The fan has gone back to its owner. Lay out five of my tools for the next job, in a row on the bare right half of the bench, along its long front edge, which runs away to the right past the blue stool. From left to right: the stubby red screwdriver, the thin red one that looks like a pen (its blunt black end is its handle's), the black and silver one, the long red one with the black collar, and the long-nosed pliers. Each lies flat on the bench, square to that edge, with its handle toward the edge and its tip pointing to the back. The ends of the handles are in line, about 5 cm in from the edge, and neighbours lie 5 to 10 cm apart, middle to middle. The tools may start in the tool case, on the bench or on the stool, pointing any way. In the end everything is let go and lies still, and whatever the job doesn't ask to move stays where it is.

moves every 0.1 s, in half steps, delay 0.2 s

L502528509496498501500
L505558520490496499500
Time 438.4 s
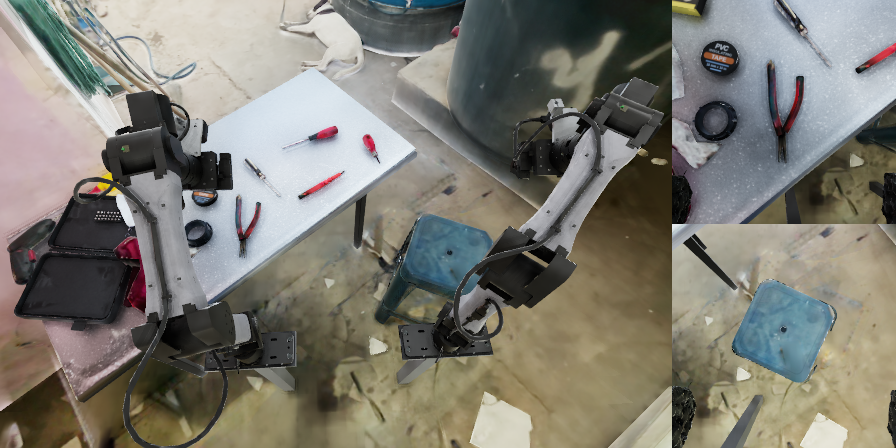C560 R599653369498589545600502502094 L432649362500587550600498505094

L504568526489494501500
L505566535493492502500
L501566542495490503500
L501564542495490503500
L501568544493490502500
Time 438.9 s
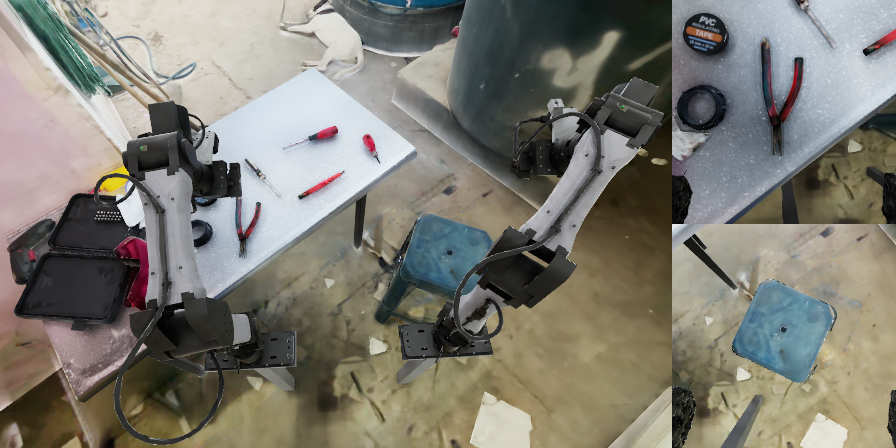C560 R599653369498589545600502502094 L434663364500592540600497507094

L501566542495490503500
L500564539495490503495
L500542531499492504500
L499532529499494504500
L500528525501494504500
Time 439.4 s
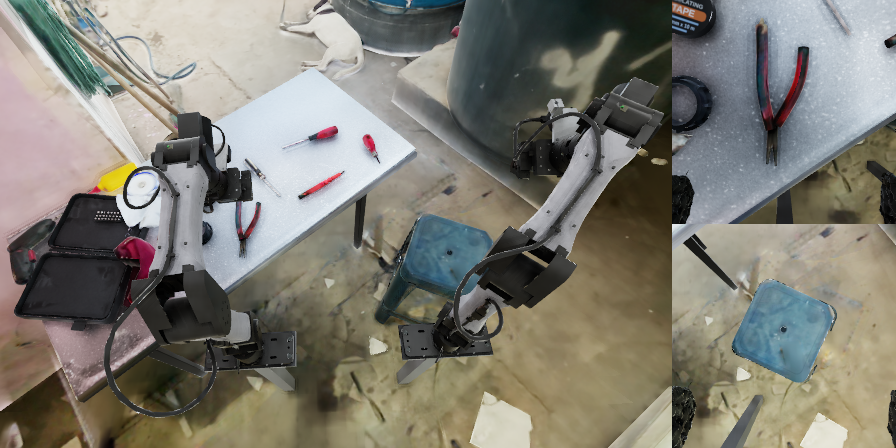C560 R599653369498589545600502502094 L435677369498595532599498512090

L500532523498494501500
L501532519
L499526518
L500522515499498502500
L503518513499498504500
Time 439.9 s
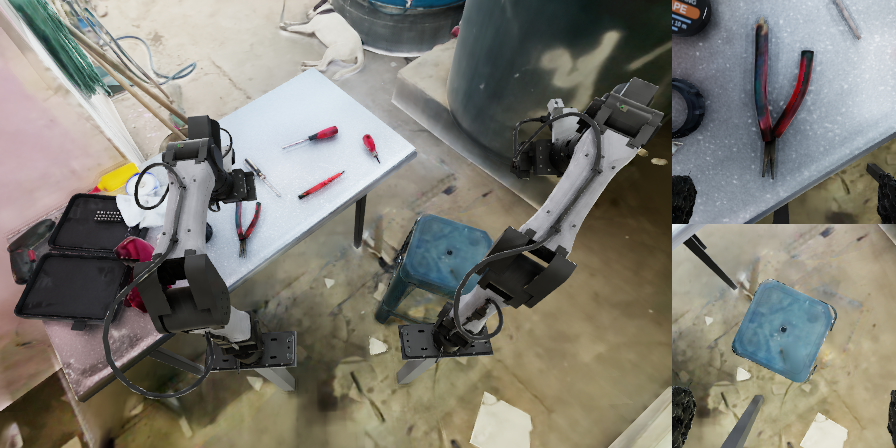C560 R599653369498589545600502502094 L435683372498595530599498515090

L503518513497498503500
L503520511
L500518508
L498514506
L500508506
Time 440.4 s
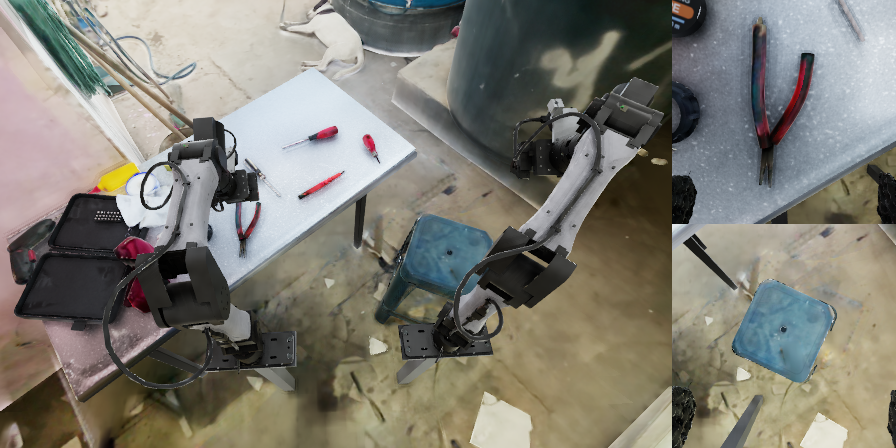C560 R599653369498589545600502502094 L435686373497596529599498516090

L500504506
L501504504
L501506504
L501504504
L499504502
hold
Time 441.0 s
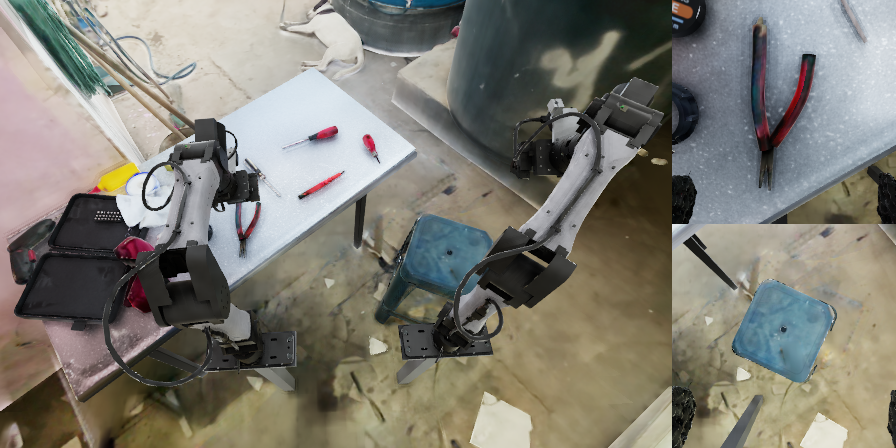C560 R599653369498589545600502502094 L435687374496596529599499516090

hold
hold
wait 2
L498526514496502499500
L496552530
L493574544494504498500
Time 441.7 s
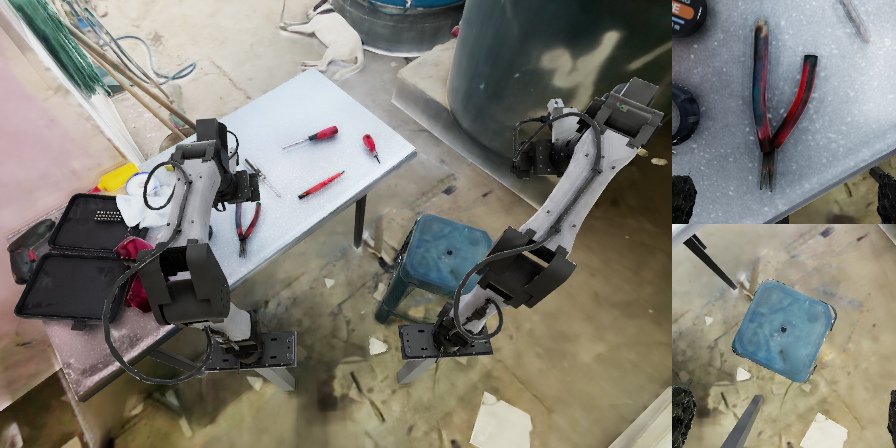C560 R599653369498589545600502502094 L435687374496596529599500516090

L493554533
L492548539500506500500
L493548544502508499500
L492560547500510500500
L495552536498508499500
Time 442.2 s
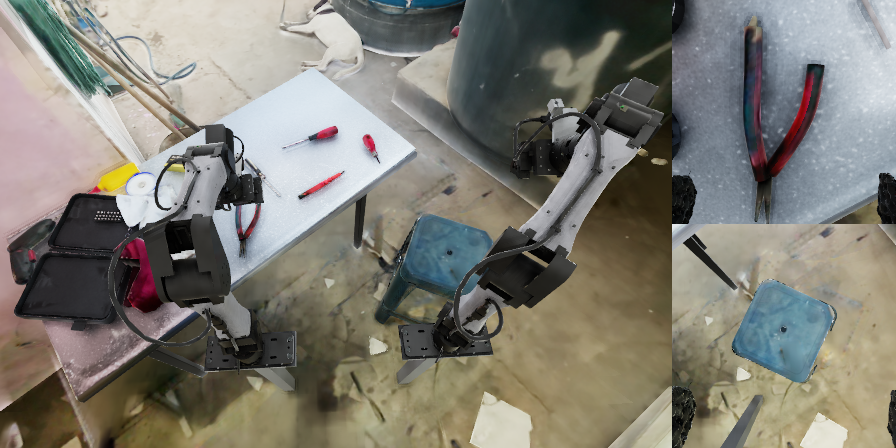C560 R599653369498589545600502502094 L435700380496597524599500515090

L495544528501508498500
L495536519502508499500
L494536515502508499500
L495536511501506498500
L493530511
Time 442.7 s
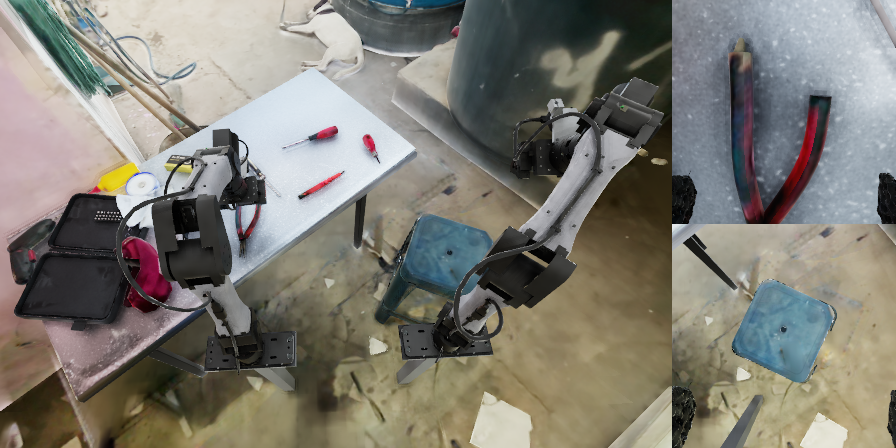C560 R599653369498589545600502502094 L434711385497597523599500512090

L494524509
L494520507
L495520505499504498500
L495520505
L495522505
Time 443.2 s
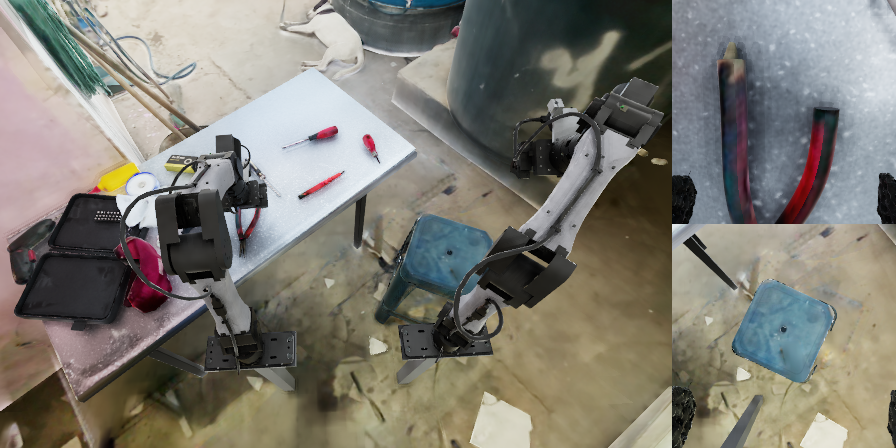C560 R599653369498589545600502502094 L434715386497597523599500512090

L495514503
L496510501
L496506499
L495506497
L495506497
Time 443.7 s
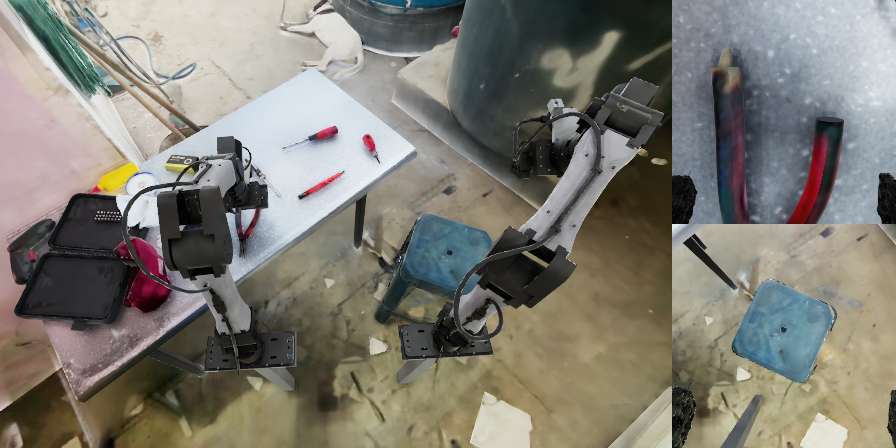C560 R599653369498589545600502502094 L434717387497597523599500512090

L497504495
L499504498
L502502499
L504502499
L504500499
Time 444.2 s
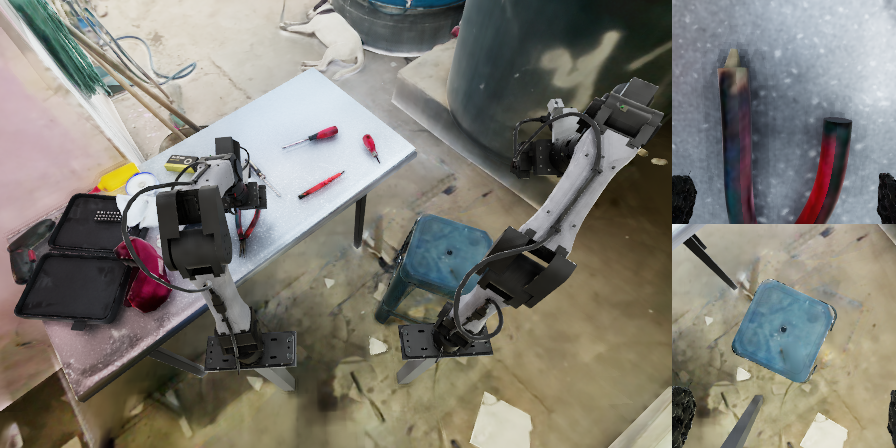C560 R599653369498589545600502502094 L433718387497597522599501511090

hold
hold
hold
hold
hold
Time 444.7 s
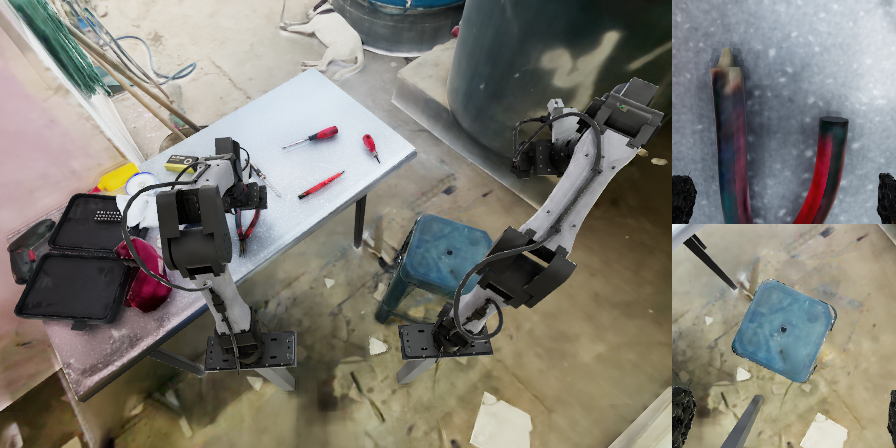C560 R599653369498589545600502502094 L433718387498597522600499510090

L497510495500502500500
L494520492
L496530493
L496532499
L500528508
L499524510
L499516510
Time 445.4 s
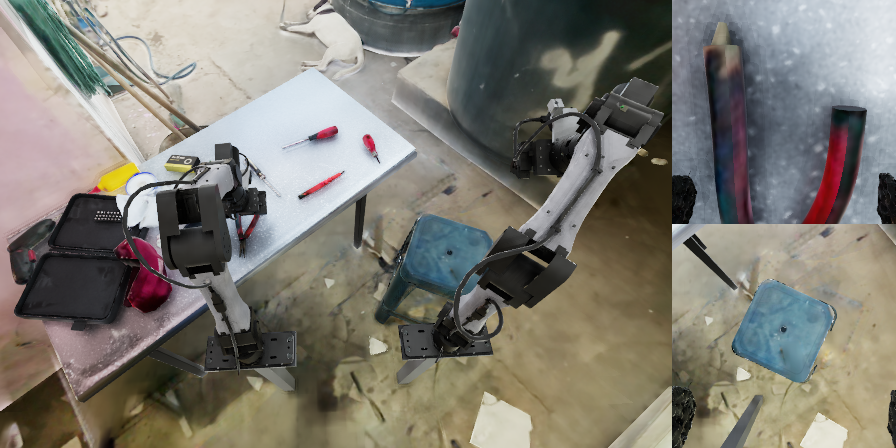C560 R599653369498589545600502502094 L433723385499598520600499509090

L500512508
L500506508
L500504506
L500504506
L499504504
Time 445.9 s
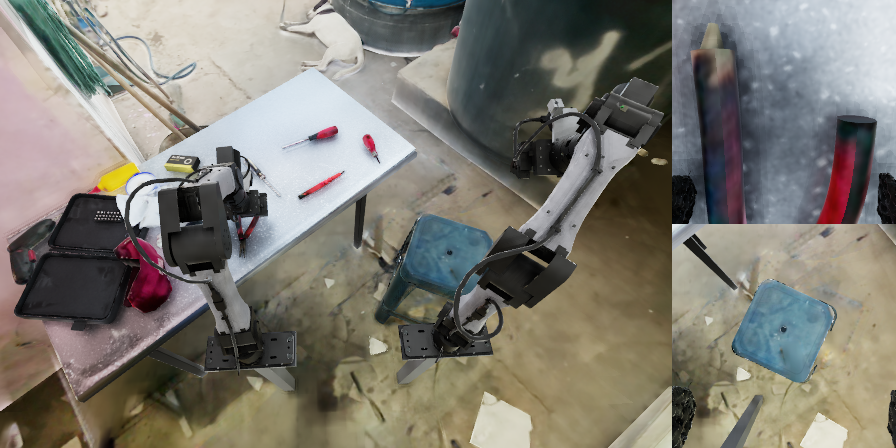C560 R599653369498589545600502502094 L433724386499598521600499509090

L499504504
L499504502
hold
hold
L500502500500502500460
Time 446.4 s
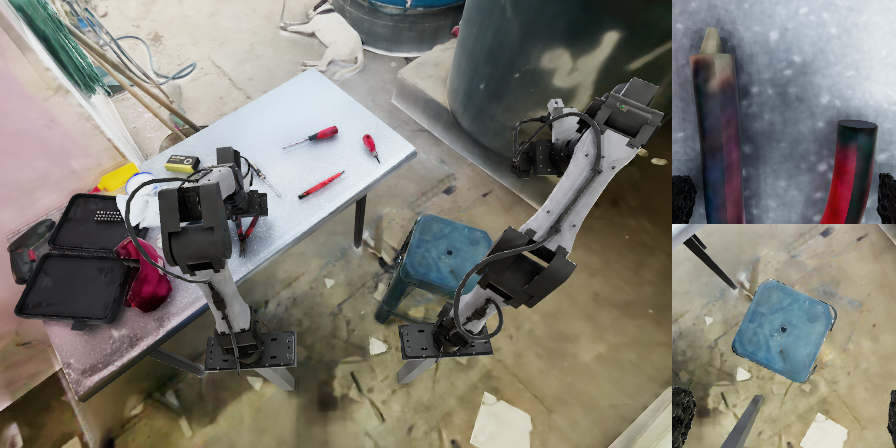C560 R599653369498589545600502502094 L433725386499597522600499509090

L500500500500502500460
L501500498498500499460
L501502498498500499460
L501500498498500499460
L501492498
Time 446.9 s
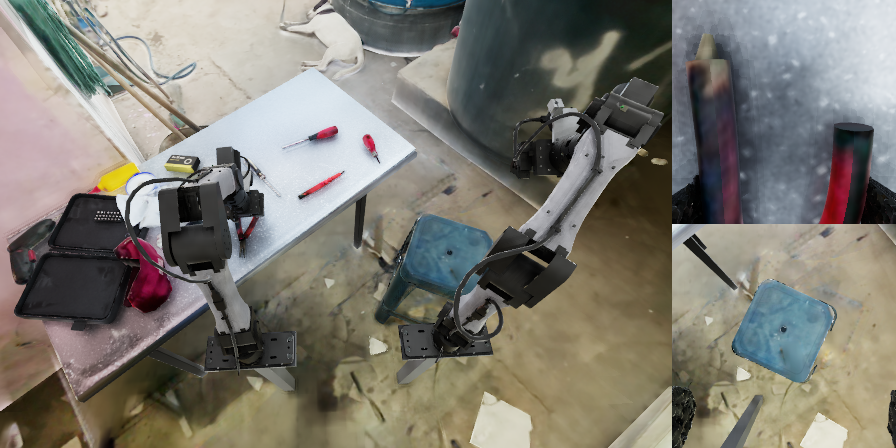C560 R599653369498589545600502502094 L433725386499597523600499508071

L501484498
L501470498
L500456500
L499418502
L499384504
L498392508
L499412502508500502490
L502438494
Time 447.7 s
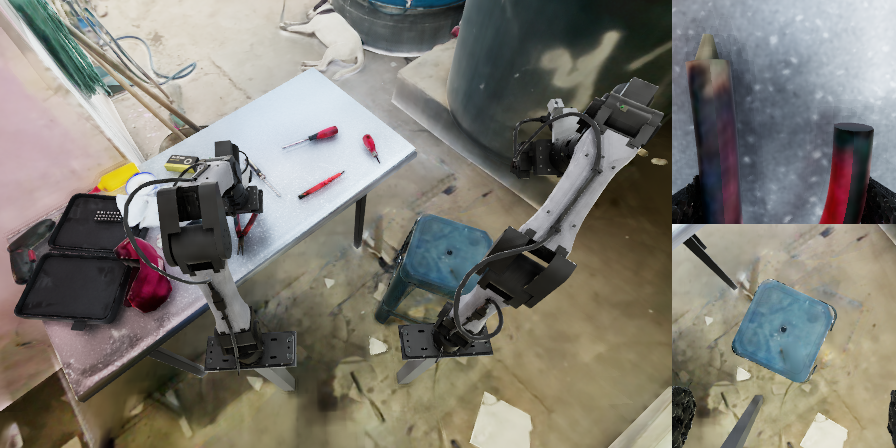C560 R599653369498589545600502502094 L432718387499598520600499508071

L502452494
L500452500506500502490
L499452504508500502490
L500454508510500503490
L499464510510500503490
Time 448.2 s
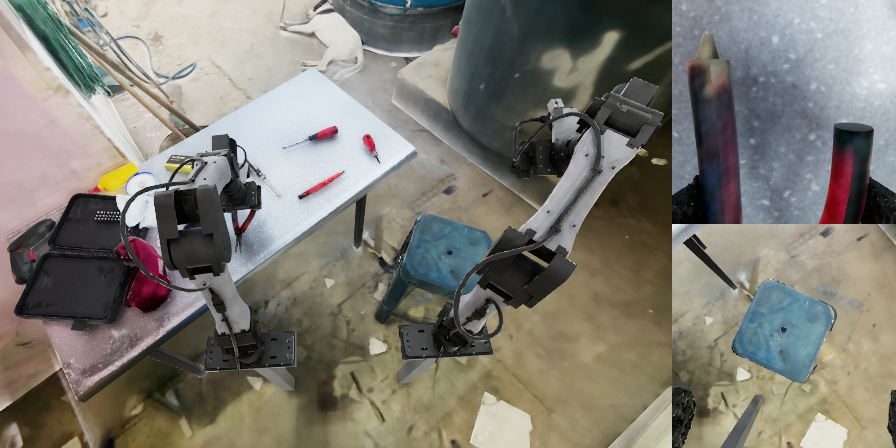C560 R599653369498589545600502502094 L433715385499598519600499508071

L500482506
hold
L500506500
L498506501
L498504501
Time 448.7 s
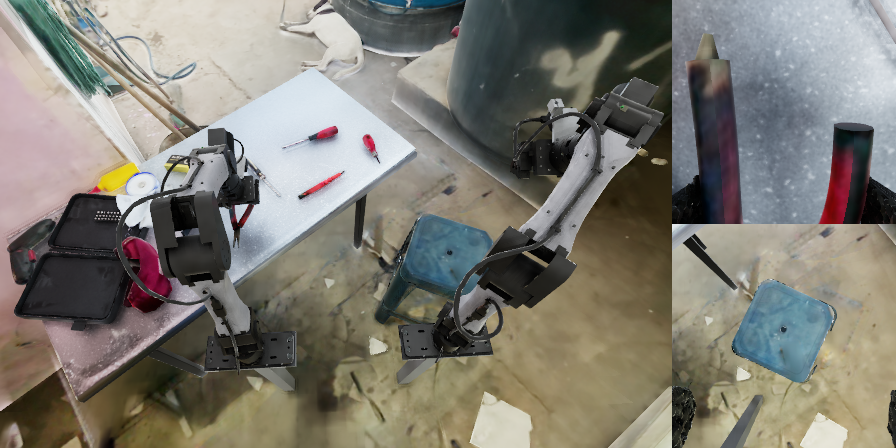C560 R599653369498589545600502502094 L432710386499597523600499508071

L498504501
L499504502
L498504501
L498504501
L498504499
L500504500
L505504497498516499490
L510504494498532499490
L517504492498546499490
L523504492499554498490
L527502491499558498490
L528502487499560496490
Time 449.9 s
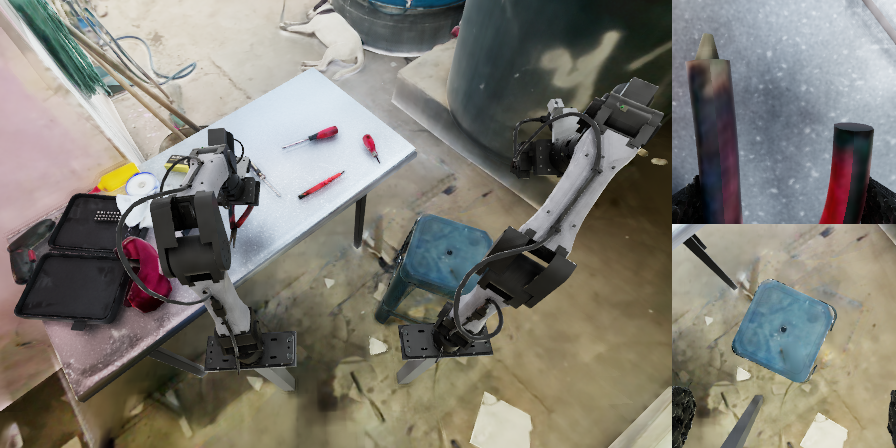C560 R599653369498589545600502502094 L433710386501597523600501493071

L531502485497562495490
L531502485497562495490
L531502485498562493490
L530500487500564494490
L532500488500564494490
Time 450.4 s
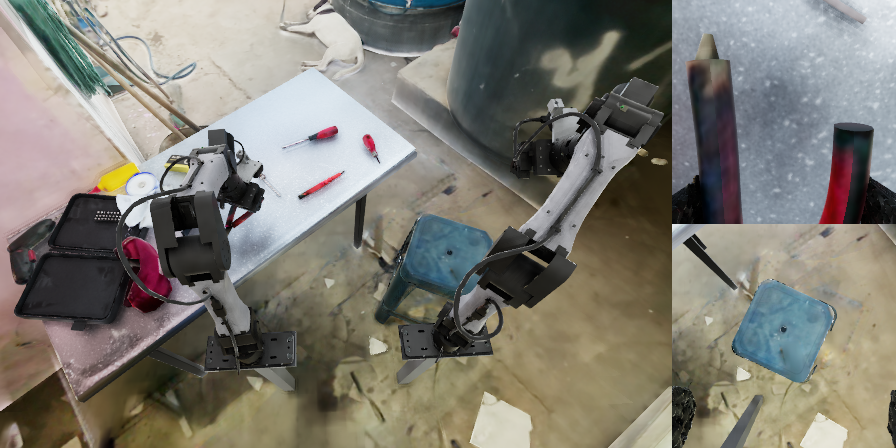C560 R599653369498589545600502502094 L436710385507598521592502460071

L532502488498564493490
L533506486496562493490
L533510486496562493490
L534516482494562492490
L534518480494564492490
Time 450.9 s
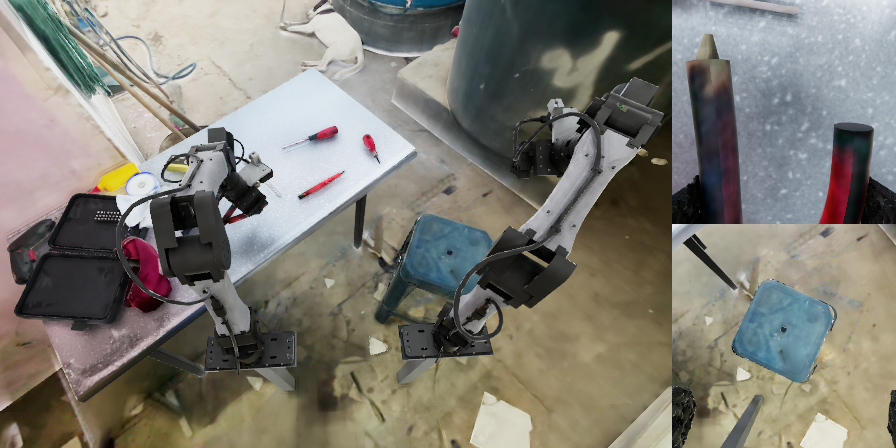C560 R599653369498589545600502502094 L439708384513597518572503431071

L534520480494564492490
L536520481494564492490
L536522482492564492490
L534524482492564490490
L530526481492564490490
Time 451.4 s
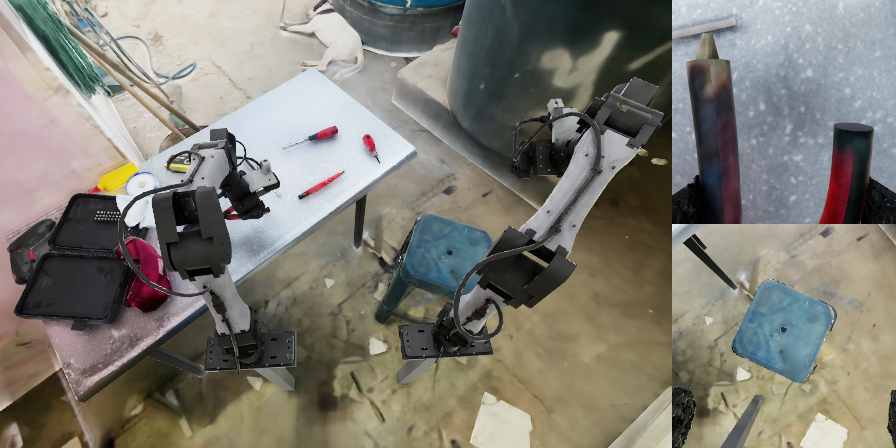C560 R599653369498589545600502502094 L441710383518598512544503410071

L528528478492564490490
L526526478490564491490
L526526480490564491490
L526526480490564491490
L523528475490564491490
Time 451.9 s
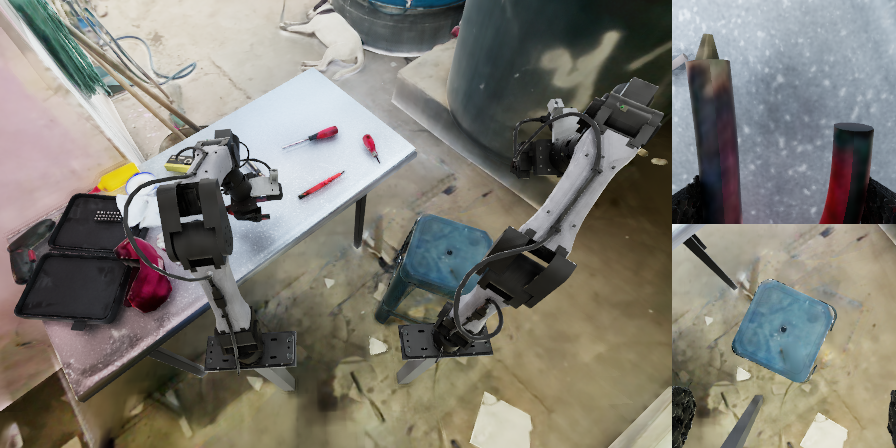C560 R599653369498589545600502502094 L443714383520598504510502401071

L521534475488558491490
L520538472488550491490
L519532474488536491490
L519530474488524491490
L519528476489514493490
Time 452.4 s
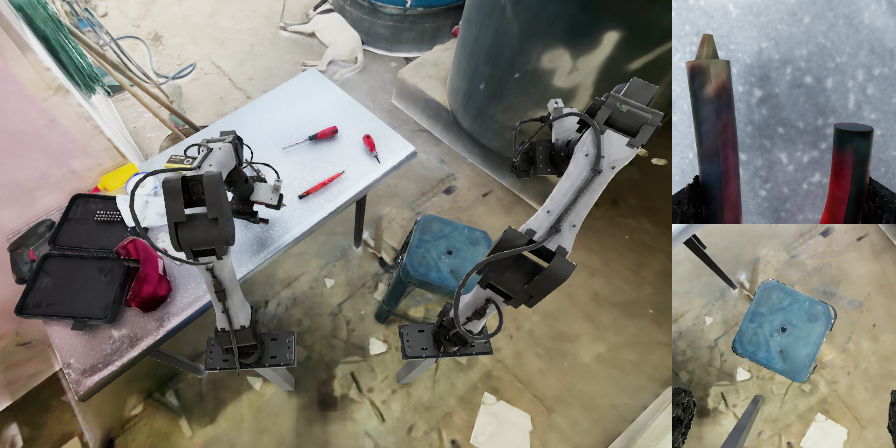C560 R599653369498589545600502502094 L443718383521598498480502402071

L519530476489510493490
L519532476489506493490
L516538477487506493490
L517544475487504493490
L515544475487504493490
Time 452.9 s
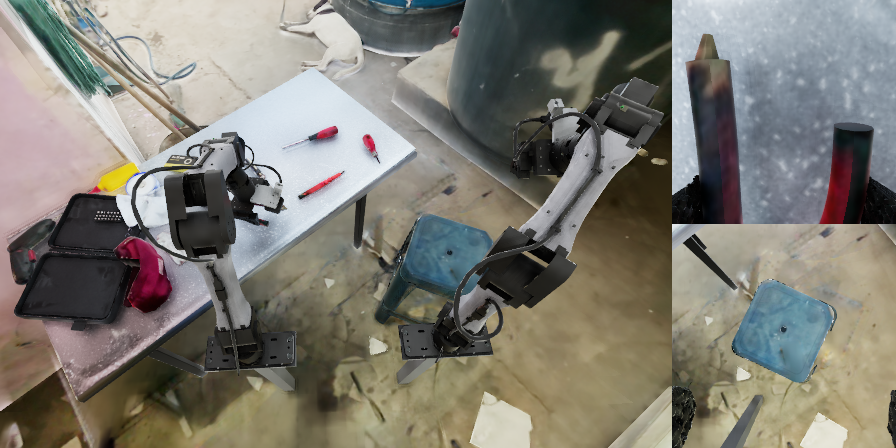C560 R599653369498589545600502502094 L444719383521598497476502403071

L515536475489504493490
L515530475489504493490
L515528475489504493490
L515528473489504493490
L515528473489504493490
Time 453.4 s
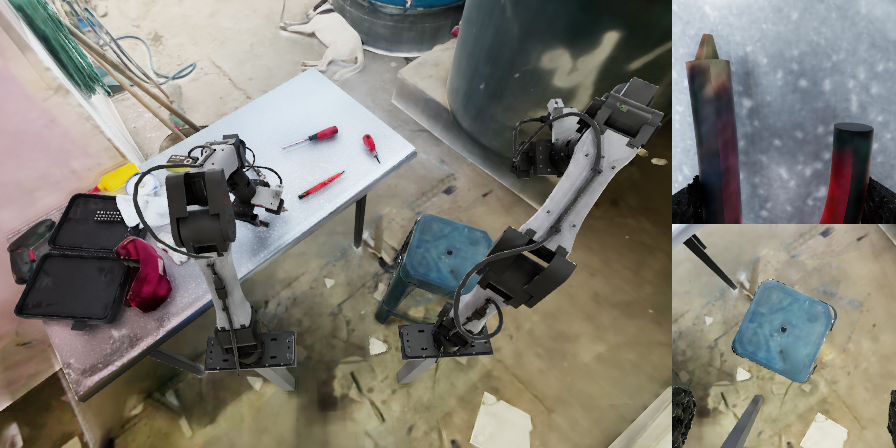C560 R599653369498589545600502502094 L444721383521598497475502403071

L514524477489502493490
L514512487493502494490
L512502495
L507498498
L505498497
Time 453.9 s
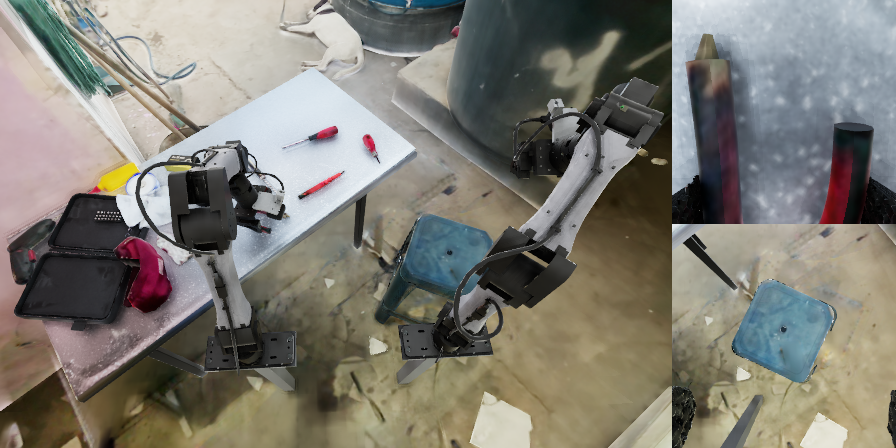C560 R599653369498589545600502502094 L445725380522597492474498403071

L505498497
L505498497
L505498497
L503498497
L503498497
L503498497
L502498499
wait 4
L501498498500500500514
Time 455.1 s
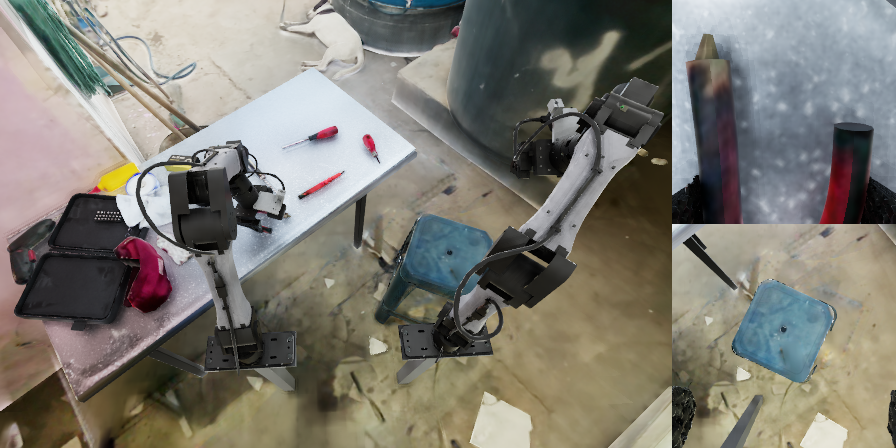C560 R599653369498589545600502502094 L445725380523597492474498404071

L501500498500500500512
L499500498500500500511
L493500496
L490500497
L490500497
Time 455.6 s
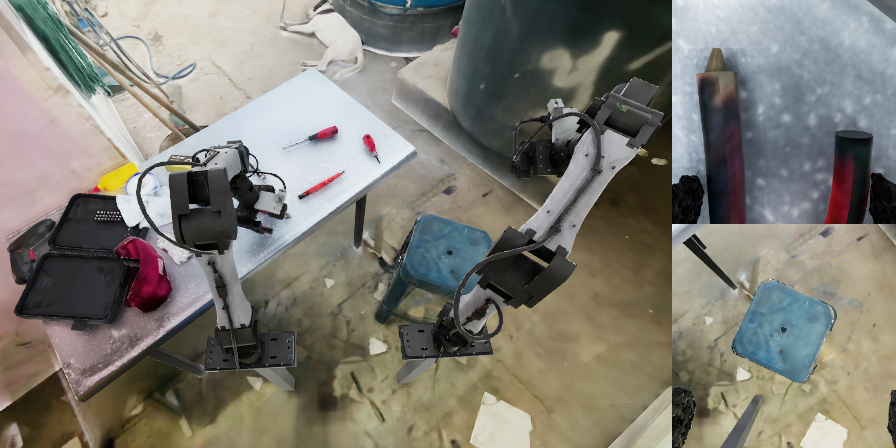C560 R599653369498589545600502502094 L447724380526596492473499404082

L490492499
L490484499
L490468499
L489454501
L495420511503490503500
L499388520506482502500
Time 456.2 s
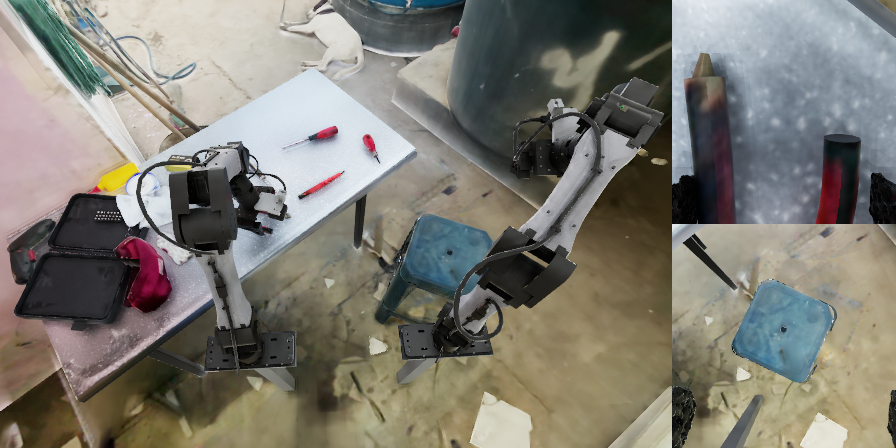C560 R599653369498589545600502502094 L447724378526596489473496404082

L519392536504468499500
L541412542502454494500
L563440545499446489500
L572454548497442487500
L572458558499438487500
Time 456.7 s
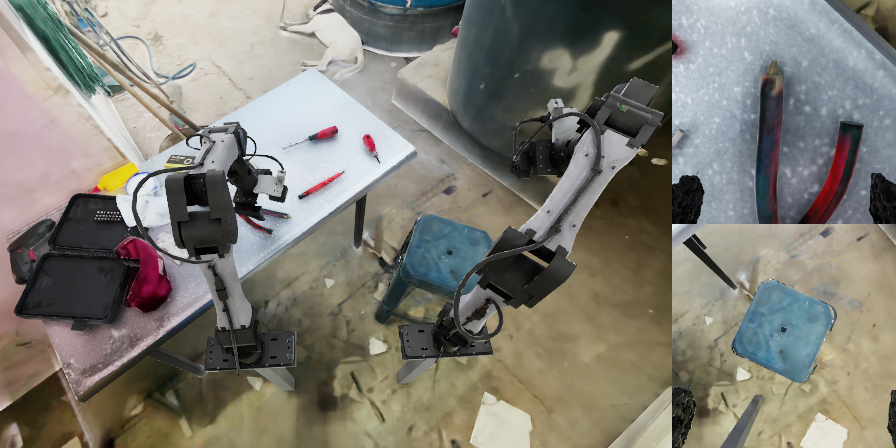C560 R599653369498589545600502502094 L451710384527596495488498401082

L570460566502436486500
L568466572502434486500
L569470578504434485500
L565474583508438486500
L559480582510444486500
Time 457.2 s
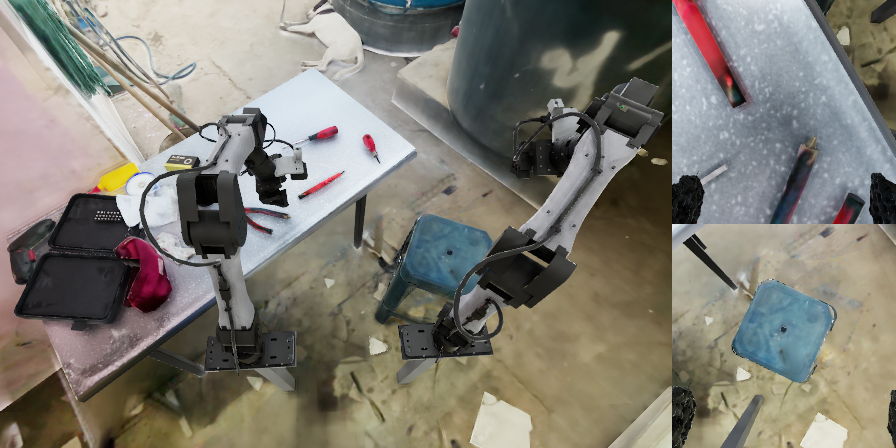C560 R599653369498589545600502502094 L464703391532595502521496402082

L550482579511450488500
L534486569513464491500
L528486565513468491500
L526486565514472493500
L526486565516474494500
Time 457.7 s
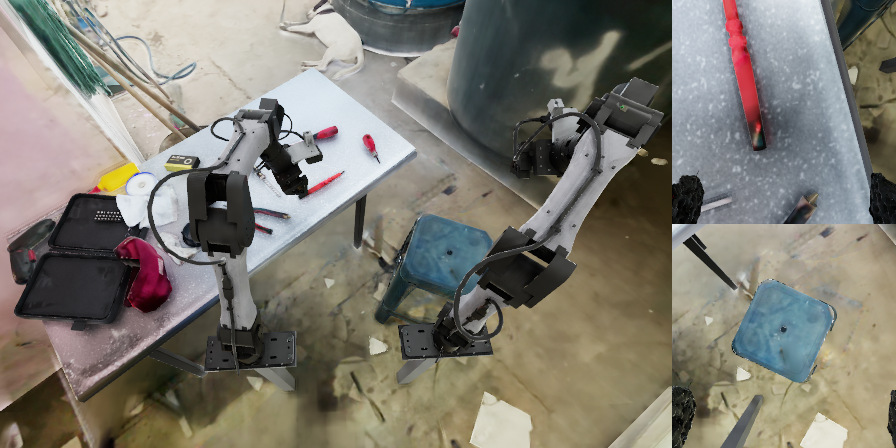C560 R599653369498589545600502502094 L472701396534594509543493410082

L527486563516478494500
L521488561516480496500
L519486563516480496500
L519486563518480496500
L517488560517482498500
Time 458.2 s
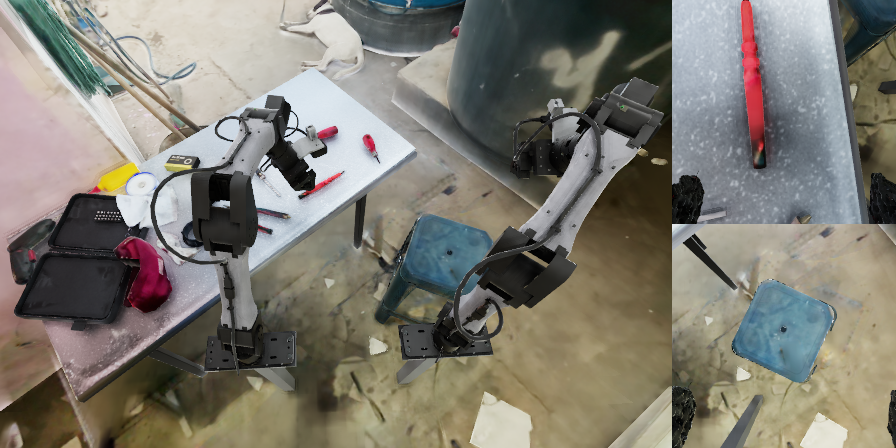C560 R599653369498589545600502502094 L476700399535593513552492415082

L512490557517486498500
L507490553516488500500
L503492552516490500500
L503492552518492501500
L503492552518494501500
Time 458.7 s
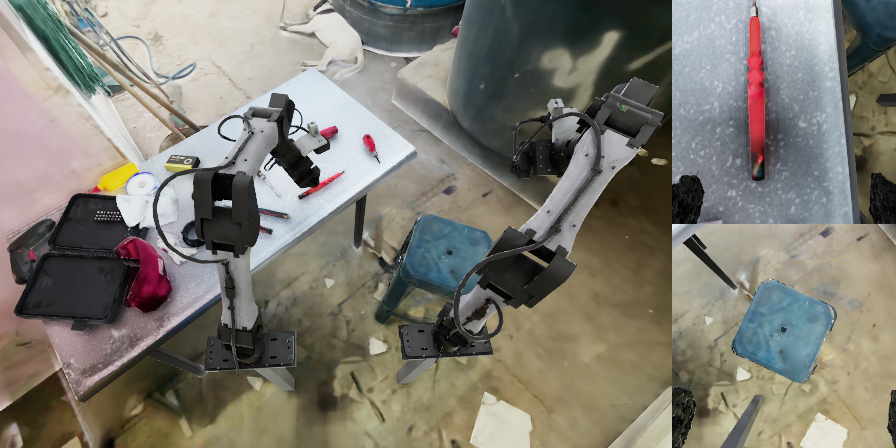C560 R599653369498589545600502502094 L478699400535592514556491418082

L501492550518494501500
L503492544516494502500
L502494532512496501500
L503494521508498500500
L501496511
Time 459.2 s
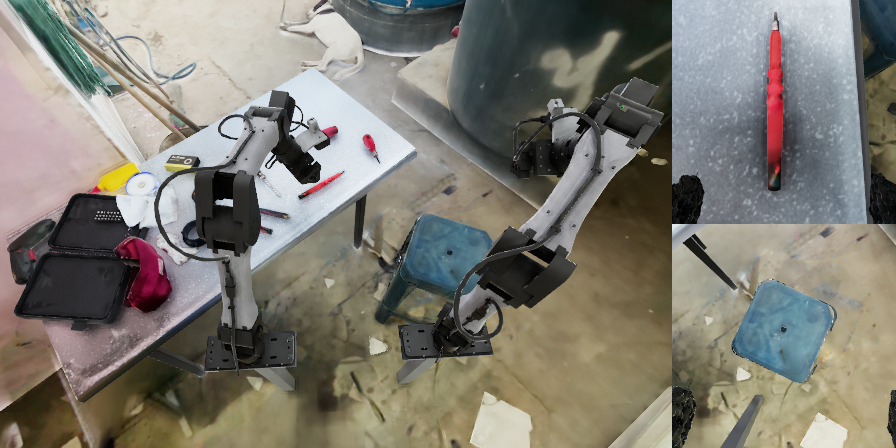C560 R599653369498589545600502502094 L478699405534592521559497419082

L499498504
hold
hold
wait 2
L509528504498502499460
L518554509498504499460
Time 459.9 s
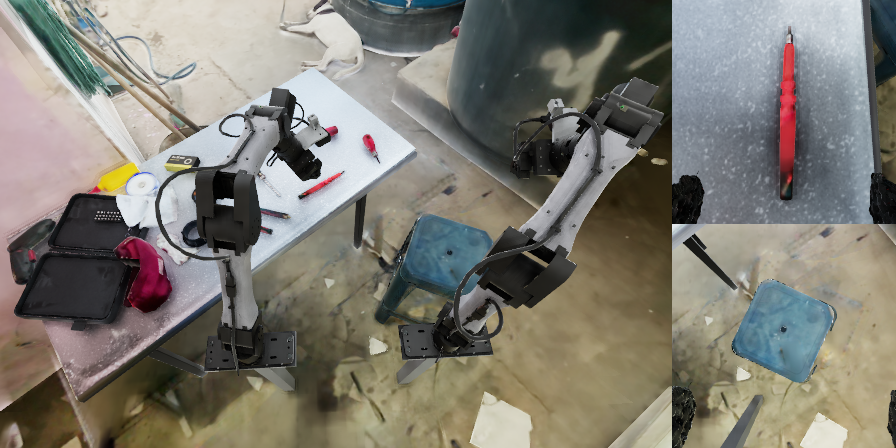C560 R599653369498589545600502502094 L478698407534591523559498419082

L525572515498504499476
L521562506
L515558500
L507550496498502499500
L505550497
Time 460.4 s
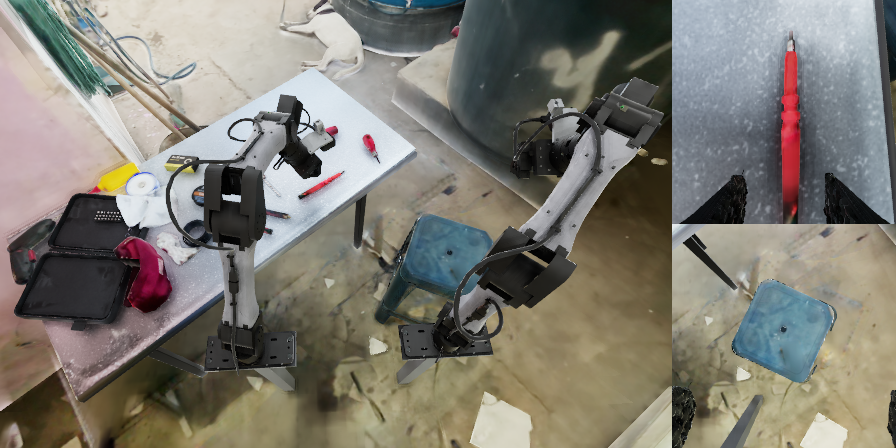C560 R599653369498589545600502502094 L481707410535591522557498418040

L504552493
L504548491
L505542489
L504536491498504501500
L503536488
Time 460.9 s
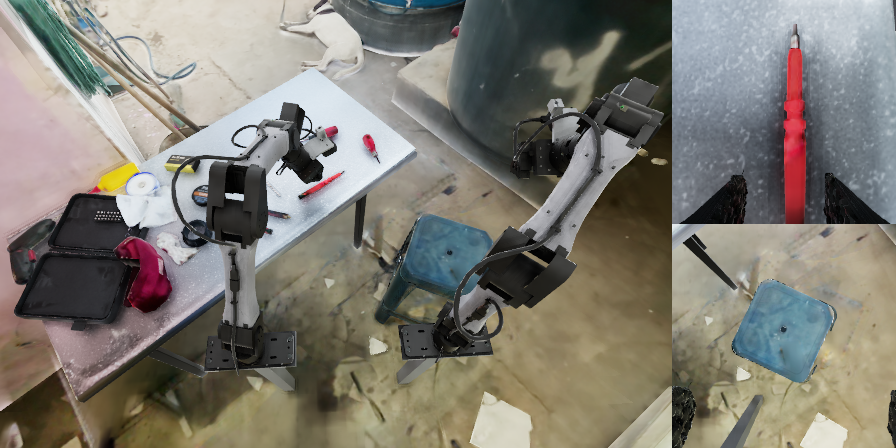C560 R599653369498589545600502502094 L482713411535591523557499418040

L503538488
L502538486496502501500
L502532486496502501500
L500526484496502501500
L500522484496502501500
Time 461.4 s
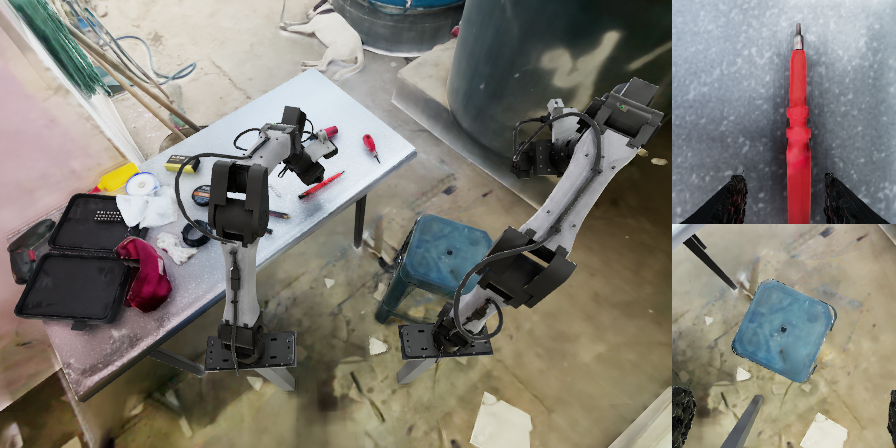C560 R599653369498589545600502502094 L482716412535590524557499418040

L500522484493502502500
L501520482493502502500
L501520482493502502500
L500516484493502502500
L499512487
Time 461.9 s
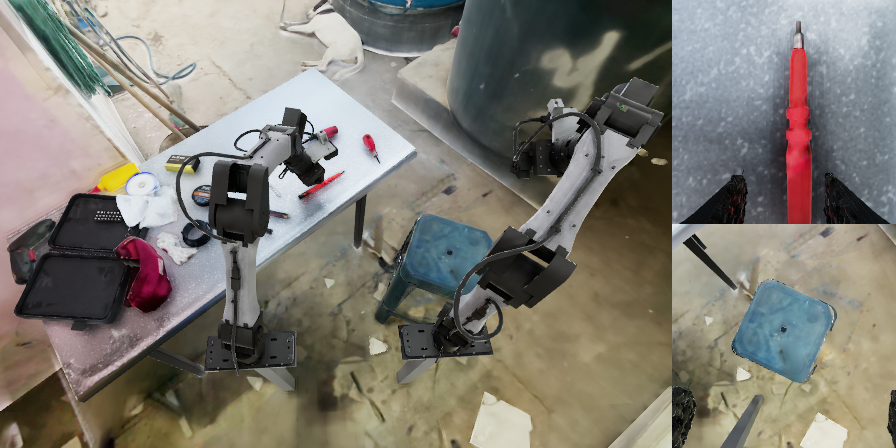C560 R599653369498589545600502502094 L483717411535591523557499418040

L498506493
L498504493
L497504495
L497504495
L499502496
L499502496
L499500496
hold
L499514498
L501526496
L501536498
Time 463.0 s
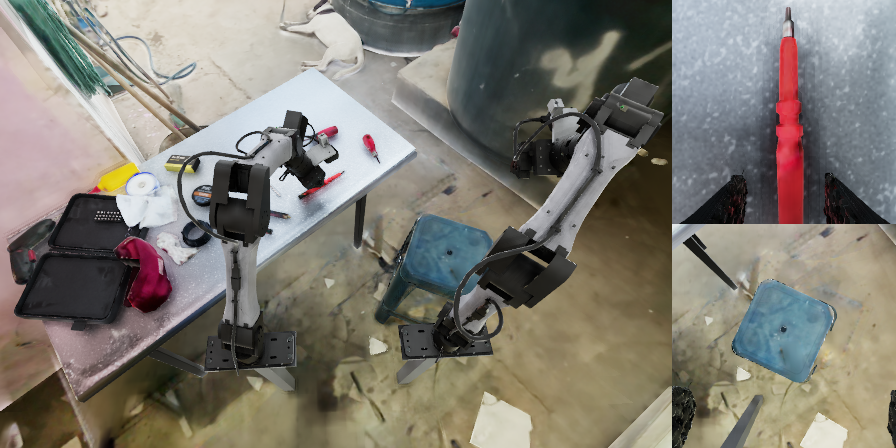C560 R599653369498589545600502502094 L483718410535591522556498417040

L501536502
L503522513509500498500
L505510520511500497500
L505504520511500497500
L503502513507500498500
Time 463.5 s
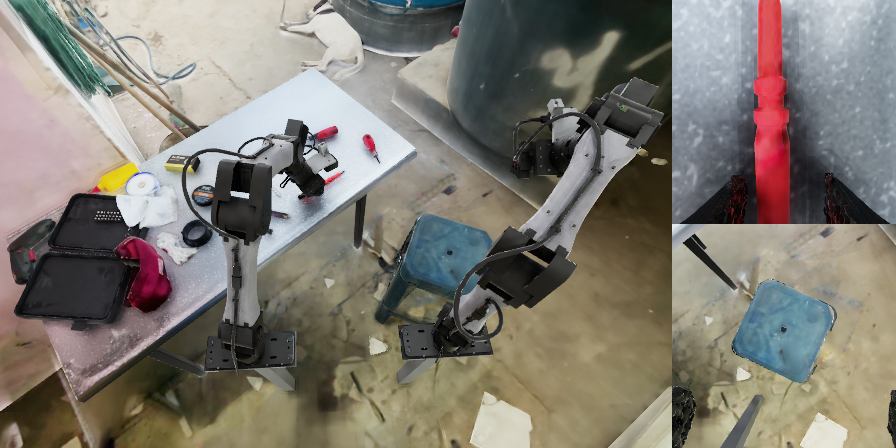C560 R599653369498589545600502502094 L482725408534592518556496417040

L501502511
L502502509
L502502509
L502502507
L500502506
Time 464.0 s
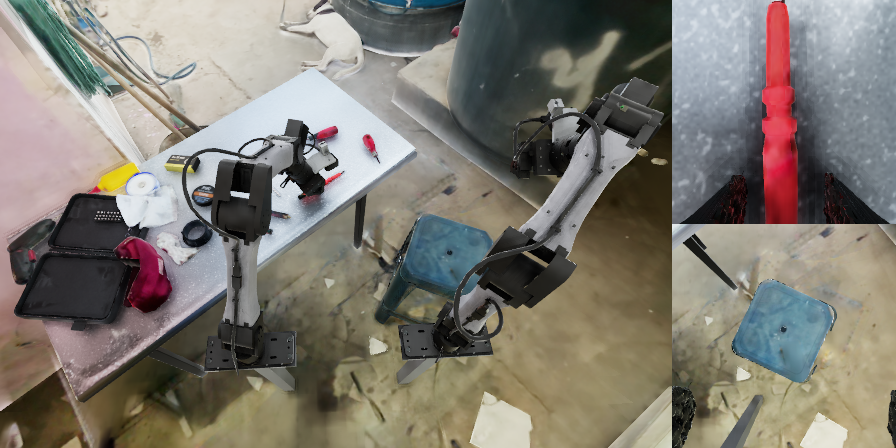C560 R599653369498589545600502502094 L483725409535592520556497417040

L501502504
hold
hold
L500502500500500500460
L500502500500500500460
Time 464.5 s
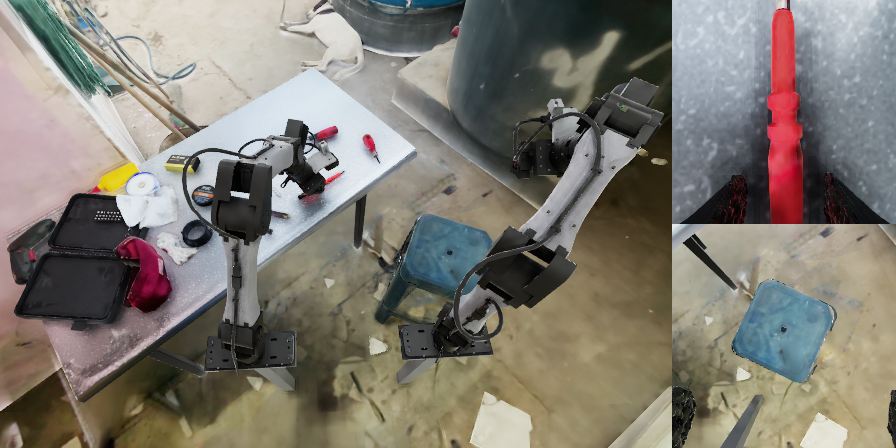C560 R599653369498589545600502502094 L483725409535591521556498417040

L501502498498500499483
L499502498498500499486
L499502498498500499486
L501502498498500499486
L501494498
L501486498
L499470498
L501456498
L500428500
L501402502
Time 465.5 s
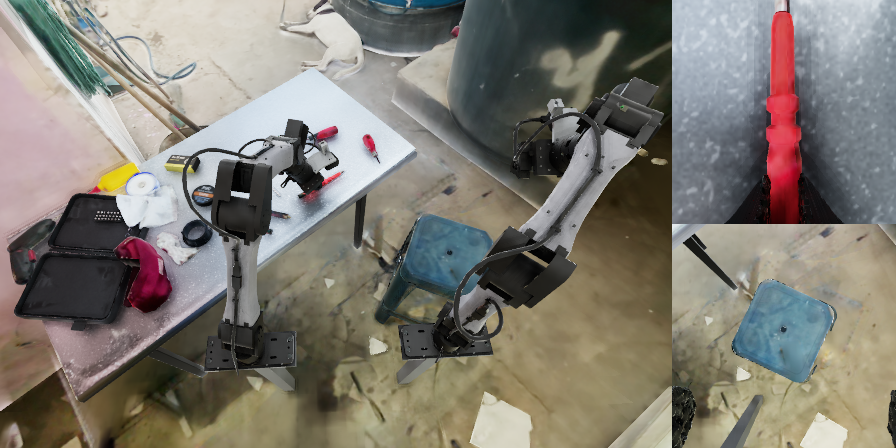C560 R599653369498589545600502502094 L483725409535591521556498417014

L502408509
L502422507507500498490
L502438501507500498490
L501440502507500498490
L502438507509500496490
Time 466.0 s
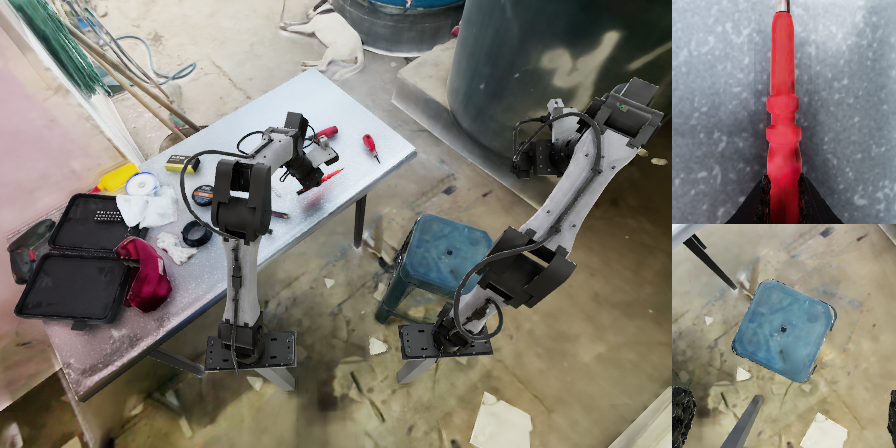C560 R599653369498589545600502502094 L482720409534592518556495417014

L504438509511500497490
L503440513511500497490
L505446514511500497490
L503462511509500498490
L501488502
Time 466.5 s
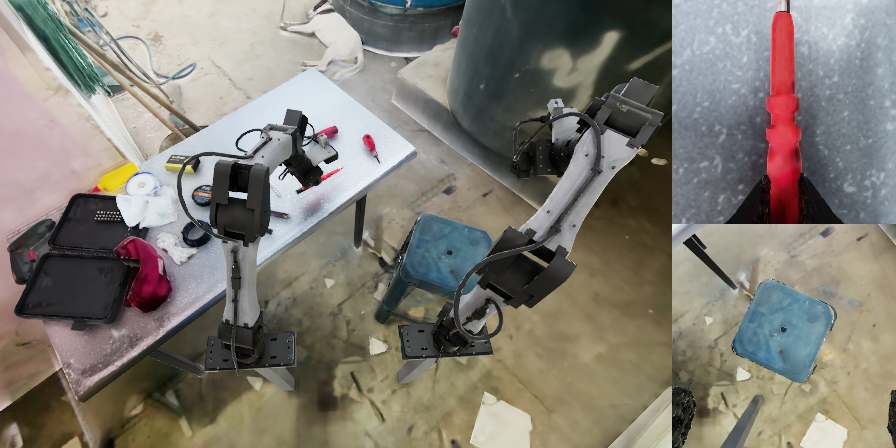C560 R599653369498589545600502502094 L483714409534592520556497417014

L501506496
L501512496
L501512498
L501510498
L501510498
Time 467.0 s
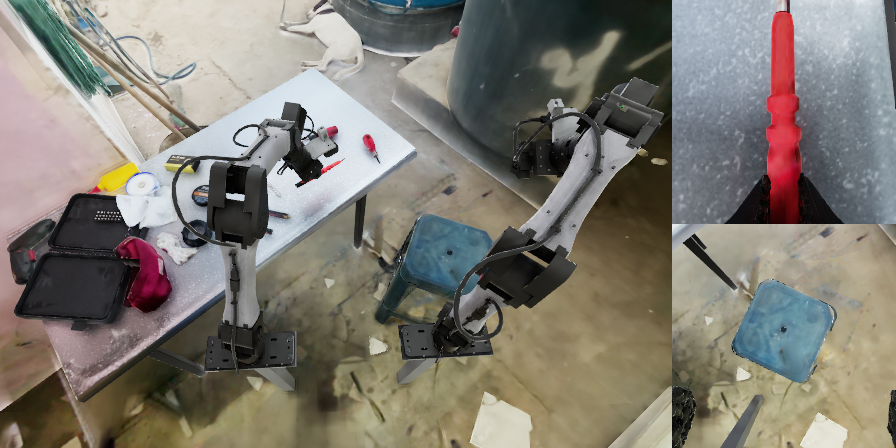C560 R599653369498589545600502502094 L483711410535591522556499417014

L501510498
L501510498
L501510498
L501510496
L493510494498484499490
L487510493498466499490
L481506493498452499490
L477484508508444502490
L477462523516440502490
L474458526518438503490
L473466524518436503490
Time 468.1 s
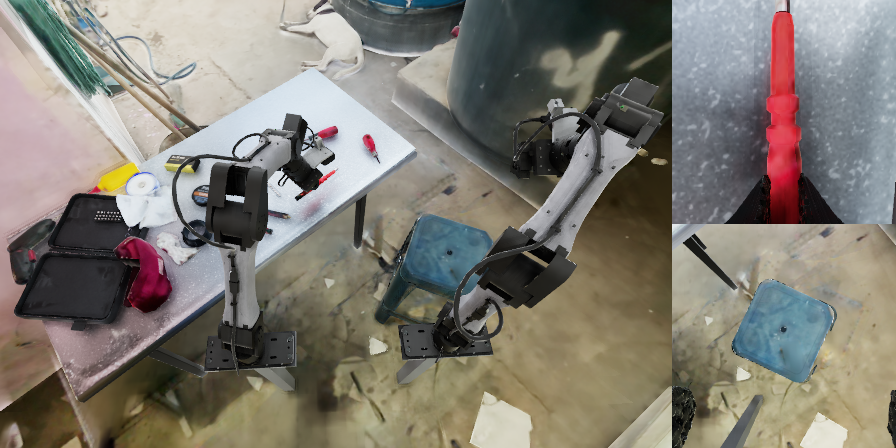C560 R599653369498589545600502502094 L480717405529593521573493432014

L472474522516436502490
L470476519514434504490
L470472521515434504490
L467470522517434505490
L466470520517434505490
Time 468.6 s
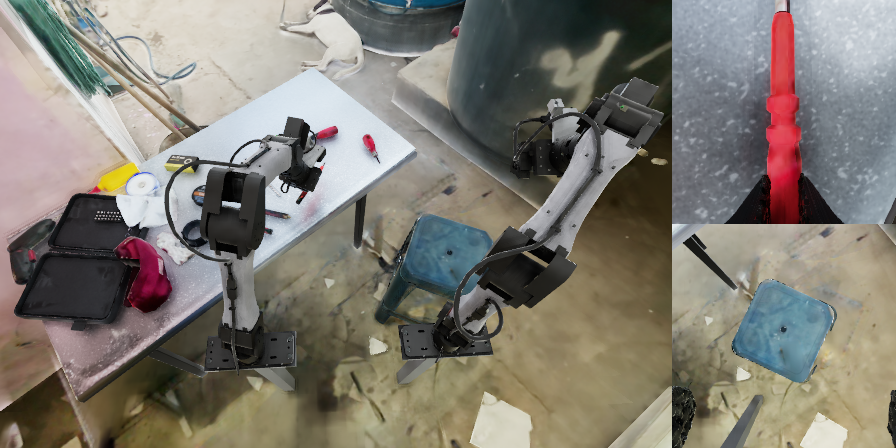C560 R599653369498589545600502502094 L477716404517594529592495461014

L466470520517434505490
L464472518515434504490
L465474516515434504490
L464478511515432504490
L463482509515432506490
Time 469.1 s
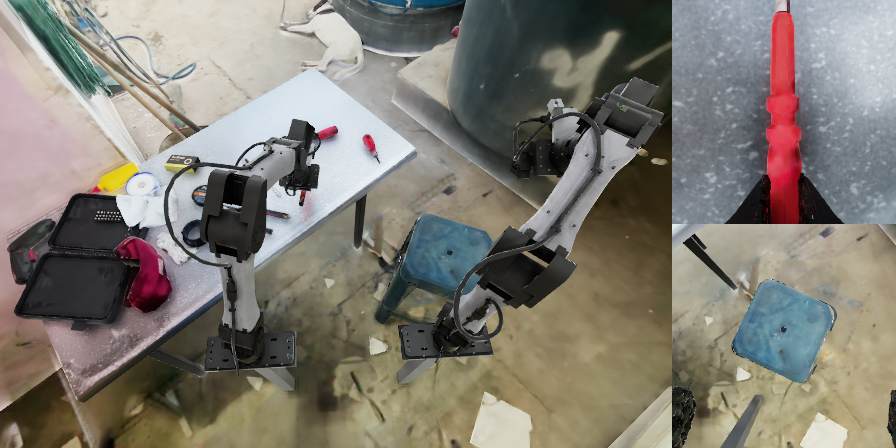C560 R599653369498589545600502502094 L473716404503594534600498496014

L464486505513432507490
L464492503511432507490
L463498501508432508490
L466504504506432510490
L469510506506434510490
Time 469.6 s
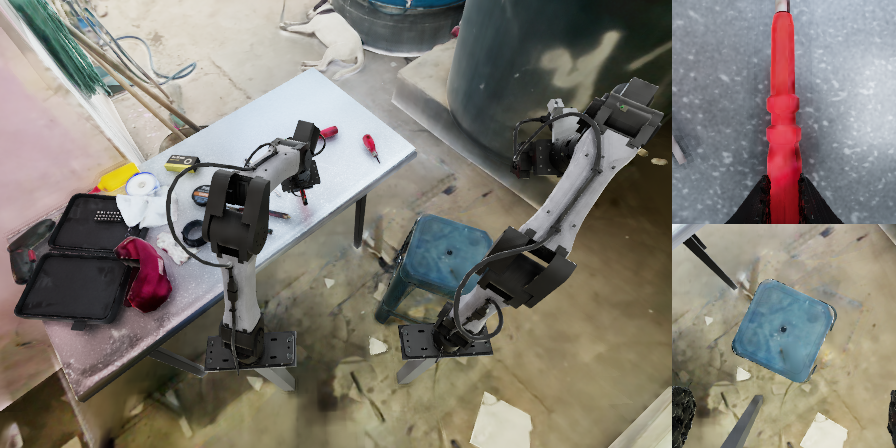C560 R599653369498589545600502502094 L470715404490593535595498532014

L473524507503438511490
L472532503503444511490
L475526502501458511490
L477522502503472511490
L478516507505484512490
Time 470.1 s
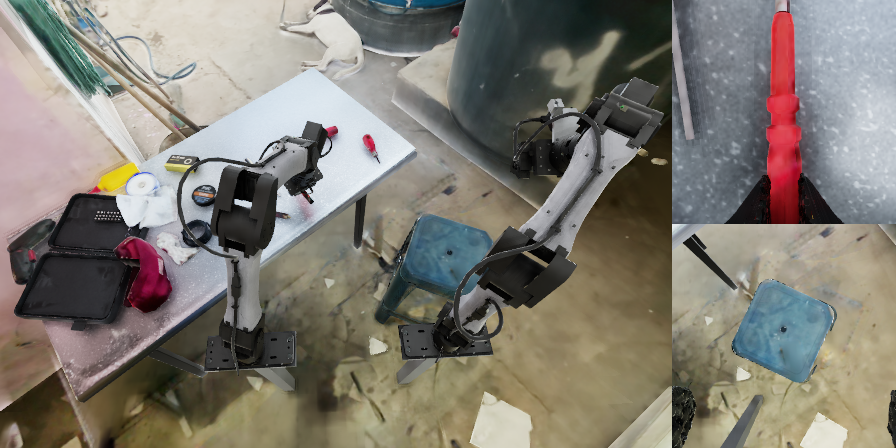C560 R599653369498589545600502502094 L468719404479593530580498560014

L481518508505490514490
L481522508503492513490
L482528506503494513490
L482530506503494513490
L481528508503494511490
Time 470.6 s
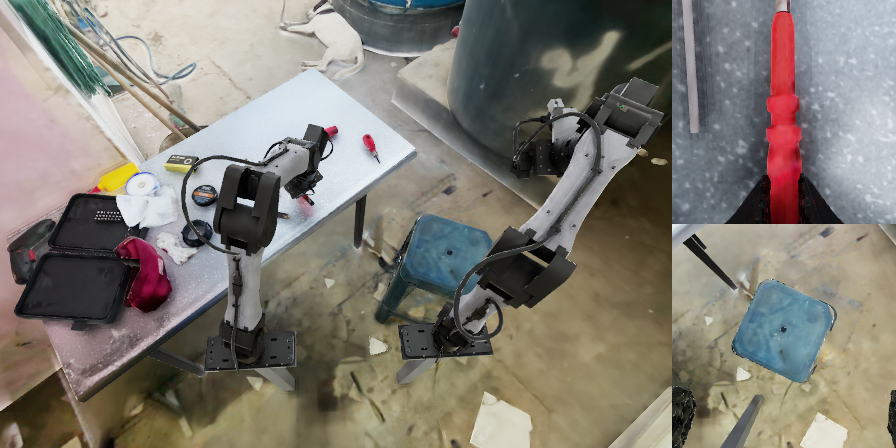C560 R599653369498589545600502502094 L468720404478593529577498564014

L482526506503494511490
L482522506503494511490
L482520506503496511490
L482520506503496511490
L482520506503496511490
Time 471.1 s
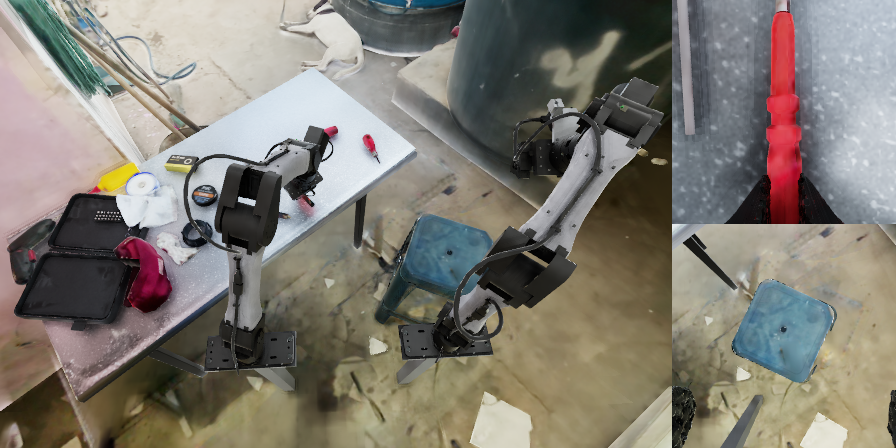C560 R599653369498589545600502502094 L468721404478593529577498564014

L484516504503496511490
L488508505502496509490
L493500504503498505490
L497496503
L501496502
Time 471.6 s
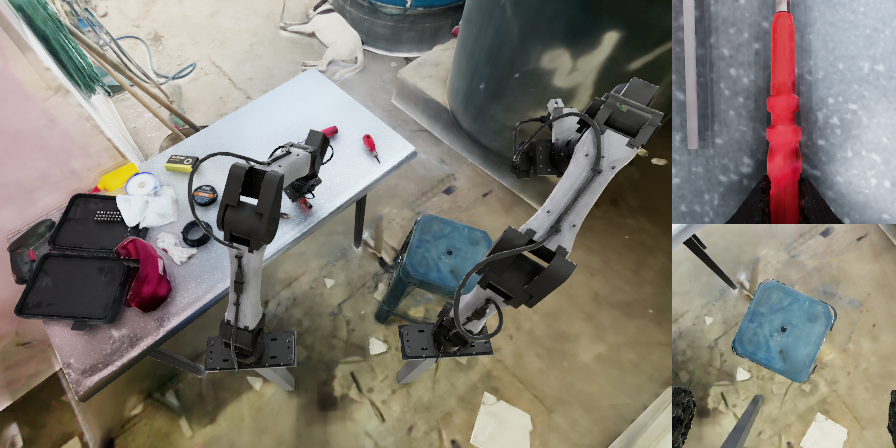C560 R599653369498589545600502502094 L465724404472592529575502566014

hold
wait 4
L502498499500500500515
L500498500500500500515
L500498500500500500513
hold
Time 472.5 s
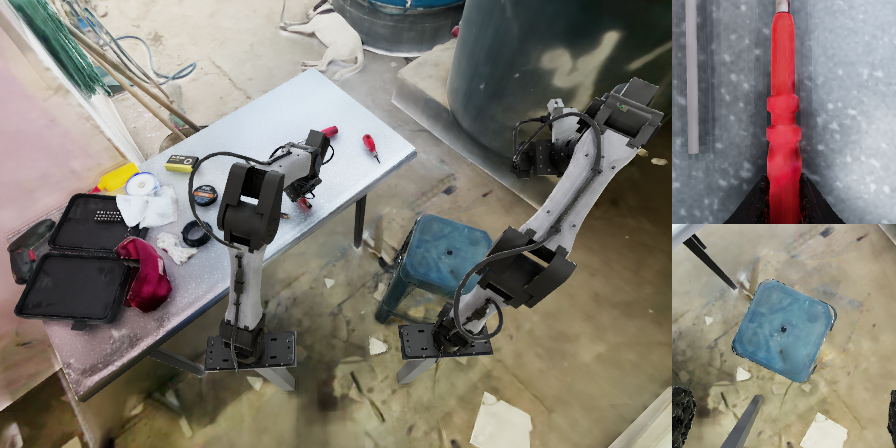C560 R599653369498589545600502502094 L466724404472591530575502566028

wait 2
L500490500
L500482500
L500468500
L499452502
L500416508506506493500
L500386515511510488500
L501382537518520478500
L505392559523530469500
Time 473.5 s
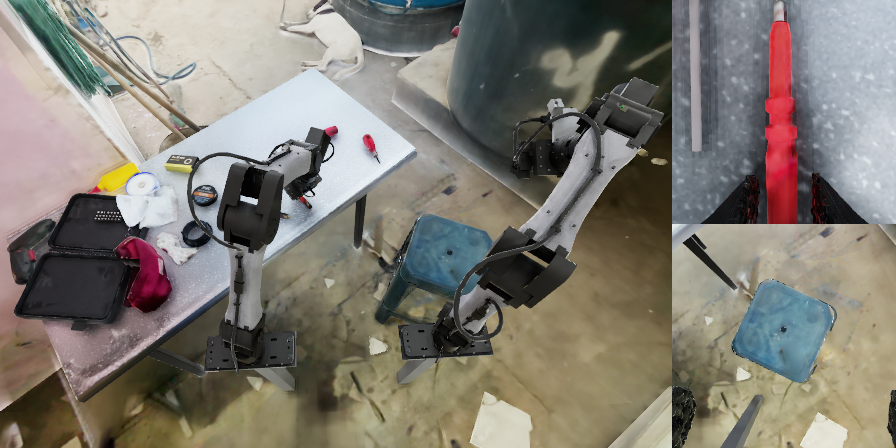C560 R599653369498589545600502502094 L466720405472591531576501565028

L503416575522536462500
L508434587523540459500
L520432598527544453500
L528430605531546452500
L529450578524538463500
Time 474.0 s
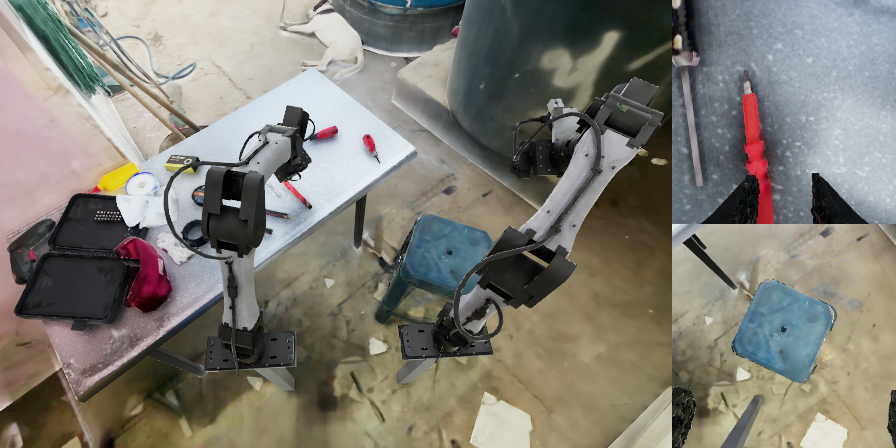C560 R599653369498589545600502502094 L463707415494591542582481554028

L529468570519538466500
L531478562514536469500
L528472567515534467500
L520472551513528474500
L516472541512524476500
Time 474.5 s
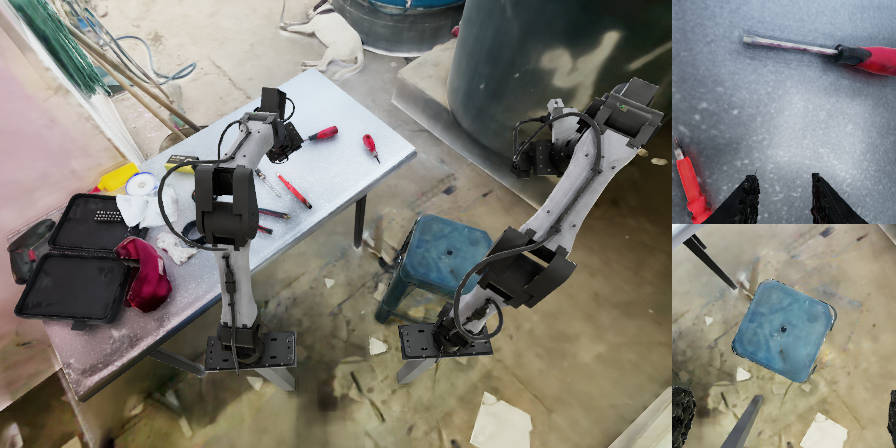C560 R599653369498589545600502502094 L464701428518585550583460538028

L518474534510524478500
L518478534509524480500
L515484529507522481500
L513488522505520483500
L512488518503518482500
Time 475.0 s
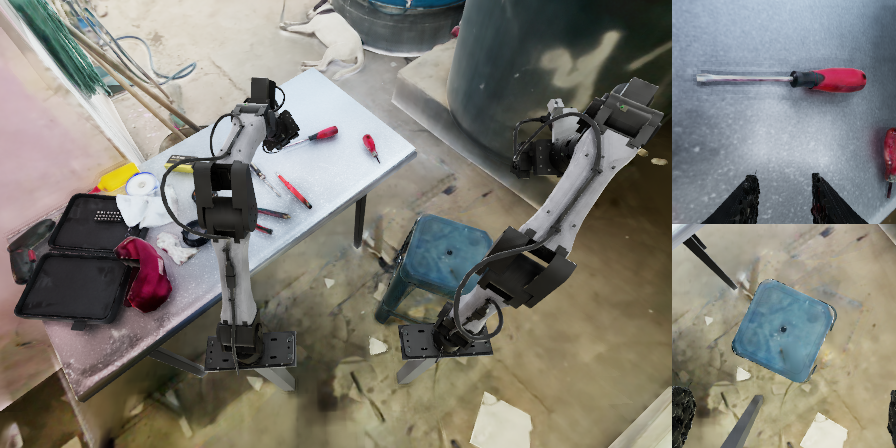C560 R599653369498589545600502502094 L465697435529580553582451529028

L512488518503518482500
L510488517505518483500
L510490511519546507500
L509494504533572531500
L510494503545594549500
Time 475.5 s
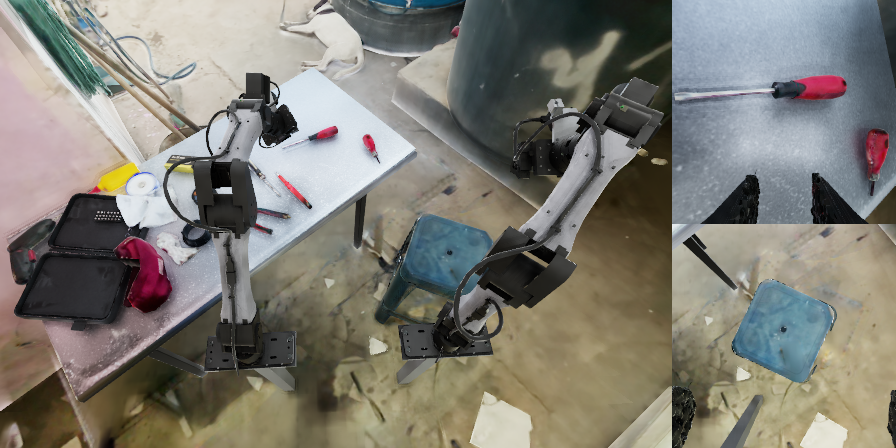C560 R599653369498589545600502502094 L465696438536577552582447523028

L510492503553606559500
L509492504556610562500
L509492504558614565500
L509492504557614567500
L509492504559616567500
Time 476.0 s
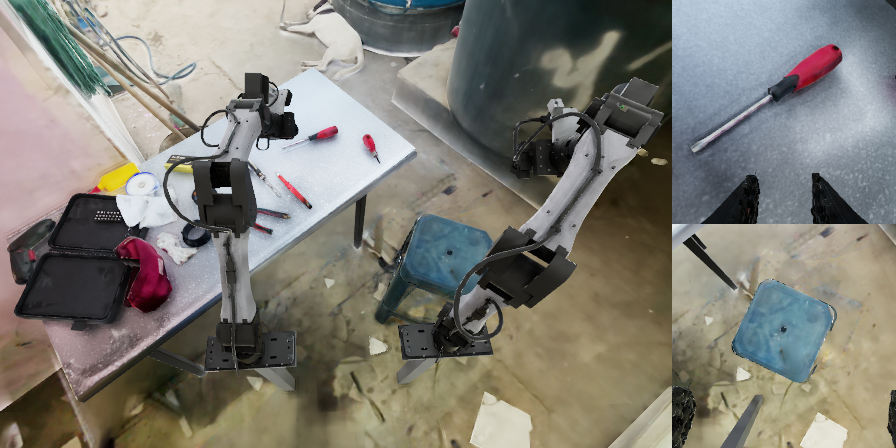C560 R599653369498589545600502502094 L466696438537577552591481463028

L509494504559616567500
L510496503559616567500
L510496503542586546500
L510496503526558526500
L510496503514534508500
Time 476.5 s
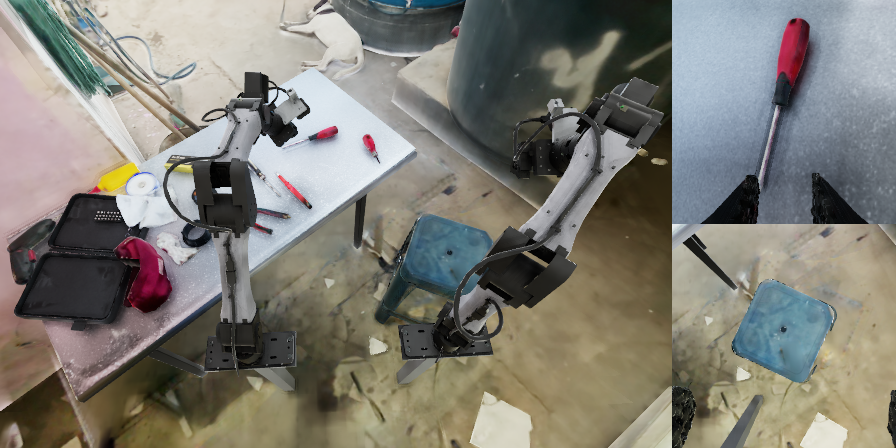C560 R599653369498589545600502502094 L466696438537577552548531418028

L510496503508522500500
L510496503505516495500
L510496503504512493500
L507496504502510492500
L505496503502506494500
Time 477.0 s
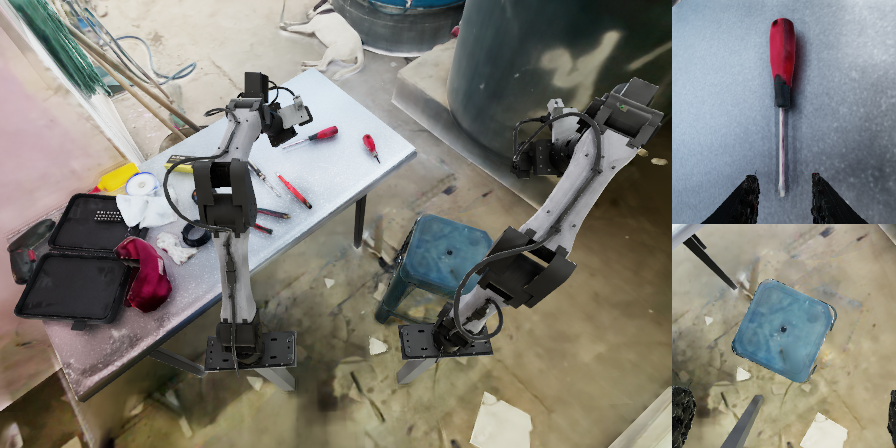C560 R599653369498589545600502502094 L466696438539577551536539415028

L504496501
L505498497
L503500497
hold
hold
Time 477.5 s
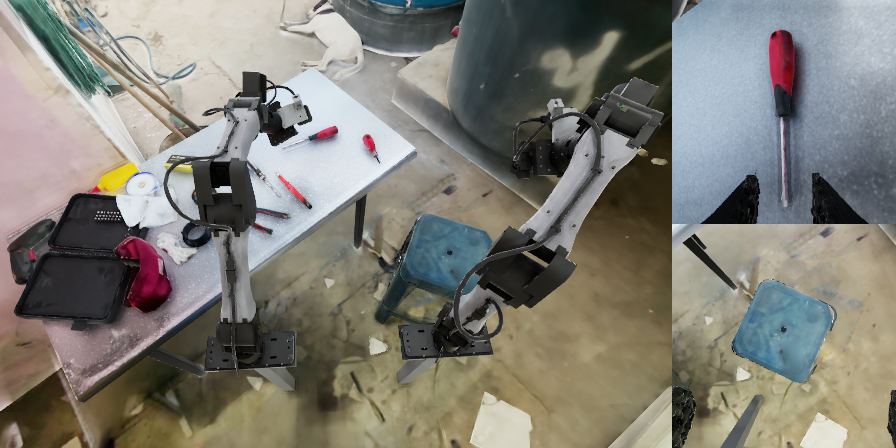C560 R599653369498589545600502502094 L467696439542575551534539414028

hold
L521516514501500498500
L539530531503500497500
L546538539
L559542551505500495500
L560534555510500494500
L553520557514498495500
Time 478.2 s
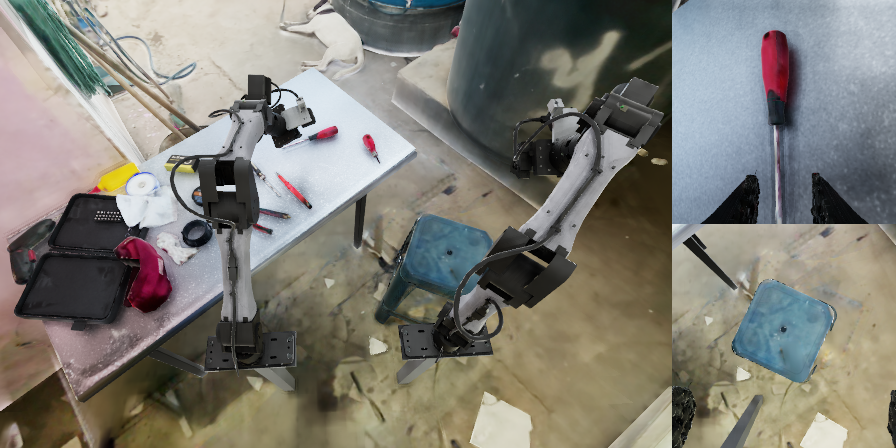C560 R599653369498589545600502502094 L471703441544576548533536413028

L536508545514496495500
L522508541513496497500
L512508540513496497500
L510514542513496497500
L509518536511496499500
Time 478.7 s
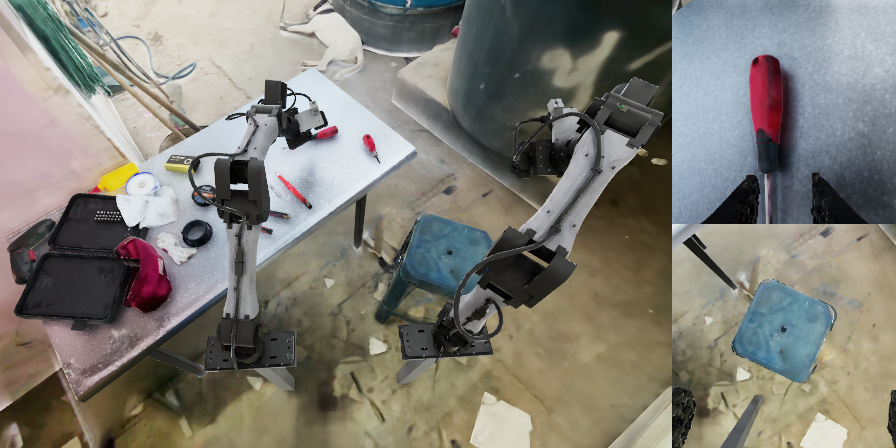C560 R599653369498589545600502502094 L477708447546574549533537413028

L508512531509496498500
L510506532511498499500
L510500532511498497500
L511502530511498497500
L511506528511498497500
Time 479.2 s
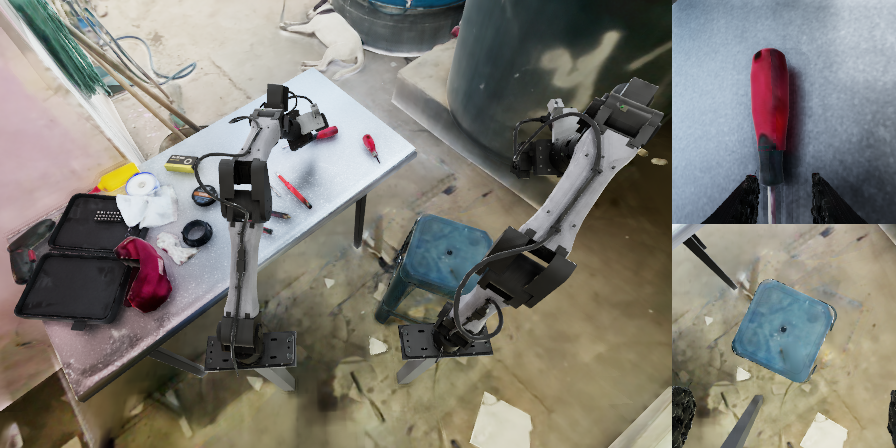C560 R599653369498589545600502502094 L478713450546573550533538414028

L510502523509498498500
L511496521509498498500
L509492519509498498500
L510490517509498498500
L510492517509498498500
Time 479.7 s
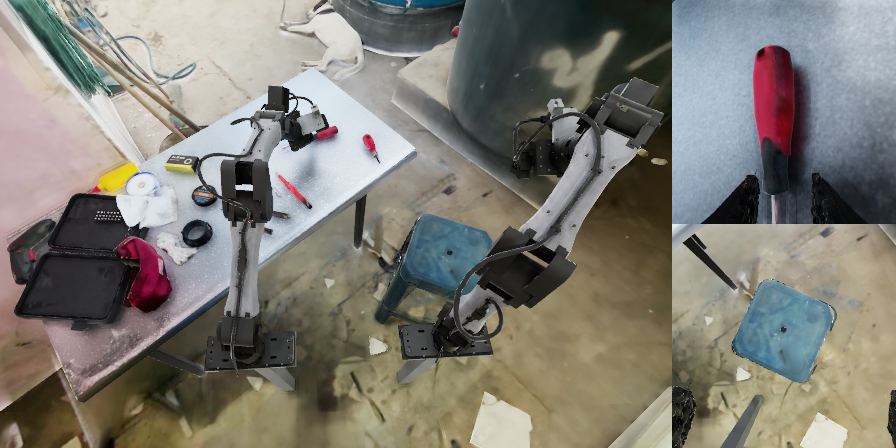C560 R599653369498589545600502502094 L478715451546573551533539414028

L510492517509498498500
L509494515507498498500
L508496510
L504500507
hold
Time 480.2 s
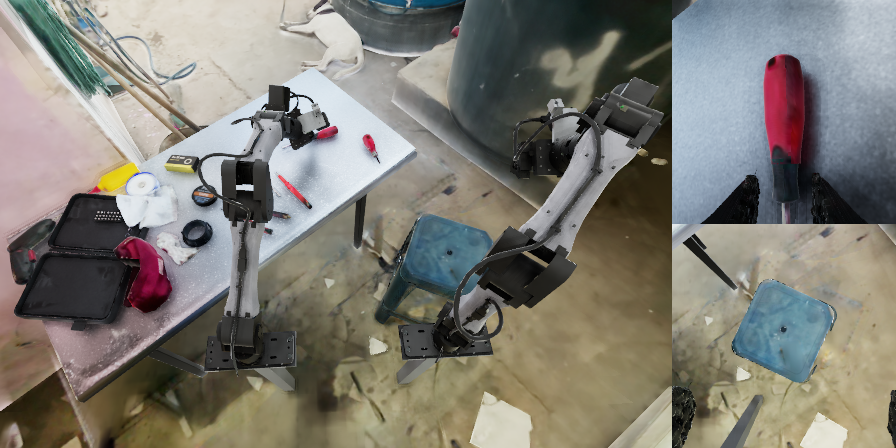C560 R599653369498589545600502502094 L479714453547571553534541415028

hold
hold
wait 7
L497516505
L495530511
L494538515
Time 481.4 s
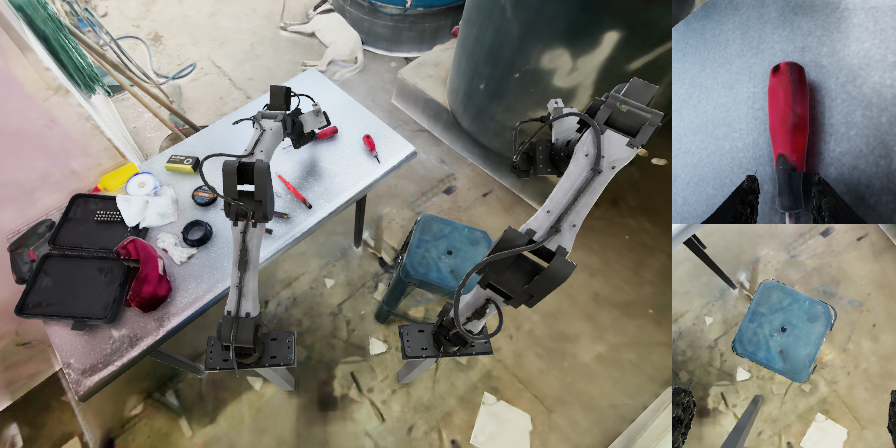C560 R599653369498589545600502502094 L479714454547570554535541416028

L493540513
L491530512
L491518512
L493508511
L494506509
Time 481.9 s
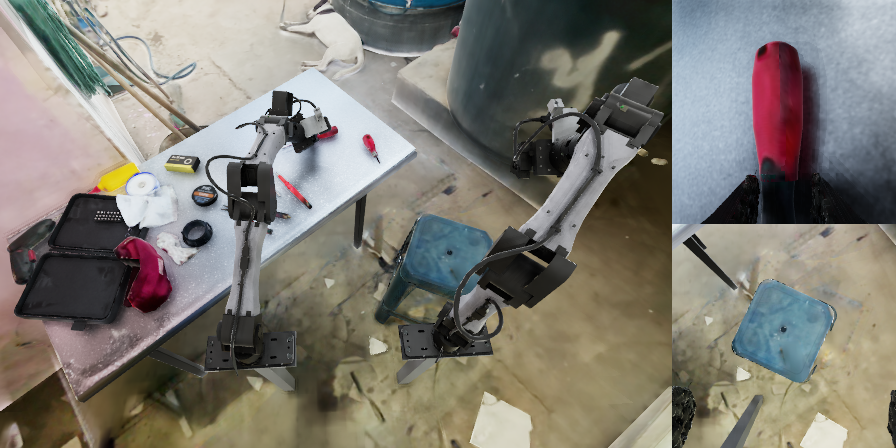C560 R599653369498589545600502502094 L480721456547571553535540415028

L495504505
L495502505
L493502502
L493502502
L493502502
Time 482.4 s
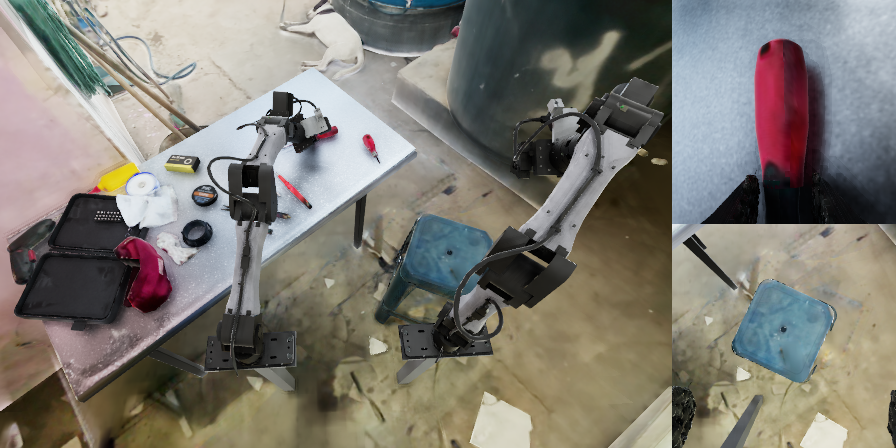C560 R599653369498589545600502502094 L480722456547571553535541415028

L494502500
L494502500
L496500501
L496502499500502500471
L499502498500502500471
L501502498500502500482
L501502498498502499483
L501502498498502499483
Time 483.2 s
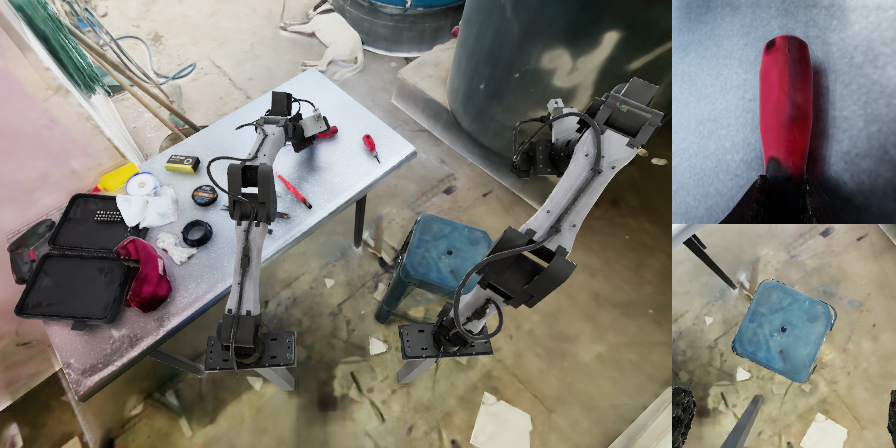C560 R599653369498589545600502502094 L479722457547570554535542416018

L503496495
L505488489
L506474483
L508462477
L513440466
L517418457
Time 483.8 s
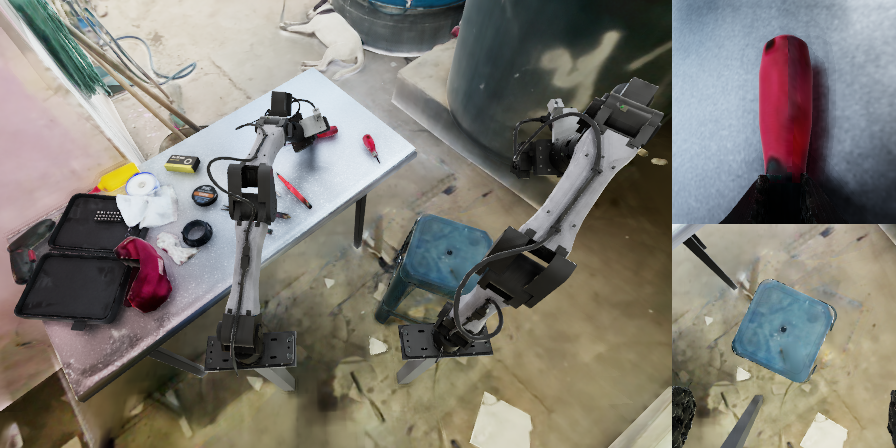C560 R599653369498589545600502502094 L479722457547570554534542416018

L515418467
L511420480
L511426488
L511432488
L513434489
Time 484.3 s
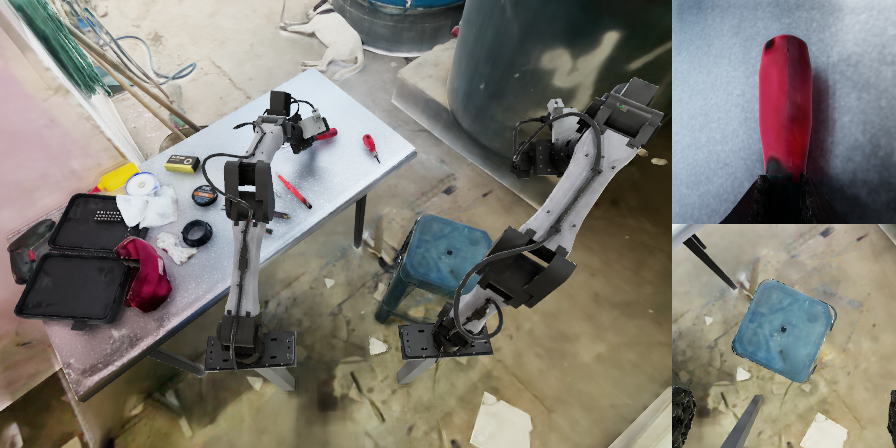C560 R599653369498589545600502502094 L478720453547572552534539415018

L513432491
L512432495508498500490
L509442498506498500490
L504464501
L497490503
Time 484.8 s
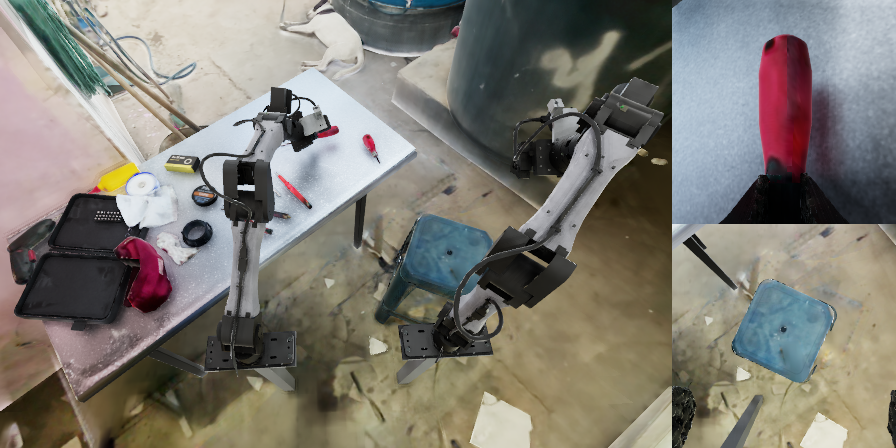C560 R599653369498589545600502502094 L480713452547571552533541415018

L495508503
L495508505
L497504505
L497504505
L498504506
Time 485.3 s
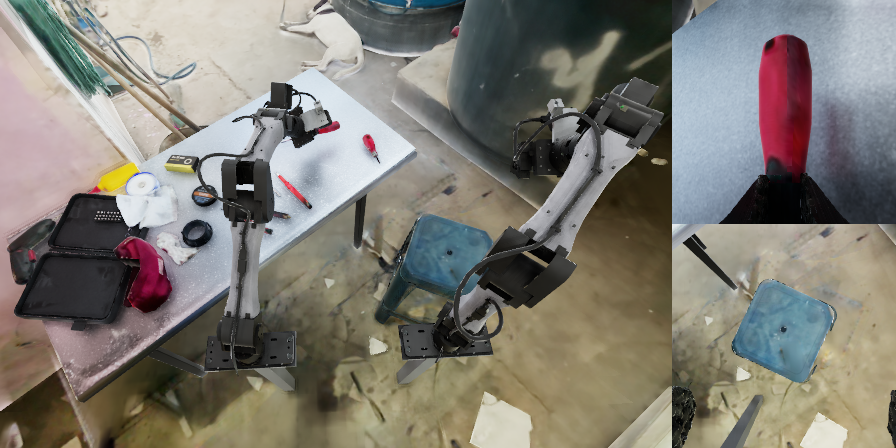C560 R599653369498589545600502502094 L480711451547571553534541415018

L497508503
L499512502
L500516500
L500514500
L513514472500516500490
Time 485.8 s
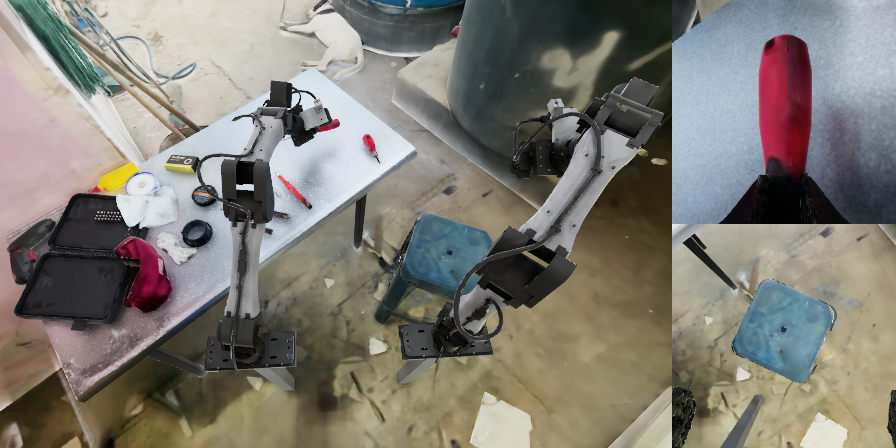C560 R599653369498589545600502502094 L480709452547570554534542416018

L529514445500530500490
L529512445500530500490
L537478439507538498490
L549440438516546494490
L545432448517540492490
L553434439515546491490
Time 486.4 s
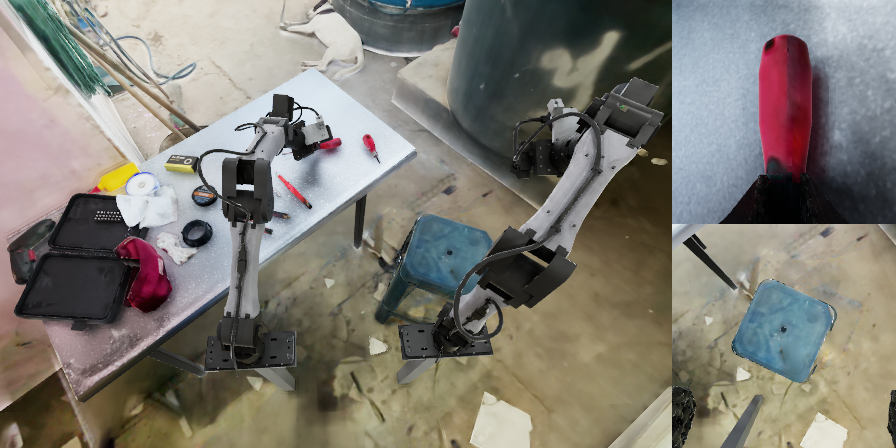C560 R599653369498589545600502502094 L482719442551575542523535409018

L559448424512552493490
L549462430508544494490
L551476424504544493490
L548482428504544493490
L543484429502542492490
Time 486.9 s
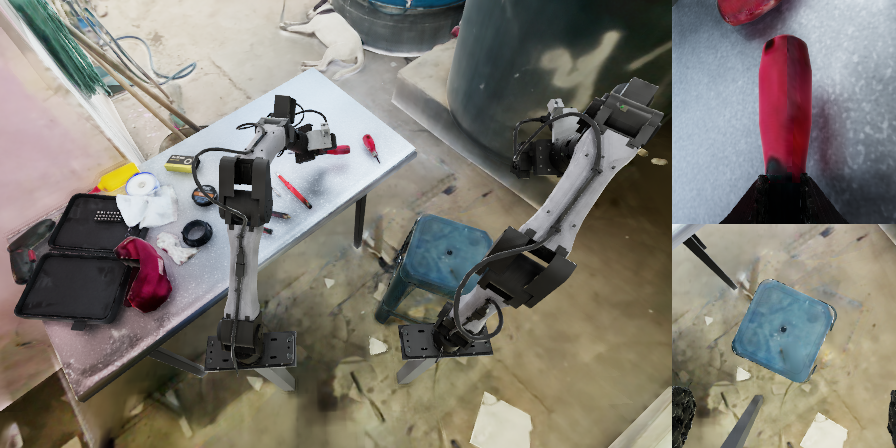C560 R599653369498589545600502502094 L488715435560572534504540408018

L537490446502536494490
L531492461502528492490
L526500472500524492490
L523500477498520491490
L522508481498516493490
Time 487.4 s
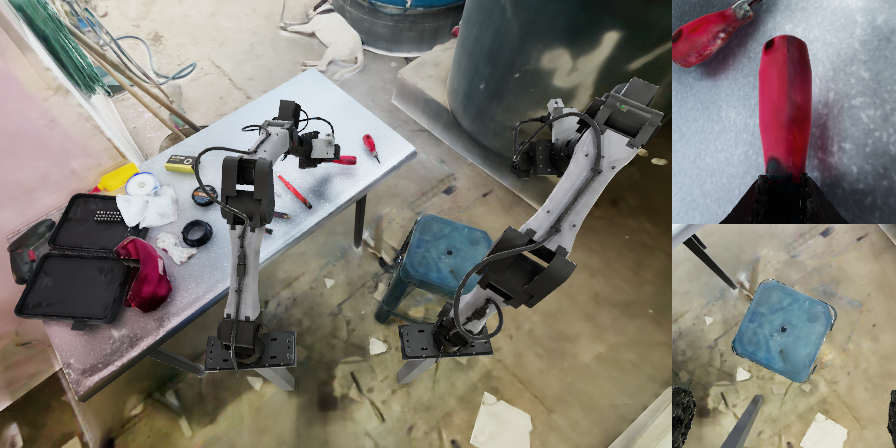C560 R599653369498589545600502502094 L492717429565572526490542410018

L519520482494514492490
L519532482491512494490
L519532482491510494490
L517528482491510494490
L519526484493510494490
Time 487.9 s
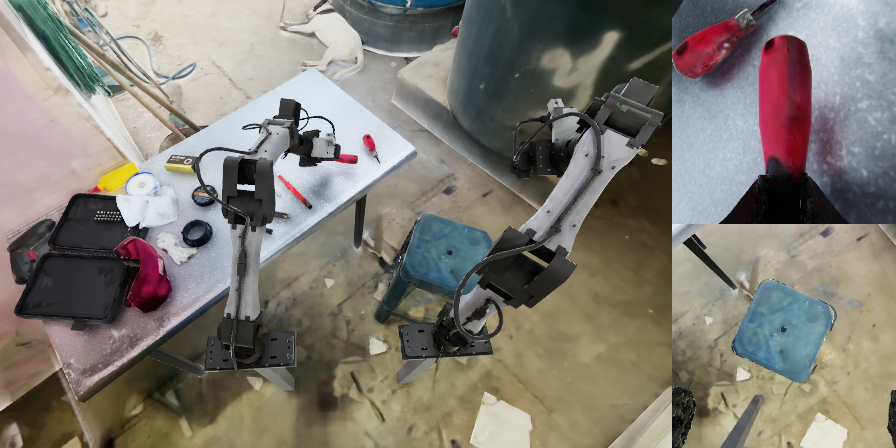C560 R599653369498589545600502502094 L493718430566571525488543411018

L519522484493510494490
L517520482493510494490
L518516480493510494490
L518512480493510494490
L518512480493510494490
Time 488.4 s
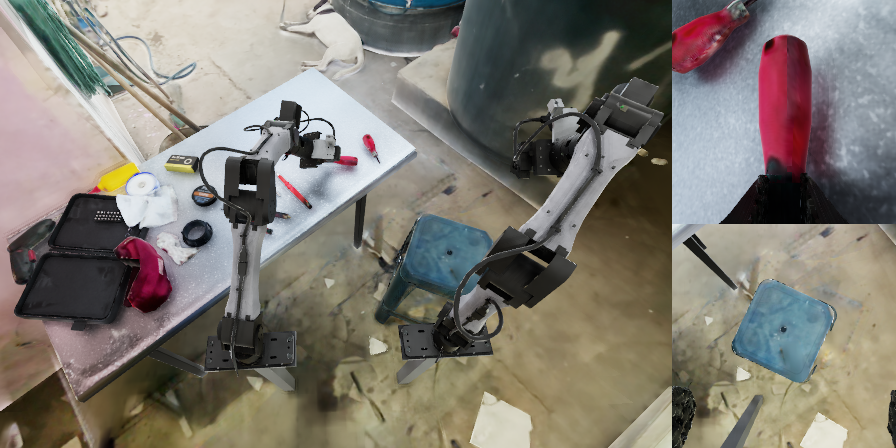C560 R599653369498589545600502502094 L493719431566571525488543411018

L518514478493510494490
L516516477493508494490
L511512482493506496490
L505508487495504497490
L500510492
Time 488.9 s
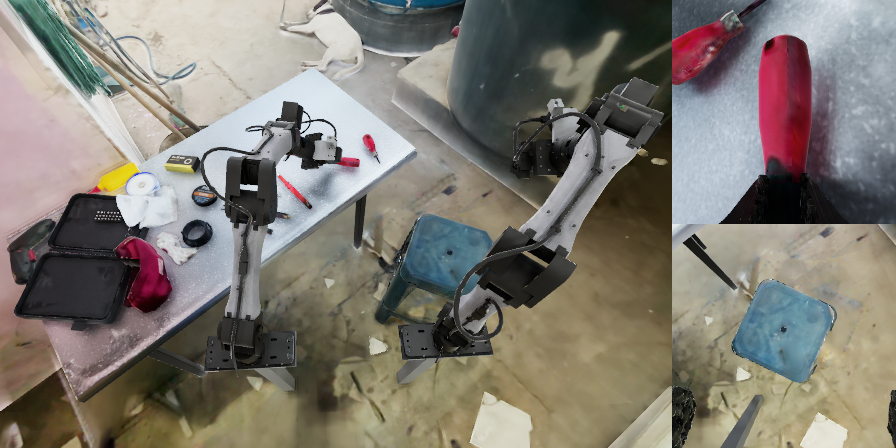C560 R599653369498589545600502502094 L495719430568570522485543411018

L497506495
L496504499
L496502499
L496502499
L496502499
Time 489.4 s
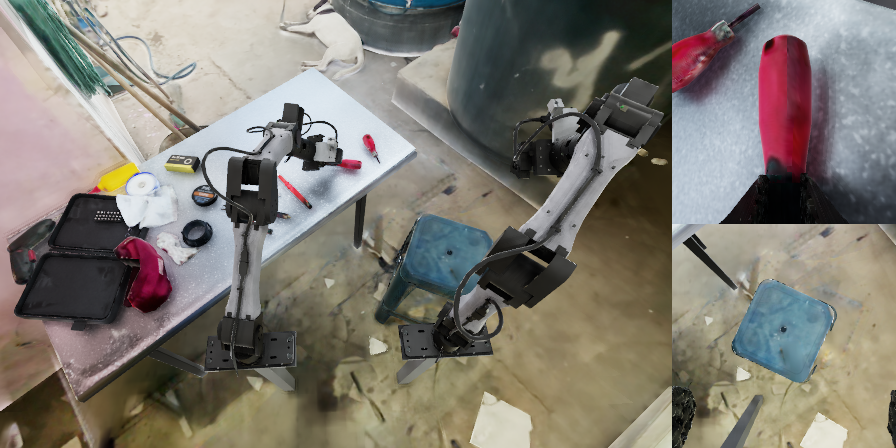C560 R599653369498589545600502502094 L496721428569569520485541410018

L496502499
L496502499
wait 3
L500498500500498500515
L500498500500498500515
L499496502502498501513
L499492504
L498492506
L498488508
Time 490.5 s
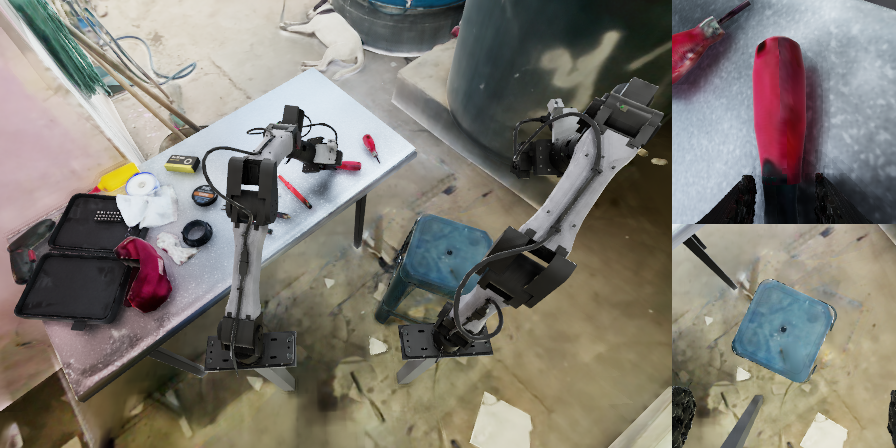C560 R599653369498589545600502502094 L495722427569570519484540410031

L498478506
L499472502
L497460495
L496444491
L491416481505492503500
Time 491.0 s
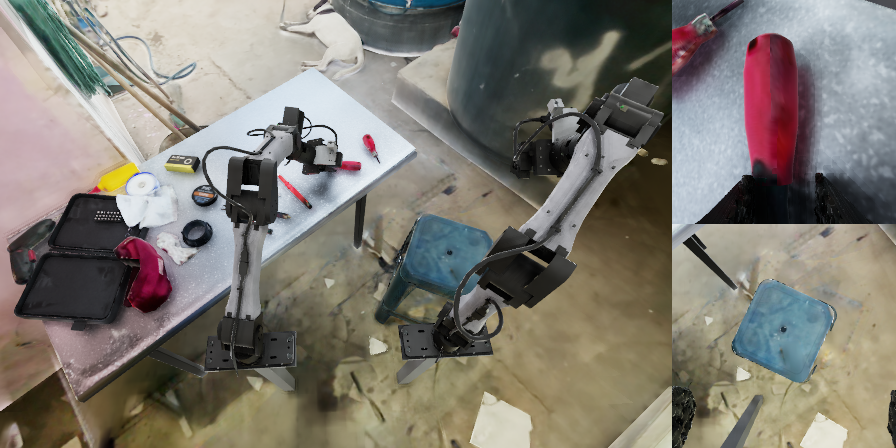C560 R599653369498589545600502502094 L495723426569570518485539409031

L485392471506484508500
L465400474506470516514
L448420486506460524514
L436450500505452530508
L426472506502448532500
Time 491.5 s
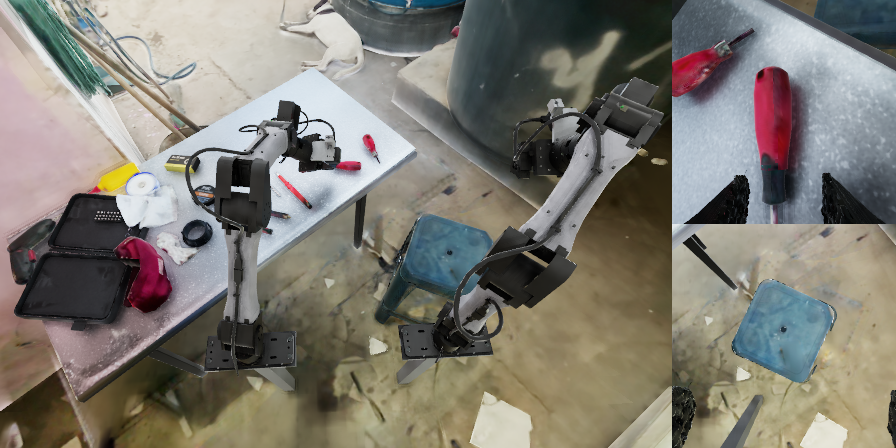C560 R599653369498589545600502502094 L492708420564573525492539408045

L419480508500446533500
L415474509502446533500
L413464510502446533500
L412462506502444533500
L407466499498444532500
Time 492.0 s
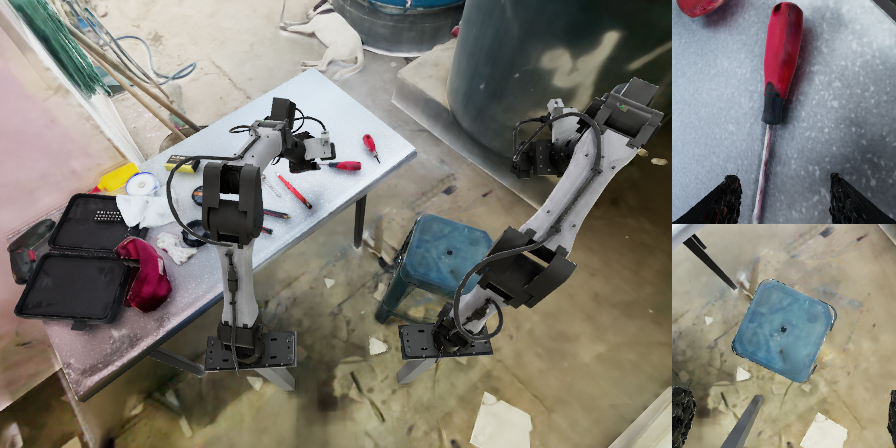C560 R599653369498589545600502502094 L481705419542583537510536407045

L404472489493442533500
L401474484489442534500
L399472484487442534500
L396464487487442534500
L396452494491442533500
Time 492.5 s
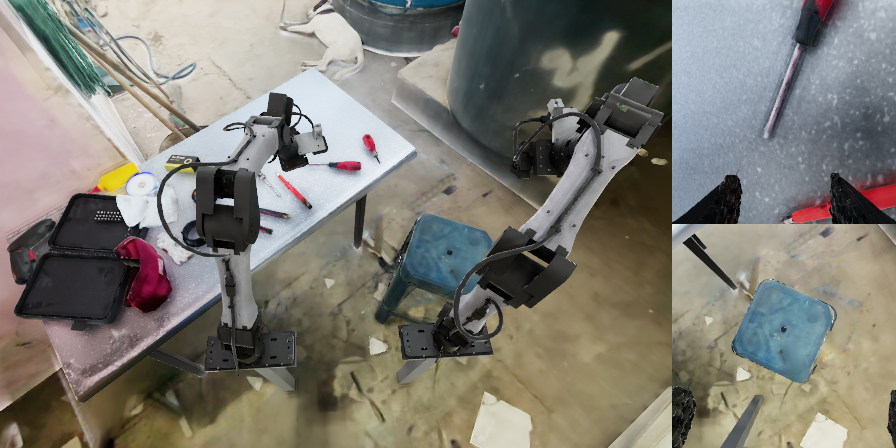C560 R599653369498589545600502502094 L469704417517590540531534411045

L399458490489446532500
L408474486486450529500
L420488483485458527500
L438504486484468523500
L444514483484474521500
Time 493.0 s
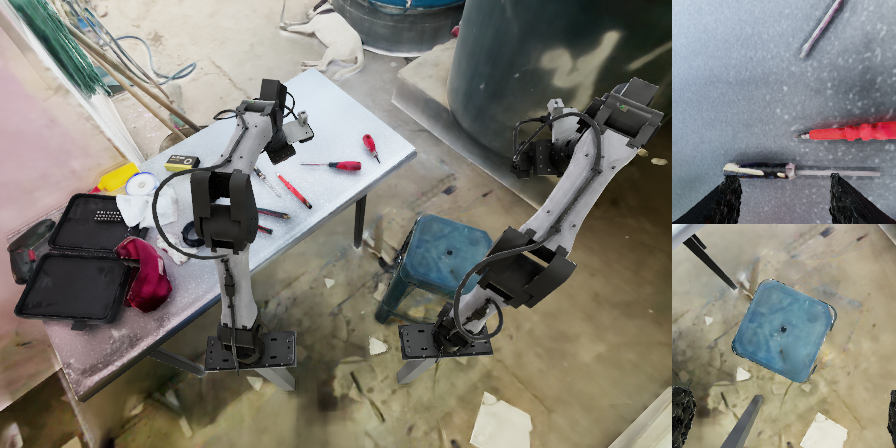C560 R599653369498589545600502502094 L456694418495592540550536422045

L448512486485476519500
L449506491487476519500
L450500495489478518500
L450502493489480518500
L451504489489480518500
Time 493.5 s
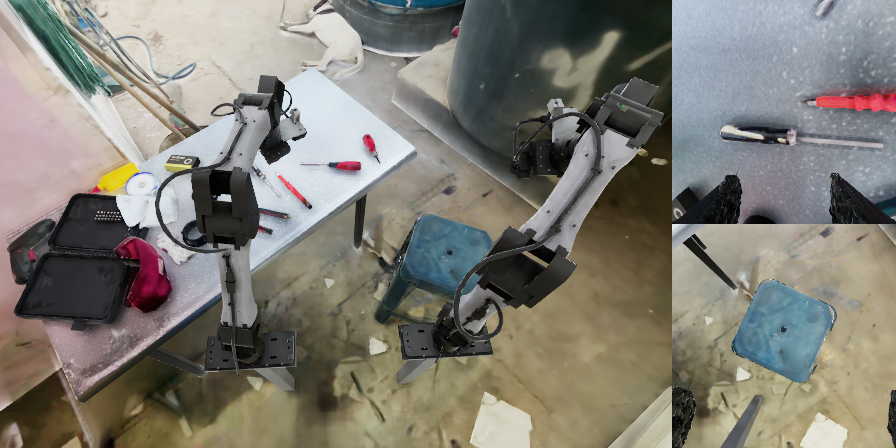C560 R599653369498589545600502502094 L451694416487593533558534426045

L453506490489480520500
L460506494499444504500
L466506495511406488500
L470508494521374476500
L470506496527358470500
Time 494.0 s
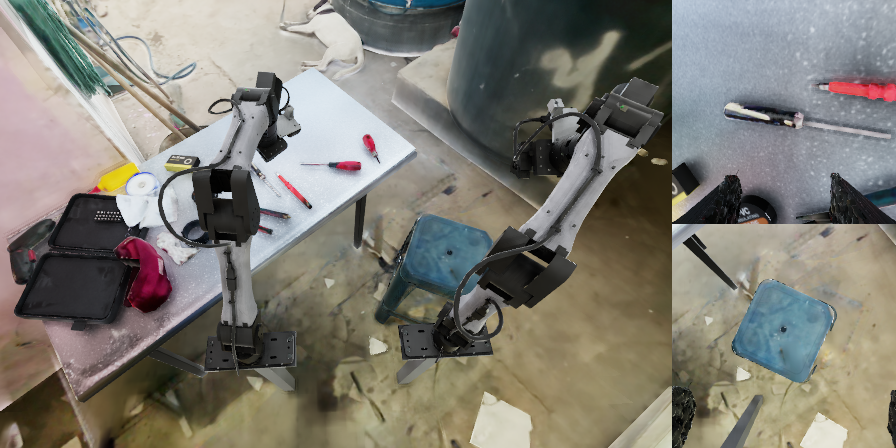C560 R599653369498589545600502502094 L449693416482594529572533439045

L471506499529348468500
L471506499529344466500
L471506499530342464500
L471506499532342465500
L471506501522384479500
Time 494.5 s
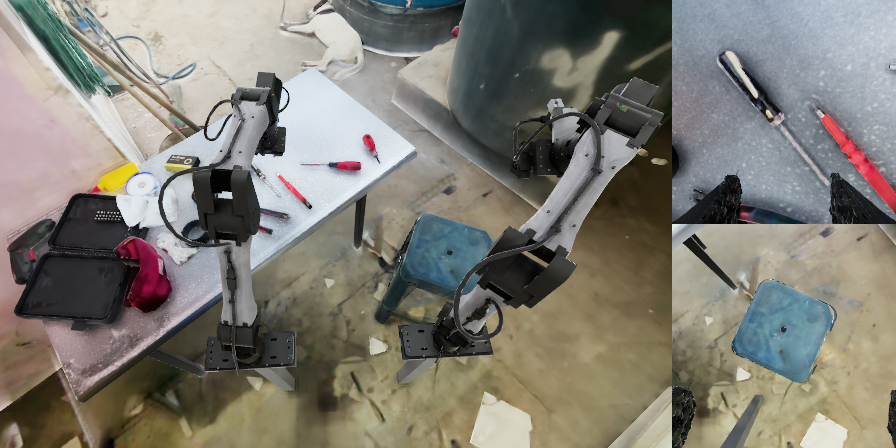C560 R599653369498589545600502502094 L448693415482594529597512521045

L473506499512426493500
L473506499503460503500
L473506499500478508500
L473506499497486512500
L473506499497490512500
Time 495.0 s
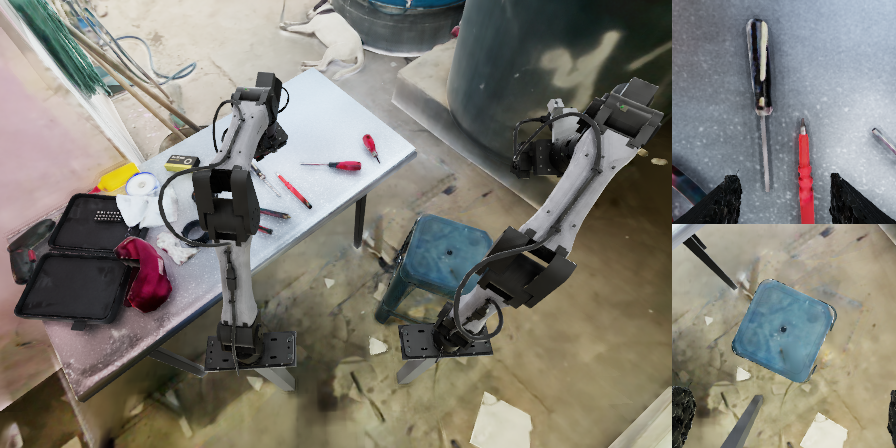C560 R599653369498589545600502502094 L448693415482594529578496563045

L475506500497494512500
L480504499497496510500
L485500500498498508500
L494498500
hold
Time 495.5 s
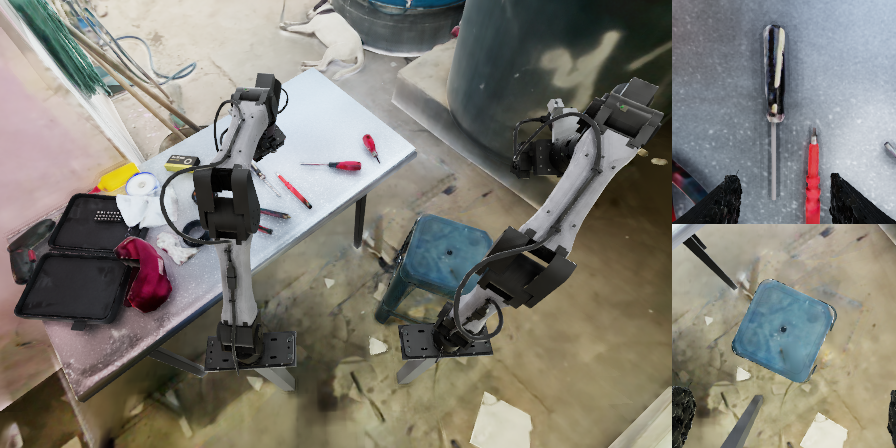C560 R599653369498589545600502502094 L445694415476593526575500567045

hold
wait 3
L488522513499502498500
L474546526495504495500
L469554531495504495500
L468564537494506490500
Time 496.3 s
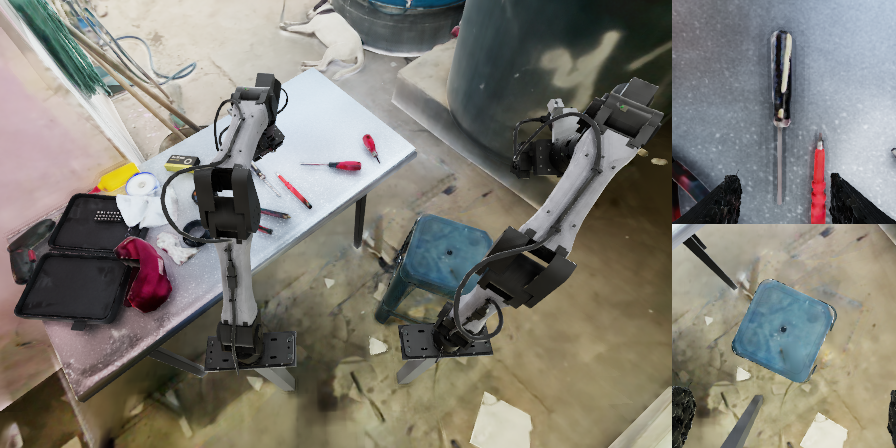C560 R599653369498589545600502502094 L443696416475594525574502567045

L477558541497508487500
L487548548504510486500
L498532541505508489500
L505528530505508489500
L509524529507508489500
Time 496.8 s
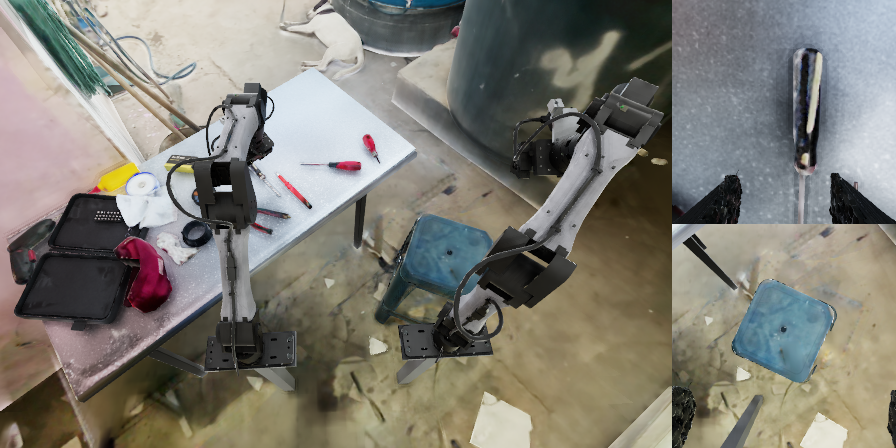C560 R599653369498589545600502502094 L434709419476596517573506568045

L510528525507508489500
L508532525504506491500
L507534520504506491500
L508534517503506490500
L508530517504506491500
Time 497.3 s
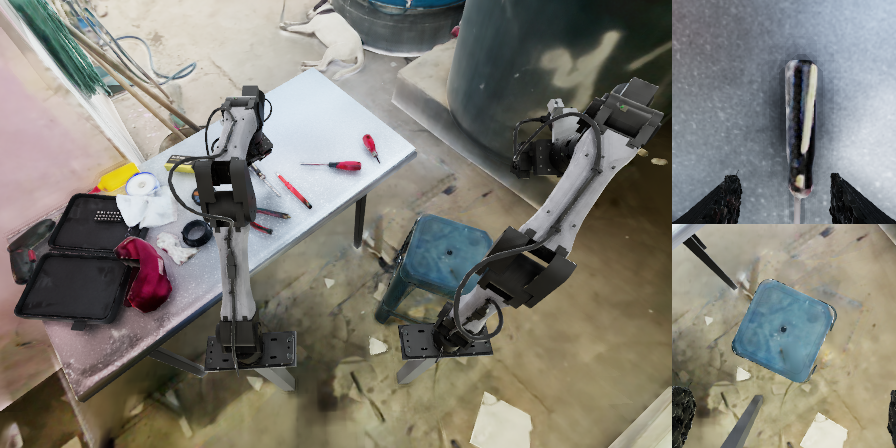C560 R599653369498589545600502502094 L434712421478596517574505567045

L507532514502506492500
L508538510500506492500
L508534508500506492500
L510528509500506492500
L511520507502506492500
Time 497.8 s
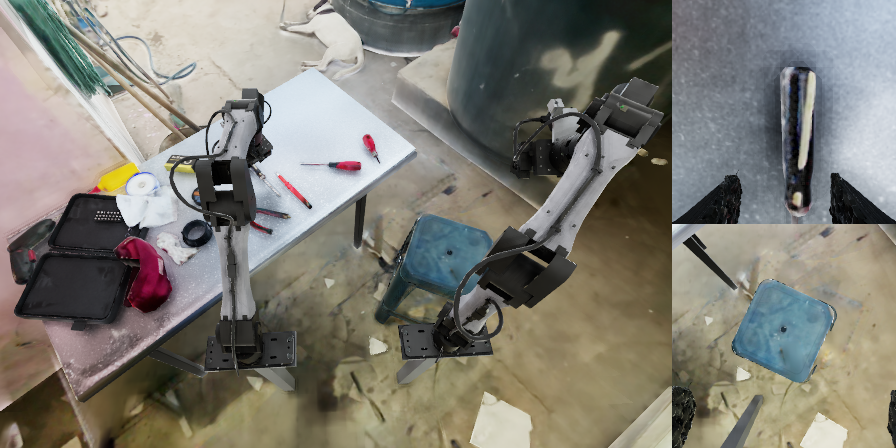C560 R599653369498589545600502502094 L434715423479596518575504566045

L511520507502506492500
L511518507502504492500
L511518507502504492500
L509514506502504494500
L505510503
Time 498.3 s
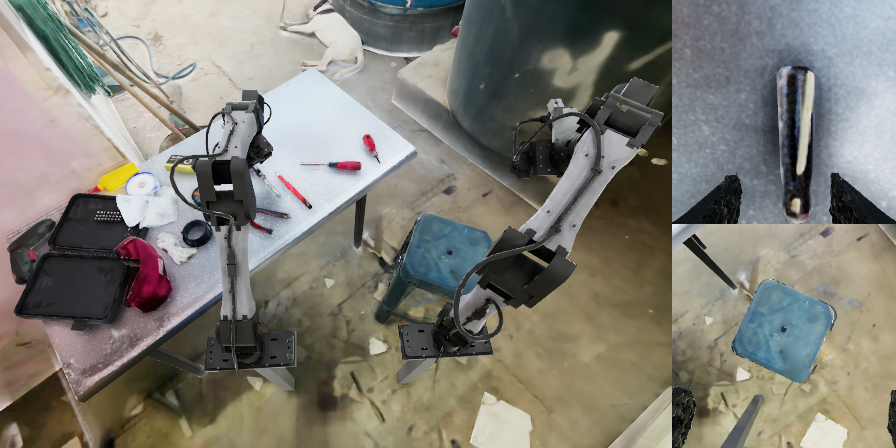C560 R599653369498589545600502502094 L434716423480596518575503566045

L503506503
L502504501
hold
hold
hold
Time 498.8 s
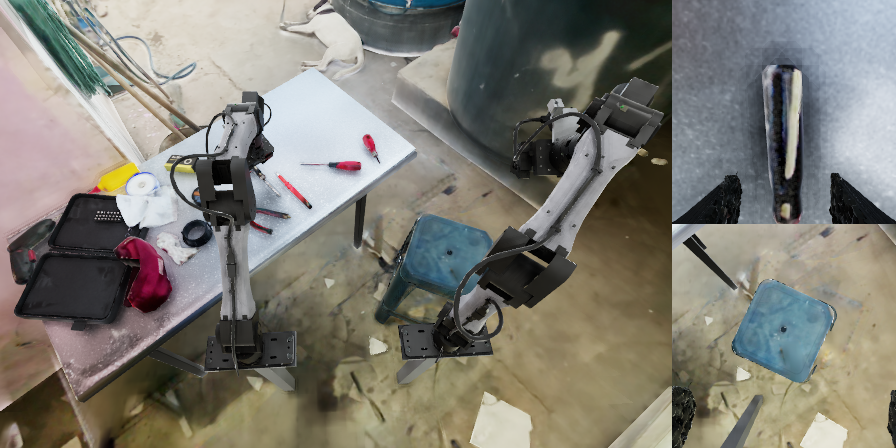C560 R599653369498589545600502502094 L435718424483597519576501565045

hold
L498514499500498500500
L498528501500496500500
L498536501
L497534503
L497522505
L498512508
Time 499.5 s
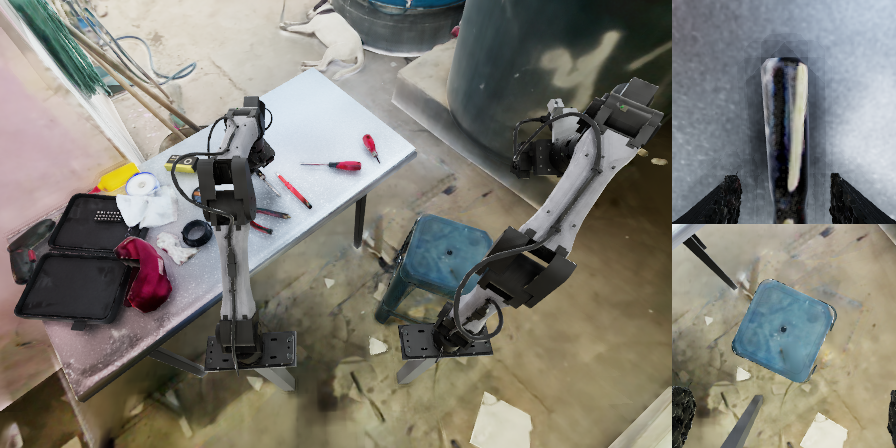C560 R599653369498589545600502502094 L435723423483597517576502565045

L497502510504496501500
L498500506
L499498504
L499498504
L497498503
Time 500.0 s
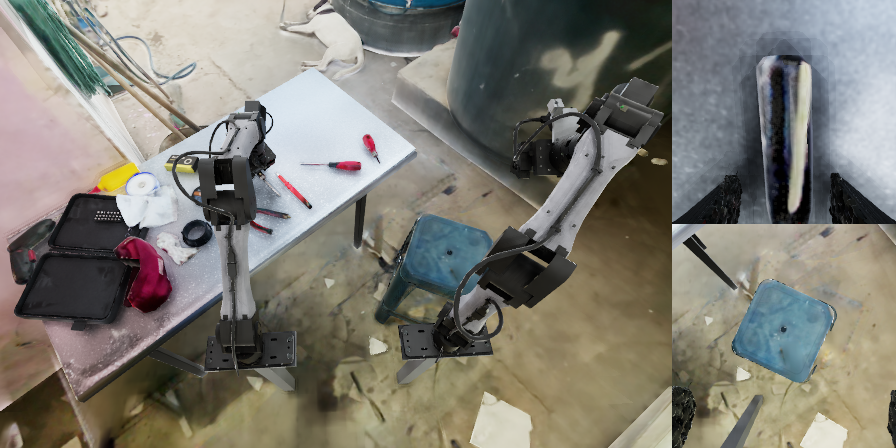C560 R599653369498589545600502502094 L435725423483597518576502565045

L499496504
L499498504
L499498504
L499498504502498501460
L497498503502498501460
L498498501500500500475
L498498501500500500481
L498498501500500500481
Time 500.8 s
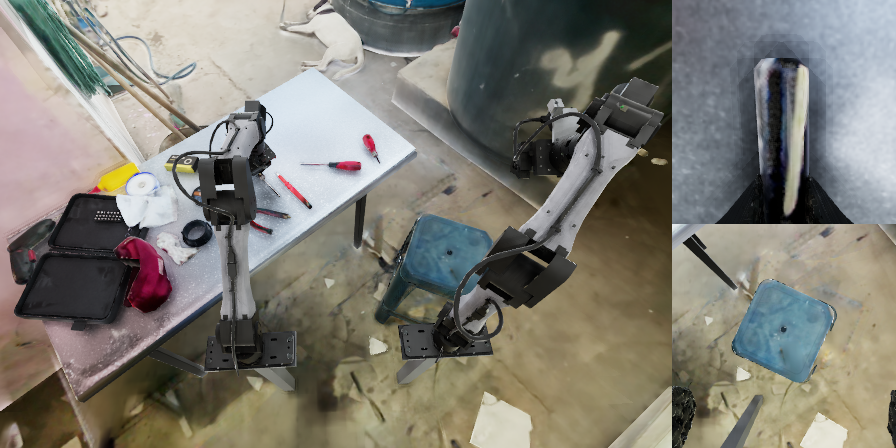C560 R599653369498589545600502502094 L435725424483597518575501566020

L498496501500500500481
L498488499
L498482499
L499466498
L499452498
L500430494
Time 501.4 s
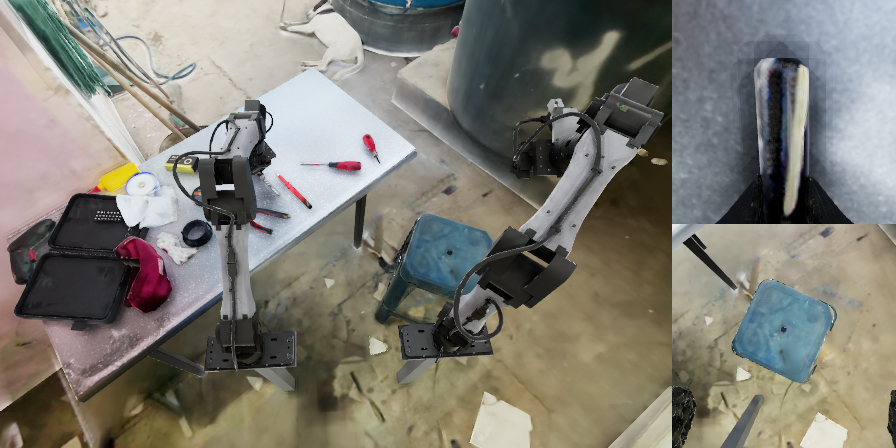C560 R599653369498589545600502502094 L435724425483597520575500566020

L499416489
L500436484
L500466477492500500490
L502494469487500501490
L500494475492500500490
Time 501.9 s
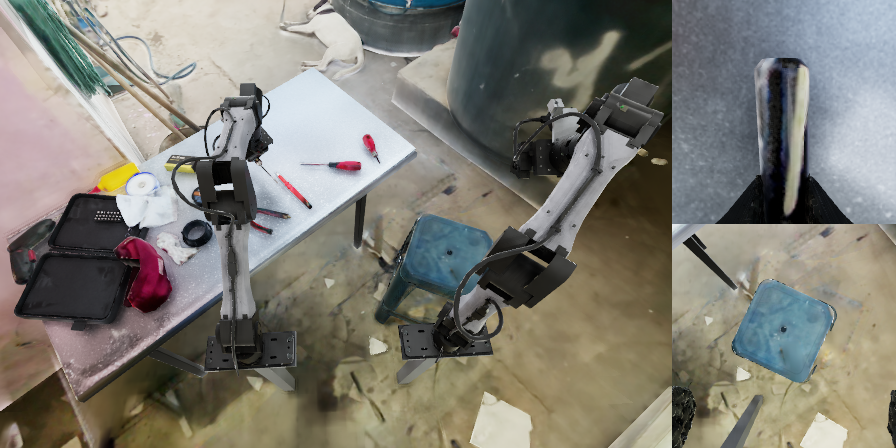C560 R599653369498589545600502502094 L435713427483596523575498566020

L500492484
L502492486
L500492485
L501492490
L500492492
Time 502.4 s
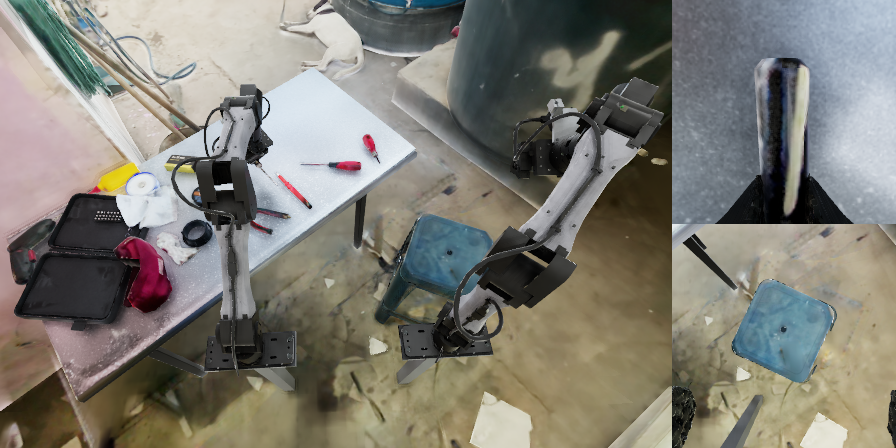C560 R599653369498589545600502502094 L435713425483596520575500566020

L502490494
L501488496
L500484500
L501482502
L501482504
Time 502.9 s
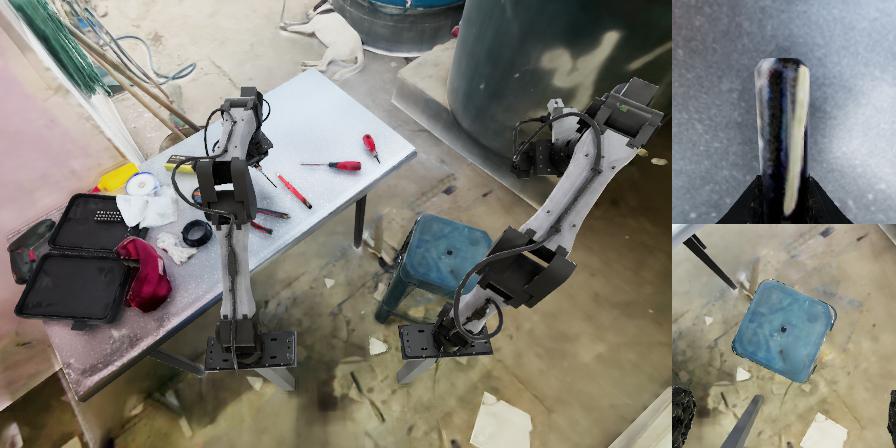C560 R599653369498589545600502502094 L435715424483597517575502566020

L501482504
L501484504
L499490504
hold
hold
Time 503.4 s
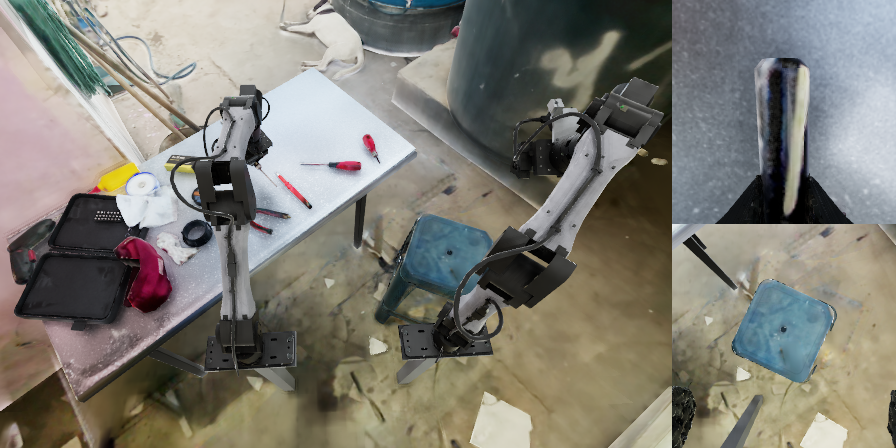C560 R599653369498589545600502502094 L435712424483597519575500566020

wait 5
L511502499499516502490
L522502495498532501490
L533500492498548501490
L538494497502556501490
L546486506506562500490
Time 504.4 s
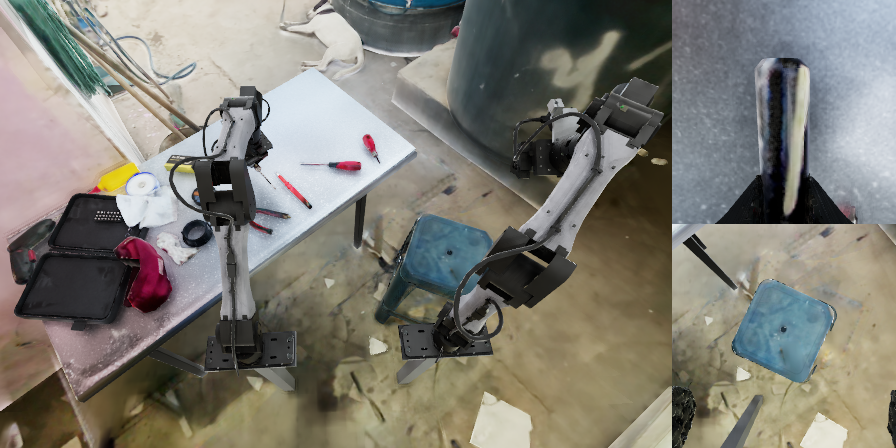C560 R599653369498589545600502502094 L435714421483597516580504560020

L553484510509566498490
L557488513509568498490
L555492510507568498490
L555494510507568498490
L556492508507566498490
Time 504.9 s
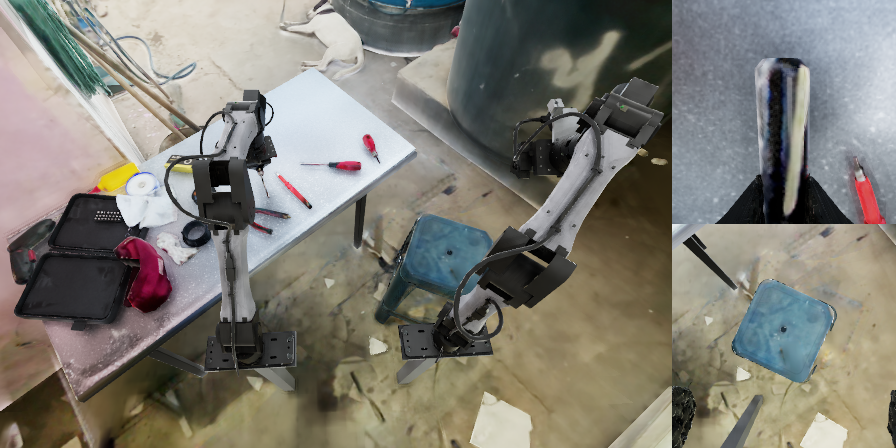C560 R599653369498589545600502502094 L441712419489597520595505529020

L556492506509566498490
L557490504509568498490
L557488504509568496490
L556488506509568496490
L558490507509568496490
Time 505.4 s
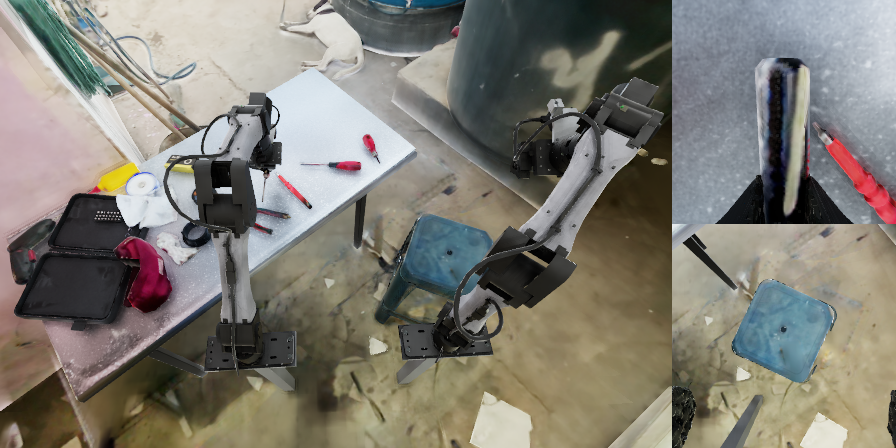C560 R599653369498589545600502502094 L447712417496598521600506494020

L559492503507568496490
L560492501507568496490
L560492499507568496490
L558492499508568494490
L561492497508568494490
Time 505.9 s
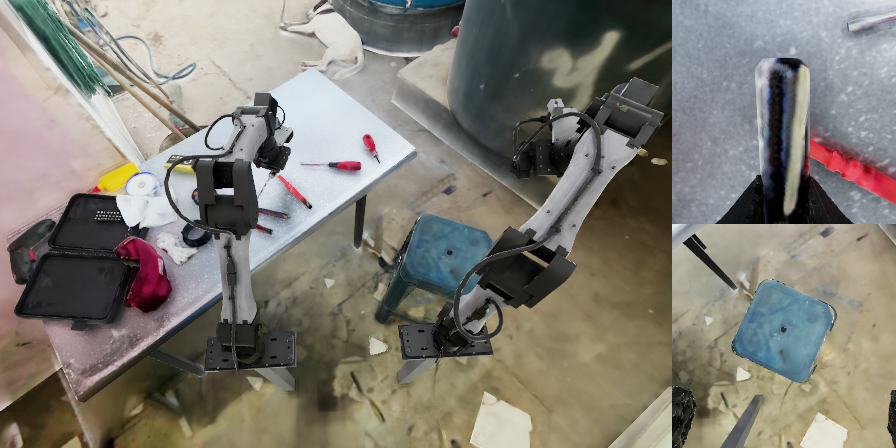C560 R599653369498589545600502502094 L454712416503598521591506460020

L561492495508568494490
L562492493508568494490
L562492491506570493490
L561492489506570493490
L559492487504568493490
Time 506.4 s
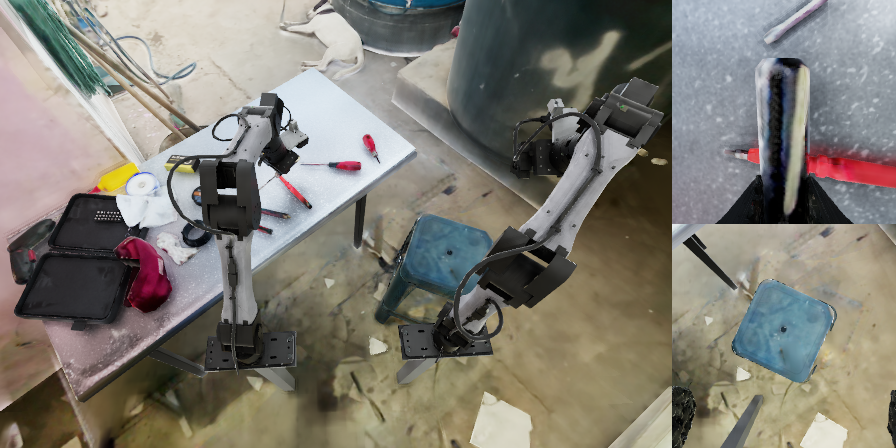C560 R599653369498589545600502502094 L461712415511597521571507430020

L561490487504568493490
L562490485502568492490
L561490487502568492490
L560498485500568494490
L559510480498568493490
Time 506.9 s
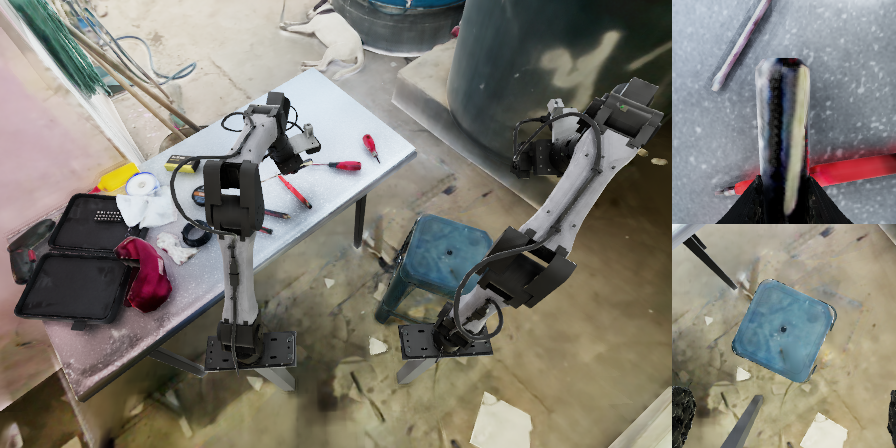C560 R599653369498589545600502502094 L467709414518596519542510410020

L560524476493568494490
L558536474491568494490
L556550475489568495490
L552556474489568495490
L545560477489568493490
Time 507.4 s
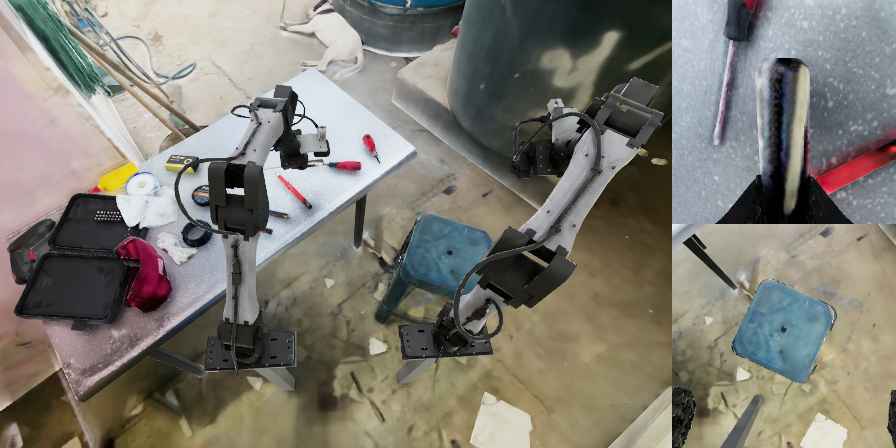C560 R599653369498589545600502502094 L474706413523596515507514401020

L540562475489568493490
L533566478489562493490
L530568479489554493490
L528562478487544493490
L526556480488530491490
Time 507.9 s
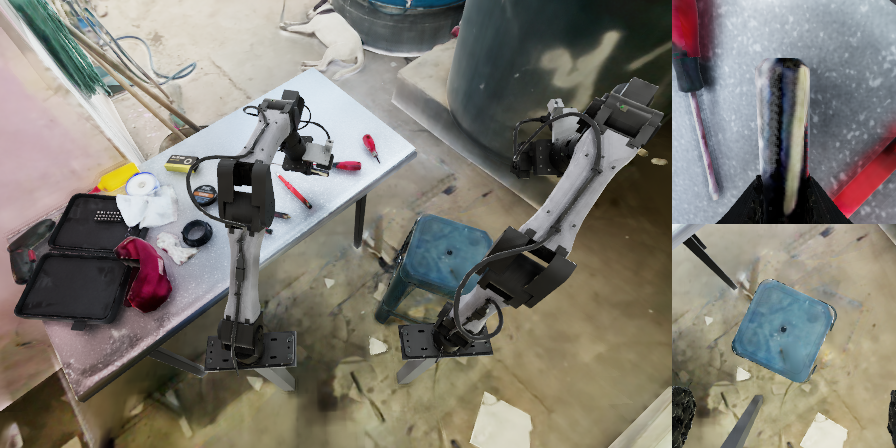C560 R599653369498589545600502502094 L477712412525597507474514404020

L526552480488520491490
L526550480488514491490
L524554479488512491490
L523560481486510490490
L525562484488508491490
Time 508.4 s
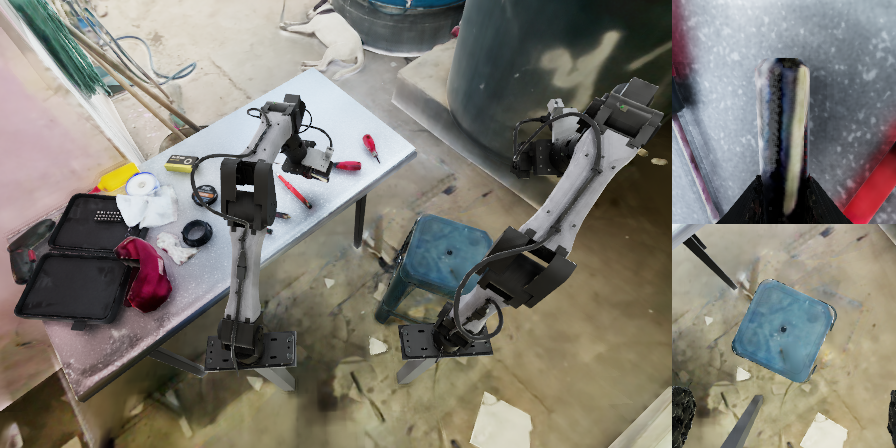C560 R599653369498589545600502502094 L477715412526597504465513407020

L526558488490508491490
L524558486488508491490
L524552486488508491490
L524550486488508491490
L524550486488506491490
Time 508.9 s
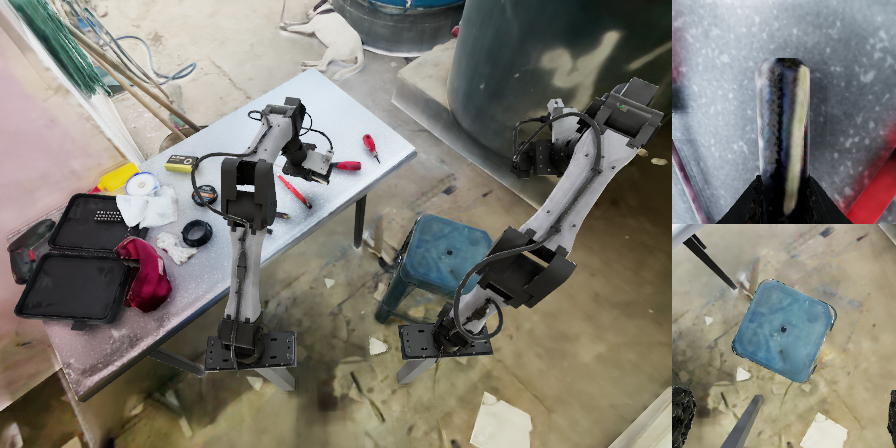C560 R599653369498589545600502502094 L477717411526597504464513408020

L524550486488506491490
L520544487489506493490
L516526488493504494490
L510506494
L504496501
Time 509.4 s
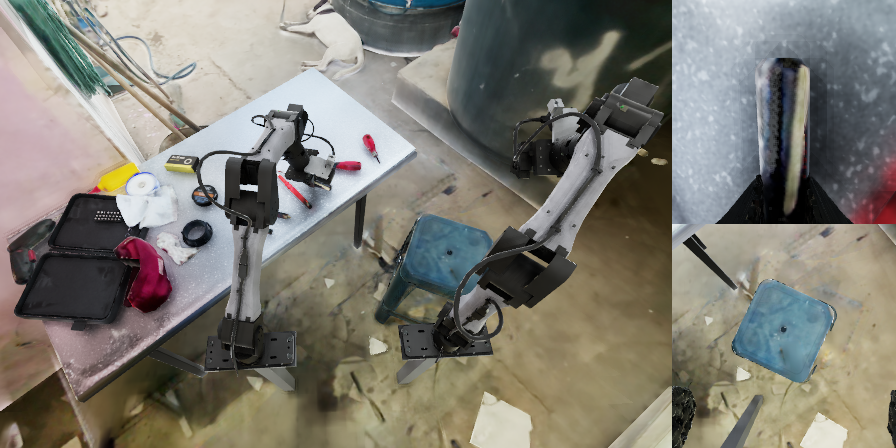C560 R599653369498589545600502502094 L480724410529596498462509408020

L499492504
L498494501
L498494501
L498494501
L498494501
L498494501
L498494501
L498494501
L498494501
L498494501501500502515
L498494501501500502515
L498494501501500502513
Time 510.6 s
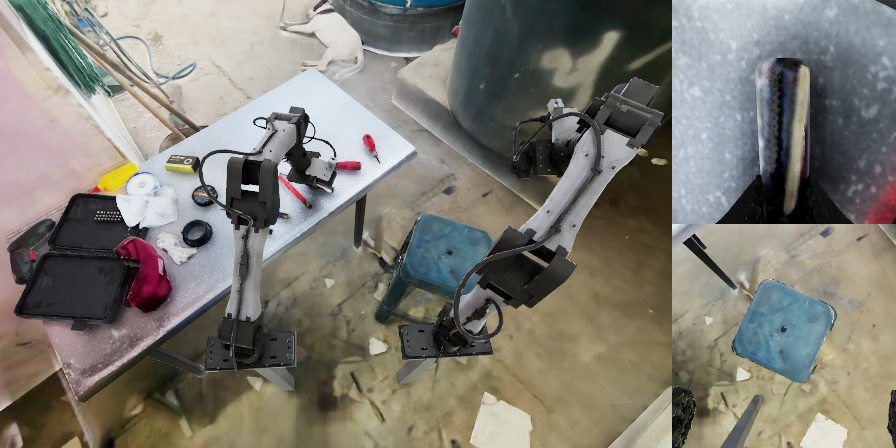C560 R599653369498589545600502502094 L481724409530595498462510408020

L498494501
L498494501
L498496501
L498486499
L496480499
L497464497
L495450495
L492412492503500503500
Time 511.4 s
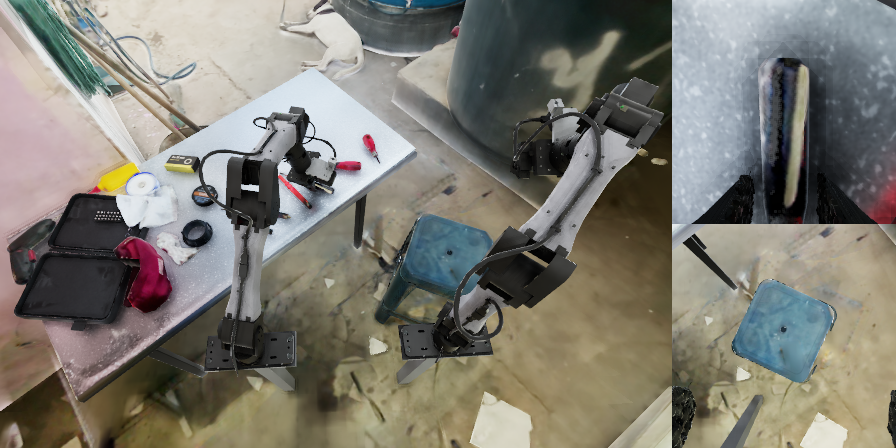C560 R599653369498589545600502502094 L480724409530595498462510408033

L488380484507500504500
L471360478513498505500
L456356472516498508500
L461400475513498507500
L470452480502498507500
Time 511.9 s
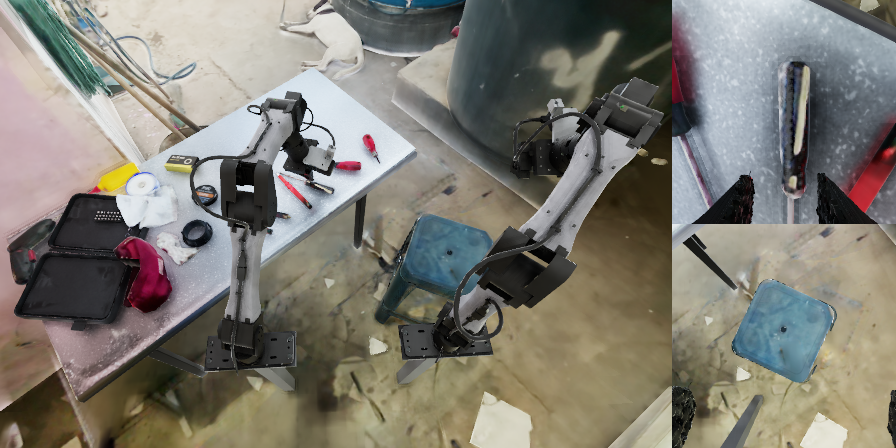C560 R599653369498589545600502502094 L479704409529595505462517409033

L477498486494498507500
L483518487490500506500
L486516490493500504500
L486516492495500505500
L487516495495500505500
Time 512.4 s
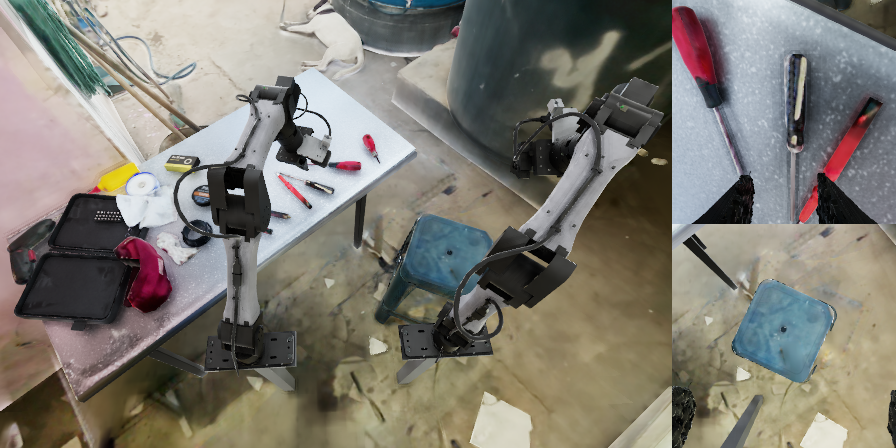C560 R599653369498589545600502502094 L477696407528596509462520410033

L491514494495500503500
L495514495
L499512496
L501510496
L501508498
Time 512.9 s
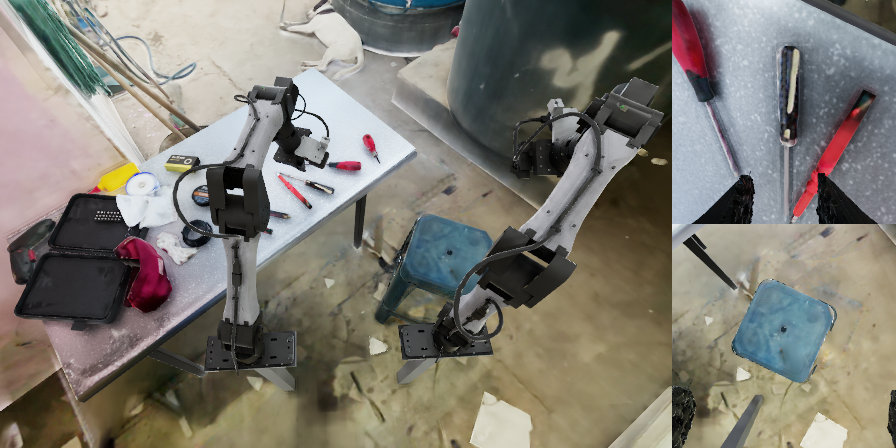C560 R599653369498589545600502502094 L475697407526596508462518409033

L500506500
L502504501
hold
hold
hold
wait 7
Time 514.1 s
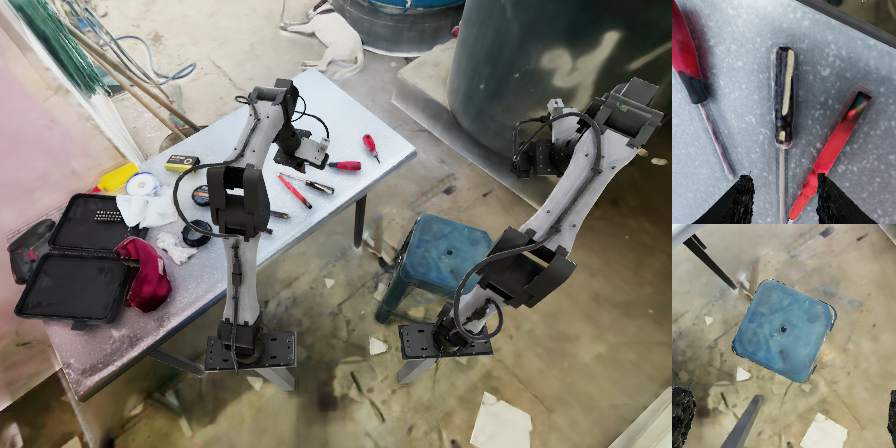C560 R599653369498589545600502502094 L475698406526596507461517409033

hold
R476512514501488498460 L480494489499488498500
R451522529503476497460 L459490475497476497500
R437530535503470497473 L444478469497468495500
R431524542508466494493 L438444477508462494500
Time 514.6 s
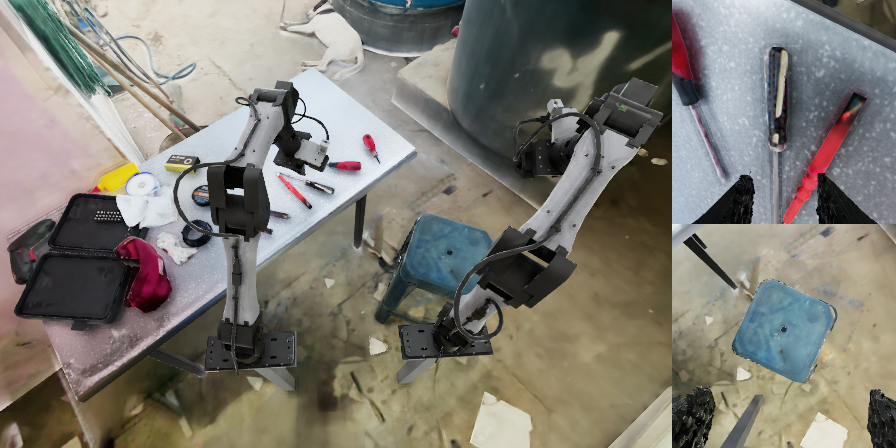C560 R596655370495590544600503505055 L473703403525597500464510407033

R435516545513466491500 L440420484519458492500
R437514543515466491500 L448420484519460492500
R436516545517464492500 L449432481515460491500
R434516547517464492500 L449440481513460491500
R434516547516464494500 L450448479511460490500
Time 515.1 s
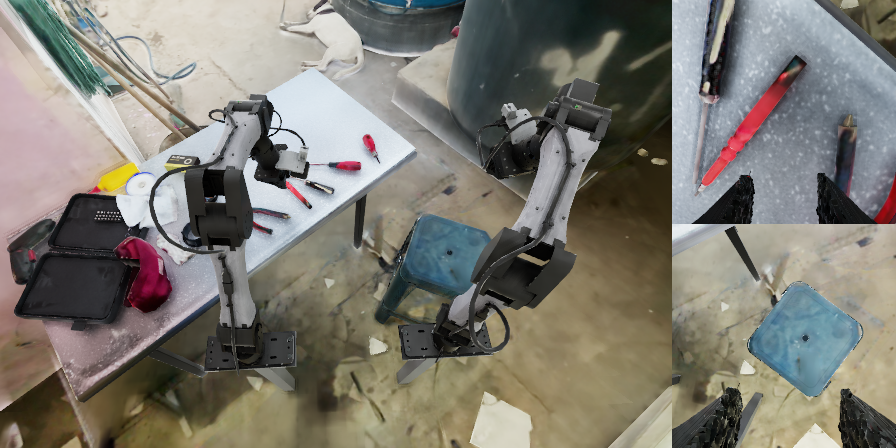C560 R582662377487590542596502527049 L460700395525597503486507401033

R432514548518462496500 L450444479513460489500
R431516550518462496500 L450440479515460489500
R432520548515462498500 L454440478515462489500
R427524551513462499500 L452440477515460489500
R426532555512460501500 L452444477514460487500
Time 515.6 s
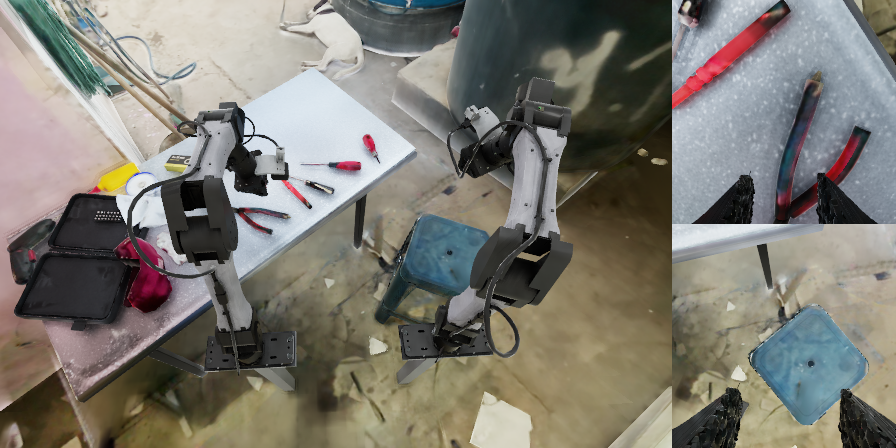C560 R569667385480588543588497548049 L447697387525597506511504401033

R430538554510462501500 L454446478514462487500
R428540554510462503500 L452446477514462487500
R426538553510460503500 L453448473513460489500
R427534551510462503500 L458448472513462489500
R423536550510460503500 L454448469515462489500
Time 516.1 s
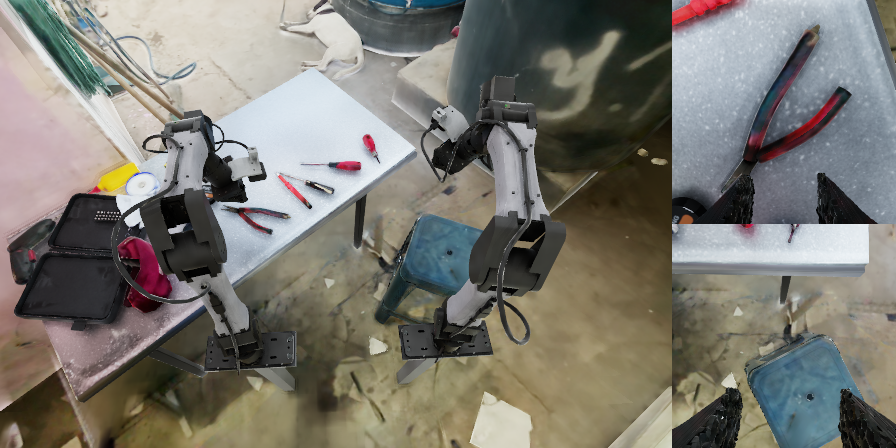C560 R556673393471586541574494566049 L435694380526596512536502407033

R420532552512460503500 L454448469515462489500
R424528553514460504500 L456450470513464489500
R424524554514460504500 L454450471513464489500
R420518560515458506500 L455452467513462489500
R423512558517460506500 L460454463511464488500
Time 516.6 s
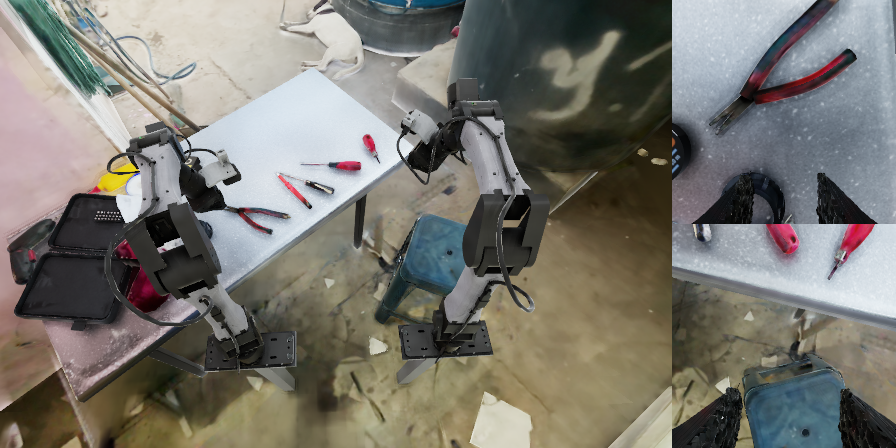C560 R542682399462586533557494582049 L422690373525595521557502418033

R419514555517458506500 L461452461511464490500
R418518553514458508500 L461450461511464488500
R420518552514460508500 L465454462511464488500
R418520551513458507500 L463454459511464488500
R419522547511460507500 L465454460511464490500
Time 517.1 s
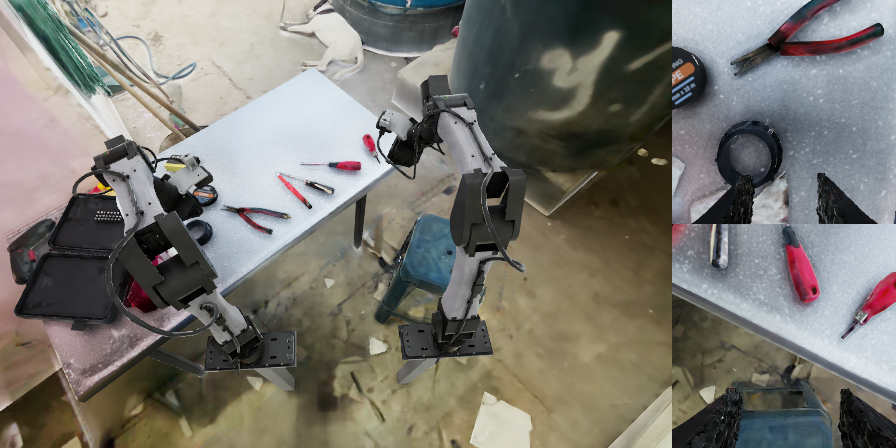C560 R529687409454584528537490592049 L409688366523593528576501435033

R422520544510460509500 L468454463513466491500
R443516522504470507500 L484456475512476493500
R451516512502474507500 L491458481512480495500
R457514507500476506500 L494458484512482495500
R454514509500476506500 L491456485514482495500
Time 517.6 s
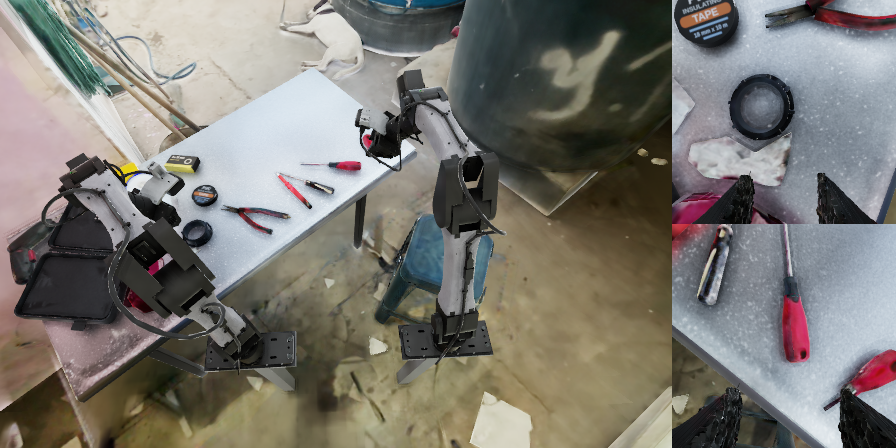C560 R518691418447582524520484597049 L400686359520592533587498451033

R457518505497478505500 L491456487513484497500
R463518501495480505500 L496456491513486497500
R468516498495484505500 L499456496513488499500
R472516495495484505500 L499454496513488499500
R472516495495486505500 L499454498515490500500
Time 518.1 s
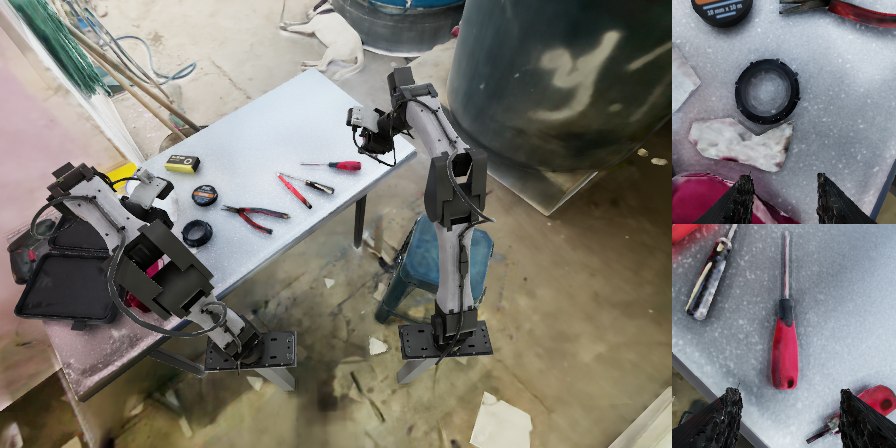C560 R512693422445581521510481598049 L397686356520592535591496459033

R470516496495486505500 L497452497515490500500
R472516495495486505500 L498452499514490502500
R477514492492488506500 L501454502514494502500
R482512489492490506500 L505454505514496504500
R485512488493492504500 L507454506514496504500
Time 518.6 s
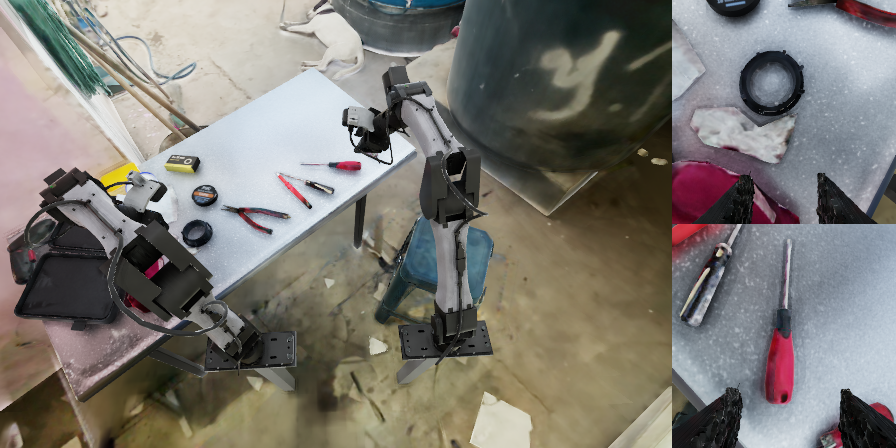C560 R510694423443580519506481598049 L395685354520591536593495463033

R487510488493494504500 L507454506514496504500
R488510489493494504500 L507454506514496504500
R488510491495496505500 L505458505512498503500
R492508492495496503500 L503470505508498502500
R495504495 L503488503
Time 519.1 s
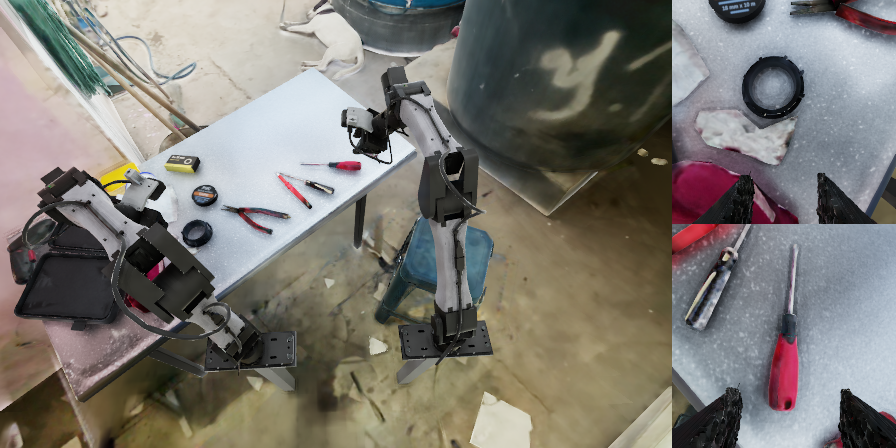C560 R509695422442580516504483598049 L395681355518590540593497464033

R499504498
R500502500
hold
R501496502
R499496502
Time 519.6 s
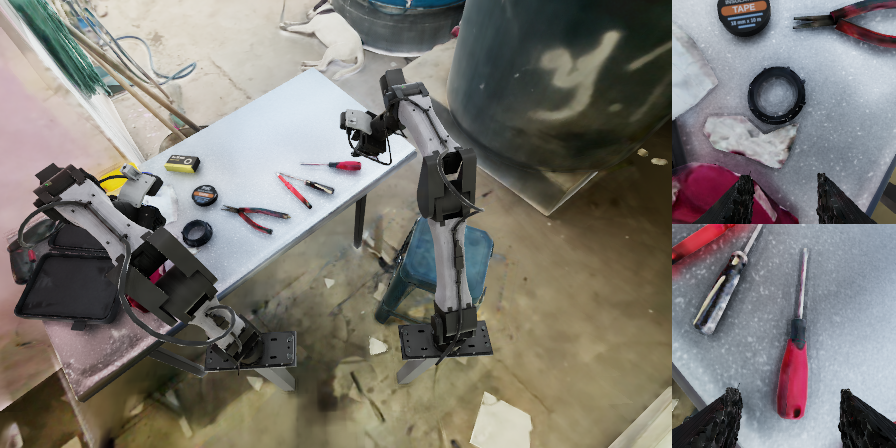C560 R508696421441580514503485599049 L395679355518589542594498465033

R499496502
hold
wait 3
R489526510498508493500
R481550518495514488500
R476568523494518484500
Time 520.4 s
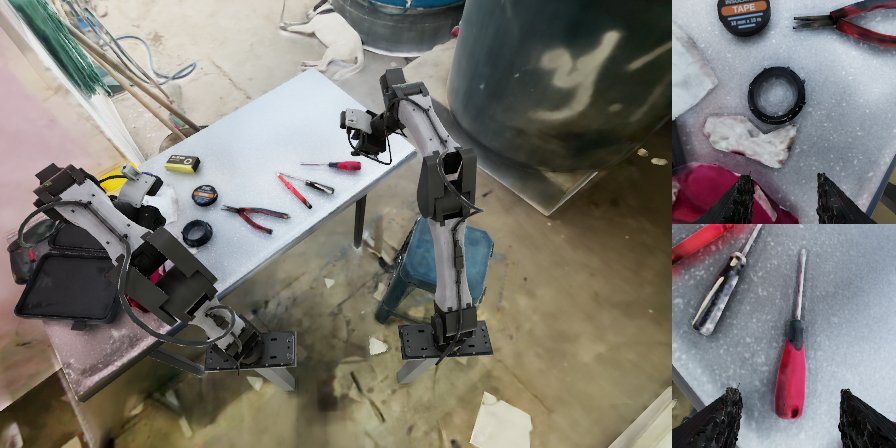C560 R507695421441579514503484599049 L395679355518589542594498465033

R487560528496518482500
R500552531500518484500
R509538536504518486500
R512534534505518487500
R510536534505516489500
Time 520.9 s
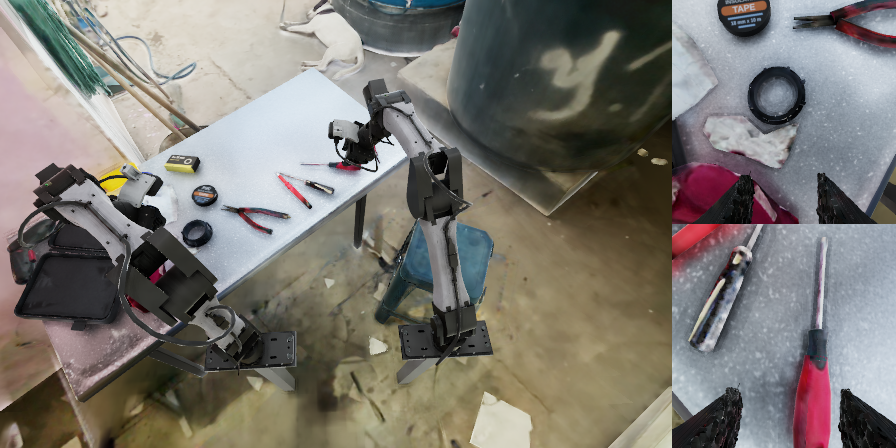C560 R502706421447584510505491599049 L395679355518589542594498465033

R511534530505516489500
R510534525503514490500
R508532523503512490500
R509534521503512490500
R508534523503512490500
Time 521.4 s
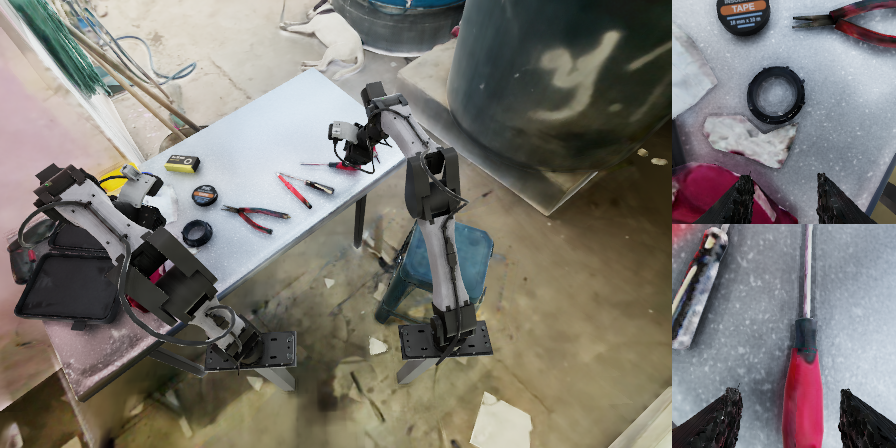C560 R502710423450586512509491599049 L396679355518589541594498465033

R507528522504512491500
R507522520504510491500
R509516519504510493500
R510514517504508493500
R512512518504508493500
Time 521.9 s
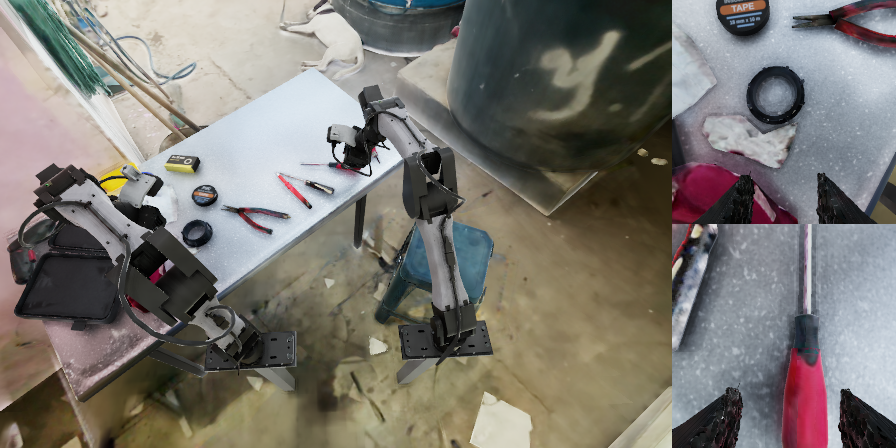C560 R502713423452587512511492599049 L396679355518589541594498465033

R512512518504508493500
R508508517505508495500
R505504514505506497500
R504500509
hold
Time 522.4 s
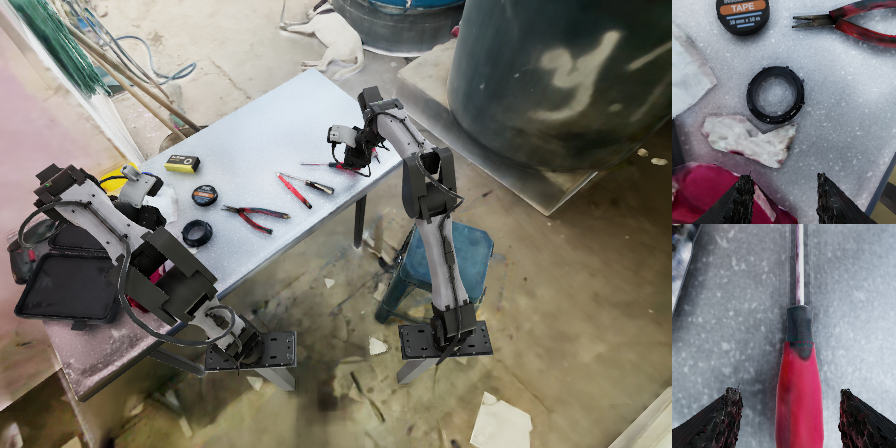C560 R503714426454588516514490599049 L396679355518589541594498465033

R503502497
R502502494
R502502494
R502502494
R501500496
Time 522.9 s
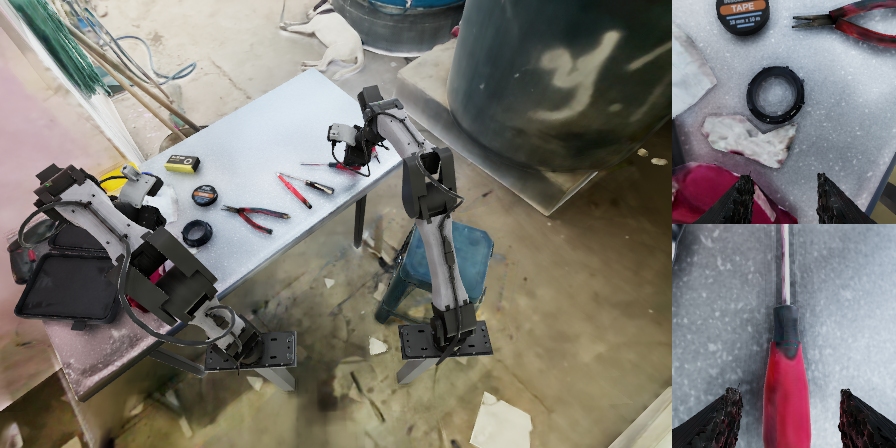C560 R503714426455588517515489598049 L396679355518589541594498465033

R501498496
R501498496
R499496498
R499494498
R498494499
R500494500
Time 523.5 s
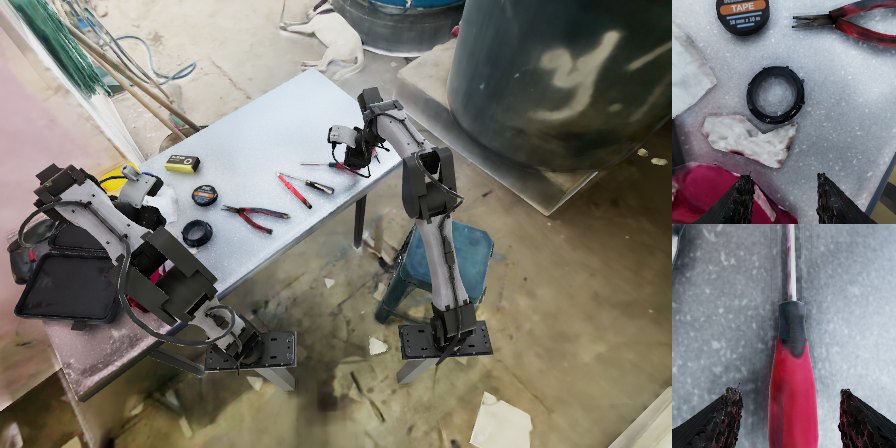C560 R503715426455588516515490598049 L396679355518589541594498465033

R499508502
R497522503
R497532505
R498536508
R497536510
R497540510
R498538508
R498538506
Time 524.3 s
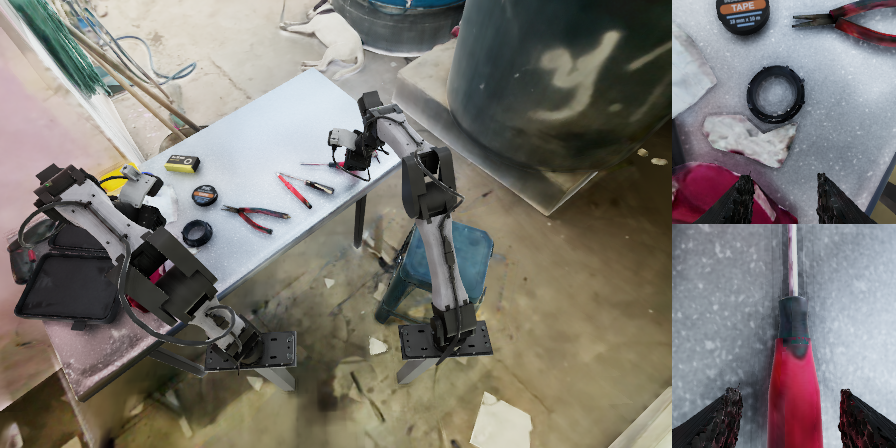C560 R503718426455588517515489598049 L396679355518589541594498465033

R498538501
R498536499
R498532499
R500532500
R500530500
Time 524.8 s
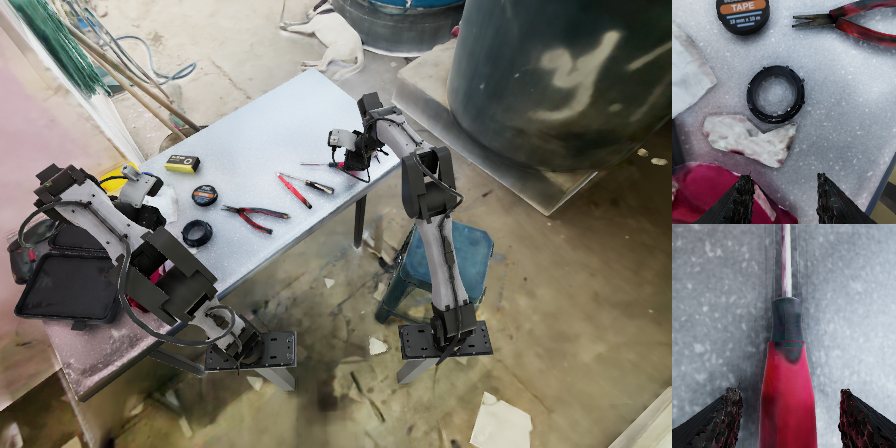C560 R503719427455587518515488598049 L396679355518589541594498465033

R498530499
R499526498
R498512499
R499500502499500502460
R498496501499500502460
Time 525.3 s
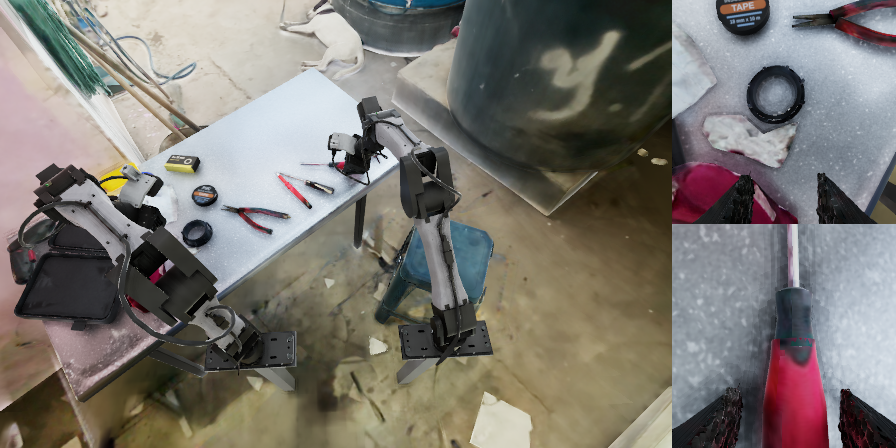C560 R503724427455588516515490598049 L396679355518589541594498465033

R498498499499500502471
R496496499499498502474
R498496499499500502473
R498498499500500500473
R498490499
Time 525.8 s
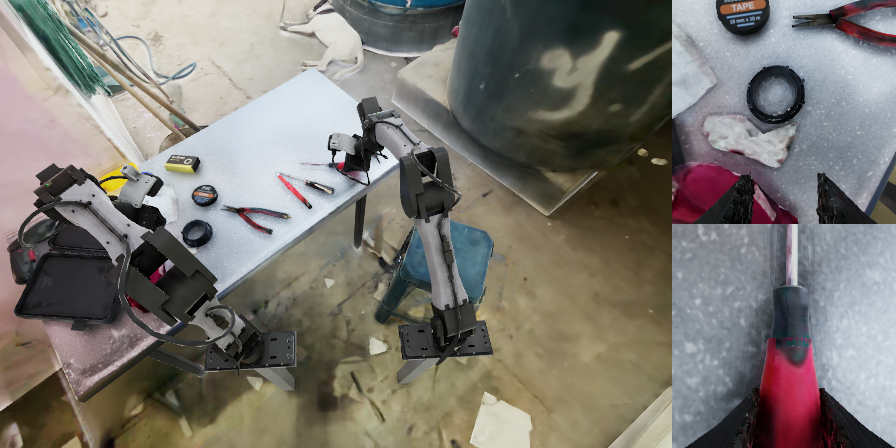C560 R503724427455588516515489598028 L396679355518589541594498465033

R499482498
R499466498
R499452496
R500426500
R499404502
R499408502502498509490
R501428496502498517490
R504464485496498514490
R506472483496498509490
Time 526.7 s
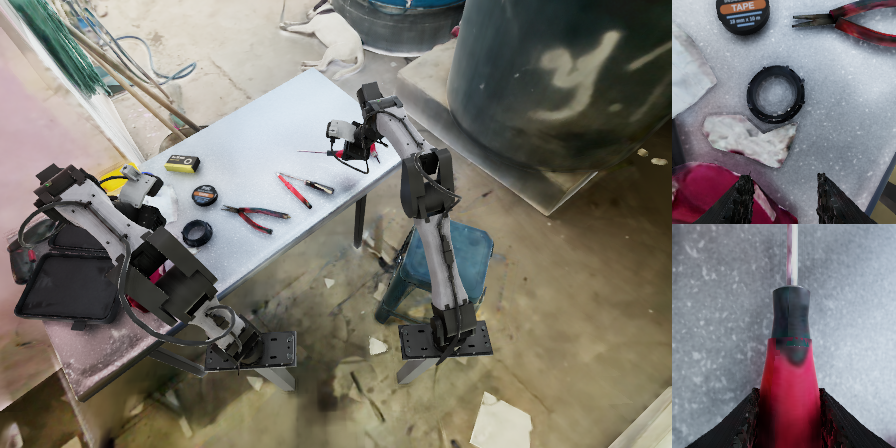C560 R501712429452586519514487598028 L396679355518589541594498465033

R508464492500500506490
R506460493
R506460493
R506460493
R507458498
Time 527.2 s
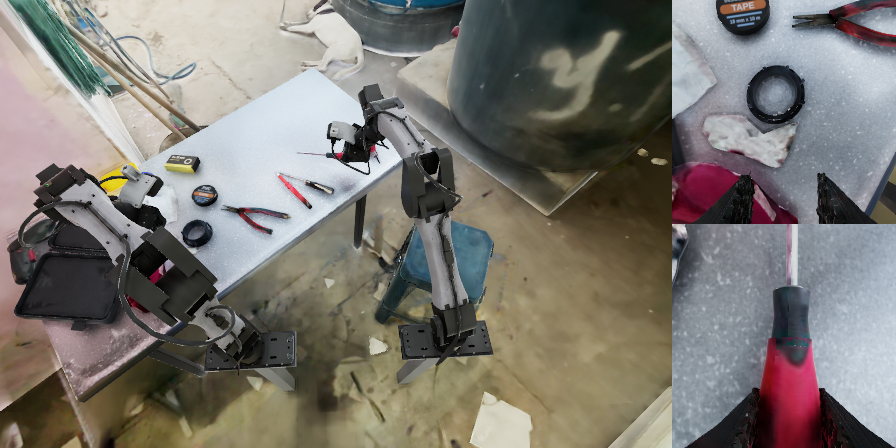C560 R501714427450586515514491599028 L396679355518589541594498465033

R504458499
R502468501
R499484498
hold
R499510498
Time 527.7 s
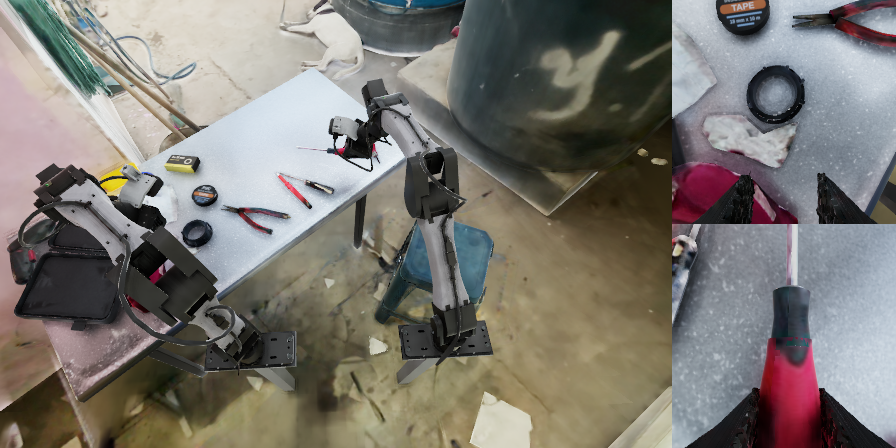C560 R502707427448584517515489598028 L396680355518589541594498465033

R501510498
R500508500
R500508500
R500508500
R500508500
R500508500
R500508500
R500506500
R499506502
R499506502
R493508494499516498490
R488508489497532497490
R485502488497546495490
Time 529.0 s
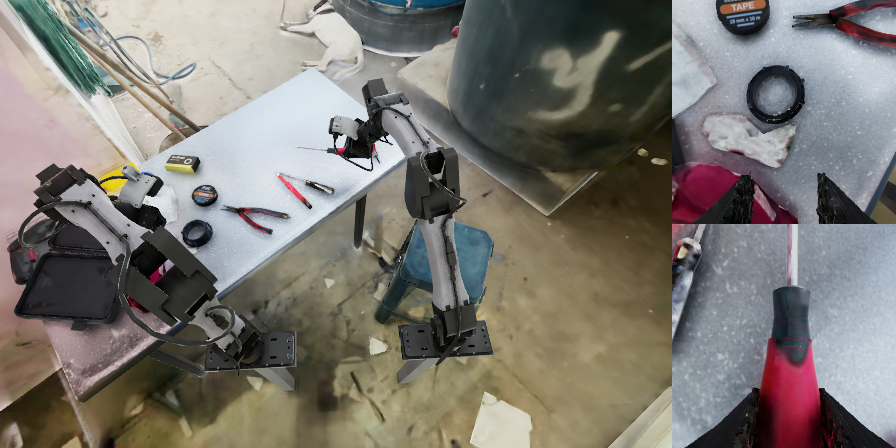C560 R502709426449584516515490598028 L396680355518589541594498465033

R476470504507556496490
R473448518515560498490
R477446523515564498490
R487456526515564498490
R491466525513562497490
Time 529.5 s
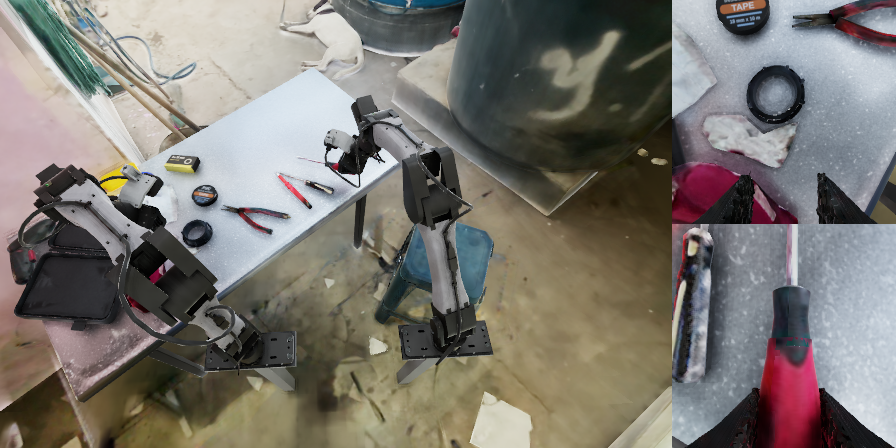C560 R499714418458588520540498592028 L396680355518589541594498465033

R496472522511554497490
R496466524513552497490
R494462523513550497490
R494460521513550497490
R496458524515538500490
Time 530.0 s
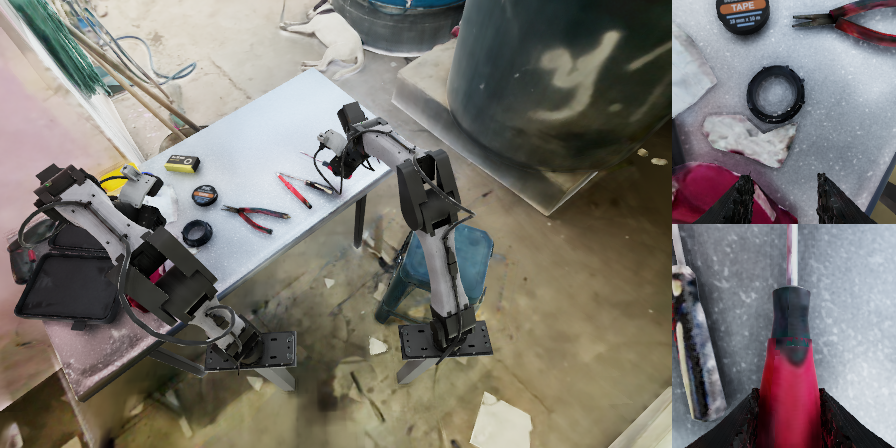C560 R496715416468591527563499578028 L396680355518589541594498465033

R502460525516528500490
R505460528518520501490
R505460528518516501490
R503458530518512501490
R503458530518512501490
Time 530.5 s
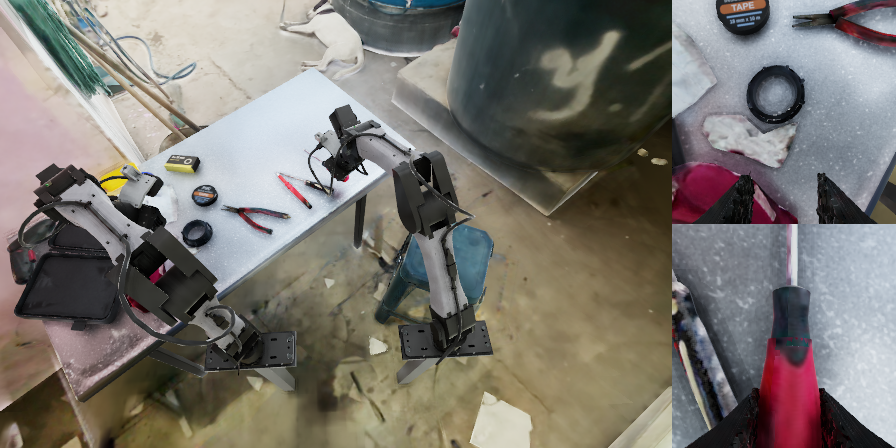C560 R495715415472591530572499570028 L396680355518589541594498465033

R502460525516508500490
R501472519513506499490
R499488510506502500490
R499500504
R496504499
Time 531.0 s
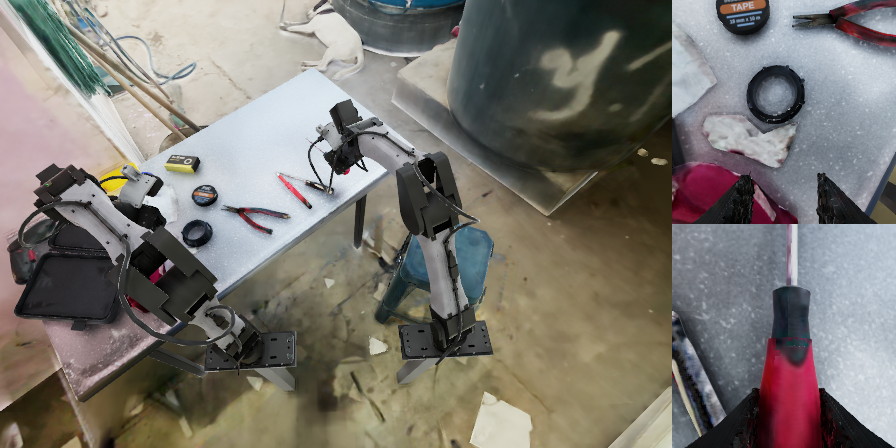C560 R496710419474588539575493565028 L396680355518589541594498465033

R496504499
R496504499
R498504499
R498504499
R498504499
R500504500
R500504500
R498504499
R493522502503498497490
R489538503504498493490
R487548503506498491490
R494560500503498490490
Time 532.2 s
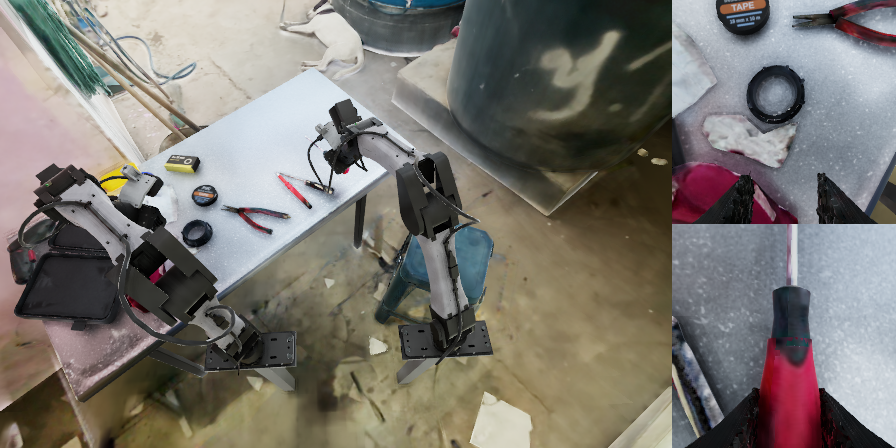C560 R495709420474588540575492566028 L396680355518589541594498465033

R502570499498500491490
R510572501496502491490
R512564501496502493490
R513562499496500493490
R511560497496500493490
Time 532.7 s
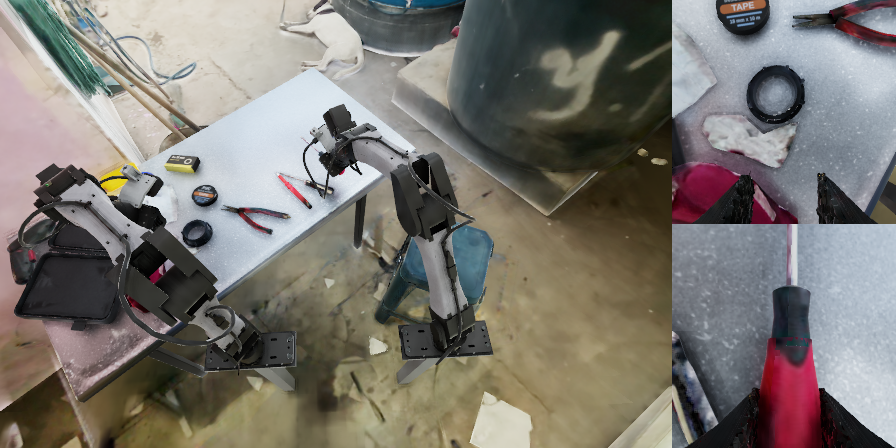C560 R493713420474587543574489566028 L396680355518589541594498465033

R513560497496500493490
R514564495494500492490
R516566496494500492490
R514560495494500492490
R514556493494500492490
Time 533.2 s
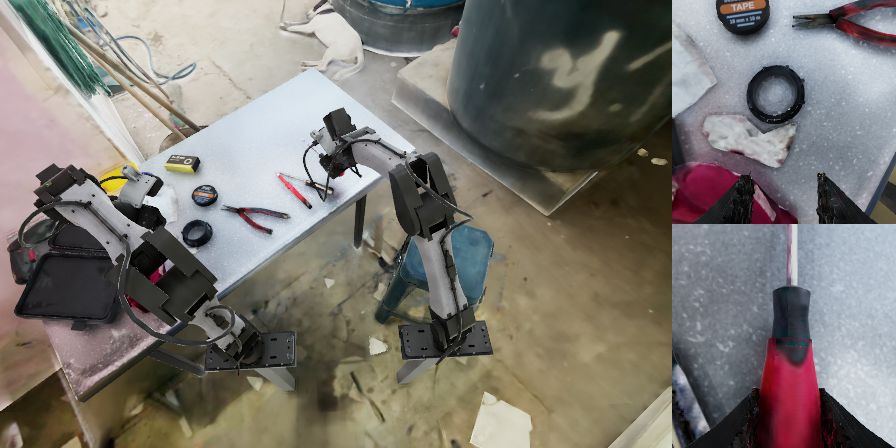C560 R493715421474586544574489566028 L396680355518589541594498465033

R512550493494500492490
R514548493494500492490
R514548493494500492490
R514548493494500492490
R512544493493500494490
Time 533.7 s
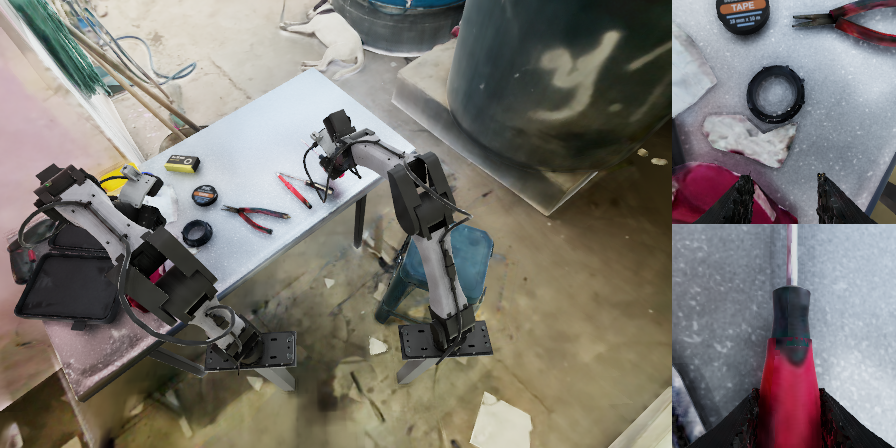C560 R493717421474586544575489566028 L396680355518589541594498465033

R508528494495500495490
R504508499
R499496502
R499494502
R499494502
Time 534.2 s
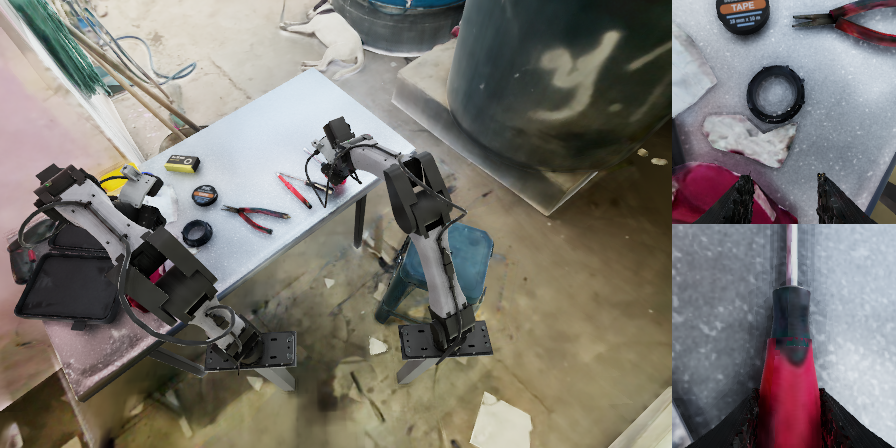C560 R494723419477589541574489566028 L396680355518589541594498465033

R499494502
R498494501
R498494501
R499494502
R499494502
R499494502
R498494501
R498494501502500501515
R499494502502500501515
R499496502502500501514
R500496500
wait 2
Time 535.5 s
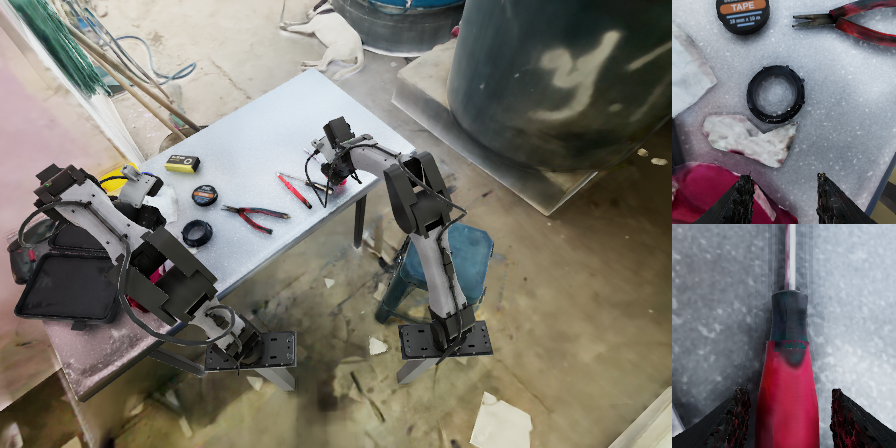C560 R494723420477588541574488566042 L396680355518589541594498465033

R501490498
R501482498
R499466496
R497452495
R494420490498492501500
R489388487497486505500
R478382474494472507500
R470394457491460510500
R463420437485450511500
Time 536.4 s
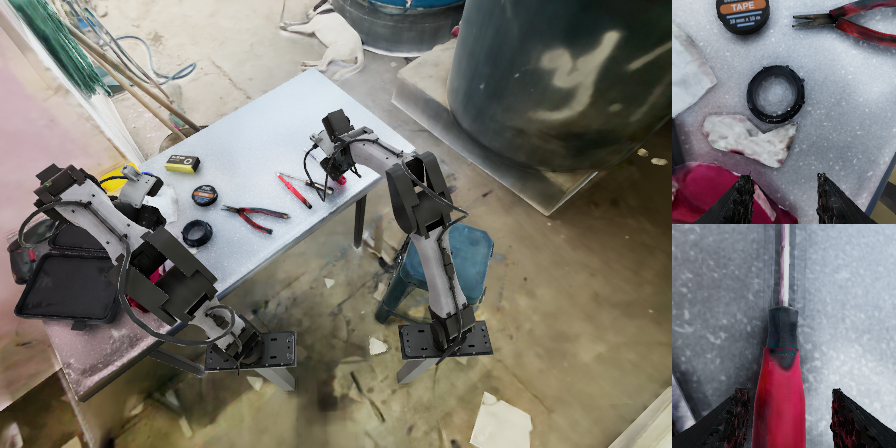C560 R493712421476588542572487569042 L396680355518589541594498465033

R460440425479446509500
R455444420477444508500
R452438421477444510500
R464462433479458509500
R476494442478470505500
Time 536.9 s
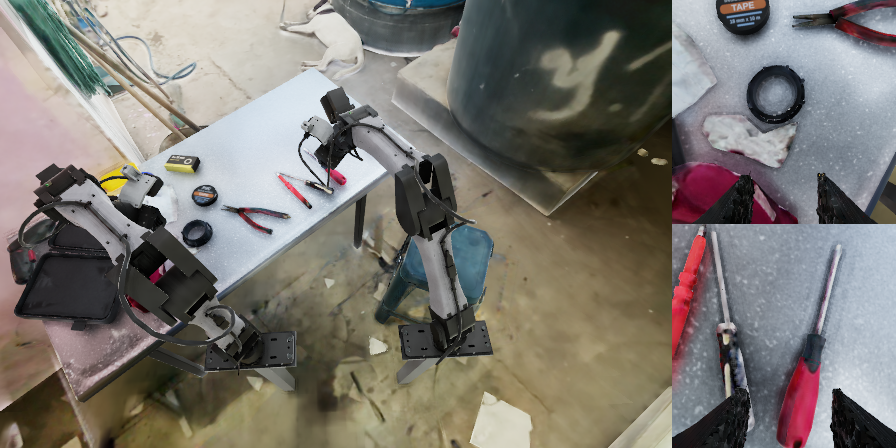C560 R487697416462587531551491586042 L396680355518589541594498465033

R488526449475482500500
R492526459479488501500
R490522468482492504500
R489522472482492504500
R490520477485494502500
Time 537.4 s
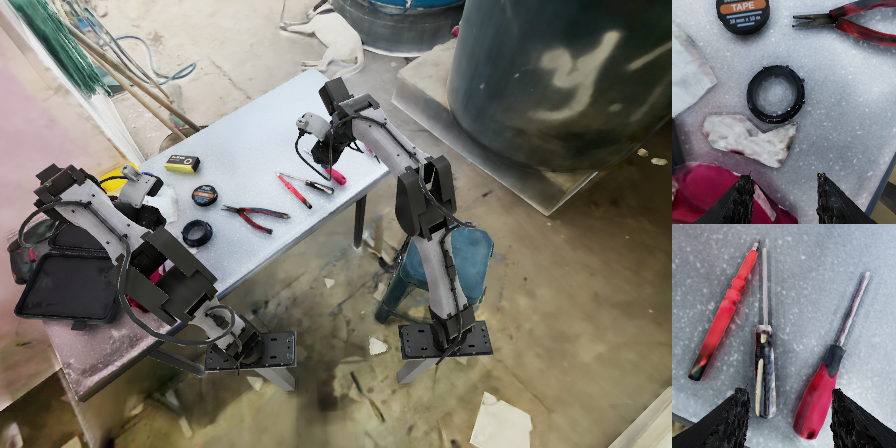C560 R485693411459588525542494590042 L396680355518589541594498465033

R494518484489496501500
R496508491494498500500
hold
hold
hold
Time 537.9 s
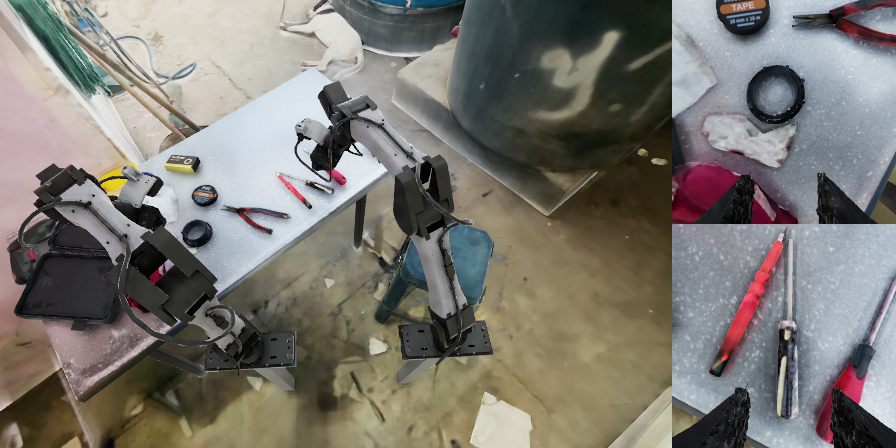C560 R484696408457589517540502592042 L396680355518589541594498465033

hold
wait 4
R495530505501502496500
R490558508500504494500
R487578509498504493500
R493572511498506491500
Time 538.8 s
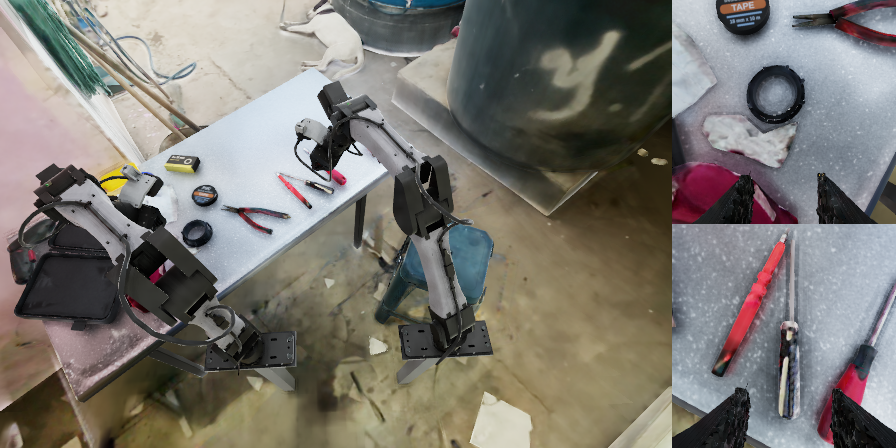C560 R483697408457589517539502592042 L396680355518589541594498465033

R501568513500508492500
R505556514502510492500
R507550514504510493500
R505548512503510495500
R506546510502510494500
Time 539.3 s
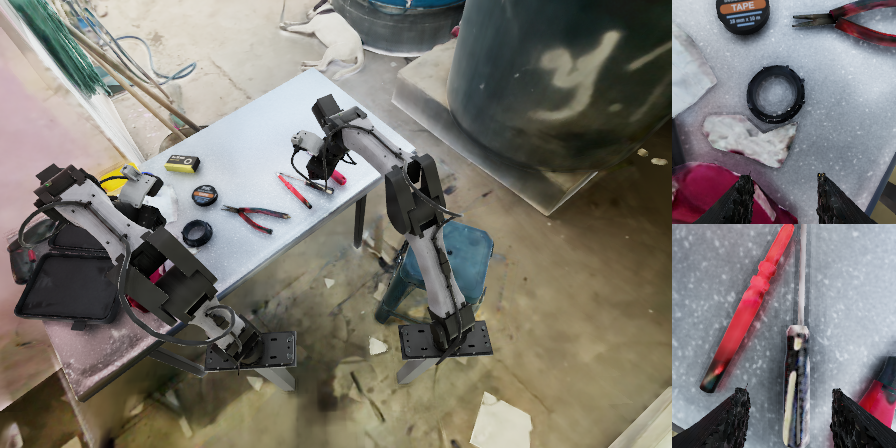C560 R480707408459590514538503592042 L396680355518589541594498465033

R508542510502510494500
R507538512502510494500
R508538510502510492500
R508540508502510492500
R509538506502508492500
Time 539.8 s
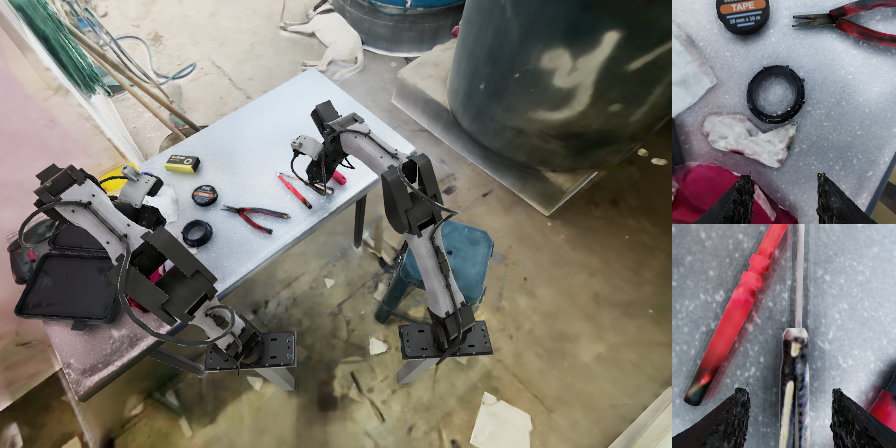C560 R480712409460590515539503592042 L396680355518589541594498465033

R509532504502508494500
R511526507502508494500
R511522505502508494500
R511522505502508494500
R513522505502508494500
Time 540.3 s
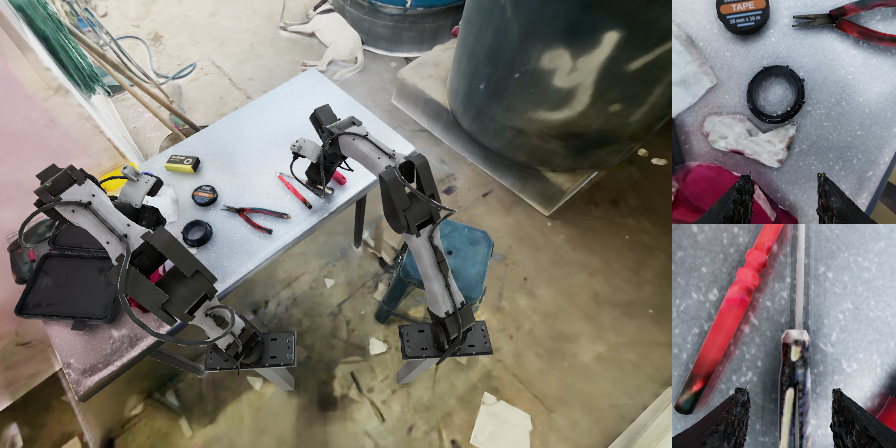C560 R480714409461591515539502592042 L396680355518589541594498465033

R511522505502508494500
R509516504501508496500
R505508505501506498500
R503502505
hold
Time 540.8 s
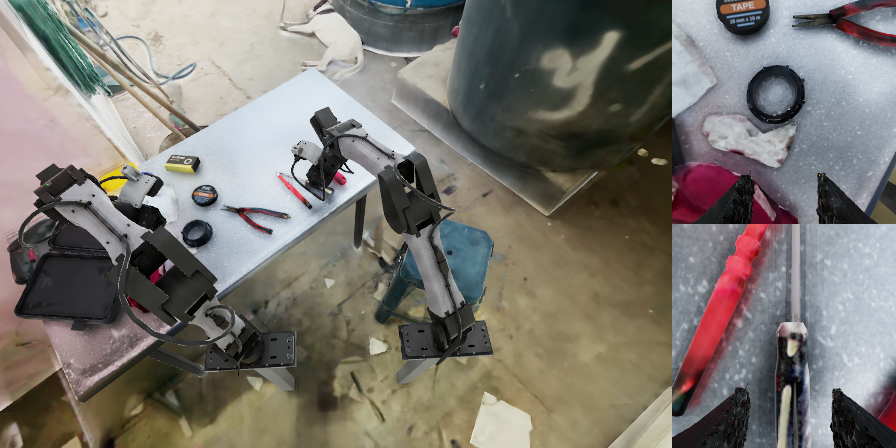C560 R481717409463591516542501591042 L396680355518589541594498465033

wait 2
R500510500
R501522498500502500500
R501530498
R501534498
R498526501
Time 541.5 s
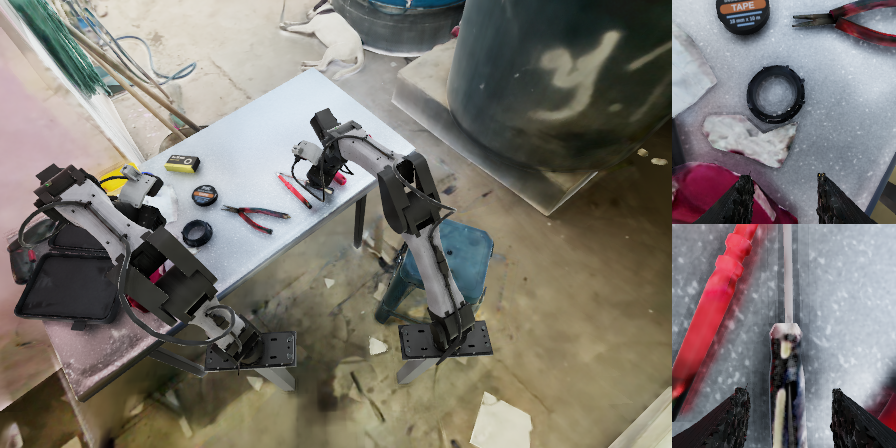C560 R481719409463592516543502590042 L396680355518589541594498465033

R497520503
R498516501
R498512501
R498508499
R499504498
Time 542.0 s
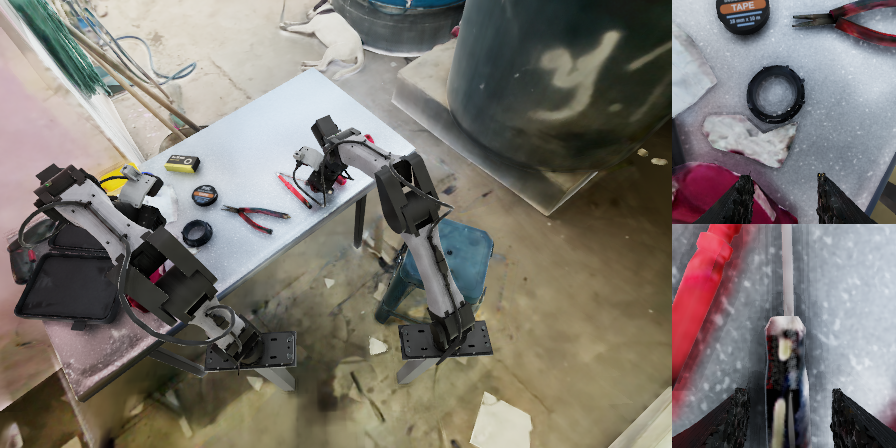C560 R481723409463591517544501590042 L396680355518589541594498465033

R501504498
R501504496
R499502496
R501502496
hold
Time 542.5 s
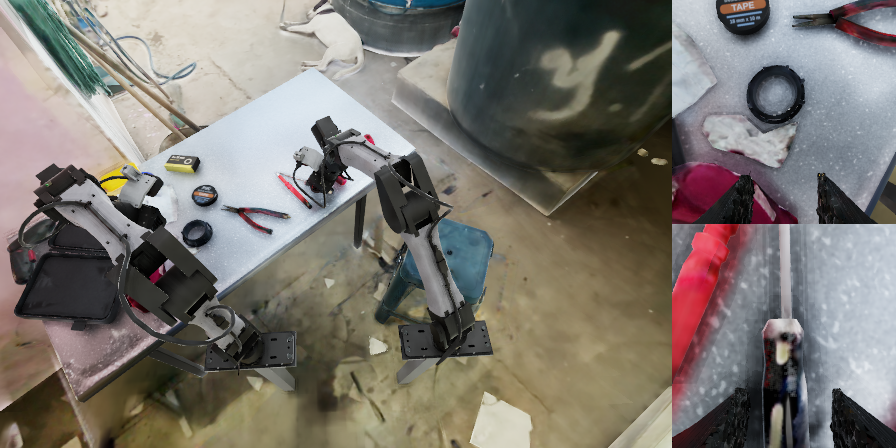C560 R481724409463591517544501590042 L396680355518589541594498465033

hold
R498498499500500500460
R498498499500500500460
R498498499500500500481
R500498500500500500481
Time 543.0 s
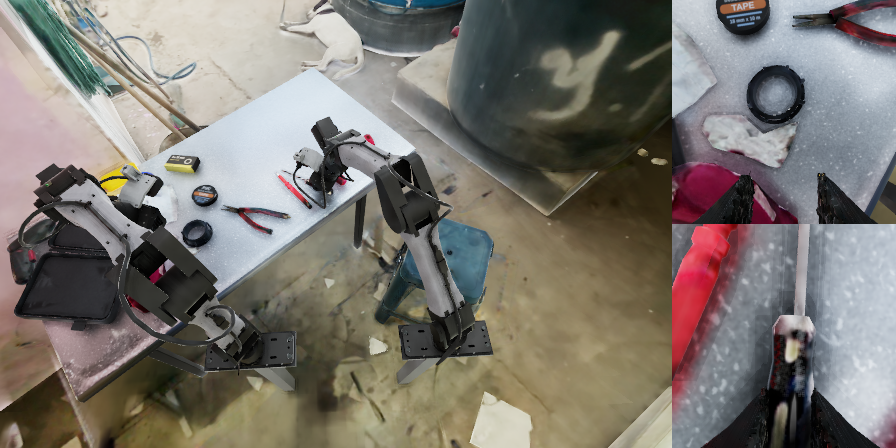C560 R481724409463592517544501590020 L396680355518589541594498465033

R500498500500500500481
R500490500
R500482500
R500468500
R500452500
R499426502
R499402504
R499414504
R502438499
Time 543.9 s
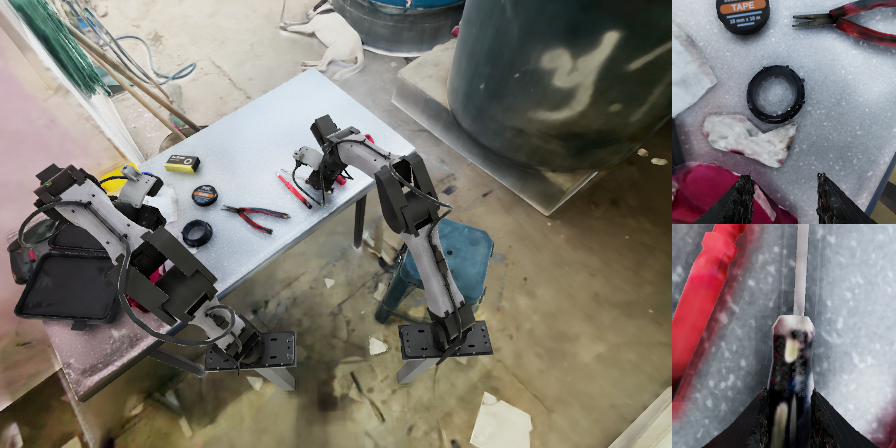C560 R481720409464592516544502590020 L396680355518589541594498465033

R506458493
R505460495
R502458501
R499458504
R498462506505500503490
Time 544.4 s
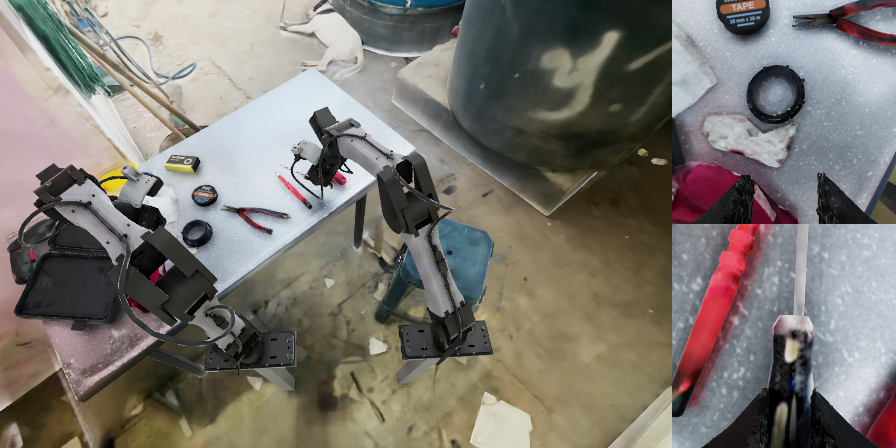C560 R481717409465593514544503590020 L396680355518589541594498465033

R499470504505500503490
R499476504
R499484502
R499496502
R500504500
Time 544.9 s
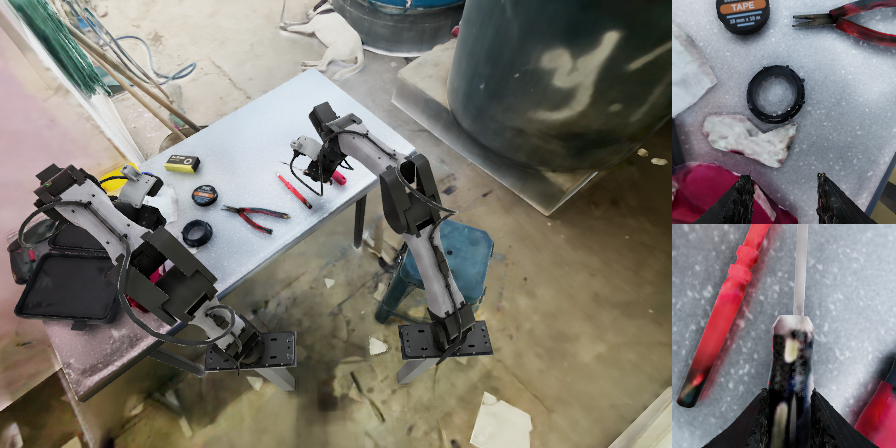C560 R481712409463592516543501590020 L396680355518589541594498465033

R500506500
R500506500
R500506500
R500506500
R500506500
R500506500
R500506500
R500506500
R499514504500516500490
R496522509500532500490
R497530512500546500490
R492524514502554501490
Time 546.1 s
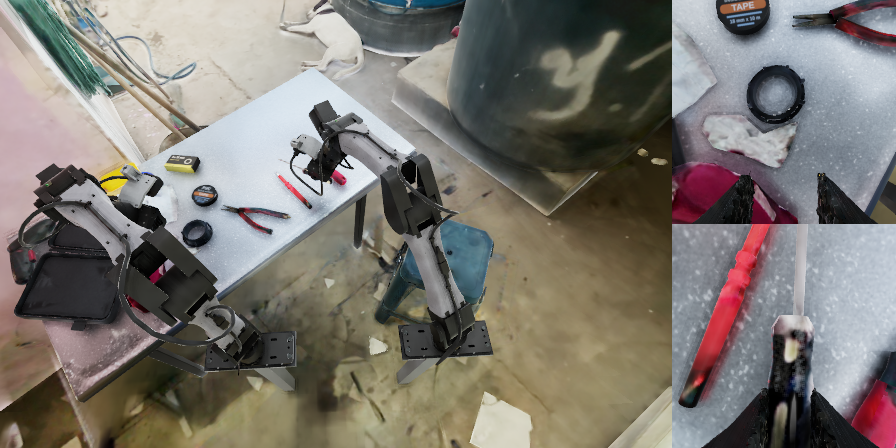C560 R481713409465592518548502588020 L396680355518589541594498465033

R490522516503552503490
R491520518505546503490
R495516517505534503490
R498514516506522502490
R499516512506514502490
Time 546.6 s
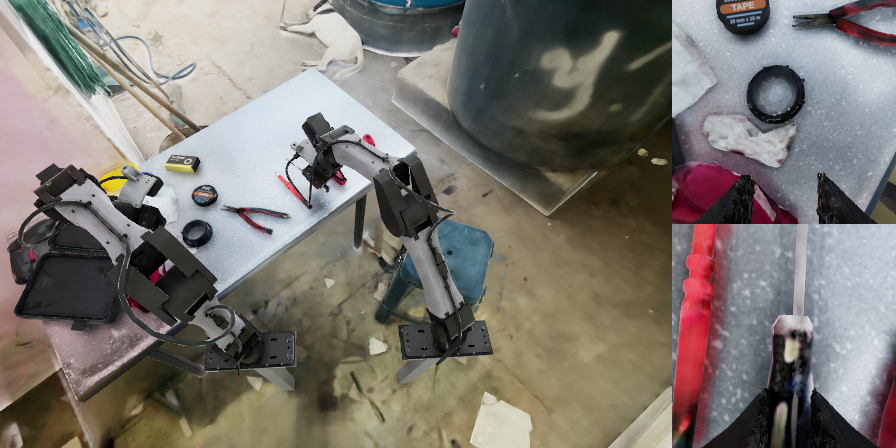C560 R480719410472593525569501572020 L396680355518589541594498465033

R498520508504508501490
R499524504
R497522505
R497526505
R497526503
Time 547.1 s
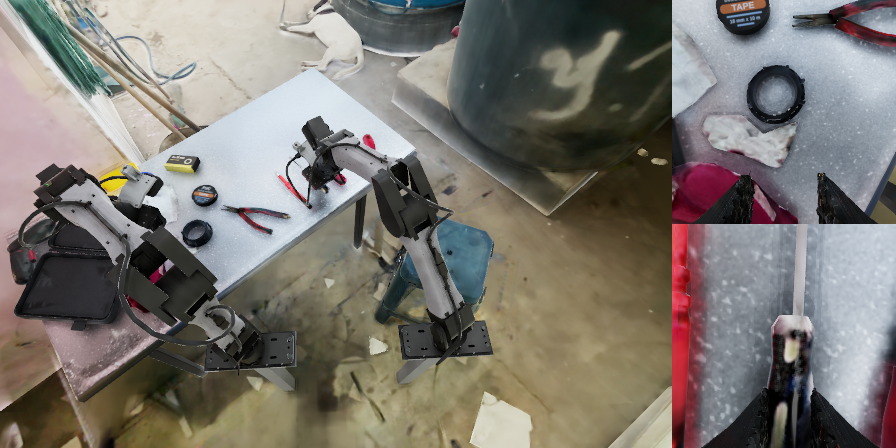C560 R480721411472592528572501569020 L396680355518589541594498465033

R498524501
R499522502
R500522500
R500522500
R501520498
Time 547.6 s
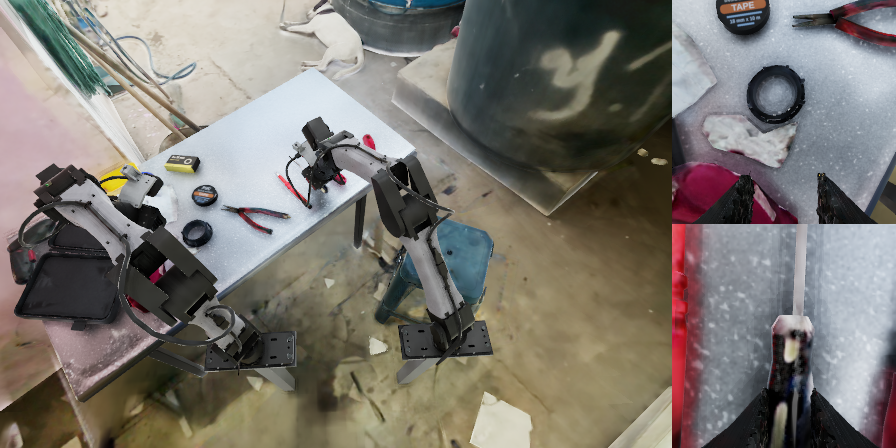C560 R480721412472591529572501569020 L396680355518589541594498465033

R498516499
R500516500
R501516498
R502516499
R503516497
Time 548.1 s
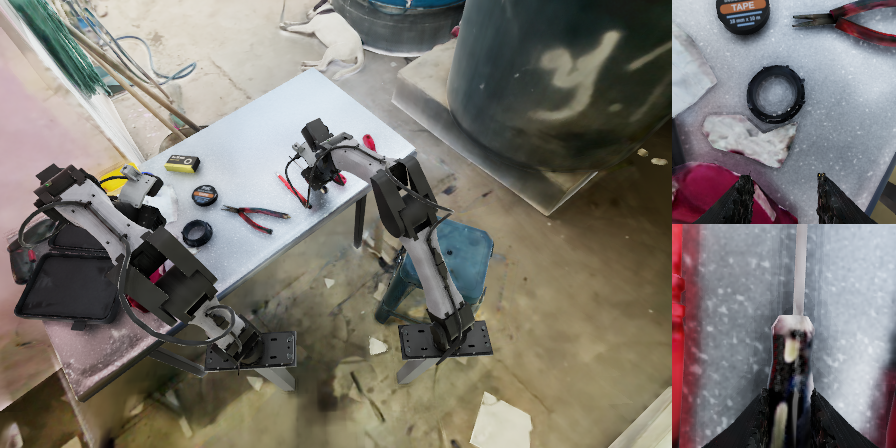C560 R480722412472591530573500568020 L396680355518589541594498465033

R503512497
R502508499
hold
hold
hold
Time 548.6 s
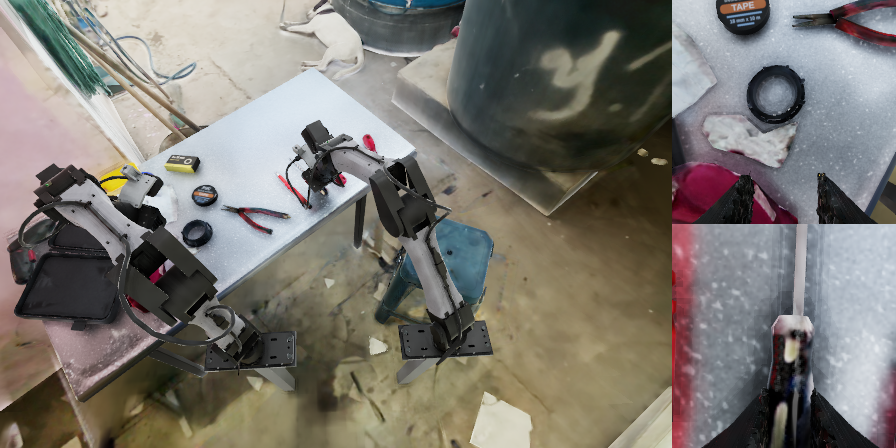C560 R480724411473592529573500568020 L396680355518589541594498465033

R500498500500500500515
R500498500500500500515
R500498500500500500513
hold
hold
hold
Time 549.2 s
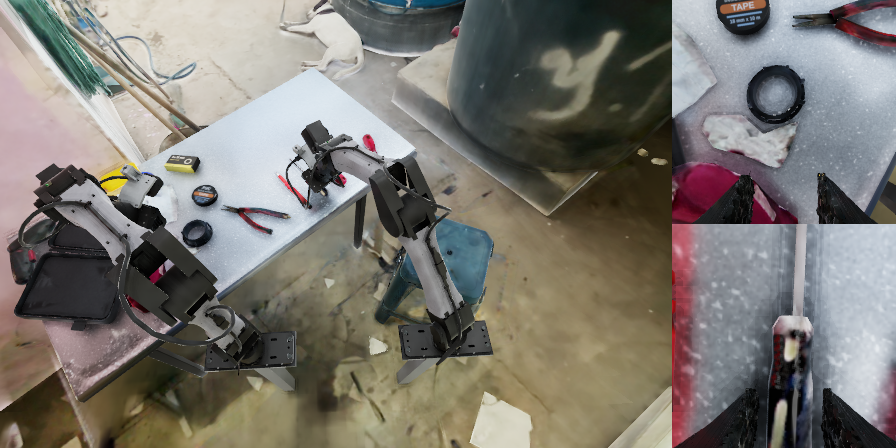C560 R480724411473592529573500568033 L396680355518589541594498465033

R500490500
R500482500
R500468500
R500454500
R492412492501492502540
R483376485503484503540
R466378462505474505538
R451388442506464508518
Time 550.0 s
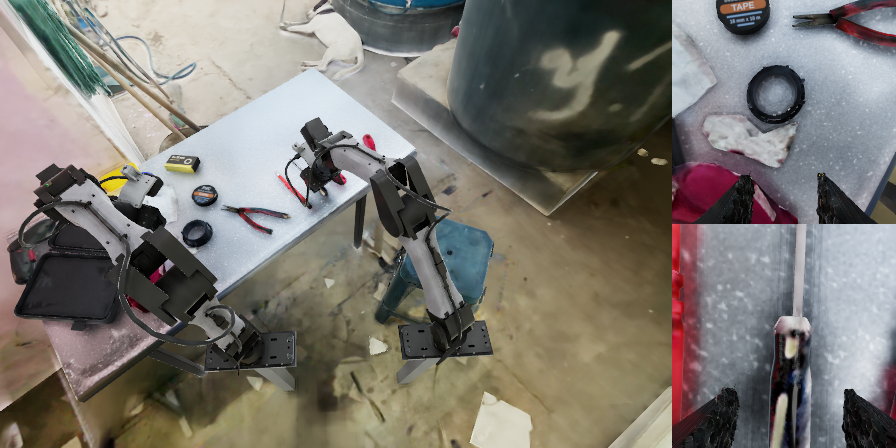C560 R479719412473592528573500569072 L396680355518589541594498465033

R445404426506460508509
R438410420505458512500
R439416418505456514500
R445422419505458514500
R445422417503456513500
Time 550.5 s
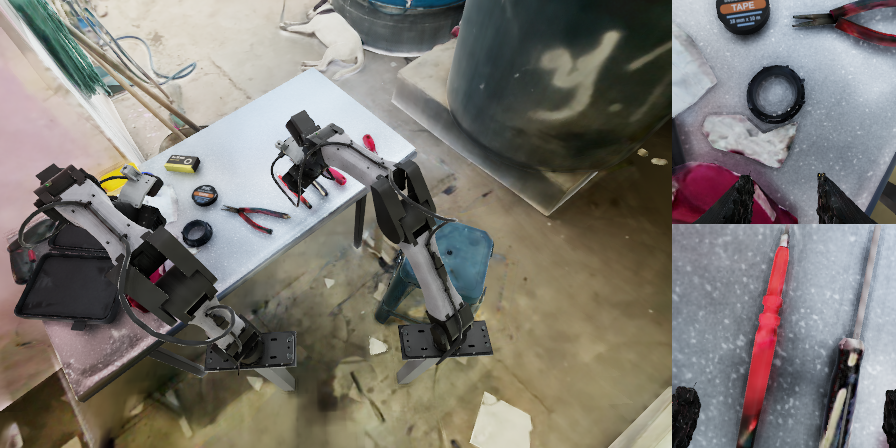C560 R469708403466590526559498581090 L396680355518589541594498465033

R445422417503456513500
R447422420503458513500
R460424438503466513500
R466422448502470515500
R468418455504474516500
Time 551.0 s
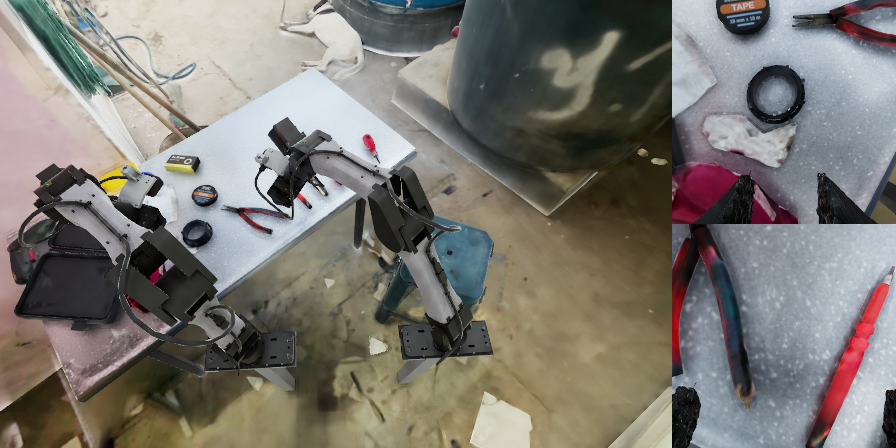C560 R459704390460590518541500591090 L396680355518589541594498465033

R467414458504474516500
R468410463506476518500
R468412463506478518500
R476420465504480516500
R479422468504482516500
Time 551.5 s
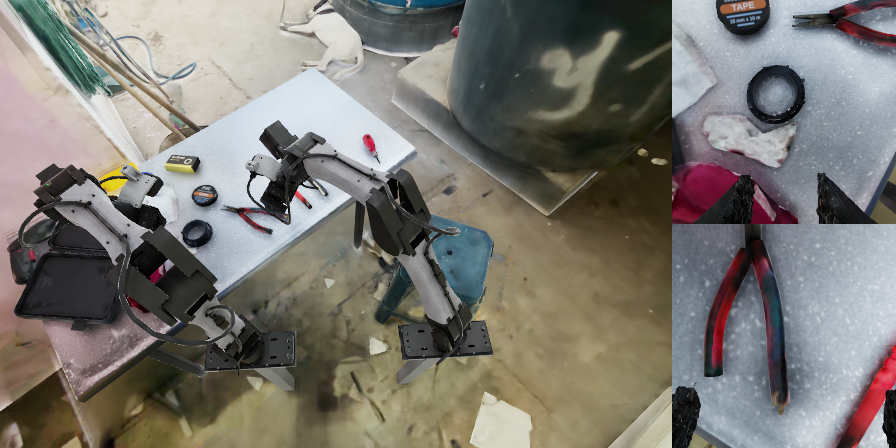C560 R455702385457589514532500595090 L396680355518589541594498465033

R479420470504482516500
R479420470504482516500
R478418472504482516500
R484422475504484516500
R489428479503486513500
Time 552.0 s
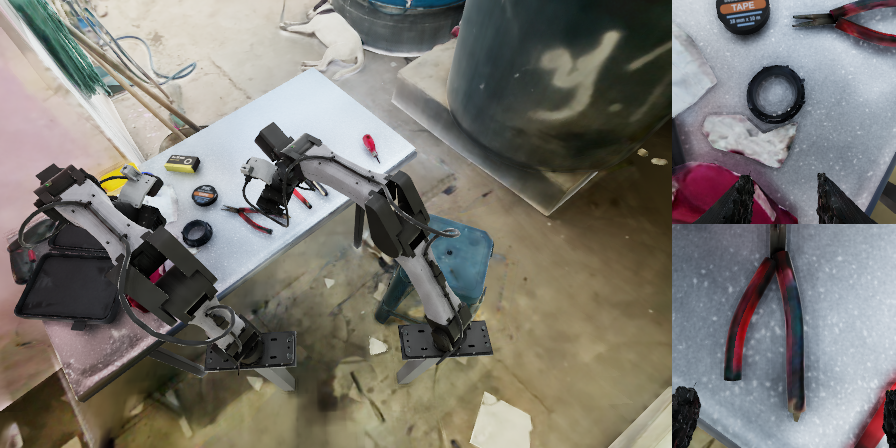C560 R452701383455588512527501596090 L396680355518589541594498465033

R493434480503488513500
R492432481503490513500
R492434483503490513500
R492434483503490513500
R491438485503490513500
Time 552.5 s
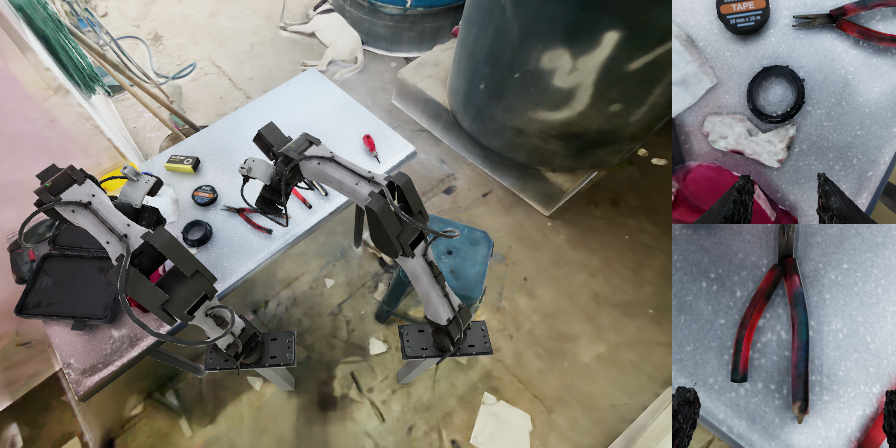C560 R452699382454588511526501597090 L396680355518589541594498465033

R492452490504494509500
R496476493501496504500
R499502496
R502516499
R502516501
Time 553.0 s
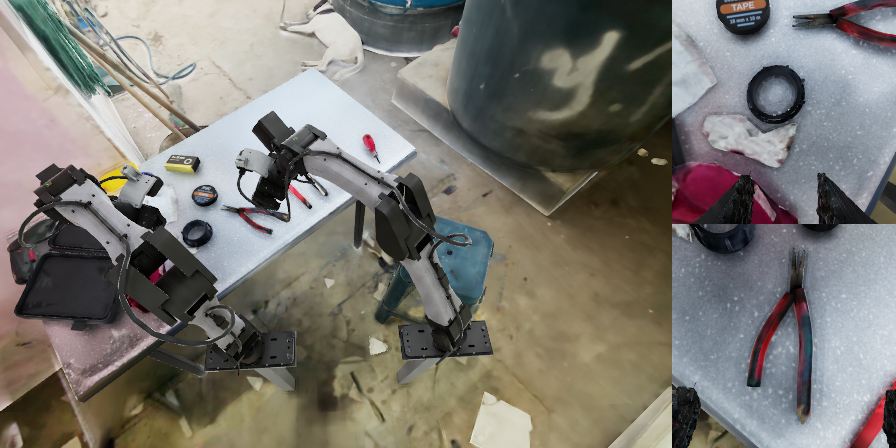C560 R451689380448585511521500598090 L396680355518589541594498465033

R501516502
R501514502
R499514502
R501514502
R501514502
R501514502
R499514502
R491542502499502496500
R481570501498504493500
R479578503498504493500
R474592504498506491500
R477588508502510492500
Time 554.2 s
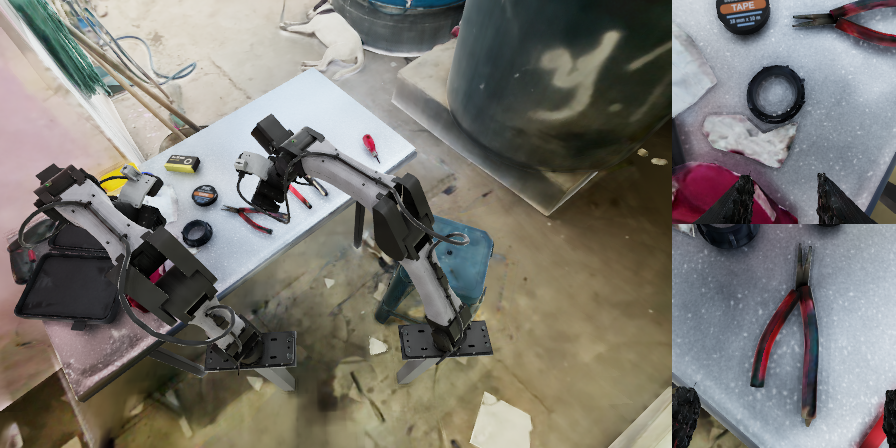C560 R449695379450586509520502598090 L396680355518589541594498465033

R478578513503510495500
R486556515505510497500
R489548518505510497500
R493544519505510497500
R495546517505510497500
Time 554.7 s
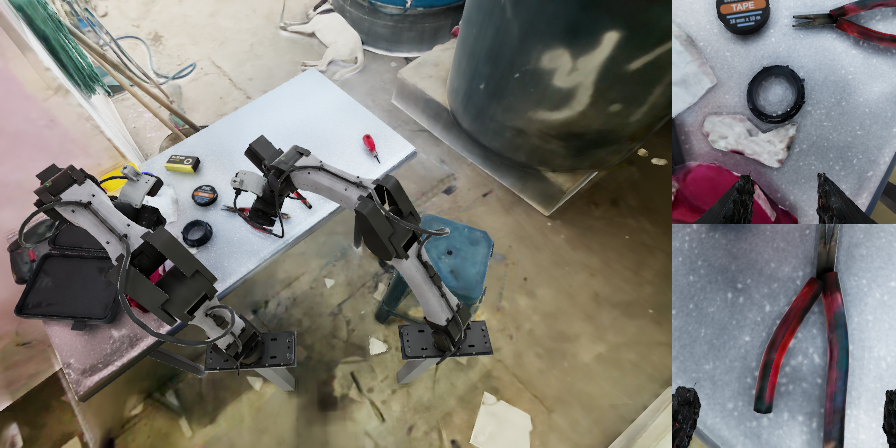C560 R446707377452588507520503598090 L396680355518589541594498465033

R499550512503510497500
R499546510501510496500
R497540512503510497500
R497538512503508497500
R497538510503508497500
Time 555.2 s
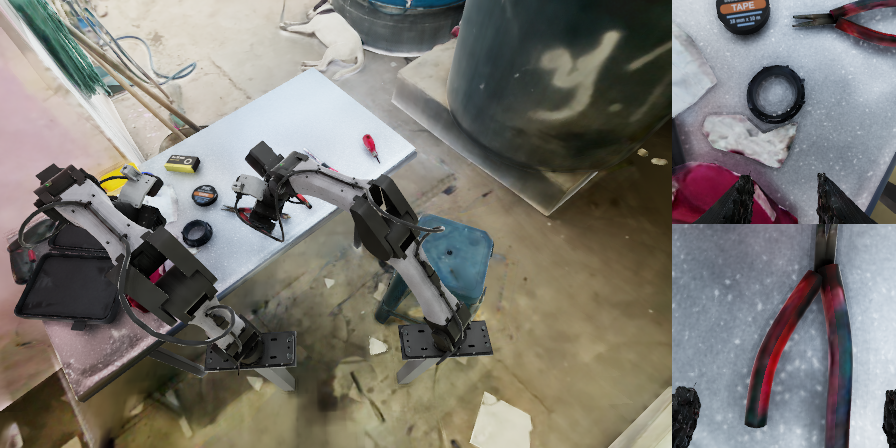C560 R445712378453588508521503598090 L396680355518589541594498465033

R499540510503508495500
R501536511503508495500
R504530509503508497500
R504524509503508497500
R504520509503508497500
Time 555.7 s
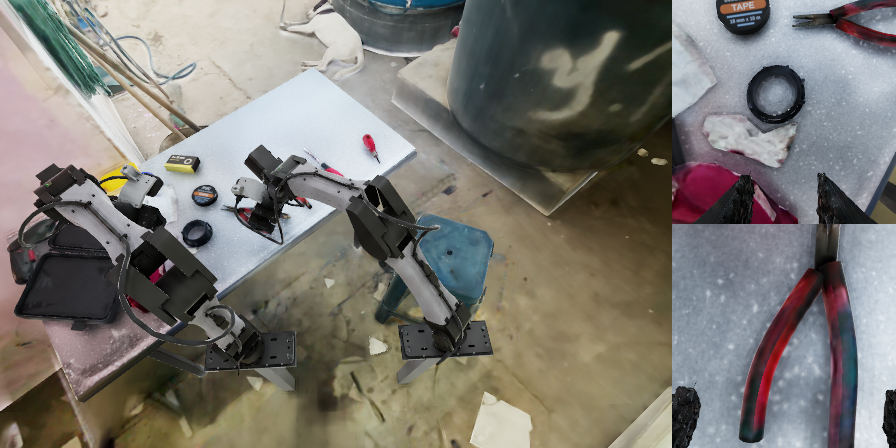C560 R444715378453588508521502598090 L396680355518589541594498465033

R501516511503508497500
R501516511503508497500
R502516509502506499500
R501512504
R501508502
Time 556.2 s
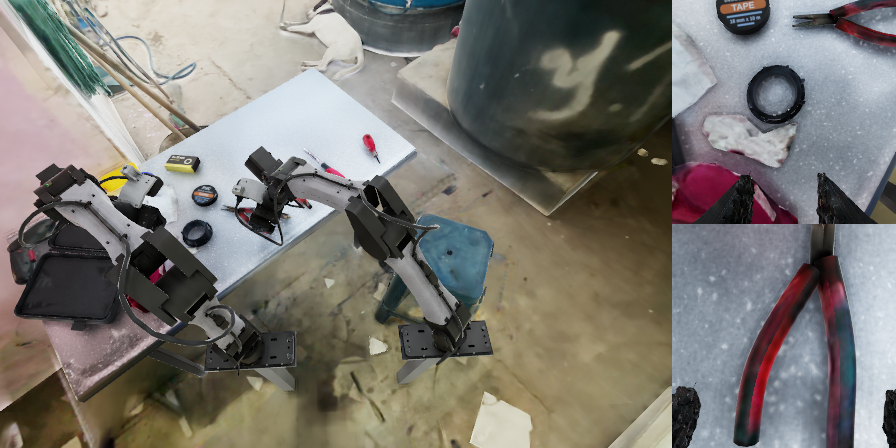C560 R445716379454588510524501597090 L396680355518589541594498465033

hold
hold
hold
hold
R501512498
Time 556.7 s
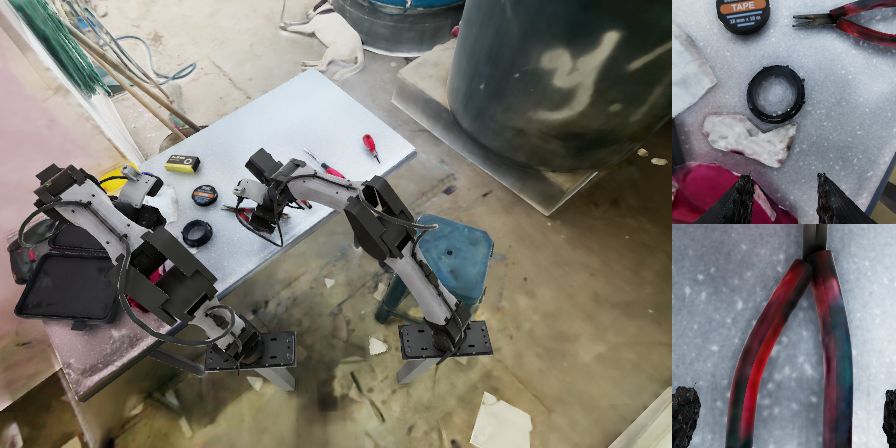C560 R445717380454588511525501597090 L396680355518589541594498465033

R501524498498502499500
R501532498
R501534498
R498526499
R498520501
R495510503
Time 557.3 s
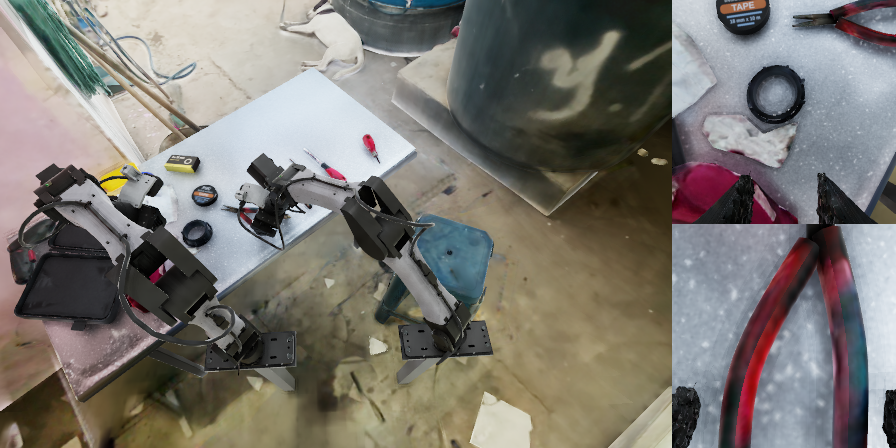C560 R445723379456589510526502597090 L396680355518589541594498465033

R498506501
R498504501
hold
hold
hold
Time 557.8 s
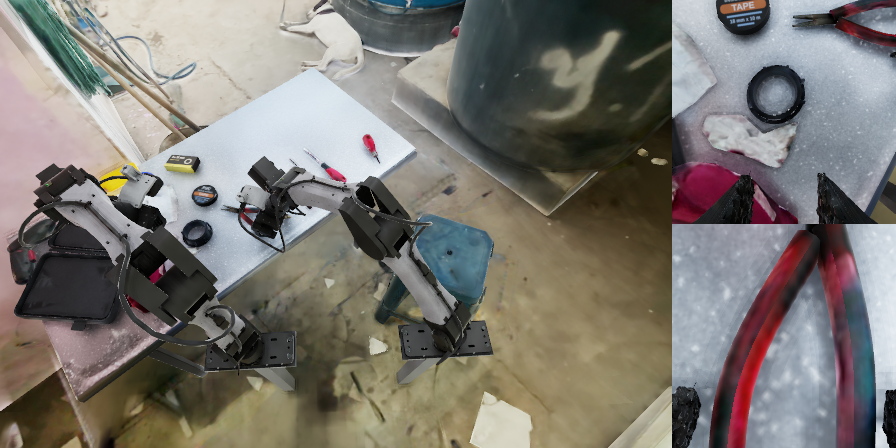C560 R445724380455588511526501597090 L396680355518589541594498465033

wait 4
R502502499501500498460
R502502499501500498460
R503502497501500498460
R503502497501500498460
R503502497501500498460
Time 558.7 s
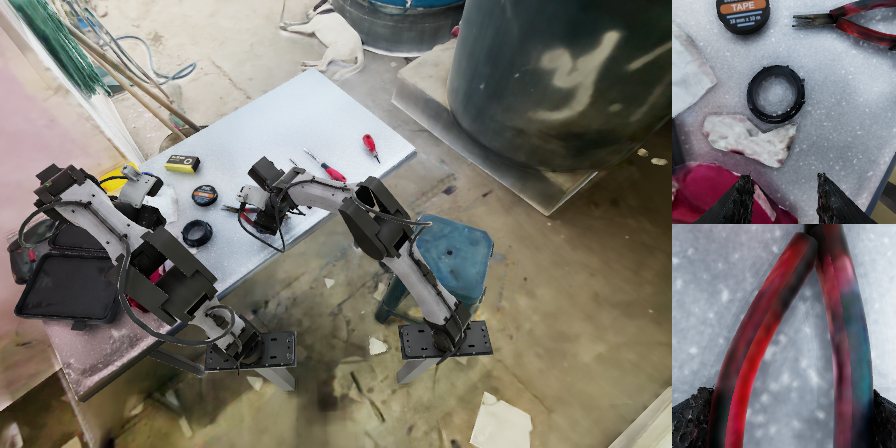C560 R445724380454588512526501597072 L396680355518589541594498465033

R503494497
R503486497
R503472497
R503458497
R503420497
R501384498
R498388501
R492398508504500507490
R494420509506500510490
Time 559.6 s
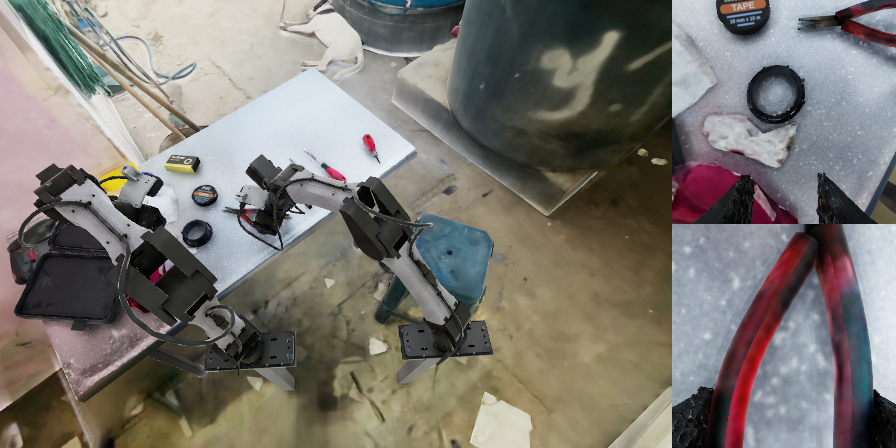C560 R446720378459591509526502597072 L396680355518589541594498465033

R494430507506500510490
R489426512507500512490
R486426513509500513490
R486426515509500515490
R486434515509500513490
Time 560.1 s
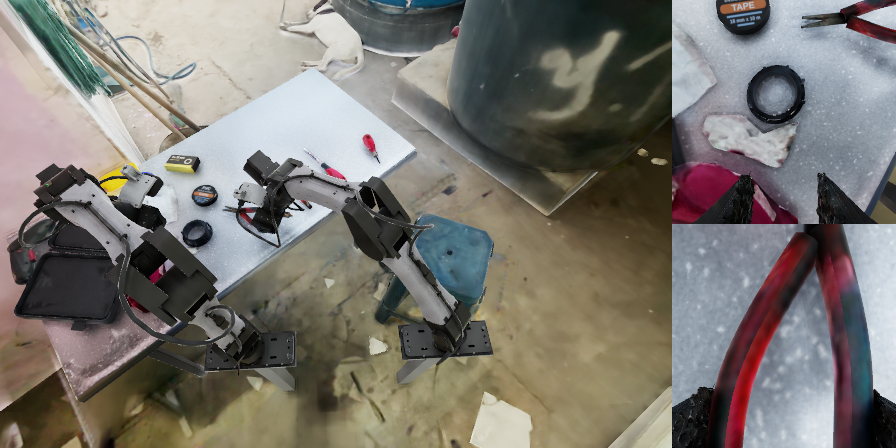C560 R447719377461592508526503597072 L396680355518589541594498465033

R489446510508500510490
R492468506504500507490
R499494502
R502510501
R501514498
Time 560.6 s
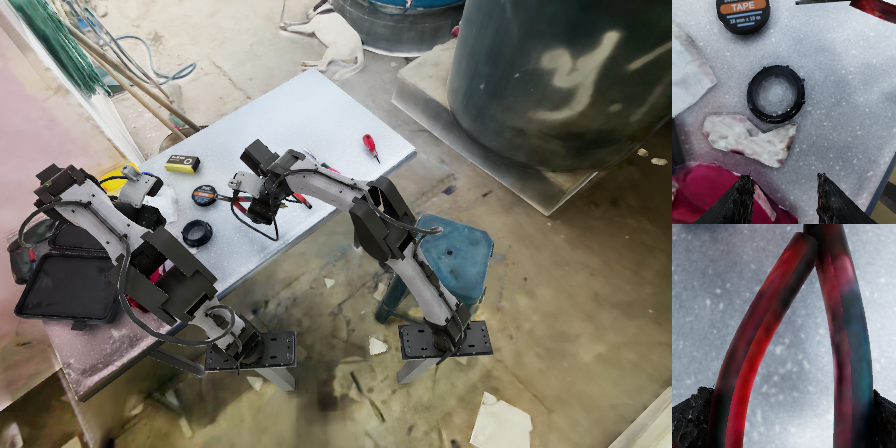C560 R444709379455588512526500597072 L396680355518589541594498465033

R501514498
R501514498
R501512498
R501512498
R501512498
R501512498
R501512498
R501510498
R498508499
R498506499
R498506501
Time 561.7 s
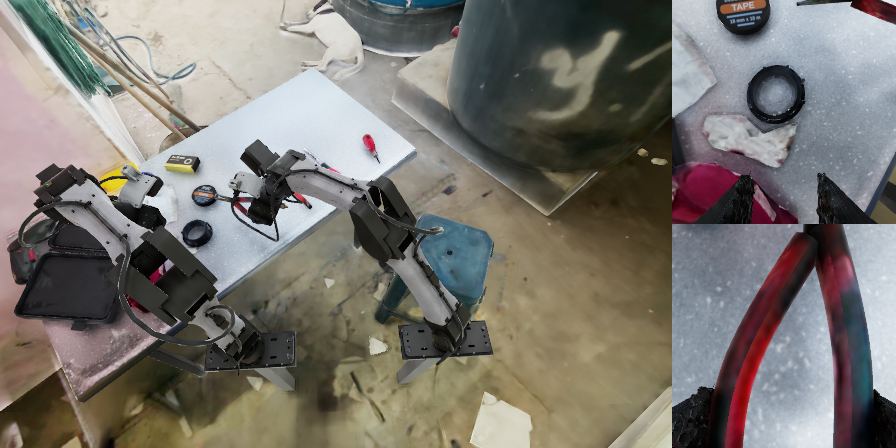C560 R445709379456589512526500597072 L396680355518589541594498465033

R498506501
R498506499
R500506500
R500506500
R512506518498504499490
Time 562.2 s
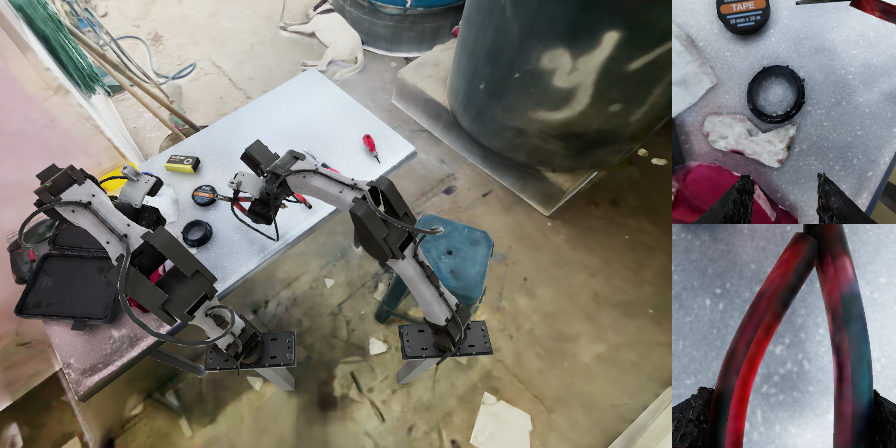C560 R444709379455588512526500597072 L396680355518589541594498465033

R544506569498516499490
R594508638498534499490
R654508708501554498490
R628504668501544498490
R659500668501550496490
R682500657499552496490
R704502655497554495490
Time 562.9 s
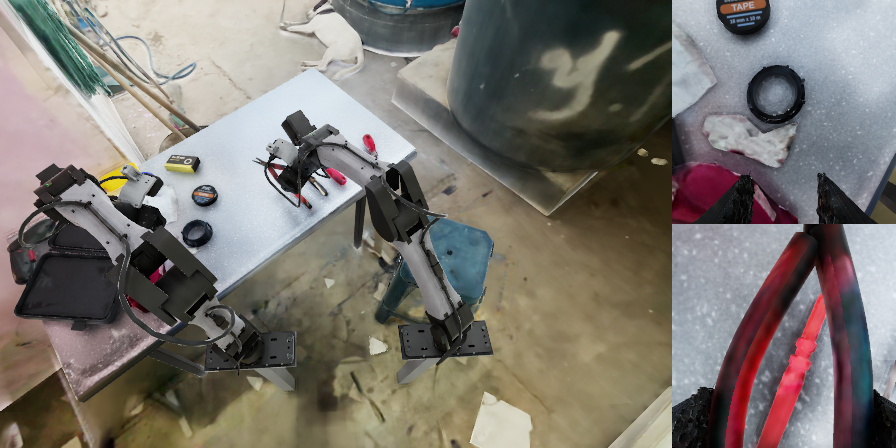C560 R470711411459588525553501585072 L396680355518589541594498465033

R713506641497554495490
R674508595496542493490
R591508538494522492490
R518504501496506493490
R479502486497496495490
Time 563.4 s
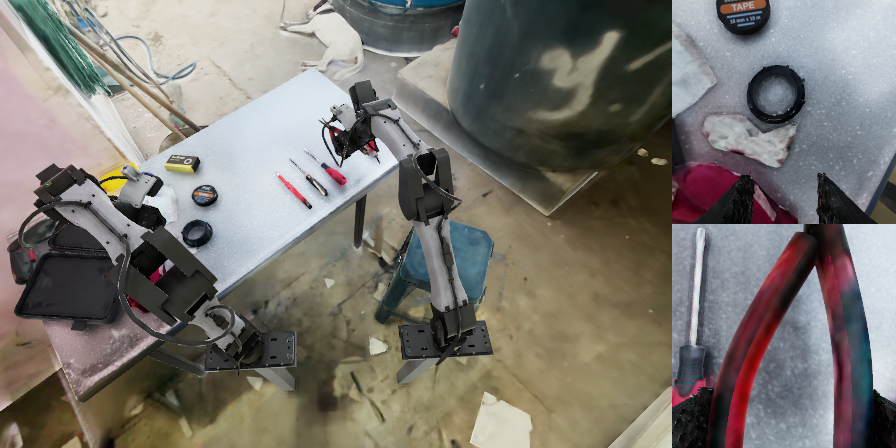C560 R508711438469587537578501563072 L396680355518589541594498465033

R483502487497498495490
R498502493497500495490
R503502495497502495490
R507502498
R504500499
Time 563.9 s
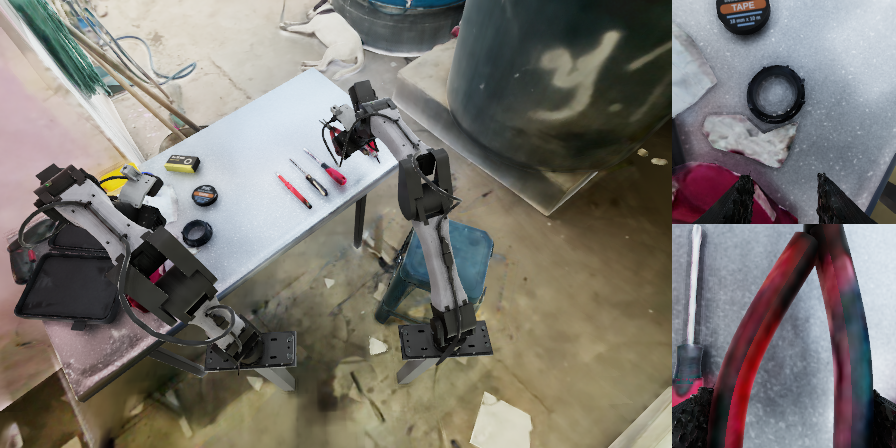C560 R503711435468588535576501565072 L396680355518589541594498465033

R504498501
hold
hold
hold
hold
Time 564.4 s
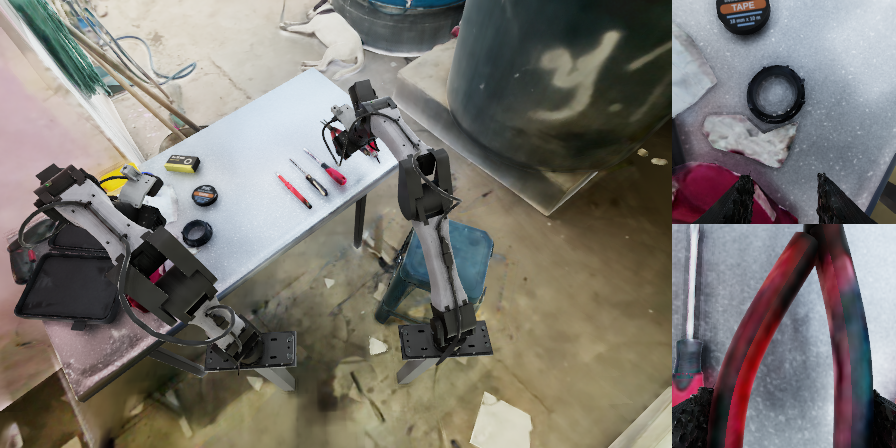C560 R504711435469589535576501565072 L396680355518589541594498465033

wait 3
R501518502
R503532505
R505540505
R503548503
R504550501
R503544503
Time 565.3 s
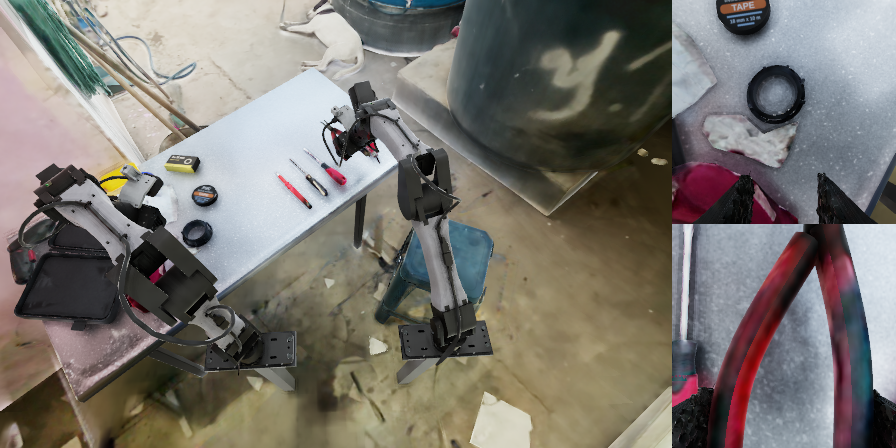C560 R504714435470589535576501564072 L396680355518589541594498465033

R503532505
R501528504
R501528504
R501530502
R504532501
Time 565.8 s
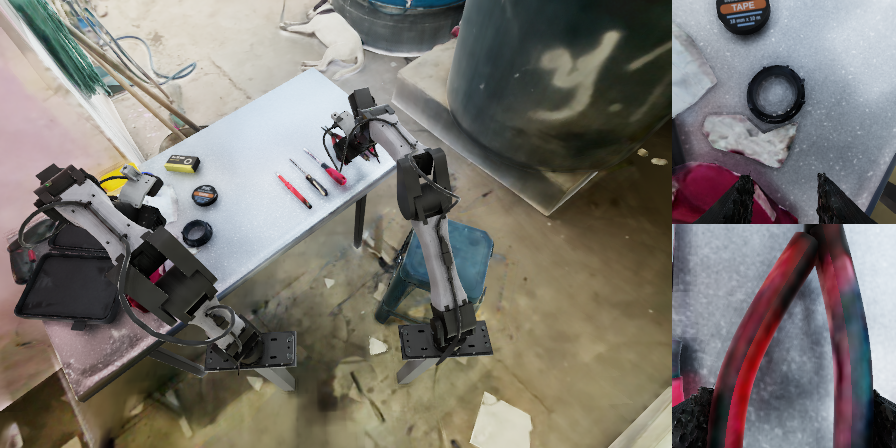C560 R504718435470589535576501564072 L396680355518589541594498465033

R504534501
R504530501
R504526501
R504520499
R504518499
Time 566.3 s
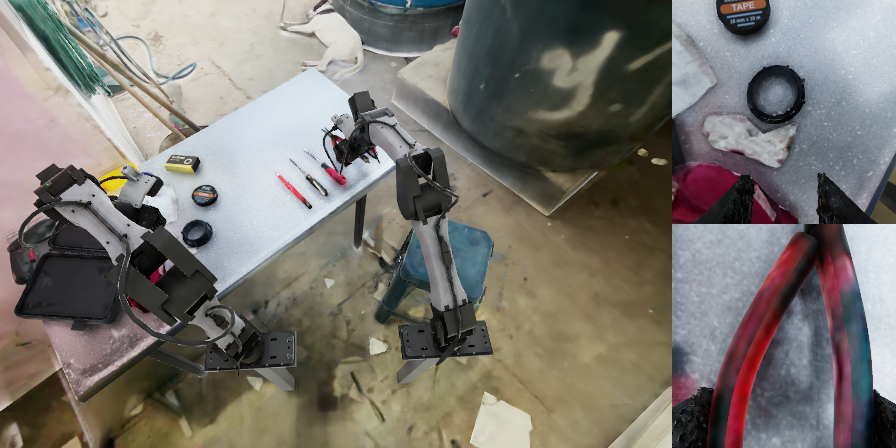C560 R504720436470589535576501564072 L396680355518589541594498465033

R504518499
R502516499
R502512499
R503504503
R503498505
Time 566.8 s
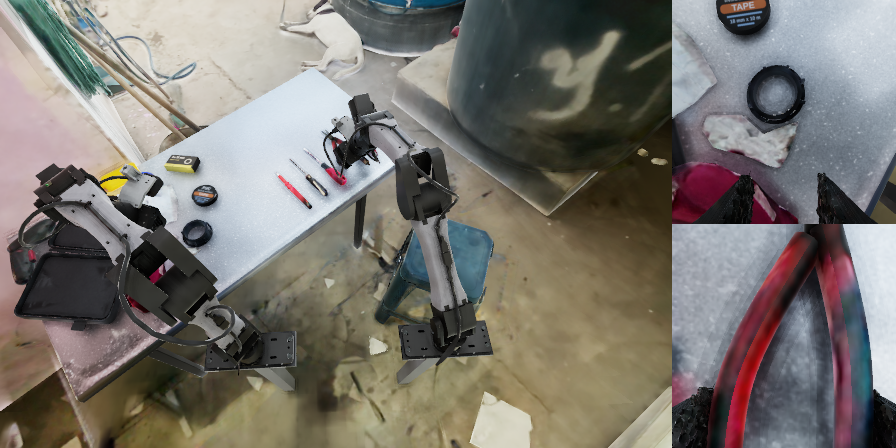C560 R504723435470589534576501564072 L396680355518589541594498465033

R503496505
R503498503
hold
hold
hold
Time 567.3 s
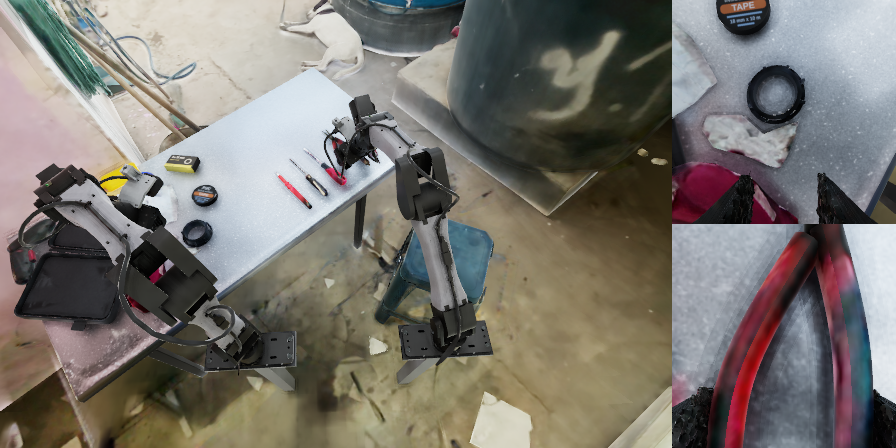C560 R505723436470589535577500564072 L396680355518589541594498465033

hold
R499498498500498500514
R499498498500498500512
R499498498500498500511
R499500496
R500500494
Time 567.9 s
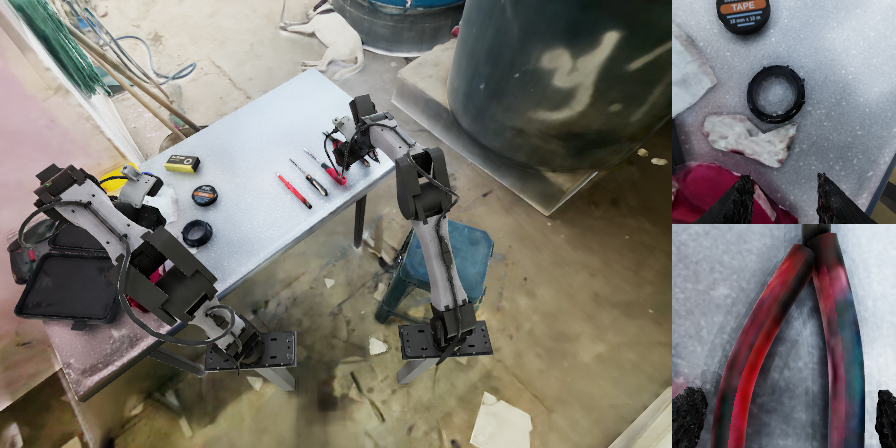C560 R504722436470588536577500564083 L396680355518589541594498465033

R502502494
R502492494
R502484494
R502470494
R500456494
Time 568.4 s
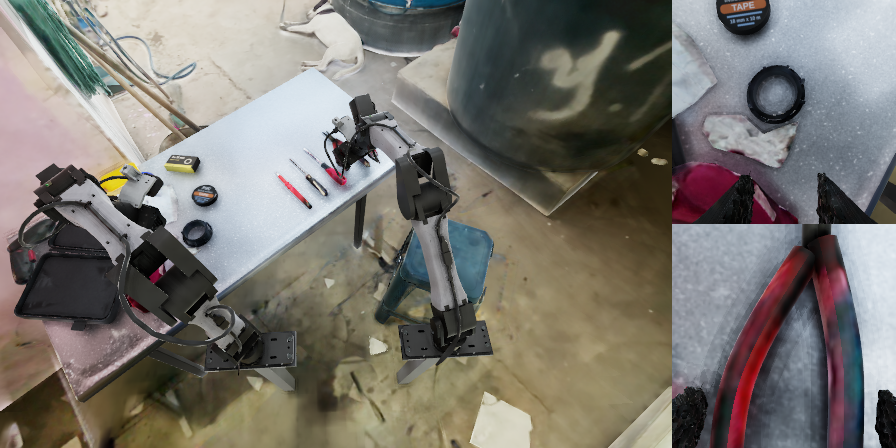C560 R504722436470588536576500565083 L396680355518589541594498465033

R514418495499508502500
R526384496503518503500
R554394489505528505500
R575402489511536507500
R584426489511538507500
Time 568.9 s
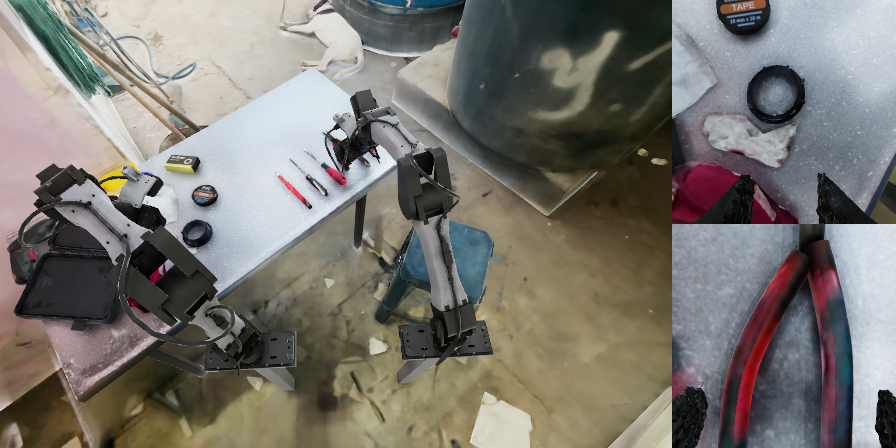C560 R506715435470588536578501562083 L396680355518589541594498465033

R562452500511532505500
R547468508511528505500
R538474506510524503500
R536468503512524503500
R537456508514524504500
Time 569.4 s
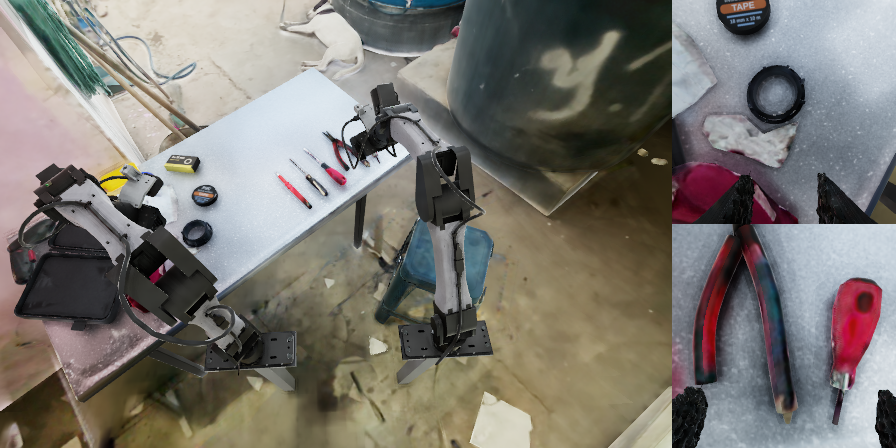C560 R519710432475587541587502550083 L396680355518589541594498465033

R534450511515522504500
R530452512514518504500
R527460509512518503500
R525464507510516503500
R526466503510516503500
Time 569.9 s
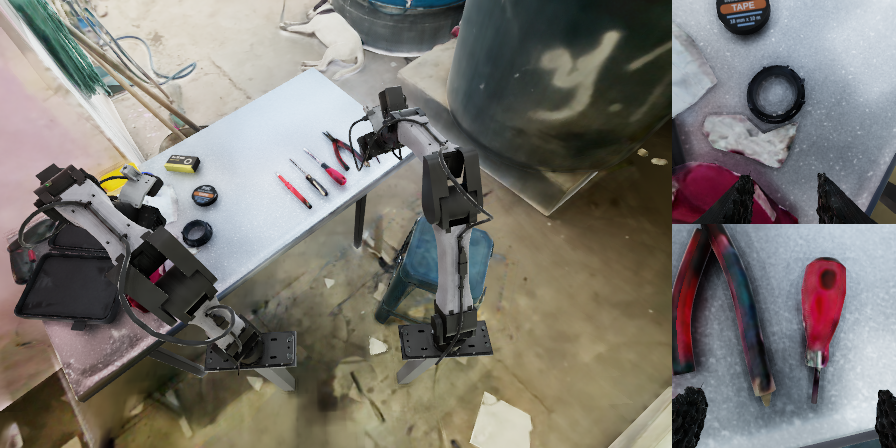C560 R524708432477586546590501543083 L396680355518589541594498465033

R524464504510516501500
R517464506510514501500
R512462509510512501500
R509466506508510502500
R509466506508510502500
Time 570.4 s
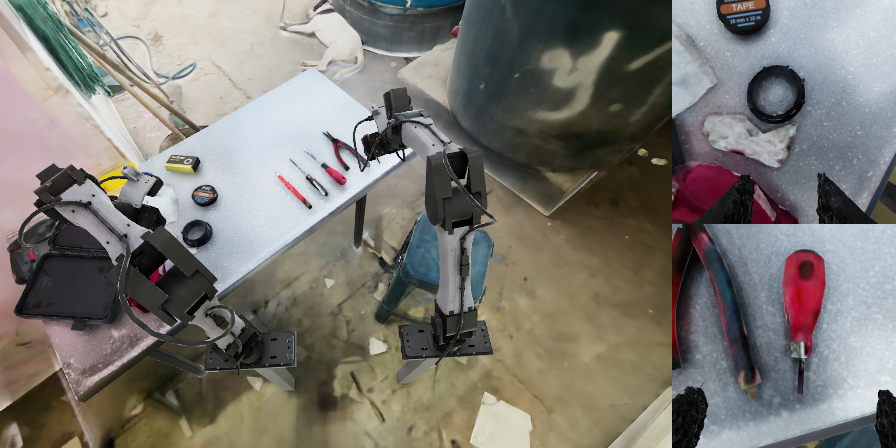C560 R526708432479585548592501539083 L396680355518589541594498465033

R509466504508508502500
R507470504508508500500
R505480503506506500500
R503494503
R500506500
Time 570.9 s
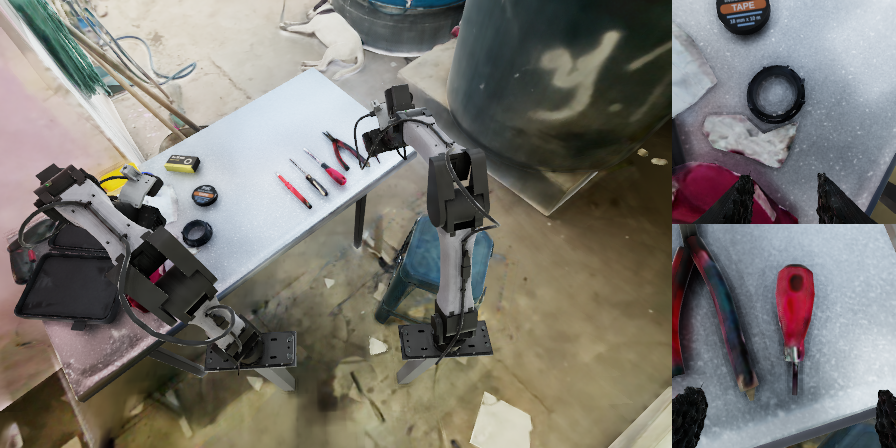C560 R527703433480583552593500536083 L396680355518589541594498465033

R499510498
R498508499
R498506499
R498506499
R498504499
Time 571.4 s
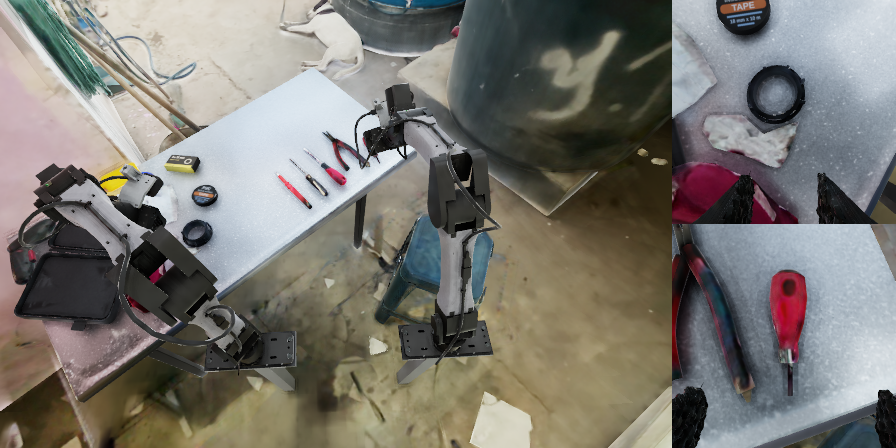C560 R528703433481583552594500535083 L396680355518589541594498465033

R498504499
R498504499
R498504499
R489508528498498499465
R479514557498496499465
R478514560498496499482
R476534554492496498500
R478546538486496498500
R477544540488496499500
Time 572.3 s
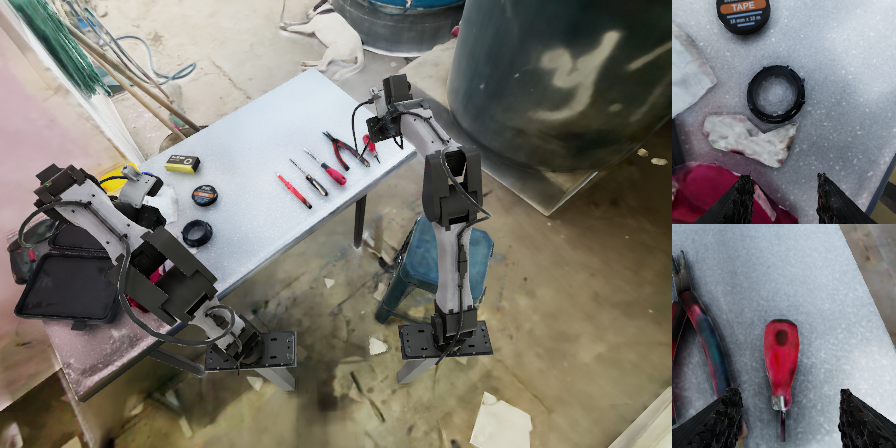C560 R526702443480580556594499535049 L395680355518589541594498465033

R486542521488496497500
R488550505486496496500
R490552499486496496500
R489552501488496497500
R490554499490496497500
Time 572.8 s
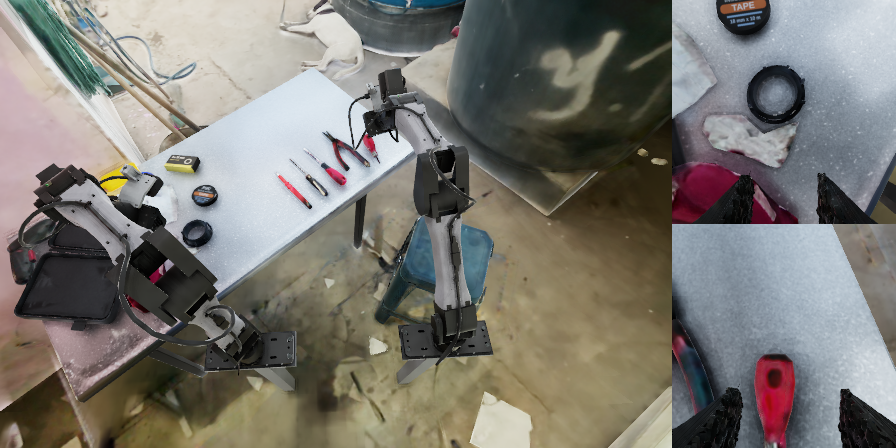C560 R524705450480581555594499535049 L395680355518589541594498465033

R490550497490496497500
R490546499492496498500
R489548503492496498500
R488548505494496498500
R486540505496496499500
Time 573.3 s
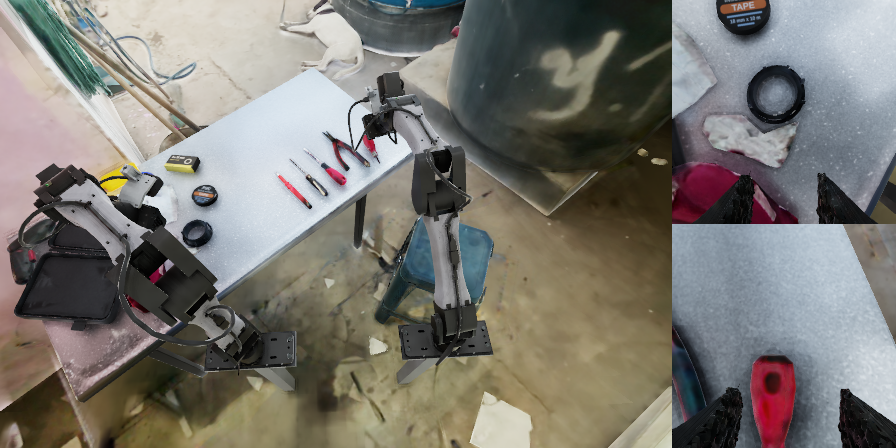C560 R524709451480582553594500535049 L395680355518589541594498465033

R487530503
R488524505
R489524503
R487526503
R487526503
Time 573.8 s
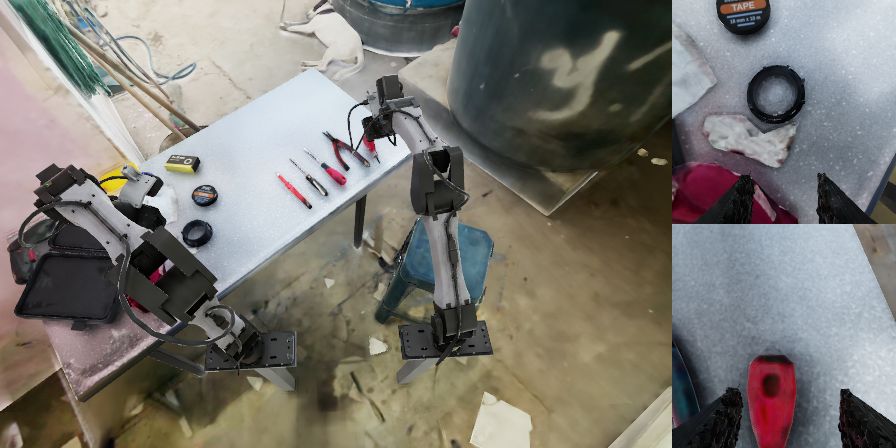C560 R524711451481583553594500535049 L395680355518589541594498465033

R489524501
R491512502
R495498503
R497490505
R497492503
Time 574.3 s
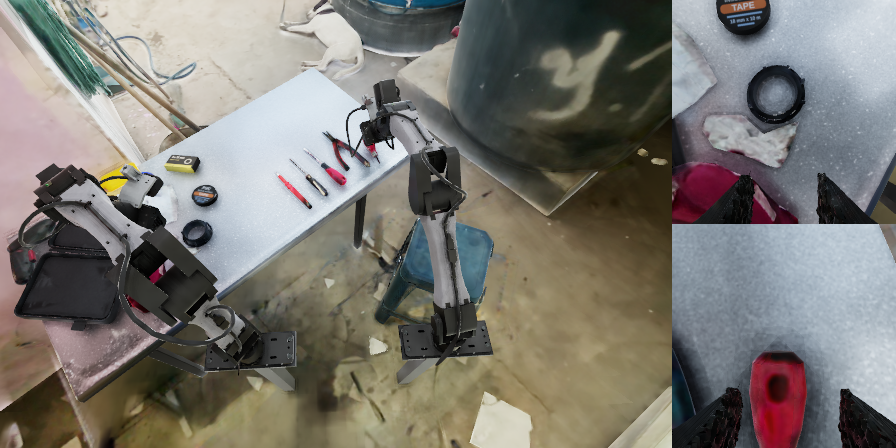C560 R523716451481584551593500535049 L395680355518589541594498465033

R500496500
R500498500
R501500498
hold
R495504495
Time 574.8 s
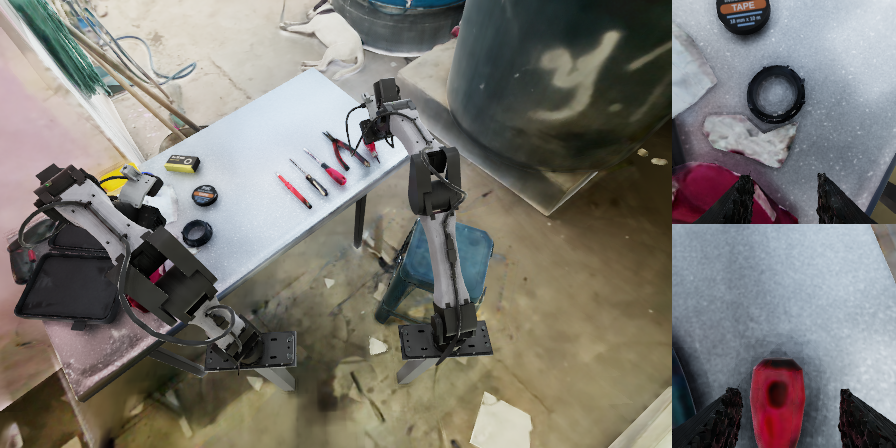C560 R522715452480583552593499536049 L395680355518589541594498465033

R492508490
R492518490
R495530486
R499530489
R500532494
R501528496
R501528496
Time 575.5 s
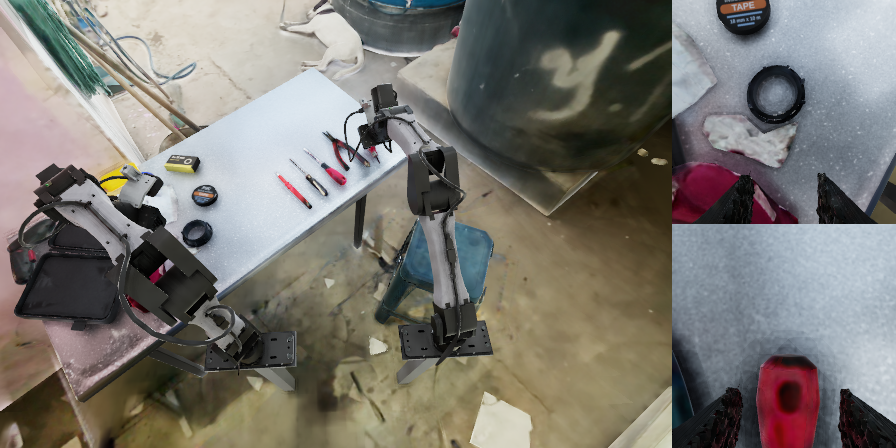C560 R521720451480583552593499537049 L395680355518589541594498465033

R500528494
R501528490
R503526490
R501524488494502500500
R501520488494502500500
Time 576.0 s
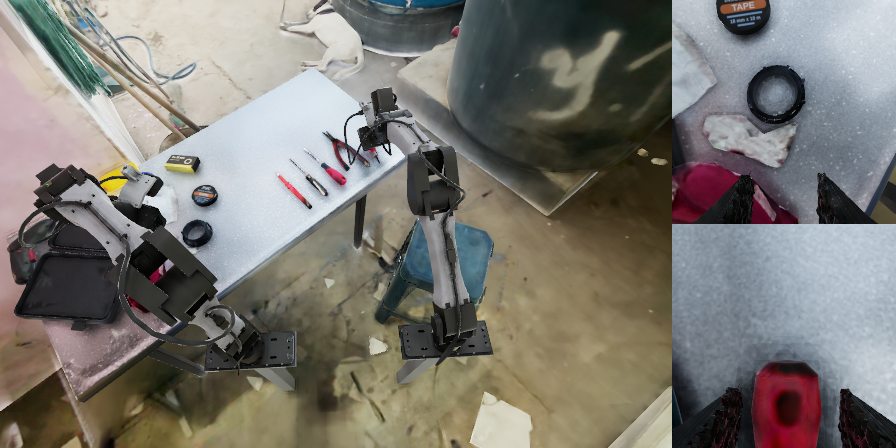C560 R521721452480582553593499537049 L395680355518589541594498465033

R503520488494502500500
R503520488494502500500
R503520488494502500500
R503518490
R502510494
R501506498498502499460
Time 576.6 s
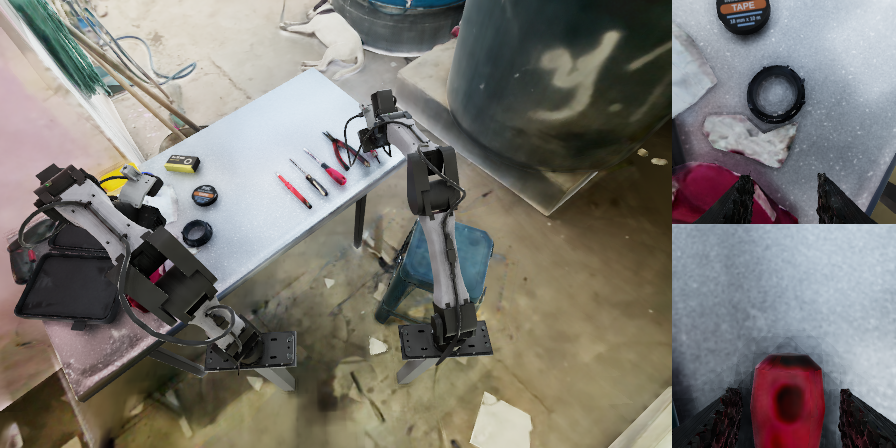C560 R521723450480583552593499537049 L395680355518589541594498465033

R500502500500502500460
R500502500499502502469
R500502500499502502469
R498502499500500500469
R501494498
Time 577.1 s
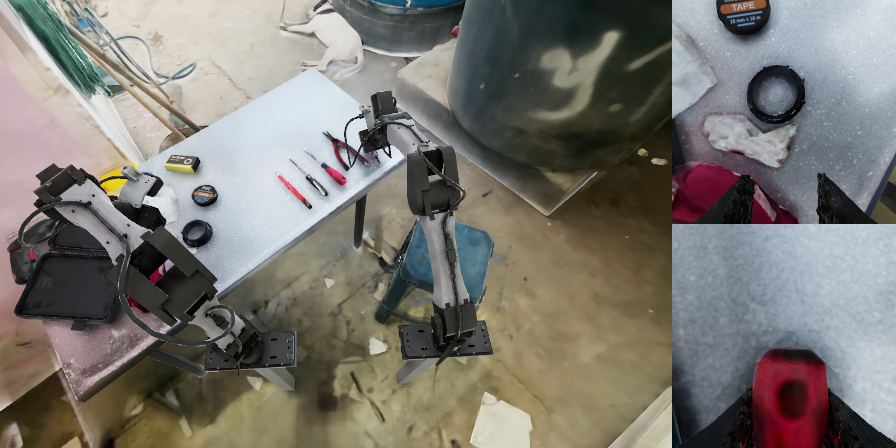C560 R521724450480583552593500536032 L395680355518589541594498465033

R501486498
R501470498
R499456498
R498422499
R498386499
R487360493511500505490
R478360480517500506490
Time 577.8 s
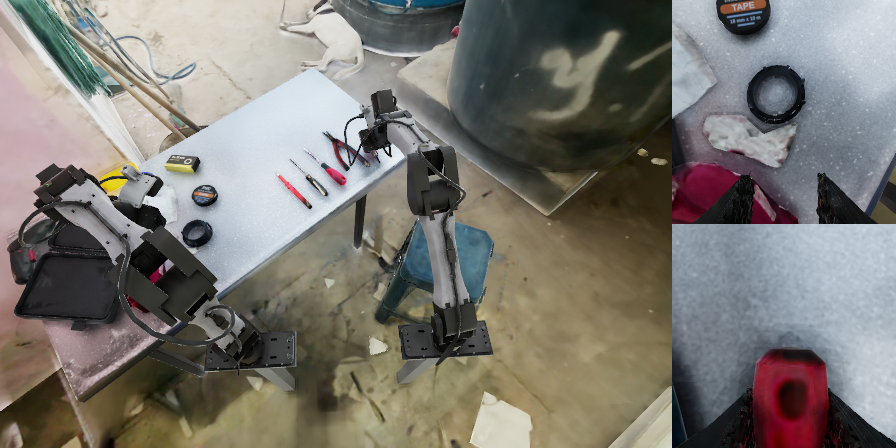C560 R521719450480584551593500536032 L395680355518589541594498465033

R483396471511500505490
R487402486514500504490
R496410501515500504490
R503424503514502504490
R505428503512502501490
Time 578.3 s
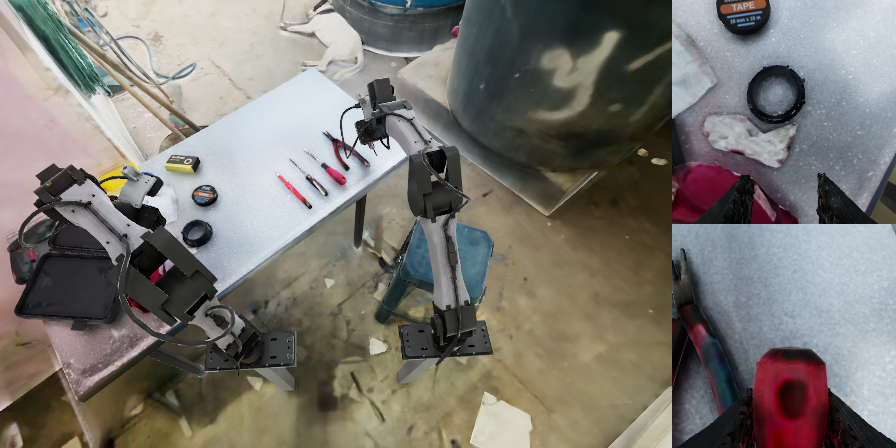C560 R518711447478583552593501537032 L395680355518589541594498465033

R505424505514502502490
R505424505514500502490
R503438505512500501490
R503466503506500500490
R502496501
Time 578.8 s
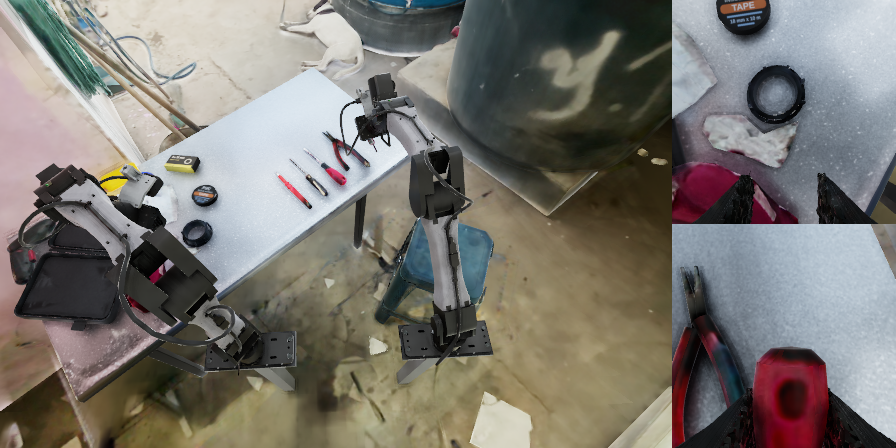C560 R517702448477580556593501537032 L395680355518589541594498465033

R502514501
R502516501
R502514501
R500514500
R500514500
R499512502
R499512502
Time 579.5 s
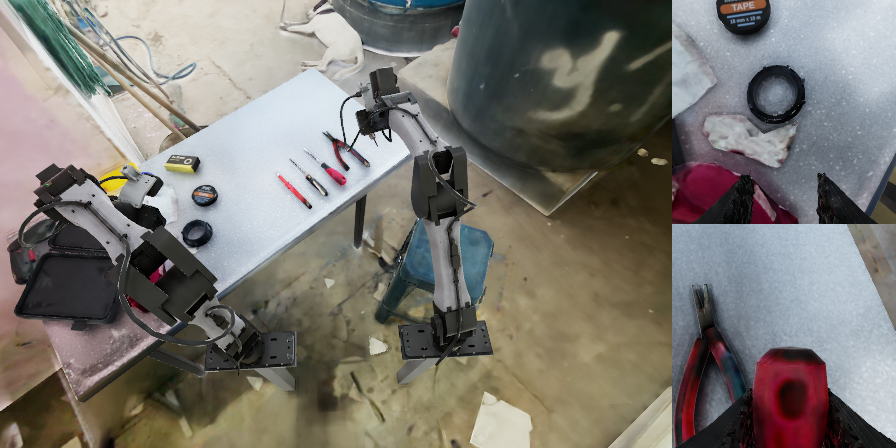C560 R518700447478579557593500537032 L395680355518589541594498465033

R499512502
R499516502
R499516502
R500512500
R500506500
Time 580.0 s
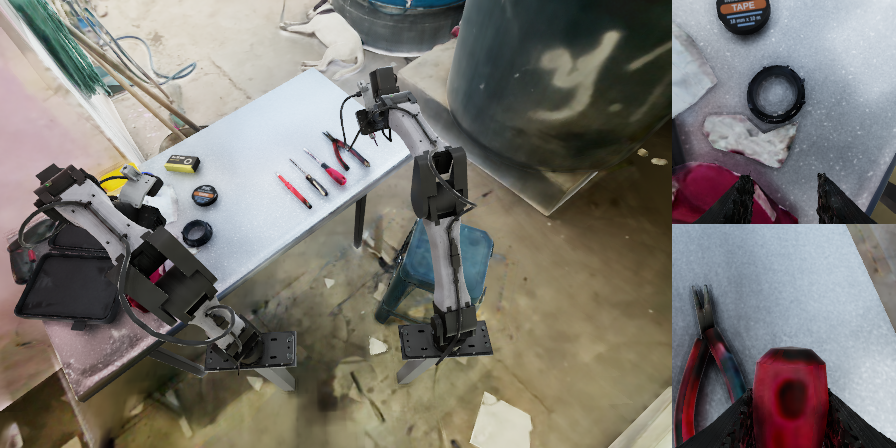C560 R518701448478579557593500537032 L395680355518589541594498465033

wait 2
R493500496500496500490
R469506484499484498490
R434512466496466493490
R393522441492444490490
R353530414491422487490
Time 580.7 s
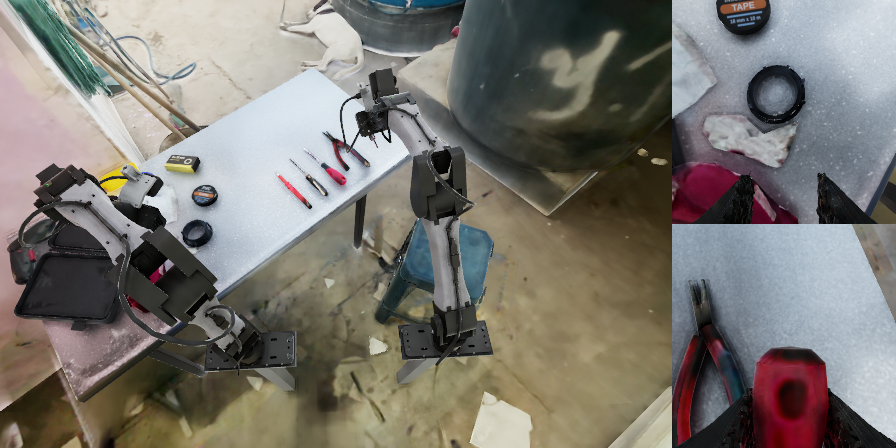C560 R517702447477580556592498540032 L395680355518589541594498465033

R327534387491404487490
R317536363490390489490
R319534345490382491490
R330534329491378496490
R343530318490378499490
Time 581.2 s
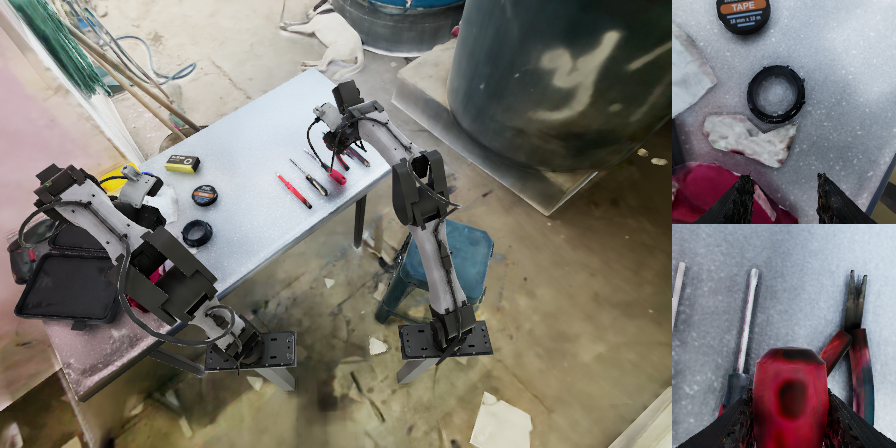C560 R485707428461585536556491582032 L395680355518589541594498465033

R359522310491382504490
R379516315492388508490
R399510325491398512490
R423504345490412514490
R445502372488430513490
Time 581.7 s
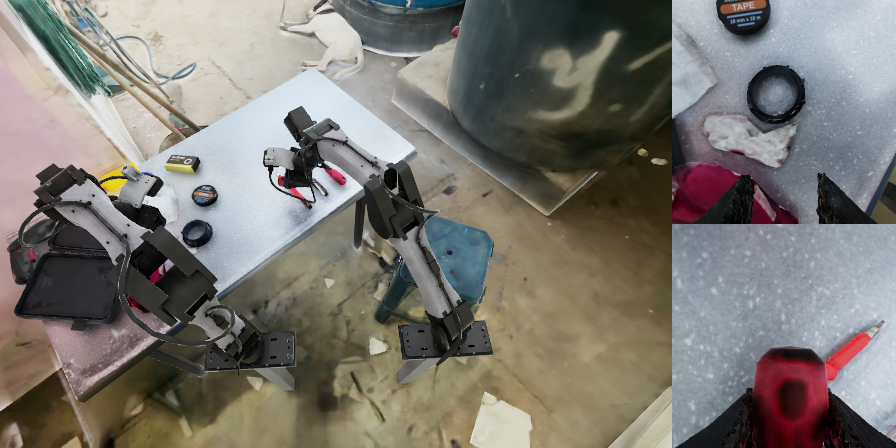C560 R457711397450586502489491599032 L395680355518589541594498465033

R467500405487452511490
R485498438487470509490
R496498462486484507490
R501498471486490505490
R501498471484492504490
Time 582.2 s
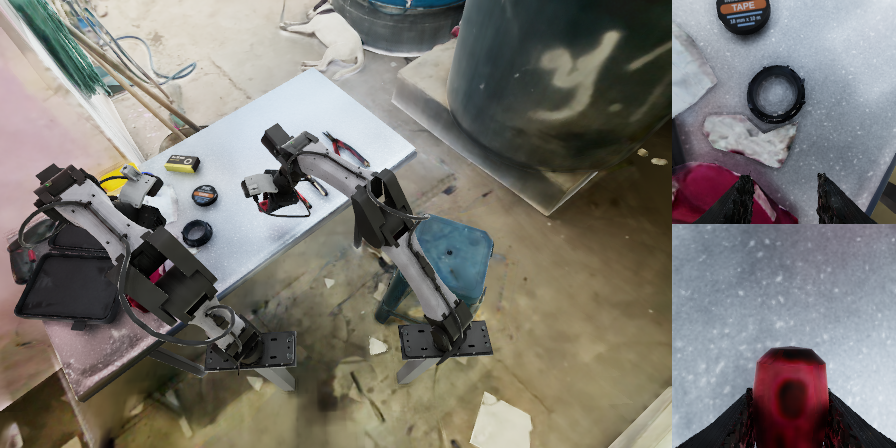C560 R449711383448584488461489591032 L395680355518589541594498465033

R501498473484494504490
R499498473484494504490
R500500477487496503490
R500500484489498503490
R501498490493498502490
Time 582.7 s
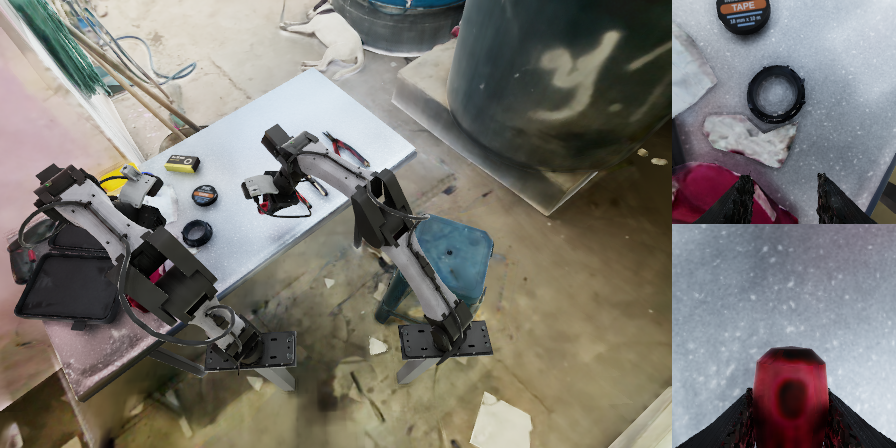C560 R449711381447583483459492591032 L395680355518589541594498465033

R501498496
hold
hold
R501502504
R501500504
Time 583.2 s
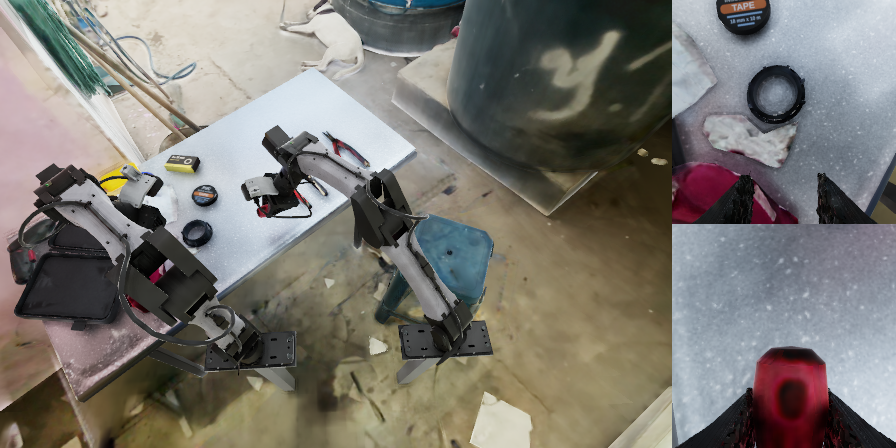C560 R449711379447582480458495590032 L395680355518589541594498465033

R501500504
R501500504
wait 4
R500522500495502497490
R500538500491502494490
R500546500487502493490
R505544495489502493490
R506532493491502496490
R504520493494502498490
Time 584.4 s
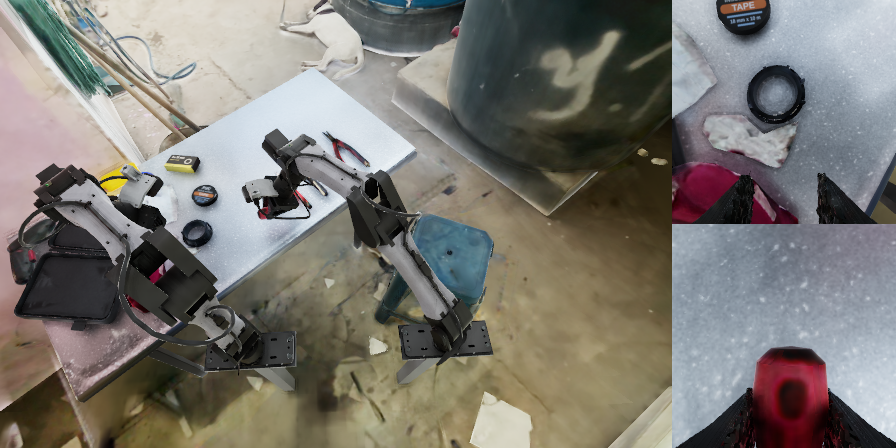C560 R449718380449583478458499591032 L395680355518589541594498465033

R502516492494502498490
R504522491494502498490
R504528491494502498490
R505532489494502498490
R502530492
R499528496
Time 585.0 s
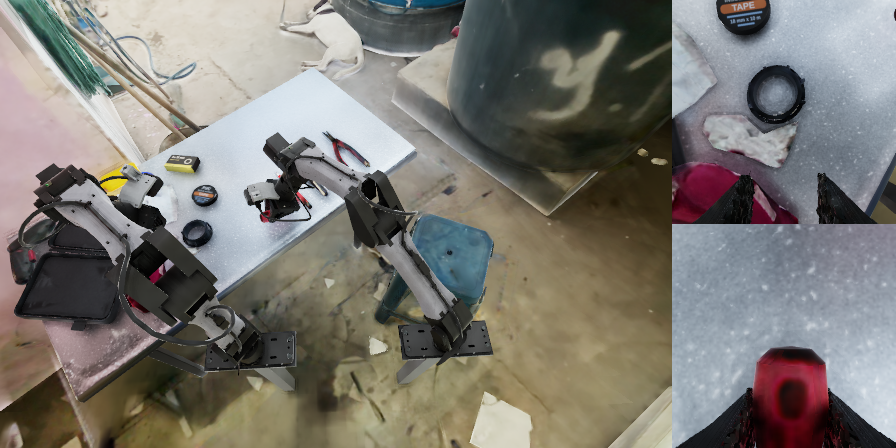C560 R450720380450583476458501591032 L395680355518589541594498465033

R499520498
R499516498
R500514494
R502516494
R502516492
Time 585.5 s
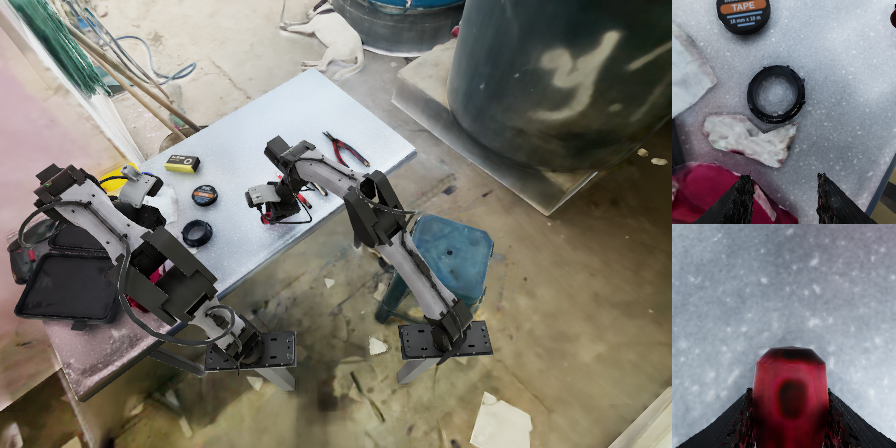C560 R449722380450583477458500591032 L395680355518589541594498465033

R502516492
R502512494
hold
R499504498
R501504498
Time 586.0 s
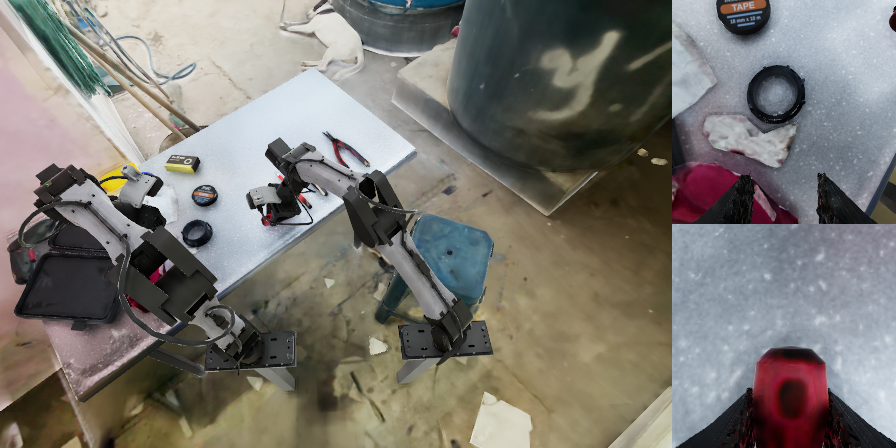C560 R450723379449583476458501591032 L395680355518589541594498465033

R501504498
R501504496
R501504496
R501504496
R503502497
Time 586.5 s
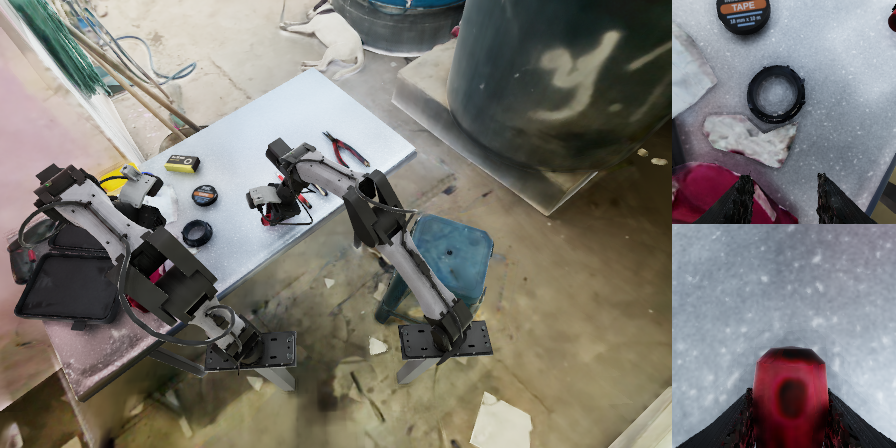C560 R449723380448582476459501591032 L395680355518589541594498465033

R502502499
R502502499
R502502499499500498515
R504502499499500498515
R504502499501500498513
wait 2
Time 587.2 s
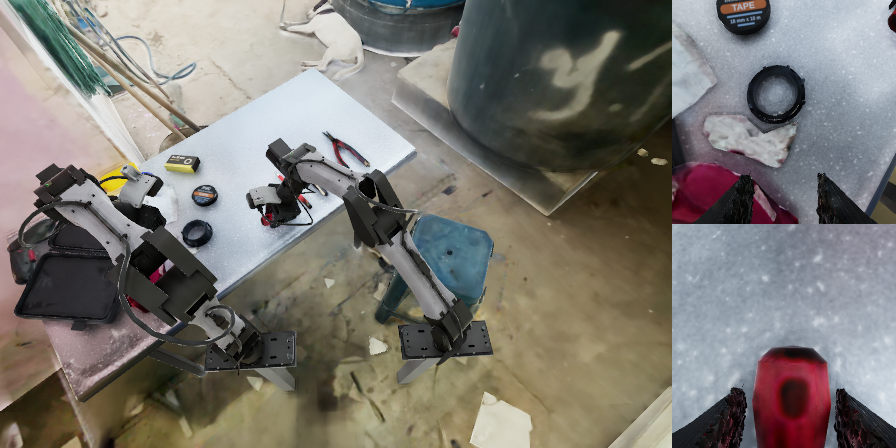C560 R450724379449582475459502591046 L395680355518589541594498465033

R499496504
R499488504
R499480504
R499464504
R499450504
R503410505503500503500
R504374507506500508500
R527354507509500515500
R548340504509498521500
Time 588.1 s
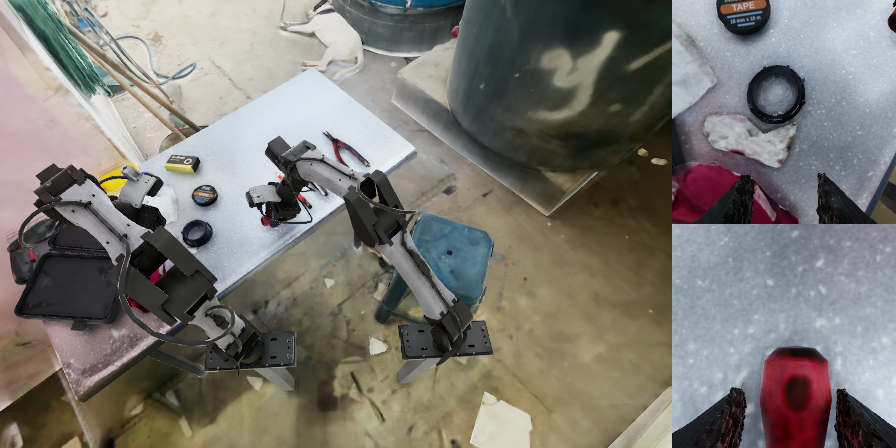C560 R449719379449582475459502591046 L395680355518589541594498465033

R544360505509498521500
R528390505508498519500
R507434496505496514500
R500464484500494508500
R500466485500494508500
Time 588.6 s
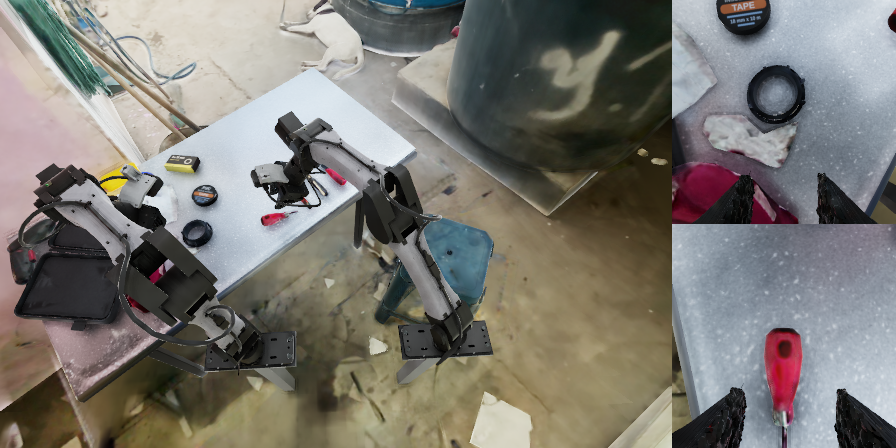C560 R456703383444581481462496592046 L395680355518589541594498465033

R497458489501494511500
R496458491501494511500
R496462491502496509500
R497470495502496507500
R499484498
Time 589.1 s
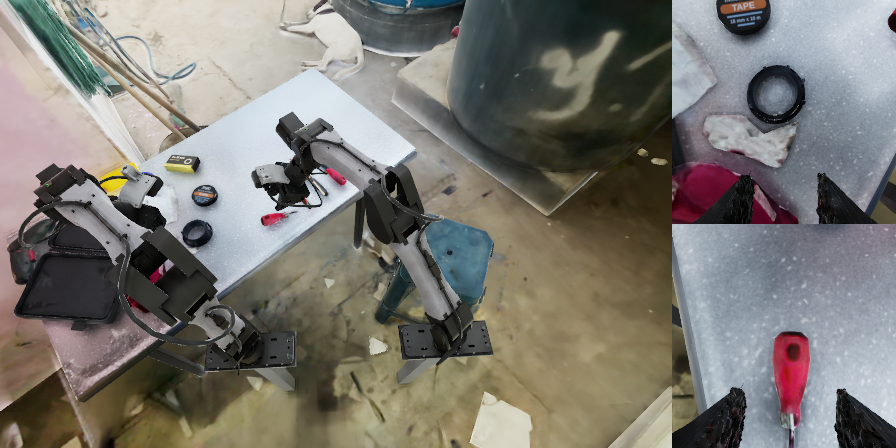C560 R456701381443579478460496591046 L395680355518589541594498465033

hold
hold
R499502504
R499502504
R499502504
R499502504
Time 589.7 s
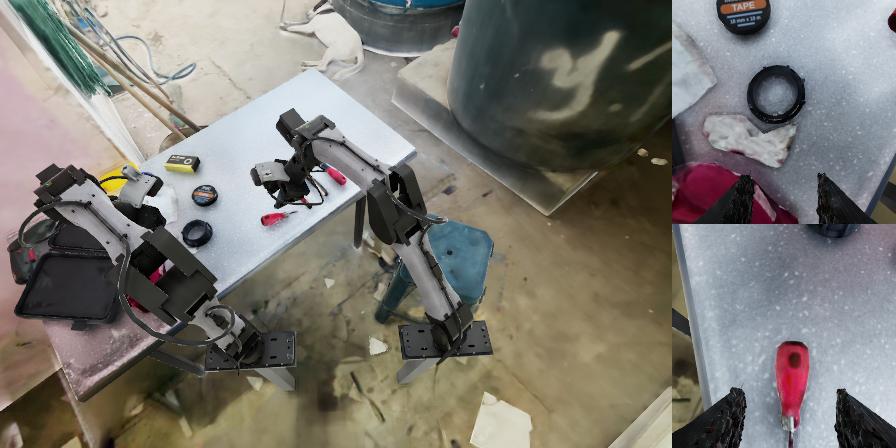C560 R456698380441578478459495591046 L395680355518589541594498465033

R497502503
R497502503
R497502503
R499504504
R499508502
R500508500
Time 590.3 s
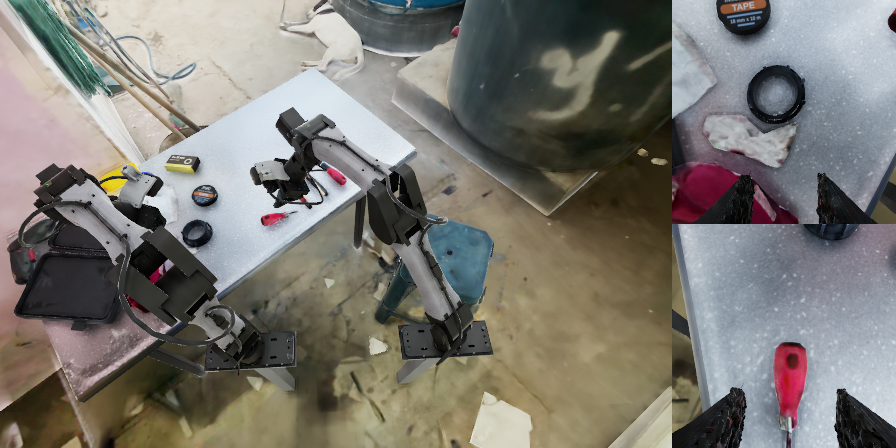C560 R455697380441578479459494591046 L395680355518589541594498465033

R502510501
R530508504499510496500 L522510510500512500524
R561504506500518494500 L546518522499522502524
R588500511500524492500 L565528529499530502513
R570478525507522498500 L554522522499526502500
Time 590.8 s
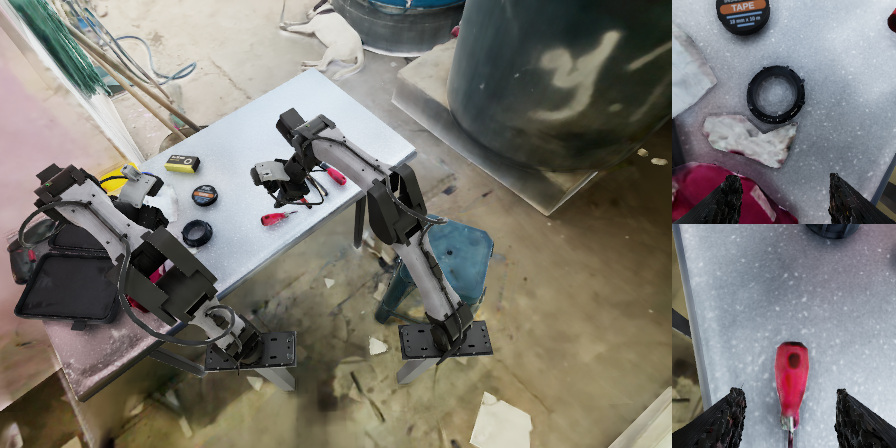C560 R458701378443579476459498591046 L397681356519589540593497462057

R568466534512526501500 L549516519503524505500
R571476529511526499500 L552516522505526505500
R588488521508530494500 L566522525503532505500
R570490525508526494500 L552514522503528505500
R572488527508526494500 L548512521505526505500
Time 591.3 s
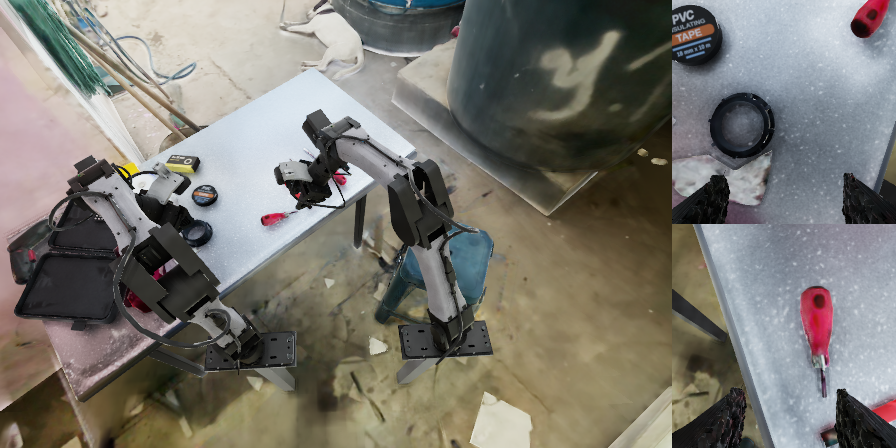C560 R473698379442579482471500596046 L410687362528590535584495446057

R576488524508526494500 L550518521505528505500
R594492520506530491500 L564526525503532505500
R575490520506526491500 L551518519503526505500
R575488522508526492500 L548520521503526505500
R578492518506526491500 L550526523501528504500
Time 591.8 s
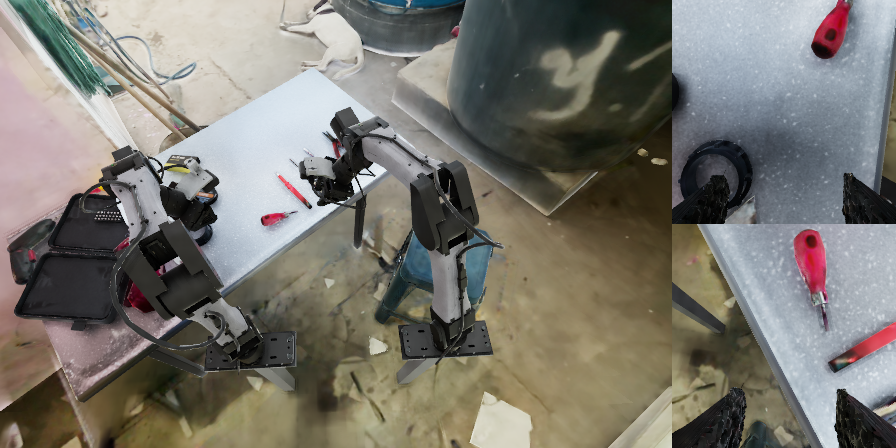C560 R488696382442581491484500599046 L422690367533590530573496432057

R595498515503530490500 L561534526499532504500
R578496516504526491500 L549532519497526503500
R579494514504526491500 L545536518497524503500
R582496509503526490500 L548538521497526503500
R599498509501530490500 L559544526497532503500
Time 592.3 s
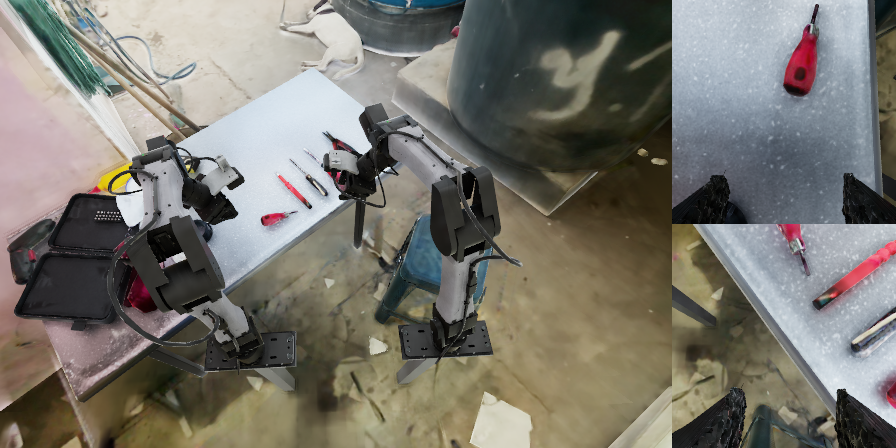C560 R500694384443582499497499600046 L432693372536589526561498421057

R582498509501526490500 L547538518497526503500
R581498507501524490500 L544536520497526505500
R582500501497524489500 L546534522498528506500
R598502497495528488500 L558540530498532506500
R584502495495524488500 L543530526501526504500
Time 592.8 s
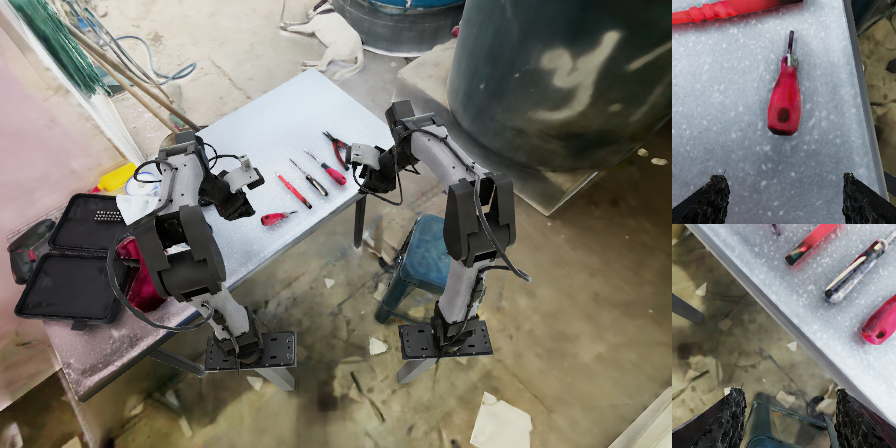C560 R514692387445583508510498599046 L443698376540590518547497412057

R583502491495522488500 L517512521503516505500
R584502489495522488500 L498500516505508505500
R600502489493526488500 L492498514505504505500
R584504489495522488500 L494502509503504505500
R582504486493520488500 L492502508
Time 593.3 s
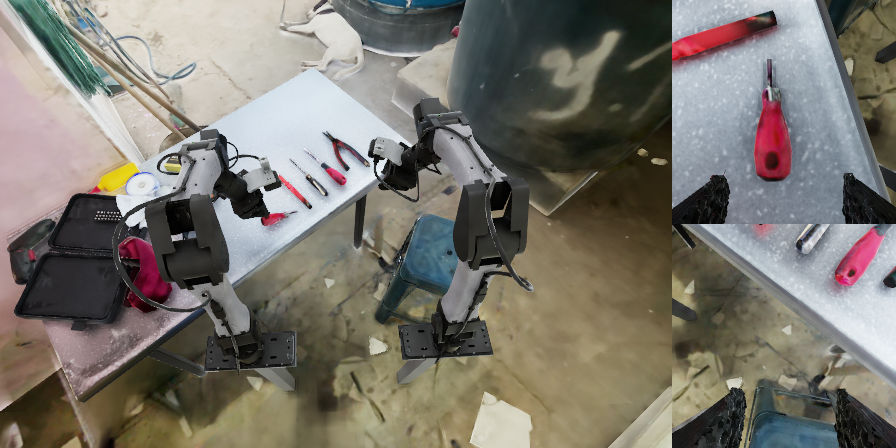C560 R530691390449585515526499597046 L449702378542590513537496407057

R582504486493518488500 L494502507
R592502487493520488500 L495502505
R581500490495518488500
R568496491497516489500
R555492494499512489500
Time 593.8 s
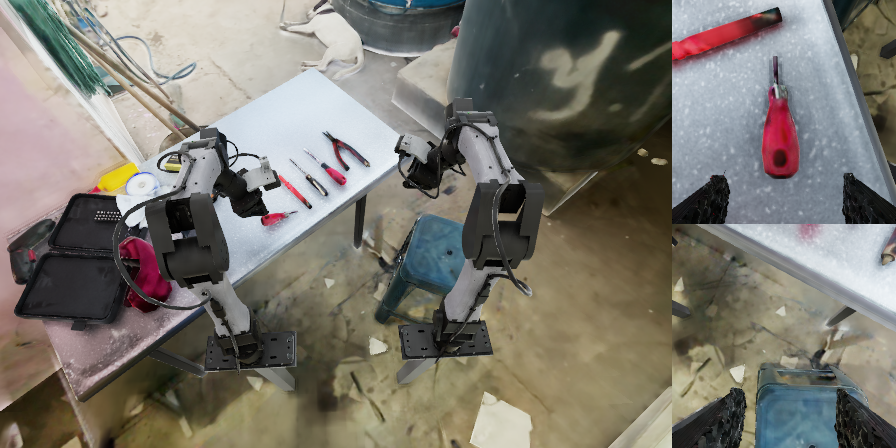C560 R545691390453587518539502592046 L448702379540591513536498407057

R557490496499512489500
R554490498499512489500
R547494496499510489500
R539498494496508491500
R535500493496506491500
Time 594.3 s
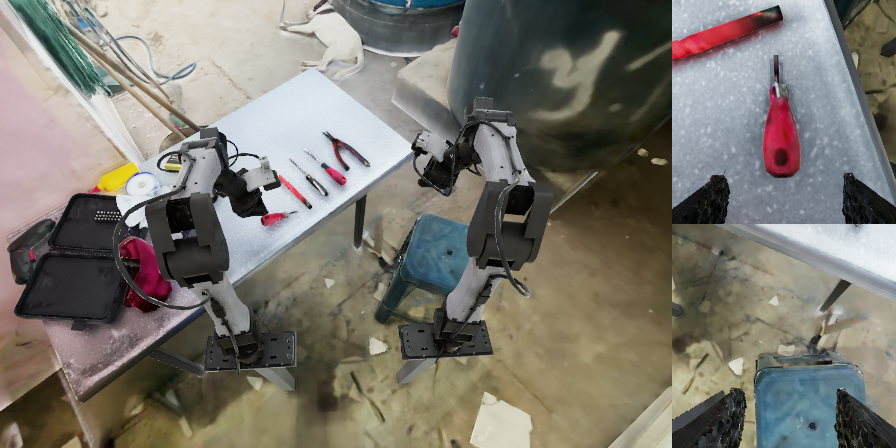C560 R552690391456587521546501589046 L448702379540591513536498407057

R535500495498506491500
R535502495496506491500
R535504495496508491500
R530504495496506493500
R524506494496504493500
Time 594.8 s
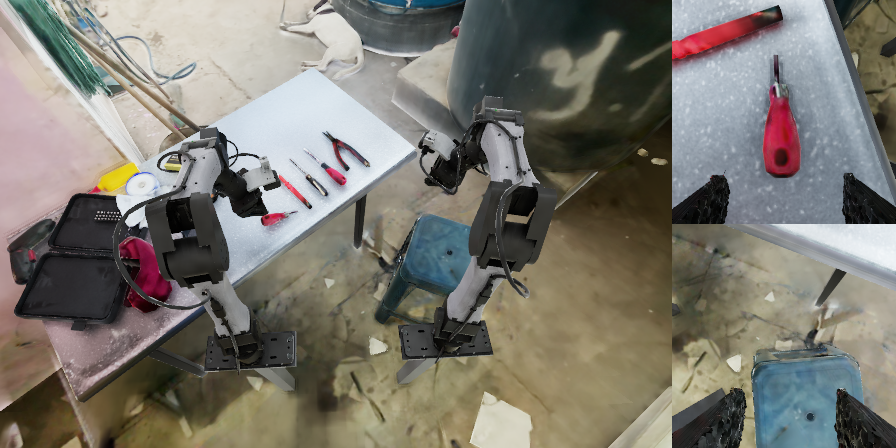C560 R556689391458588522548501588046 L448702379540591513536498407057

R520506495496504493500
R516508494496502493500
R516508494496502493500
R516508494496502493500
R514506495495502495500
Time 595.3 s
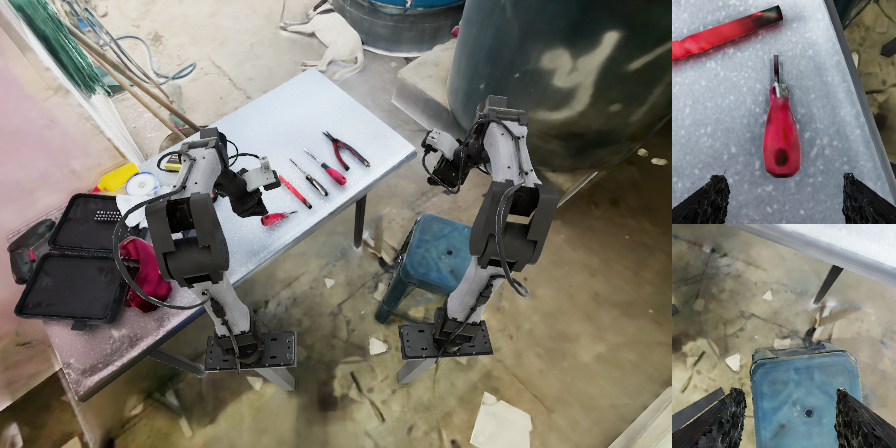C560 R557689391458588523549501587046 L448702379540591513536498407057

R511506497
R506504500
R502506499
R500506500
R498504499
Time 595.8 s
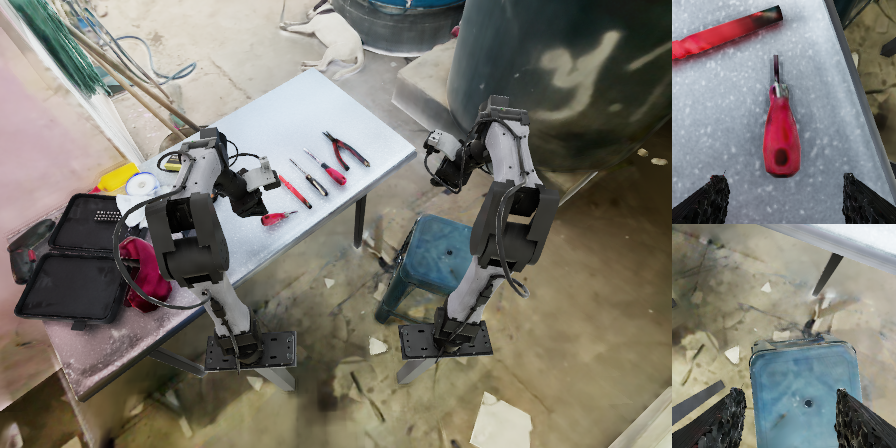C560 R559689390461589522550501587046 L448702379540591513536498407057

hold
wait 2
L505520503500496500500
L508534508
L510548509498494499500
L510546503496494499500
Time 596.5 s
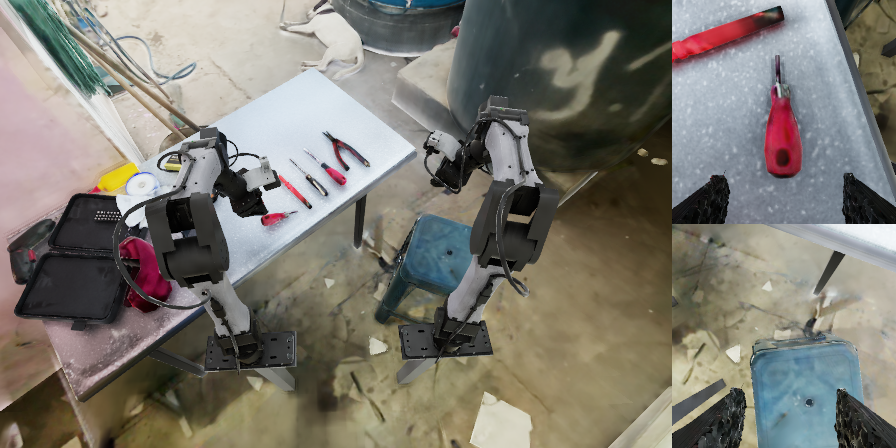C560 R559690390461590521550501587046 L448702381539591515536500407057

L509542498496494499500
L507536496
L506536493
L506538493
L506536493
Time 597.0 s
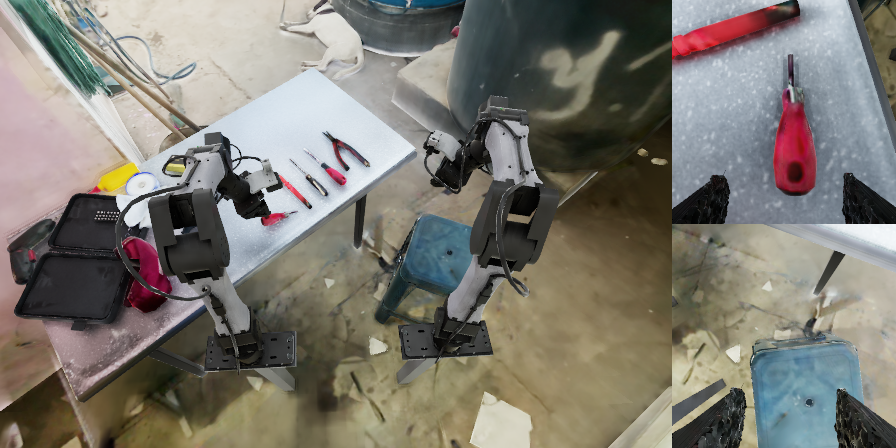C560 R559690390461590521550501587046 L449708382540590516539499408057

L506536491
L507534489498498501500
L507530489
L507524489
L504520491
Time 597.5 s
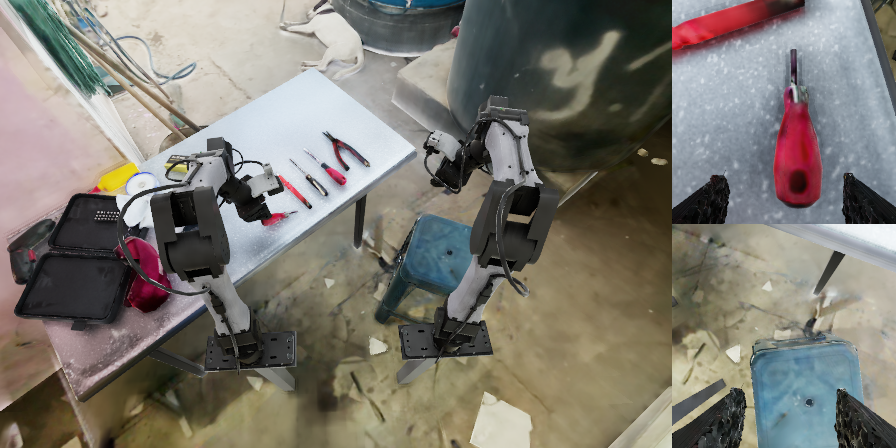C560 R559690390461590521550501587046 L449712382540590516539499408057

L505518489
L505518487494498500500
L504520485494498500500
L504518485494498500500
L503516488
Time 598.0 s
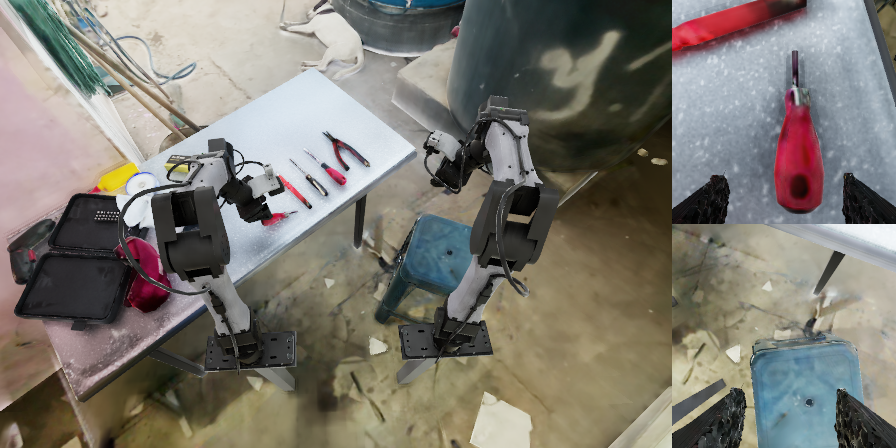C560 R559690390461590521550501587046 L449713382540590517540500408057

L502508494
L501504498
hold
hold
hold
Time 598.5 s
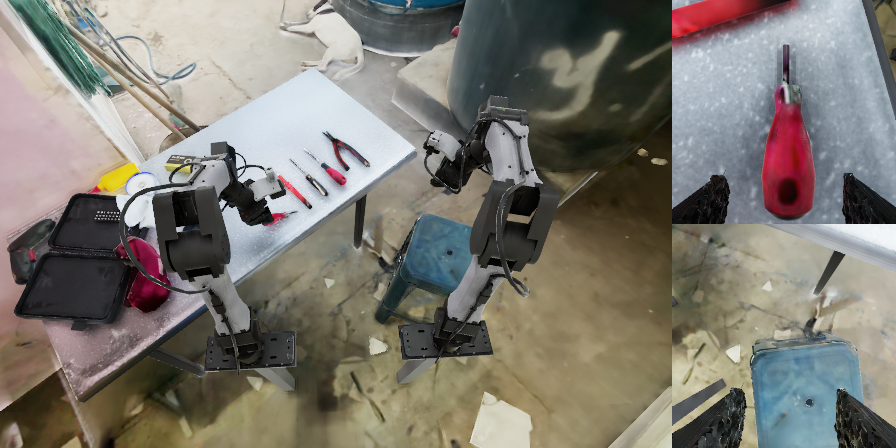C560 R559690390461590521550501587046 L450715381539591515541498409057

hold
L502514501
L502528501
L502536501
L501538502
L500530508
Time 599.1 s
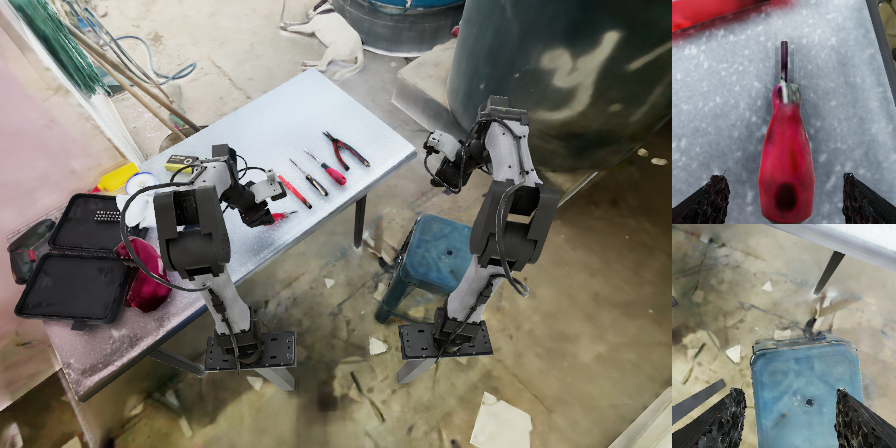C560 R559690390461590521550501587046 L450718380539591514541497409057

L500524508
L500516508
L500512508
L498506508
L499502504
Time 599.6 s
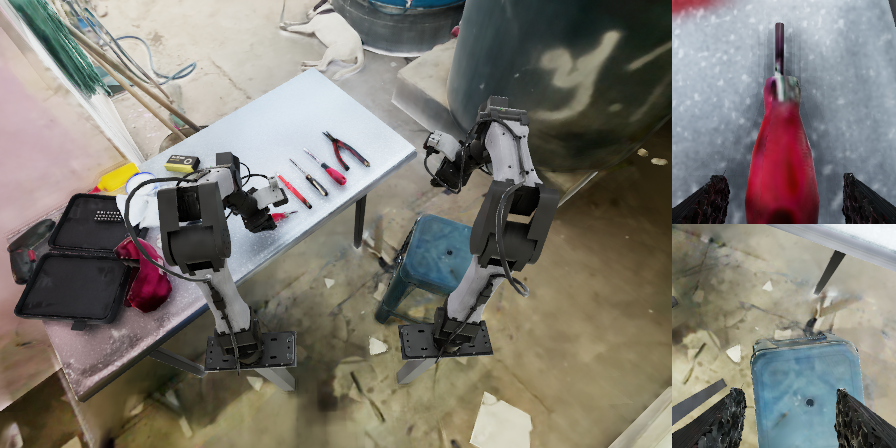C560 R559690390461590521550501587046 L450723380539591515541497409057

hold
hold
hold
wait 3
L500500500500500500460
L499500502500500500460
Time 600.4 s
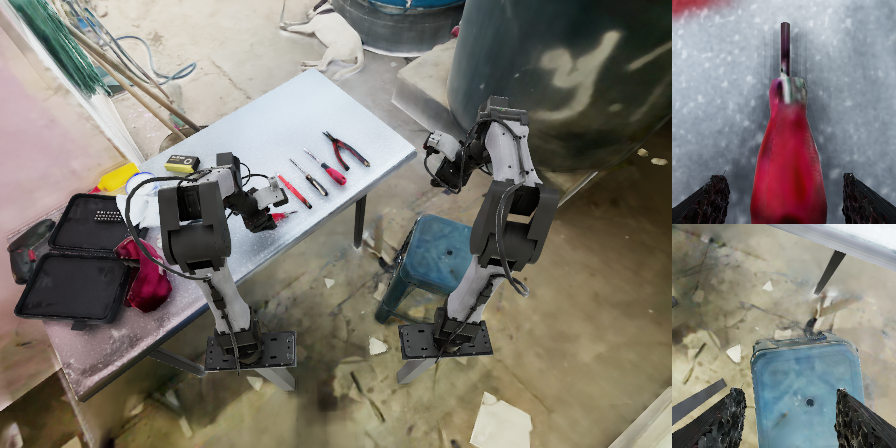C560 R559690390461590521550501587046 L450724381539591515541498409057

L499500502500500500461
L500500500500500500468
L500500500500500500468
L500500500500500500468
L500492500
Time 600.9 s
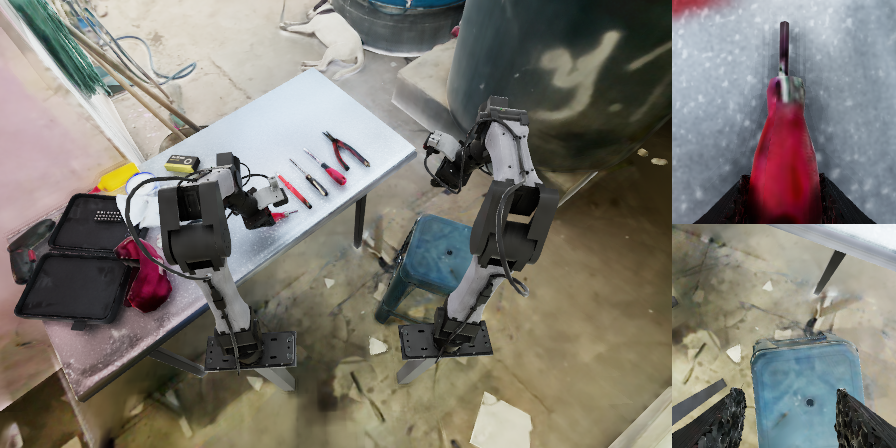C560 R559690390461590521550501587046 L450724381539591515541498409033

L500484500
L500468500
L500454500
L500418500
L499382504
L499392504
L501418496
L504454485
L504472485
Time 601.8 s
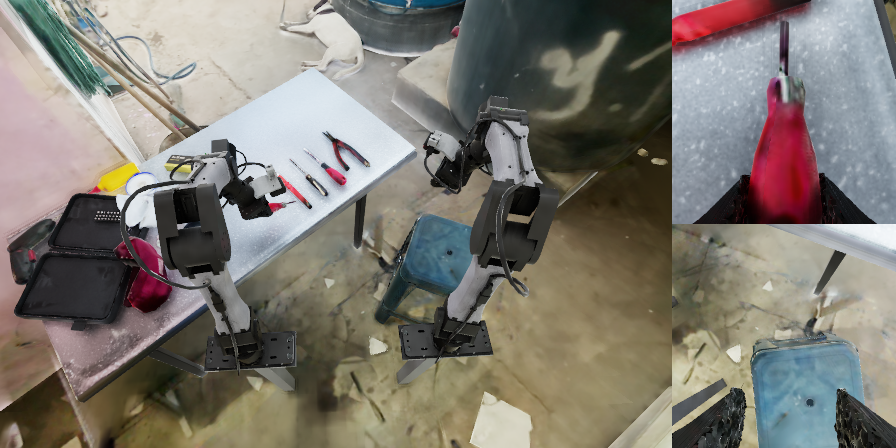C560 R559690390461590521550501587046 L449712383538591517541500409033

L503472495
L501474502
L501482504
L501494504
hold
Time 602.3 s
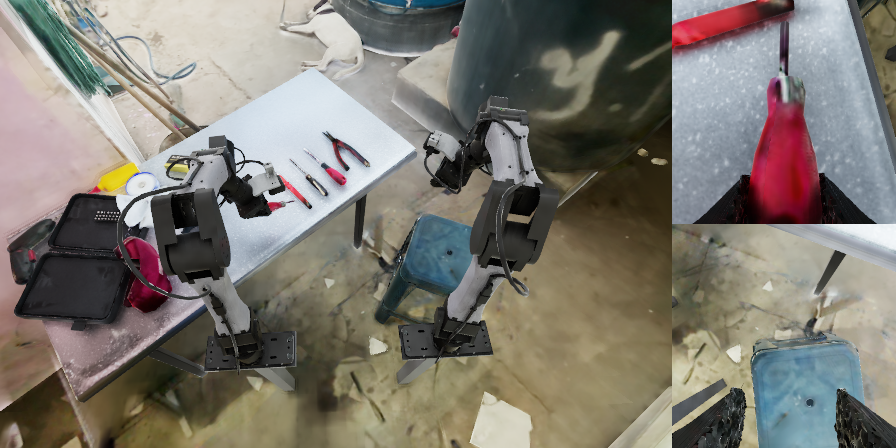C560 R559690390461590521550501587046 L450709381539591515541498409033

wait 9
L507502504501484498490
L511504507501468498490
L514504508502454501490
L513504505502448501490
L508500510503442503490
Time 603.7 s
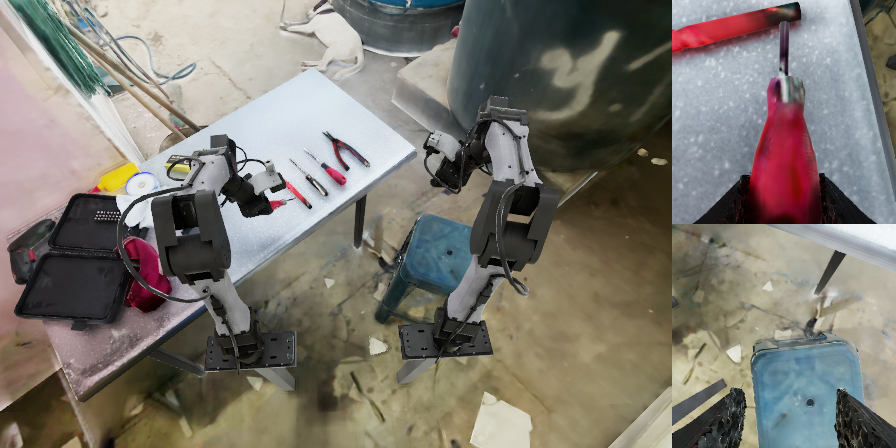C560 R559690390461590521550501587046 L452709381538591517550495413033

L502500517505440505490
L500504516505438505490
L497504518505436505490
L495504517507436506490
L495502519507436506490
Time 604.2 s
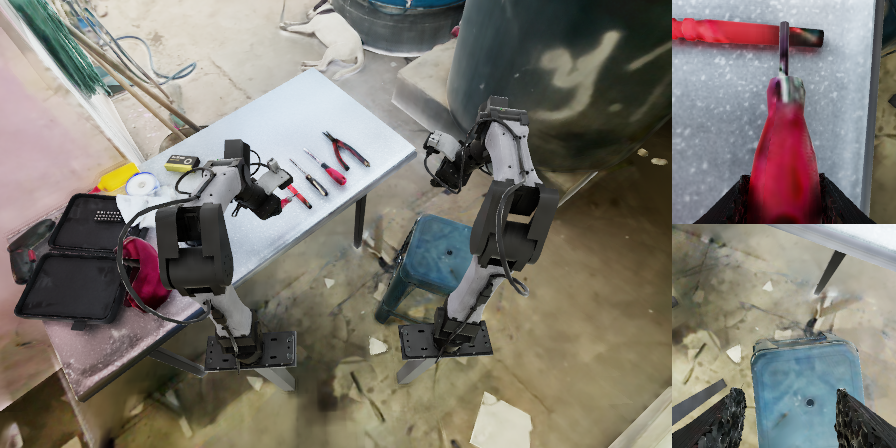C560 R559690390461590521550501587046 L456710381531591526574494433033

L494500521508436508490
L492500521508434508490
L491500520508434508490
L489502520509434506490
L487502519511432507490
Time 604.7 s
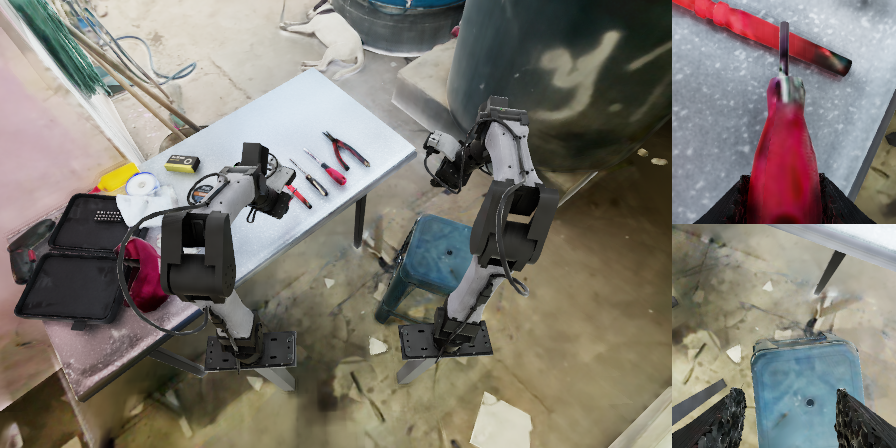C560 R559690390461590521550501587046 L460711382518593532592495462033

L487504517511432507490
L487506517510432509490
L485508517510434509490
L481512518510432509490
L478516519508432508490
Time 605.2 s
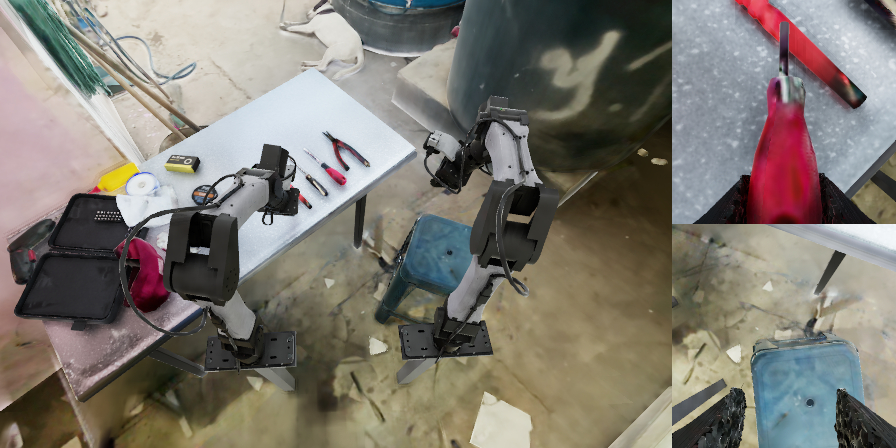C560 R559690390461590521550501587046 L463711383505593536600496496033

L478522521508432510490
L480520522508434510490
L478514521508434510490
L475514516508434510490
L470516511505432512490
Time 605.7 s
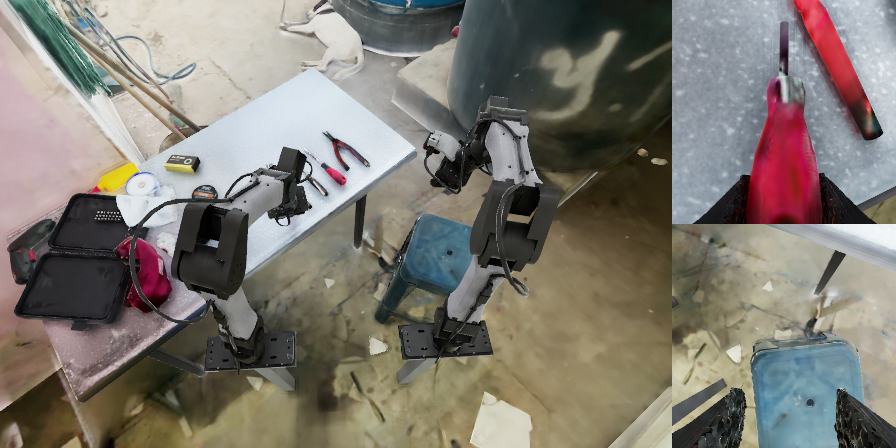C560 R559690390461590521550501587046 L464714384492593536595497530033

L470522503503434513490
L469526500500440515490
L469530498500448515490
L468524498500462515490
L468522498500476515490
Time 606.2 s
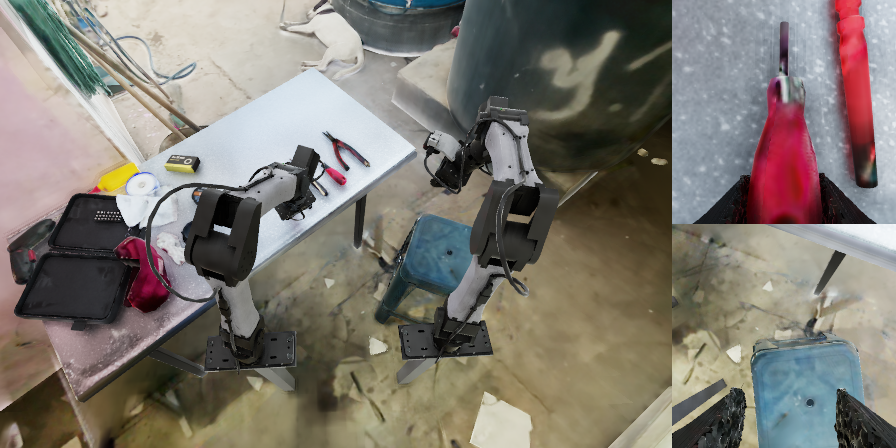C560 R559690390461590521550501587046 L465718386481593532579496561033

L469520498502486517490
L473522501502490517490
L473526499500494516490
L473528499500494516490
L473530499500496515490
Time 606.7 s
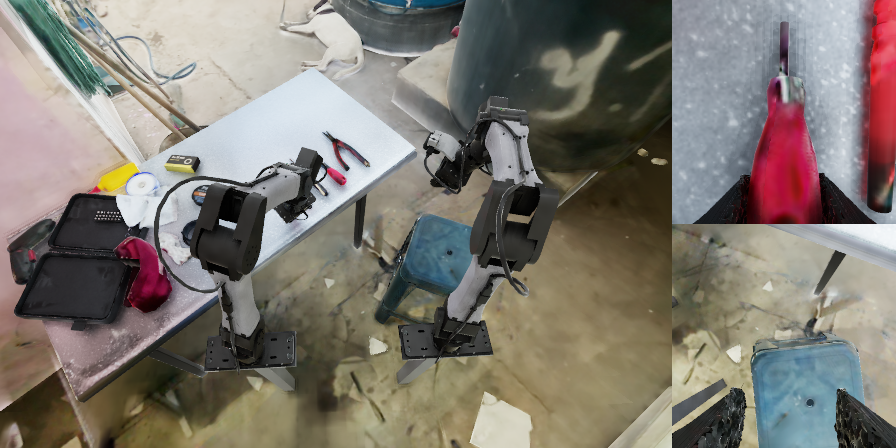C560 R559690390461590521550501587046 L464720385478593529574497567033

L475528500502496515490
L475524500502496515490
L473524499502496515490
L474522497500496516490
L474522497500496516490
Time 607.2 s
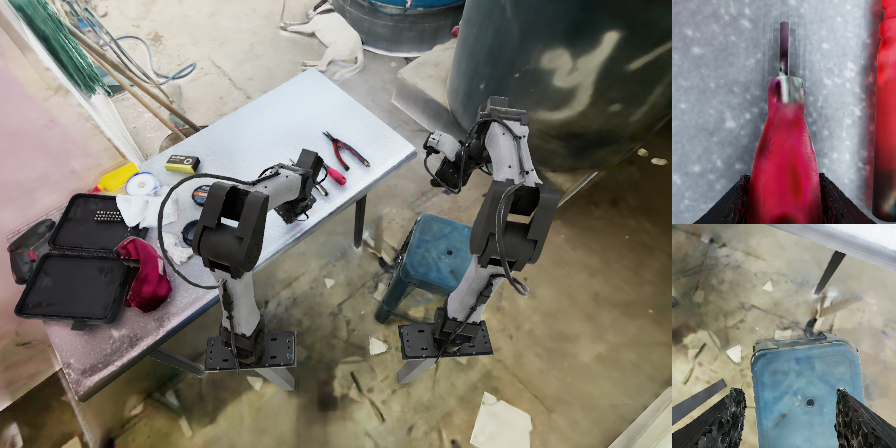C560 R559690390461590521550501587046 L464722386478593529574497568033

L472522497500496516490
L476516496500498515490
L482510497501498511490
L488506497500498506490
L493506496
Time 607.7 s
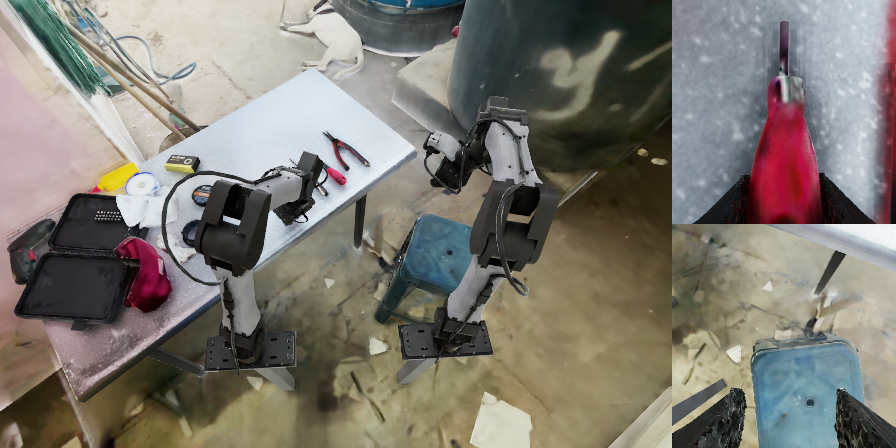C560 R559690390461590521550501587046 L461724386472591530573500569033

L497504495
L499504496
L499504496
L499504496
L499504496
L499504496
L499504496
L499504496
L499504496
L499504496
L501504496
L501502496
L501502496
hold
hold
L501502496
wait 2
L501502496498502499515
L501502496498502499515
L501502498498502499514
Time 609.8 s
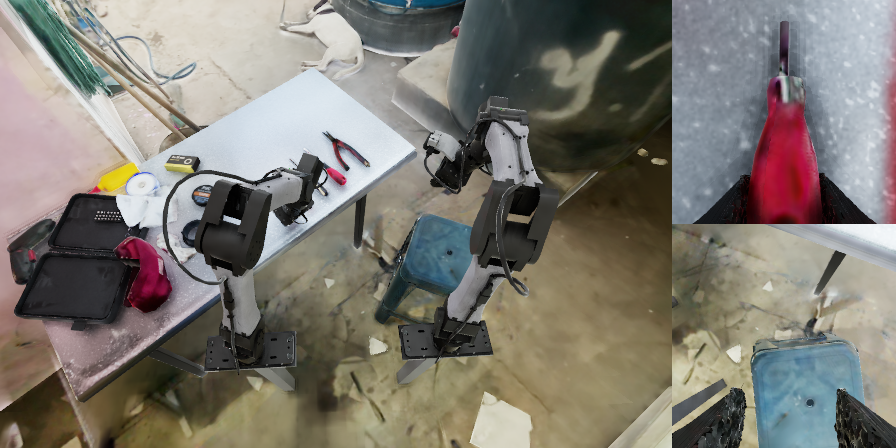C560 R559690390461590521550501587046 L461724386470591530572501569033

L505496505
L505496505
L505496505
L505488505
L505480505
L505464505
L505450505
L510408509501502498540
L515368514505504497540
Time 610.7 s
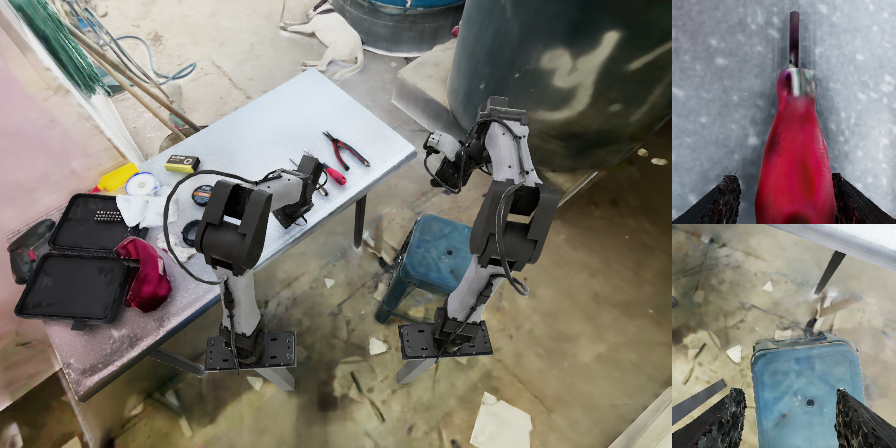C560 R559690390461590521550501587046 L460724384470591528572503569046

L535346524507506498528
L556340525507508498508
L569348522502510499500
L571364514499508502500
L538420497493504504500
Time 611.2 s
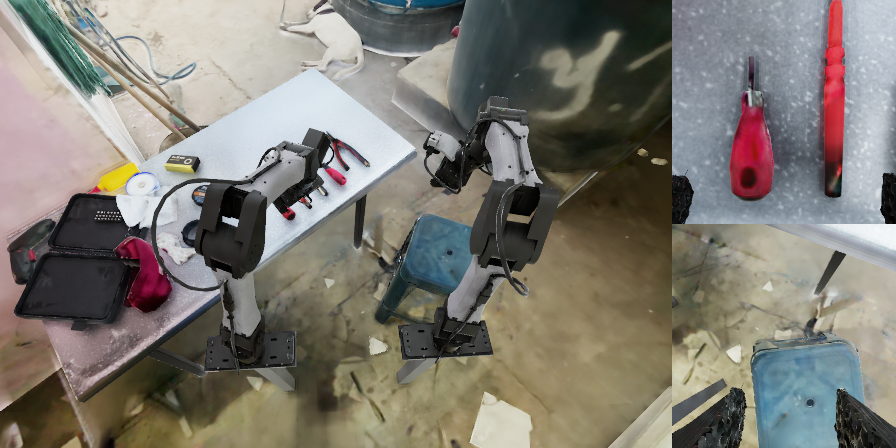C560 R559690390461590521550501587046 L469701393474590534576498565093

L509468482488500507500
L489494472488496507500
L490490483493496504500
L493482494
L496480499
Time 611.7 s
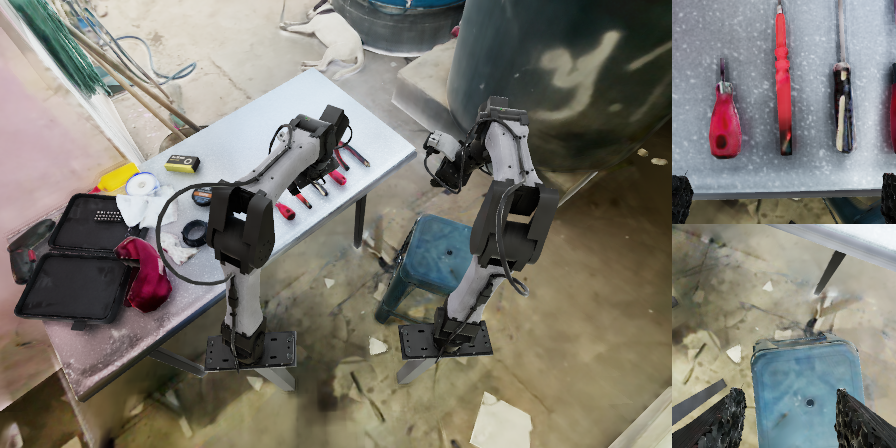C560 R559690390461590521550501587046 L475693393473591531578502563093

L498482501
L499488502
L498494499
L499494502
L499496502
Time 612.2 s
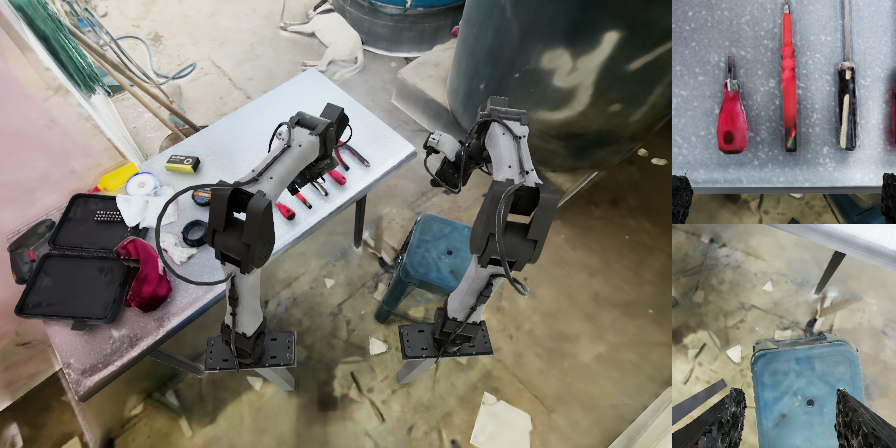C560 R559690390461590521550501587046 L475691392473591530577502564093

L499496502
hold
hold
hold
hold
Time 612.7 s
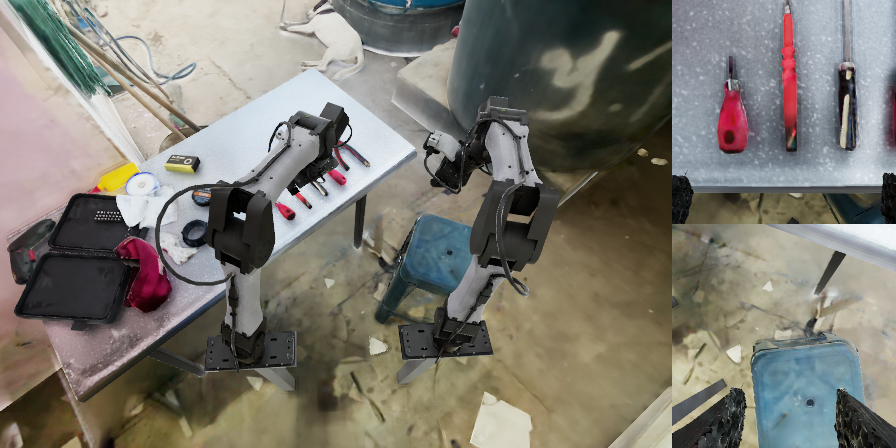C560 R559690390461590521550501587046 L475691392473591530577502564093

hold
hold
hold
hold
hold
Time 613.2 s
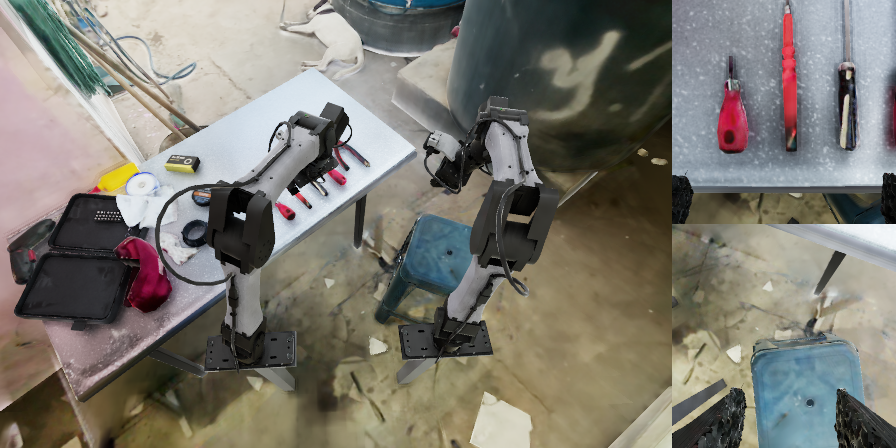C560 R559690390461590521550501587046 L475691392473591530577502564093

hold
hold
hold
hold
hold
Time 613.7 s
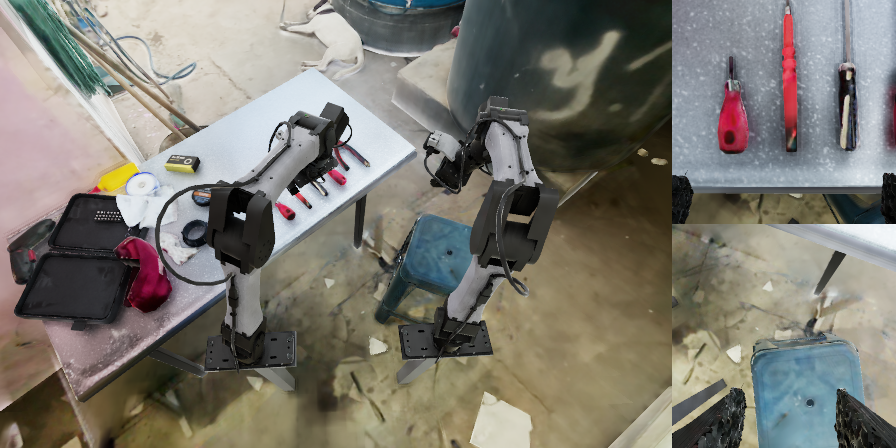C560 R559690390461590521550501587046 L475691392473591530577502564093

done
